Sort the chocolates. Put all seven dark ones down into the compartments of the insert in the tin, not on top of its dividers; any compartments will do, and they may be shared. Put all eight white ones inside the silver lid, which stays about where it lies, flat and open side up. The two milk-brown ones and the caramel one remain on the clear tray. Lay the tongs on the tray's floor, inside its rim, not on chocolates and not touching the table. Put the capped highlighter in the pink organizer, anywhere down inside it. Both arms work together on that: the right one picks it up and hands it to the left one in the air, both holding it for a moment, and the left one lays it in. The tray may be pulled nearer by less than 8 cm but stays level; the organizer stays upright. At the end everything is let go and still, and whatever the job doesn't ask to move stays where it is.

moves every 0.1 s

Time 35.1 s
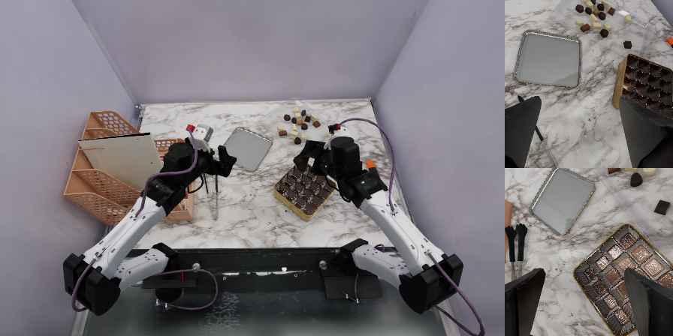C560 R545689374469550581592537513086 L477678375552529580585475454086

R508503502498500499460
R516506504496499497460
R536514510491498493471
R550520514487495490500
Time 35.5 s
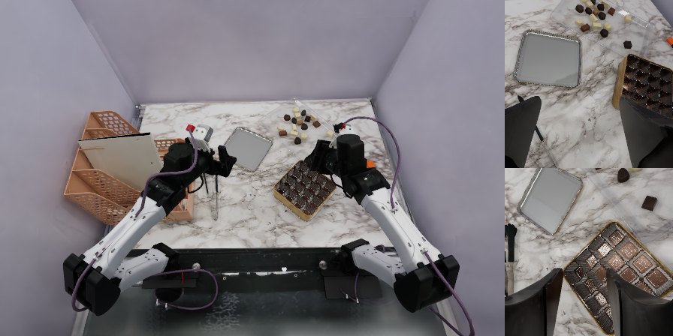C560 R553692376473555579593535507046 L477678375552529580585475454086

R561523517483493488500
R564526515481489487500
R564528513480486486500
R564529511480484486500
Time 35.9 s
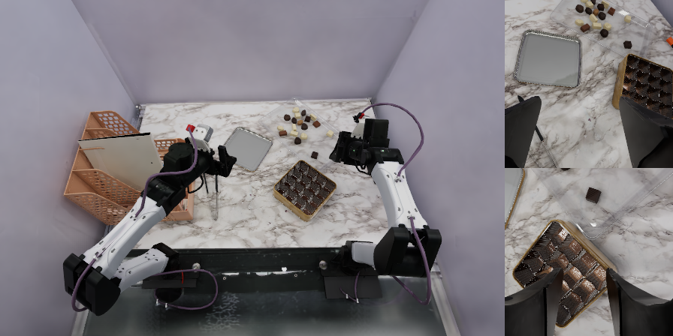C560 R577701383481573565597525500046 L477678375552529580585475454086

R565529511479484486500
R566528511479485486500
R566528511479486486500
R567528509479487486500
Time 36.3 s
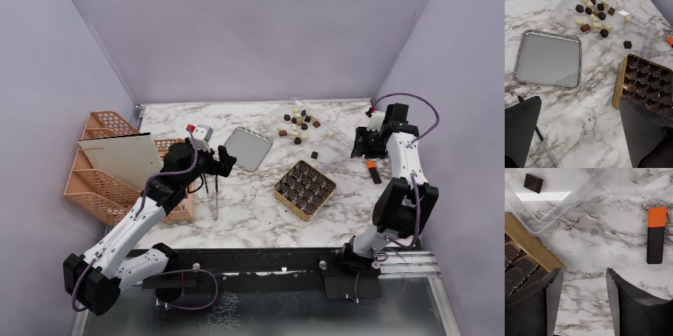C560 R599710390486587547599513505046 L477678375552529580585475454086

R567530507479488486500
R568532506479490486500
R555538501482491488500
R541542497484493490500
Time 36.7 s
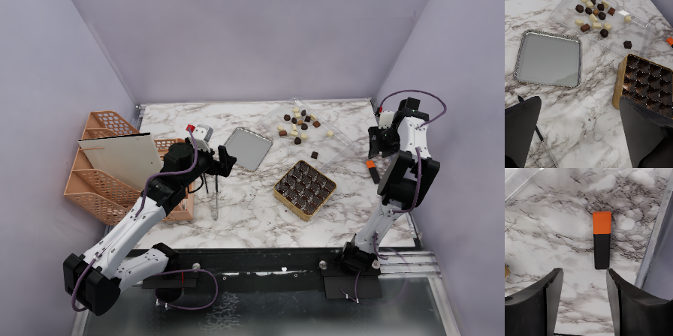C560 R619721395493595531599504510046 L477678375552529580585475454086

R522535493489494493500
R512525495494495495500
R508511498498497497500
R505506498499498498500
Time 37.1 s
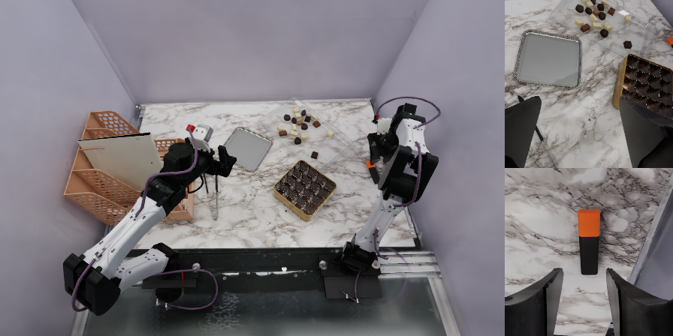C560 R622728395496597525599501514046 L477678375552529580585475454086

R504504497
R504504496
R503504496
R503505496
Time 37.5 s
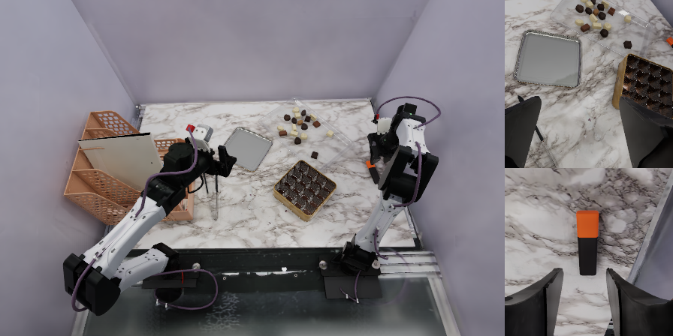C560 R622728395496597525599500514046 L477678375552529580585475454086

R503504496
R502504496
R500504497
R499503498
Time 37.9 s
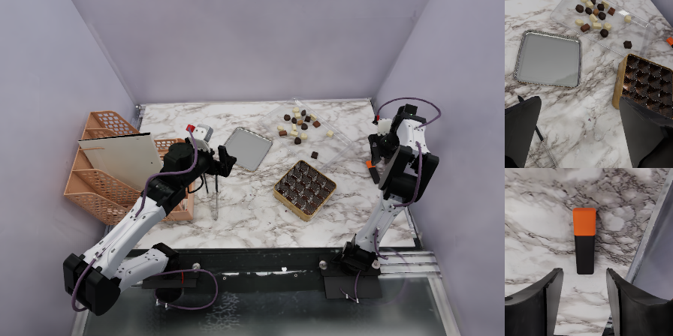C560 R623729394497597524599500515046 L477678375552529580585475454086

R499501499
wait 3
R499506500
R499512501
R500523501
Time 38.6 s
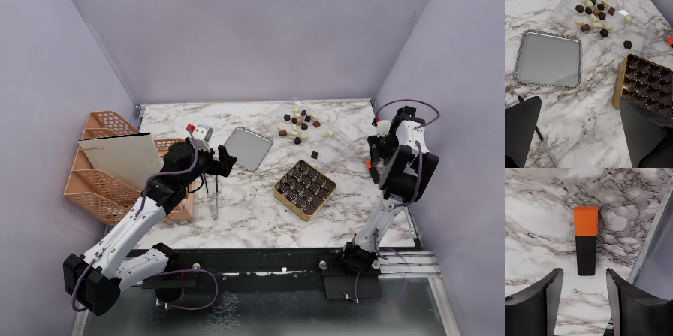C560 R623731393496597522599501515046 L477678375552529580585475454086

R501531503
R501532504
R502528506
R503519508504500498500
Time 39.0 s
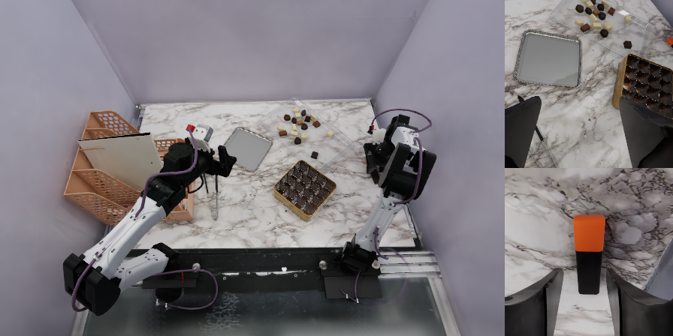C560 R622741392495598520599502515046 L477678375552529580585475454086

R503513509504500498500
R503507508504500498500
R502503507503500499500
R501501505
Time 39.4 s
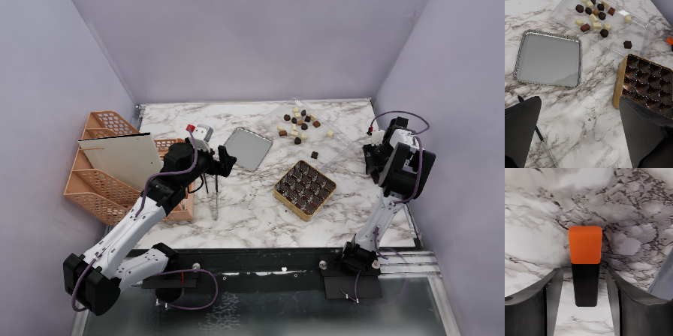C560 R623744393496597522599500515046 L477678375552529580585475454086

R501500504
R501500503
R500500503
R500500503
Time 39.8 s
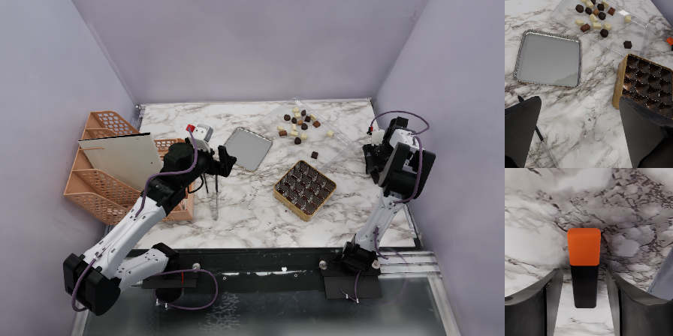C560 R623744393496597523599500515046 L477678375552529580585475454086

R500499502
hold
hold
hold
R500499501500500500472
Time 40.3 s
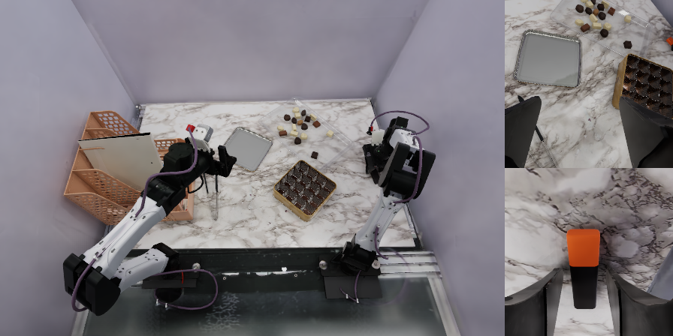C560 R623744394497597523599500515042 L477678375552529580585475454086

R500499501500500500472
R500499501500500500480
R500499501500500500491
R500499501500500500491
R500499501500500500491
R500490501
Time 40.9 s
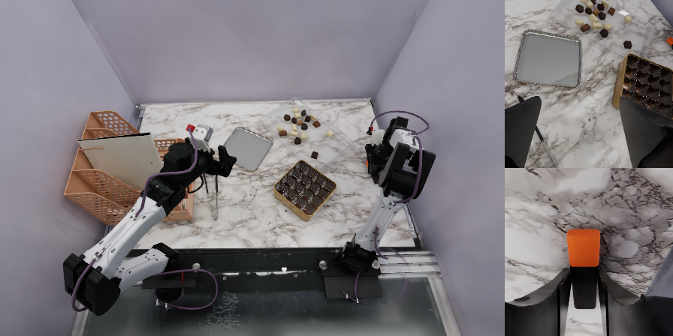C560 R623744394497597523599500515028 L477678375552529580585475454086

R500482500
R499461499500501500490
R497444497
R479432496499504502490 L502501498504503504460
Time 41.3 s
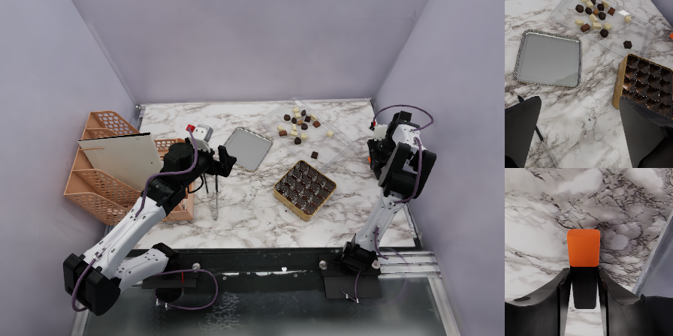C560 R624737396497597523599500514025 L477678375552529580585475454081

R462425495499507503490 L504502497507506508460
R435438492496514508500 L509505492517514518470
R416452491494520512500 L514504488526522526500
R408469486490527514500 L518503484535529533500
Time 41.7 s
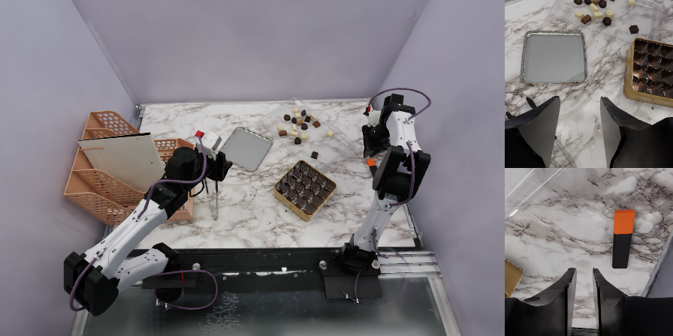C560 R607721398493597522600506506017 L478684372556531577582495442045

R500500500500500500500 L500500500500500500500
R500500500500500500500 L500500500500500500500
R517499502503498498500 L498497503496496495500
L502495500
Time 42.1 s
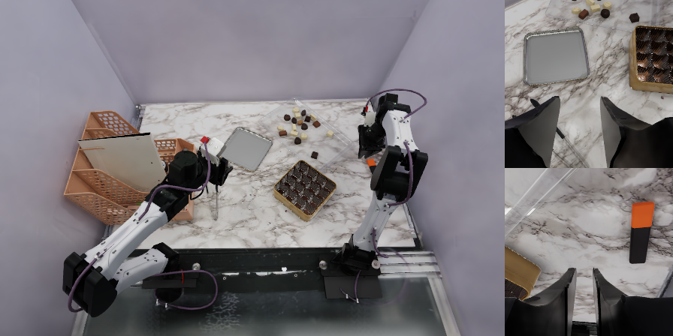C560 R605721397492598520600508501017 L479686371558532575579500439045

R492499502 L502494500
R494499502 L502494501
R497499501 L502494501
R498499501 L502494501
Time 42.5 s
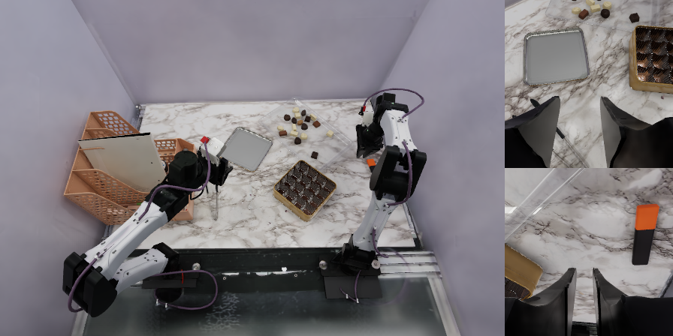C560 R603721397492598520600508503017 L479686371558532575579500439045

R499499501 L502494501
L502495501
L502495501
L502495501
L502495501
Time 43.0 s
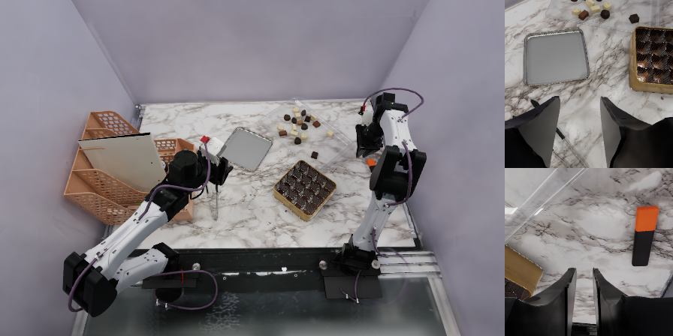C560 R603721398492597521600508503017 L479685371558531575579500439045

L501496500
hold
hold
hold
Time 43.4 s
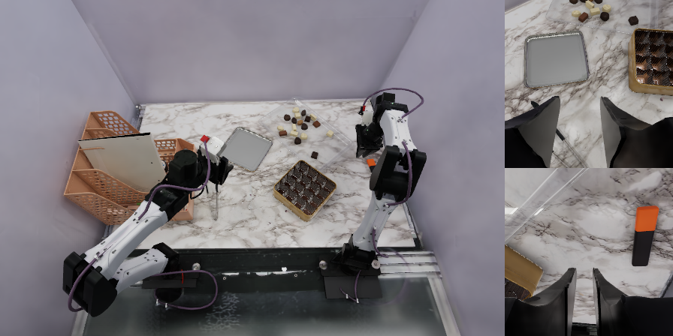C560 R603721398492597521600508503017 L479685371558531575579500439045

R507498499500498499529
R514498499500497498529
R535498498502493495521
R553498499503489493500
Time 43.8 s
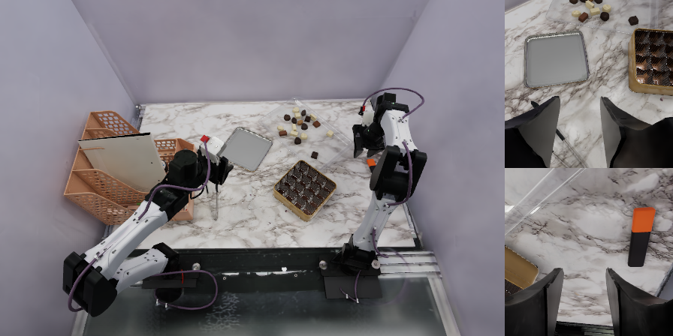C560 R606721397493597521600506507045 L479685371558531575579500439045

R558510499503489493500
R553522502503489493500
R531530502501491495500
R515532502499492497500
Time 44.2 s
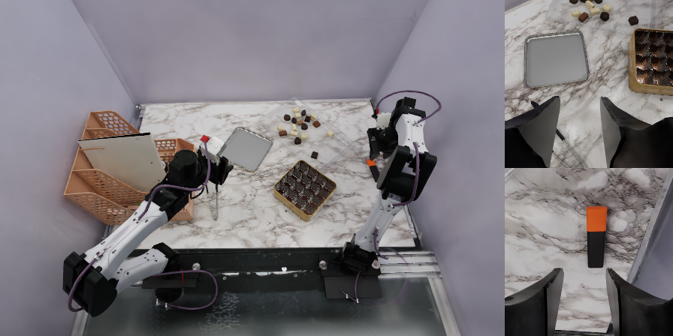C560 R620724397496597524599500514045 L479685371558531575579500439045

R508523502499495498500
R507513503500497499500
R506509502
R505508500
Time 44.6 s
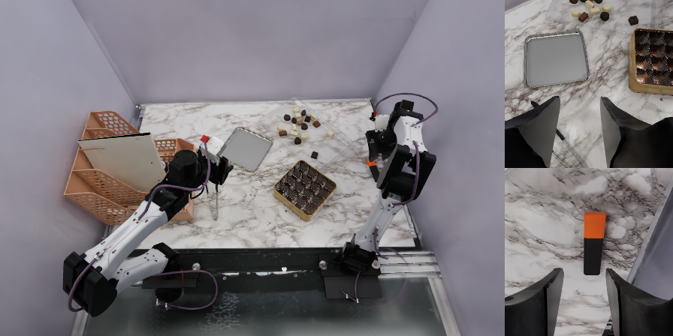C560 R621727398497597525599499517045 L479685371558531575579500439045

R504508499
R504508498
R503508499
R502506499
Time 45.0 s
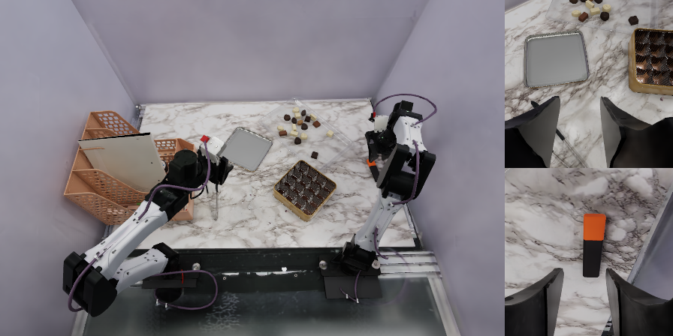C560 R621728398496597524598499518045 L479685371558531575579500439045

R502503499
hold
hold
hold
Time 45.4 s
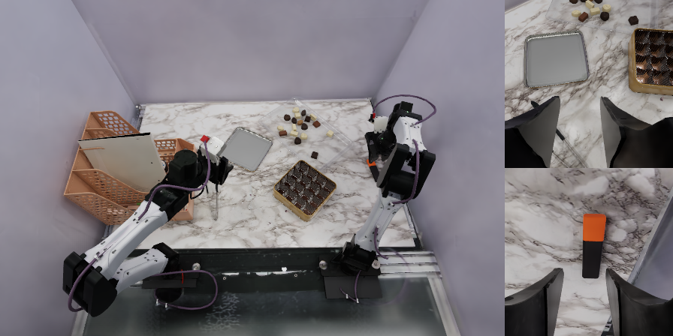C560 R621729397496597524598500518045 L479685371558531575579500439045

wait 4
R500502500498501499500
R501505500496501499500
R502510500492502499500
R503514499489503498500
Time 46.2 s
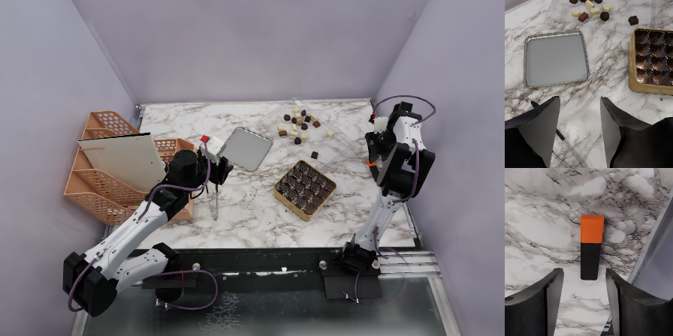C560 R623731398496598521598500518046 L479685371558531575579500439045

R502521497488503498500
R501526494488503498500
R498526494491503499500
R497525498495502499500
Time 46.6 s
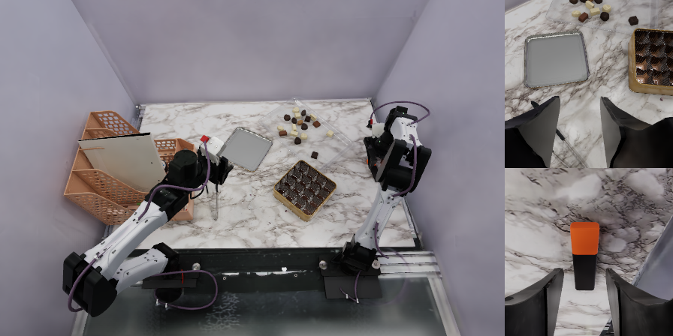C560 R624739397497599512599501516046 L479684371558531575579500439045

R496519500
R496517501
R496513501
R496509501
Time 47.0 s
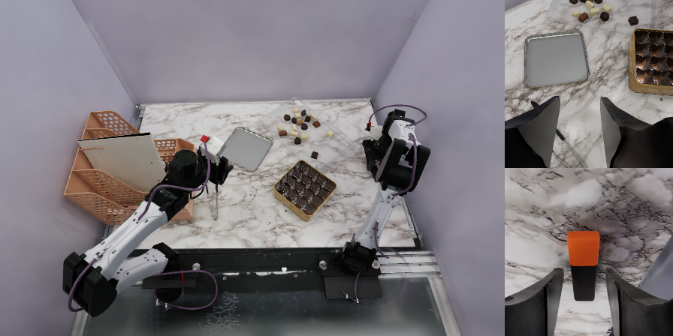C560 R624743397498599512599500515046 L479684371558531575579500439045

R495506501
R495505500
R495505499
R494505499
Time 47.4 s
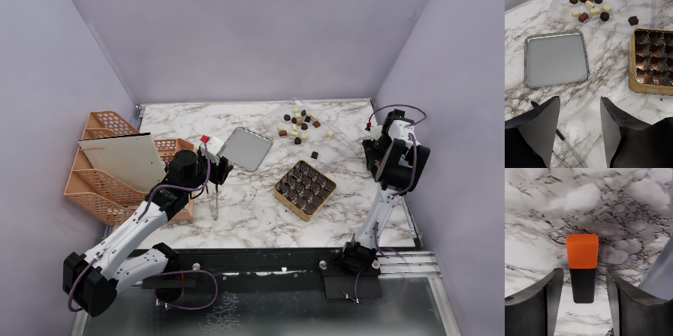C560 R624743397498599512599500515046 L479684371558531575579500439045

R495504498
R496503498
R499501498
hold
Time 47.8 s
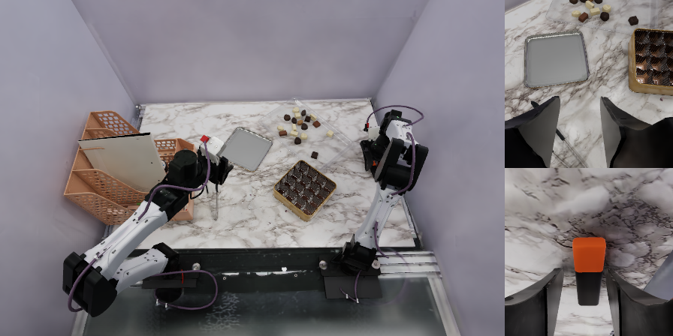C560 R623744397499599511599500515046 L479684371558531575579500439045

hold
hold
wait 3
R500500499500500500470
R500500500500500500470
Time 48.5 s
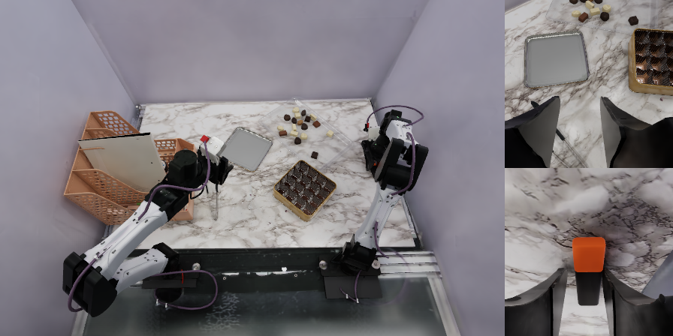C560 R623744397499599511599500515033 L479684371558531575579500439045

R500500500500500500479
R500500500500500500489
R500500500500500500489
R500500500500500500489
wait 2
R500491500
R500483500
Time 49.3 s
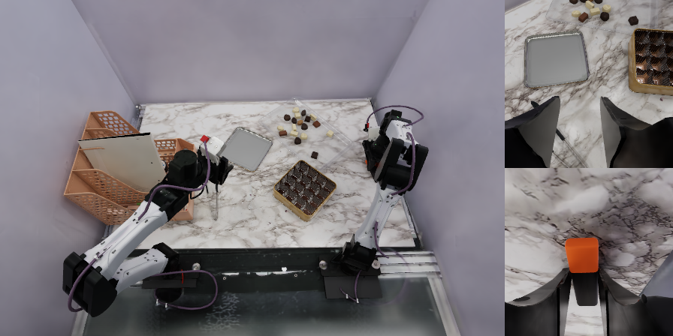C560 R623744397499599510599500515028 L479684371558531575579500439045

R500462499
R500442500500501500490
R483428503501504501490
R465423501501507502490
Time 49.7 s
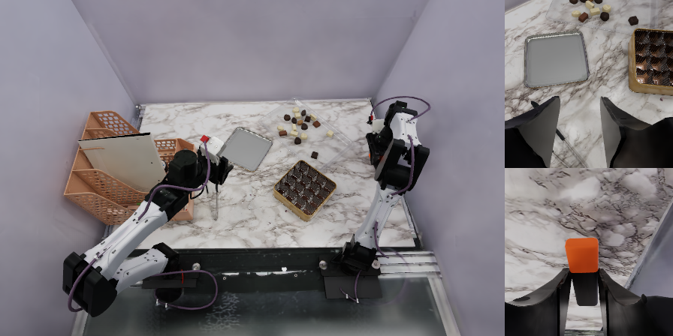C560 R623733399499599511599500513028 L479684371558531575579500439045

R437439495498514507490 L502501498504503504500
R418450492497520510490 L504502497508506508500
R409461489497526512490 L509504492518515518500
R408466489497531514490 L513507489526522526500
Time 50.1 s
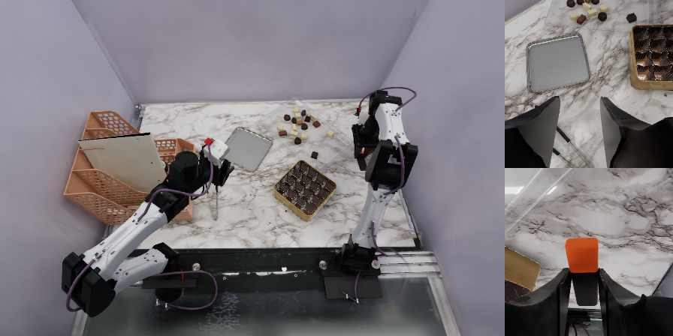C560 R600723398494600506600506498028 L481684369561530573574512434045

R409471486496535514490 L516510487534529534500
R409473484494537515490 L518512486538533538500
R409475480491538514490 L519511487541535539500
R408475478490538514490 L520511487542536539500
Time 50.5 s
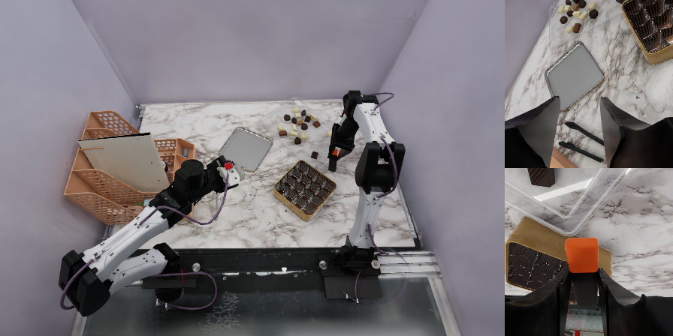C560 R573720394485599501593514467028 L486687364572530563540555427045

R410475473488539513490 L522511488542536538500
R411474470486540512490 L524512488541535538500
R414473467484541510490 L528517490538533537500
R416472465483542509490 L530525492536532537500
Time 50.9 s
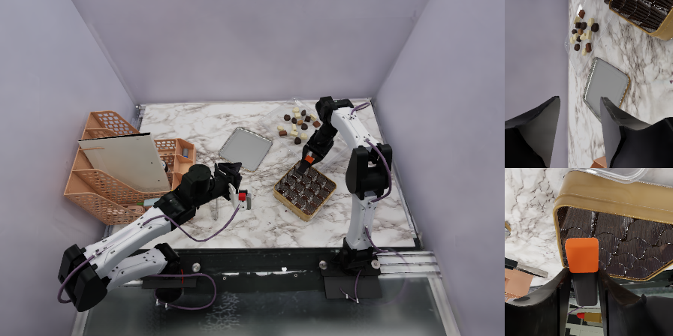C560 R547718385477597492576512437028 L493688360579534551495586450045

R426474464482539507490 L535531499530527533500
R436475465483537506490 L539532505526524528500
R455475476487529504490 L535525508518516518500
R470476482491522503490 L529511512513510508500
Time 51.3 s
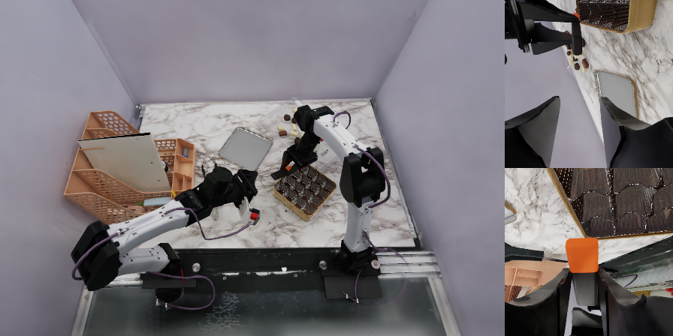C560 R529716376473595483554501416028 L502702360578549540460587471045

R483478491496514503490 L518494511510504501500
R491480493498508503490 L512486510508502497500
R494481494500504503490 L508488506505501497500
R495482494500502503490 L506493505503501498500
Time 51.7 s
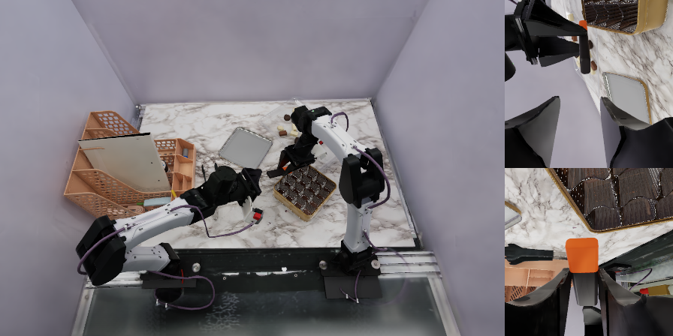C560 R526715375472594483547498412028 L505700361579547540459588477045

R495482493500501504490 L505495504
R496482493501501504490 L505496504
R496483494501500503490 L504496503
R497487495 L503499502
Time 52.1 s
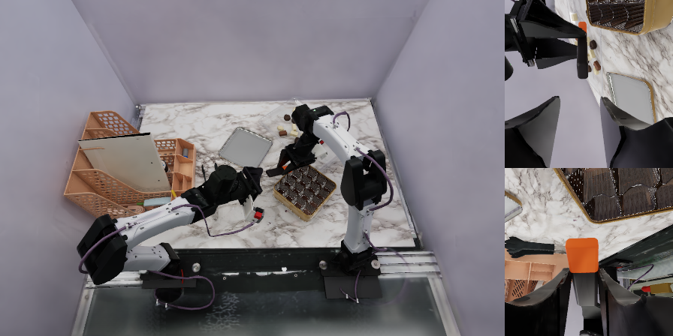C560 R525711374469594484546500411028 L506699362579545541460589479045

R498494497
hold
R500501503
R500501503
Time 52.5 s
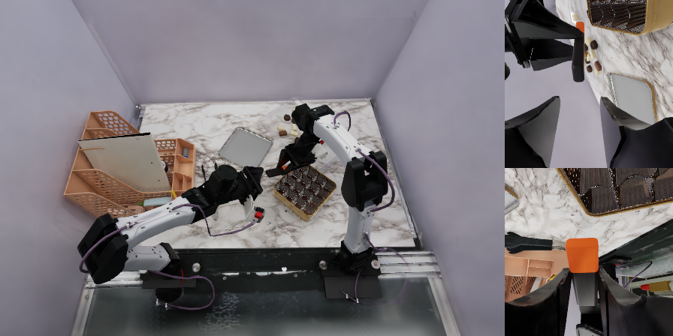C560 R525710373469594484546500411028 L506699363579545541460589479045

R500502503
R500503502
R501503502
R501504501
R501504501
R501504501
R501504501
R501504501 L507502504
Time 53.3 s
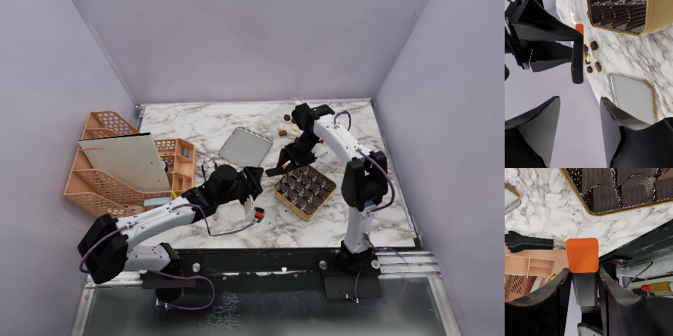C560 R525710373469594484546500411028 L506699362579545541460589479045

R500503501 L514504507
R501503501 L521508511
L525510512
L523509510
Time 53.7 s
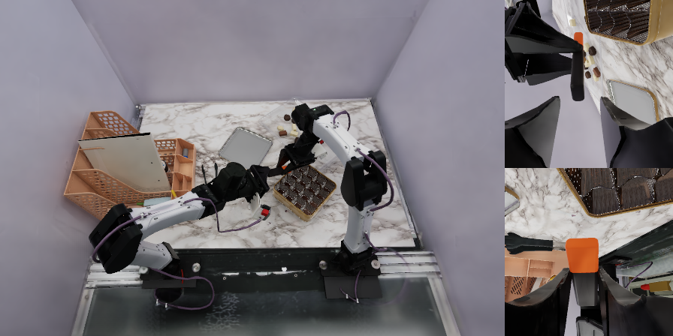C560 R525710373469594483546500411028 L512703366579547539458588479045

L520505510
L511500507502497498500
L506496504502497498500
L502495502502497498500
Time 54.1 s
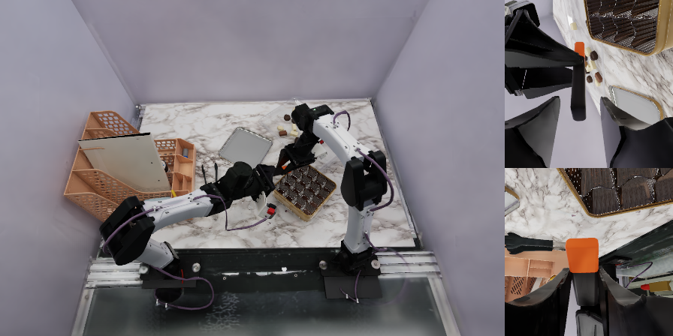C560 R525710374469594483546500411028 L516705367579546539458589480045

L500496501
L500498501
hold
hold
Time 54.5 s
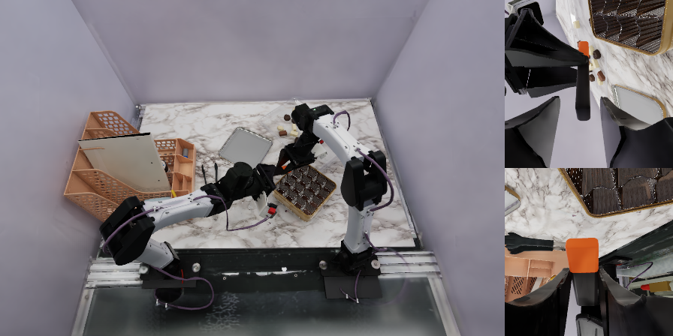C560 R525710374469594484546500411028 L516704368579545541459589480045

hold
L499501500499499500462
L499501500499500501462
L499501499499500501474
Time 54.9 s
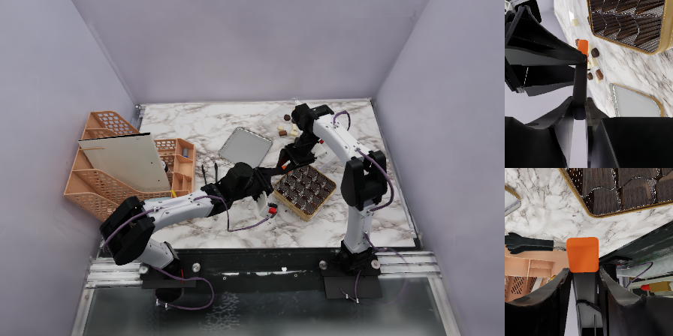C560 R525710374469594484546500411028 L516704368579546542460589479013

L500499500500501500494
L500499500500501500494
L500499499500501500494
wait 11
R500499500500500500523
R499499500500500500523
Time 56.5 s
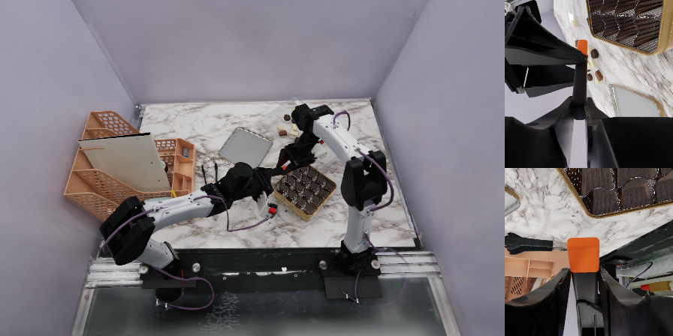C560 R525710374469594484546500411039 L516704367579546541459589479013

R499499500500500500519
L499499501
L499499502
L499499502
L499499502
L499499502
L499499502
R503492502 L499499502
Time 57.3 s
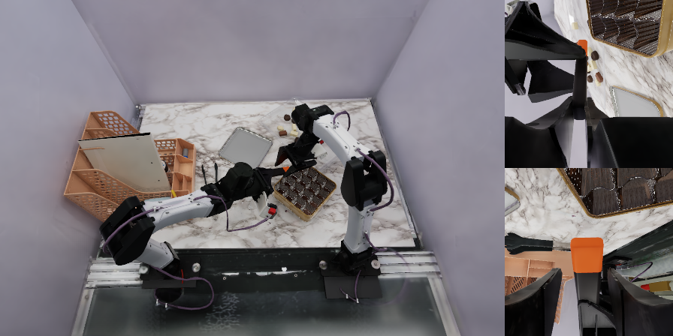C560 R525710374469594484546500411049 L516704367579546540459589479013

R507485504 L499499502
R509472520506500502520
R511463533511500504520
R516465549522494504515 L494494497
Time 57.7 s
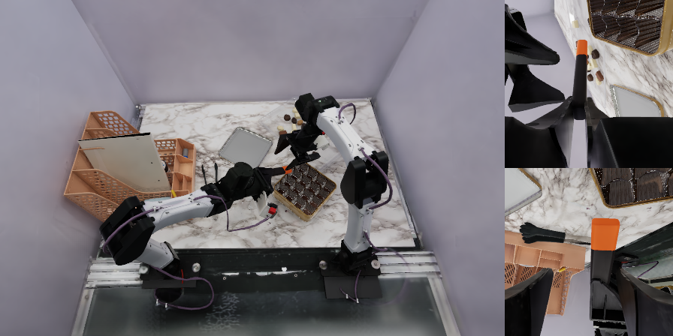C560 R526701381466594493545510411069 L516704368579546541459589479013

R519470556531487503500 L488489493
R521486555537476497500 L474475497497496501490
R522496555543468492500 L463465501494491502490
R523503557546463485500 L453474527484478505490
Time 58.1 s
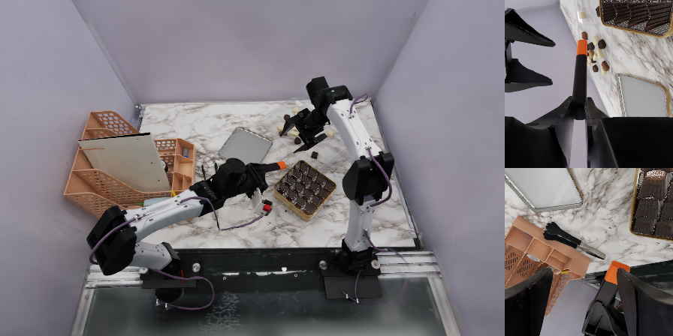C560 R532696395465593516561535429069 L510693368578544544462590478013

R524505559549461481500 L450488548474466506490
R528502560550461476500 L443510561466455507490
R531495561551462473500 L438531562461450508490
R534480562553463469500 L429543553460446508490
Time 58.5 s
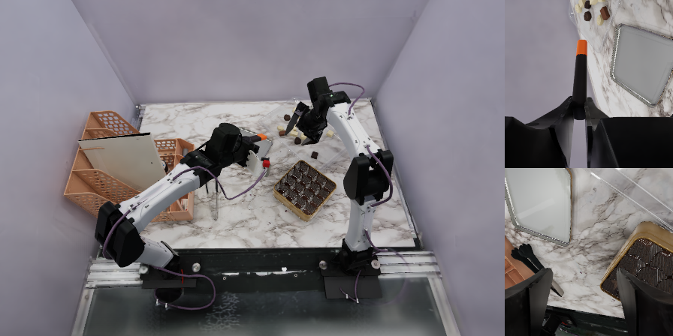C560 R540705408473589537587539471069 L495683389556556561478581446013

R536468563555465467500 L423541546462444506490
R534460559551470468500 L416536537466441505490
R532458554546475469500 L412532530469440504490
R525459545537482475500 L409532520472439504490
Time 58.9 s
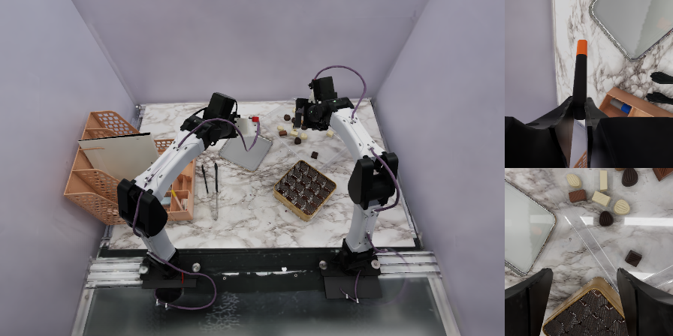C560 R549702421481577561598516510069 L472685407519573565515564424013

R520463535530488481500 L407533512474439504490
R513466524522493488500 L405533502476441506490
R509469517517496493500 L404531495478442507490
R506470513514498497500 L405530486480448508490
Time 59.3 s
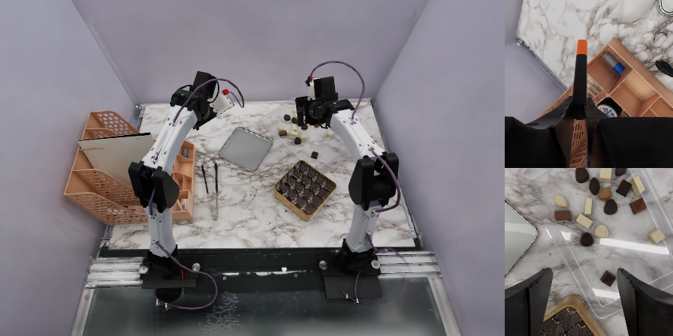C560 R552701426484571568598503521069 L444689416484583554556552436013

R505471510513499499500 L406528481482452509490
R504472509512500500500 L417528478483467508490
R504473508511501500500 L428525481485479507490
R504475508510501500500 L450523484487490505490
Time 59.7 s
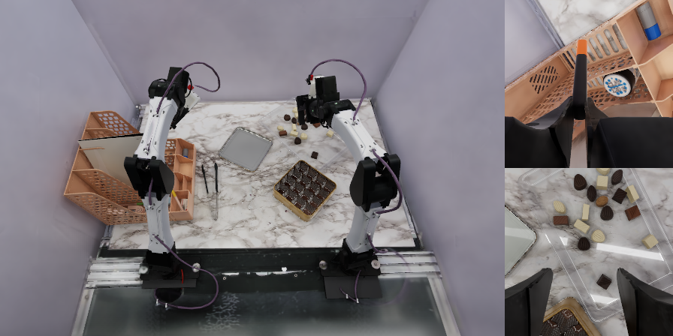C560 R553697427484568572598500521069 L417692413464586537573550454013

R502482507508501501500 L467521489488496504490
R501492505504500501500 L485522491489500503490
R500501503 L495522492489502502490
R499506500 L497522493490501502490
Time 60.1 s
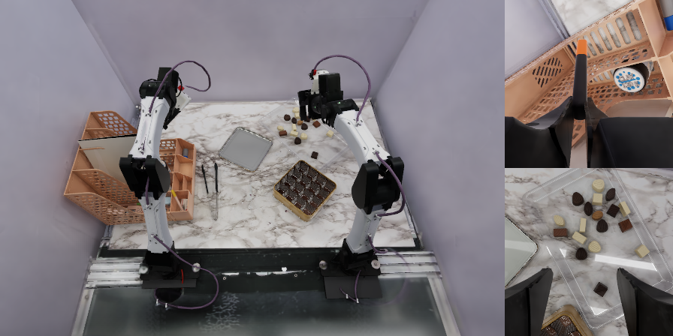C560 R553692429484562576598500521069 L411692413462586534574550454013

R498507499 L498520493491501502490
R498507499 L498520493491500501490
R498506499 L498520493491500501490
R498505500 L498517495493500501490
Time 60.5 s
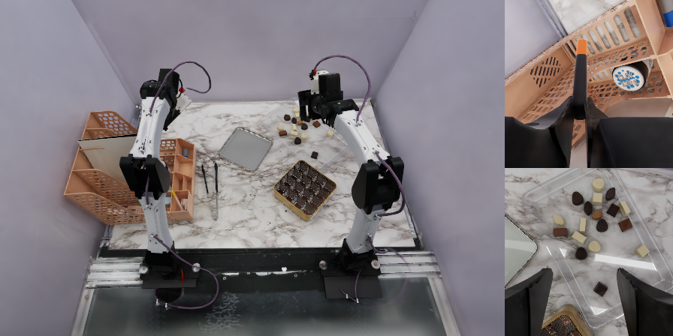C560 R554692429484563576598500521069 L411694412462587532573549453013

R498505500 L499515496494500501490
R498505500 L500511497495500501490
R498505500 L499504499
R499505500
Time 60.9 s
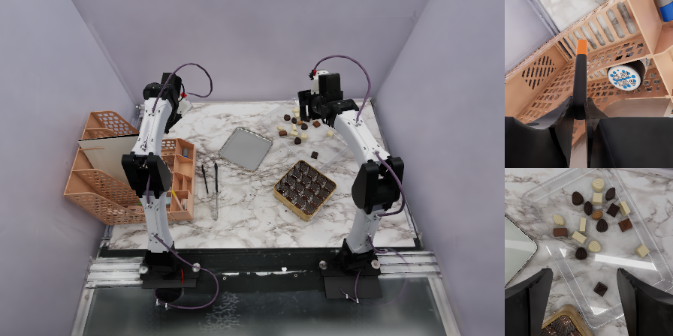C560 R554692429484563576598500521069 L411699411462589526573546449013

R499505500 L499496500
R499504500 L499494501
R499503500 L500494502
R500502499 L500494502
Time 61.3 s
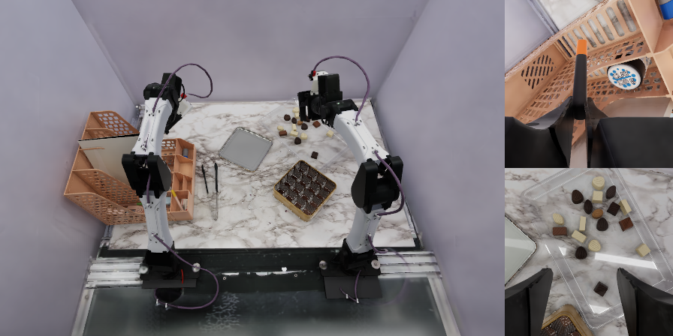C560 R553694429484564576598500521069 L411699410461589526573546449013

L500494502
L500496501
hold
R500498499
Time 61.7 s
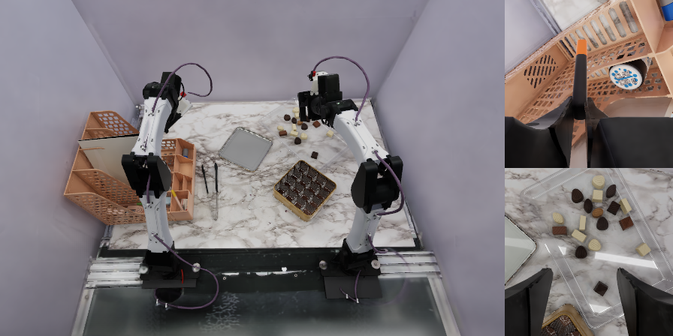C560 R554694429484564575598500521069 L411698411461588527573547450013

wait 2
R500498500
R500498500
R500498500
R499498500 L500508500500495498490
R499498500 L499516501499490497490
R500498500 L499532502498487496490
R500498500 L500547503497485495490
L500556503497486495490
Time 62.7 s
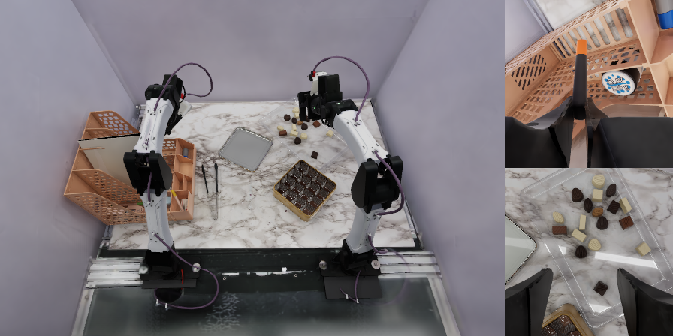C560 R554694429484564575598500521069 L411704411461589522578545456013

L500560504498486495490
R500498500 L502553506500490495490
L503544508501493496490
L503535507502496496490
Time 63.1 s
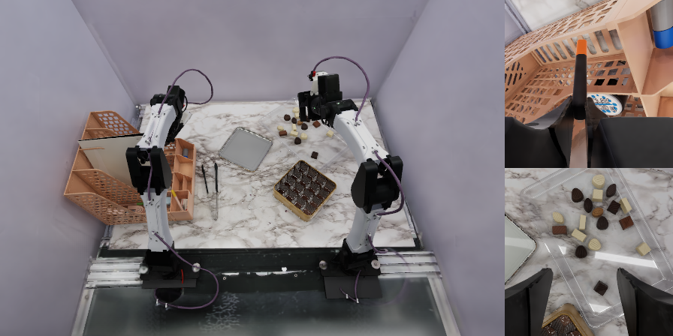C560 R554694429484564575598500521069 L410717411460590517582543462013

L504530507502497497490
L503525505501498497490
L503517504501498497490
L503513503500498497490
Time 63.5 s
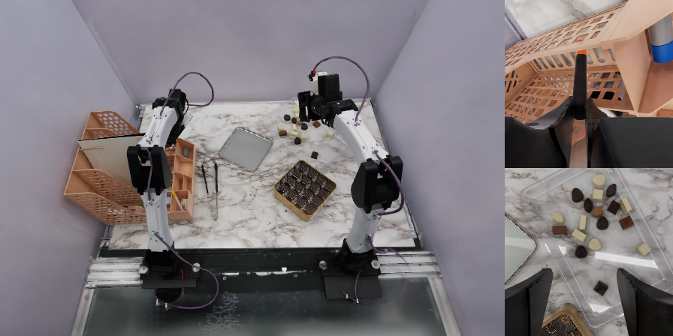C560 R553694429484564575598500521069 L410721412461590518582543464013

L503512501499498497490
L503512500499498497490
L503512500499499497490
L503511500499499498514
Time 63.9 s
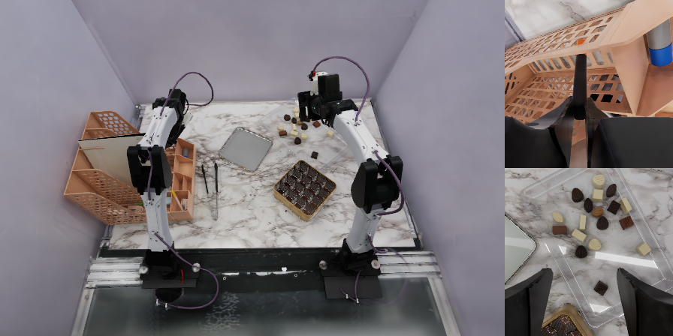C560 R553694429484564575598500521069 L410722412462591518583542465013

L502509499498499498511
L502507499499499499510
L501503499
hold
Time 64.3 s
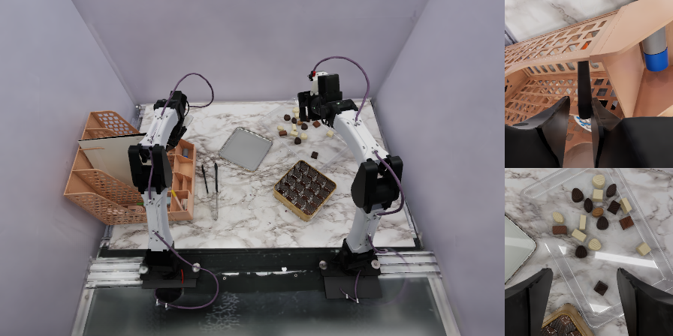C560 R553694429484564575598500521069 L411724412463591516584541465024

L500498500
L503486501502501500500
L506475503503501500500
L512458502506501500500
L516442501508500500500
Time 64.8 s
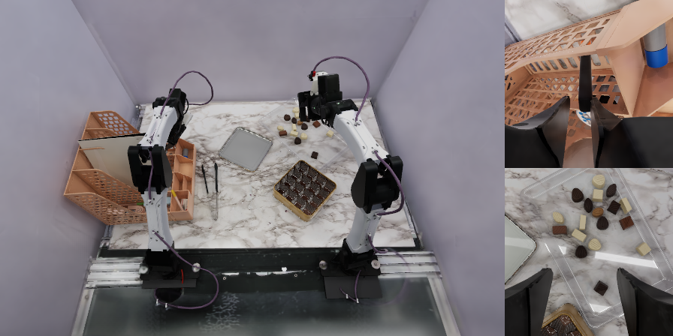C560 R553694429484564575598500521069 L411720413463591518585541466024

L526422495514500499500
L536404487518501498500
L542403473520505496500
L543403463522507494500
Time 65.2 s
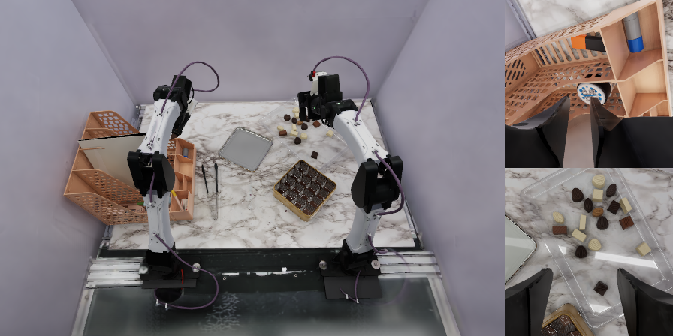C560 R553694429484564575598500521069 L422700411466589532585543470024

L537423451519509493500
L532446446515510492500
L526469445511511492500
L524480449511511491500
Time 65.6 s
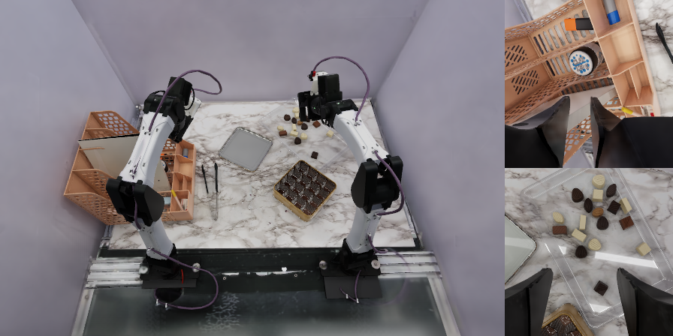C560 R553694429484564575598500521069 L430685393475586545585541467024

R503502499501504500467 L519481450513509489500
R505505498501508501467 L515478450516507488500
R514529488496519501476 L509472450519503485500
R524554479491529501500 L505470449520501483500
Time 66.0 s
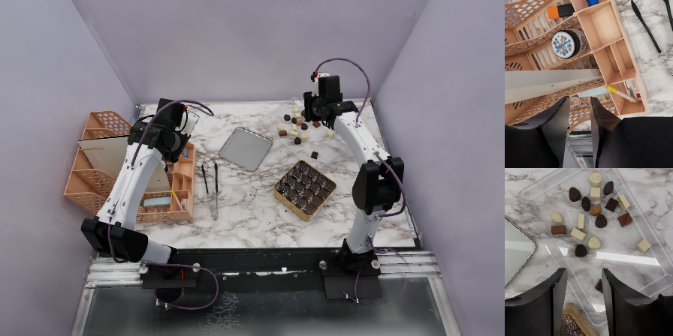C560 R555696427489565575599501514037 L433681374487583555587536467024

R530573474487537501500 L501465450523497479500
R532579473487542501500 L499462450524494477500
R528569480491538501500 L497459451525491474500
R524563486494534500500 L497458452525489473500
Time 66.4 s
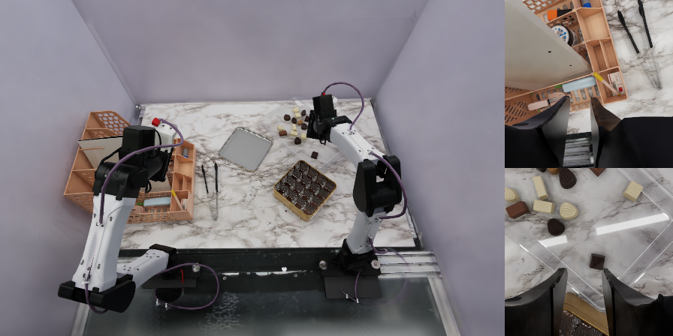C560 R563715417511575566598503480037 L430669357498569572595523481024

R518554491495524499500 L500466458521491475500
R512550492495516497500 L504475464517493478500
R508540493495509497500 L507486476510496484500
R506531494496506496500 L508492485506498488500
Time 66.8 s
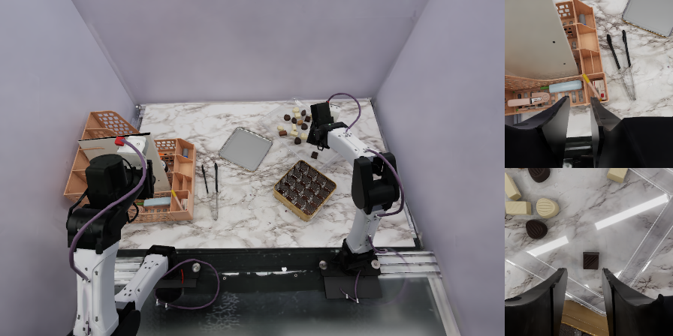C560 R565723416519576562594503467037 L429660345502553585600506494024

R505524496497504496500 L507498495502500493516
R505524496496504496500 L505499498501501496516
R505525495496503496500 L504498499501501498511
R505525494495503496500 L503497499
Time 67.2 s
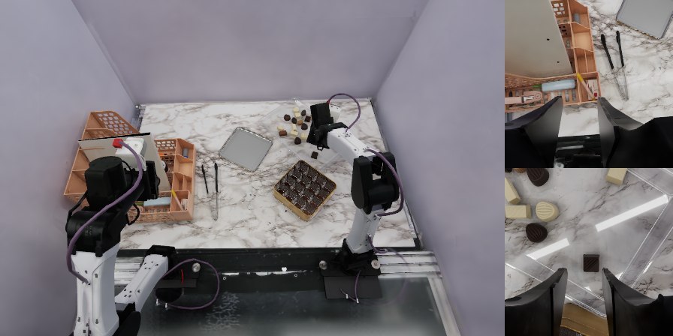C560 R566724416521576562594503465037 L430660344504553585600501494040

R504523494495502496500 L502497499
R502514496497502497500 L502497499
R501504498 L501497499
L501497499
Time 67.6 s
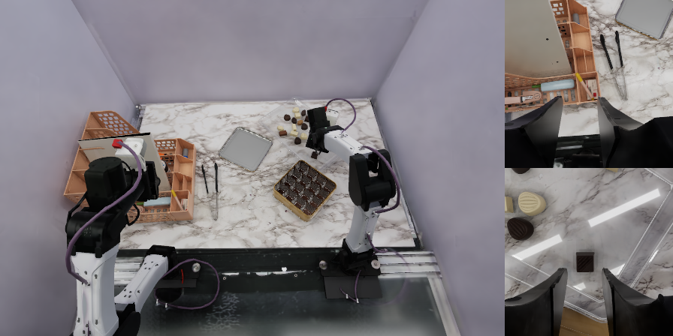C560 R566729414524577559593499464037 L430660344504553585600501494040

R501497501 L501497500
R500498500 L501498501
R500498500 L501498501
R500498500 L500498501
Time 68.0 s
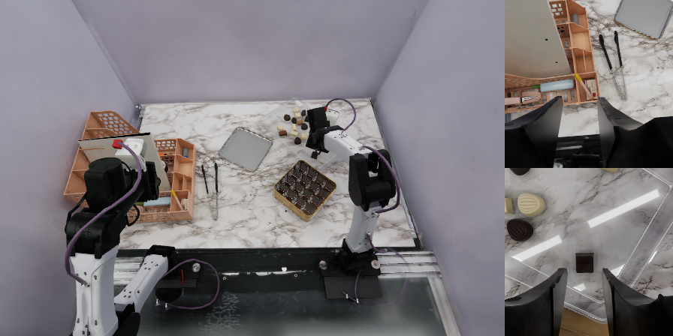C560 R567729414524577559593498463037 L430660344505553585600501493040

R500498500 L500498501
L499498501
R500498500 L499498501
R500498500 L499498501
R500498500
R500498500
hold
R499507500500499501500
R498516500
R498526501
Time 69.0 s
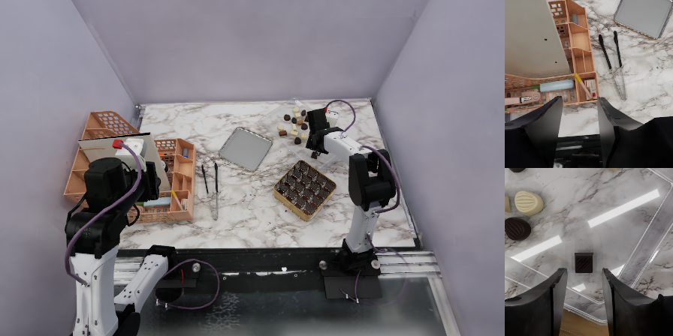C560 R567731414524577559593499463037 L430660344505553585600501493040

R498533502499499501500
R498533504
R498534504
R498524503
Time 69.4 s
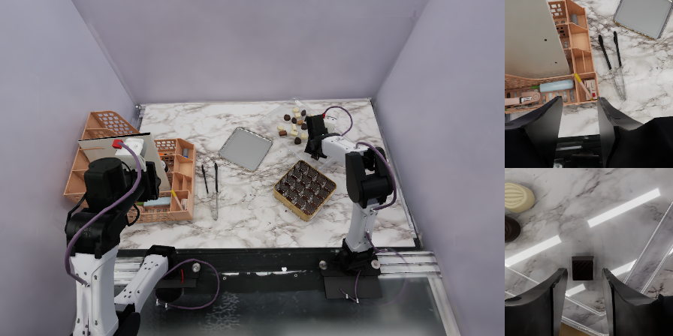C560 R567739414525577559593498463037 L430660344506552585600501493040

R498515503
R498509503
R498509501
R499510500
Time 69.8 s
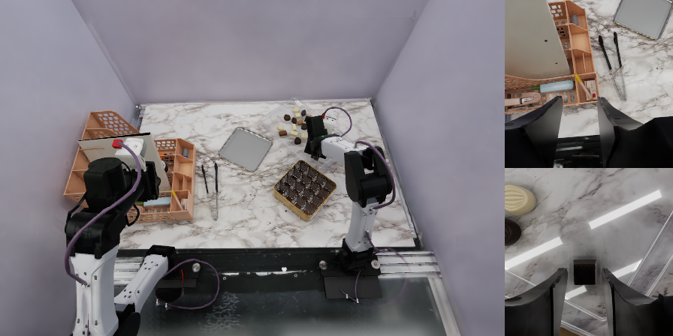C560 R566739415524576560593499463037 L430660344506552585600501493040

R499510499
R499510499
R499509499
R499505499
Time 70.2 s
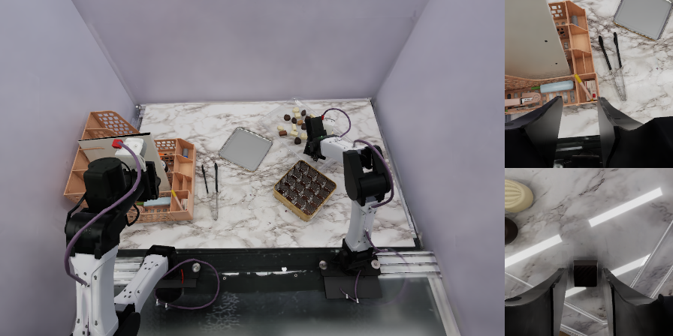C560 R566742414523578558593499464037 L430660344506552585600501493040

hold
hold
hold
hold
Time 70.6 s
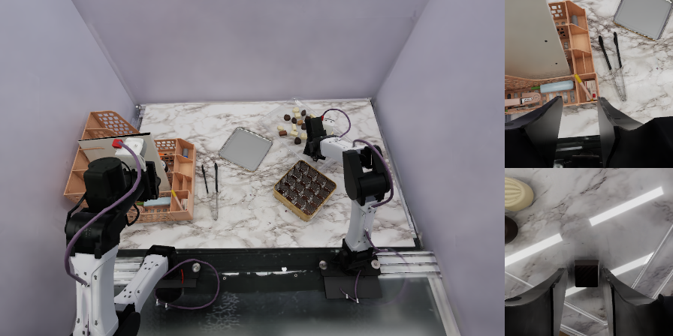C560 R566742414523578558593499464037 L430660344506552585600501493040

R500499500500499500474
R500499500500499500474
R500499500500499500482
R500499500500500500487
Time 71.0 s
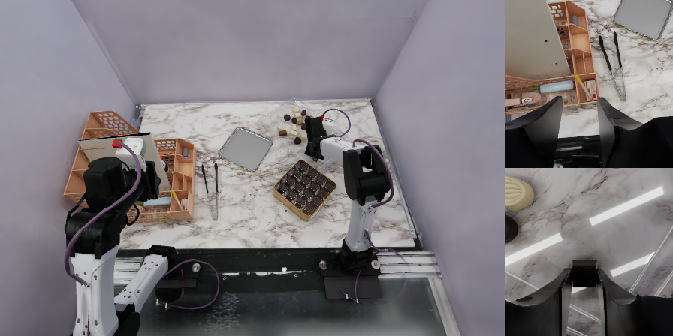C560 R566742414523578558594499465025 L430660344506552585600501493040

R500499500500500500487
R500498500501500500487
R499484503502500500490
R499469507504500501490
R499452504504500501490
R500437502504500501490
R498416499508496501490
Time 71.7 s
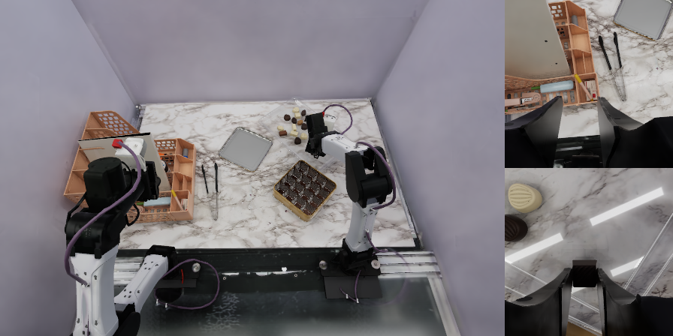C560 R565734415522577559594500465025 L430660344506552585600501493040

R497405494511491501490
R493427469507477499490
R489451448502464497490
R484482428498451495490
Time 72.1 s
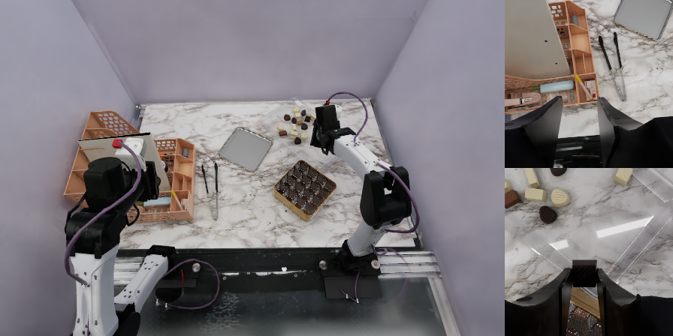C560 R564713406508572569599503486025 L430660344506552585600501493040

R480501422496443493490
R477509423496438494490
R475509426497435495490
R476510438499440497490
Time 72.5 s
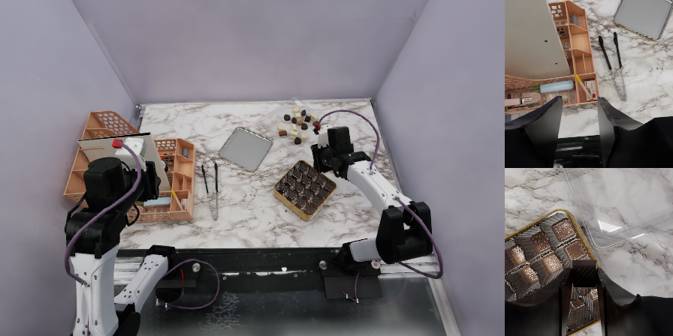C560 R559716383476576560592498539025 L430660344506552585600501493040

R476513447500446498490
R482517462498462500490
R488520472496476500490
R493512483497487501490
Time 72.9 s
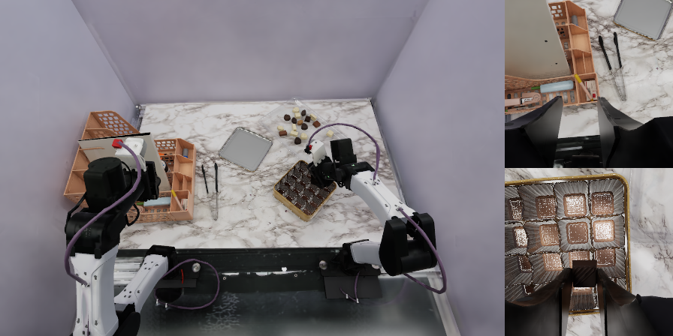C560 R555722373458578547572498569025 L430660344506552585600501493040

R496505490498493501490
R496500495499496502490
R497499496499497502490
R497499496499498502490
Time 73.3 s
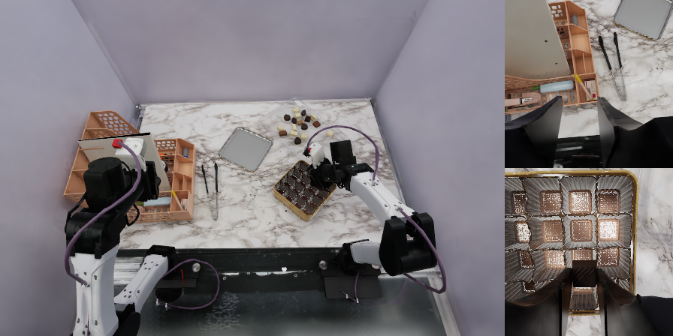C560 R555723372456578545570498572025 L430660344506552585600501493040

R497499496499498502490
R498499496
R499499497
R500499497
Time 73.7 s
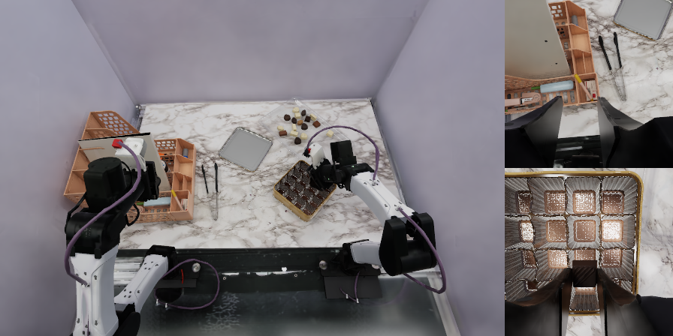C560 R554723371455578544569499573025 L430660344506552585600501493040

hold
hold
hold
hold
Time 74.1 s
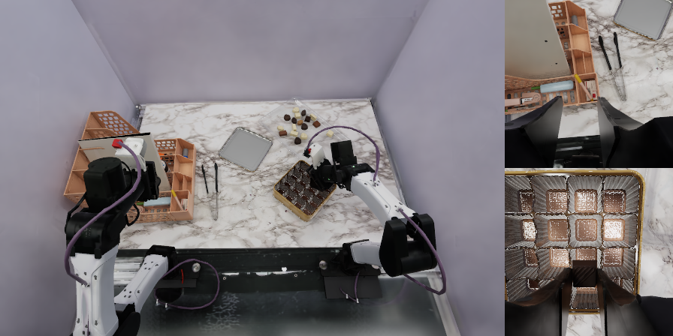C560 R554723371454578543569500573025 L430660344506552585600501493040

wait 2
R499506502
R499511504500499500490
R499517505
R498521507
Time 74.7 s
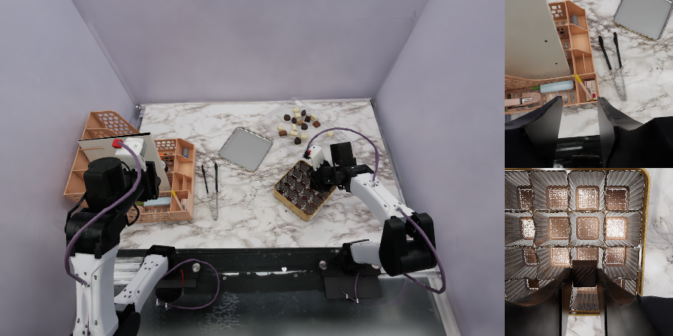C560 R554725370454578542568500573025 L430660344506552585600501493040

R498521507
R498519508
R498510509
R498505509
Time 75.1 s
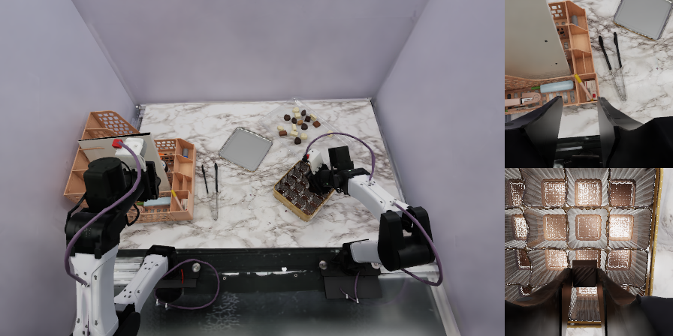C560 R554730370454579542568501573025 L430660344506552585600501493040

R498502508
R498502507
R499503505
R499504505
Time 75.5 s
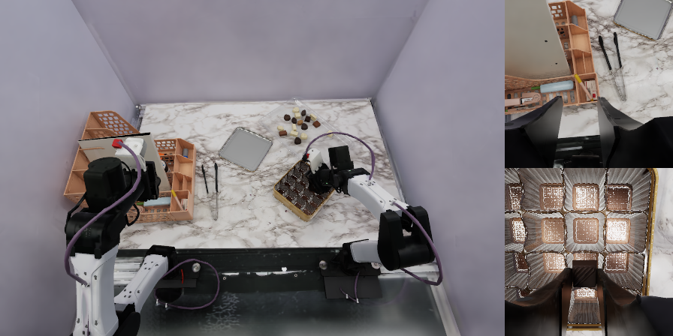C560 R554730371454578543568500573025 L430660344506552585600501493040

R499503504
R499502503
hold
hold
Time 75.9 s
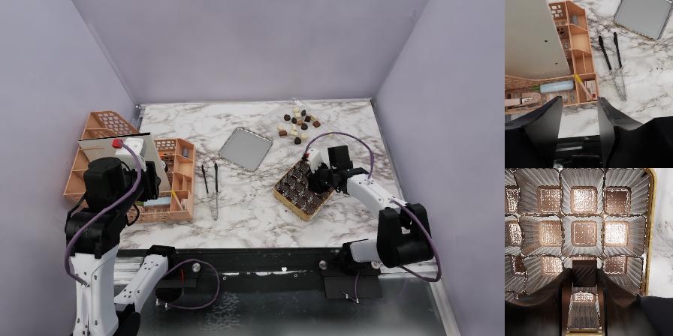C560 R554731372454577543568499573025 L430660344506552585600501493040

hold
hold
hold
R500501499499500500514
R500500499499500500507
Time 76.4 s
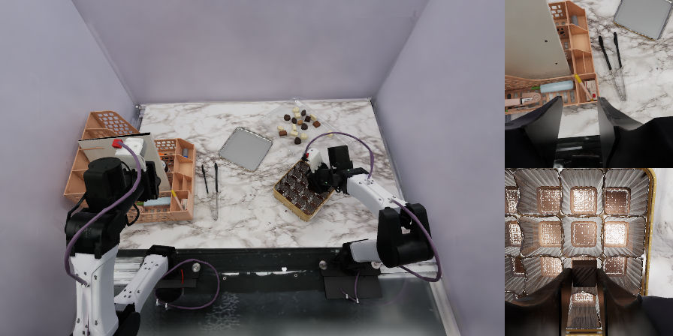C560 R554731372454577543568500573030 L430660344506552585600501493040

R500500499499500500505
hold
hold
hold
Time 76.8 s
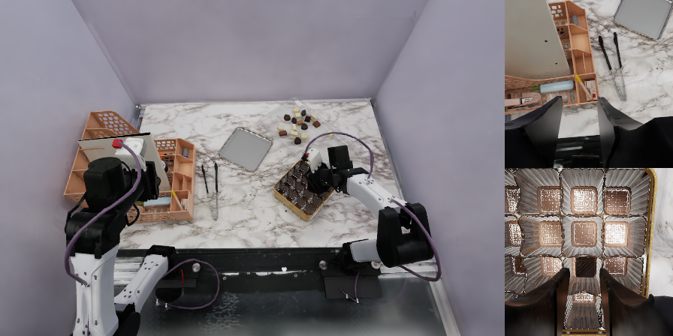C560 R554731372454578543568500573032 L430660344506552585600501493040

hold
R499485504502500500500
R499470508504500500500
R498452515506501501500
R497438519509501501500
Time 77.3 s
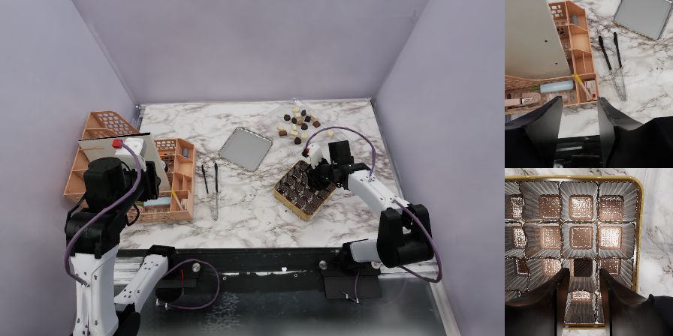C560 R553724375453576545568498573032 L430660344506552585600501493040

R495447537508506502500
R493462553505512502500
R493483568501517502500
R494497577498522502500
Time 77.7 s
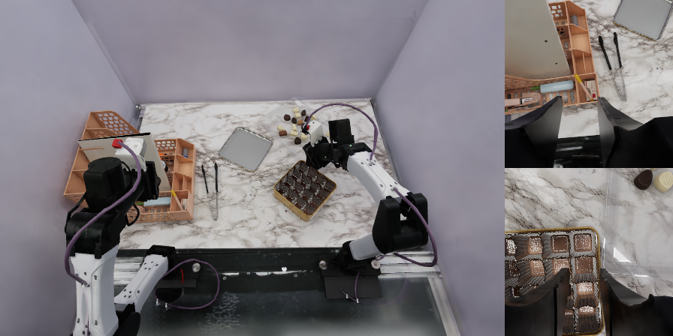C560 R551713391456573552574497568032 L430660344506552585600501493040

R493497582500523502500
R492489588504524502500
R491483592507525503493
R491482592508525503493
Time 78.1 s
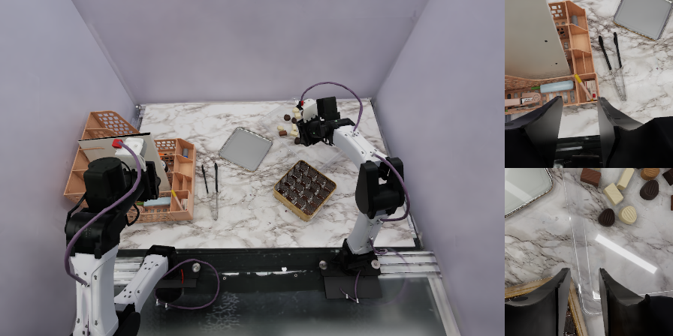C560 R549714418465573558585499552028 L430660344506552585600501493040

R492484588508525503495
R492486583507525503500
R495502569503524502500
R497517557498522501500
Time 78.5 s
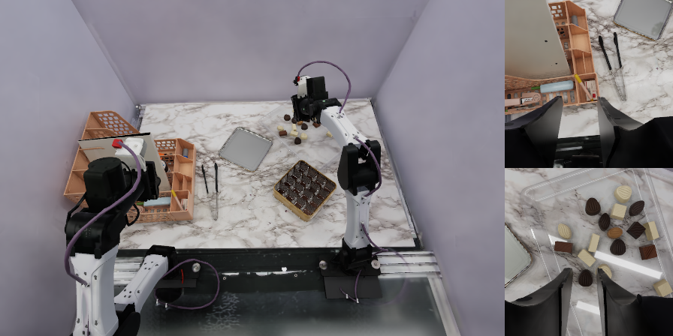C560 R545712444474567569594500535026 L430660344506552585600501493040

R499536540496519500500
R500547529495516499500
R502543510495512498500
R501529502497508498500
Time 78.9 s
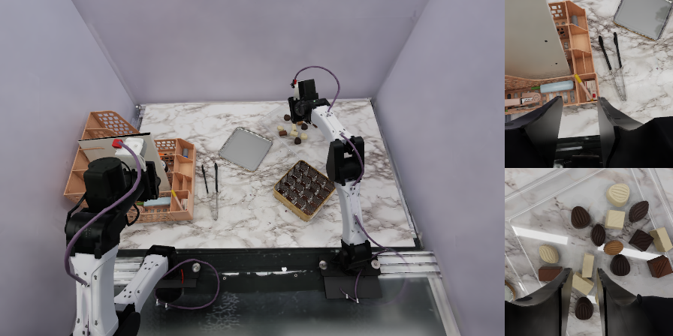C560 R545728452483573566597501524026 L430660344506552585600501493040

R501507501500506498500
R500497503503505498500
R499493504503504499500
R499493504503504499500
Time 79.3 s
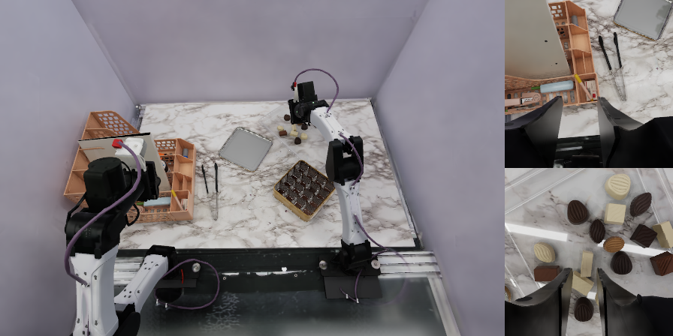C560 R546730451484574565597501523026 L430660344506552585600501493040

R498493504503503499500
R499493504503503499500
R498493504503503499500
R499493504503502499500
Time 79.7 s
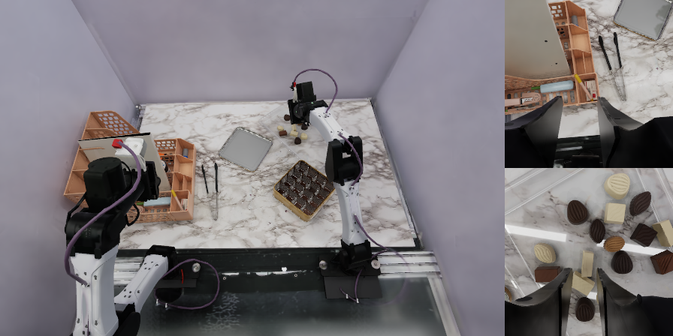C560 R546730451486574565598500521026 L430660344506552585600501493040

R500494504503502500500
R501494504503501500500
R501495503
R501496501
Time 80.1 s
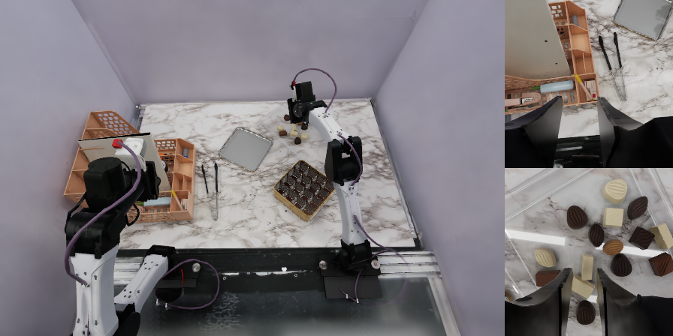C560 R545730453487573567598499519026 L430660344506552585600501493040

R501497500
R501498499
R501498499
R501498499
R500498499
R500498499
R501498499
R501498499
R500498499
R500498499
R502508498500501500500
R503516498500502500500
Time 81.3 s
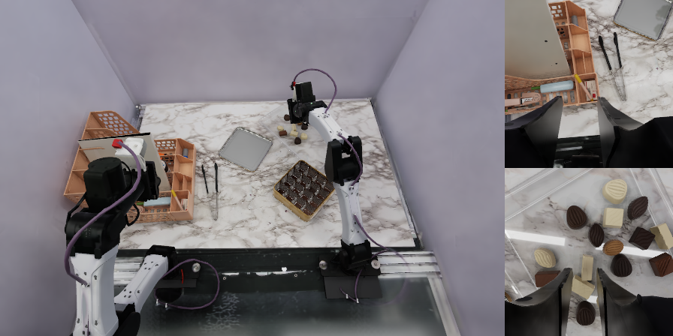C560 R546731452487573567598499519026 L430660344506552585600501493040

R503526498
R502527503
R500521507503502501500
R500517509504502501500
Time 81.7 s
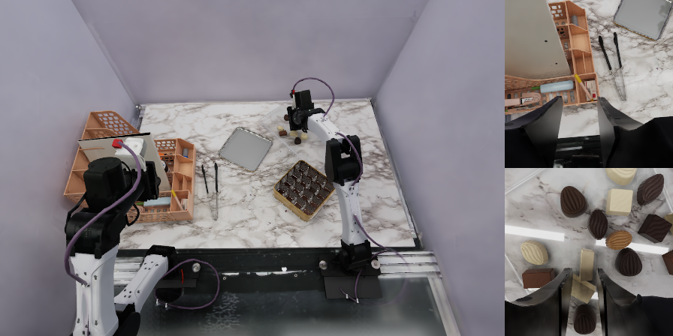C560 R546739450487574566598499519026 L430660344506552585600501493040

R500511509503502501500
R501513505
R501513503
R501513502
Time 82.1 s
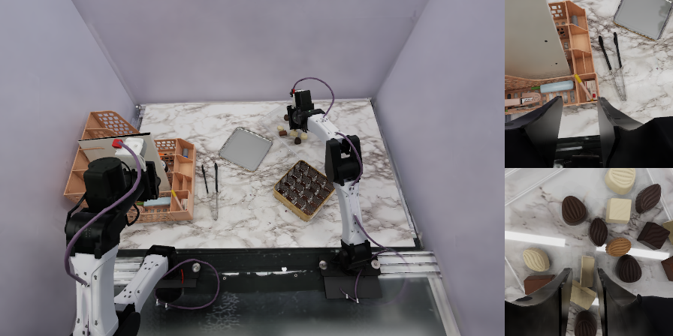C560 R546738452487572568598500519026 L430660344506552585600501493040

R502514501
R502514501
R502514501
R501515500
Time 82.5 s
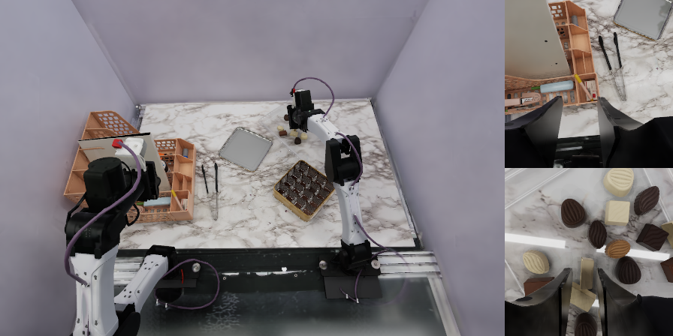C560 R546739452488572569598500518026 L430660344506552585600501493040

R501514499
R500509499
hold
R500497501
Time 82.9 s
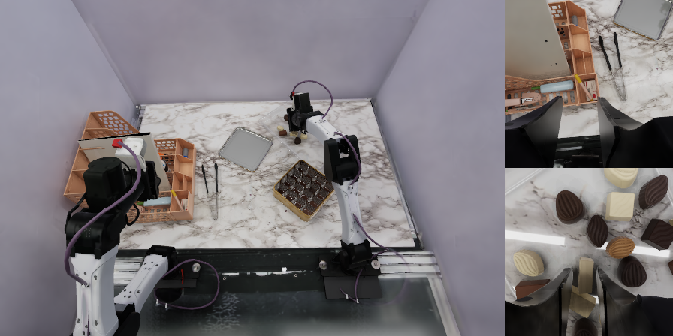C560 R546743452488573567598500517026 L430660344506552585600501493040

R500496501
R500496501
R499497501
R500497501
R499497501
R500497501
R500497501
R500497501
R499497501501500500474
R499497500501500500474
R500497501501500500485
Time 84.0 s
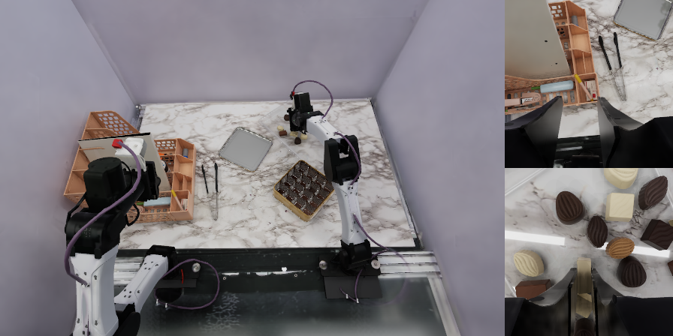C560 R546743452488573567598500517013 L430660344506552585600501493040

R501497500501500500488
R500497500501500500488
R500498500501500500488
R500483503502500500490
R499469505503500501490
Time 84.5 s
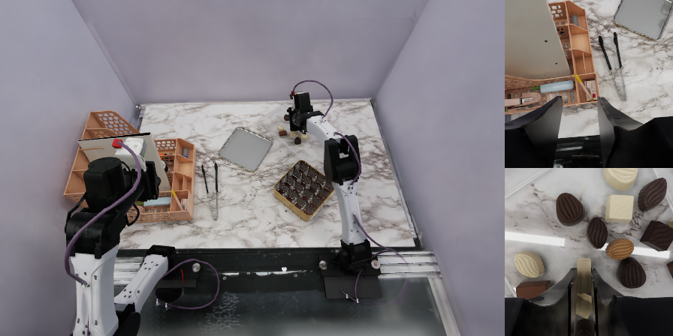C560 R546742452488573568598500517013 L430660344506552585600501493040

R500453502
R500440499
R490429492505497501490
R480419487508495502490
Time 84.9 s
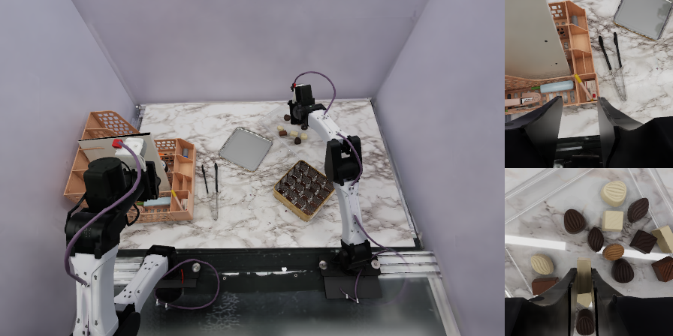C560 R545730454488570570598500517013 L430660344506552585600501493040

R461441468506490501490
R442467450502486500490
R431496436497482499490
R428511435496481498490
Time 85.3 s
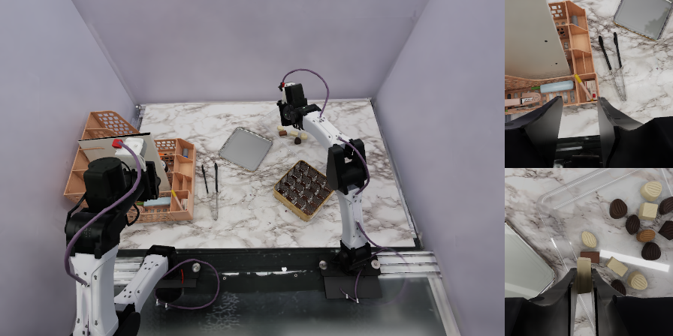C560 R529720439478569569595500530013 L430660344506552585600501493040

R433512439497481498490
R437506442499482499490
R436495447502482501490
R434490450504482503490
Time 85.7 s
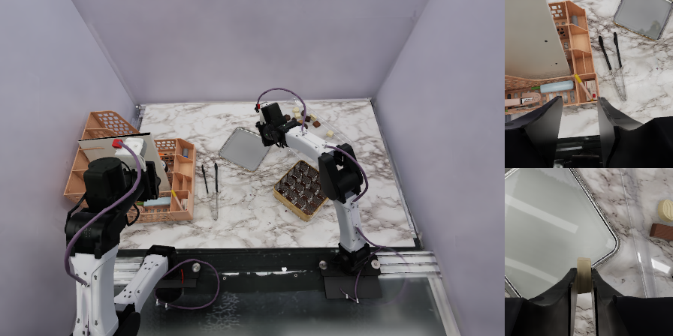C560 R509727420468573560588500547013 L430660344506552585600501493040

R443495457504485503490
R454503463503487502490
R475511476501492500490
R491514486500496499490
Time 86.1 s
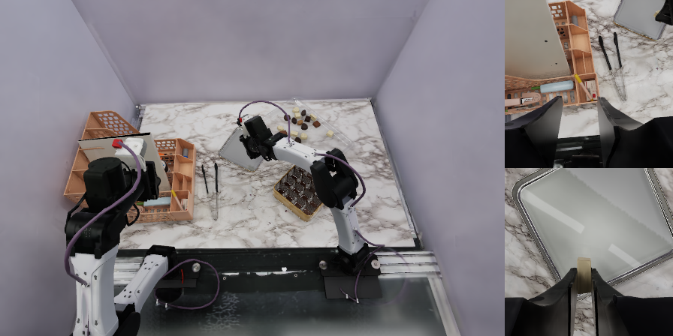C560 R495730409460573556582500558013 L430660344506552585600501493040

R499508495
R500505497
R500502499
R501502499
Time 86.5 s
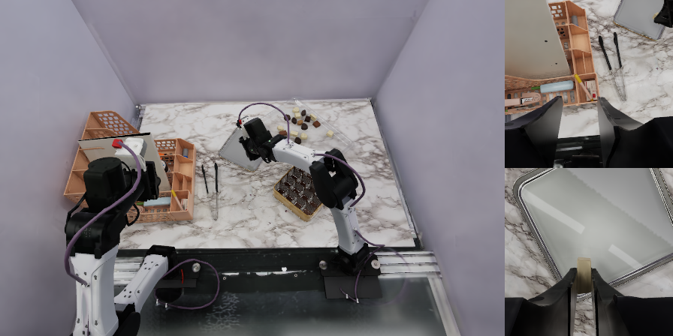C560 R495731409460572556582500558013 L430660344506552585600501493040

R501502498
R501503498
R501502498
R501501498
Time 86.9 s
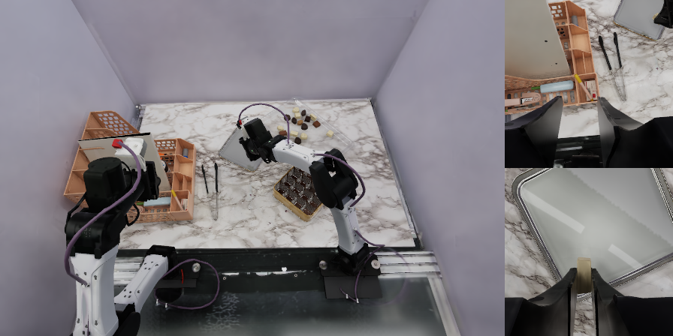C560 R495731409460572556581500558013 L430660344506552585600501493040

hold
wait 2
R499498500
R499498500
R499505500
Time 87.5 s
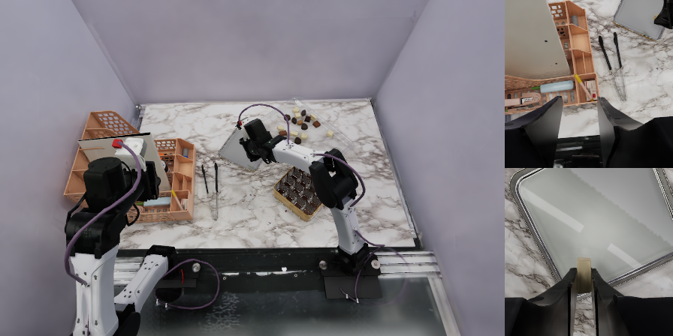C560 R495732408460573556581499558013 L430660344506552585600501493040

R499512500
R499521500
R499528500
R498529501
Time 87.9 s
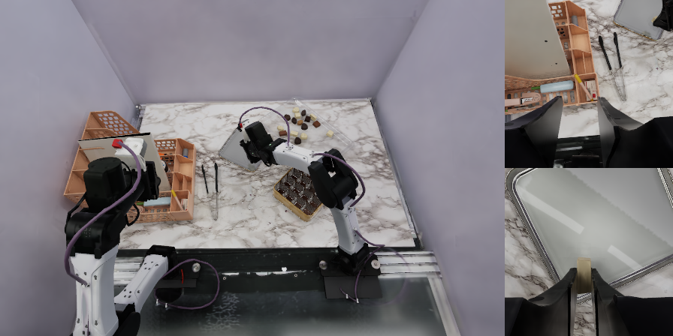C560 R496735408460572557581499558013 L430660344506552585600501493040

R498530501
R498526501
R499523500
R500519500
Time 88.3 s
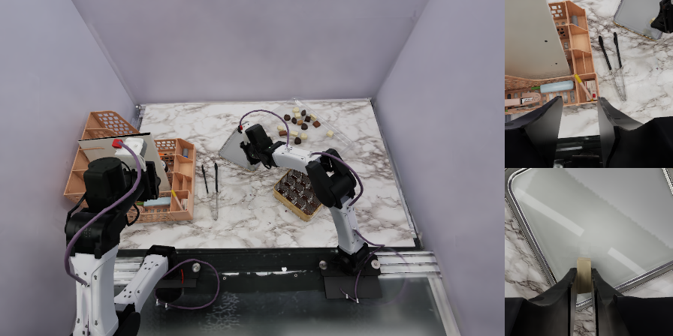C560 R495737409459571558581499558013 L430660344506552585600501493040

R500518499
R500518498497500498514
R501519498497500498509
R501517498497500498508
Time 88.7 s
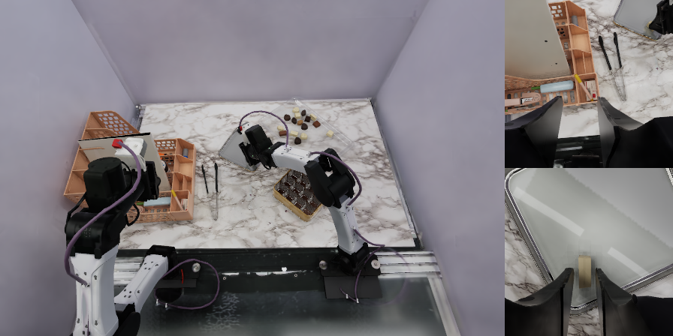C560 R495740409460572557581499558023 L430660344506552585600501493040

R501511498
R500504499
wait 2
R498483502501500502500
R496469504503500503500
R496453505503500503500
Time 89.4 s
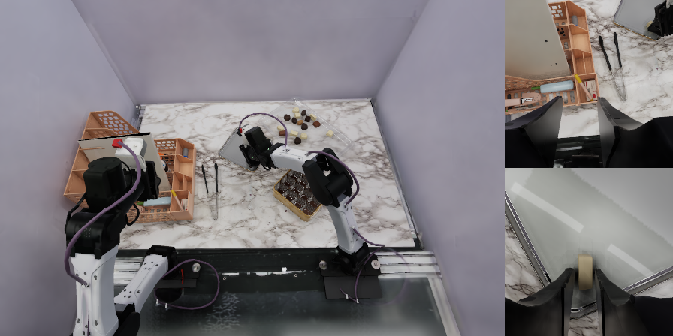C560 R495742408460573556581499558022 L430660344506552585600501493040

R496438505503500503500
R504429505502502502500
R513427504501504502500
R537442512499511500500
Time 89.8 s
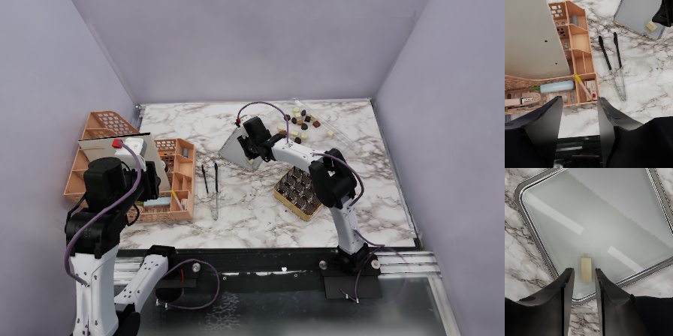C560 R494728410460572557581499558022 L430660344506552585600501493040

R558458521497517499500
R578472533496524499500
R586476539496528500500
R584473539498528501518
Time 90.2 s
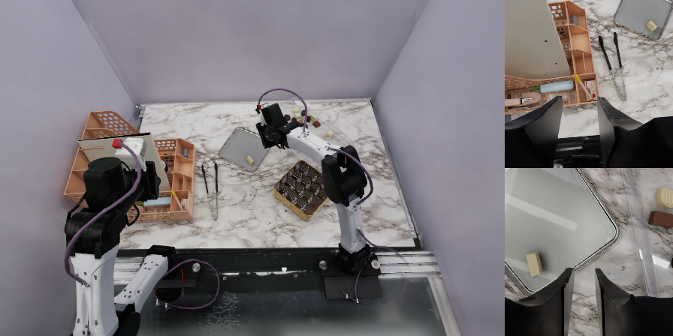C560 R516724420474575561592499540024 L430660344506552585600501493040

R578470538500528502518
R574476537501527502513
R575485538501527502500
R561509527498522500500
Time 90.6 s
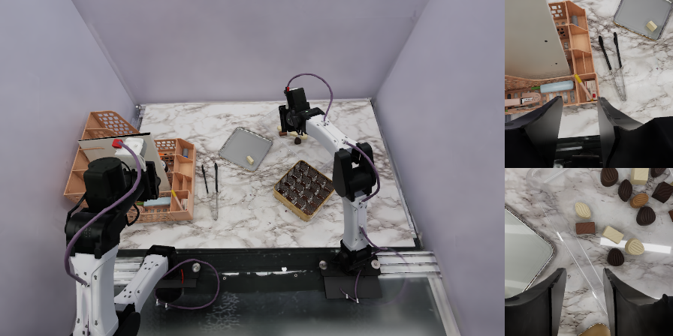C560 R539717433489572568599501515039 L430660344506552585600501493040

R548531517495517499500
R527539502493510499500
R512534495493505499500
R504519495496503500500
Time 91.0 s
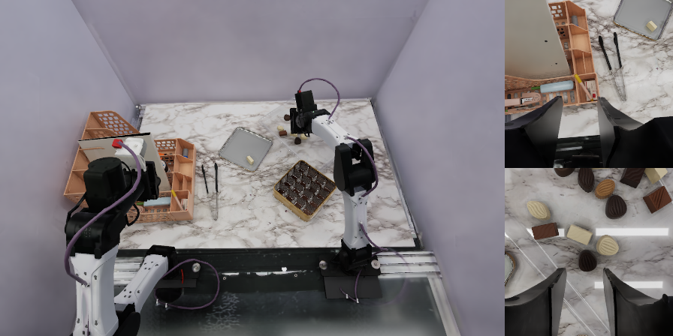C560 R548728434498577564600499505039 L430660344506552585600501493040

R503506500499503501500
R503501501501503501500
R503501501
R503501500
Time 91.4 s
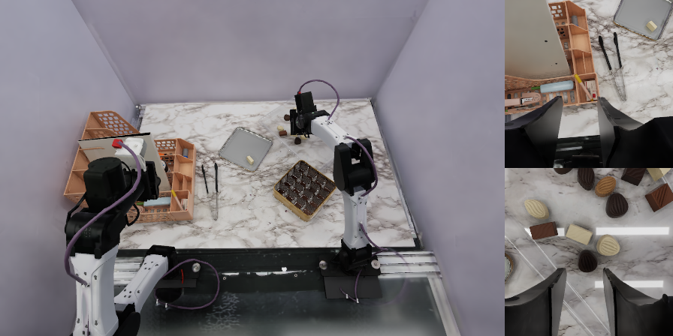C560 R548729434498577564600499504039 L430660344506552585600501493040

R503499500
R503499500
R503499500
R502499500
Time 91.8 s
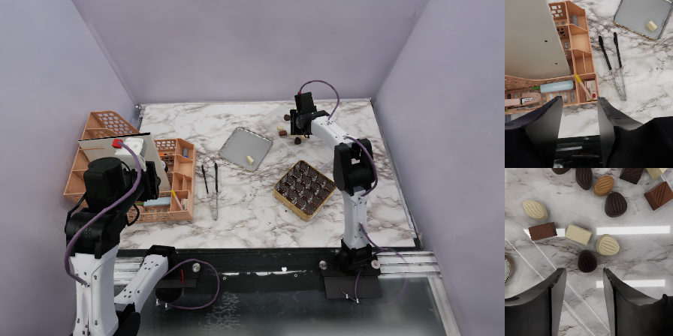C560 R549729434499577564600500503039 L430660344506552585600501493040

R501498500
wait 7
R501508500499502500500
R502517501498504500500
R502528501498504500500
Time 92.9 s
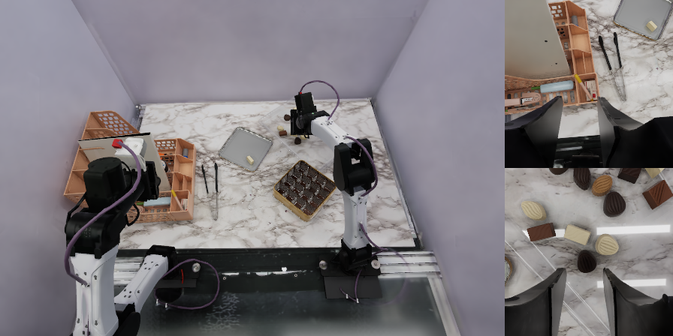C560 R549729434500577564600500501039 L430660344506552585600501493040

R501538501498503500500
R501542500497502500500
R500538501
R500524503
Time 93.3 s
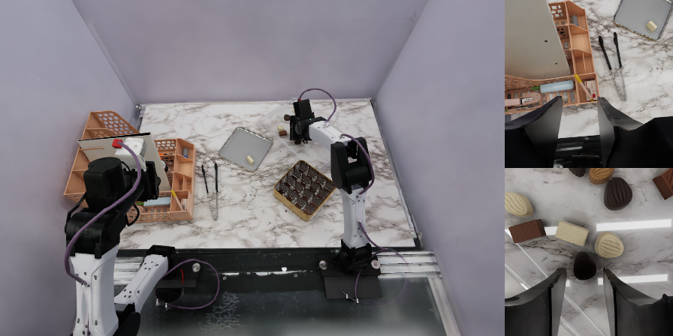C560 R549739433501579562600499499039 L430660344506552585600501493040

R499513504
R499508503
R499508502
R500509500
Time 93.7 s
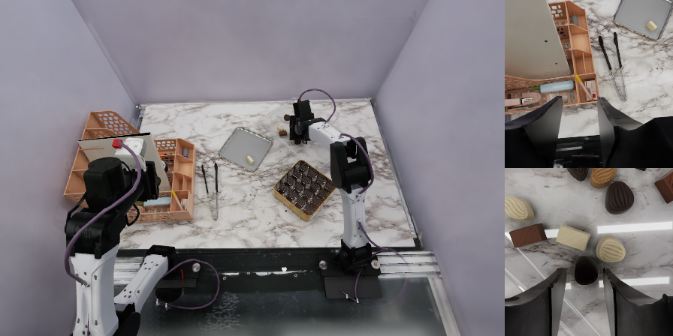C560 R549739435501577563600500499039 L430660344506552585600501493040

R500509499
R500508499
R500505499
hold
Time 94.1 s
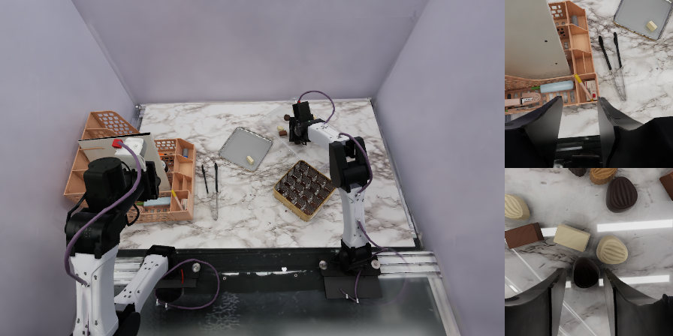C560 R549742434501578562600500499039 L430660344506552585600501493040

hold
hold
hold
R500499500500500500475
R500499500500500500475
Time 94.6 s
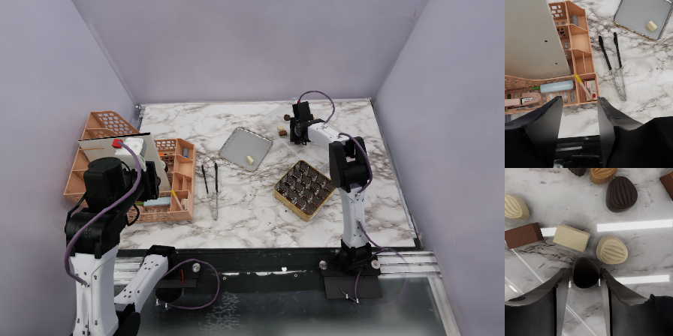C560 R549742434501578562600500499030 L430660344506552585600501493040

R500499500500500500482
R500499500500500500487
R500499500500500500487
R500499500500500500487
R499485503502500500490
R498471506503500500490
R499455504503500501490
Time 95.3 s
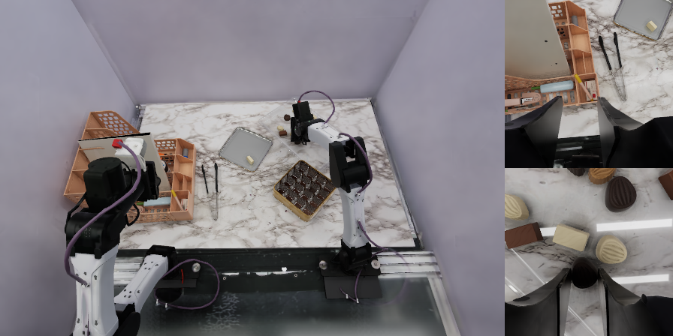C560 R549741435501578562600500498028 L430660344506552585600501493040

R500440503503500501490
R500420498507498502490
R499401492510496503490
R498408472511489502490
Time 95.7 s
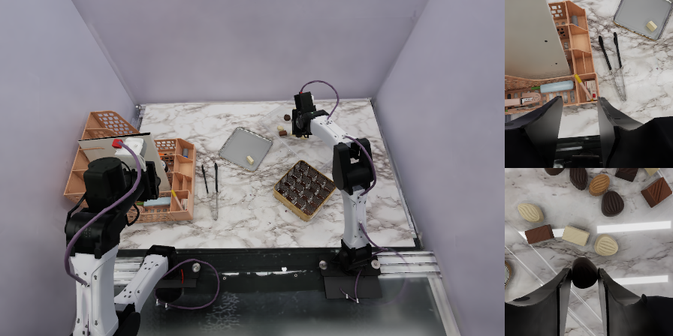C560 R549726434501576565600500499028 L430660344506552585600501493040

R496423456510482501490
R496456432504475499490
R495483422500471498490
R491495419500468498490
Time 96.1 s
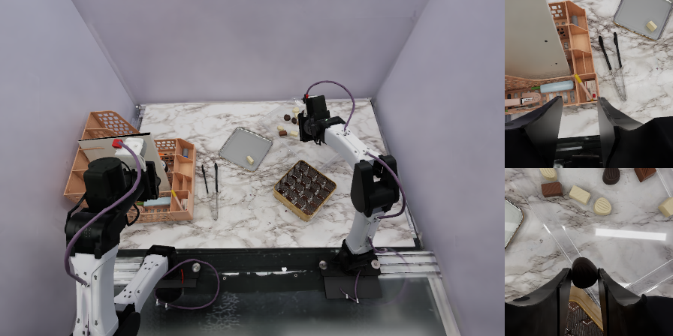C560 R552715414491576565599499515028 L430660344506552585600501493040

R488496420501465499490
R485489422504463500490
R484485424506462501490
R483491424505462501490
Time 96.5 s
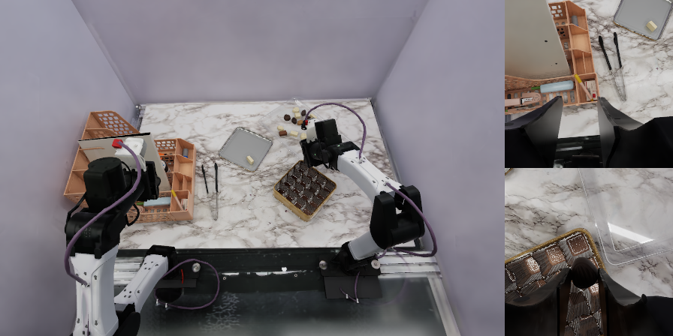C560 R552715388474577558590497543028 L430660344506552585600501493040

R484499422502463501490
R485510432499466500490
R486518441497470500490
R488521459496478500490
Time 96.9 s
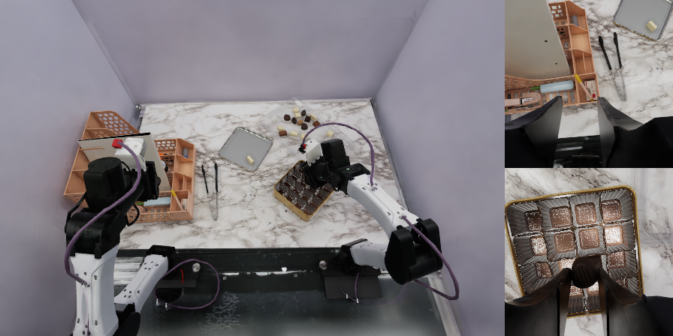C560 R550718370461577550576496565028 L430660344506552585600501493040

R491522471495484500490
R492512483497489501490
R492504490499492502490
R491499493500493503490
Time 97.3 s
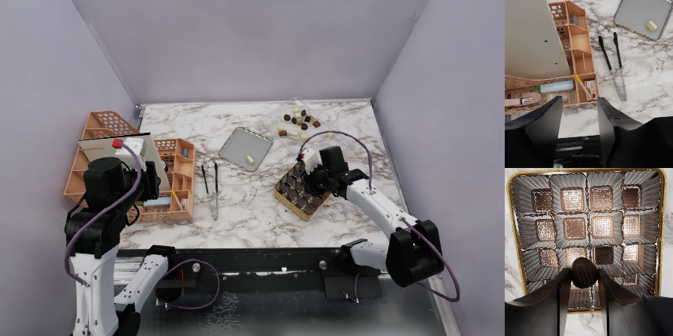C560 R549723366459580545572498570028 L430660344506552585600501493040

R491498494500494503490
R492498494500494503490
R492498494500494503490
R493498495500495503490
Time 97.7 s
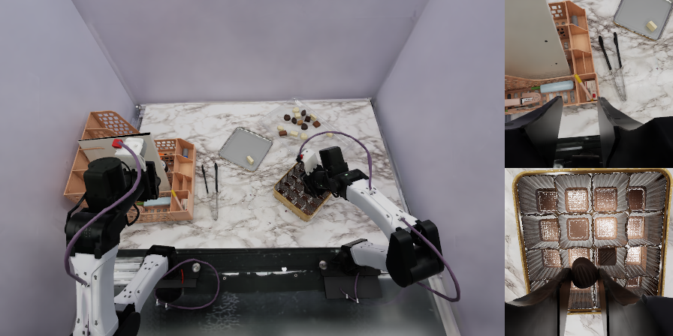C560 R548723365457579543570499572028 L430660344506552585600501493040

R495498496500496502490
R497498498
R499498499
hold
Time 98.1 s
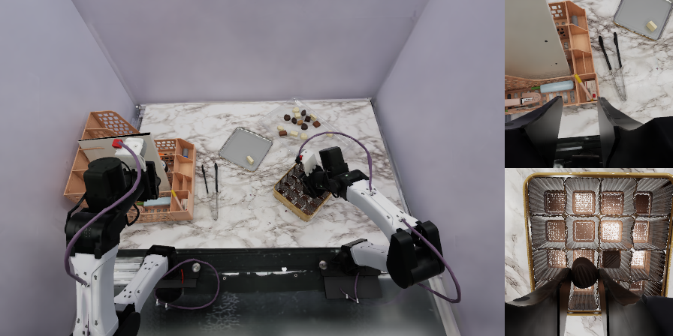C560 R547723364454578542568500574028 L430660344506552585600501493040

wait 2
R499505498501500501490
R498510496502498502490
R497516497502498502490
R497517501502498502490
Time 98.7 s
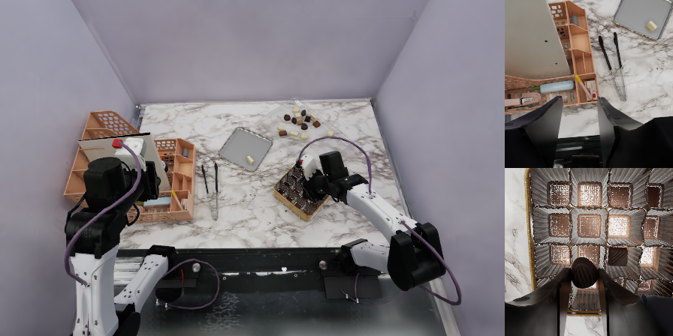C560 R547727362453578541567501575028 L430660344506552585600501493040

R496514506503499502490
R496512508503500501490
R497509508
R498506507
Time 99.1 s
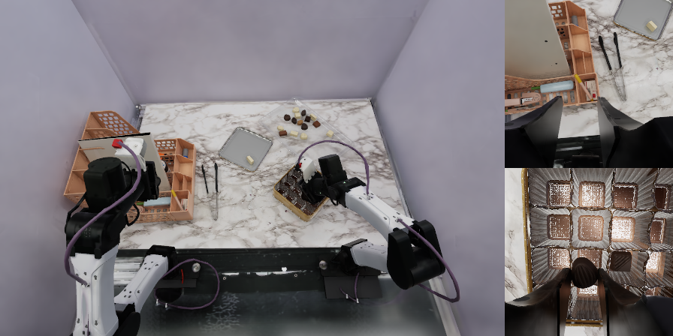C560 R547729362452577542566500575028 L430660344506552585600501493040

R499504506
R500504505
R500504504
R500504504
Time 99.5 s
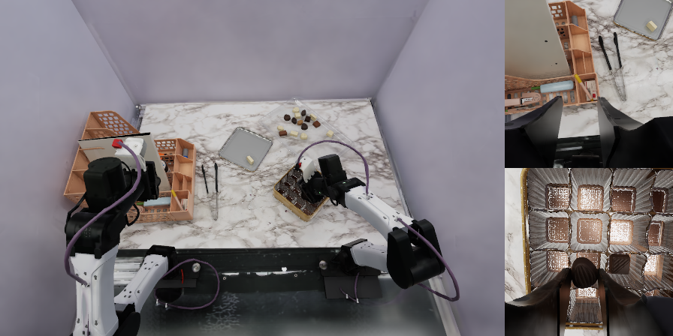C560 R546730363452577542566500575028 L430660344506552585600501493040

R500504503
R501503502
R501501501
hold
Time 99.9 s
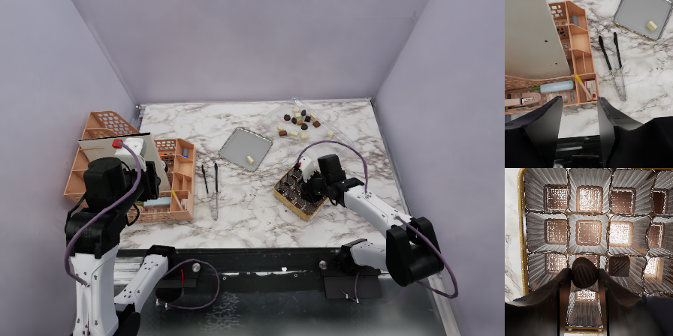C560 R546730363452577542566500575028 L430660344506552585600501493040

hold
hold
hold
R501500501500500500514
R501500500500500500507
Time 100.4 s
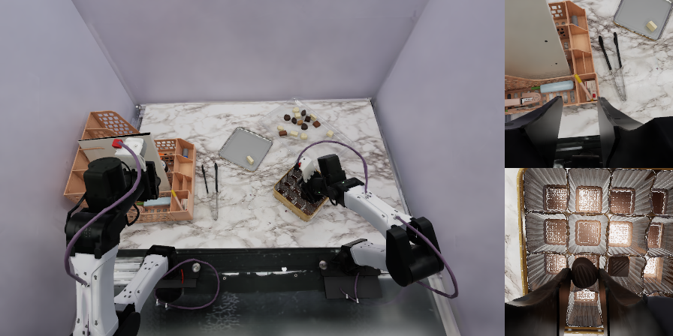C560 R546730363452577543566500575033 L430660344506552585600501493040

R501500500500500500505
hold
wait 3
R498485504502500501500
R497471508504500502500
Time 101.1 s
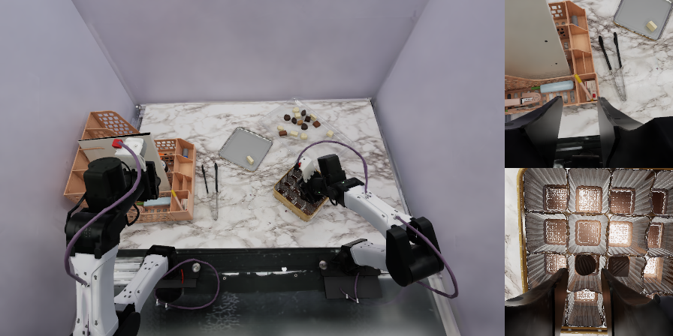C560 R546730363452577542566500575035 L430660344506552585600501493040

R497454511505500502500
R497440513506500502500
R501447533505505502500
R507463550502509501500
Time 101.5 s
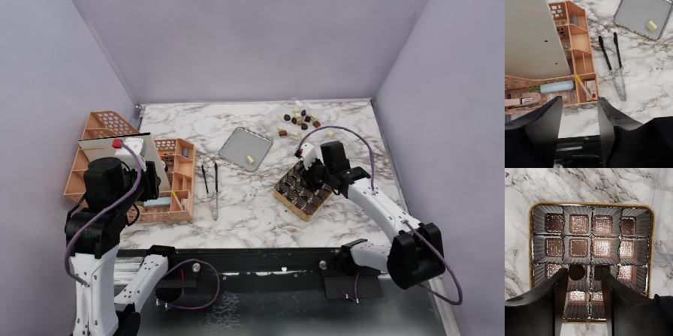C560 R545714372451571549567495574035 L430660344506552585600501493040

R513484567498514500500
R515498574495516499500
R514497578497517500500
R513491583500518501500
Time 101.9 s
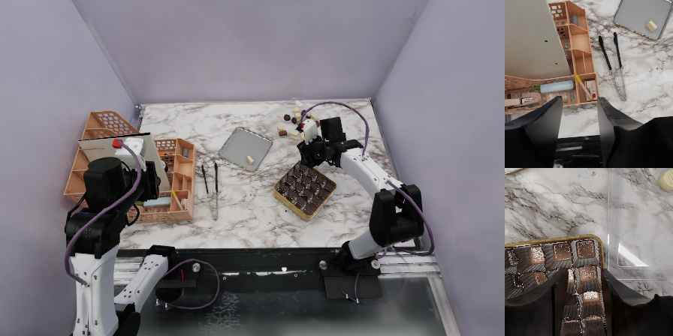C560 R549715394459575552577498564035 L430660344506552585600501493040

R514486587503519502505
R514485588504519502505
R515486586503519502500
R515487584503519502500
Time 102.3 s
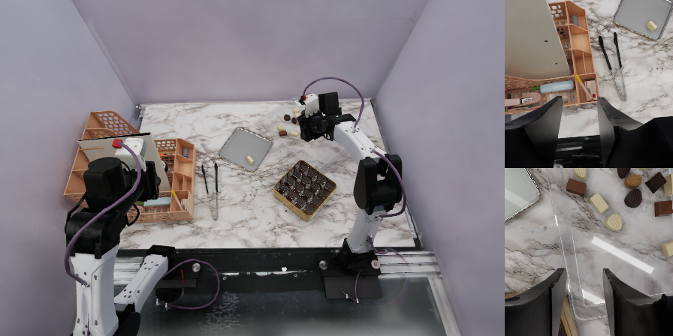C560 R552712423467572561587497550039 L430660344506552585600501493040

R515489577501519501500
R516493569500519501500
R516508555495517500500
R517522543492516500500
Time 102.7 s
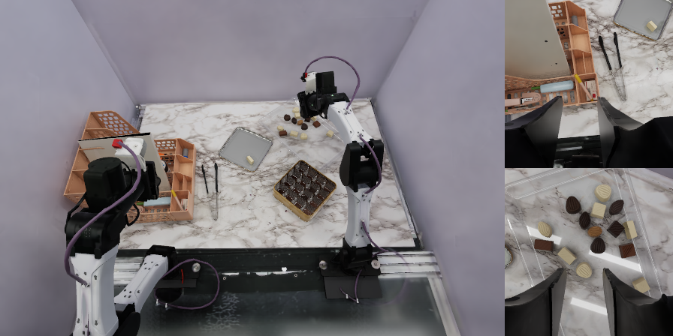C560 R554711448476569568593497536039 L430660344506552585600501493040

R515540530490513500500
R513553521489511499500
R509547509490508499500
R506533503493505499500
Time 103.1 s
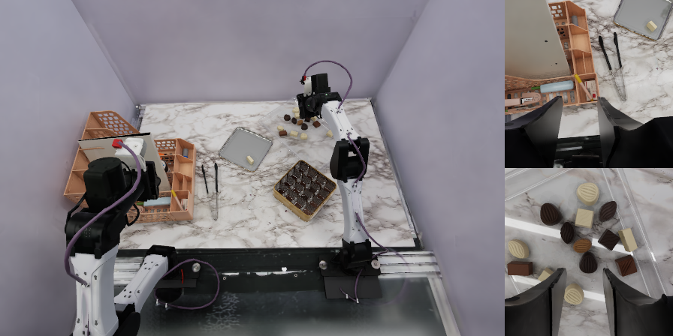C560 R557728455482576562596499529039 L430660344506552585600501493040

R505511499497504500500
R504495501
R504491502
R504491502
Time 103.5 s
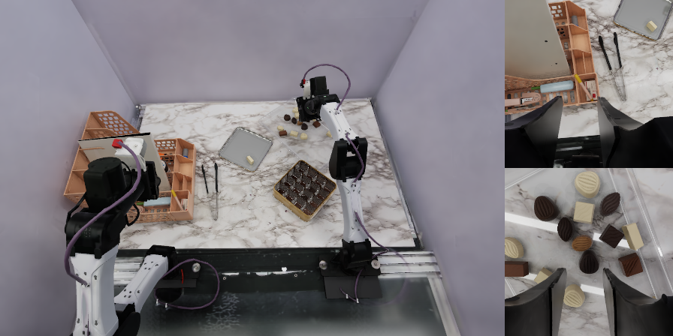C560 R557731454482578561596500528039 L430660344506552585600501493040

R504492502
R504491502
R504492502
R503492502
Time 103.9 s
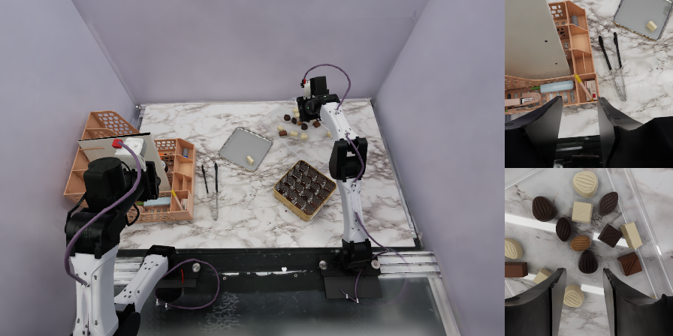C560 R557731454483578561597500526039 L430660344506552585600501493040

R503492502
R501492501
R500492501
R499492501
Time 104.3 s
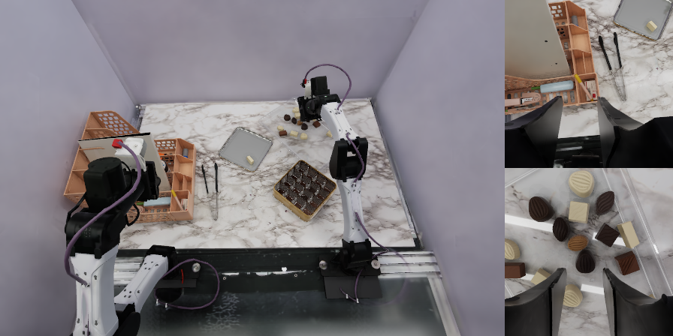C560 R558731454484578561597500525039 L430660344506552585600501493040

R499492501
R499493501
R499493501
R499493501
R499493501
R499494501
R499496501
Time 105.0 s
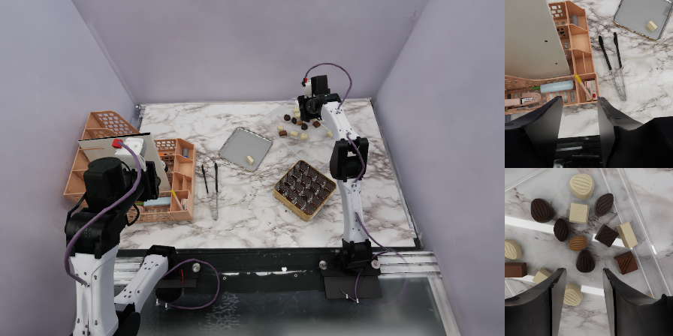C560 R558729455484577562597500525039 L430660344506552585600501493040

hold
hold
hold
hold
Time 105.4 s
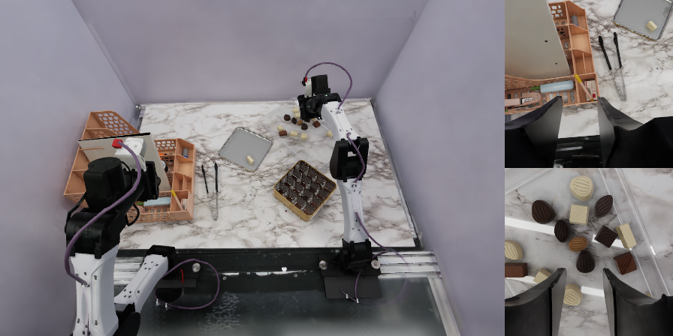C560 R558728455484577562597500525039 L430660344506552585600501493040

hold
R500503499
R500503499
R500503499
R500512499498500499500
R500521499
R500532500
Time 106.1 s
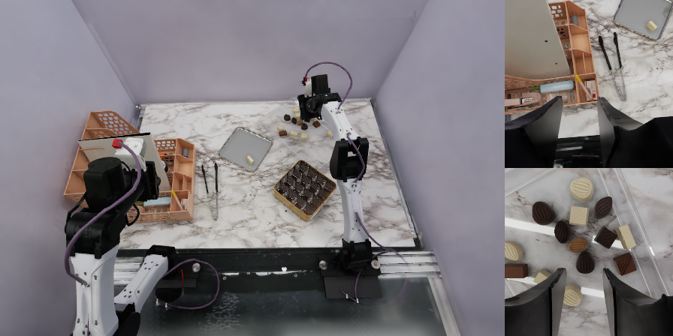C560 R558729455484576563597500525039 L430660344506552585600501493040

R501543500
R501543499
R501536501
R501525502
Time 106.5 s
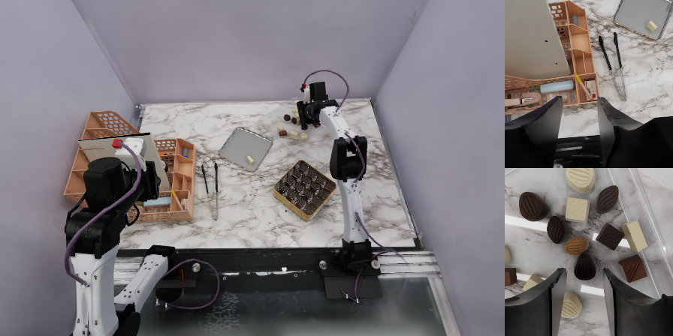C560 R558737455484577562597500525039 L430660344506552585600501493040

R501519502
R501517500
R501518498
R501518497497500499500
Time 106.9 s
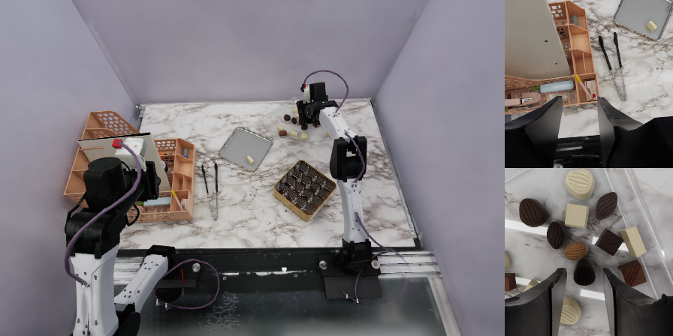C560 R558737456484576563597500525039 L430660344506552585600501493040

R502519496496500499500
R502518496496500499500
R501517496496500499500
R501517496496500499500
R501516496497500499500
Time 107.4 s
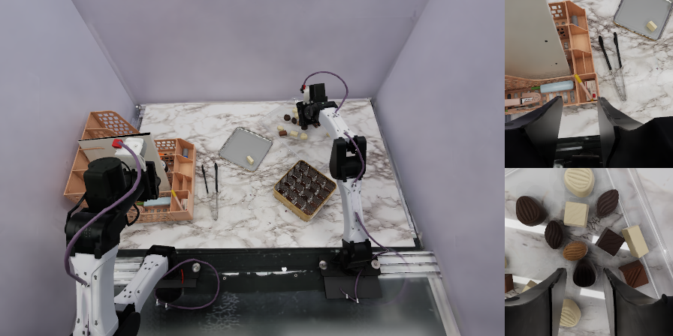C560 R558739455484577562597500525039 L430660344506552585600501493040

R501511497
R501504498
R500498501
R500497502
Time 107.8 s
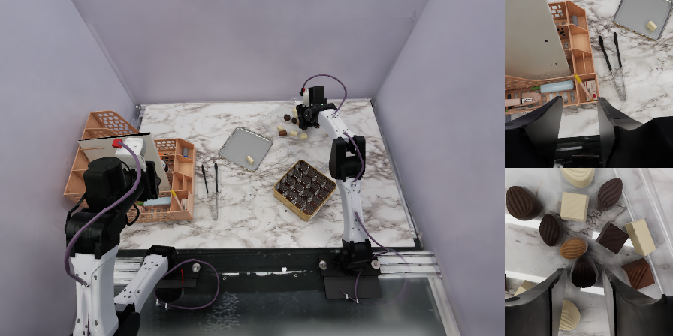C560 R558742454485578560597500525039 L430660344506552585600501493040

R500497502
R500497502
R500497502
R500497502
R500497502
R499497502
R499497502
R500497502
R500497502501500500475
R500497501501500500475
R499498501500500500482
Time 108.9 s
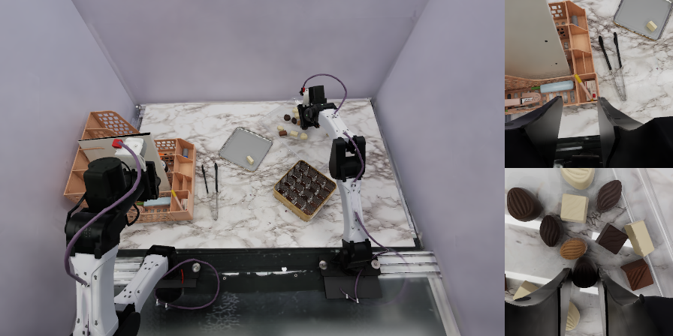C560 R558742455485578561597499525027 L430660344506552585600501493040

R500499500500500500488
R500499500500500500488
R500502498499500500488
R500487499500500500490
R500472499502500501490
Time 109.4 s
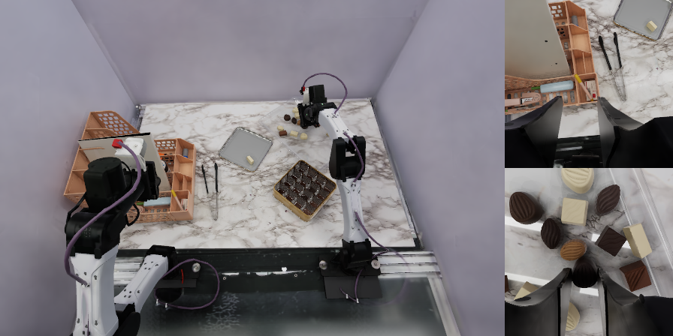C560 R558740455485577562597499525027 L430660344506552585600501493040

R501453495
R501437490503500501490
R499412486508499501490
R497387485514497502490
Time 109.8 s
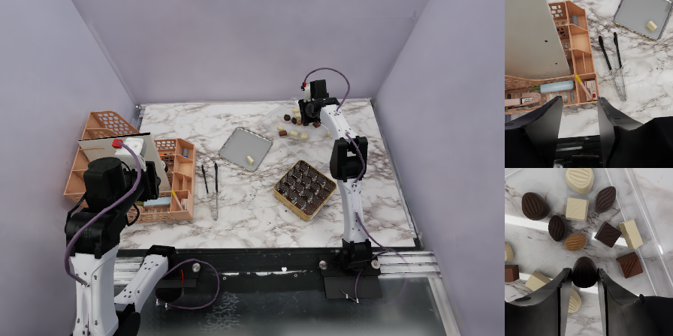C560 R558731454485577562597499525027 L430660344506552585600501493040

R495399469514493502490
R493427451510490501490
R490469429502486500490
R485492425500483500490
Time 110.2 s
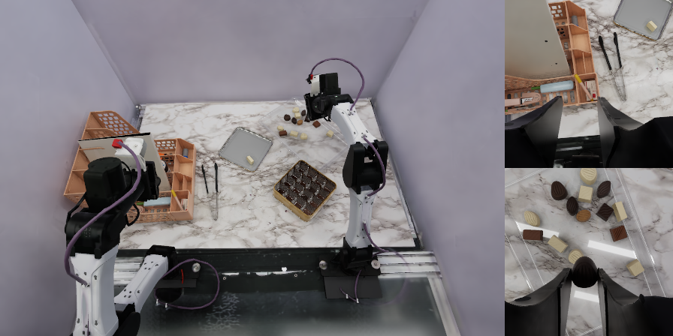C560 R559712438481573565595496531027 L430660344506552585600501493040

R479500420499479500490
R475497416501477501490
R474488416504476502490
R474485415505476502490
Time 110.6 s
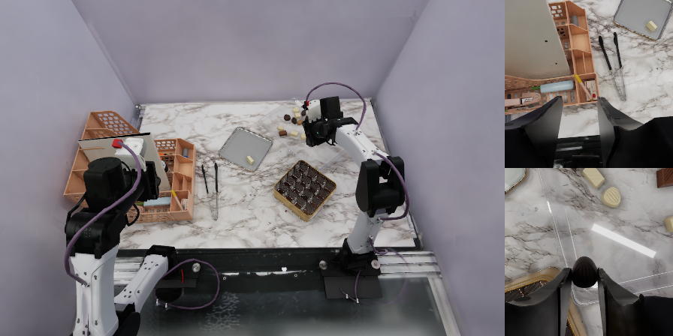C560 R555716410472578556588497548027 L430660344506552585600501493040

R475489418504476502490
R475498418502476502490
R477510430501478502490
R479519439499480502490
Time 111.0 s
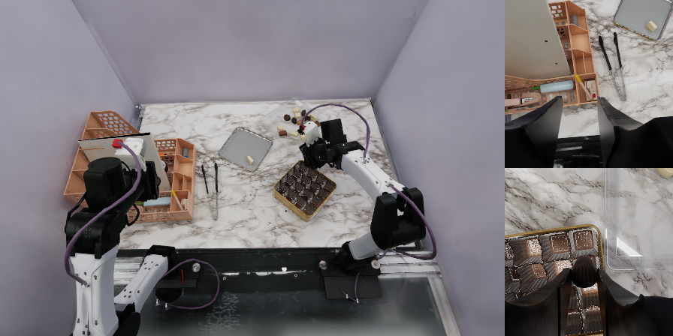C560 R550716387461577550576496565027 L430660344506552585600501493040

R484522459498486502490
R489522473497491502490
R492513486499494503490
R493505492500496504490
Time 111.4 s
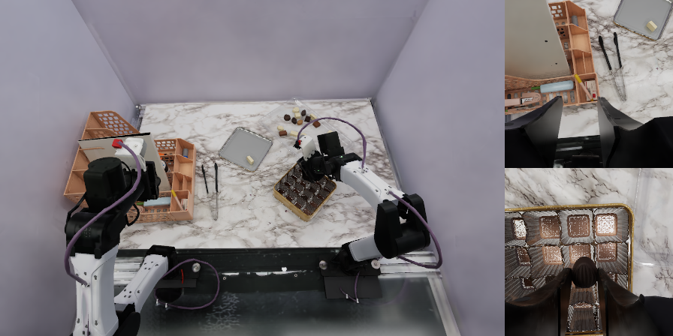C560 R549723379459580545571497570027 L430660344506552585600501493040

R492500495501496504490
R493499495500497504490
R494499494500497503490
R494500493499497503490
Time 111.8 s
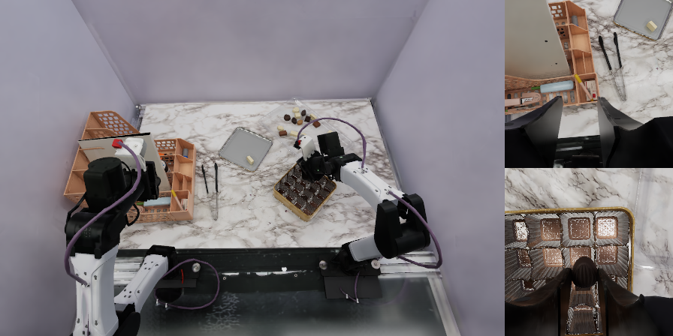C560 R548723379457579545570498571027 L430660344506552585600501493040

R495500493499497503490
R496499495
R497498497
R499498499
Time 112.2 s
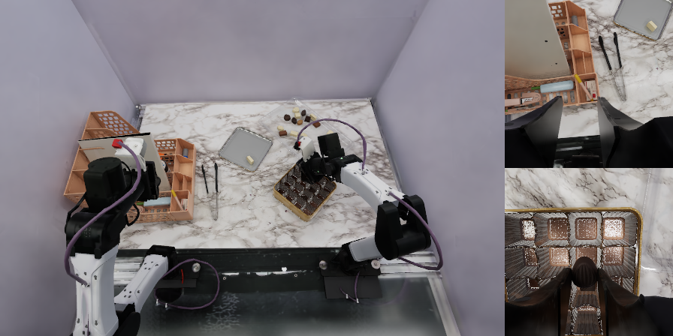C560 R547723378455578543569500572027 L430660344506552585600501493040

hold
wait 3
R502506500499501498490
R503511501499502498490
R503517501499502498490
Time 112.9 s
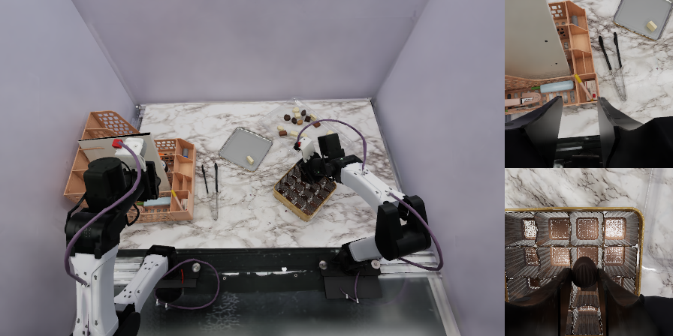C560 R547724377454578543569500573027 L430660344506552585600501493040

R502522503499502498490
R502522504499502498490
R502521505
R502515505
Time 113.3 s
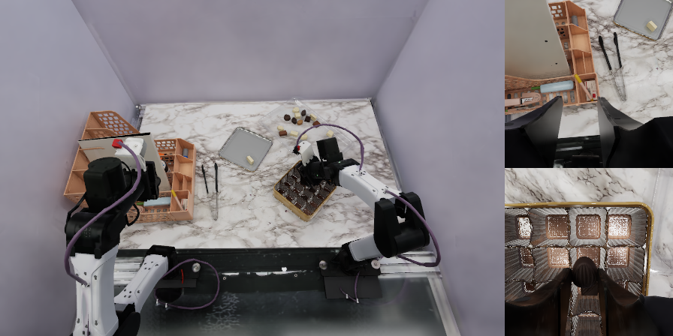C560 R547728377454578542569501573027 L430660344506552585600501493040

R502510505
R502507505
R502507504
R502507502499502498490
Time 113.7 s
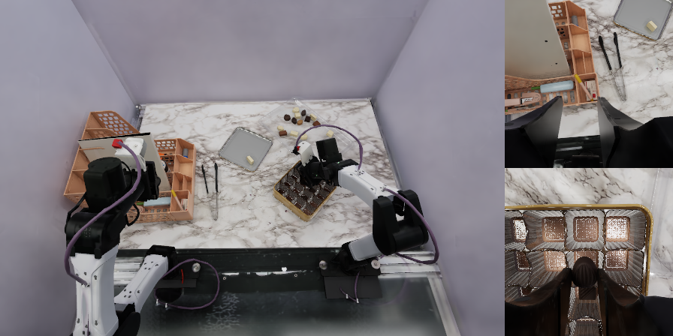C560 R547730378455578543569500572027 L430660344506552585600501493040

R502504501
R501501501
R501501500
hold
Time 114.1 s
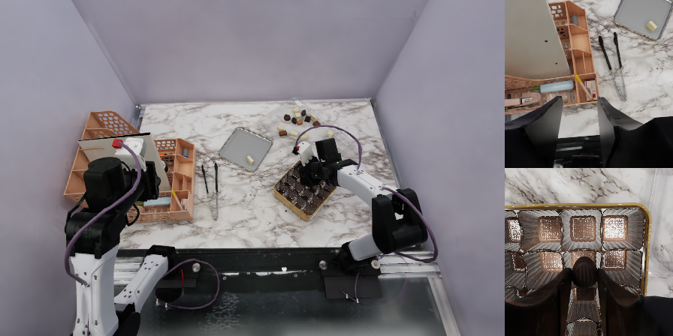C560 R547730378456579544569499572027 L430660344506552585600501493040

hold
hold
R500500499499500500514
R500501499499500500507
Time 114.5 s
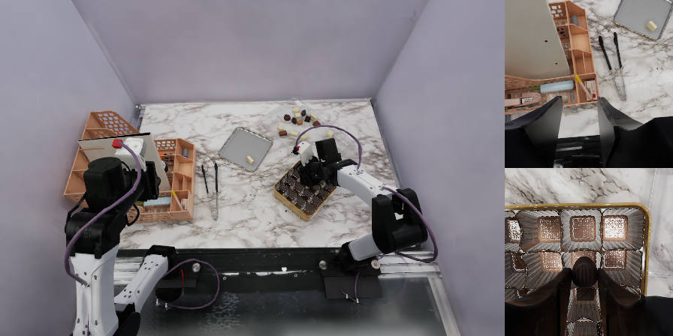C560 R547731378457579544570499572032 L430660344506552585600501493040

R500500499499500500505
hold
hold
hold
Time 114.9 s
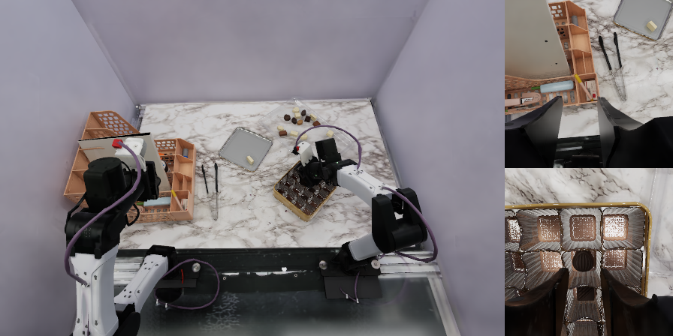C560 R547731378457579543570499572034 L430660344506552585600501493040

hold
R499485503502500501500
R498471507504500501500
R498456510505500501500
R498445512506501502500
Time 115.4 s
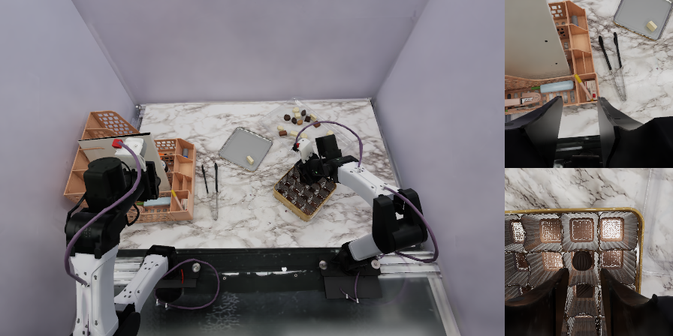C560 R547725380456578544570499572034 L430660344506552585600501493040

R511449529507513502500
R525460544506526503500
R540477558504539502500
R550490567501547502500
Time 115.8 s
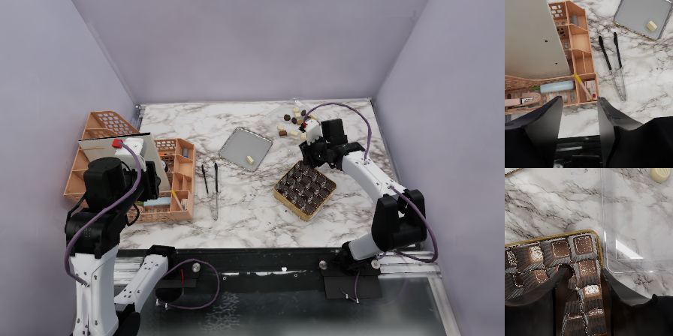C560 R552714392465575556583497555034 L430660344506552585600501493040

R553495573502551502500
R553490578505552503500
R554483582509554503500
R555479584512555503500
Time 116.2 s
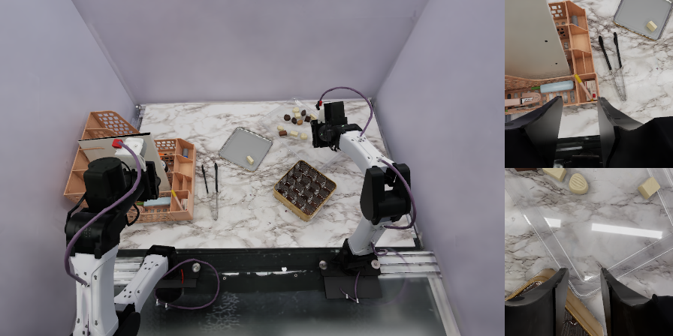C560 R565715414494576565599499511034 L430660344506552585600501493040

R556481579512554503500
R556485572510553503500
R554502555505550501500
R552518541499547500500
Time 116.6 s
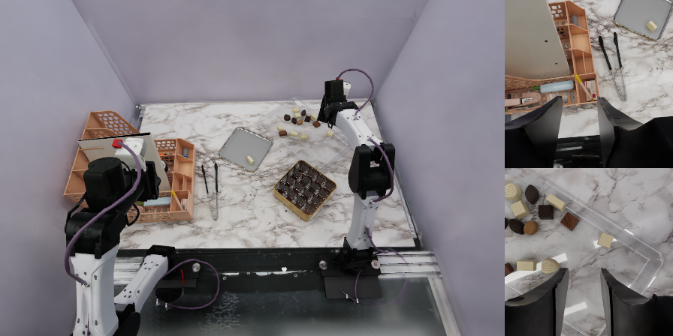C560 R577713439524570568593503464034 L430660344506552585600501493040

R544536524497538500500
R537545514497530499500
R528539500496520498500
R521524496498513497500
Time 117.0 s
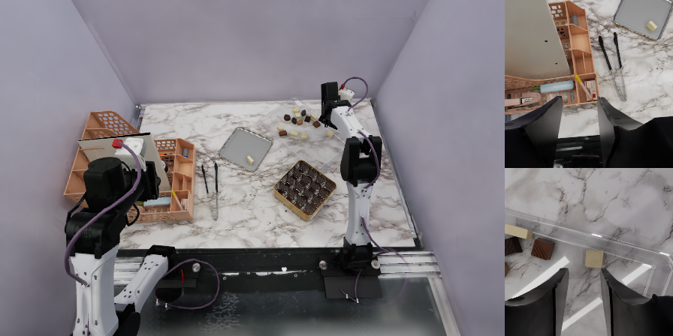C560 R584729443539574555582500442034 L430660344506552585600501493040

R515504498501508497500
R514494500503506497500
R513493500502505497500
R513494500502504497500
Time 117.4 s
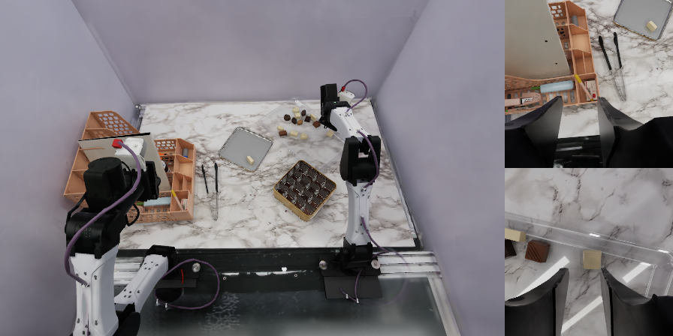C560 R585730442540574553580500440034 L430660344506552585600501493040

R513493500502504497500
R512493500502504497500
R511494500502504497500
R508494500502503498500
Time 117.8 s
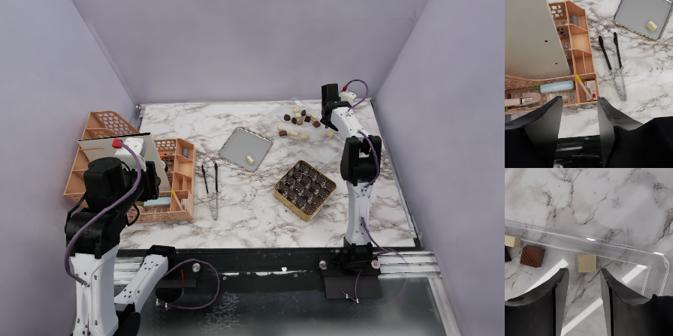C560 R587730442543573553578499438034 L430660344506552585600501493040

R504495501
R501495501
R499494501
R499495501
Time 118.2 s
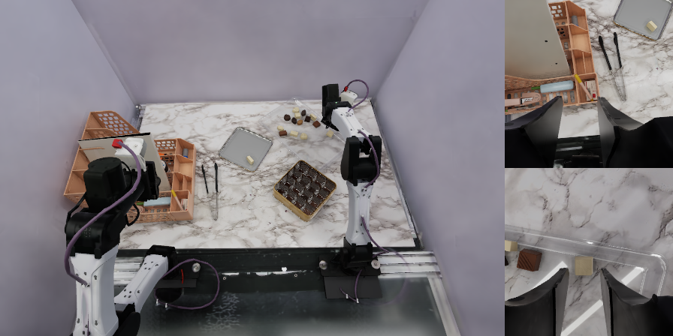C560 R588730442544573552577498437034 L430660344506552585600501493040

R499496501
R499495501
R499495500
R499496500
R499496500
R499496501
R499496501
R499497501
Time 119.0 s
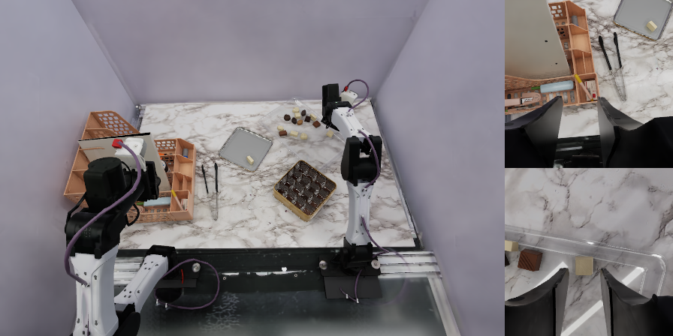C560 R588730442544572553577499437034 L430660344506552585600501493040

R499498500
hold
hold
hold
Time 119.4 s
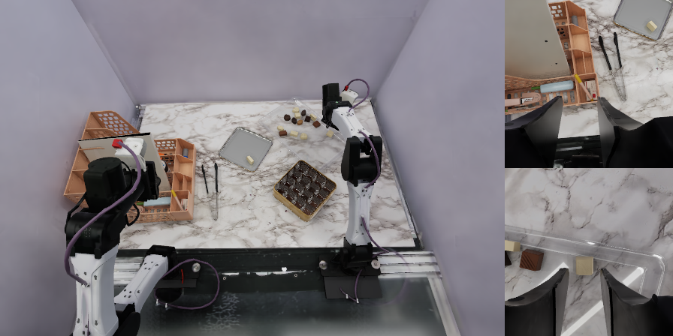C560 R588729442544572553577499437034 L430660344506552585600501493040

hold
hold
R498511500499499501500
R497520500498500502500
R497530500
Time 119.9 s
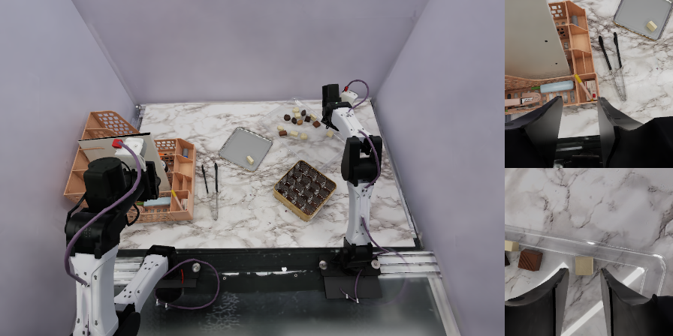C560 R588730442544572553577499436034 L430660344506552585600501493040

R497538501
R497542501
R498542501497499501500
R498535502497499501500
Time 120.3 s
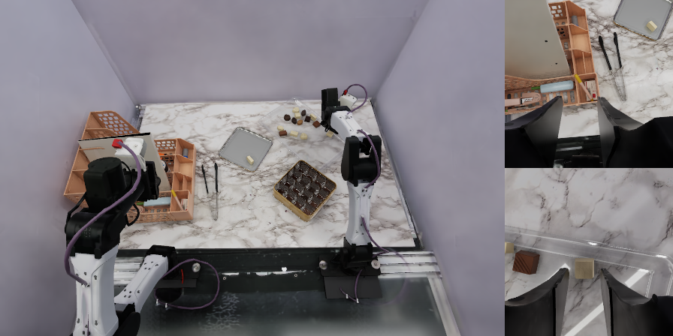C560 R588734442544571554577501436034 L430660344506552585600501493040

R498532501496499501500
R498532499495499501500
R498531498495499501500
R498531497495499501500
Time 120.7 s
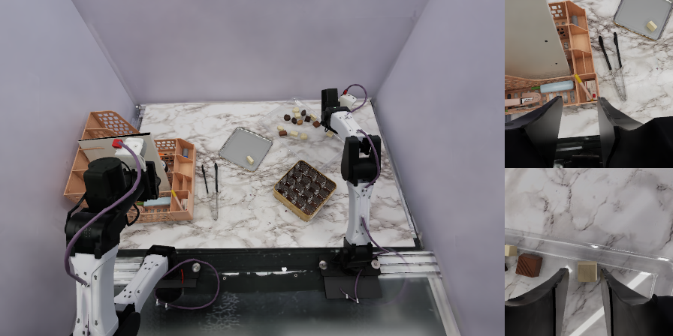C560 R588734443544571555577502436034 L430660344506552585600501493040

R498532497494499501500
R498529496494499501500
R499521496495499501500
R499506498
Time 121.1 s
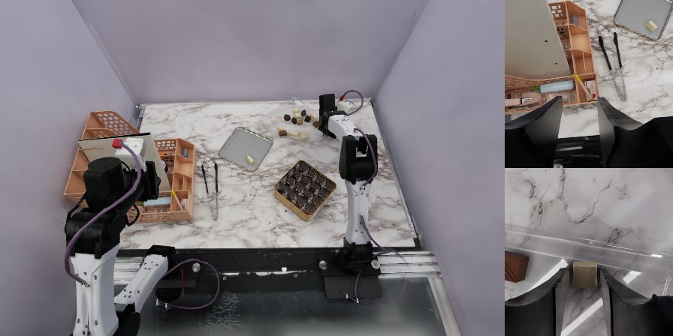C560 R587743442543574552578499437034 L430660344506552585600501493040

R500496500
R501494500
R501494500
R500494500
R500494500
R501495500
R501495500
R500495500
R501495500
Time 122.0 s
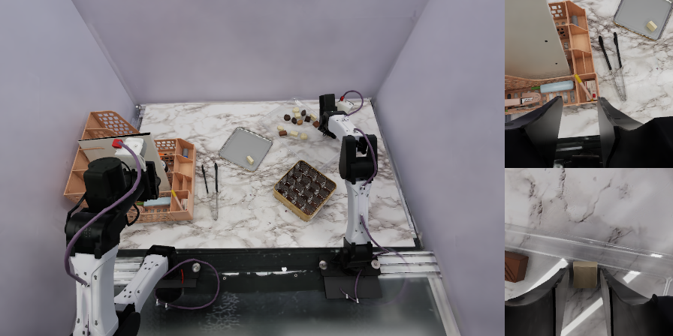C560 R587743442543574551578499437034 L430660344506552585600501493040

R500495500
R500495500
R500495501501500499478
R500495501501500499478
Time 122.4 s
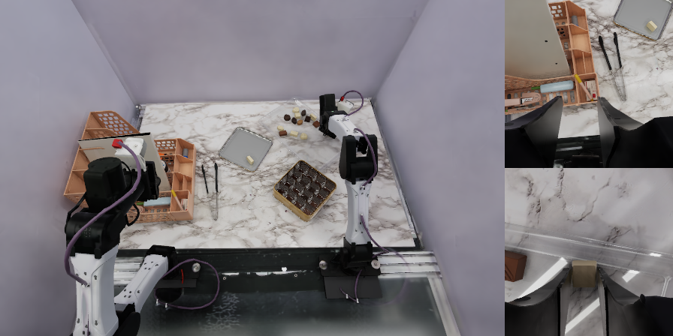C560 R588743442543575551578499437026 L430660344506552585600501493040

R500495502502500499484
R500495502502500499487
R500495502502500499487
R500495502502500500487
R500483505503500500490
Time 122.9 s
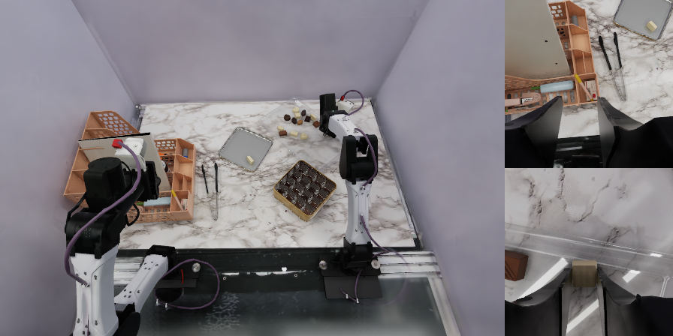C560 R588742442543574551578499437025 L430660344506552585600501493040

R499471507504500500490
R500459505503500500490
R500449502
R491438503506497500490
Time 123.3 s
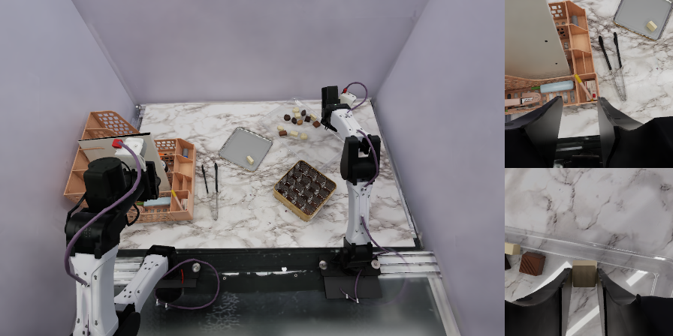C560 R587731444542572555578502437025 L430660344506552585600501493040

R482433505510493500490
R458459494505482499490
R435487484500472498490
R414513476495464497490
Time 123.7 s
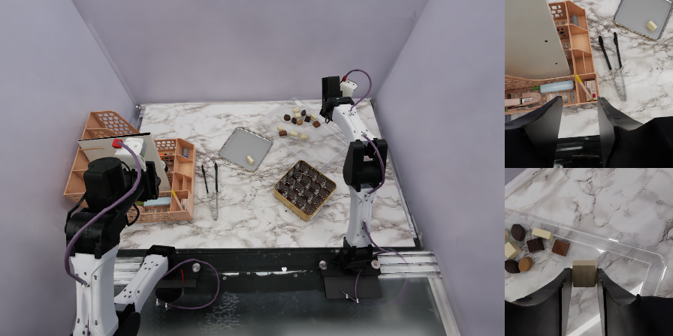C560 R578715441535568564586505448025 L430660344506552585600501493040

R406527475493460497490
R409526478494460497490
R414520480497460498490
R416510481499460499490
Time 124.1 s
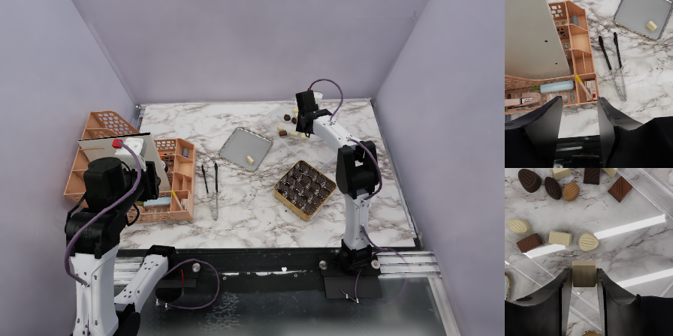C560 R551723432511574567599499484025 L430660344506552585600501493040

R415505481501460500490
R412500482502460501490
R411500481502459501490
R411503481502460501490
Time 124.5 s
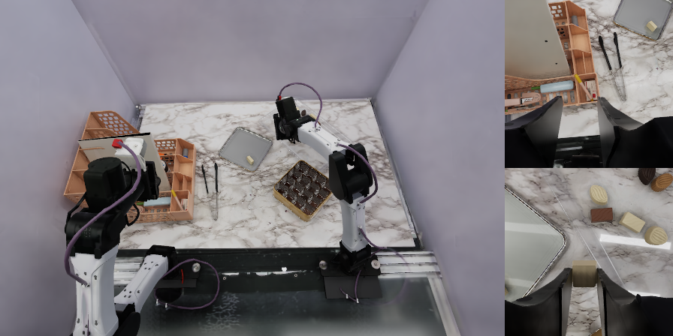C560 R527723425486574566598499522025 L430660344506552585600501493040

R412504481502460501490
R423512487503465501490
R434525490501470501490
R460542493498480499490
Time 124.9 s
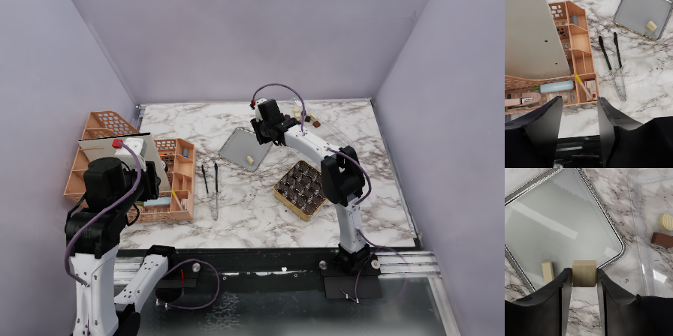C560 R506720420465571561586498551025 L430660344506552585600501493040

R478550495495488497490
R489539498496493498490
R491530499497495499490
R491526499498496500490
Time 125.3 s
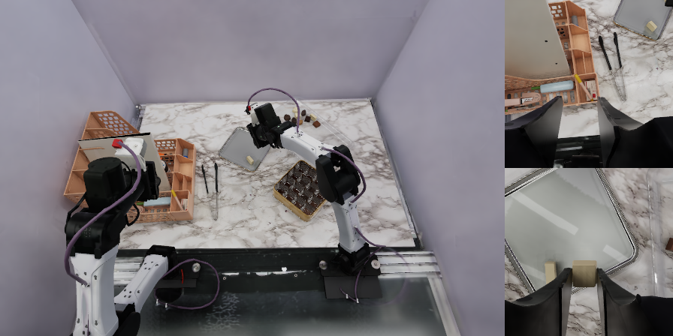C560 R504724420463572558583498555025 L430660344506552585600501493040

R492527499497496500490
R492527499497496500490
R493527498497497499490
R494526498497497499490
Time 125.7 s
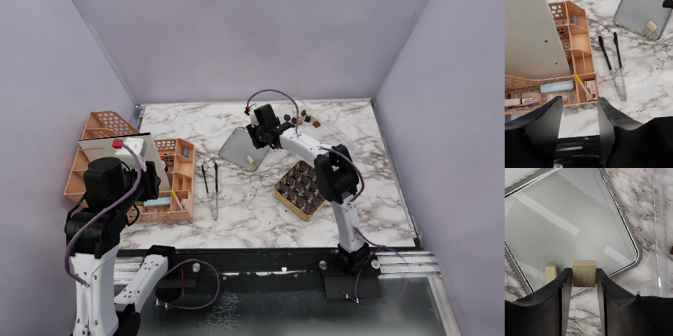C560 R503728420462573557582498557025 L430660344506552585600501493040

R496520497497498499490
R496508498
R497498500
R497494501
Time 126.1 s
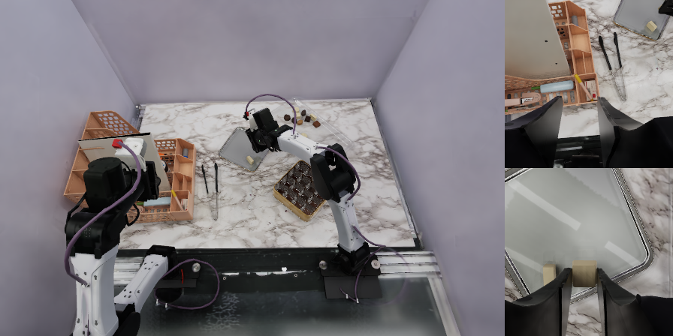C560 R502733419462575555581499558025 L430660344506552585600501493040

R499495501
R500495501
R500495501
R500495501
R500495501
R500495501
R500496501
R500496501
R500503501
R500510501
R500519501
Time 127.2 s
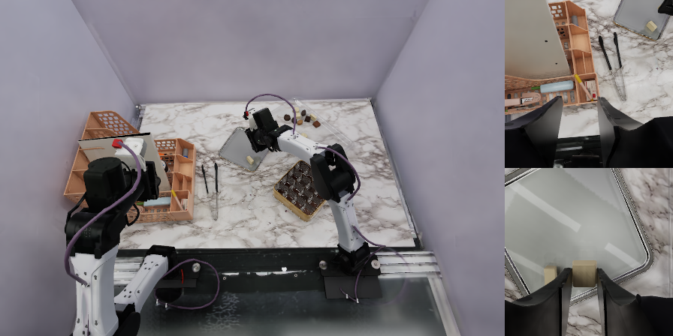C560 R502732420461573555581499558025 L430660344506552585600501493040

R501529500
R502534498
R502534499
R502529499
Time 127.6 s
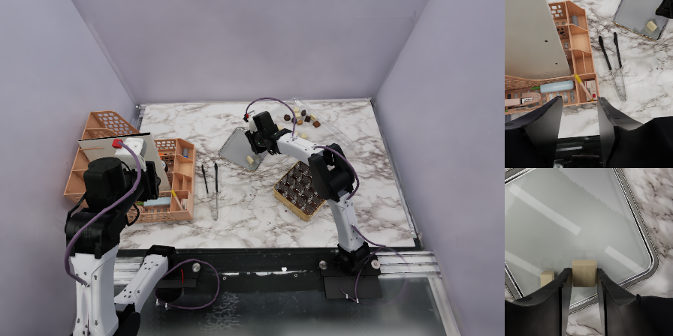C560 R501736420460572557581499558025 L430660344506552585600501493040

R502524498
R503520497
R503519497
R504519496498500498514
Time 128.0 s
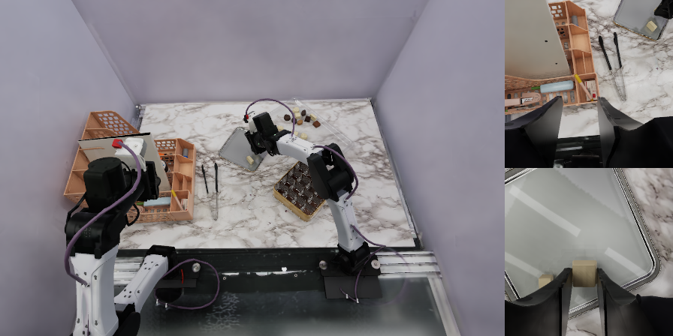C560 R501738421460572557581499558025 L430660344506552585600501493040

R504518496497500498509
R503513497498500498507
R501505499
hold
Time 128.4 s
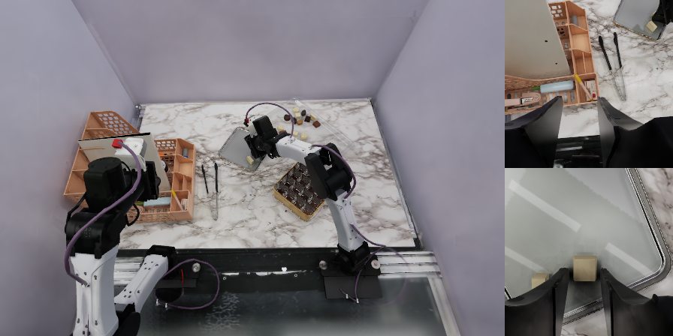C560 R502742419461574555581499558034 L430660344506552585600501493040

R500498501
R500498500
R499483503502500501500
R497467505503500502500
R497453505503500502500
R496439506503500502500
R508432519504500503500
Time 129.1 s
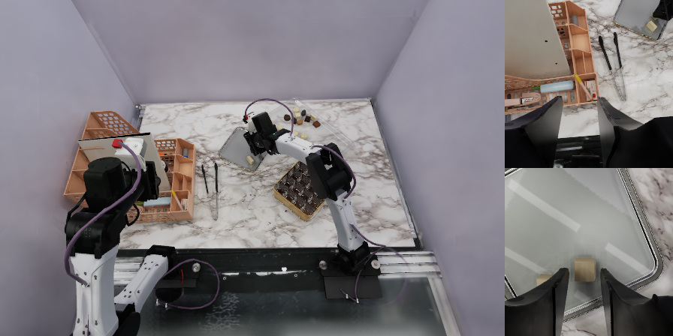C560 R501737421461574555581499559034 L430660344506552585600501493040

R522430530505499503500
R541438547506498503500
R557448560507497503500
R565470563505496501500
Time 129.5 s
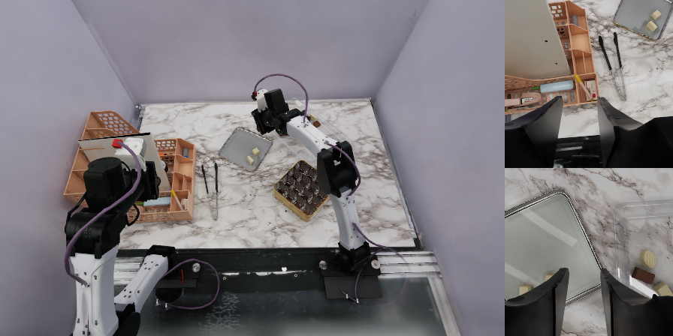C560 R511717438458565563581497558034 L430660344506552585600501493040

R563496557500494499500
R548529539494492497500
R537544525490492497500
R519543505489492498500
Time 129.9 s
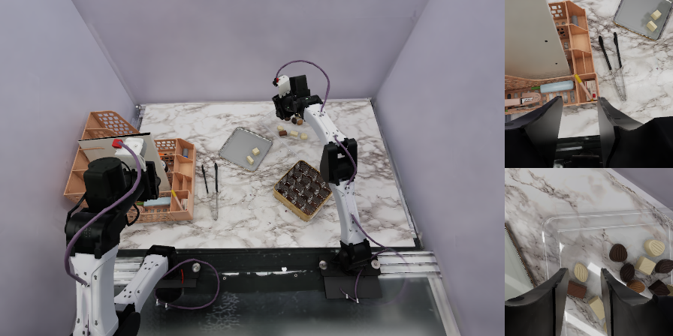C560 R530723456458566563581495559034 L430660344506552585600501493040

R506532494491493499500
R499514490494495500500
R497500493497496501500
R498497495498498502500
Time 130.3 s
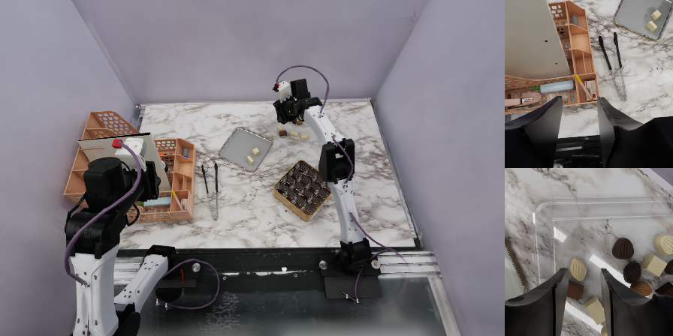C560 R531729455457569558578497562034 L430660344506552585600501493040

R498497495498498502500
R499497496
R499497496
R500497496
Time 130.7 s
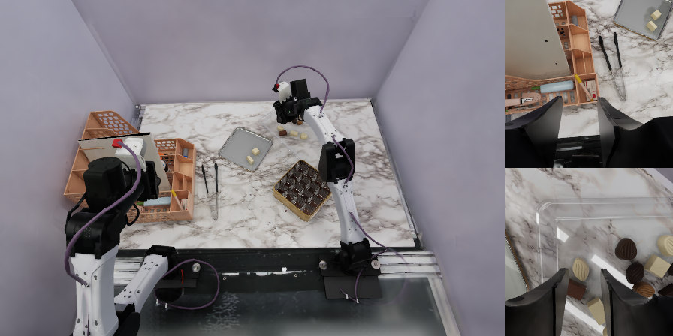C560 R530729454456569557578498563034 L430660344506552585600501493040

R501497497
R501497498
R501496499
R500496500
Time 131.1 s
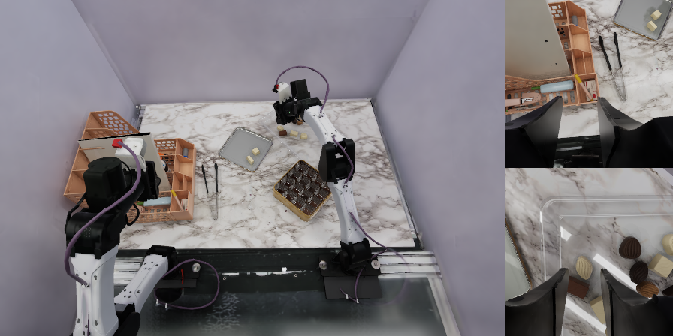C560 R530730453455570555577500564034 L430660344506552585600501493040

R500495500
R500495501
R500495501
R500495501
R499504500501499500500
R499513500501498499500
R499524500
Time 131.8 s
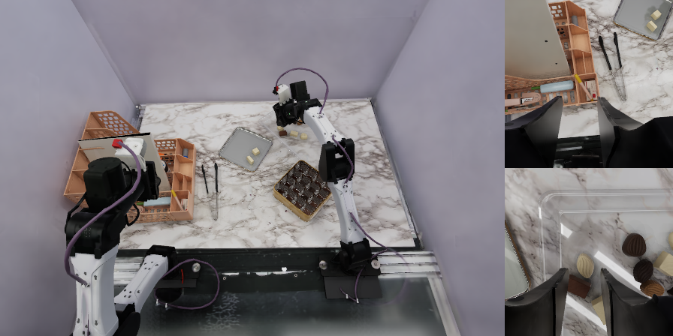C560 R530733452455572553577501564034 L430660344506552585600501493040

R498526503502498500500
R498521506504498501500
R497514509506499501500
R497509509505499501500
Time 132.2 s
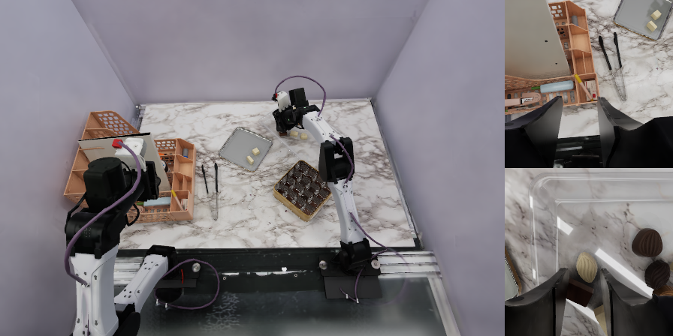C560 R530741451455573552576501565034 L430660344506552585600501493040

R497504508505499501500
R498499508504499501500
R498500506504499501500
R499502504
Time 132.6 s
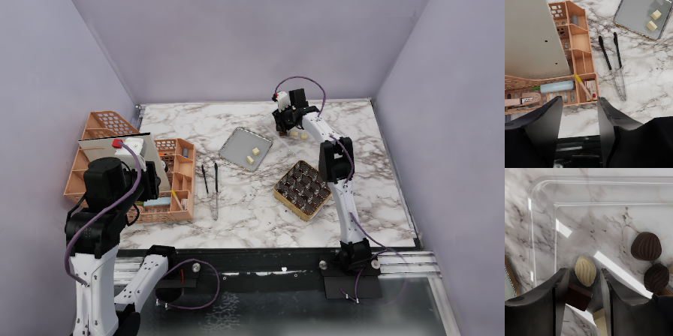C560 R530741452454571553576500565034 L430660344506552585600501493040

R499502504
R499501503
R499499503
hold
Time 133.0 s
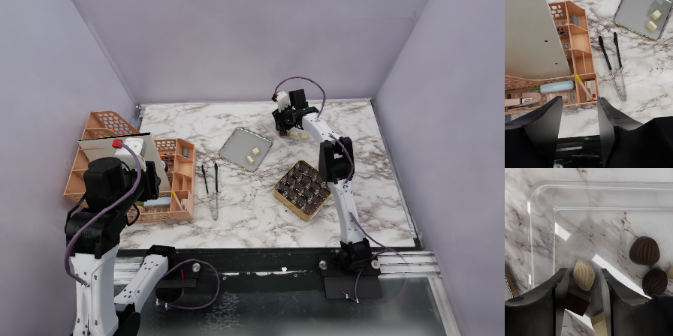C560 R529741453454570555576499565034 L430660344506552585600501493040

hold
R500502499
R500502499
R500502498
R501502499
R500502499
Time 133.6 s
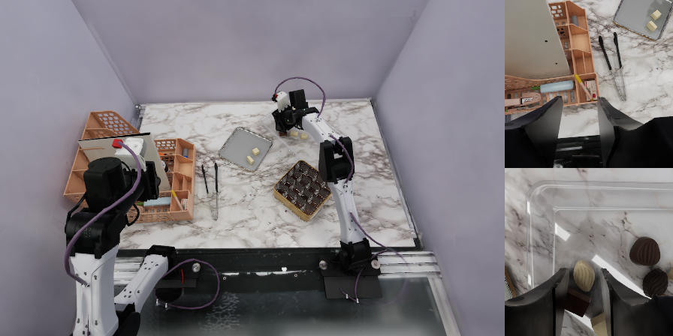C560 R529741453453570555576499566034 L430660344506552585600501493040

hold
hold
R500500500499500500475
R500500500499500500475
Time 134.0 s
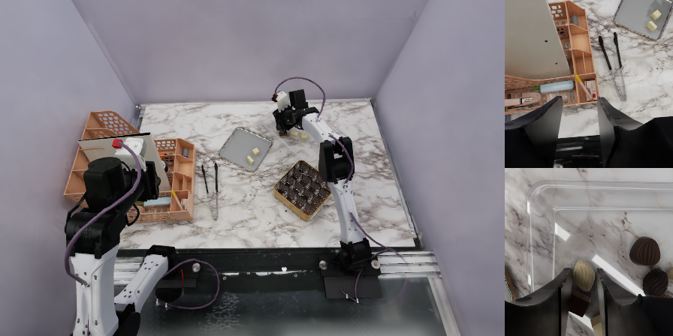C560 R529741453453570555576499566023 L430660344506552585600501493040

R500500500499500500483
R500500500499500500490
R500501500499500500490
R500503499499500500490
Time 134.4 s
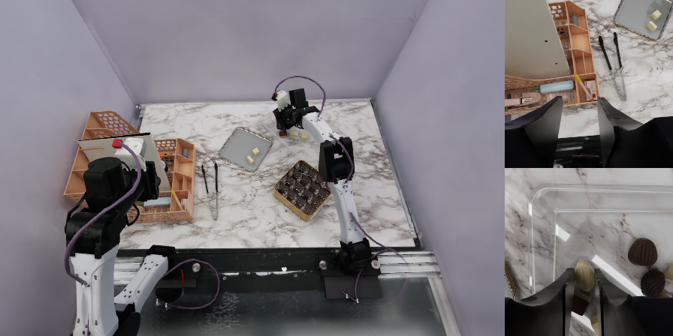C560 R529740453453569555575499566020 L430660344506552585600501493040

R500489501501500500490
R499476503502500500490
R499451504505501501490
R499430504507501502490
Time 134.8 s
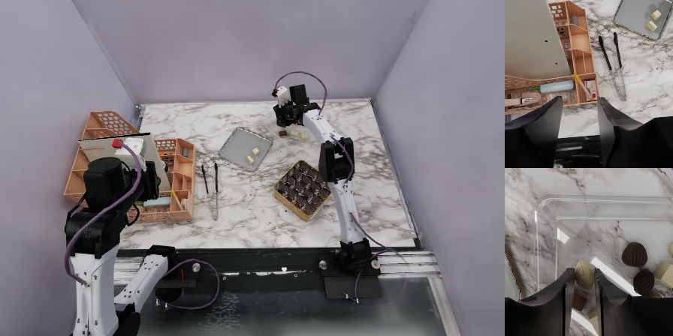C560 R529734455453568556575498566020 L430660344506552585600501493040

R486433491507501502490
R473434479507502503490
R454456459504504502490
R438476445501505501490
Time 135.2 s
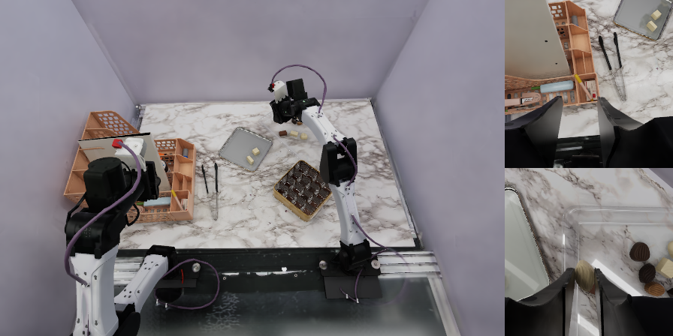C560 R521723447452567556575498566020 L430660344506552585600501493040

R431492441499506501490
R433500444499508501490
R440499451501511501490
R446494455503513502490
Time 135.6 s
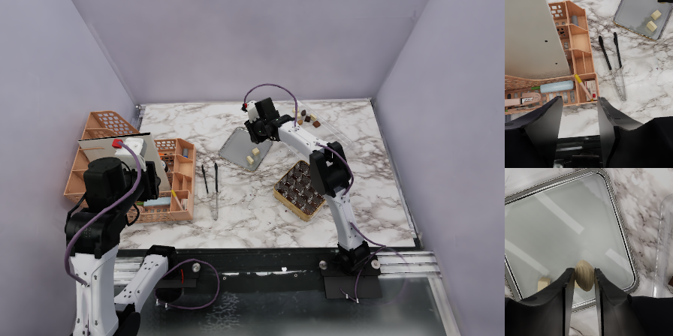C560 R498730425454573550574501567020 L430660344506552585600501493040

R452486465506513503490
R458482472508512504490
R477486487507511504490
R495494497505510502490
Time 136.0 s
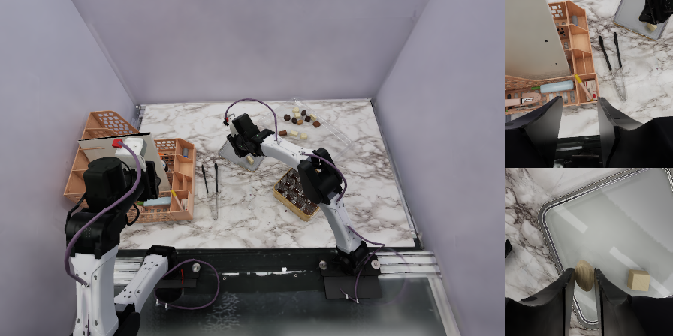C560 R483732412456573552576501565020 L430660344506552585600501493040

R505492505505509502490
R508489509505508502490
R507486509505507502490
R506485509505506502490
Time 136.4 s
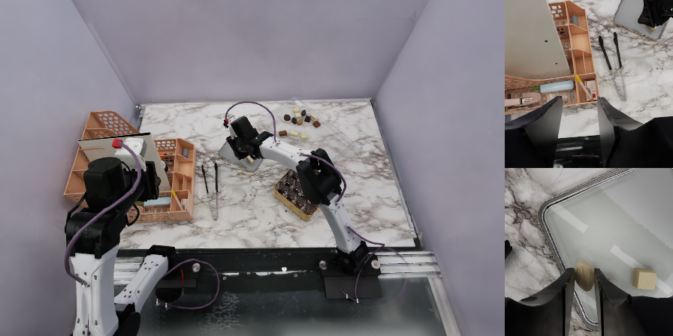C560 R483734412457573553578501563020 L430660344506552585600501493040

R506485508505506502490
R506485508505505502490
R505485507505504502490
R503484506504503502490
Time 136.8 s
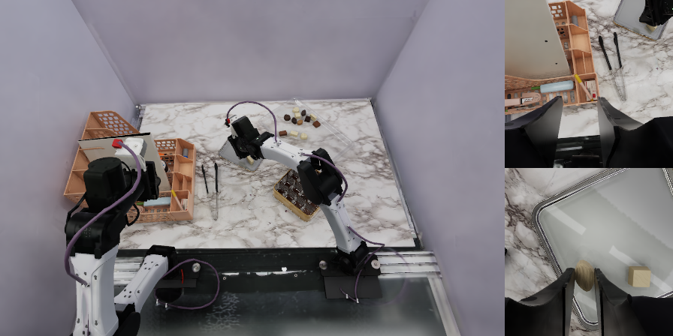C560 R485732413459572556580500560020 L430660344506552585600501493040

R501487505503502502490
R499494502
hold
R500505498
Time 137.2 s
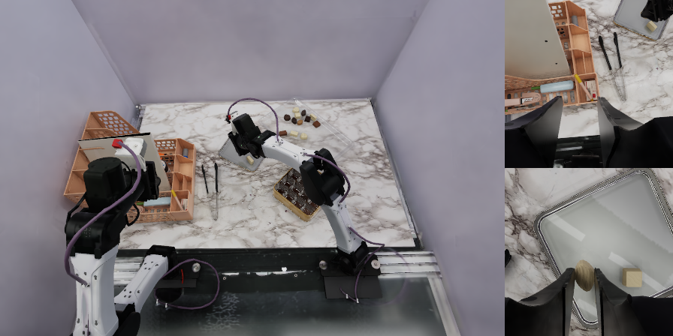C560 R485729414458569559581499558020 L430660344506552585600501493040

R500505498
R500505498
R500505498
R500505498
R500505498
R500505498
R500504498
R500504498
R500512498
R500519498
R500528499
R498533500
R497531502
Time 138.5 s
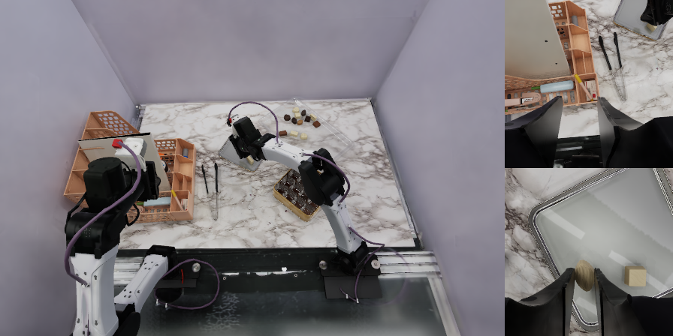C560 R485733413459570558581499558020 L430660344506552585600501493040

R497531502
R497525502
R497517502
R497512502
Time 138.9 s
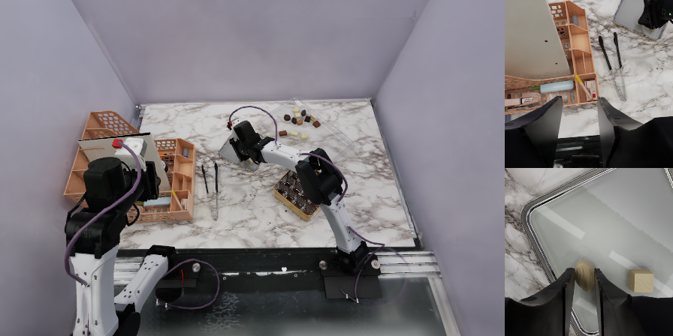C560 R485737414459570558581499558020 L430660344506552585600501493040

R497511502
R498512501500499500514
R498513500499499499509
R499512500499499499507
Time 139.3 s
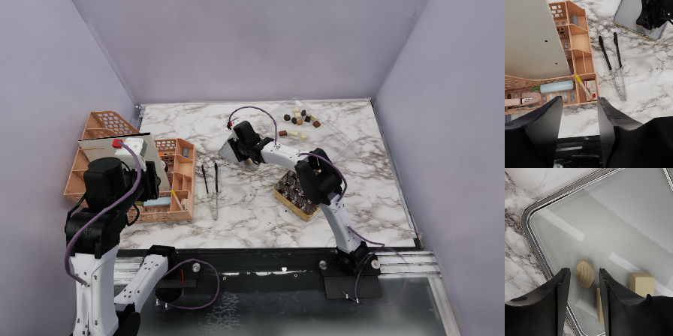C560 R485739414459570559581499558030 L430660344506552585600501493040

R500510499
R499504499
hold
R499497501
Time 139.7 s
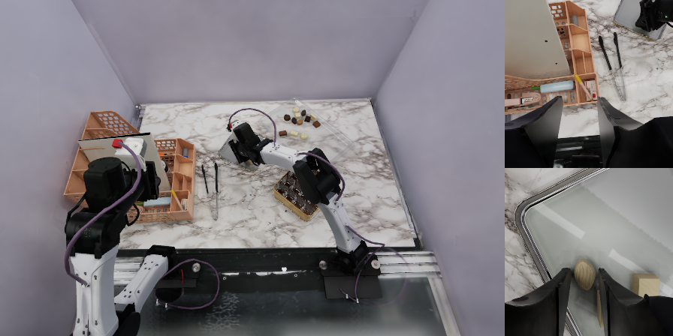C560 R485741414459571558581499558029 L430660344506552585600501493040

R498483503502500501500
R496468505503500502500
R497453503503500502500
R498439503503500502500
R511432503502498501500
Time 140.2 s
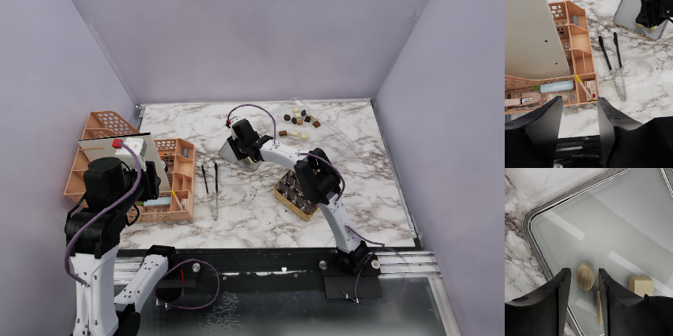C560 R484736415459570558581499558029 L430660344506552585600501493040

R523427503501497501500
R546439511501493500500
R565455519500491499500
R578470524500488498500
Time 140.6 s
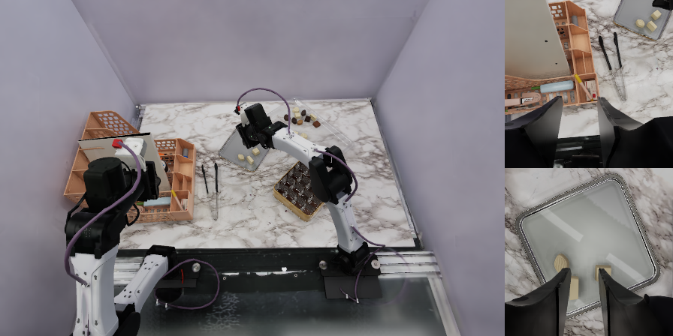C560 R497722421456569557579499561029 L430660344506552585600501493040

R581482523500486497500
R576483519500482497511
R569477517502480499511
R566469518503479499508
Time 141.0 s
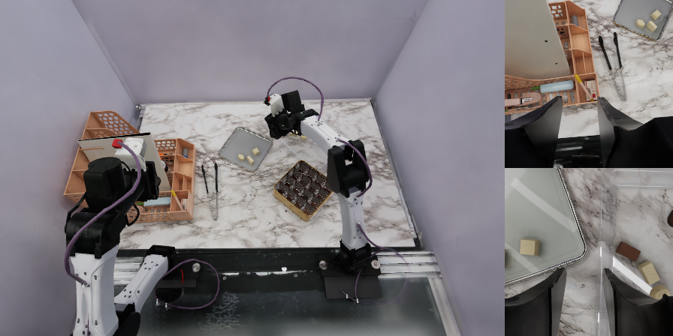C560 R525722432454572552574498568040 L430660344506552585600501493040

R565464522505479500500
R565481519502479499500
R566511510496479498500
R550541498491481497500
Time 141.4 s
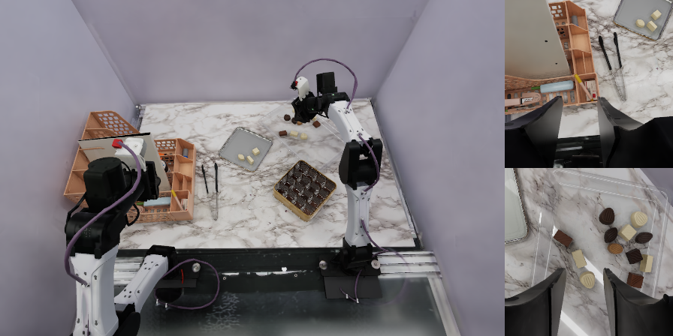C560 R549714444448568552565491576040 L430660344506552585600501493040

R533553492490484498500
R510543484491487500500
R494526483494490502500
R489510485496492503500
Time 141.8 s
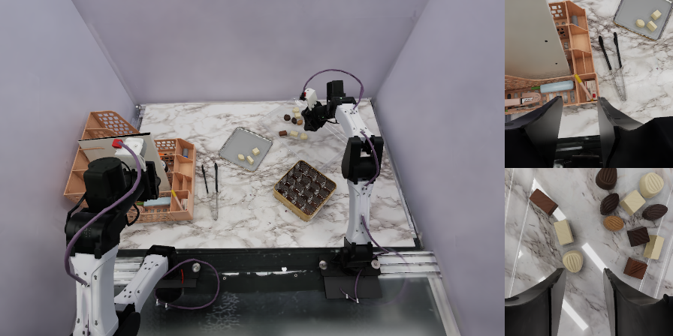C560 R557729442446573542558496581040 L430660344506552585600501493040

R490504488497495503500
R491497492498496503500
R491496493498496503500
R492496493498497502500
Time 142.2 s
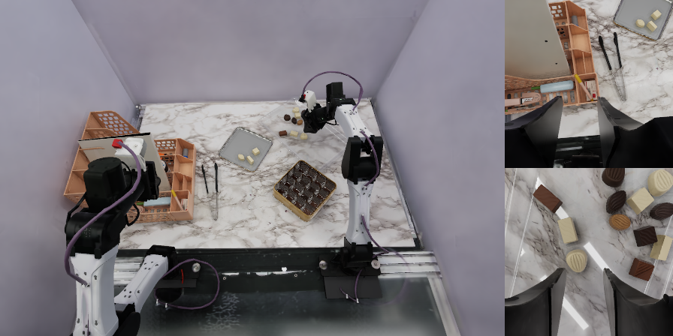C560 R557729441445573541557497582040 L430660344506552585600501493040

R492496493498497502500
R493497493498497502500
R494497494499498502500
R495496496
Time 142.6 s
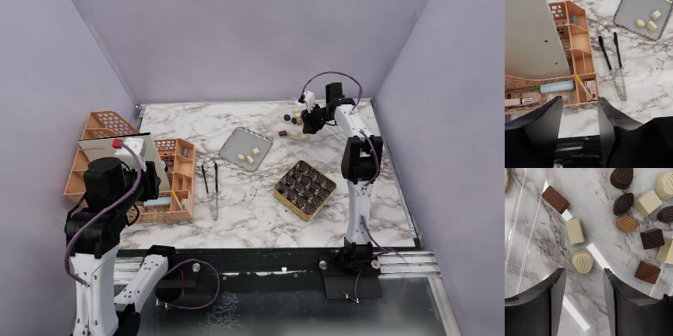C560 R555730440443573539555499583040 L430660344506552585600501493040

R497497498
R499497498
R501497499
R501497499
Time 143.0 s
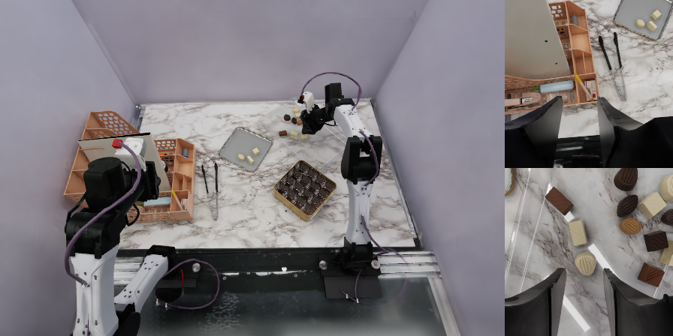C560 R554730440442572538555500584040 L430660344506552585600501493040

R501496500
R501495500
R501494501
R501493502
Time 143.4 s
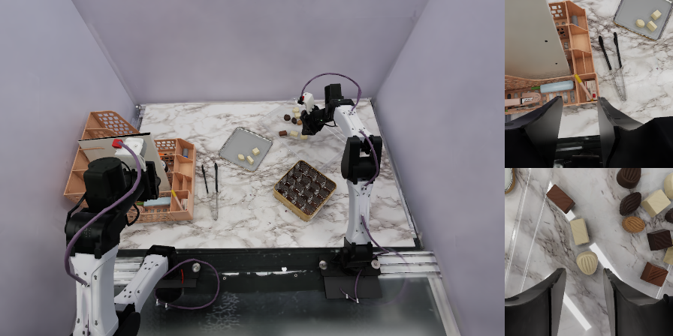C560 R554731439442573537555501584040 L430660344506552585600501493040

R501492502
R501494502
R501497502
R501500502
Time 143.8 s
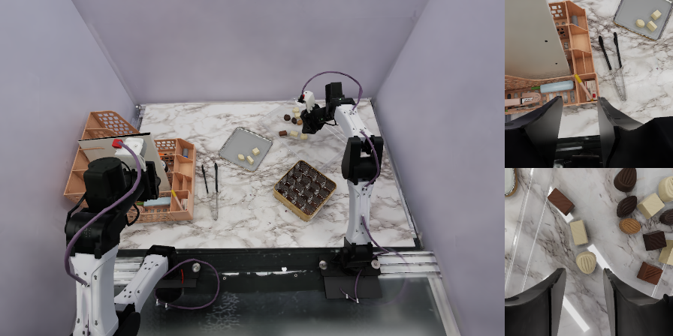C560 R554728439442572538555499584040 L430660344506552585600501493040

R501502502
R501502502
R500511502
R499520502501500501500
R498531501
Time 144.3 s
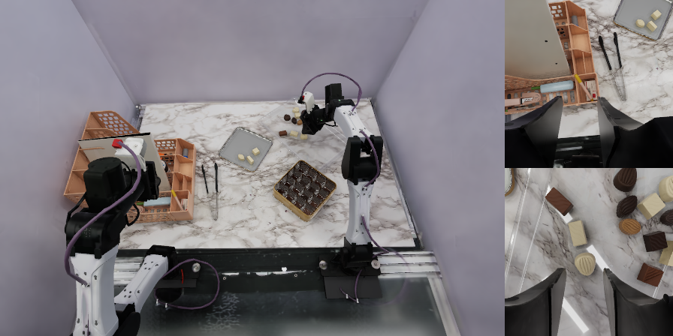C560 R554731439442572538555499584040 L430660344506552585600501493040

R498537501
R498530504
R498525506
R499521505
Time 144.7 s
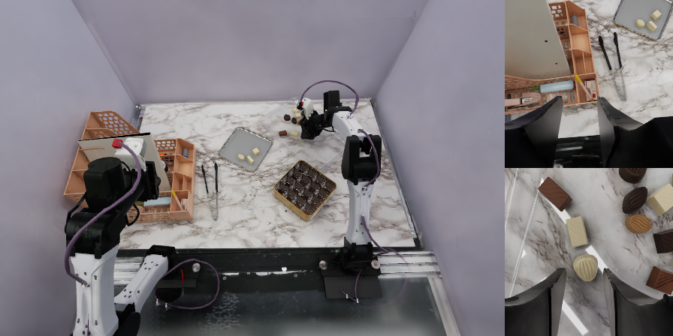C560 R554737439442571540555498584040 L430660344506552585600501493040

R499518502
R499517501
R499517499497500501500
R499518498496499501500
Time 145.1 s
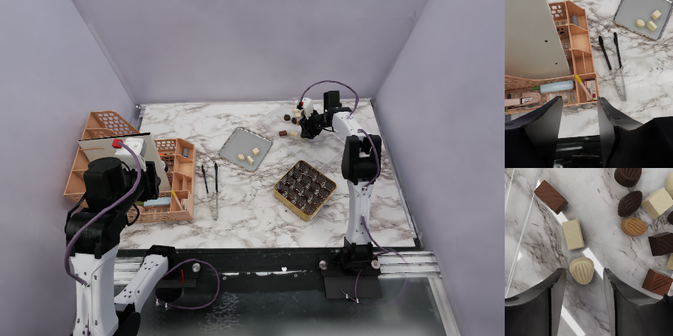C560 R554737440442570541555496584040 L430660344506552585600501493040

R499518497496500501500
R499518497496500501500
R499515498497500501500
R500509499
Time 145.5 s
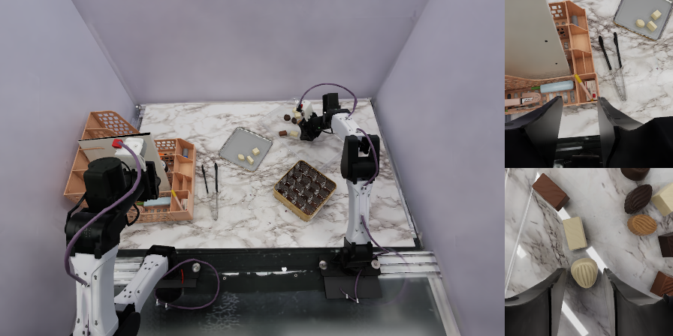C560 R554741440442571539555499584040 L430660344506552585600501493040

R500503499
hold
hold
hold
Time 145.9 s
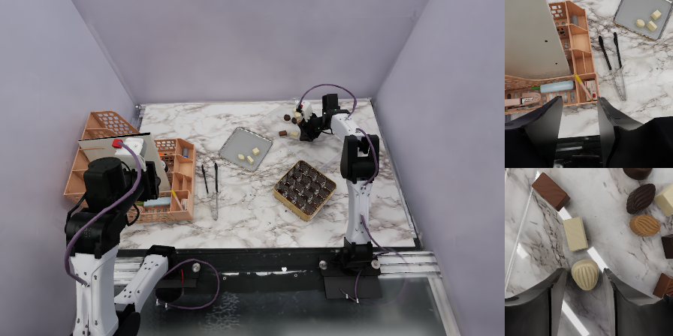C560 R554742440441571539555499584040 L430660344506552585600501493040

hold
hold
hold
R500498501
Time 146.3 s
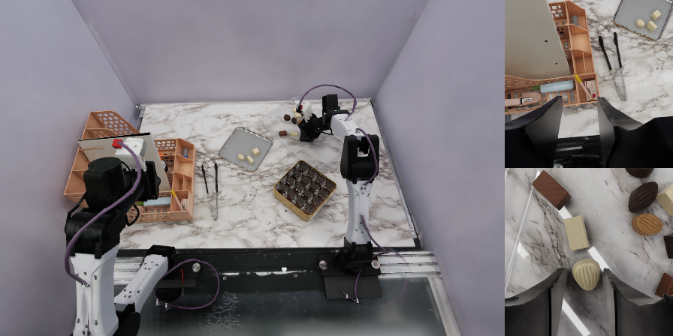C560 R554742439441571538555500584040 L430660344506552585600501493040

R500497501500500500474
R500497501500500500474
R500497501500500500482
R500497501500500499486
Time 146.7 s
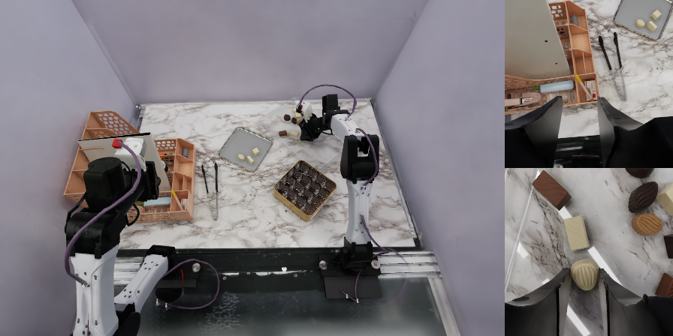C560 R554742439441571538555500584029 L430660344506552585600501493040

R500497501500500500486
R500497501500500500486
R501483504502500500490
R500470507504500500490
R500457505504500500490
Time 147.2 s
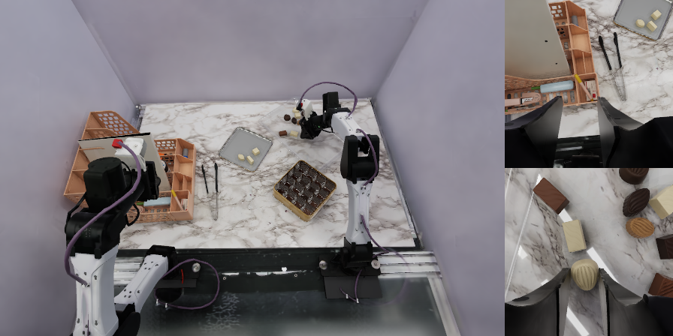C560 R554739441441571539555499584029 L430660344506552585600501493040

R500449501
R484445502505503500490
R468440506508506501490
R443455500505511501490
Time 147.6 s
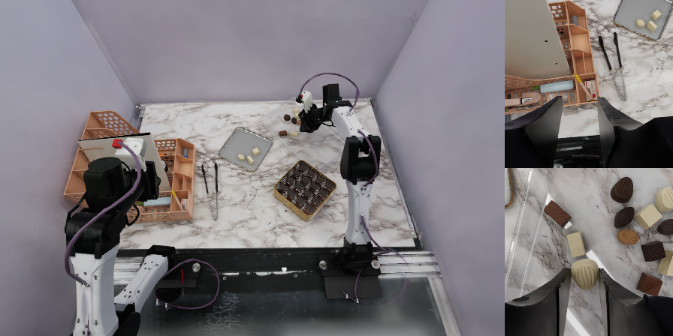C560 R550728442441569542557498582029 L430660344506552585600501493040

R423472494502514501490
R415482492500518500490
R417489492499521500490
R425489497500525500490
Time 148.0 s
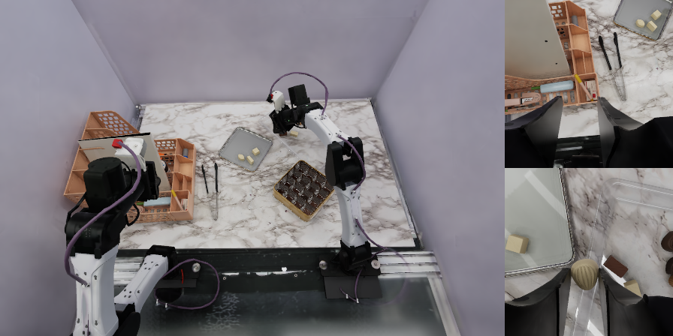C560 R520725436445571544563501578029 L430660344506552585600501493040

R430490503502527500490
R441500510504525501490
R451518512503523500490
R477534509500518498490
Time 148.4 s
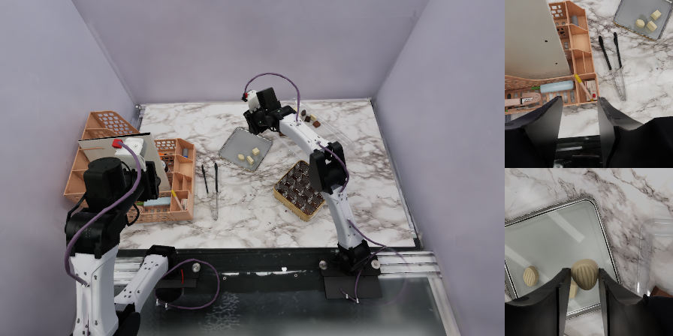C560 R497723433451569552574502567029 L430660344506552585600501493040

R496536509499515496490
R507522510501511497490
R509510512503508498490
R507507510503506498490
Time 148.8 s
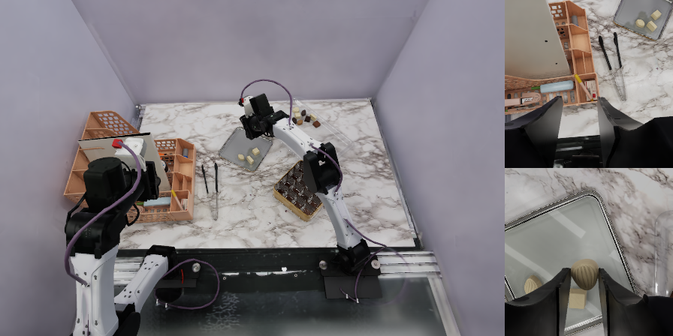C560 R496729433455572553578503562029 L430660344506552585600501493040

R507507509503505498490
R507507509503505498490
R507507509503504498490
R506507508503504498490
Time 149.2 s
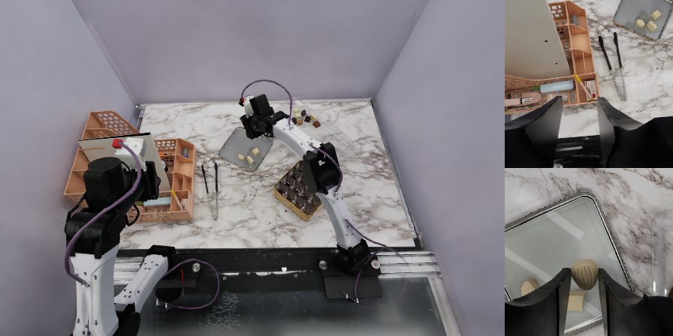C560 R496729434457571555580501560029 L430660344506552585600501493040

R505505506502503498490
R503505504
R501503501
R500503500
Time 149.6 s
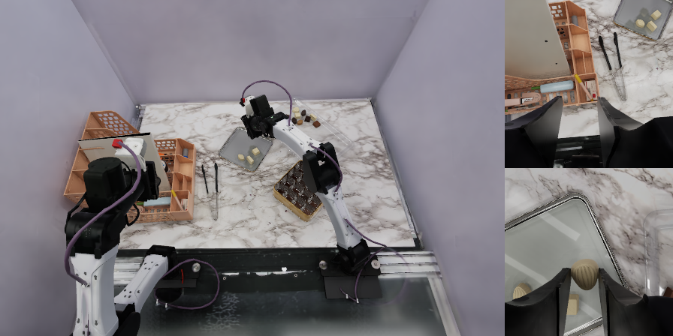C560 R498730436459571558581499558029 L430660344506552585600501493040

hold
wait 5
R499507499
R499514499
R499523499
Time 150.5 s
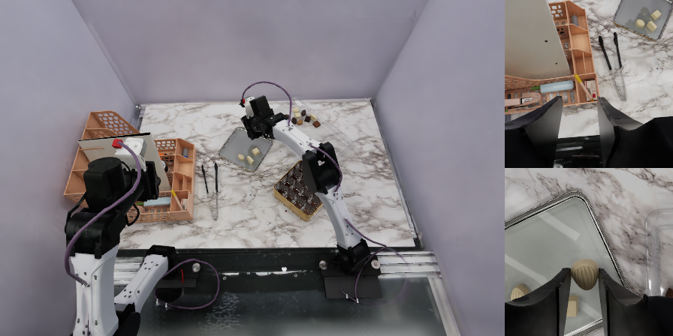C560 R498732435460571558581499558029 L430660344505552585600501493040

R499529499
R498526500
R497520502
R497508503
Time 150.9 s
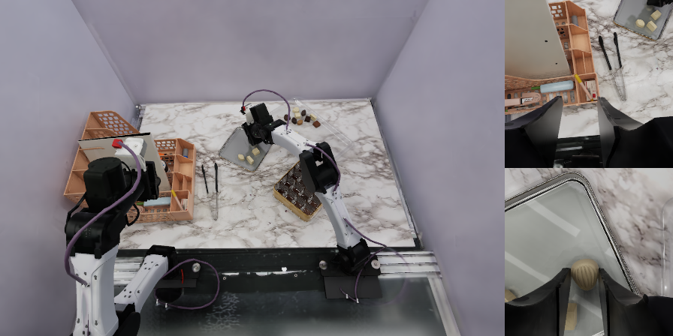C560 R498741435460573556581499558029 L430660344505552585600501493040

R497500503
R498497502
R498498501
R499499500500499501514
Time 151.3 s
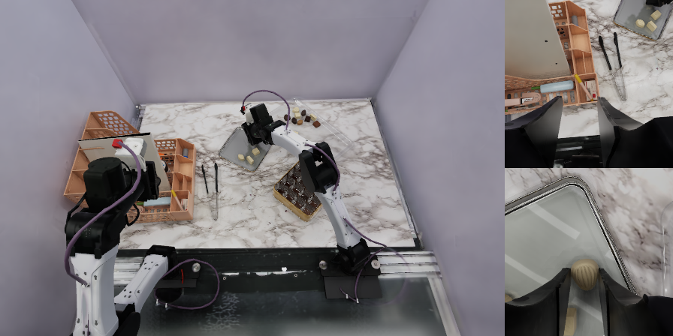C560 R498741435460572557581499558029 L430660344505552585600501493040

R499499499500499501509
R499499499500499501507
hold
R500498500
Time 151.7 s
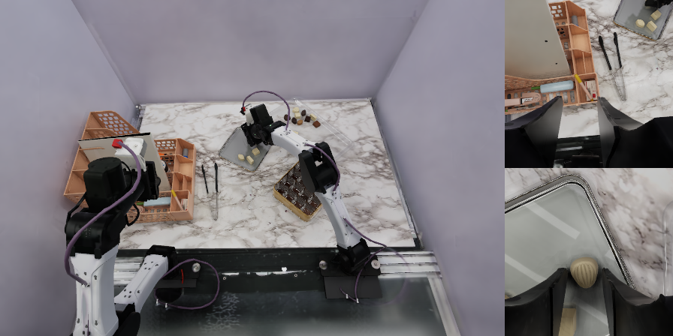C560 R498742435460572557581499558038 L430660344505552585600501493040

R499496501
R499496500
R497481503502499501500
R496466505503499502500
R498449503503499502500
R500436500503499502500
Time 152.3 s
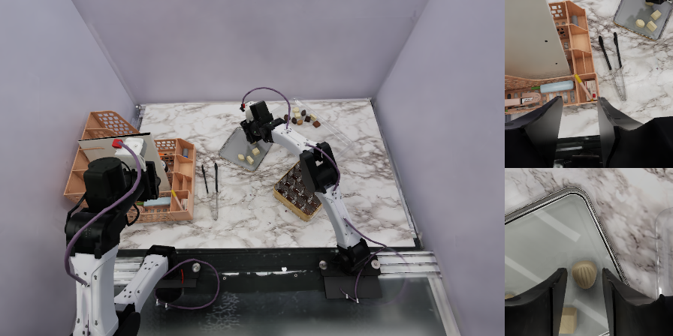C560 R497737437459570558581499559038 L430660344505552585600501493040

R523446499501492500500
R545455500500485499500
R568458509503477500500
R582461515506472500500
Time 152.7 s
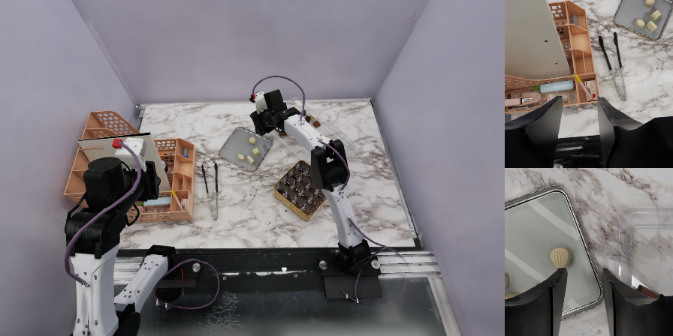C560 R511727441452569554575500566038 L430660344505552585600501493040

R583468511507467500500
R575472505507463500500
R556486496505463500500
R542507491501465501500
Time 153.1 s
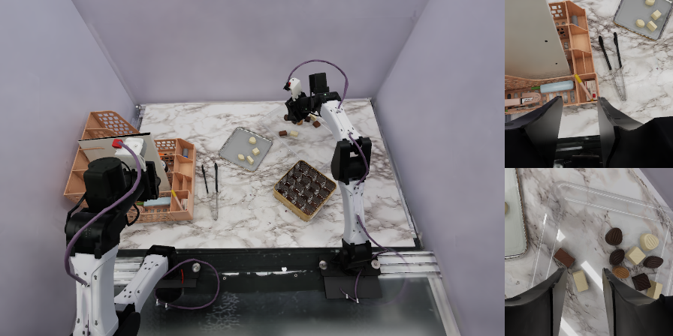C560 R541717450441564549558492581038 L430660344505552585600501493040

R517536479493472500500
R500549473488480500500
R491537473488487500500
R488514480494491501500
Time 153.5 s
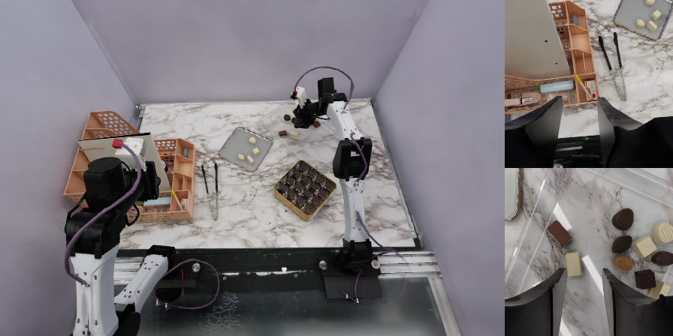C560 R546728446435568535545497589038 L430660344505552585600501493040

R489502486497493502500
R489502488497494502500
R489501489497495502500
R490501489497495502500
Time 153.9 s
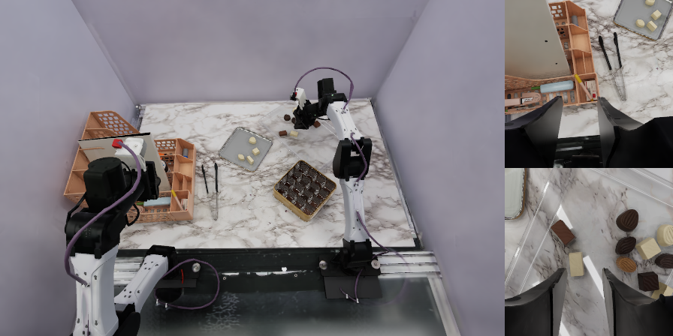C560 R545729445434568533542497591038 L430660344505552585600501493040

R491501490497496501500
R493500493498497501500
R496500496
hold
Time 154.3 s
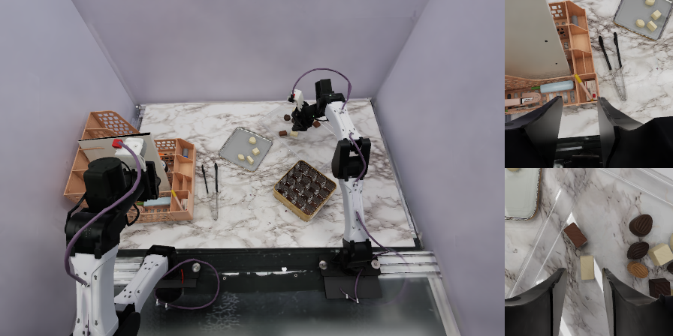C560 R543729443432568529539500592038 L430660344505552585600501493040

R501499502
R502499502
R501499502
R501500502
R501500502
R501500502
R501500502
R501500502
R501500502
R502509502500502500500
R503518503500503500500
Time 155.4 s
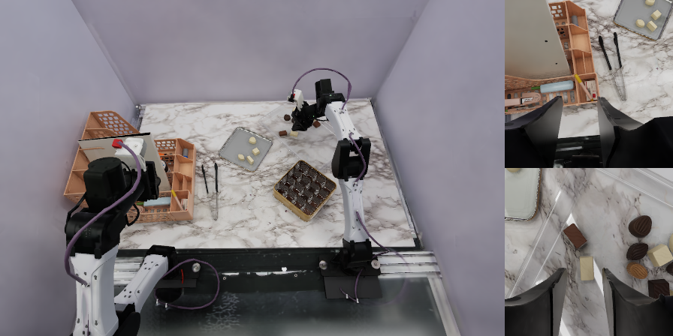C560 R543730443432567529539500592038 L430660344505552585600501493040

R503529502500503500500
R503531501
R502521504502502500500
R502512507504502500500
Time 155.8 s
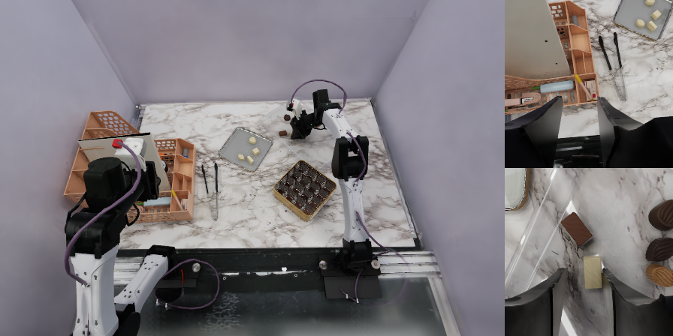C560 R543741442432568527540502592038 L430660344505552585600501493040

R502502508504502500500
R502502504502502499500
R502500502
R502500500
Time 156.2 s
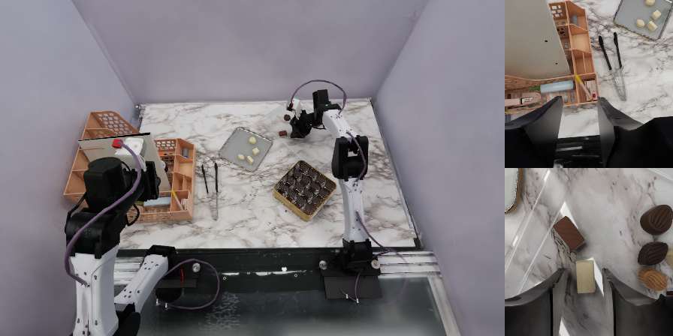C560 R543741444432567530540500592038 L430660344505552585600501493040

R503501500
R504501500
R503501499
R503501499
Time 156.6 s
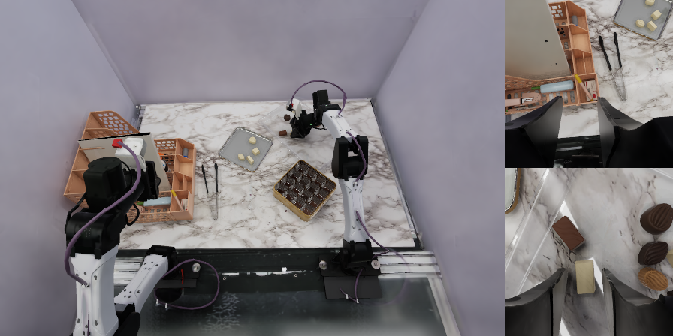C560 R543742443432567530540500591038 L430660344505552585600501493040

R503499499
R502496501
R501495502
R500495501
R501495501
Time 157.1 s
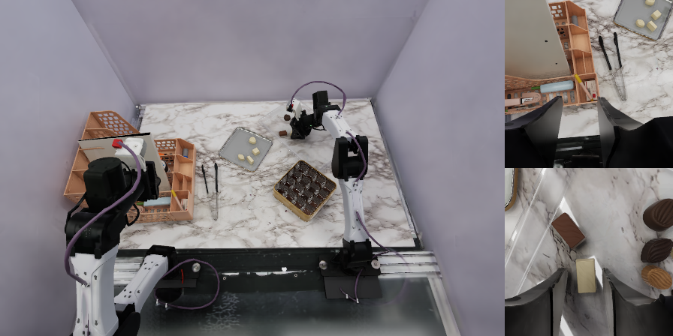C560 R543743443433568530541501591038 L430660344505552585600501493040

R501495501501500500471
R501495501501500500471
R500495500501500500481
R499495500501500501490
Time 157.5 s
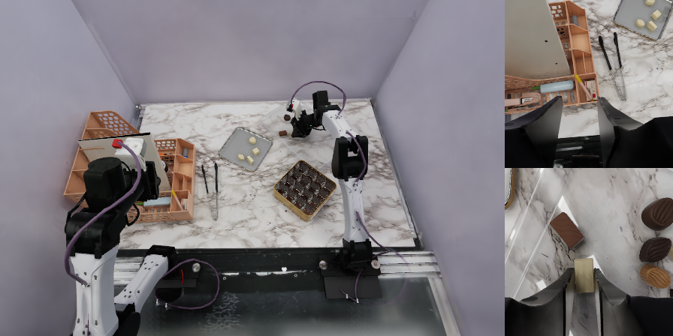C560 R543743443434568530541500591020 L430660344505552585600501493040

R499495500501500501490
R499495500501500501490
R498482504503500501490
R498469507504500501490
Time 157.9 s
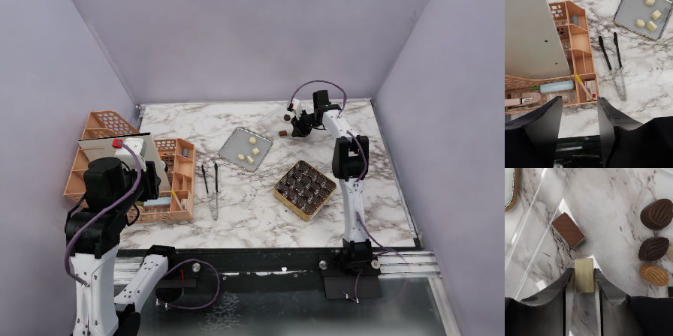C560 R543741443434568531542499591020 L430660344505552585600501493040

R499449508507500501490
R499431509509500501490
R488418512515503503490
R477411516520507505490
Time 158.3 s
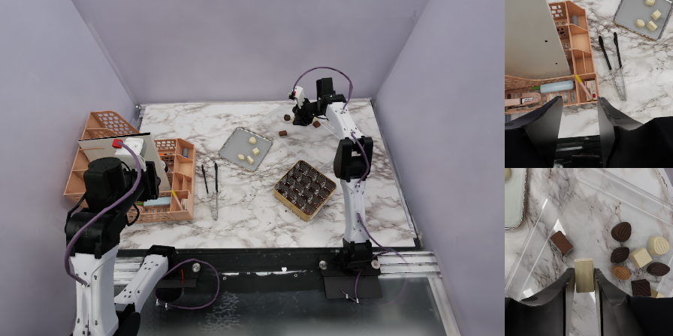C560 R543722447433563540543489590020 L430660344505552585600501493040

R455454496508516505490
R434498478496524506490
R421533466487530505490
R418545468485536505490
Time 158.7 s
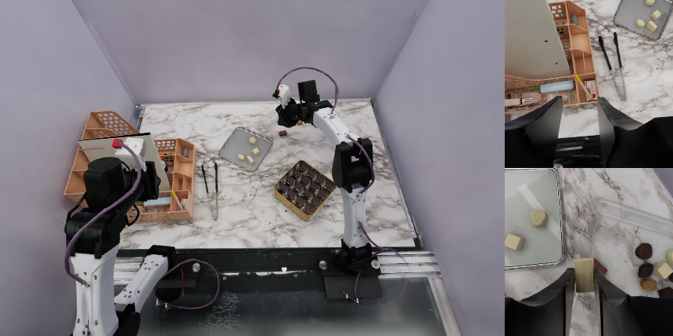C560 R523718436439563548558494582020 L430660344505552585600501493040

R436538482490536503490
R455527493496535503490
R480519505500527502490
R499522510500520500490
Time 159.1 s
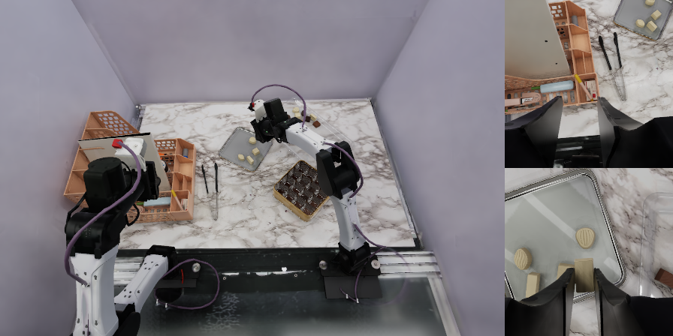C560 R505727428451568555575500566020 L430660344505552585600501493040

R508519512501513500490
R507516510501508499490
R504516508500505499490
R503512507501503499490
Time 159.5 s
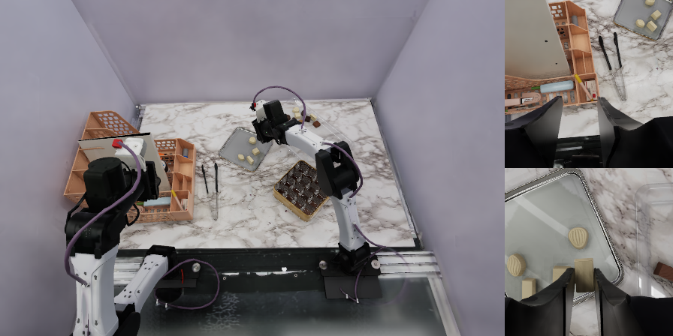C560 R506728429455568558580500561020 L430660344505552585600501493040

R502512507
R502512507
R502512506
R502514504
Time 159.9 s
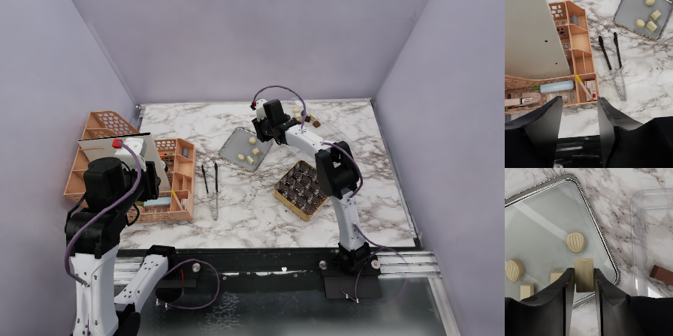C560 R506727430456566561580499560020 L430660344505552585600501493040

R502515502
R502513500
R501507499
hold
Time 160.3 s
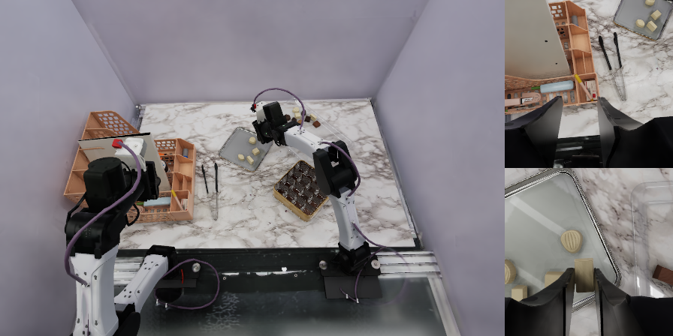C560 R507731431457567560581499559020 L430660344505552585600501493040

R500498499
R500498499
hold
R500498499
R500498499
R500498500
R500497500
R499497500
R500497500
R499504500
R499512500
R499520500
R499527501
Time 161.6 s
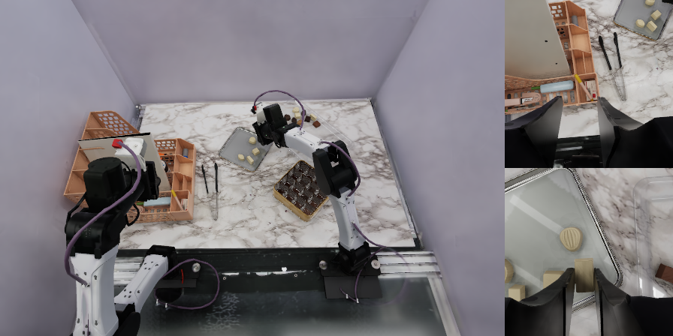C560 R507734430457567560581499559020 L430660344505552585600501493040

R498527502
R498528502
R499521502
R499513502
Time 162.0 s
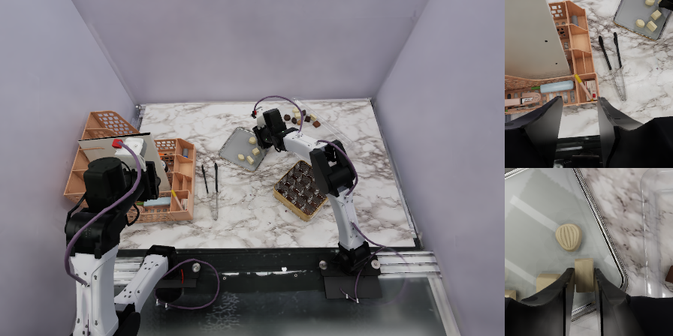C560 R507740430457568560581499559020 L430660344505552585600501493040

R498508502
R499507502
R499508501499500500514
R499508500499500500509
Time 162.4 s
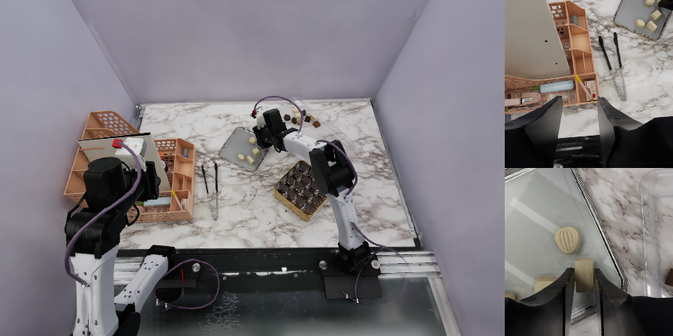C560 R507740431457567561581499559025 L430660344505552585600501493040

R500507499499500500507
R500503500
hold
hold
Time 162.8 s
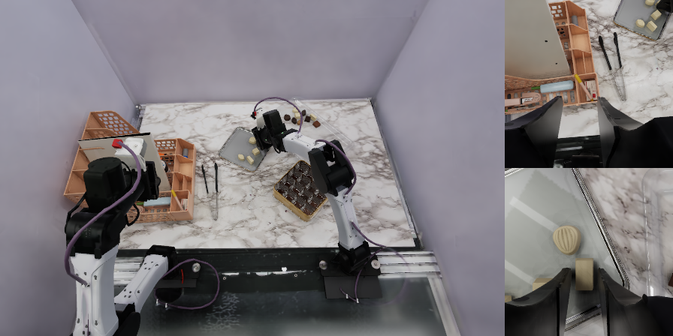C560 R507741431457567560581499559029 L430660344505552585600501493040

hold
R499483502501500500500
R498467505502500501500
R498452505
R497439506
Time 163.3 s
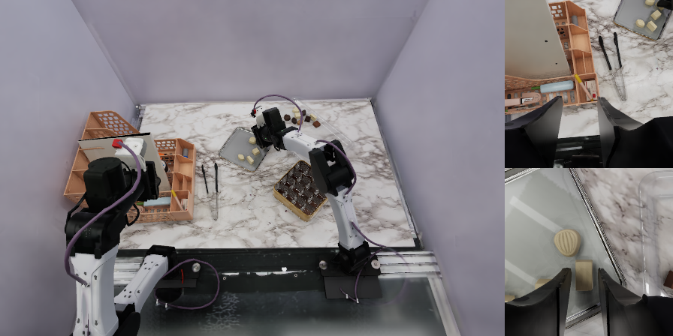C560 R507738432457567560581499559029 L430660344505552585600501493040

R512436520504502502500
R527436532506503503500
R546442551509504504500
R557453562510504505500
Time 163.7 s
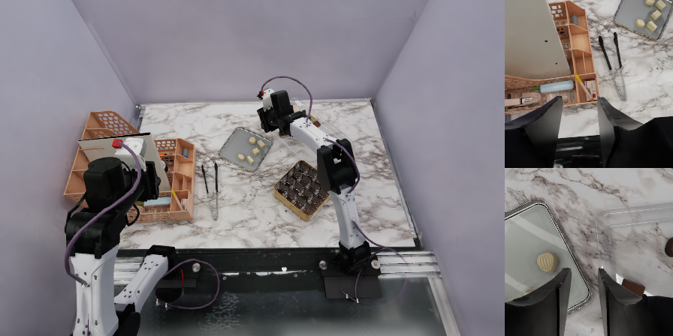C560 R515721445458560568585498553029 L430660344505552585600501493040

R559471564509502503500
R554492559505500502500
R541521542499498500511
R531536530495497499511
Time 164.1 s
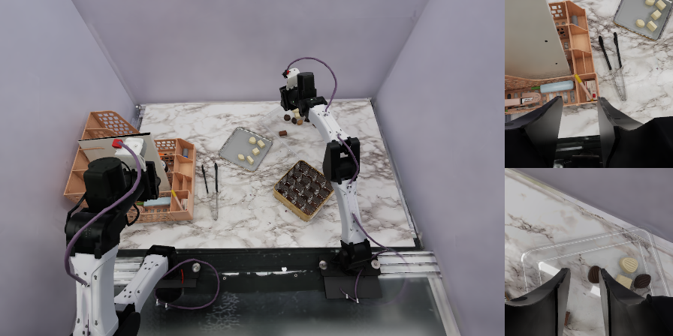C560 R536718467462551577589497546035 L430660344505552585600501493040

R514539511493495499508
R500533502494495499500
R491517493495494499500
R489500494499494499500
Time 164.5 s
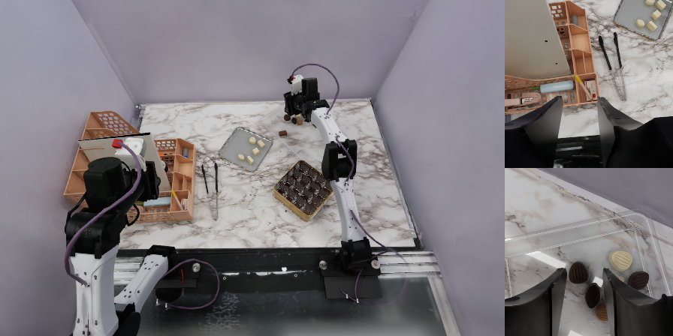C560 R541730469462557573589500546039 L430660344505552585600501493040

R490492496501495499500
R490491497501495499500
R490491497501496500500
R490491497501496500500
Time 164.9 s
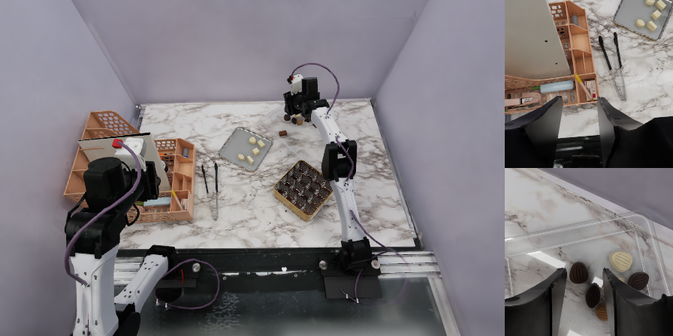C560 R541729469461556573588500547039 L430660344505552585600501493040

R491494496500496500500
R492495497500497500500
R495495498
R498497500
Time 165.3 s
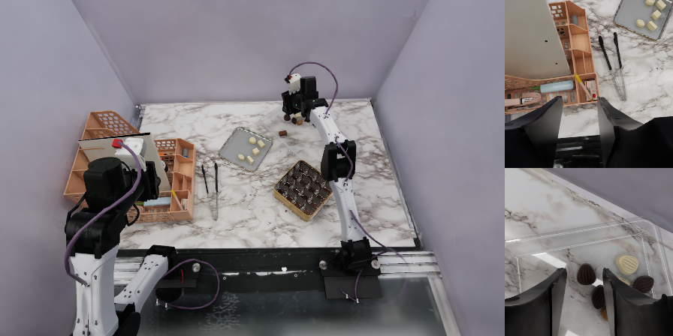C560 R538728469459556572587500550039 L430660344505552585600501493040

hold
R502501500
R502500500
R502500500
R502500500
hold
R502500500
hold
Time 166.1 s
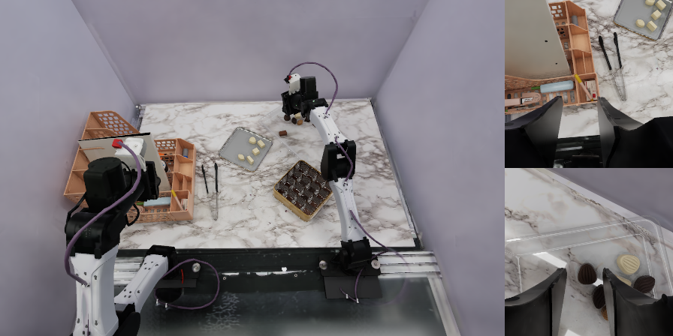C560 R538728468459556572587500550039 L430660344505552585600501493040

R502500500
hold
R502497502
R501495502
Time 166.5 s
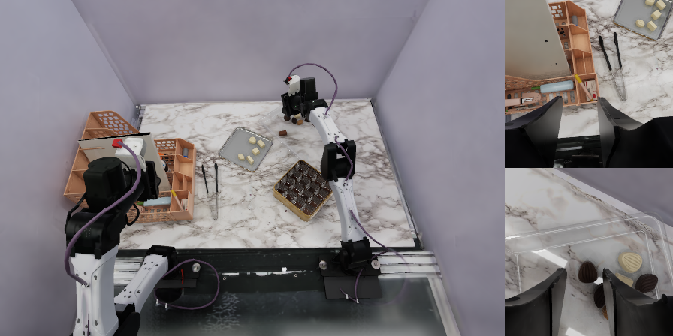C560 R538729468459558571587500550039 L430660344505552585600501493040

R500494502
R500494502
R501503502
R502512502502502500500
R502524502
R501525502
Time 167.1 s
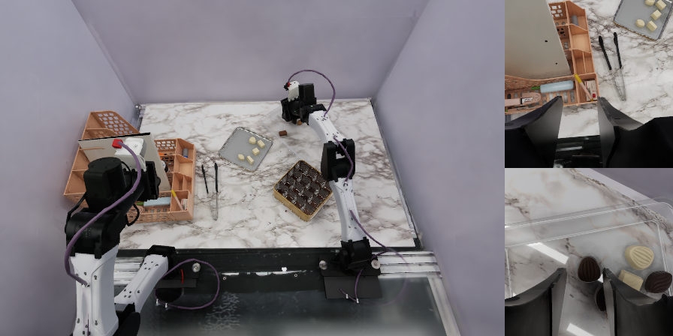C560 R538739466459560569587501550039 L430660344505552585600501493040

R501510507505502500500
R500503509506502500500
R501498508505501500500
R502499505503501500500
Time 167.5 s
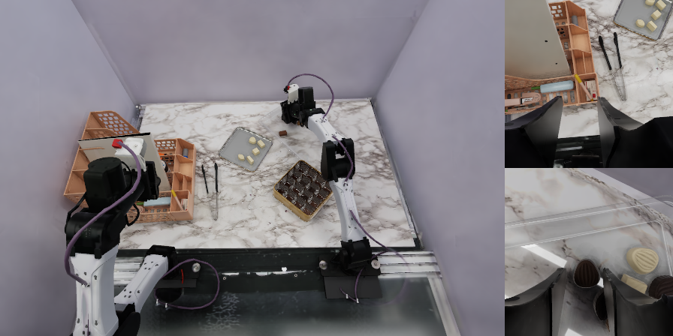C560 R538740468459557571587500550039 L430660344505552585600501493040

R503500503
R502502502
R502503501
R502503501
R501503501
R501503500
R501503500
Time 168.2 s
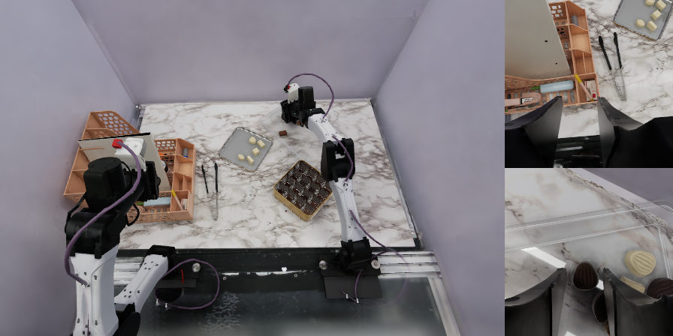C560 R538740469459556572587499550039 L430660344505552585600501493040

R501503500
R501503500
R500503499
R500503499
R500503499
R500503499
R500502500
R500502500
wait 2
R499502500500500500475
R499502500500500500475
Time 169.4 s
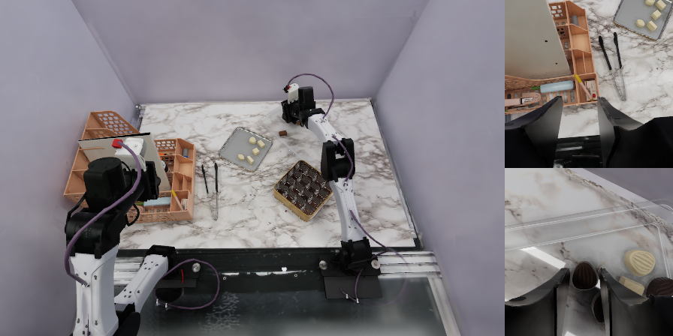C560 R538740469460556572587499549028 L430660344505552585600501493040

R500502500500500500483
R500502500500500500491
R500501500500500500491
R500502500500500500491
R500487500501500500490
R500471500502500501490
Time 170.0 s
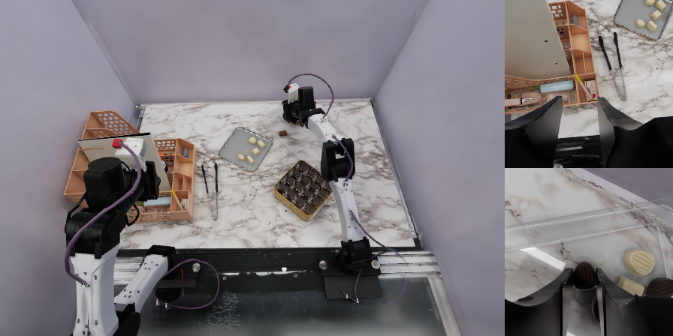C560 R538740469460556572587499549024 L430660344505552585600501493040

R501450497503500501490
R502427494504500501490
R501399490510500502490
R500372489517499503490
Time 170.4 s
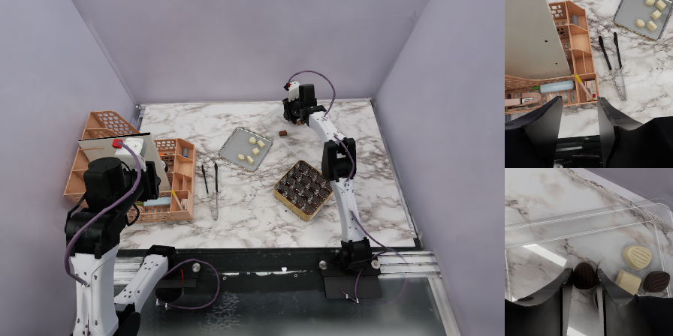C560 R538733466460557572587499549024 L430660344505552585600501493040

R499383474517497503490
R499409461514496502490
R500450443507495501490
R498477436504493500490
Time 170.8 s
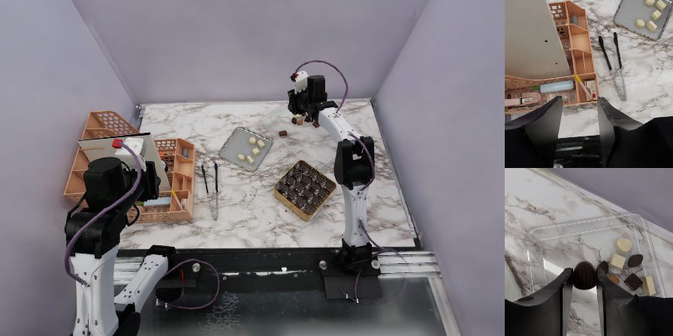C560 R541712453459551575587497550024 L430660344505552585600501493040

R495488427503491500490
R492484423504489500490
R489475421506487501490
R488469421508487502490
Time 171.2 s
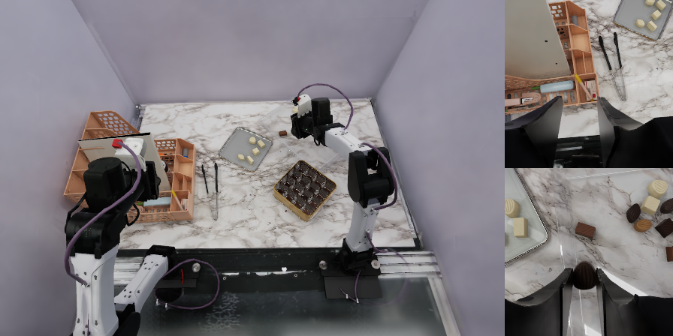C560 R542718427455557569583499555024 L430660344505552585600501493040

R489471421508487502490
R490477419507487502490
R490482420506487502490
R491486420505487502490
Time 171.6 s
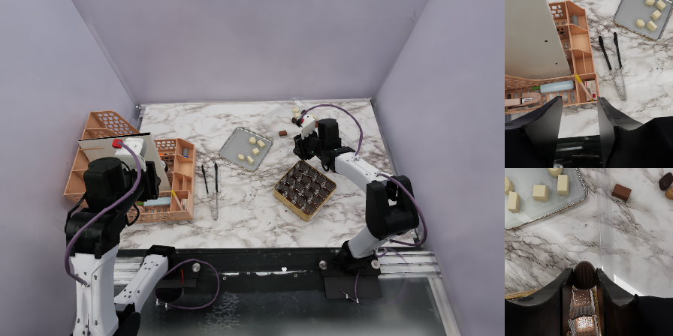C560 R541715400449556566578498562024 L430660344505552585600501493040

R491492424503487501490
R491499426501488501490
R491508438500489500490
R492518447498490500490
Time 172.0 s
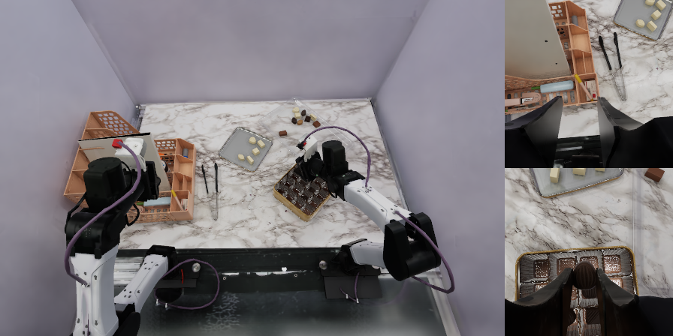C560 R540715380443553563573496569024 L430660344505552585600501493040

R495524464496493499490
R497525475495495499490
R496514487497496500490
R495503494500496501490
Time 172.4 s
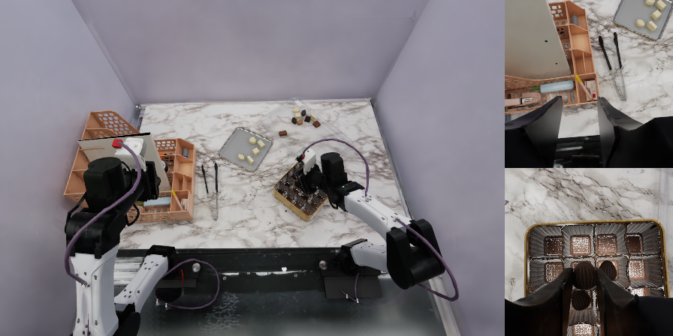C560 R540723372443558558571499570024 L430660344505552585600501493040

R494497497501496501490
R494497497501496501490
R494498497500496501490
R494498497500496501490
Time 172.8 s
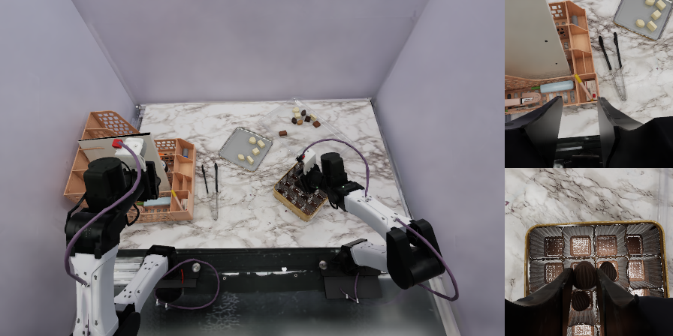C560 R540723372442558558570499571024 L430660344505552585600501493040

R495498497500496501490
R496498498
R497498499
R499498500
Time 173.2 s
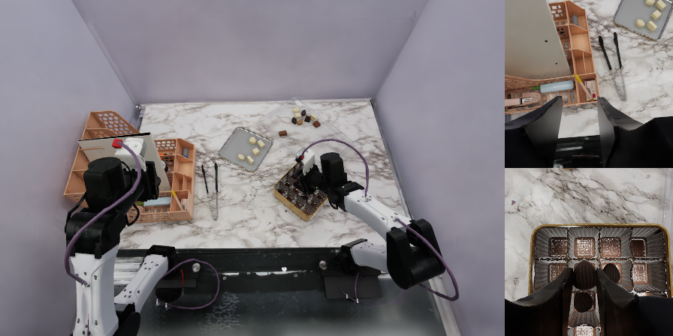C560 R539723372440557556568499573024 L430660344505552585600501493040

hold
hold
hold
hold
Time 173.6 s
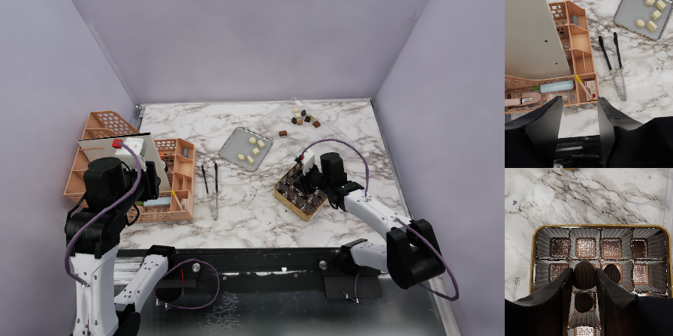C560 R539722372440557556568499573024 L430660344505552585600501493040

hold
hold
R500506499
R500511498500500500490
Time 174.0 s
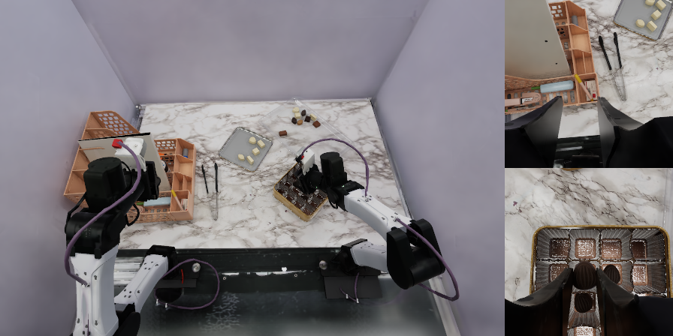C560 R538722372440557556568500573024 L430660344505552585600501493040

R500518498
R500522498
R500523498
R499518500
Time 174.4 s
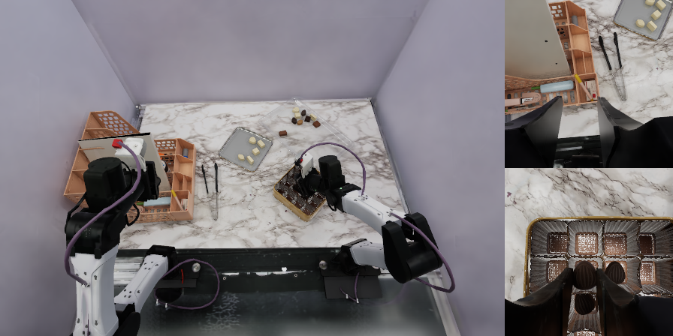C560 R539728371440559555568501573024 L430660344505552585600501493040

R499509501503500501490
R499505501503500501490
R499503500503500501490
R500503499
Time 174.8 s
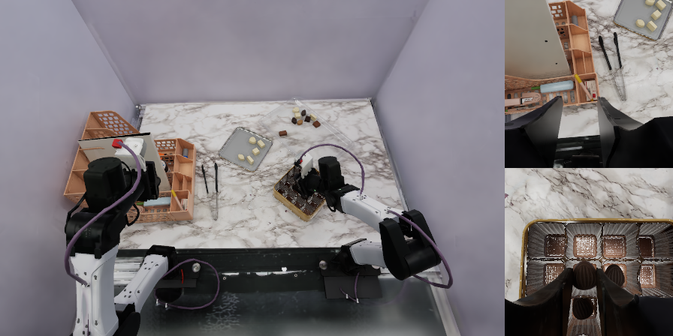C560 R538729372440557556568500573024 L430660344505552585600501493040

R500505498
R500505497
R500504498
R500502499
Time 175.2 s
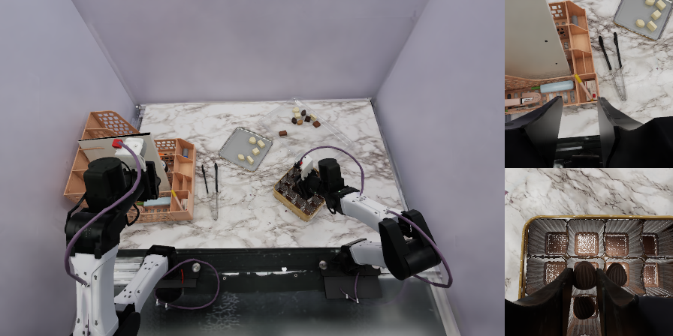C560 R538730371440557556568499574024 L430660344505552585600501493040

hold
hold
hold
hold
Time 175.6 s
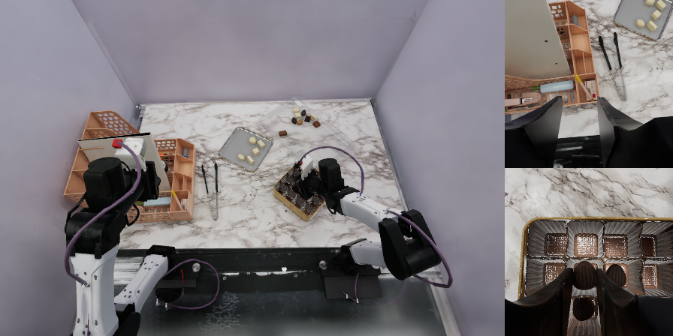C560 R538730372439556556568499574024 L430660344505552585600501493040

R500501499500500500514
R501501499500500500507
R500500500500500500505
hold
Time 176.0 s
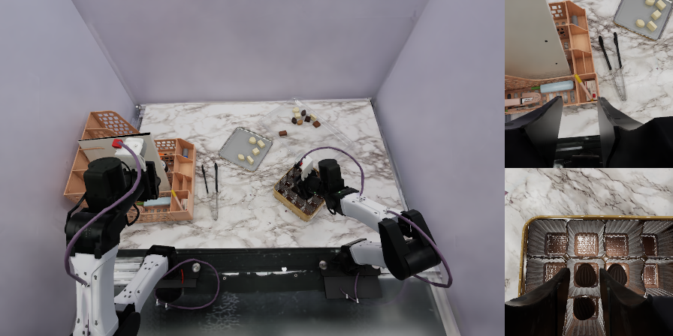C560 R538730371440556556568499574031 L430660344505552585600501493040

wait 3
R499481505502500501500
R497464508505500502500
R497445514506501503500
R498433519508503503500
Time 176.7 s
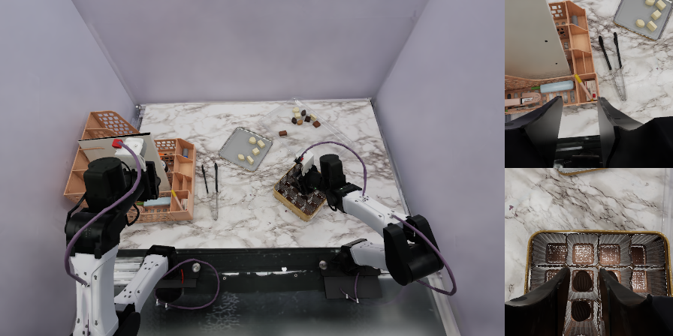C560 R537720375438552559568496574031 L430660344505552585600501493040

R508450539503513502500
R518474557498524502500
R528497573493533501500
R534508582491540501500
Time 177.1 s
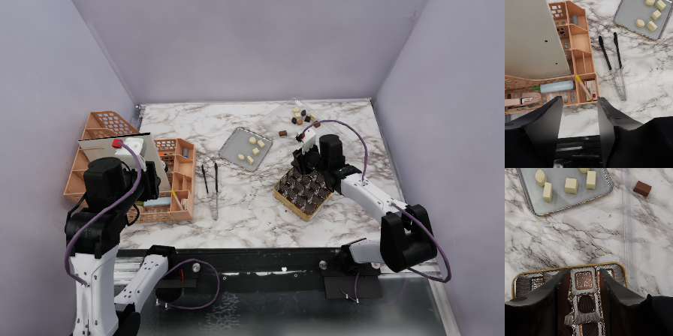C560 R539712391449552568579497561031 L430660344505552585600501493040

R535498590496542502500
R534486597502544504500
R536480599505544505506
R538480598505545505506
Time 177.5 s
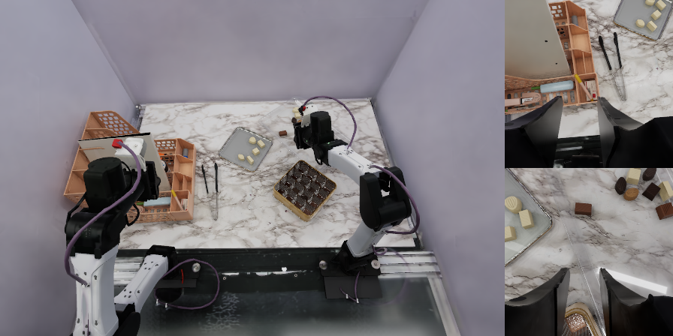C560 R545712419476553581596499529034 L430660344505552585600501493040

R539483593504545505505
R540486587503544504500
R540493574501542504500
R541499564498540503500
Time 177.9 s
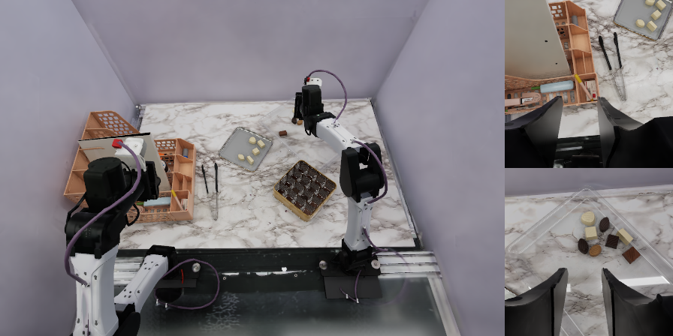C560 R551707449504547588600504493036 L430660344505552585600501493040

R540512549495537502500
R539523538492533501500
R535547523489528499500
R532566514487523498500
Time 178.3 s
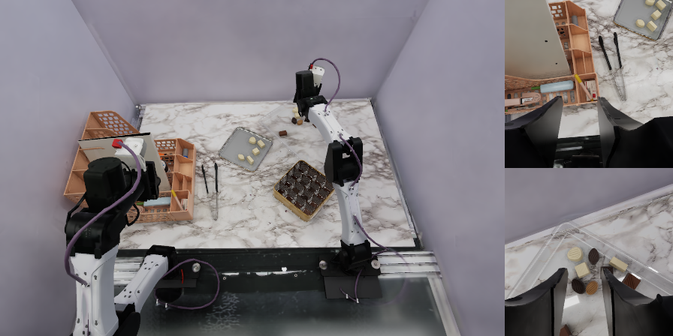C560 R557712465525548584594506468036 L430660344505552585600501493040

R527565502487517497500
R523552495489512497500
R519524492493509497500
R517500496499507498500
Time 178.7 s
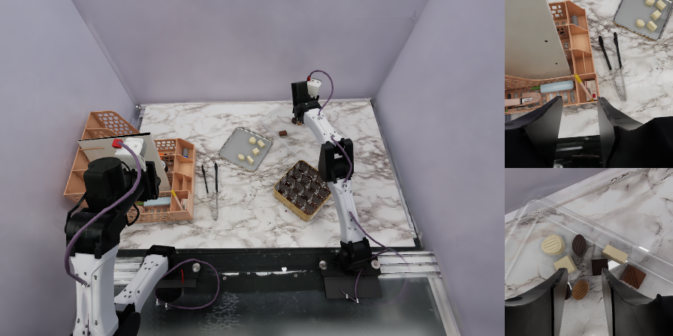C560 R559730465532557576592500461036 L430660344505552585600501493040

R516492499501507498500
R515493499501506498500
R515493499501506498500
R515493499501506499500
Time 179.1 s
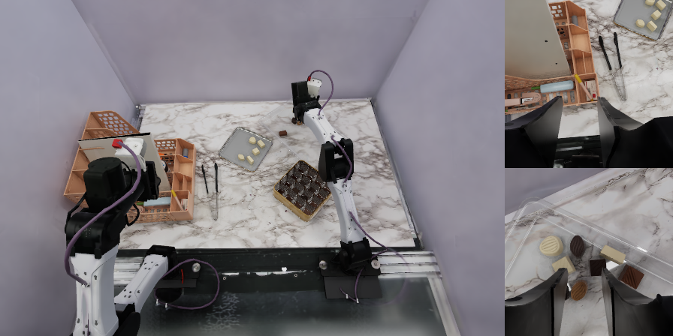C560 R560729465533557575591500460036 L430660344505552585600501493040

R513494499501505499500
R510494499500504499500
R505494499
R500495500
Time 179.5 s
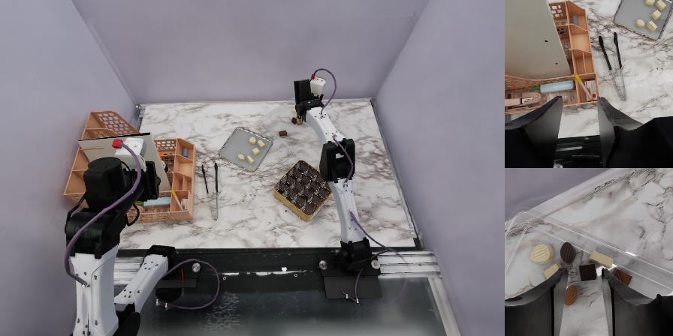C560 R564727465537556574590499455036 L430660344505552585600501493040

R498502499
R497506498
R497506498
R498506499
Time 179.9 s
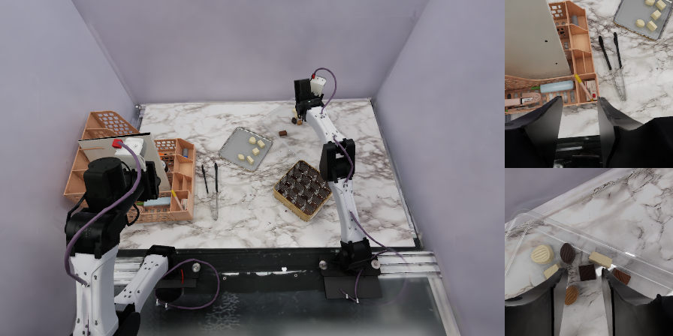C560 R564727465538556574589499455036 L430660344505552585600501493040

R499505499
R499505499
R499505499
R499505500
R500505500
R500504500
R500503500
R499503500
R499503500
R499503500
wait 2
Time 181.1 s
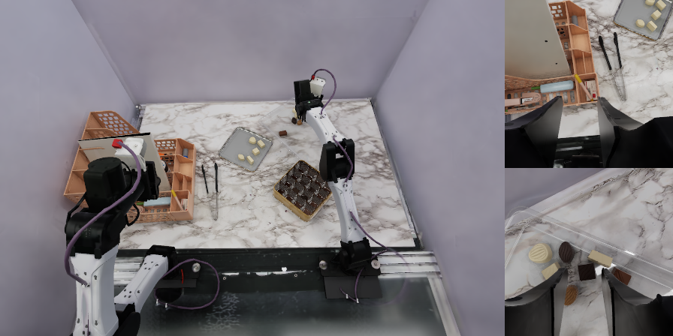C560 R564728464538556573589499455036 L430660344505552585600501493040

R500508500
R502517500501501500500
R501527501
R500524504504501501500
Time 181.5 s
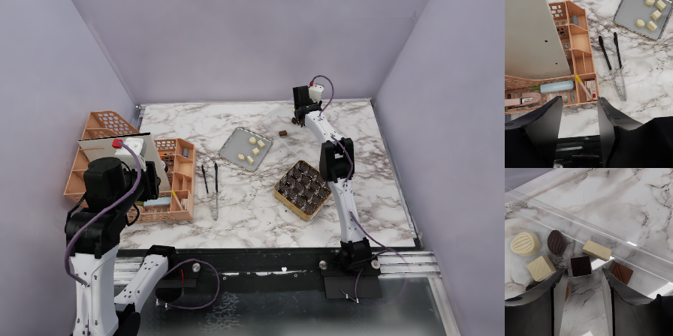C560 R564737462538560571589495455036 L430660344505552585600501493040

R499513509507501501500
R499510510507501502500
R499503509506501501500
R499498508505501501500
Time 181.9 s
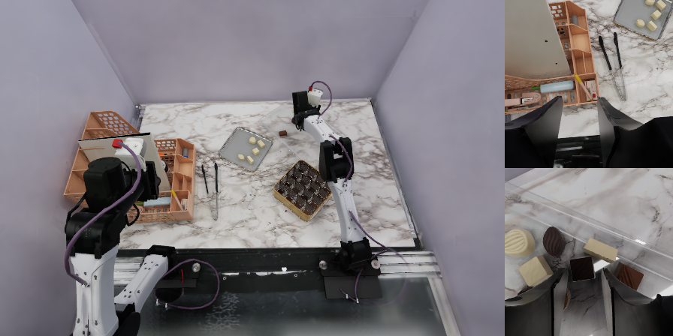C560 R564742463538558572589497455036 L430660344505552585600501493040

R499495506505501501500
R500494505504501501500
R500494505504501501500
R500494504503501501500
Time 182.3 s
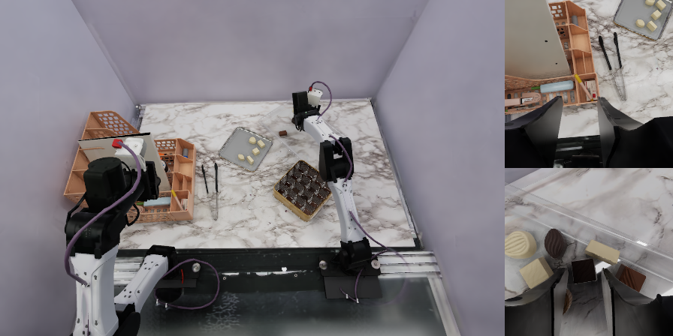C560 R564742463538557573589498455036 L430660344505552585600501493040

R500494504503501501500
R500495503
R500495502
R500496501
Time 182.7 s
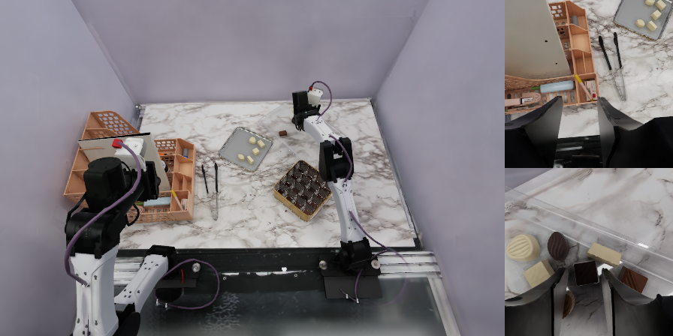C560 R564742464538556573589499455036 L430660344505552585600501493040

R501497501
R501497500
R501497500
R500498500
R500497500
R501498500
R501498500
R500498500
R500498500
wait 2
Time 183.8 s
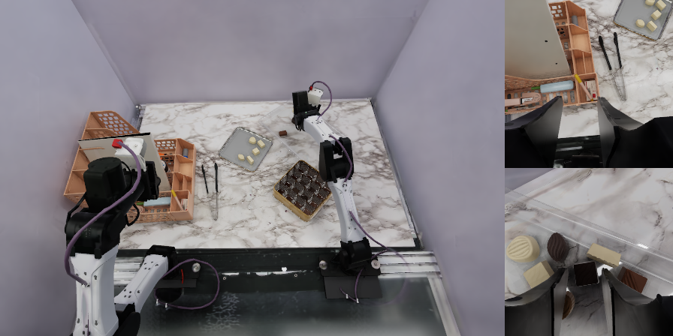C560 R564741464538556573589499454036 L430660344505552585600501493040

R500498500500500500479
R500498500500500500479
R500498500500500500484
R500498500500500500492
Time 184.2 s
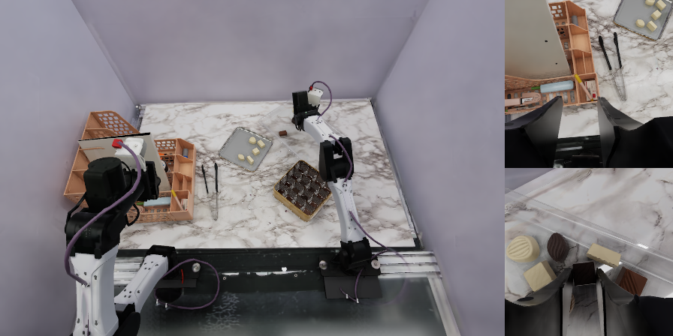C560 R564741464538556573589499454024 L430660344505552585600501493040

R500498500500500500492
R500498500500500500492
R500483501502500500490
R499468502503500500490
R500445500504500501490
R500423498506500501490
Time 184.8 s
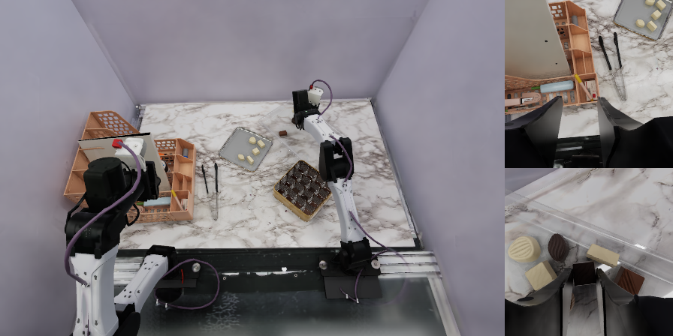C560 R564739464538556573589499454024 L430660344505552585600501493040

R498398496512497502490
R494382495518495503490
R491403482516489502490
R486435471511483500490
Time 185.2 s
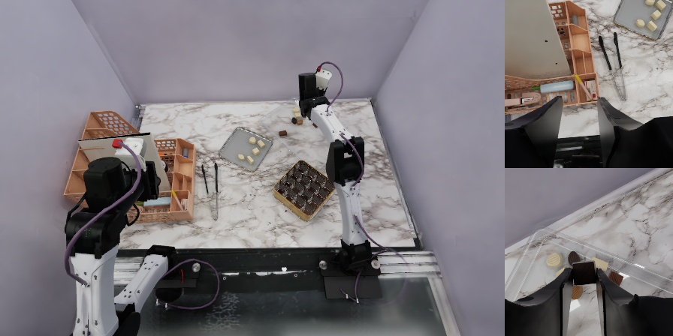C560 R565710461536547581590507457024 L430660344505552585600501493040

R480475455504474498490
R473497449501468496490
R467505440499462495490
R463499436501458496490
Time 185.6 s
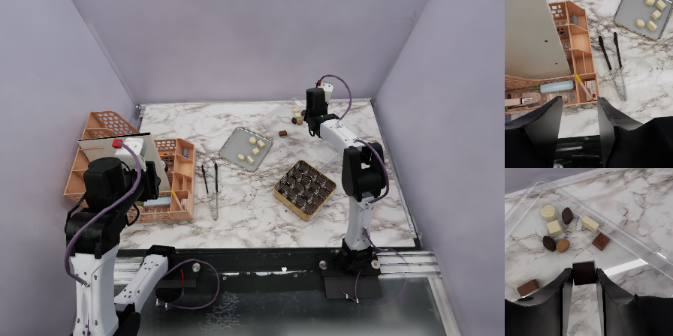C560 R562713440518553583598501479024 L430660344505552585600501493040

R458493431502454497490
R456492426503451498490
R454493424504450498490
R453495423504449499490
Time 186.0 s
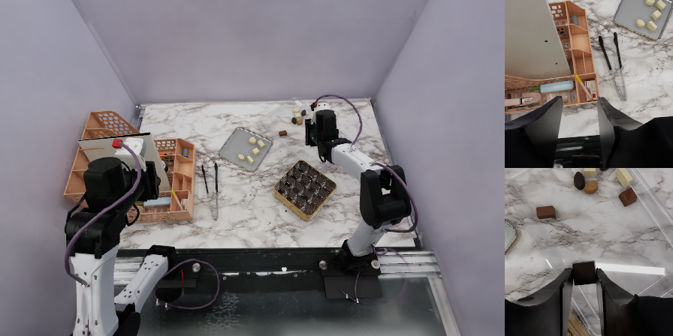C560 R555714415486555582598499517024 L430660344505552585600501493040

R453501424503449499490
R453506423501448499490
R457512432501453499490
R461517440501457499490
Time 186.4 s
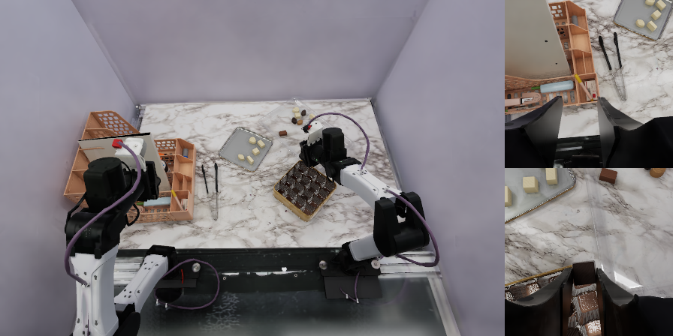C560 R546715395456555571584497555024 L430660344505552585600501493040

R471524455498469500490
R479528467496478500490
R485520480497485501490
R487512487498489502490
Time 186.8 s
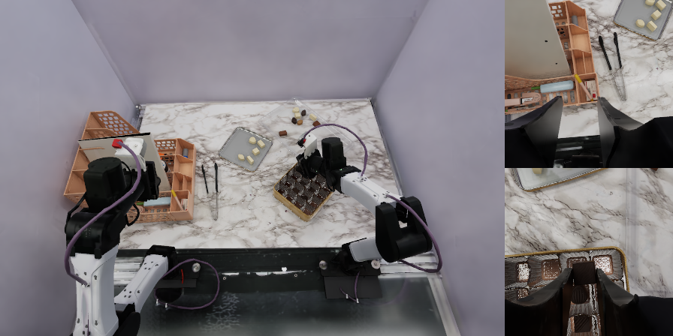C560 R542721387446557561574498568024 L430660344505552585600501493040

R488507492499491502490
R489506493499492502490
R490506493499493502490
R490506493499493502490
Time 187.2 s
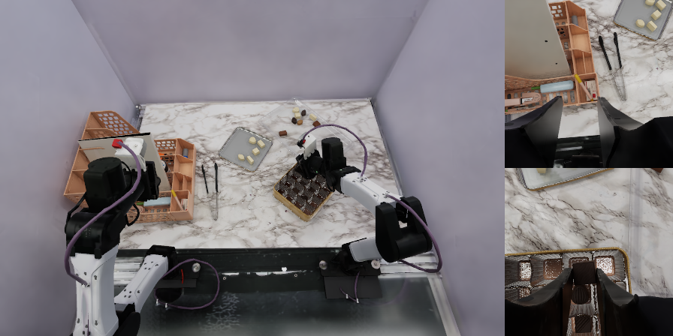C560 R542721386444557560572498569024 L430660344505552585600501493040

R491506494499494502490
R493505496499495501490
R496502498500497501490
R498500499
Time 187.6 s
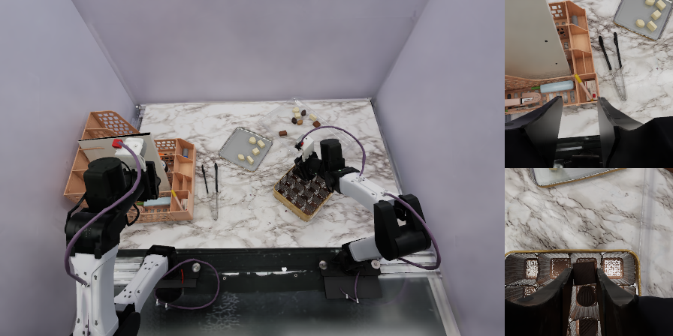C560 R539722385440557557569500573024 L430660344505552585600501493040

hold
hold
hold
hold
R501505500
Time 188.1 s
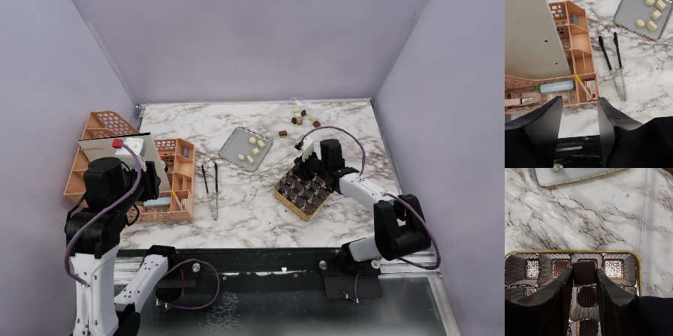C560 R539722385440556557568500573024 L430660344505552585600501493040

R502510500
R502517500
R501521501
R501519502
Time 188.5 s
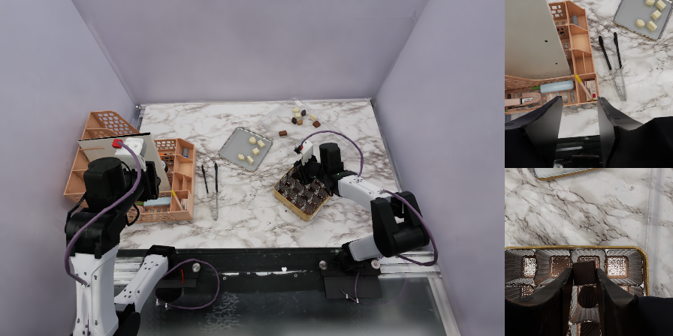C560 R540728384440557556568500573024 L430660344505552585600501493040

R501515503
R500506505
R500502505
R501502503
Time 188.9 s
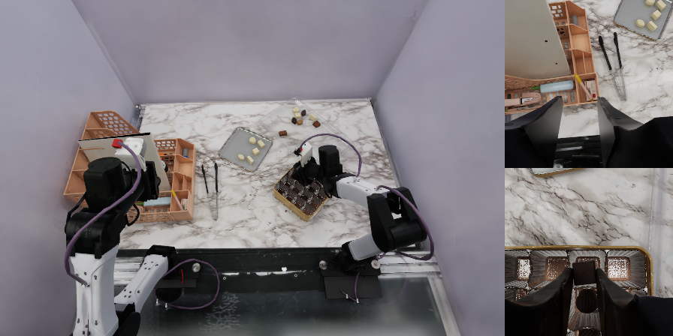C560 R539730384440556557568499573024 L430660344505552585600501493040

R501502501
R501503501
R502503500
R502503500
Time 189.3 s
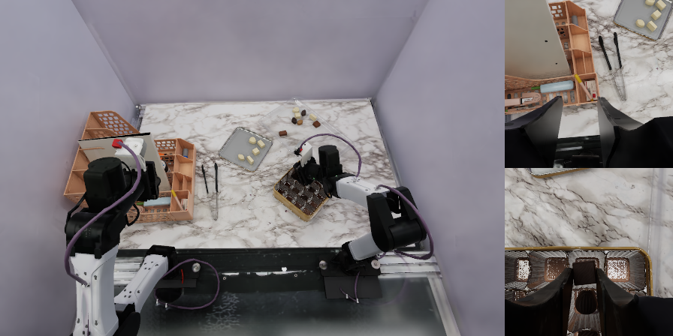C560 R539730385440556557568499573024 L430660344505552585600501493040

R502502500
hold
hold
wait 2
R501500501500501499514
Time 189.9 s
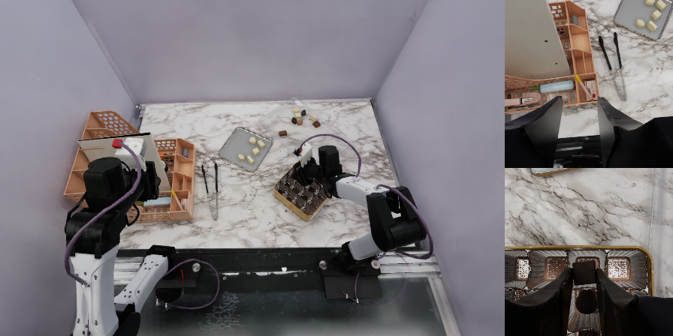C560 R539730384440556557568499573024 L430660344505552585600501493040

R500500500500501499506
hold
hold
hold
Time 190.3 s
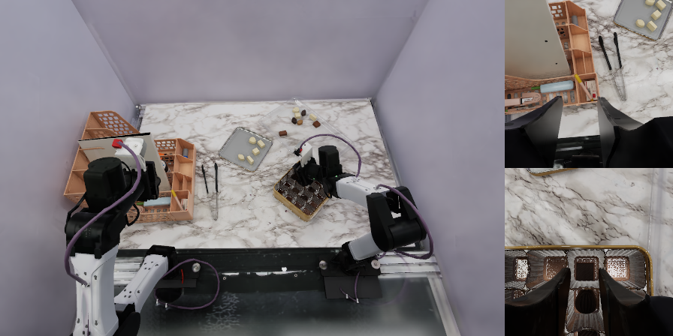C560 R540731385440556557569499573030 L430660344505552585600501493040

hold
hold
R498482504502500501500
R497464508504500502500
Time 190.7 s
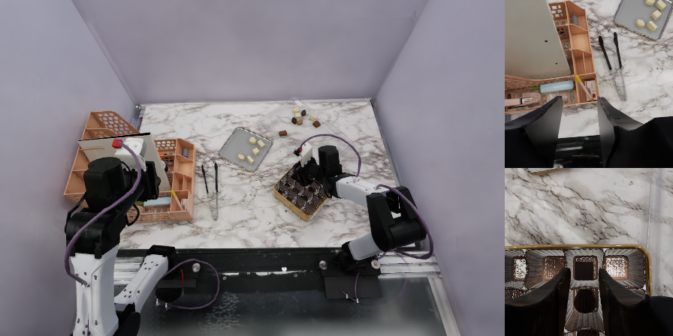C560 R540730385441557557569499572030 L430660344505552585600501493040

R498447512504500502500
R498433515505500502500
R510446536503502501500
R521468553500504500500
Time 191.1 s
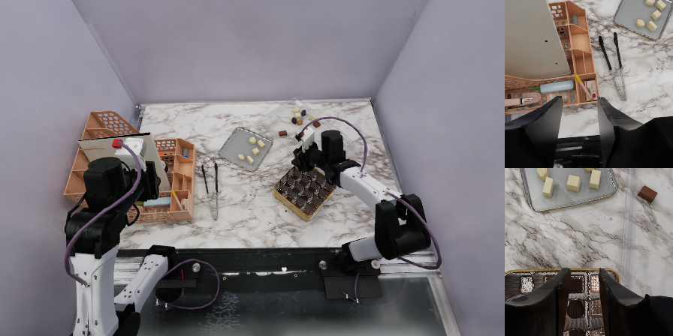C560 R539712394441551562570494571030 L430660344505552585600501493040

R531490570497506500500
R534504576496506500500
R531502576497504500500
R528492578501503501500
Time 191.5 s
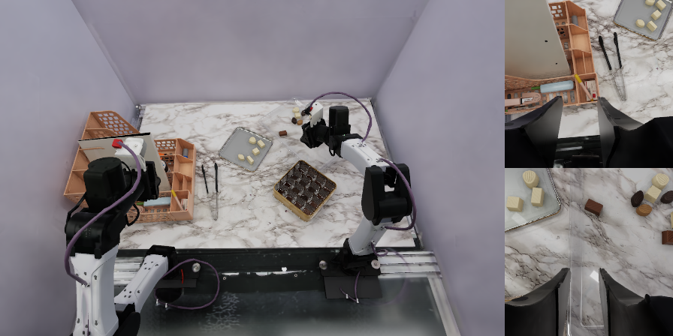C560 R550712420448553567577495564030 L430660344505552585600501493040

R528486580503503501500
R529487579502503501500
R529491575501504501500
R529495571499504501500
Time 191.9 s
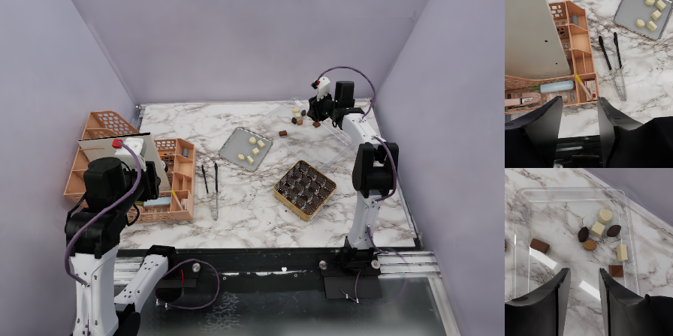C560 R560708448453549573581492558030 L430660344505552585600501493040

R527511557495504502500
R525525547491503502500
R520547532489503502500
R516561523488502502500
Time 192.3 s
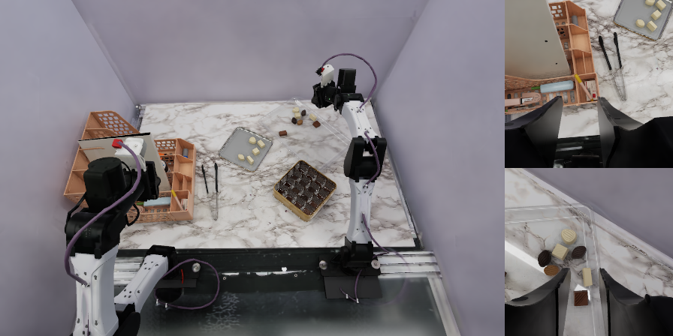C560 R567714466456550574583492555030 L430660344505552585600501493040

R509558507488501502500
R505543500491500502500
R504518496495500502500
R504498499
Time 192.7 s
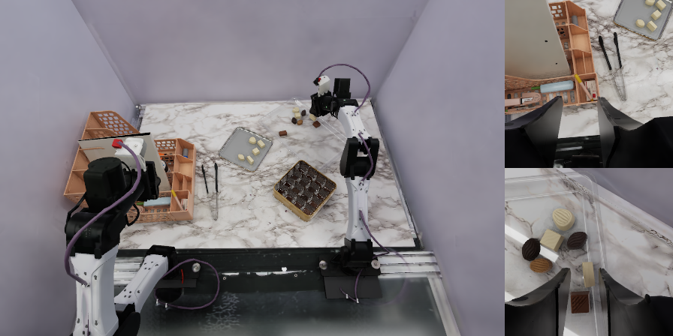C560 R567730467456557569584498555030 L430660344505552585600501493040

R504495499
R504495499
R504495499
R504495499
R504495499
R503495499
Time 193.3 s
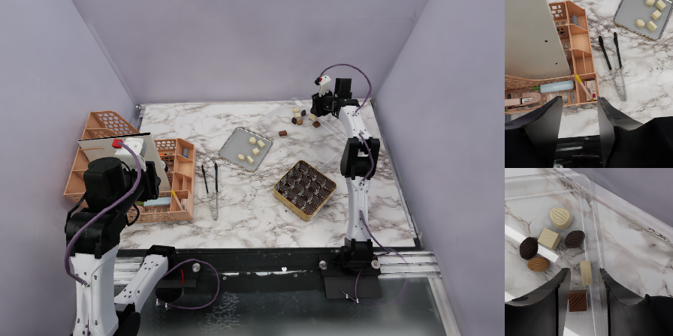C560 R569729467456557569584498554030 L430660344505552585600501493040

R500495499
R498496499
R497496500
R497496500
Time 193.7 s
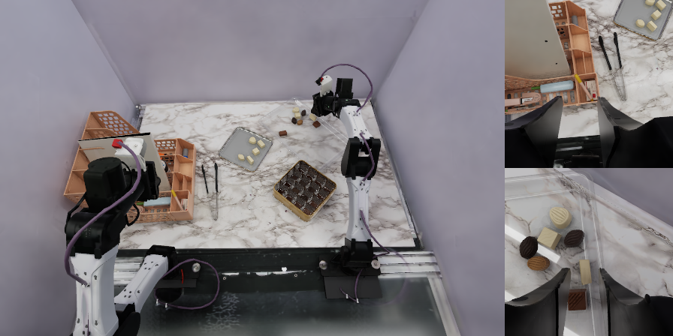C560 R569729467455557569584499555030 L430660344505552585600501493040

R498496500
R498496500
R499497500
R500497500
R500496500
R500497500
R500496500
R501496501
R501496501
R500505501500500499500
R500514501500499499500
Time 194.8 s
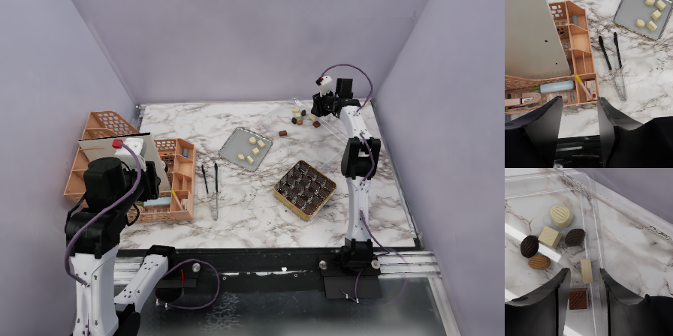C560 R569730467455557569584500555030 L430660344505552585600501493040

R500525502
R501536502
R501539502
R501537503
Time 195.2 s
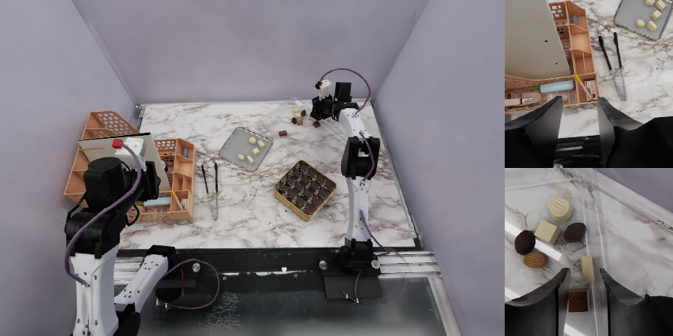C560 R569735466455558568584501555030 L430660344505552585600501493040

R501528504
R500525504
R500523502
R500523502
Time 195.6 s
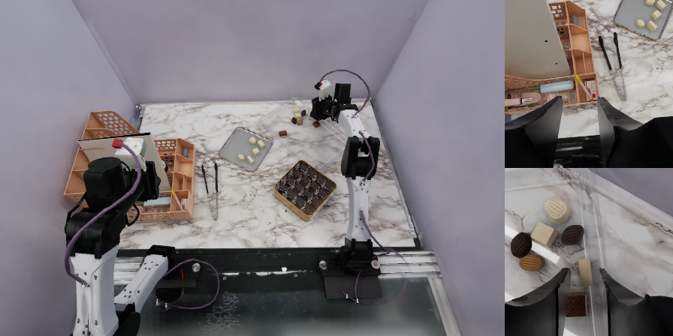C560 R569735467455556569584499555030 L430660344505552585600501493040

R501524501
R500524500
R500524500
R500523498497499499500
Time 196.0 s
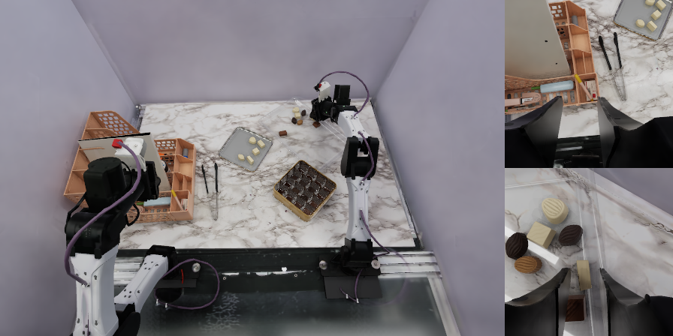C560 R569738467455556569584499555030 L430660344505552585600501493040

R500516498
R501506499
R502503500
R503503500
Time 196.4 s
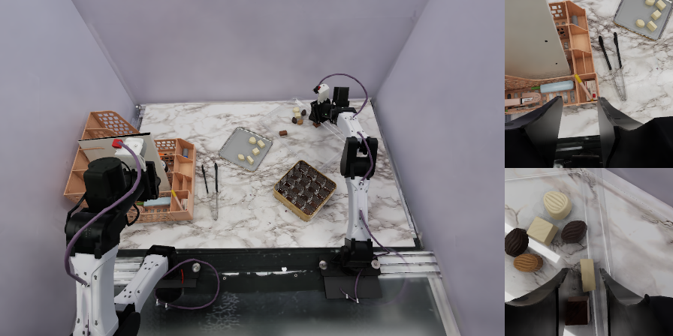C560 R568740467454557568583500556030 L430660344505552585600501493040

R502503500
R502503499
R502502499
R502502499
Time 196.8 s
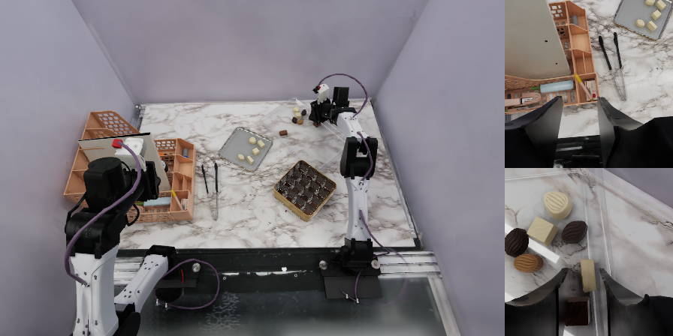C560 R568740467454557568583499556030 L430660344505552585600501493040

R502502499
R501502498
R501502498
R501502498
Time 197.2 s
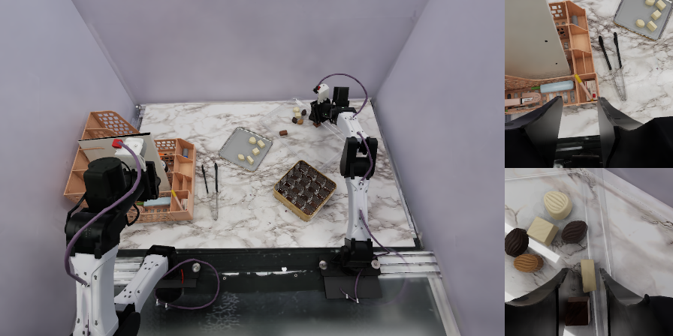C560 R568740467454557568583500556030 L430660344505552585600501493040

R501502498499501500477
R501502498499501500477
R499500499500500500485
R498499499500499501494
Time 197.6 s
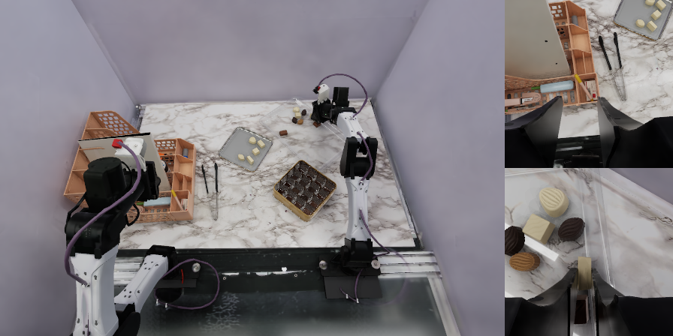C560 R569741467456558568584499555013 L430660344505552585600501493040

R499499499500499501494
R499499499500499501494
R499483501502499500490
R498467503504499500490
R498437505508499500490
R499406507512499500490
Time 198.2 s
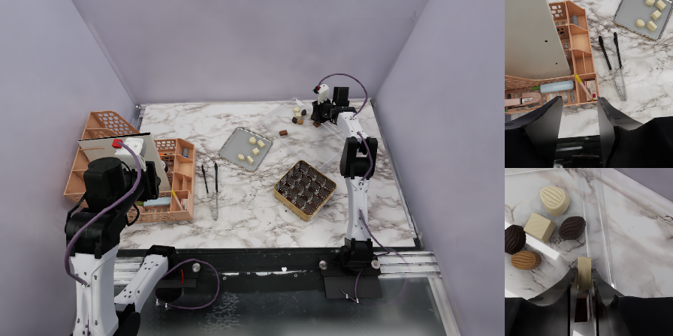C560 R569741466456559567583500555013 L430660344505552585600501493040

R481400500514499500490
R462399493516499501490
R439423477512499502490
R418447471509498503490
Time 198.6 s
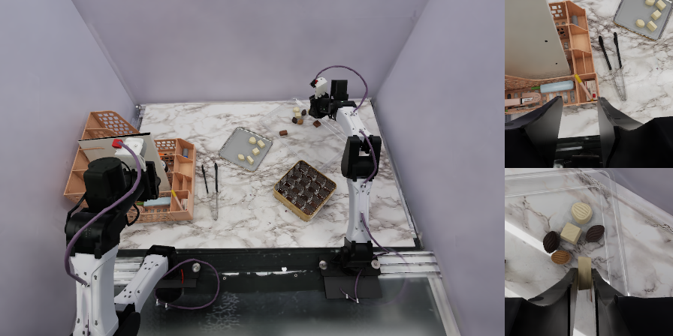C560 R560727460456559568583498556013 L430660344505552585600501493040

R410467468507499503490
R414476469506501504490
R421474471507503504490
R426465476509504504490
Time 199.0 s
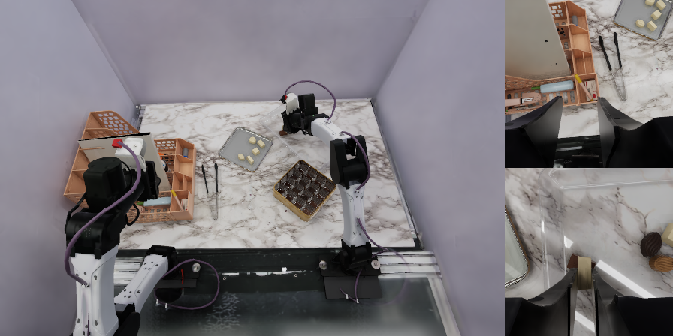C560 R532735443454565560580501560013 L430660344505552585600501493040

R425456479511505505490
R422453479511505506490
R420451478511504507490
R419449478511504507490
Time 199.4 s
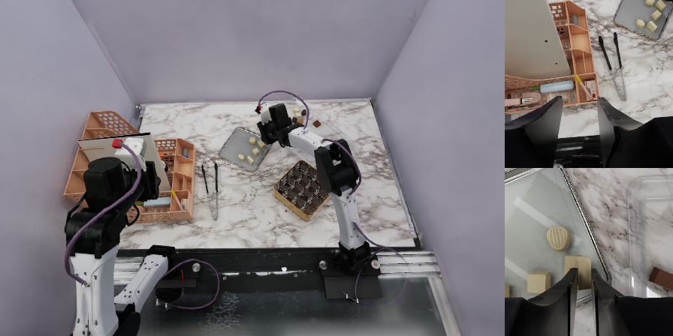C560 R507735431454566559579500562013 L430660344505552585600501493040

R421451478511505508490
R421451478511505508490
R427455484511506509490
R434461490511506510490
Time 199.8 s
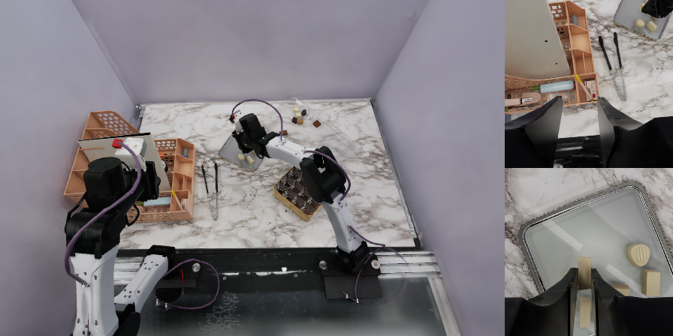C560 R484730419452563561578498563013 L430660344505552585600501493040

R460481498507506508490
R482501505504506505490
R494501510503506504490
R497492513504505505490
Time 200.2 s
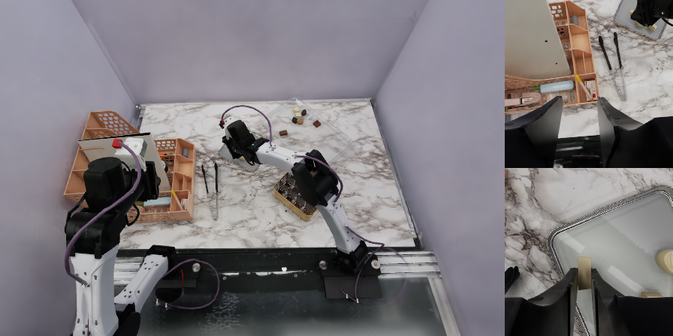C560 R477734415454563562579498561013 L430660344505552585600501493040

R496484513505504506490
R495481512505503506490
R495482512505503506490
R495482512505503506490
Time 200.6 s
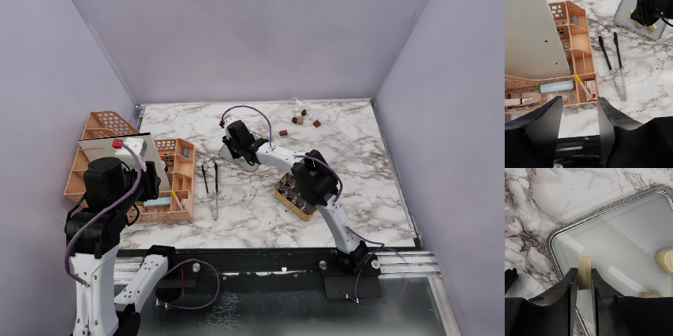C560 R477733416454562563580498561013 L430660344505552585600501493040

R495483511505503506490
R496485509504502504490
R497487507503501503490
R498490504
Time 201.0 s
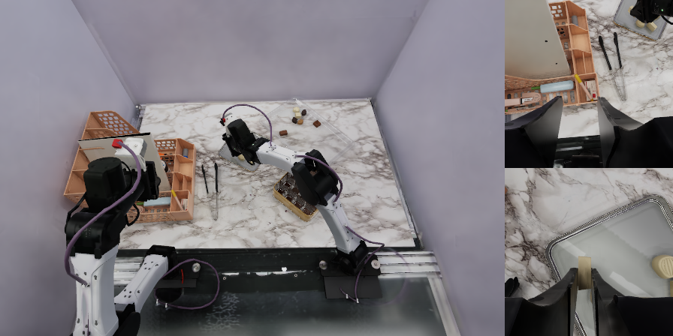C560 R476731418453559566581499559013 L430660344505552585600501493040

R498492502
R498495501
R499496500
R499496500
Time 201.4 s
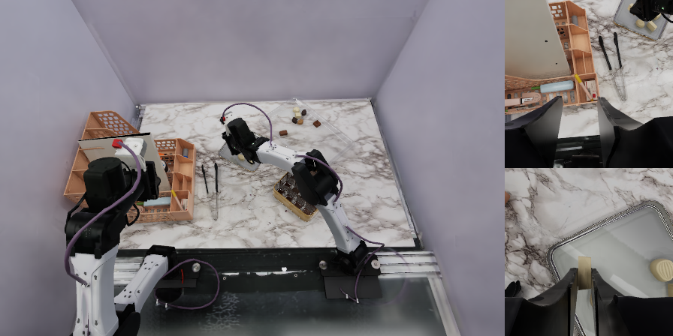C560 R476730419453558566581499559013 L430660344505552585600501493040

R500498499
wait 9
R500507498
R500515498
R500524498
R500532498
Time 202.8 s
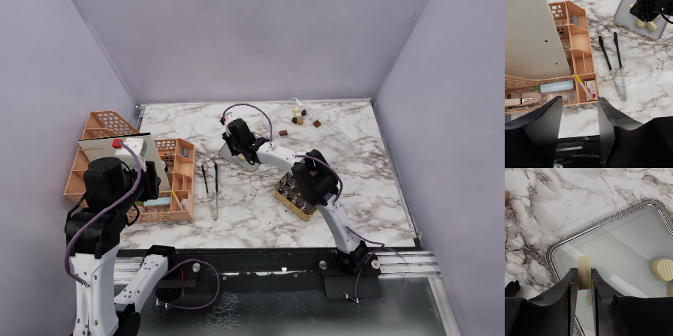C560 R476731419453558566581499559013 L430660344505552585600501493040

R499533499
R498533501
R498529501
R499526500
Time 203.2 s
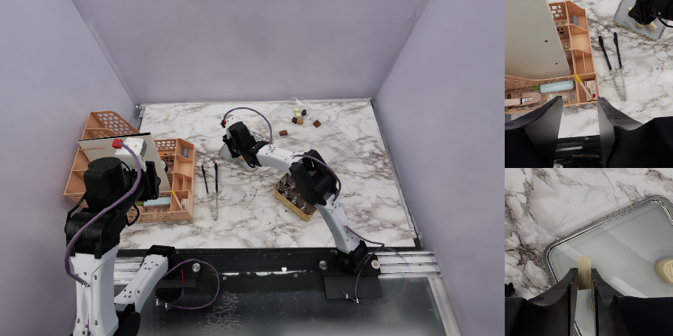C560 R476735419452557567581499559013 L430660344505552585600501493040

R499522499
R500520499
R500521498498500499514
R500521498498500499509
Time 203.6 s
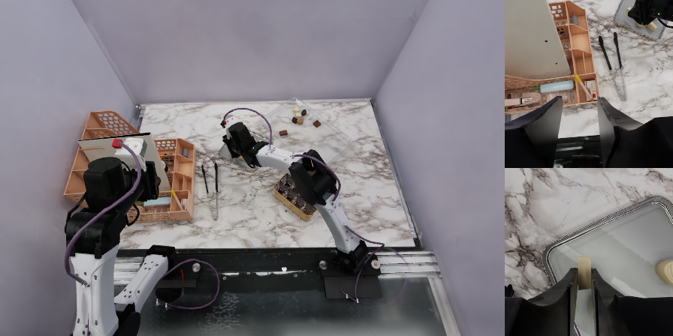C560 R475735419452556567581499558018 L430660344505552585600501493040

R500520498498500499508
R501515498
R500507499
R500502499
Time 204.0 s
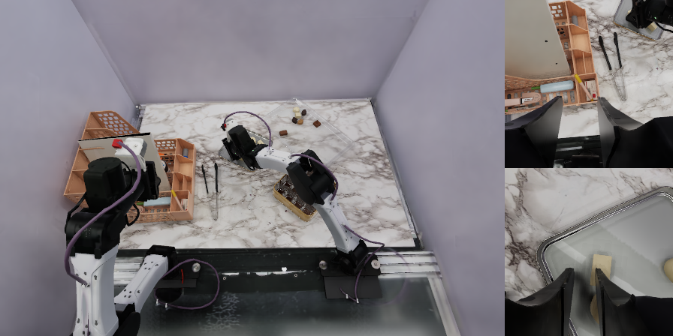C560 R476739419452557567581499559022 L430660344505552585600501493040

R500502499
R499487500500500501500
R497471502502500502500
R499459501501500501500
R500448500
R518444511500502500500
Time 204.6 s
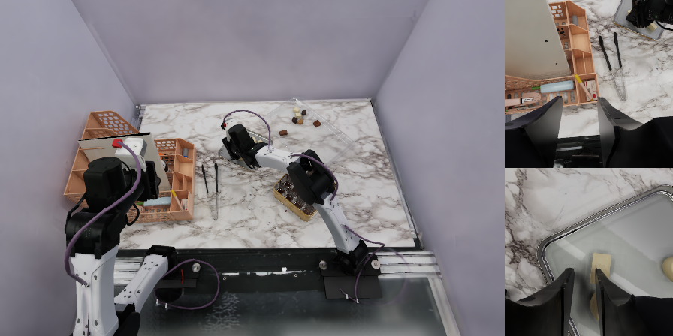C560 R476738419454560565581499559022 L430660344505552585600501493040

R535443522500505501500
R556445537500508501500
R569449547501510501500
R572453549502510501500
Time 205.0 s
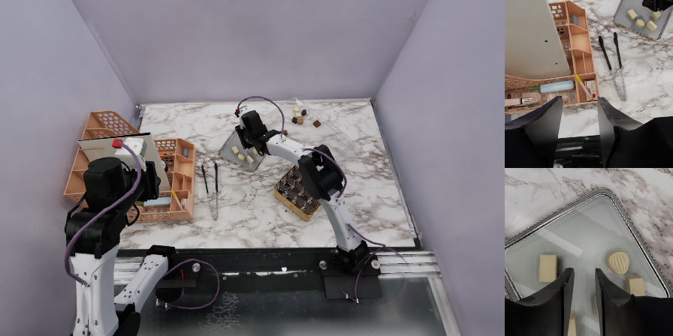C560 R493733430462562568587500549022 L430660344505552585600501493040

R568455545502508501500
R563454543503506501507
R561453543503505501507
R562456544503505500505
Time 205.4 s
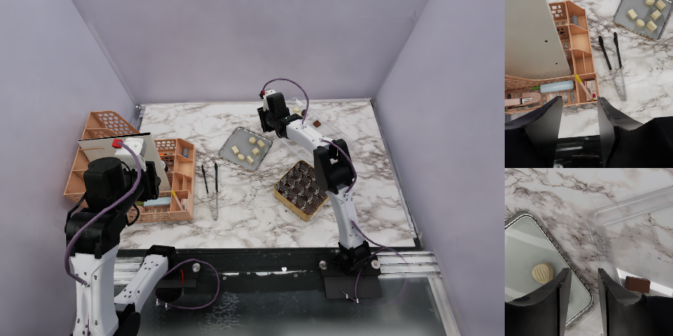C560 R516724446469561573592501538028 L430660344505552585600501493040

R565466543501506499500
R567484539498506497500
R567499533494506496500
R556519522490504495500
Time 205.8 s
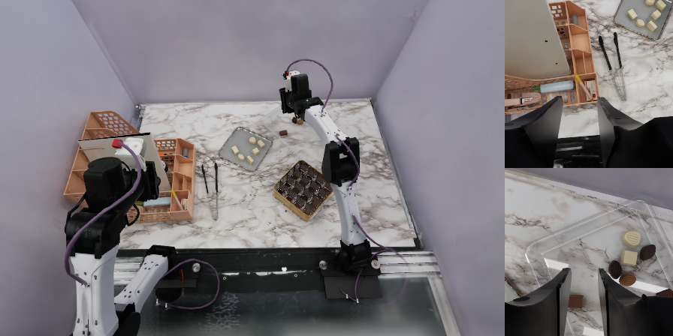C560 R538717462478558578596500527028 L430660344505552585600501493040

R545532514488502495500
R524535503488499496500
R508532496490497497500
R496517491493496498500
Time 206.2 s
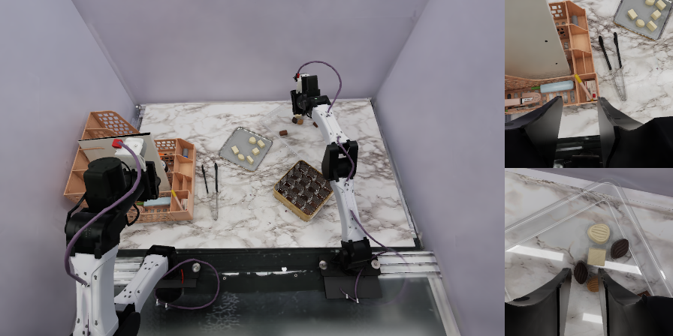C560 R549730466483566573597499523028 L430660344505552585600501493040

R494500493497496499500
R494490496500496499500
R494489497501497499500
R494488497501497500500
R494489497501497500500
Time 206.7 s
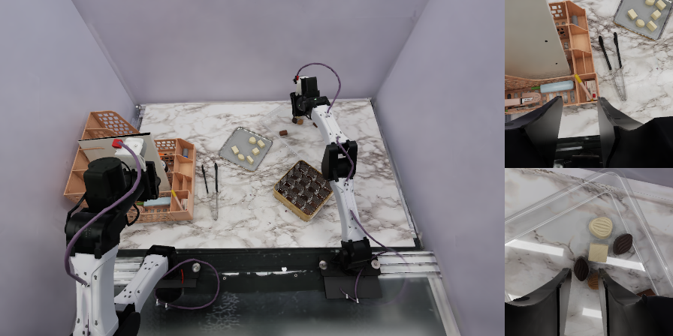C560 R549731465483568571597500524028 L430660344505552585600501493040

R494489497501497500500
R495489498
R496489498
R498489499
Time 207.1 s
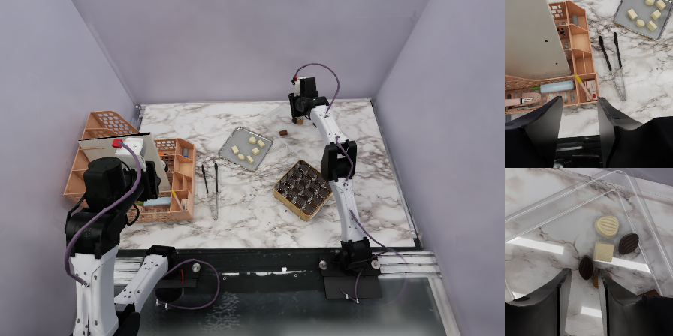C560 R547731464481569570596499527028 L430660344505552585600501493040

R500488500
R501488501
R502488502
R501490501
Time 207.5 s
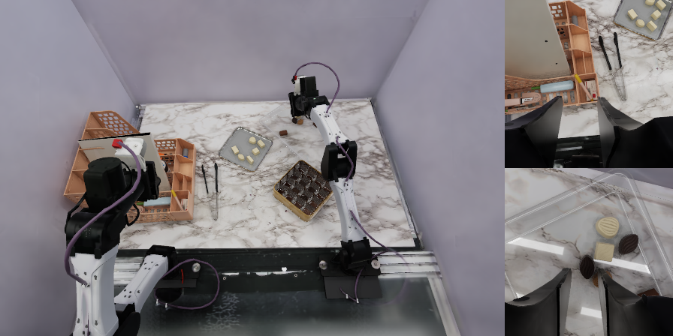C560 R547730464481568571596499527028 L430660344505552585600501493040

R502494501
R501498501
R501502501
R501503501
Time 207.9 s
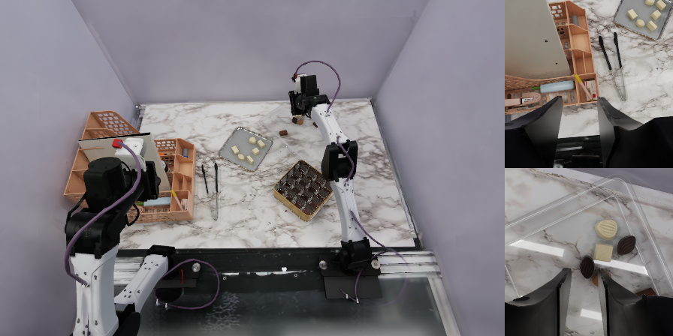C560 R547728464481567572596499527028 L430660344505552585600501493040

R502503501
R501503501
R501503501
R501503501
R501504501
R501504501
R501504500
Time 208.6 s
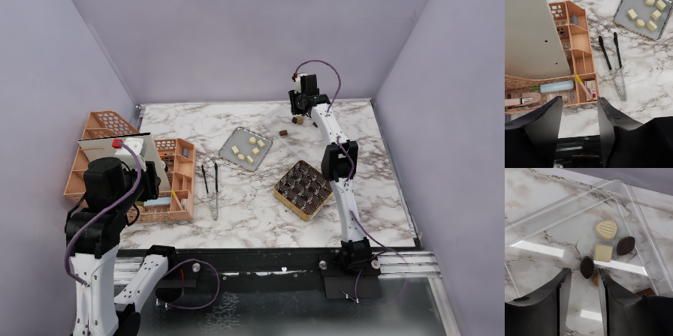C560 R547727464481567572596499527028 L430660344505552585600501493040

R500506500
R500507499
R500507499
R501516501500501500500
R502525502501502500500
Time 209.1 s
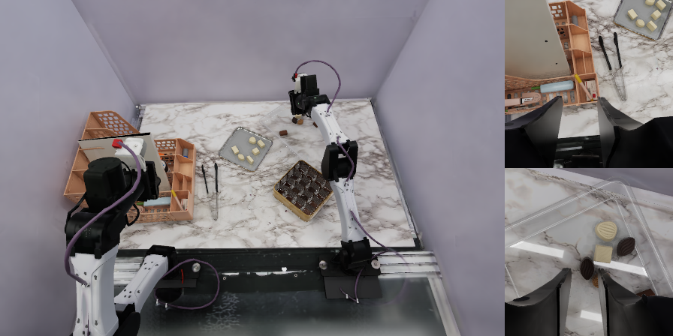C560 R547730464481568571596499527028 L430660344505552585600501493040

R502534502
R501523505504502501500
R499502512509502502500
R500500509507502501500
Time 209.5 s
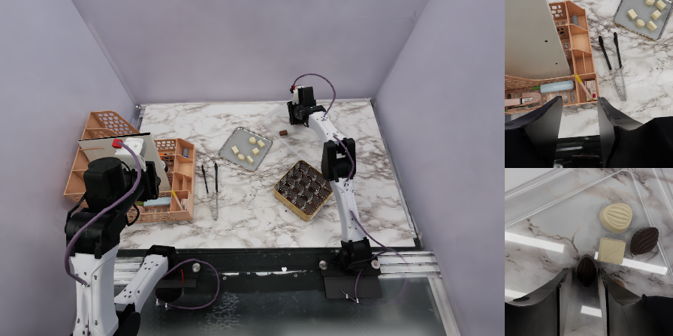C560 R547743463480569570596500527028 L430660344505552585600501493040

R500495506506502501500
R502493504504502501500
R502493501502502500500
R502493500
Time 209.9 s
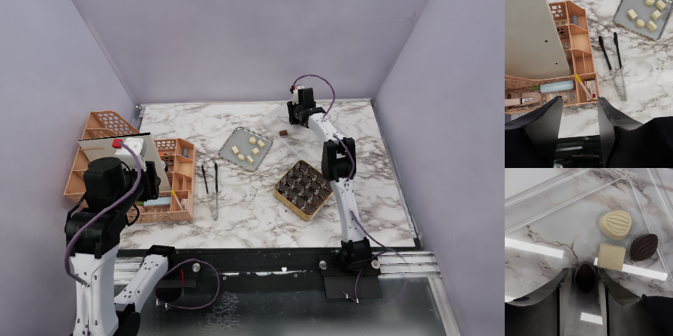C560 R547743465480566572596500527028 L430660344505552585600501493040

R501493500
R503493500
R503494500
R502494500
R501494500
R501494500
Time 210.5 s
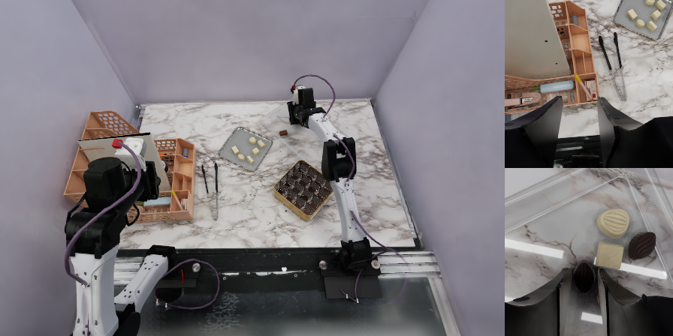C560 R547743465481566572597499526028 L430660344505552585600501493040

R501494501
R500494501
R499494501
R499495501
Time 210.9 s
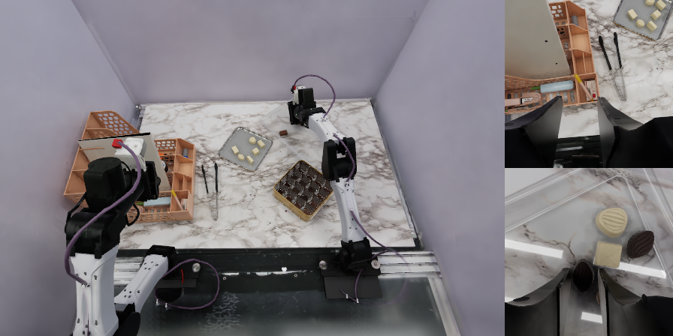C560 R547743464482566572597499525028 L430660344505552585600501493040

R500495501
R499496501
R499498501
hold
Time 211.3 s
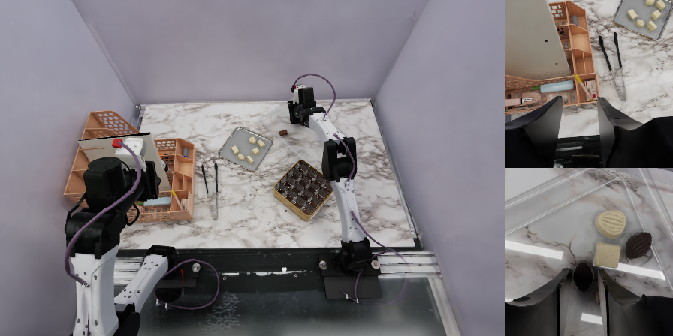C560 R547742465482566573597499525028 L430660344505552585600501493040

hold
R500500501500500500480
R499499501500500500480
R499500501500500500486
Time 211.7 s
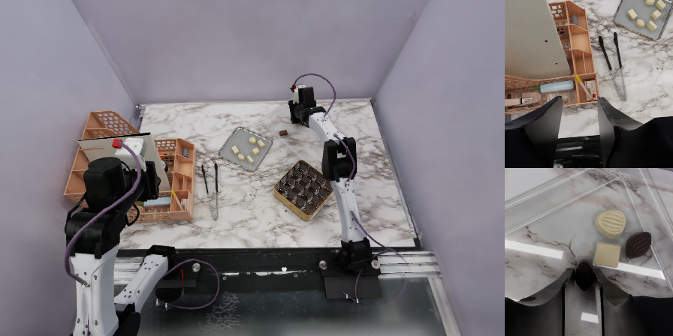C560 R547741465482566573597499525021 L430660344505552585600501493040

R499501501500500501489
R500503500500500500489
R500505499500500500489
R499505499
R500505499
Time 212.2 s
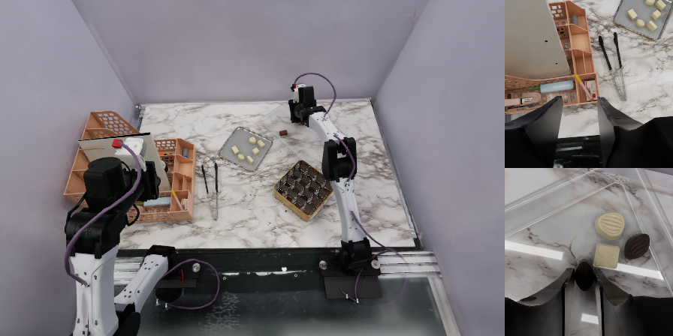C560 R547741465482566573597499525021 L430660344505552585600501493040

R500504500
R501503500
hold
hold
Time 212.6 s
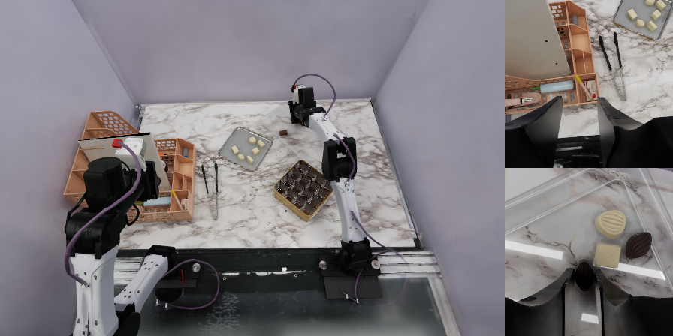C560 R547742465482566573597499525021 L430660344505552585600501493040

hold
hold
R499484500501500501490
R499469501502500501490
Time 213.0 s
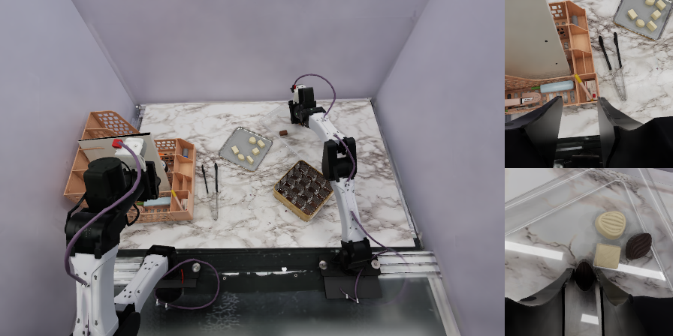C560 R547742465482566573597499525021 L430660344505552585600501493040

R500448497503500501490
R501428495504500501490
R499403492510499502490
R497388491515497503490
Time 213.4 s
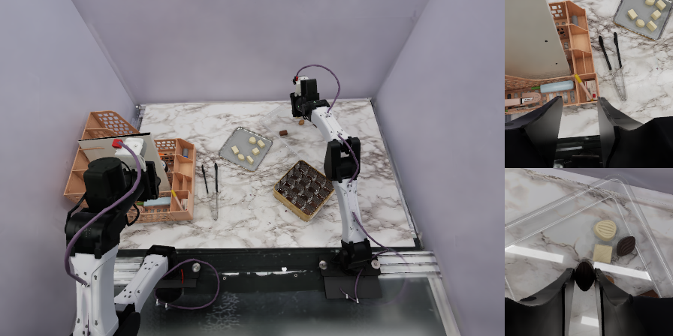C560 R547724464481562576597499525021 L430660344505552585600501493040

R494414473512494502490
R491450456506491501490
R487492438499488498490
R481512432497484497490
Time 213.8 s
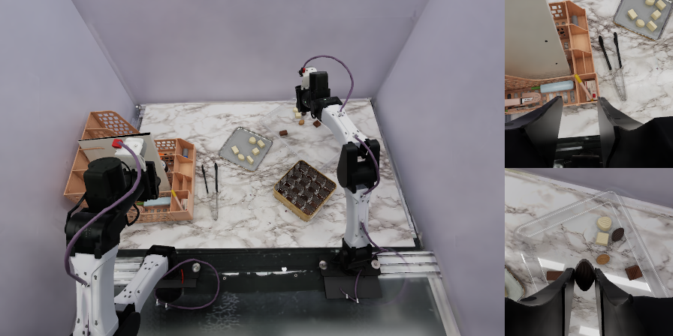C560 R548707449477558578596498529021 L430660344505552585600501493040

R476516426498481497490
R474509422500480498490
R474499422502479499490
R475494423503479500490
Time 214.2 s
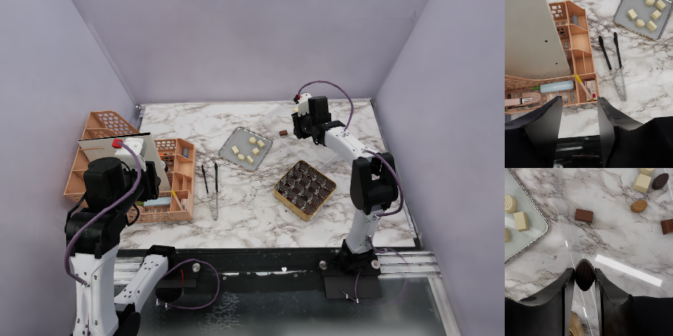C560 R543713421466563570590499544021 L430660344505552585600501493040

R475494424503479500490
R476500422502479500490
R476508422500479499490
R476513423499479499490
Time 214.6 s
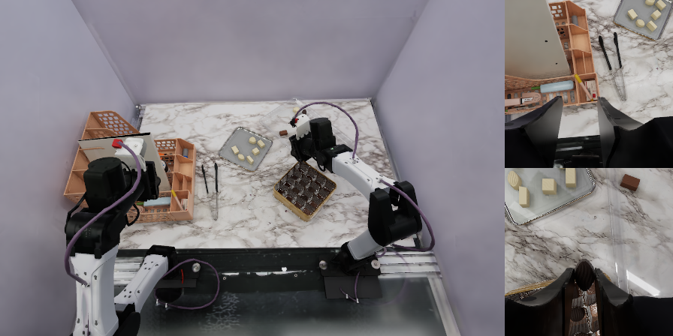C560 R537712395454562564580498560021 L430660344505552585600501493040

R477519436498481499490
R479525447498483499490
R486529467497488498490
R492531479495492498490
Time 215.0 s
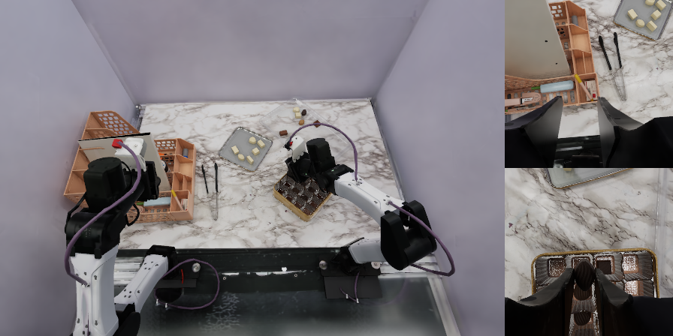C560 R533718379447564556571498570021 L430660344505552585600501493040

R495521492496495498490
R495513497498496499490
R495509499498496499490
R495510498498496499490
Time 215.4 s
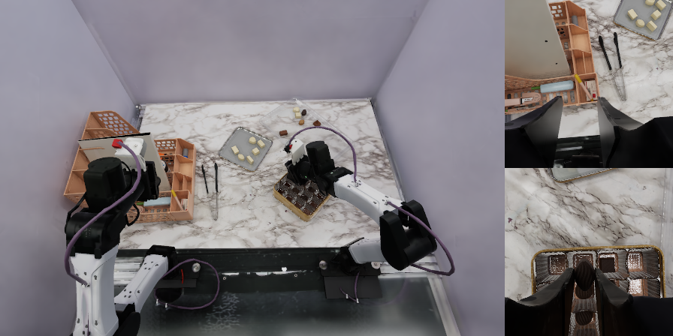C560 R533720378447564555571498570021 L430660344505552585600501493040

R495510498497496499490
R495511497497497499490
R496510497497497499490
R497508498498498499490
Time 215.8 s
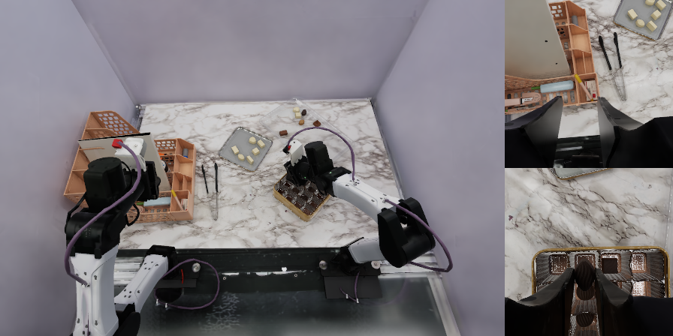C560 R532722378446565553570499572021 L430660344505552585600501493040

R498504499
R499502499
hold
hold
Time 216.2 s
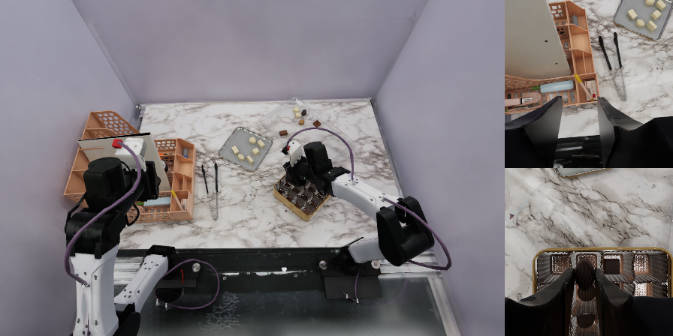C560 R532722377445566552569499573021 L430660344505552585600501493040

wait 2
R500506500
R500511501
R500518501
R500520502
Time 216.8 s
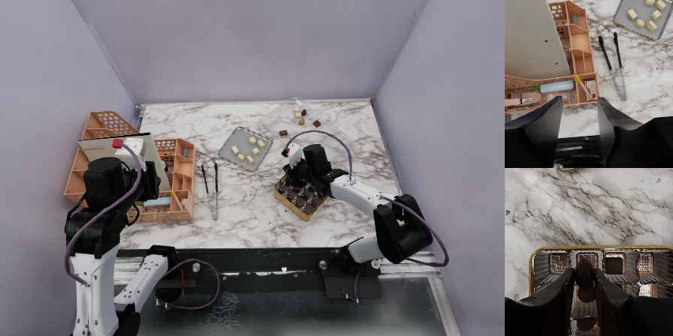C560 R532727377446567551569500573021 L430660344505552585600501493040

R499517503
R499512504
R498505505
R499503503
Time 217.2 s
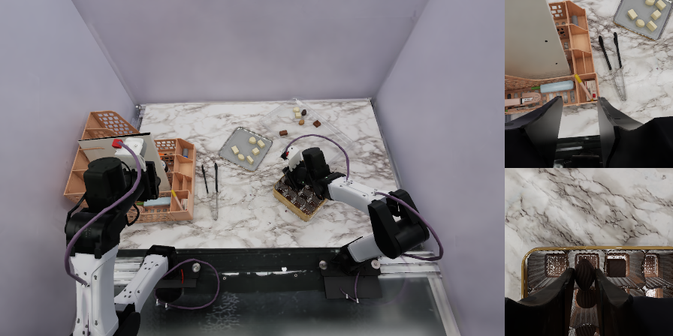C560 R531730378445565552569499573021 L430660344505552585600501493040

R501504501
R501504499
R502504499
R502504498
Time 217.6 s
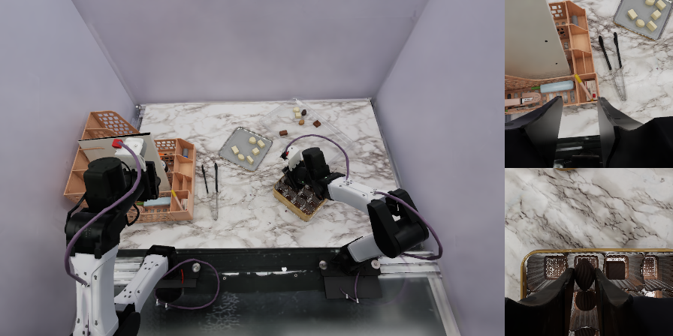C560 R531730378445564553569499573021 L430660344505552585600501493040

R502504498
R502504498
R502504498
R502504498
R502504498
R502503498
R502503498
R502503498498500499514
R502503498498500499507
R501503499
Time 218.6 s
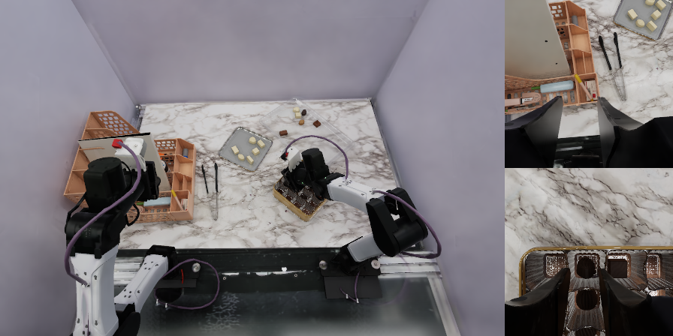C560 R531731377445566552569500573030 L430660344505552585600501493040

R500497501
R501498501
R501498501
R501498501
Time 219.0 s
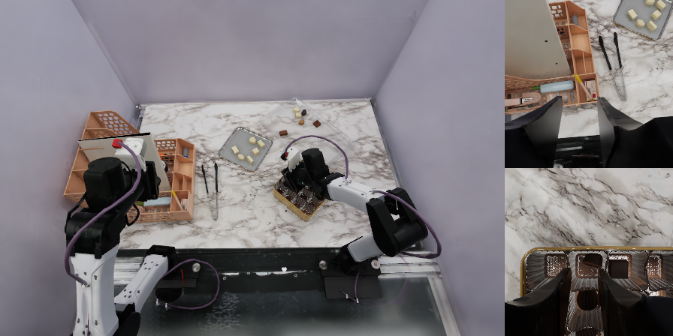C560 R531731377445566552568500573028 L430660344505552585600501493040

R500482505502500501500
R498465509505500502500
R497450512505501502500
R495435516508501503500
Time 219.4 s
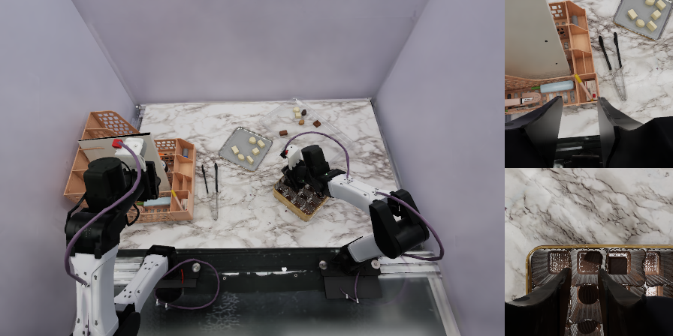C560 R531727378446567550568501573028 L430660344505552585600501493040

R500439541510508504500
R508452560510514504500
R517473577507521504500
R521488586504525503500
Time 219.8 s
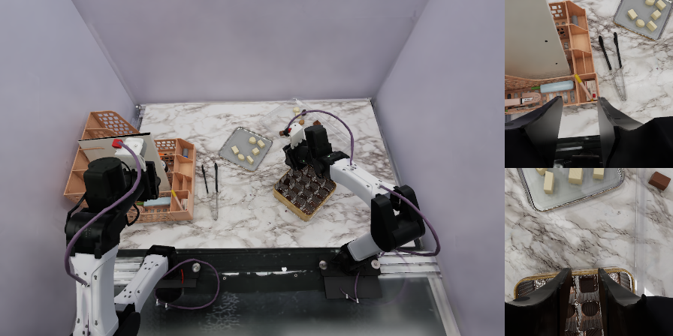C560 R534715394451563560576498565028 L430660344505552585600501493040

R520489590505526504500
R518482594508527505500
R518473597512528506513
R519470599513528507513
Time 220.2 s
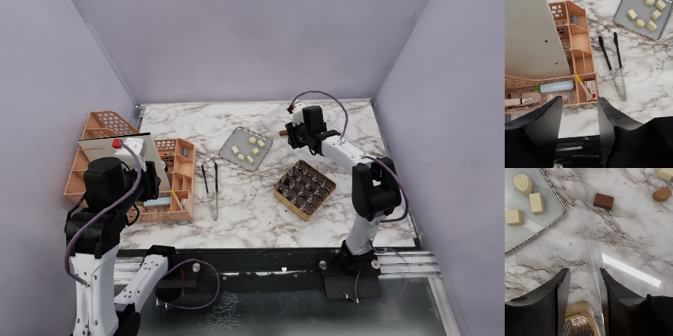C560 R539717420467564570590497544035 L430660344505552585600501493040

R521469598514529507509
R522471597513529507500
R524474590511529506500
R524478583510528506500
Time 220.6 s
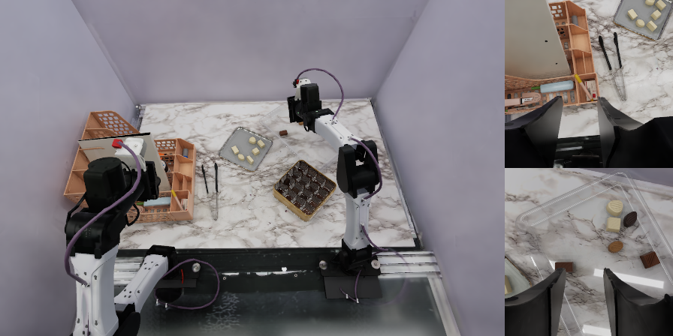C560 R544713449484556582598498520040 L430660344505552585600501493040

R524495567505526504500
R524512554501524503500
R521532539498519502500
R517546530497516501500
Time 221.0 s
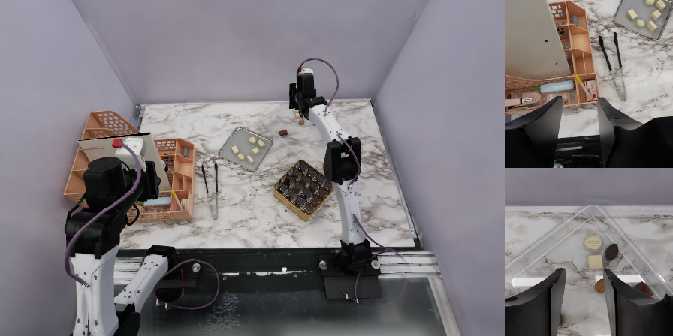C560 R549719466500555583600499501040 L430660344505552585600501493040

R513542516497511501500
R509527510500508501500
R506503507503506502500
R505485510507505502500
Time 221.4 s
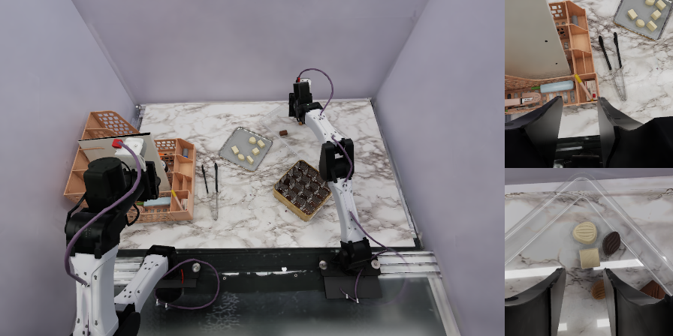C560 R551733467505562578600497496040 L430660344505552585600501493040

R504482510508504502500
R504482510508504502500
R503482510507503502500
R503481511508503502500
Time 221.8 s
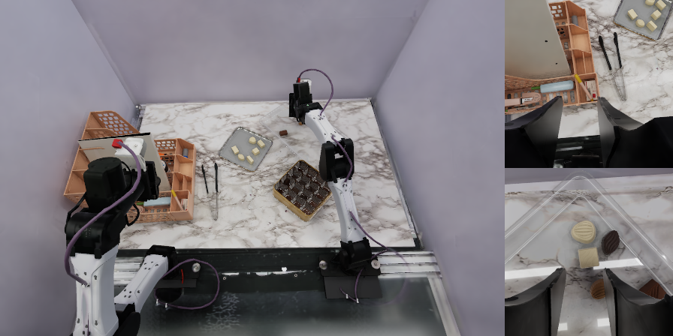C560 R551734467506562578600497495040 L430660344505552585600501493040

R503480511508503502500
R502481510507502502500
R501485507505502501500
R500487504504501501500
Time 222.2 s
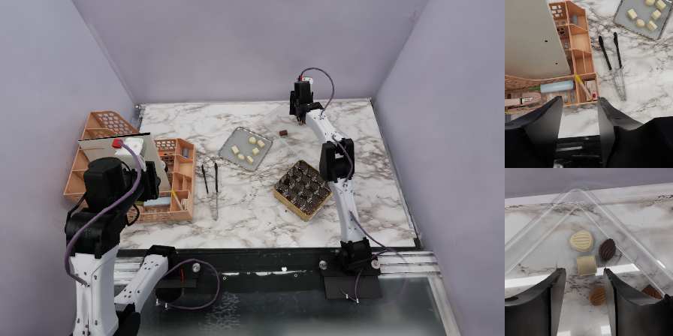C560 R552731469507558581600498493040 L430660344505552585600501493040

R499490503
R498493501
R499495499
R499496498
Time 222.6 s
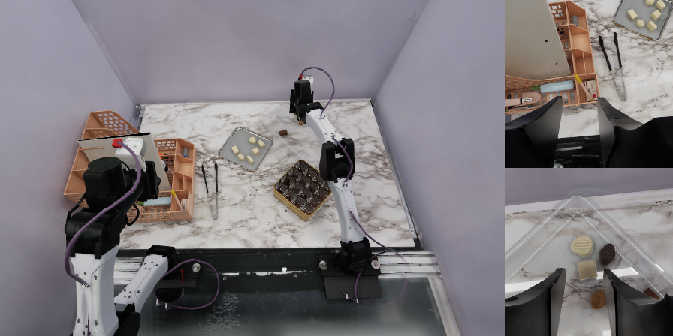C560 R552730470507557582600499492040 L430660344505552585600501493040

R499496498
R499496498
R499496498
R499497499
R499498499
hold
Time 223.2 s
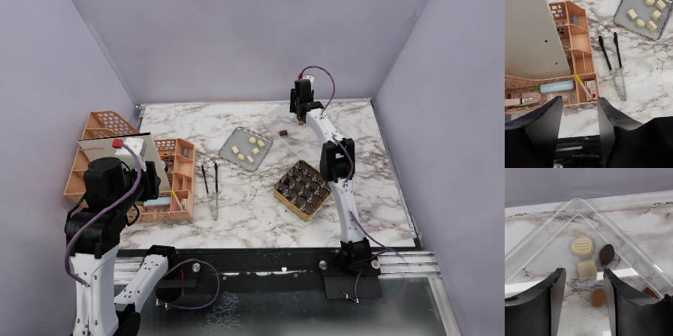C560 R552729470507556582600499492040 L430660344505552585600501493040

R499502499
R500502499
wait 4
R501510500
R502519500499502500500
R502529501
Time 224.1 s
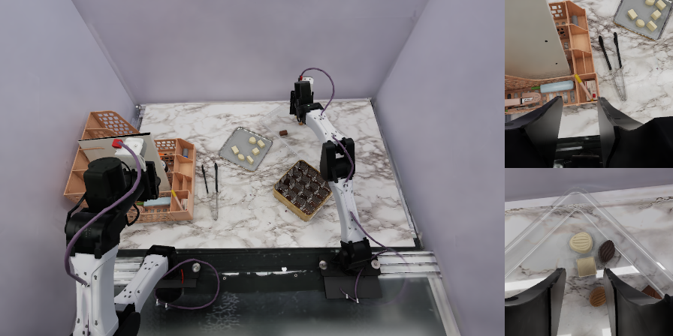C560 R552732469507558581600499492040 L430660344505552585600501493040

R501533503
R501534504
R501534504
R501526504
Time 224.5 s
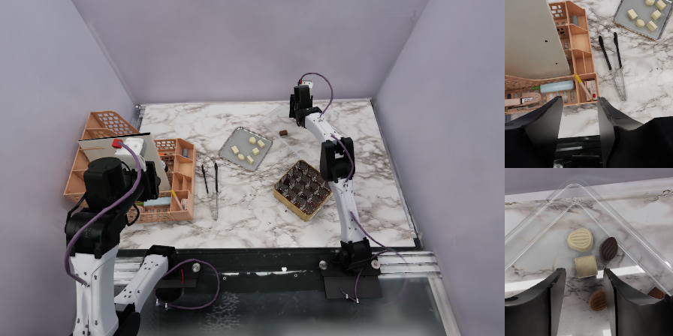C560 R552736469507557582600499492040 L430660344505552585600501493040

R501524503
R501524502
R502524501
R502524500
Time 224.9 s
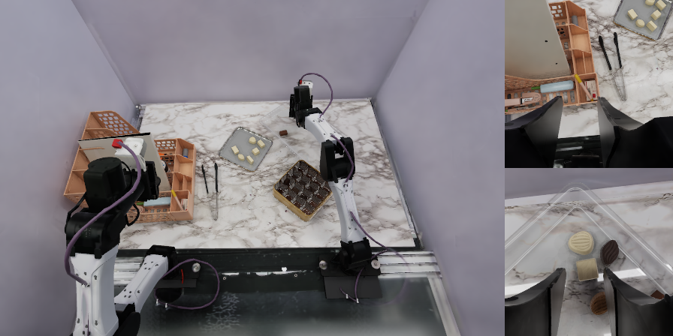C560 R552736470507555583600500492040 L430660344505552585600501493040

R502524500
R502524500
R501524498497501499500
R501519498
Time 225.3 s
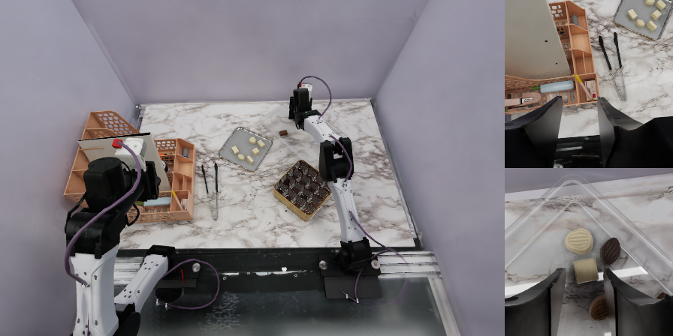C560 R553741469508557582600499491040 L430660344505552585600501493040

R500507499
R500497501
R500496501
R500496501
R500496501
R499496501
R500496501
R500496501
R500496501
R499496500
R499496500
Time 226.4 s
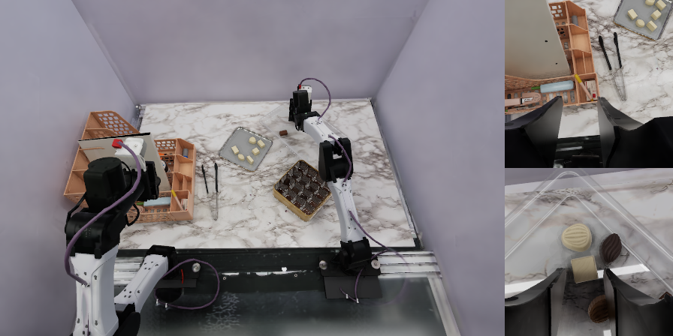C560 R553743469509557582600499490040 L430660344505552585600501493040

R500496501501500500475
R500496501501500500475
R500496501501500500482
R500496500501500500489
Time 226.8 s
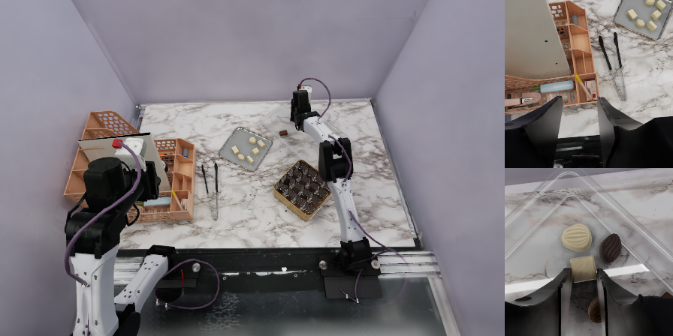C560 R553743469509557582600499490026 L430660344505552585600501493040

R500497500500500500490
R500497500500500500490
R500481502502500501490
R499465504503500501490
R500450501
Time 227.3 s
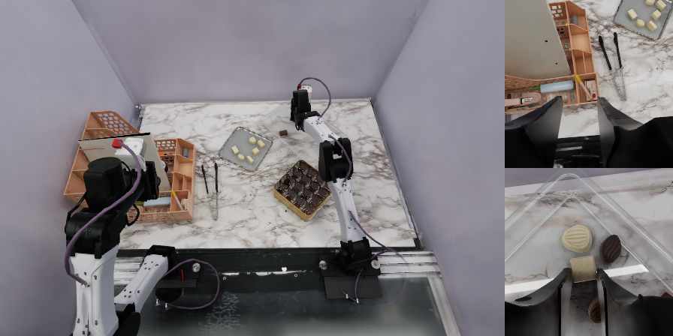C560 R553741470509557582600499490026 L430660344505552585600501493040

R500435498
R487426494505496501490
R474418492508492502490
R451443480505484501490
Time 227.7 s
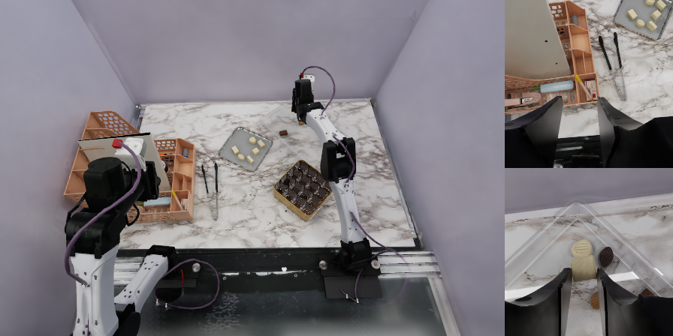C560 R552724470507552585600500491026 L430660344505552585600501493040

R428473468500477500490
R410502457496470498490
R403518454494468498490
R406515456496467498490
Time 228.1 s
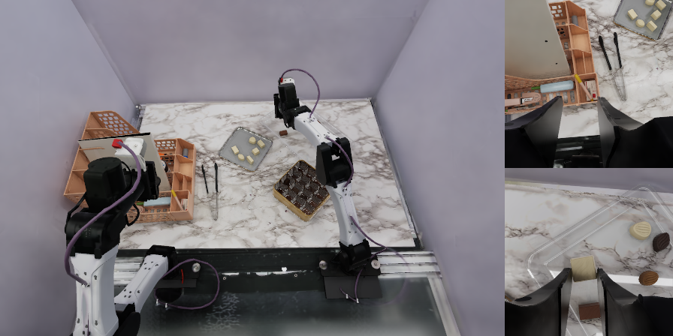C560 R527725458488557582599499516026 L430660344505552585600501493040

R412502460499468499490
R414487465503469501490
R414480466505469502490
R423486470505472503490
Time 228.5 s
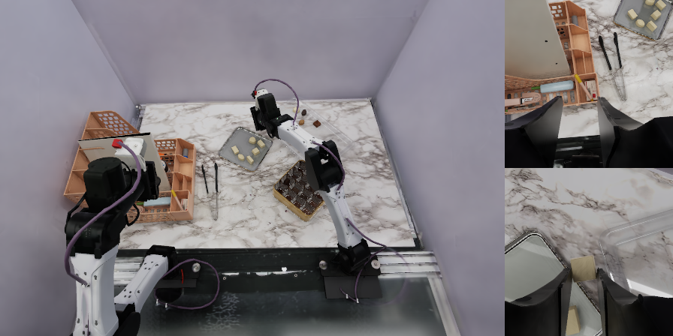C560 R503729447467558574591498542026 L430660344505552585600501493040

R431493474504475503490
R456502483503482502490
R476512491501489501490
R490517496499493500490
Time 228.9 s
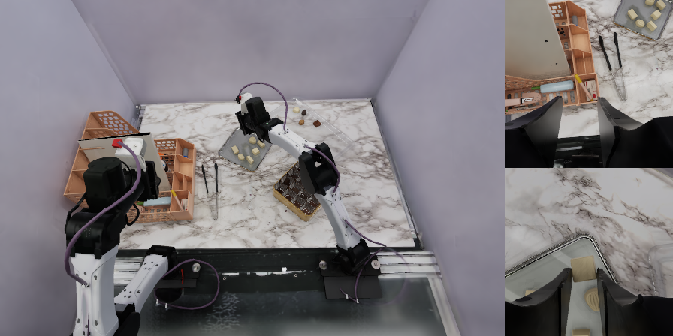C560 R489726442455555570584499555026 L430660344505552585600501493040

R494520496498495499490
R496521496497495499490
R496521495497496499490
R496522495497496499490
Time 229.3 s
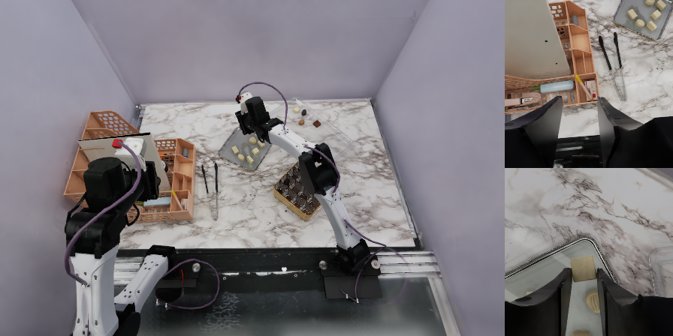C560 R489726442454554570583499555026 L430660344505552585600501493040

R496522495497496498490
R497519496497496499490
R498514497498497499490
R499507498
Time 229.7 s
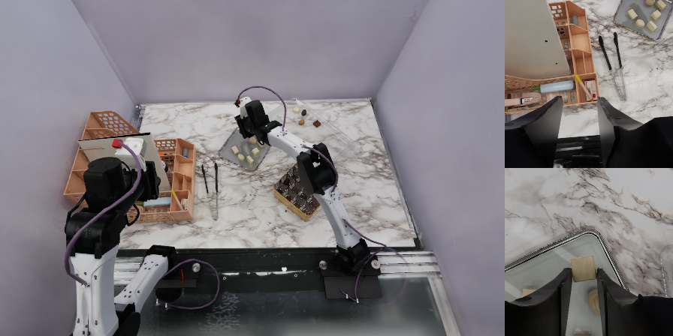C560 R488732441453557567581499558026 L430660344505552585600501493040

hold
R499496501
R500496501
R501497501
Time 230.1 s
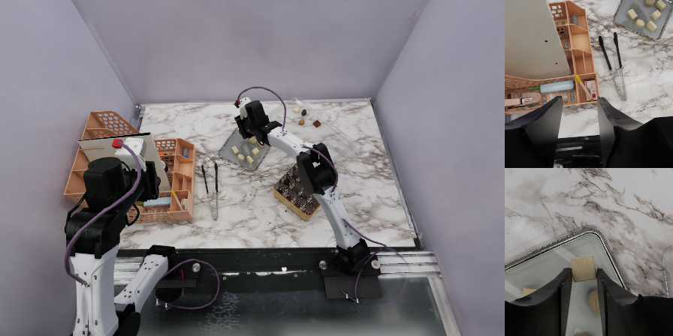C560 R488732441452557567581499559026 L430660344505552585600501493040

R500497501
R500497501
R500498500
R500497501
R500498501
R500497501
R500505501
R500512501
R500521501
R501531500
R501534499
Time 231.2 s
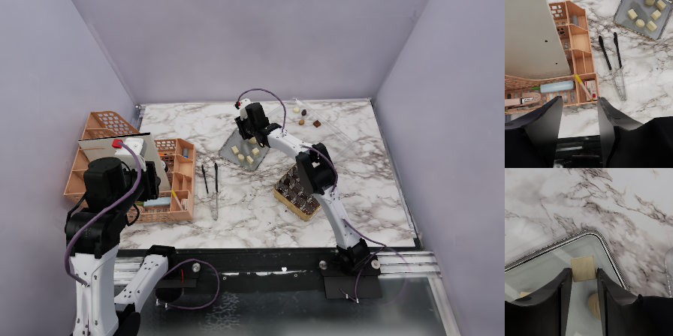C560 R488735441451555568581499559026 L430660344505552585600501493040

R501532499
R500522500
R500512501
R500506501
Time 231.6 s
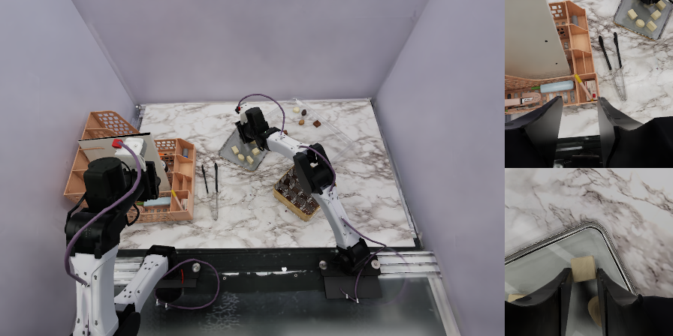C560 R488740441452556567581499559026 L430660344505552585600501493040

R501506500
R501507499499501499514
R501508499499501499509
R501507498498501499507
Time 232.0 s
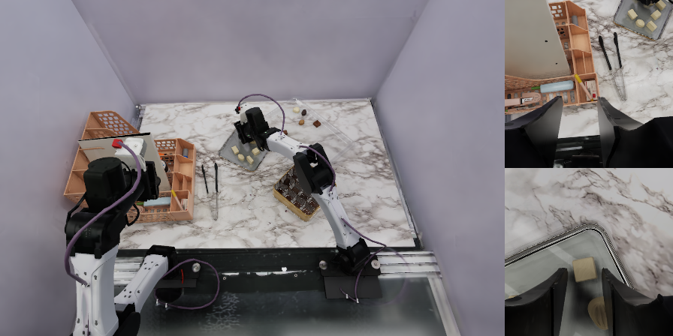C560 R488740441452556568581499559036 L430660344505552585600501493040

R502506499
R501504499
R501502499
hold
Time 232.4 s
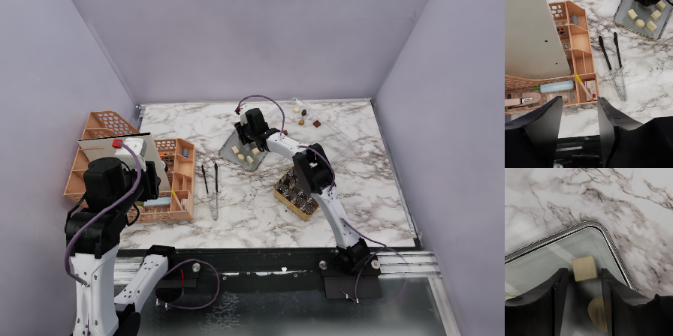C560 R488741441452556567581499559035 L430660344505552585600501493040

R500485501501500501500
R498470503502500502500
R499458502
R500445500501500501500
R513437510504505502500
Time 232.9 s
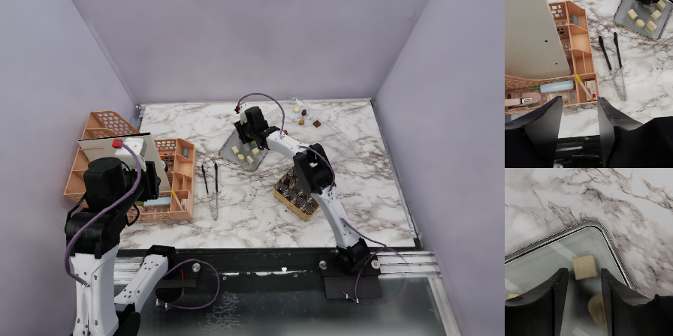C560 R488739441453558566581499559035 L430660344505552585600501493040

R527431518506510504500
R550441528507517504500
R570451536506524503500
R582459540506528502500
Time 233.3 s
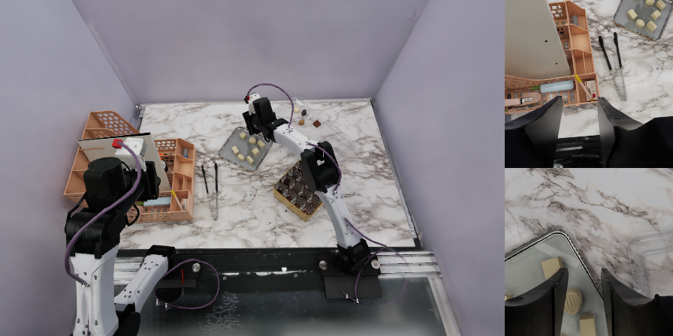C560 R501732448462557573588499547035 L430660344505552585600501493040

R584466539506529502500
R580465538507528503500
R576460538509528503500
R575454540511528504500
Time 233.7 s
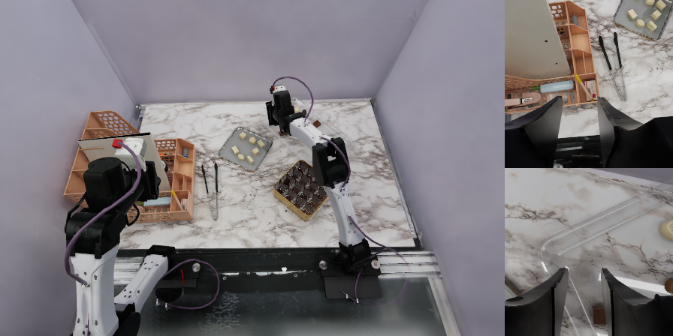C560 R526730459484555582598498521035 L430660344505552585600501493040

R575450543513528504500
R576463541511528503500
R578485535506528502500
R568513526500525501500
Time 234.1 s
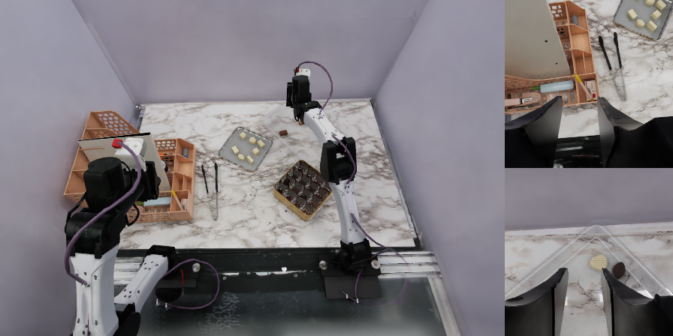C560 R549718473505543590600501494035 L430660344505552585600501493040

R558529518497521500500
R536531506495514500500
R520526499495509499500
R507509496497505500500
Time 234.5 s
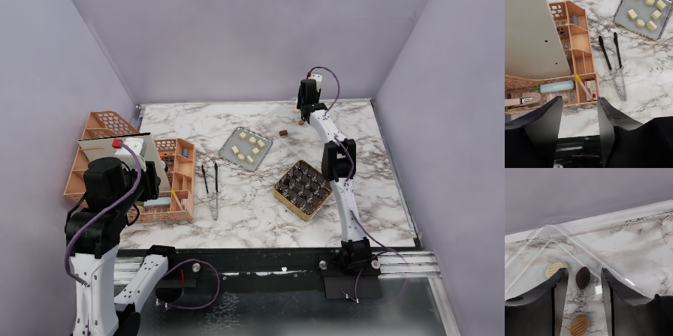C560 R562729476518548586598499481035 L430660344505552585600501493040

R501497498
R500494499
R500493499
R500493499
R500493500
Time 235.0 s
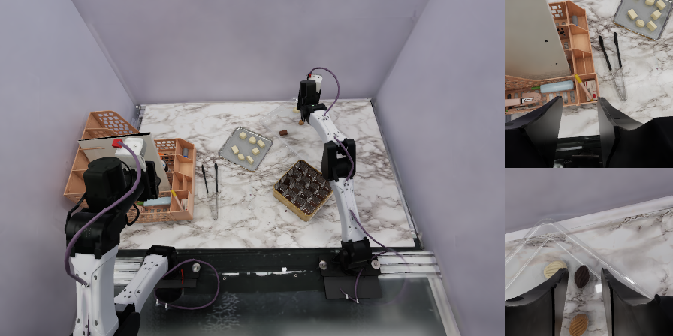C560 R562730475518549585598499479035 L430660344505552585600501493040

R499493500
R499493501
R498495500
R498499500
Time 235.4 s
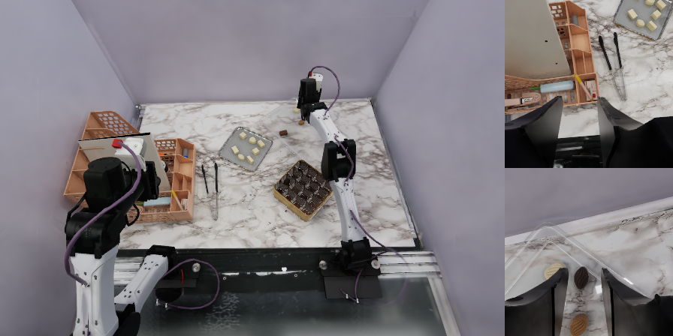C560 R562728475520548585598499478035 L430660344505552585600501493040

R498500500
hold
hold
hold
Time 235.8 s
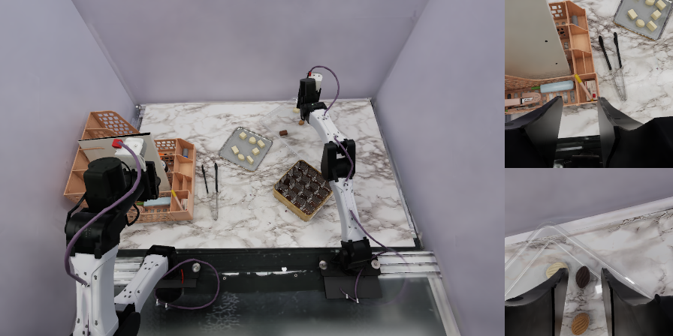C560 R562728475520548586598499478035 L430660344505552585600501493040

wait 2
R499510500500499500500
R497520500500497500500
R497531500
R497537500
R497529503502498500500
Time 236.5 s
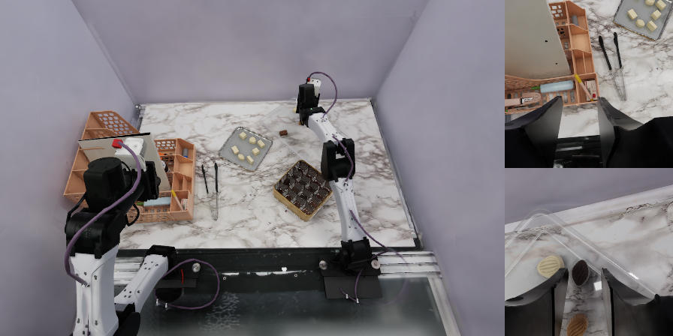C560 R562736474520550584598498478035 L430660344505552585600501493040

R496523505503498500500
R497516504502498500500
R497511502
R497506501
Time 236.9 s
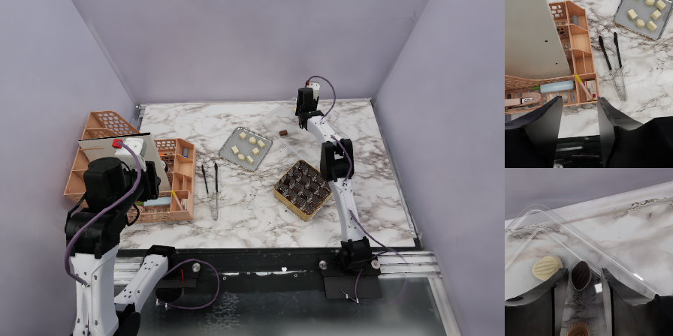C560 R562740475520549585598499478035 L430660344505552585600501493040

R497505501
R497505500
R498506500
R498506499
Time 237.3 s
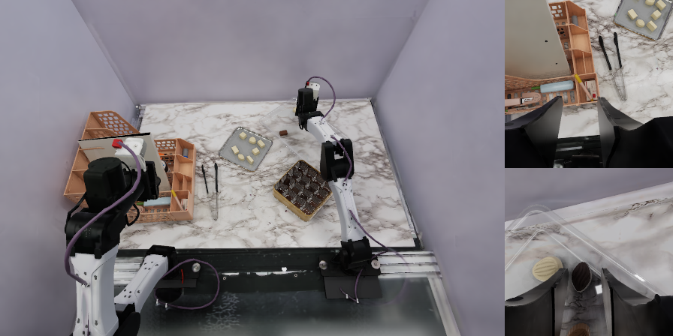C560 R562741475520548585598499478035 L430660344505552585600501493040

R498504500
R497500501
R498497501
R498498501
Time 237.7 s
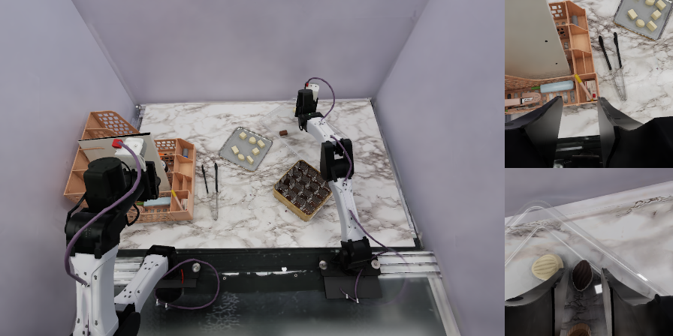C560 R561741475518548586598499480035 L430660344505552585600501493040

hold
hold
hold
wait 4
R501499500500500500474
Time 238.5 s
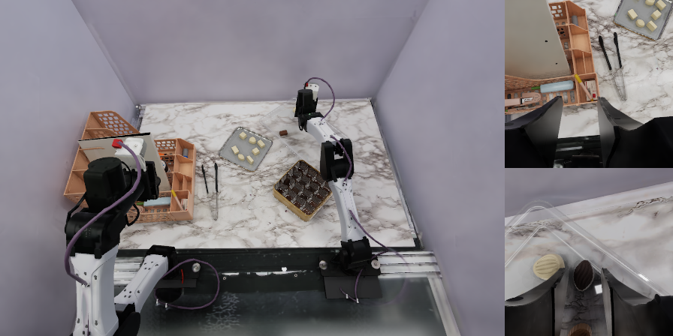C560 R561741475518548586598499480031 L430660344505552585600501493040

R501499500500500500474
R500499500500500500482
R501499500500500500489
R501499500500500500489
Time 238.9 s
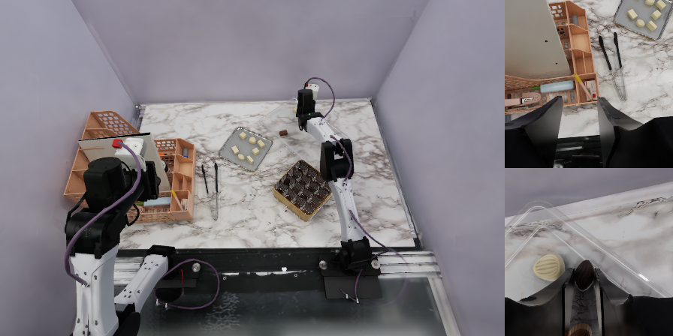C560 R561741475518548586598499480021 L430660344505552585600501493040

R501499500500500500489
R500483501502500501490
R500467502503500501490
R501445500504500501490
R501423498505500501490
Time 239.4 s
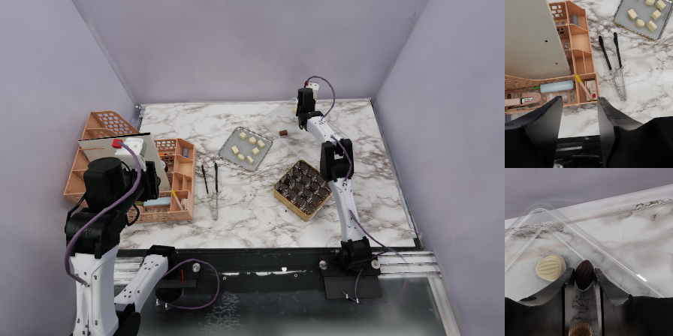C560 R561739475518549585598499480021 L430660344505552585600501493040

R501398494511498502490
R500374492517497503490
R500388477516493502490
R501416465512490501490
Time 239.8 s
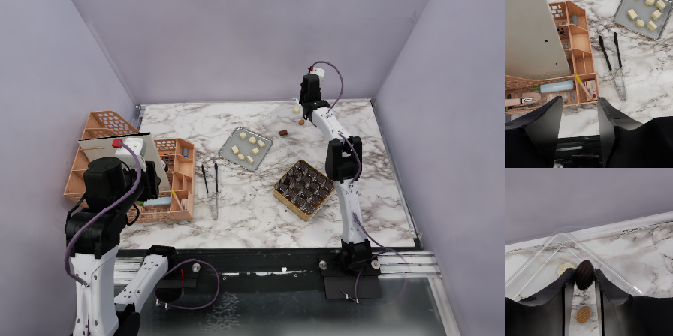C560 R560714471514541590599502484021 L430660344505552585600501493040

R502458447505486499490
R502484440501483498490
R501496431499480497490
R503491427501479497490
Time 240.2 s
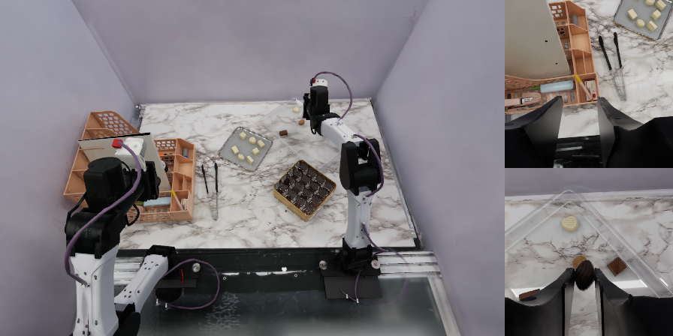C560 R560716449500548587600499501021 L430660344505552585600501493040

R503483423503477498490
R502478422504475498490
R499477422505474499490
R498481421505473499490
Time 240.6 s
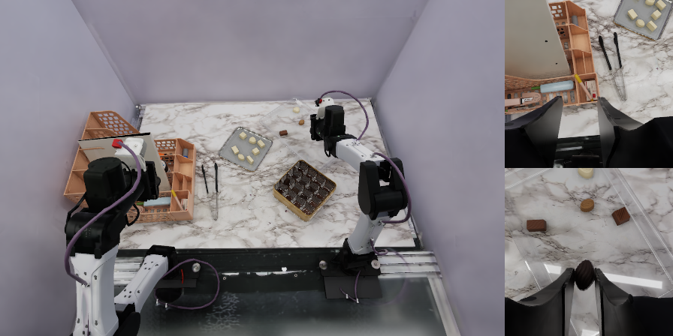C560 R561715423482551584597498523021 L430660344505552585600501493040

R497488418504473498490
R497492417503472498490
R496496415502472498490
R495502412499472498490
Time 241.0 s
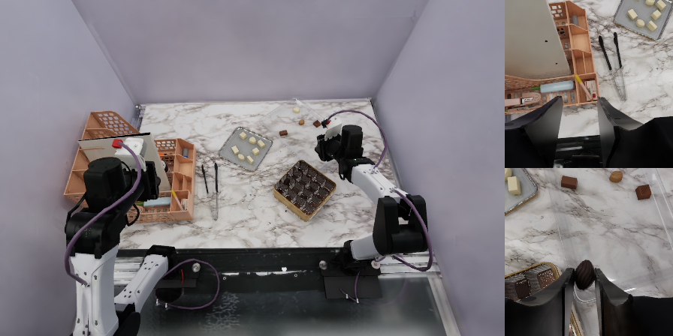C560 R562711399463549579589495545021 L430660344505552585600501493040

R495512409495472497490
R494521408492472497490
R494529419490474498490
R493535428490476499490
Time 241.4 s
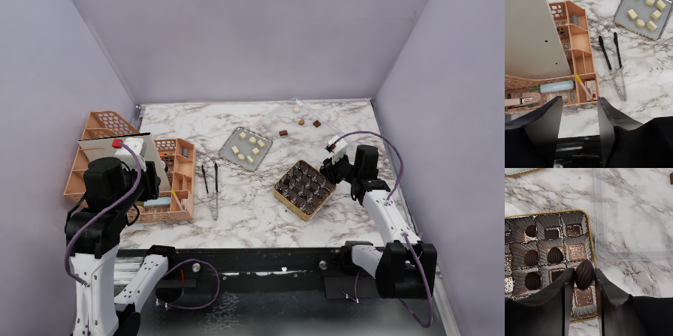C560 R562712377449551569577491564021 L430660344505552585600501493040

R493538447489482501490
R492538460489488502490
R492528474491492502490
R494518482494495503490
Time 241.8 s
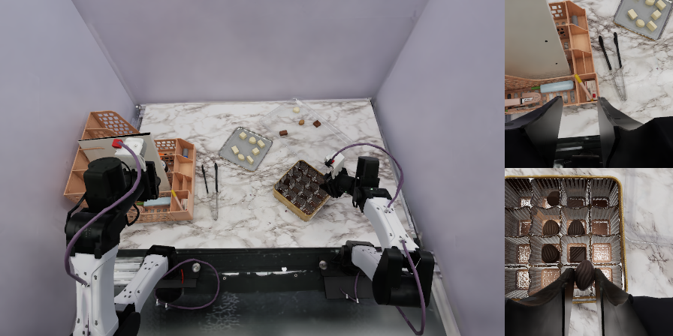C560 R562720368442556560570495572021 L430660344505552585600501493040

R495511487495497503490
R496510488496498503490
R496510488495498503490
R496510488495498503490
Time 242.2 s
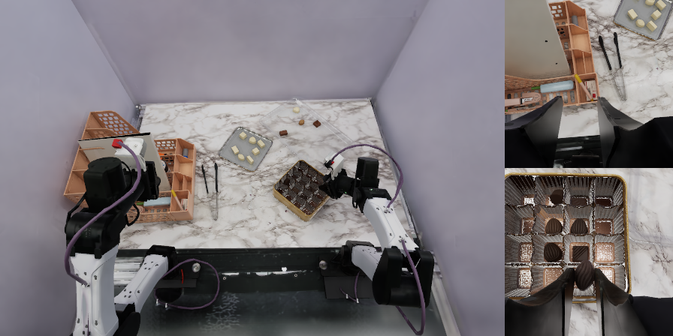C560 R561721367441556558568496573021 L430660344505552585600501493040

R497508490496499502490
R498505493497499502490
R499502496
hold
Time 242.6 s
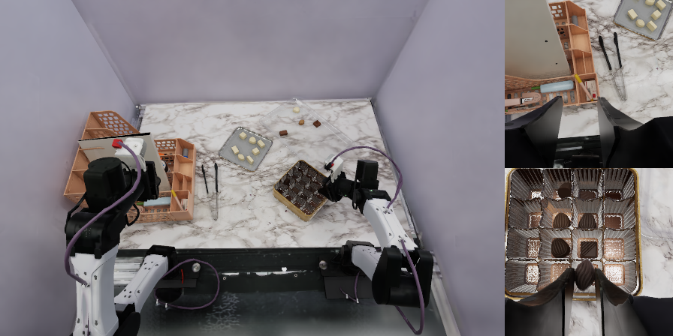C560 R560723365439557556568500574021 L430660344505552585600501493040

hold
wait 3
R501505501501501499490
R502510500501502499490
R502517500
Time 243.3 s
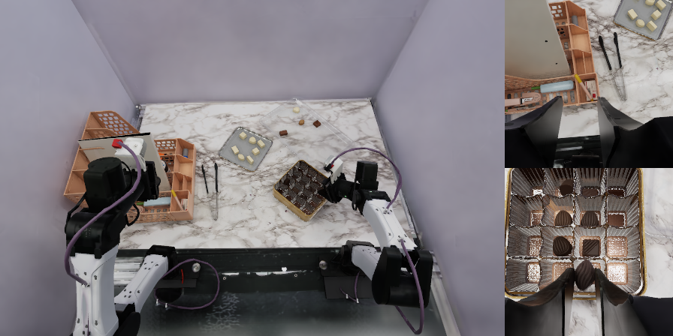C560 R560725363439557555568502574021 L430660344505552585600501493040

R503520502
R503517505502502499490
R503515507502502499490
R503509508503502499490
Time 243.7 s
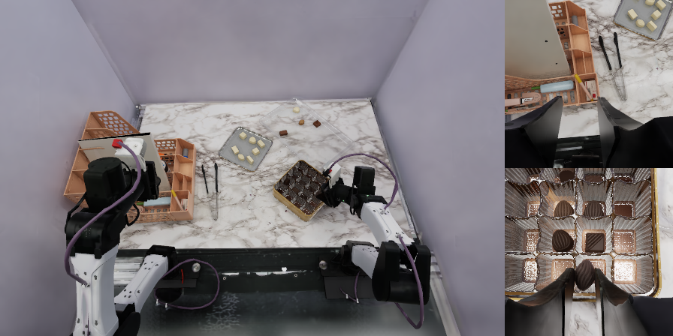C560 R560730363439557555568502574021 L430660344505552585600501493040

R503504508503502498490
R503503505501502499490
R503502505
R503502505
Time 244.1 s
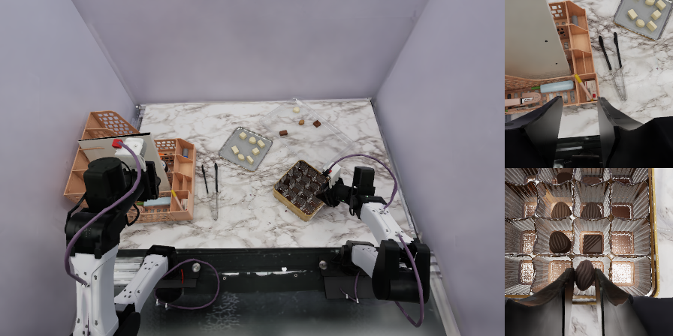C560 R560730363439557555568501574021 L430660344505552585600501493040

R503502505
R503501504
R503501503
R502501502
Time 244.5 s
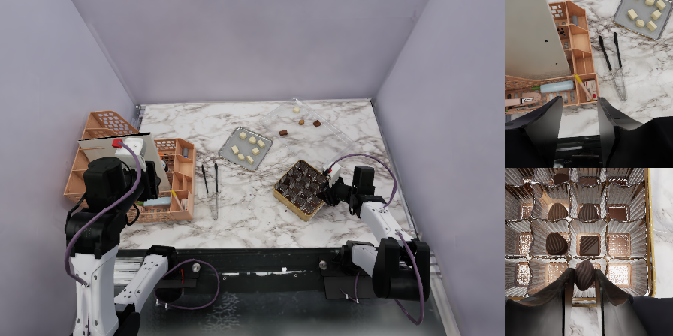C560 R560730364440557556568500573021 L430660344505552585600501493040

R502501501
hold
hold
hold
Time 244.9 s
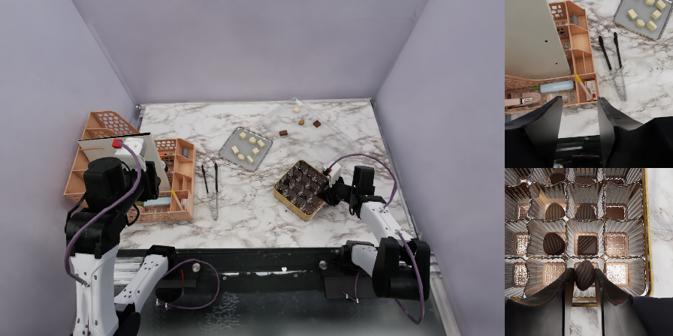C560 R561731365440557557569499573021 L430660344505552585600501493040

R500501499500501500514
R500500499500500500507
R500500499500500500505
hold
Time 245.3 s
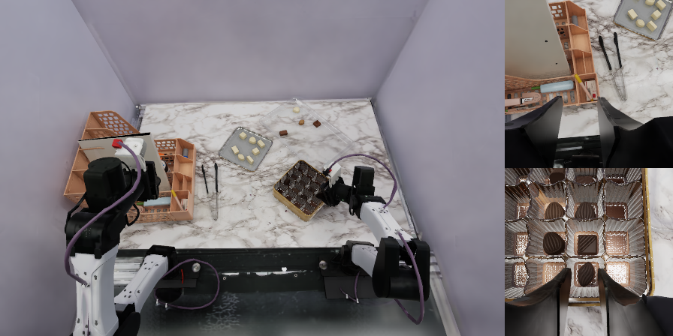C560 R561731364441557557569500572028 L430660344505552585600501493040

hold
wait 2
R500484503503500500500
R500470507505500499500
R501451515509500499500
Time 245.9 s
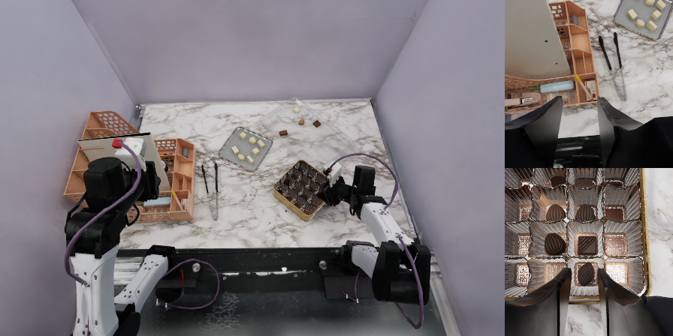C560 R561727365441556558569497572028 L430660344505552585600501493040

R501437523512500499500
R498447540509504500500
R494463552505507502500
R492484565500511504500
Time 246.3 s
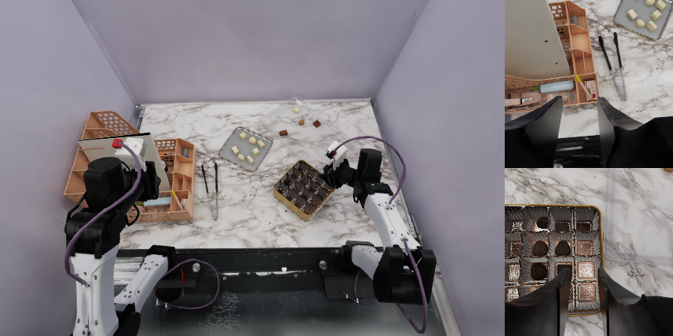C560 R561712377443549566571490569028 L430660344505552585600501493040

R491492575500514505500
R493493582502516504500
R493483588506517504500
R493479593508518504515
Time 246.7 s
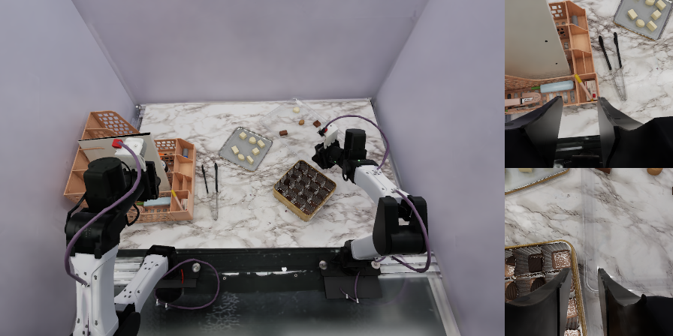C560 R558715399450552569580497560030 L430660344505552585600501493040

R493482593507518504515
R493484592507518504511
R493484592507518504500
R492482592508518504500
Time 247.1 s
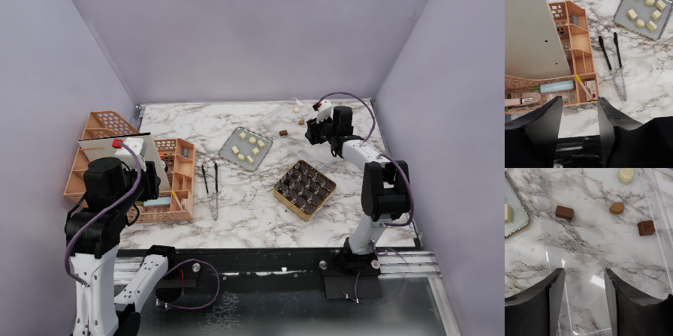C560 R557714426460549578588497547042 L430660344505552585600501493040

R492480592509518504500
R491480590509518504500
R492482587508518504500
R493486579506517504500
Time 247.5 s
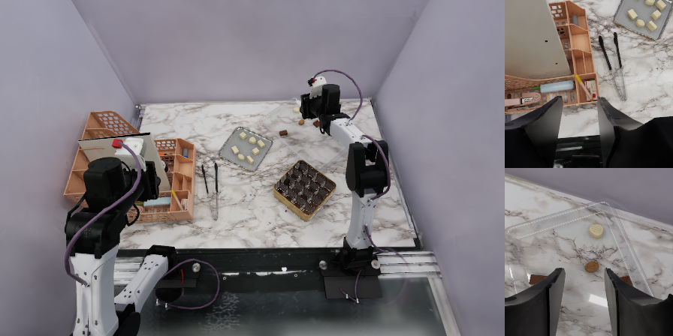C560 R554709455471540587594497533042 L430660344505552585600501493040

R493492571503516503500
R495510557499514502500
R495527546495513501500
R495551531492511500500
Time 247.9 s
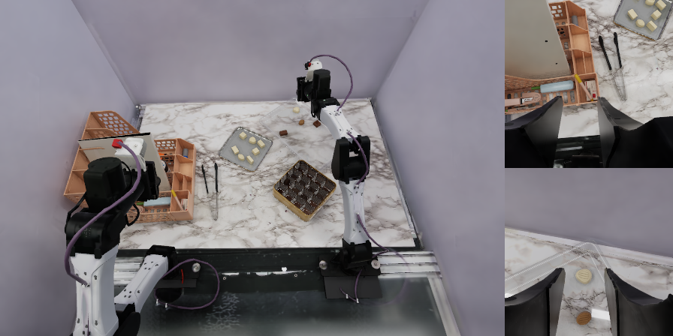C560 R553709476481536591598498521042 L430660344505552585600501493040

R495566522491509500500
R496561510491506499500
R496544504493504499500
R496516502498502500500
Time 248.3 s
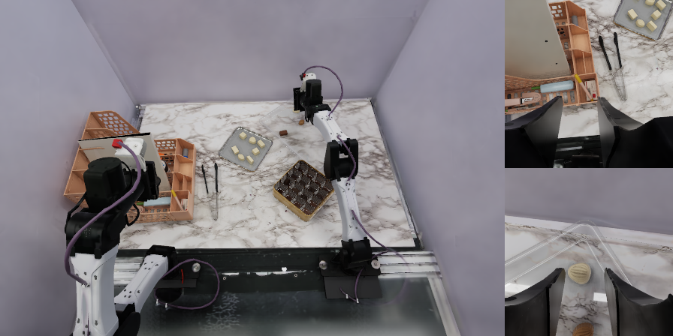C560 R554731478486547587599499516042 L430660344505552585600501493040

R494494503
R494486505504501500500
R494486505504501500500
R494486505504501500500
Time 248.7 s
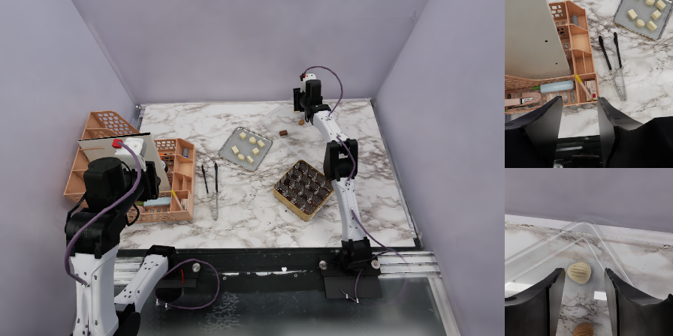C560 R554730478486546587599499516042 L430660344505552585600501493040

R494490503503501500500
R494495502
R495498501
R497498501
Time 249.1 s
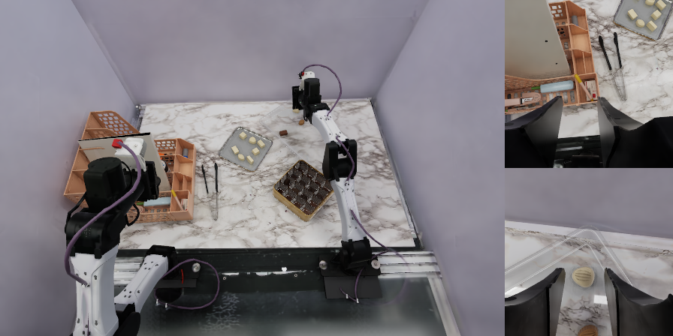C560 R552727479487545589599499515042 L430660344505552585600501493040

hold
R503504500
R502504500
R502504500
R502504500
R502503500
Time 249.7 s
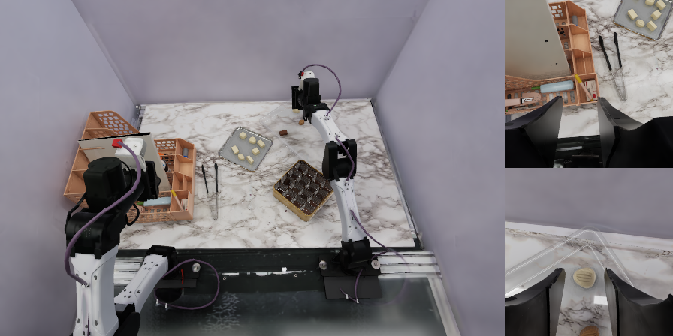C560 R552727479487544589599499515042 L430660344505552585600501493040

R502503500
R502502500
R501502500
hold
R499511500
R499520500500499500500
R499531500
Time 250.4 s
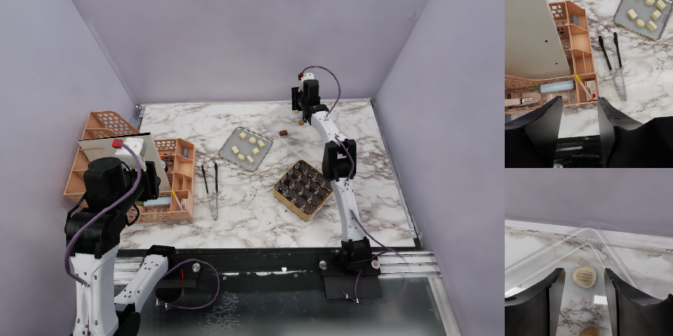C560 R552731479487545588599499515042 L430660344505552585600501493040

R499536500
R498529502
R498521503
R498506504503499501500
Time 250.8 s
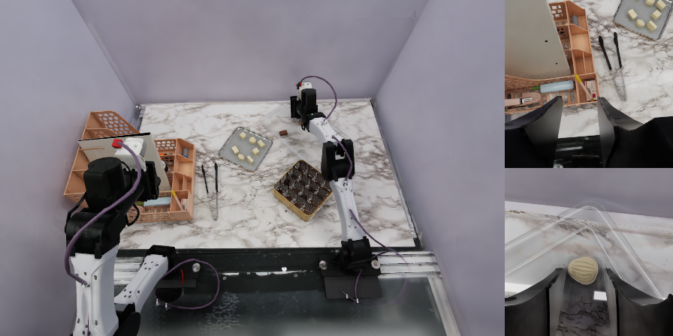C560 R552742478487547587599499515042 L430660344505552585600501493040

R498497503503499501500
R498494502503499501500
R498496501
R498496500
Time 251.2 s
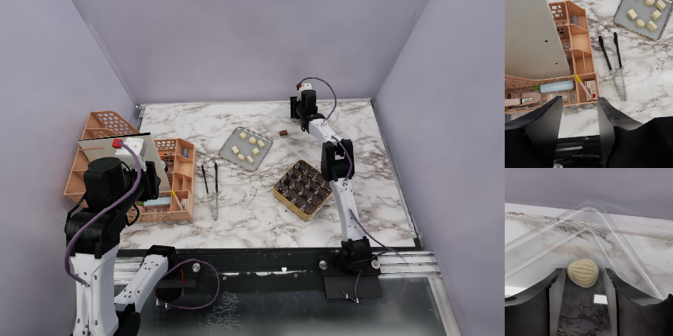C560 R552743479487545588599499515042 L430660344505552585600501493040

R498494500
R498494500
R499495500
R499495500
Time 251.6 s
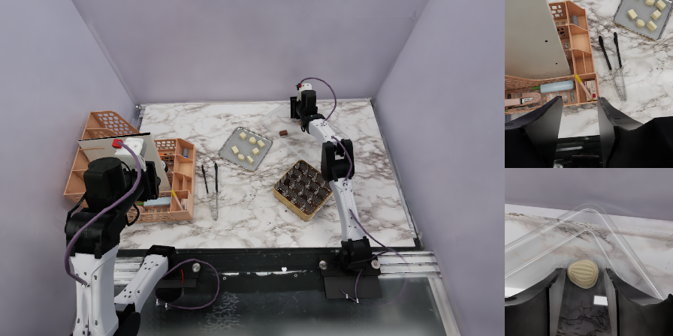C560 R552743479487544589599499515042 L430660344505552585600501493040

R499495500
R499495500
R499495500
R499495500
R499495500500499500474
R500495500500499500474
R500495500500499500482
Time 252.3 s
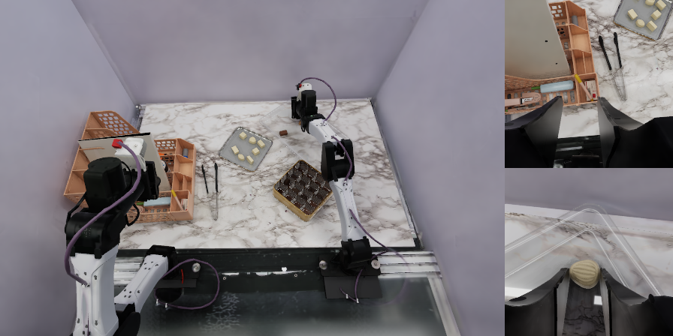C560 R552743479487544589599499515032 L430660344505552585600501493040

R499495500500500500486
R498495500500499500486
R499496500500500500486
R500480501502500500490
R500464502503500500490
R500443501504500500490
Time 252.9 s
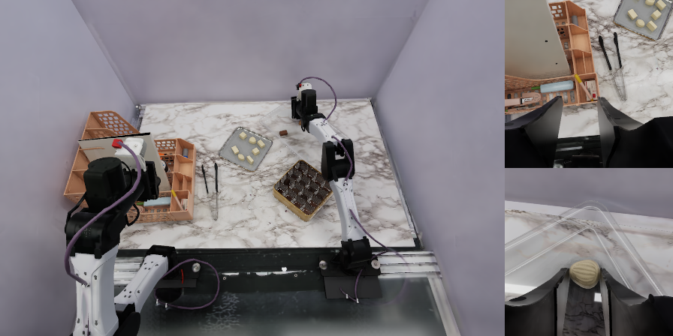C560 R551742478486546587599499516032 L430660344505552585600501493040

R501424502506500500490
R492403500513498502490
R484393497518496502490
R465431477512490501490
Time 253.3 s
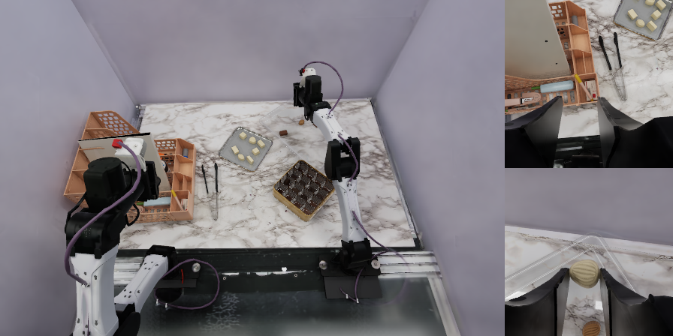C560 R550717477484539591598500517032 L430660344505552585600501493040

R447476461505484499490
R431513448500479498490
R423529445498477497490
R425524446500477498490
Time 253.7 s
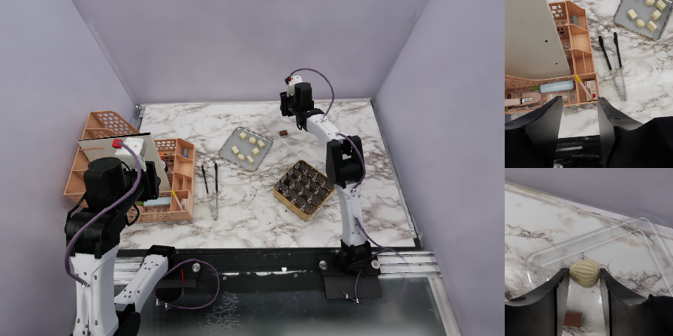C560 R531721459467545583593501536032 L430660344505552585600501493040

R430508449504477499490
R433493451507478500490
R433486452509478501490
R431487453509478502490
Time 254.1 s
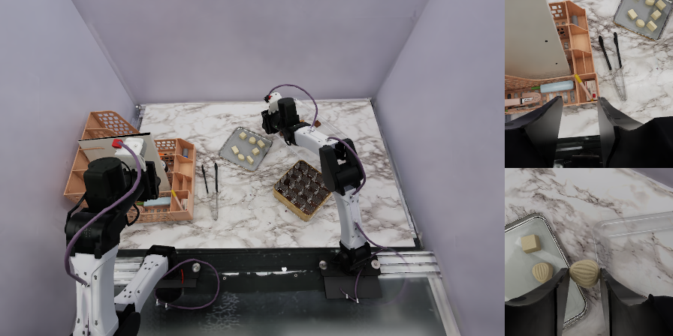C560 R511725441450548572583502556032 L430660344505552585600501493040

R430493452509478502490
R440503459507481501490
R451511465506484501490
R471515481505490500490
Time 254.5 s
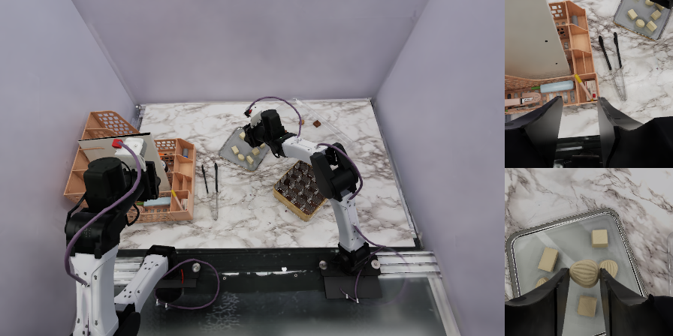C560 R492727427436547561570502572032 L430660344505552585600501493040

R487518492504495500490
R496514501504498500490
R499513503503499500490
R499513503
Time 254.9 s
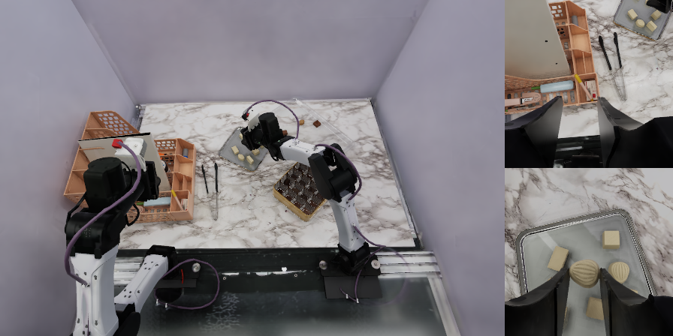C560 R491727425434545560568501573032 L430660344505552585600501493040

R499513503
R499513503
R499514503
R500514502
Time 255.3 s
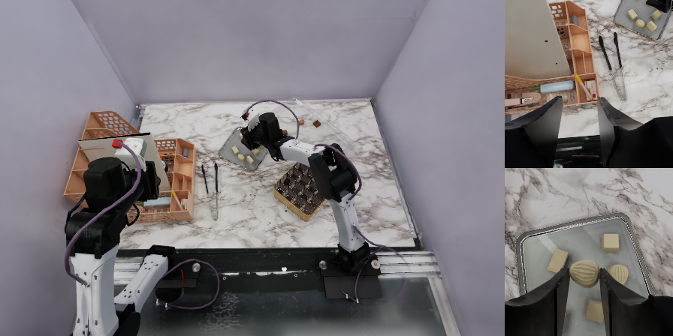C560 R490727426434543561567500574032 L430660344505552585600501493040

R500515501
R501513500
R501507500
hold
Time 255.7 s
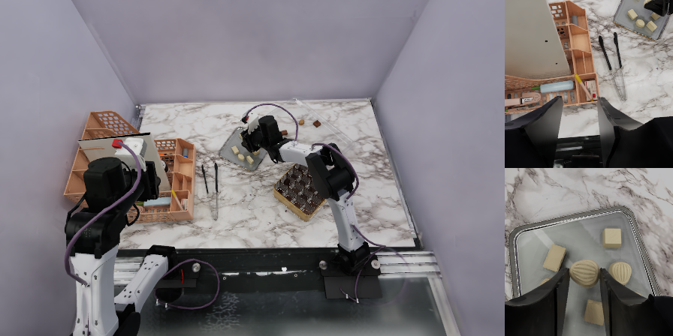C560 R490731426434545560567500574032 L430660344505552585600501493040

R500497501
R500497501
R500498501
R500498500
R500498500
hold
R500498501
R501498501
R500498501
R500505501
R500512500
R500522501
R500531501
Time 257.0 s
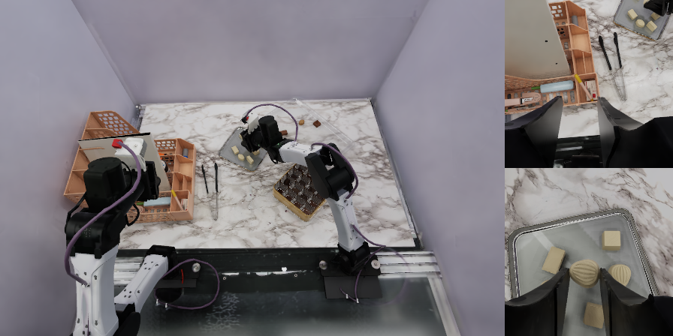C560 R490732426434543561567499574032 L430660344505552585600501493040

R501534499
R502531498
R501518499
R500507501
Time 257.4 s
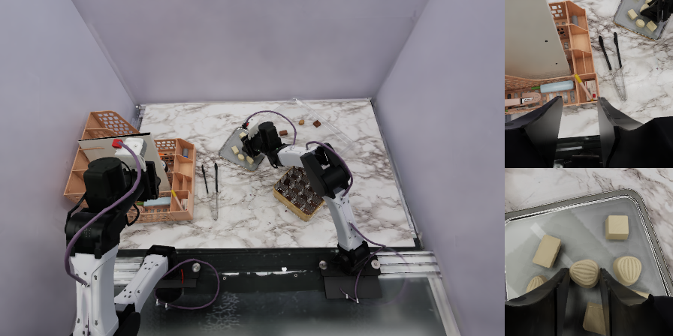C560 R490740425434545560567500574032 L430660344505552585600501493040

R500503502
R500505501
R500506500500500500514
R500506500500500500509
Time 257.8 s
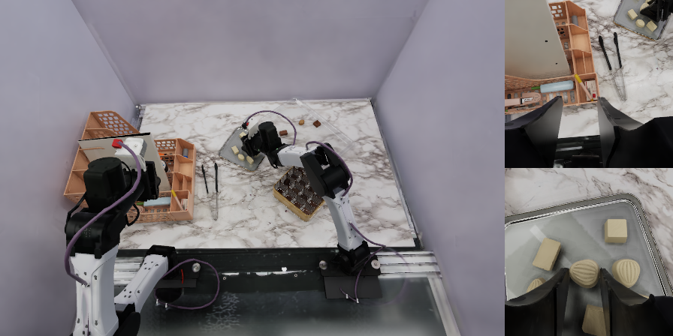C560 R490740426434544561567499574037 L430660344505552585600501493040

R501506499500500500507
R501505499
R501504499
R501503499
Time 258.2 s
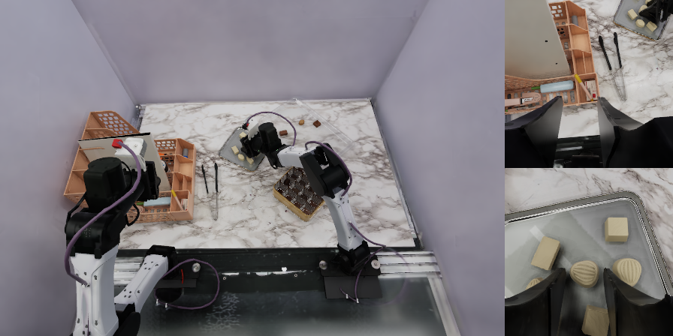C560 R490741426434544561567499574041 L430660344505552585600501493040

R500502499
R499484501501500500500
R498466503502500501500
R499449503503500502500
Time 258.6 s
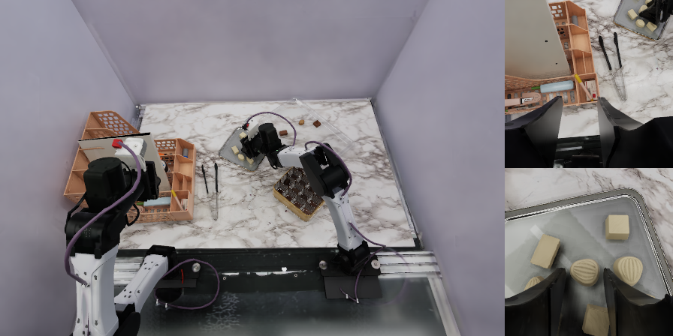C560 R490742425434545560567500574041 L430660344505552585600501493040

R499432503503501502500
R494417497503503502500
R489410491502505501500
R476426469496512499500
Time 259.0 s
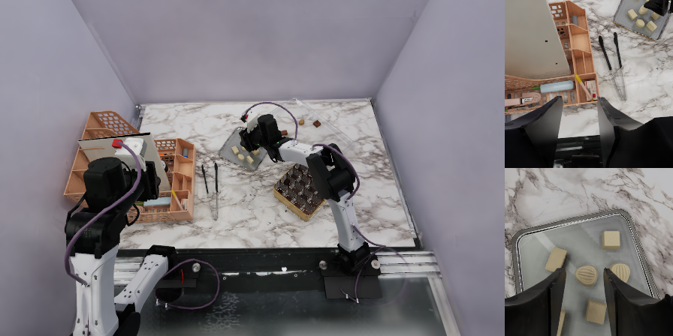C560 R489726425435545562569499573041 L430660344505552585600501493040

R464447449490518497500
R456464433485524496500
R455469428483528495500
R463467431483532496519
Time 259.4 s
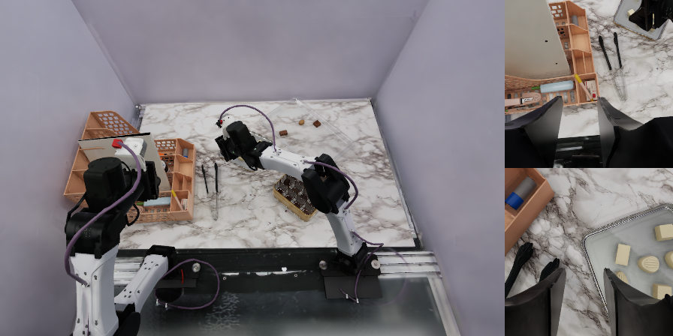C560 R470717404446554564578504563043 L430660344505552585600501493040

R470466435483536496519
R482489437481536492514
R493520434478535486500
R506554443478529481500
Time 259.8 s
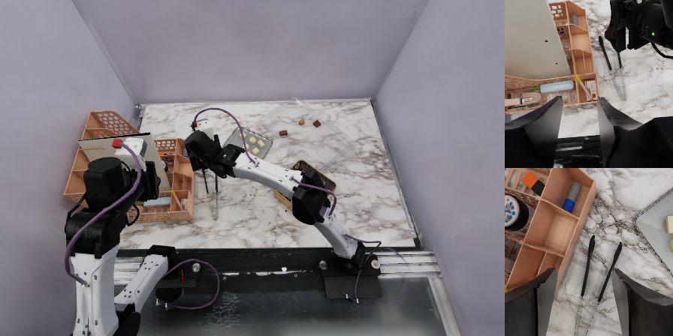C560 R452707385461563567591513541059 L430660344505552585600501493040

R515569455481525479500
R524559474487519481500
R525539488493514486500
R524513497497510491500
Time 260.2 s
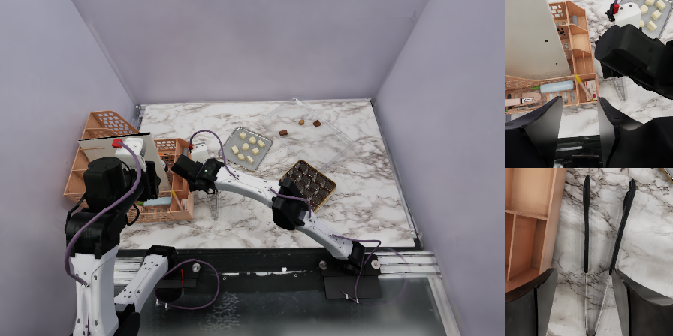C560 R453727374481577561596503527059 L430660344505552585600501493040

R517494501501507496500
R514491502502505497500
R513491503502504497500
R513491503502504497500
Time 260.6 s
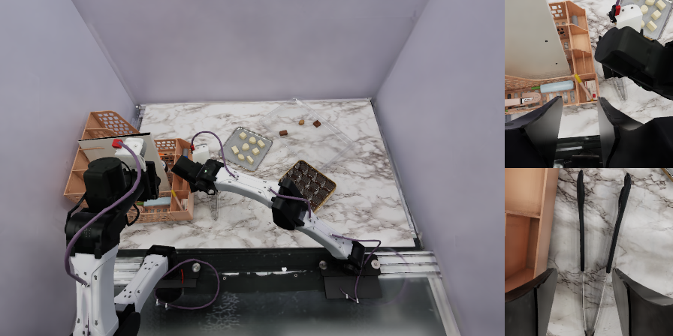C560 R455728374483578560597502525059 L430660344505552585600501493040

R512489503502504497500
R511490502502503497500
R508489502501502498500
R504489502
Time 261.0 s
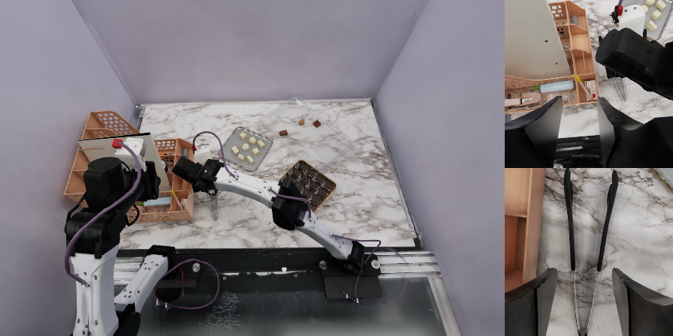C560 R457728374488578561597498523059 L430660344505552585600501493040

R501489502
R499493502
R499494500
R498494500
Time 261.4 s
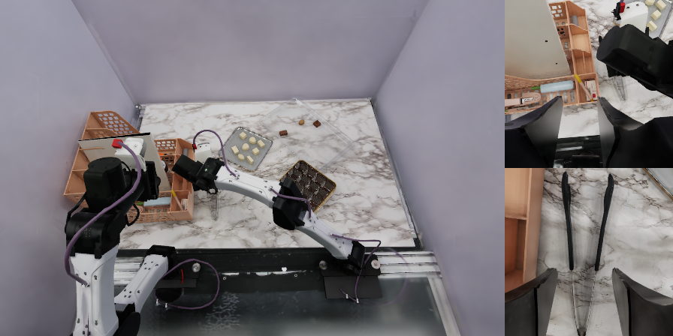C560 R458727374488578562598498522059 L430660344505552585600501493040

R498495500
R498496500
R498496500
R499497500
R499497500
R499498500
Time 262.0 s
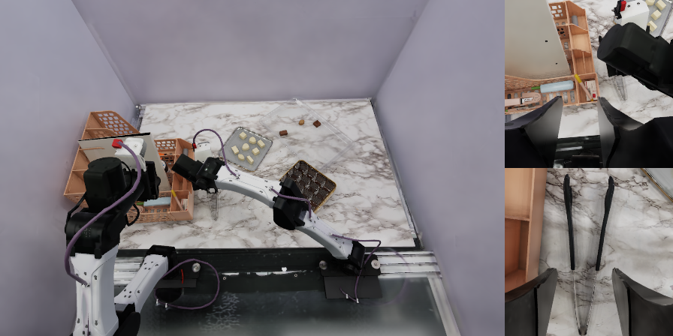C560 R458725375487577562598498522059 L430660344505552585600501493040

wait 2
R499502499
R499502499
R499502499
R499502499
R499502499
R499502499
R499502499
R499510499
R499518499
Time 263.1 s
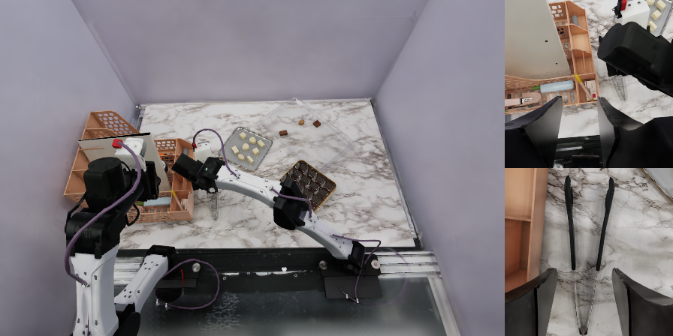C560 R458726375487577562598499522059 L430660344505552585600501493040

R499530499500499500500
R499536499
R496533500
R493528502502499504500
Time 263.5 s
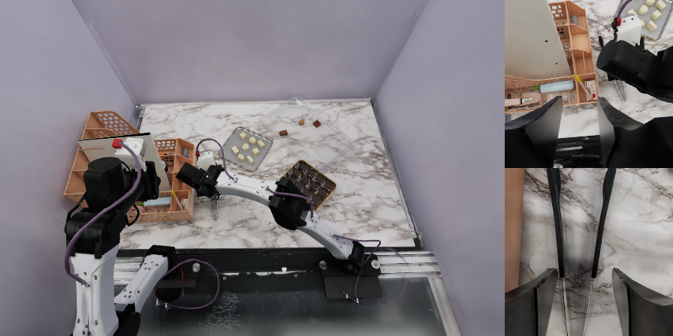C560 R459738374490579561597496522059 L430660344505552585600501493040

R491519503502499505500
R492516503502499504500
R494508502501499503500
R495505501
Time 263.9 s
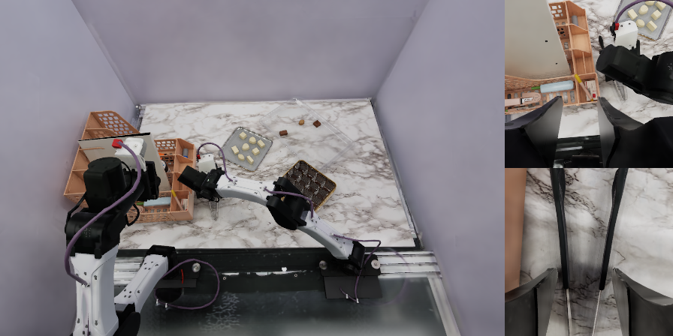C560 R458742374487577562598499522059 L430660344505552585600501493040

R499505500
R500506499
R501506499
R501506498
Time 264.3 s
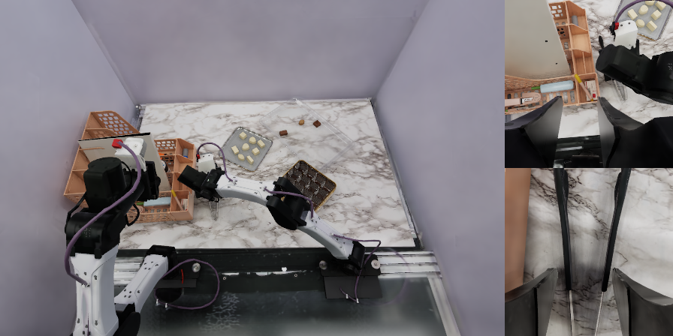C560 R457742375486577563598500522059 L430660344505552585600501493040

R501506498
R501505498
R501504499
R501503499
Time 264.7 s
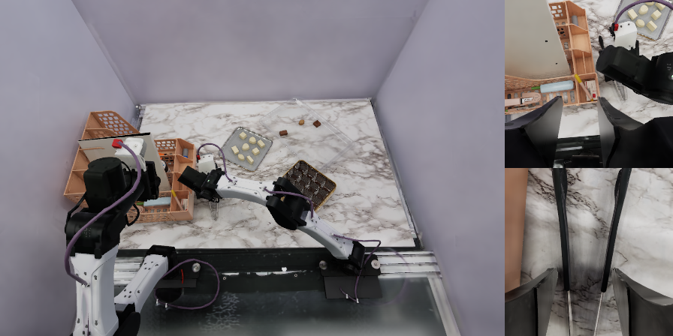C560 R457743374486577562597499522059 L430660344505552585600501493040

R500502499
R500501500
hold
hold
R500500500500500500462
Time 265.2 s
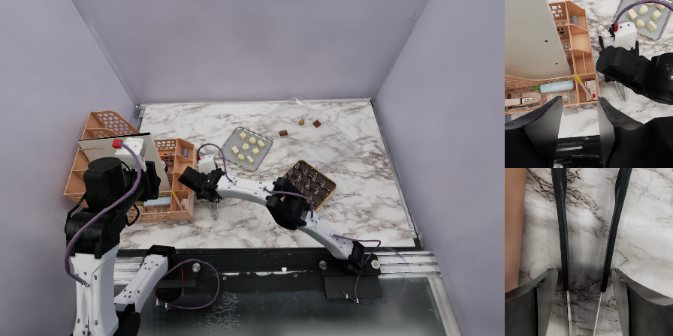C560 R458743374486577562597499523054 L430660344505552585600501493040

R500500500500500500462
R500500500500500500473
hold
hold
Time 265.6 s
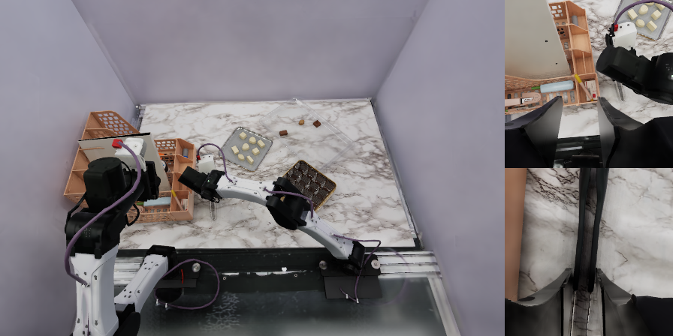C560 R457743374486577562597499523023 L430660344505552585600501493040

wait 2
R500491500
R500482500
R501464500
R501446501
R505434504
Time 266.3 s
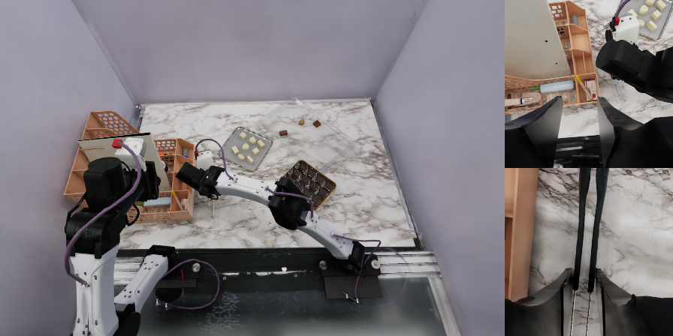C560 R456734375485577562597500523023 L430660344505552585600501493040

R511431505
R532447520500498498500
R550463536500496496500
R566482551500494494500
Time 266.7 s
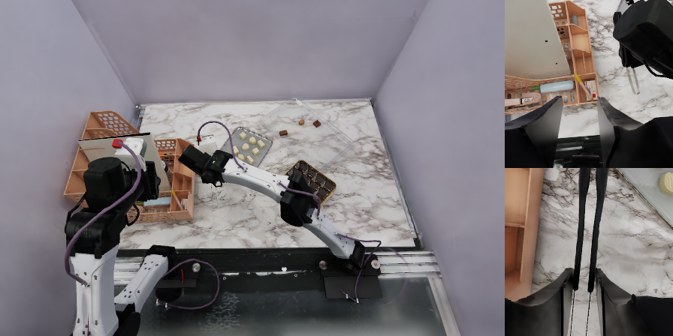C560 R465721380486578561597499524023 L430660344505552585600501493040

R564482565503492499500
R556482569506490503500
R548482566507487505500
R544481565507486506500
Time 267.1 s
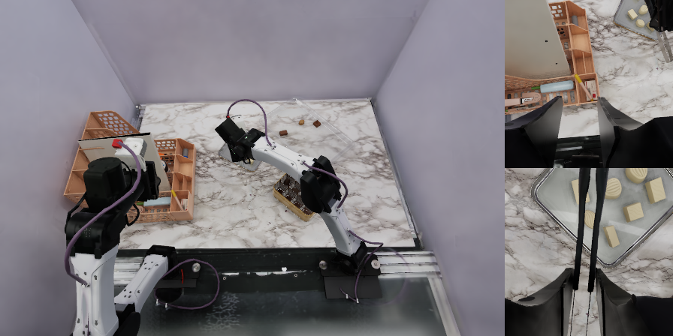C560 R489720401486579560596497527023 L430660344505552585600501493040

R543482564507485505500
R547484562507485505500
R551486560507485504500
R555489556506485504500
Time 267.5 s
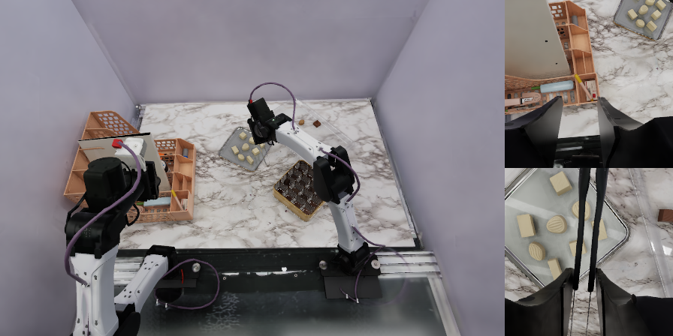C560 R509720421479578560594498535023 L430660344505552585600501493040

R555489554506484503500
R557493550506484503500
R557497549505484503500
R557506548504484502500
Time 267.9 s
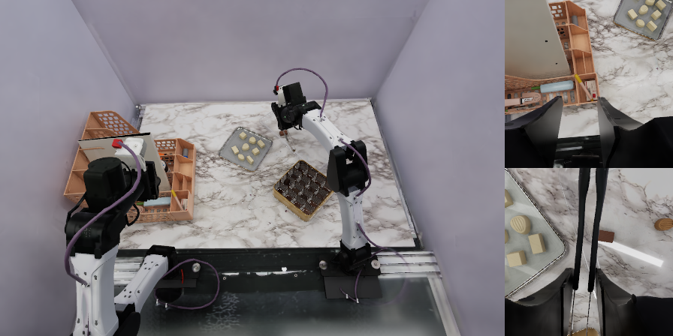C560 R532717436473575561591499542023 L430660344505552585600501493040

R557516547503484501500
R543535533500485500500
R528549521498487500500
R507547508498489501500
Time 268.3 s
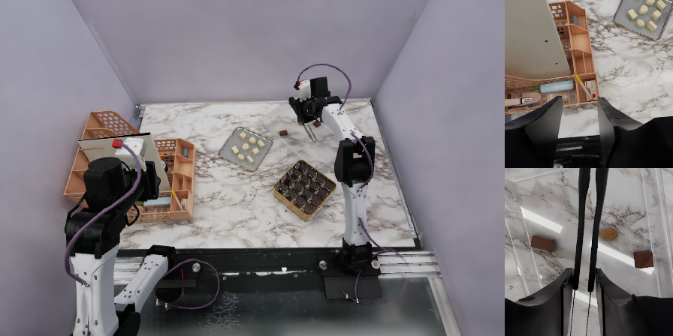C560 R552725447470575559588498548023 L430660344505552585600501493040

R490539505500490502500
R485524504501493503500
R487514506503495503500
R488509506502496503500
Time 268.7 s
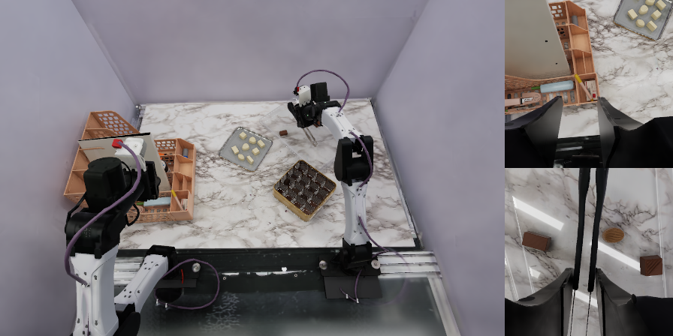C560 R551730447467575558586498551023 L430660344505552585600501493040

R489510504501496502500
R489509503501496502500
R489509503501496502500
R490508503501497502500
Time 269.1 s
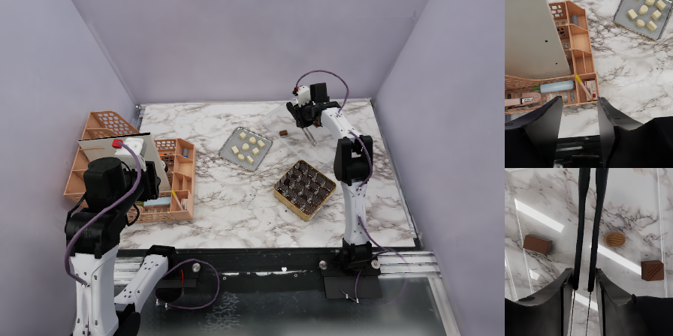C560 R550731448465574558585498553023 L430660344505552585600501493040

R493508501
R496505500
R499502500
hold
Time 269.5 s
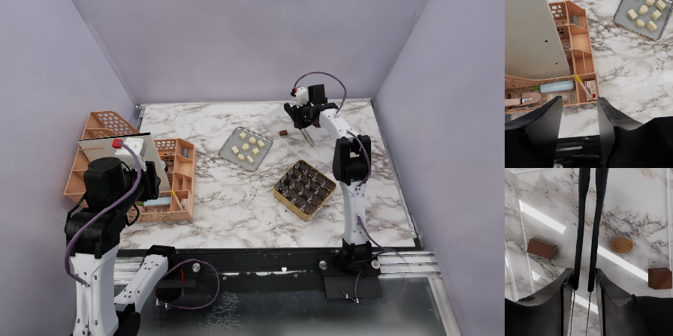C560 R548732448463573558584499554023 L430660344505552585600501493040

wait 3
R501506499499498500500
R500511498499496500500
R499518498499493500500
R499523497499492499500
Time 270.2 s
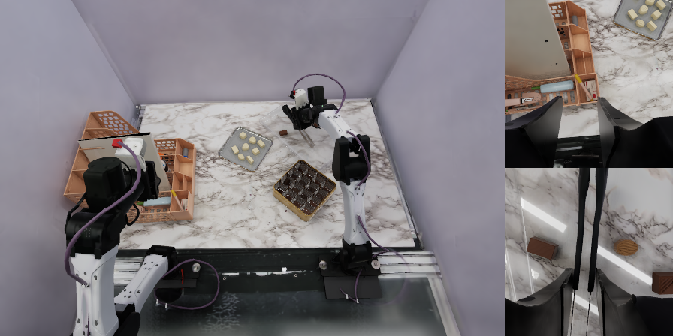C560 R547735448461573556582500558023 L430660344505552585600501493040

R500520499500494499500
R501515500500496500500
R502506502
R502500503
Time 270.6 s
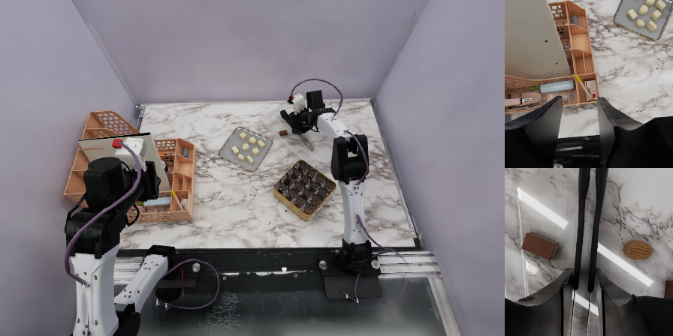C560 R546741447459574553579500561023 L430660344505552585600501493040

R502498502
R503499502
R503499501
R503499501
R502499500
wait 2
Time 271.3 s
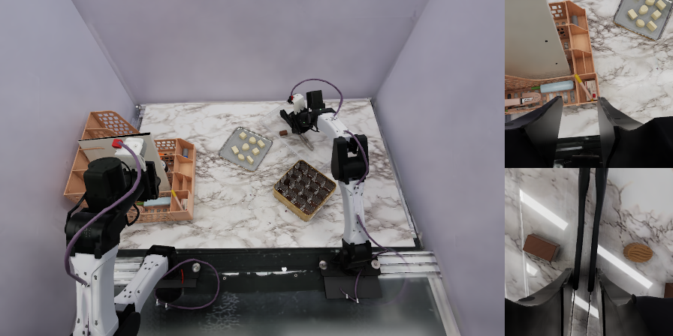C560 R546741447458574553579500562023 L430660344505552585600501493040

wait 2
R502499501
R502499501
hold
R500499500500500500524
R500499500500500500524
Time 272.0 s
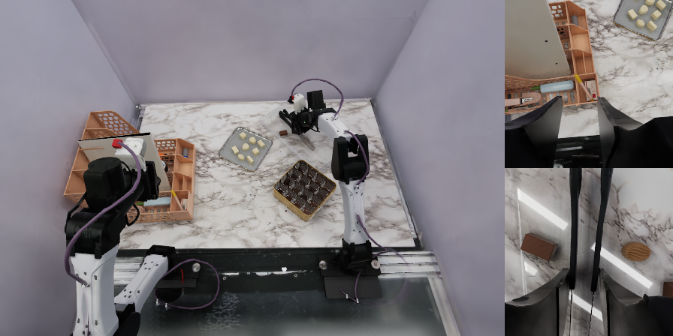C560 R547741447458574553579500562037 L430660344505552585600501493040

R500499500500500500517
hold
hold
hold
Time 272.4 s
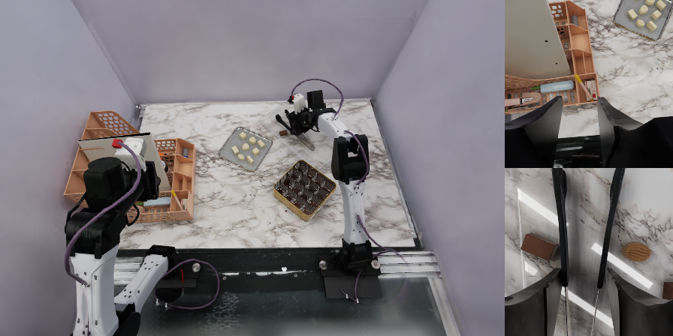C560 R547741447458574553579500562046 L430660344505552585600501493040

hold
R500491500
R500484500
R500467499
R500452499
R501440495501502500500
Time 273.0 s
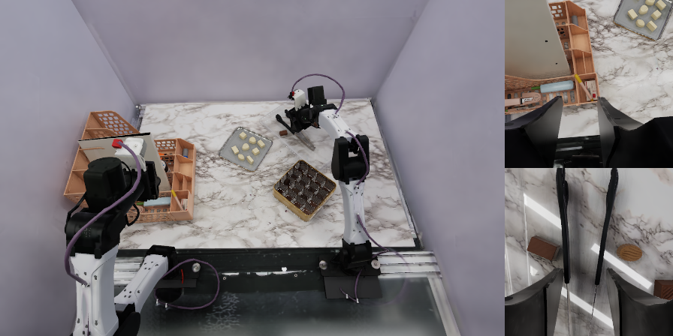C560 R546734449458573554579499562046 L430660344505552585600501493040

R502433490501504500500
R506430477501511501524
R509423470503517502524
R513420463506524503516
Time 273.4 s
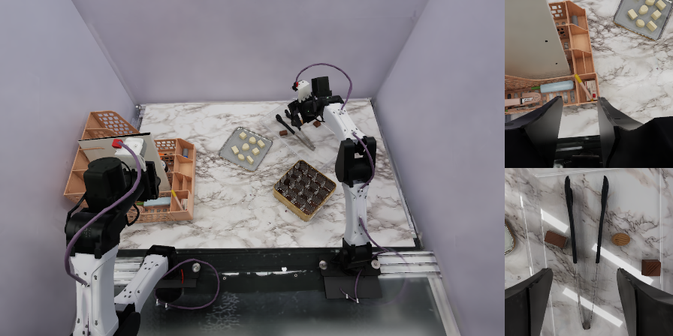C560 R549718443462572557583500556069 L430660344505552585600501493040

R515423460508529504500
R512434464509530504500
R510443470510529504500
R508457480508525503500
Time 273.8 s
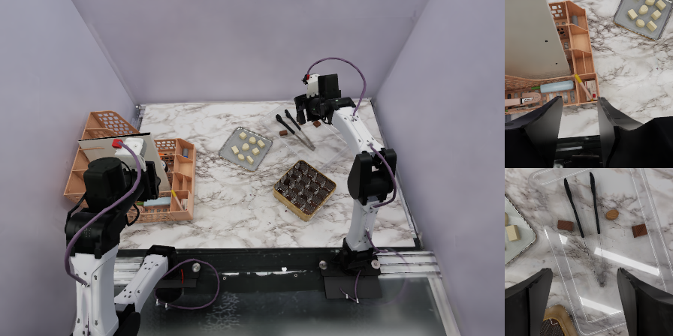C560 R551700431474567569593500536070 L430660344505552585600501493040

R509469486506520502500
R507480494505515501500
R506489496503510501500
R503491497503507500500
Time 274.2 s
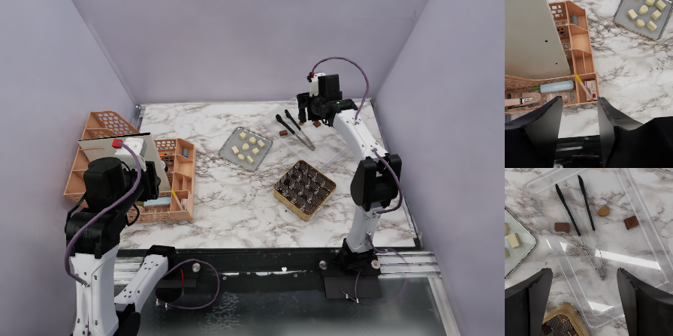C560 R553696429481566573597500525070 L430660344505552585600501493040

R501489498503505500500
R501488498503505500500
R500488498503504500500
R500488498503503500500
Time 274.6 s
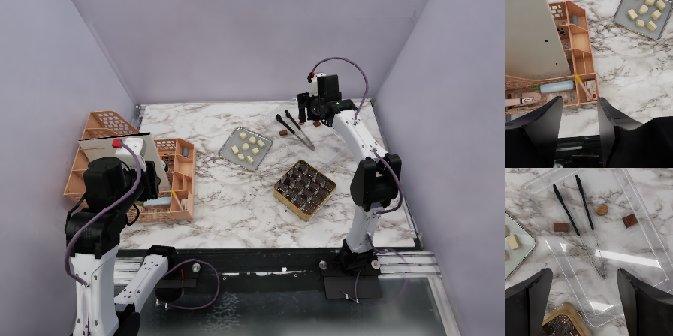C560 R553696429483565574597500522070 L430660344505552585600501493040

R501490499503502500500
R501494500
hold
R500504500
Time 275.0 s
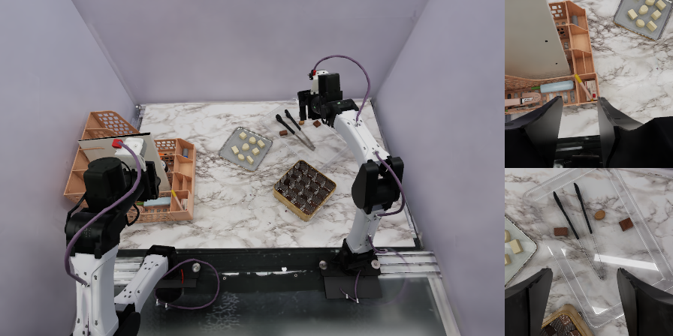C560 R553692429485563576598499521070 L430660344505552585600501493040

R500505500
R499504500
R499503500
R499503500
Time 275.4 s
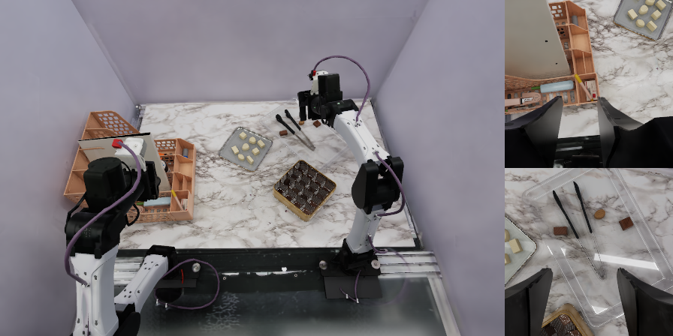C560 R553693429485563576598499521070 L430660344505552585600501493040

R499503500
R499503500
R499503500
R500503500
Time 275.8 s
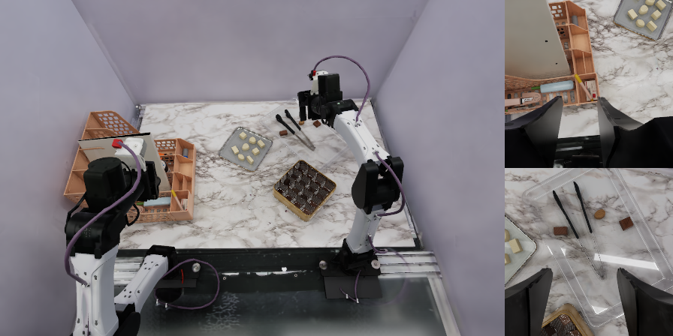C560 R553693429485563576598499521070 L430660344505552585600501493040

R500503500
R500503500
R500503500
R499502501
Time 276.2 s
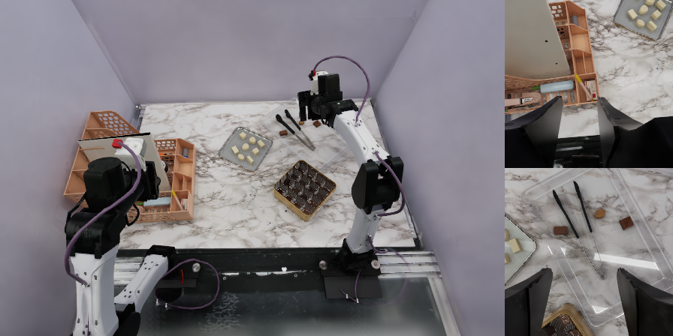C560 R553693429485563576598499521070 L430660344505552585600501493040

hold
hold
hold
hold
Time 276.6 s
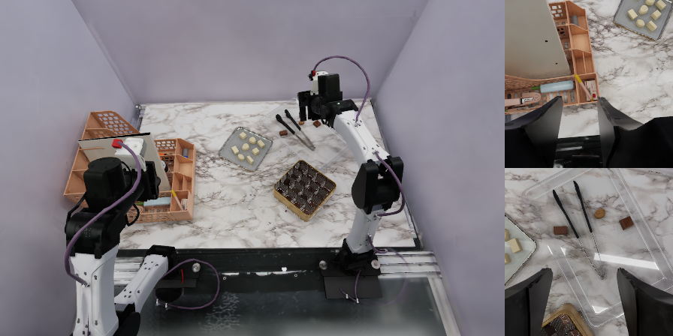C560 R553693429485563576598499521070 L430660344505552585600501493040

done
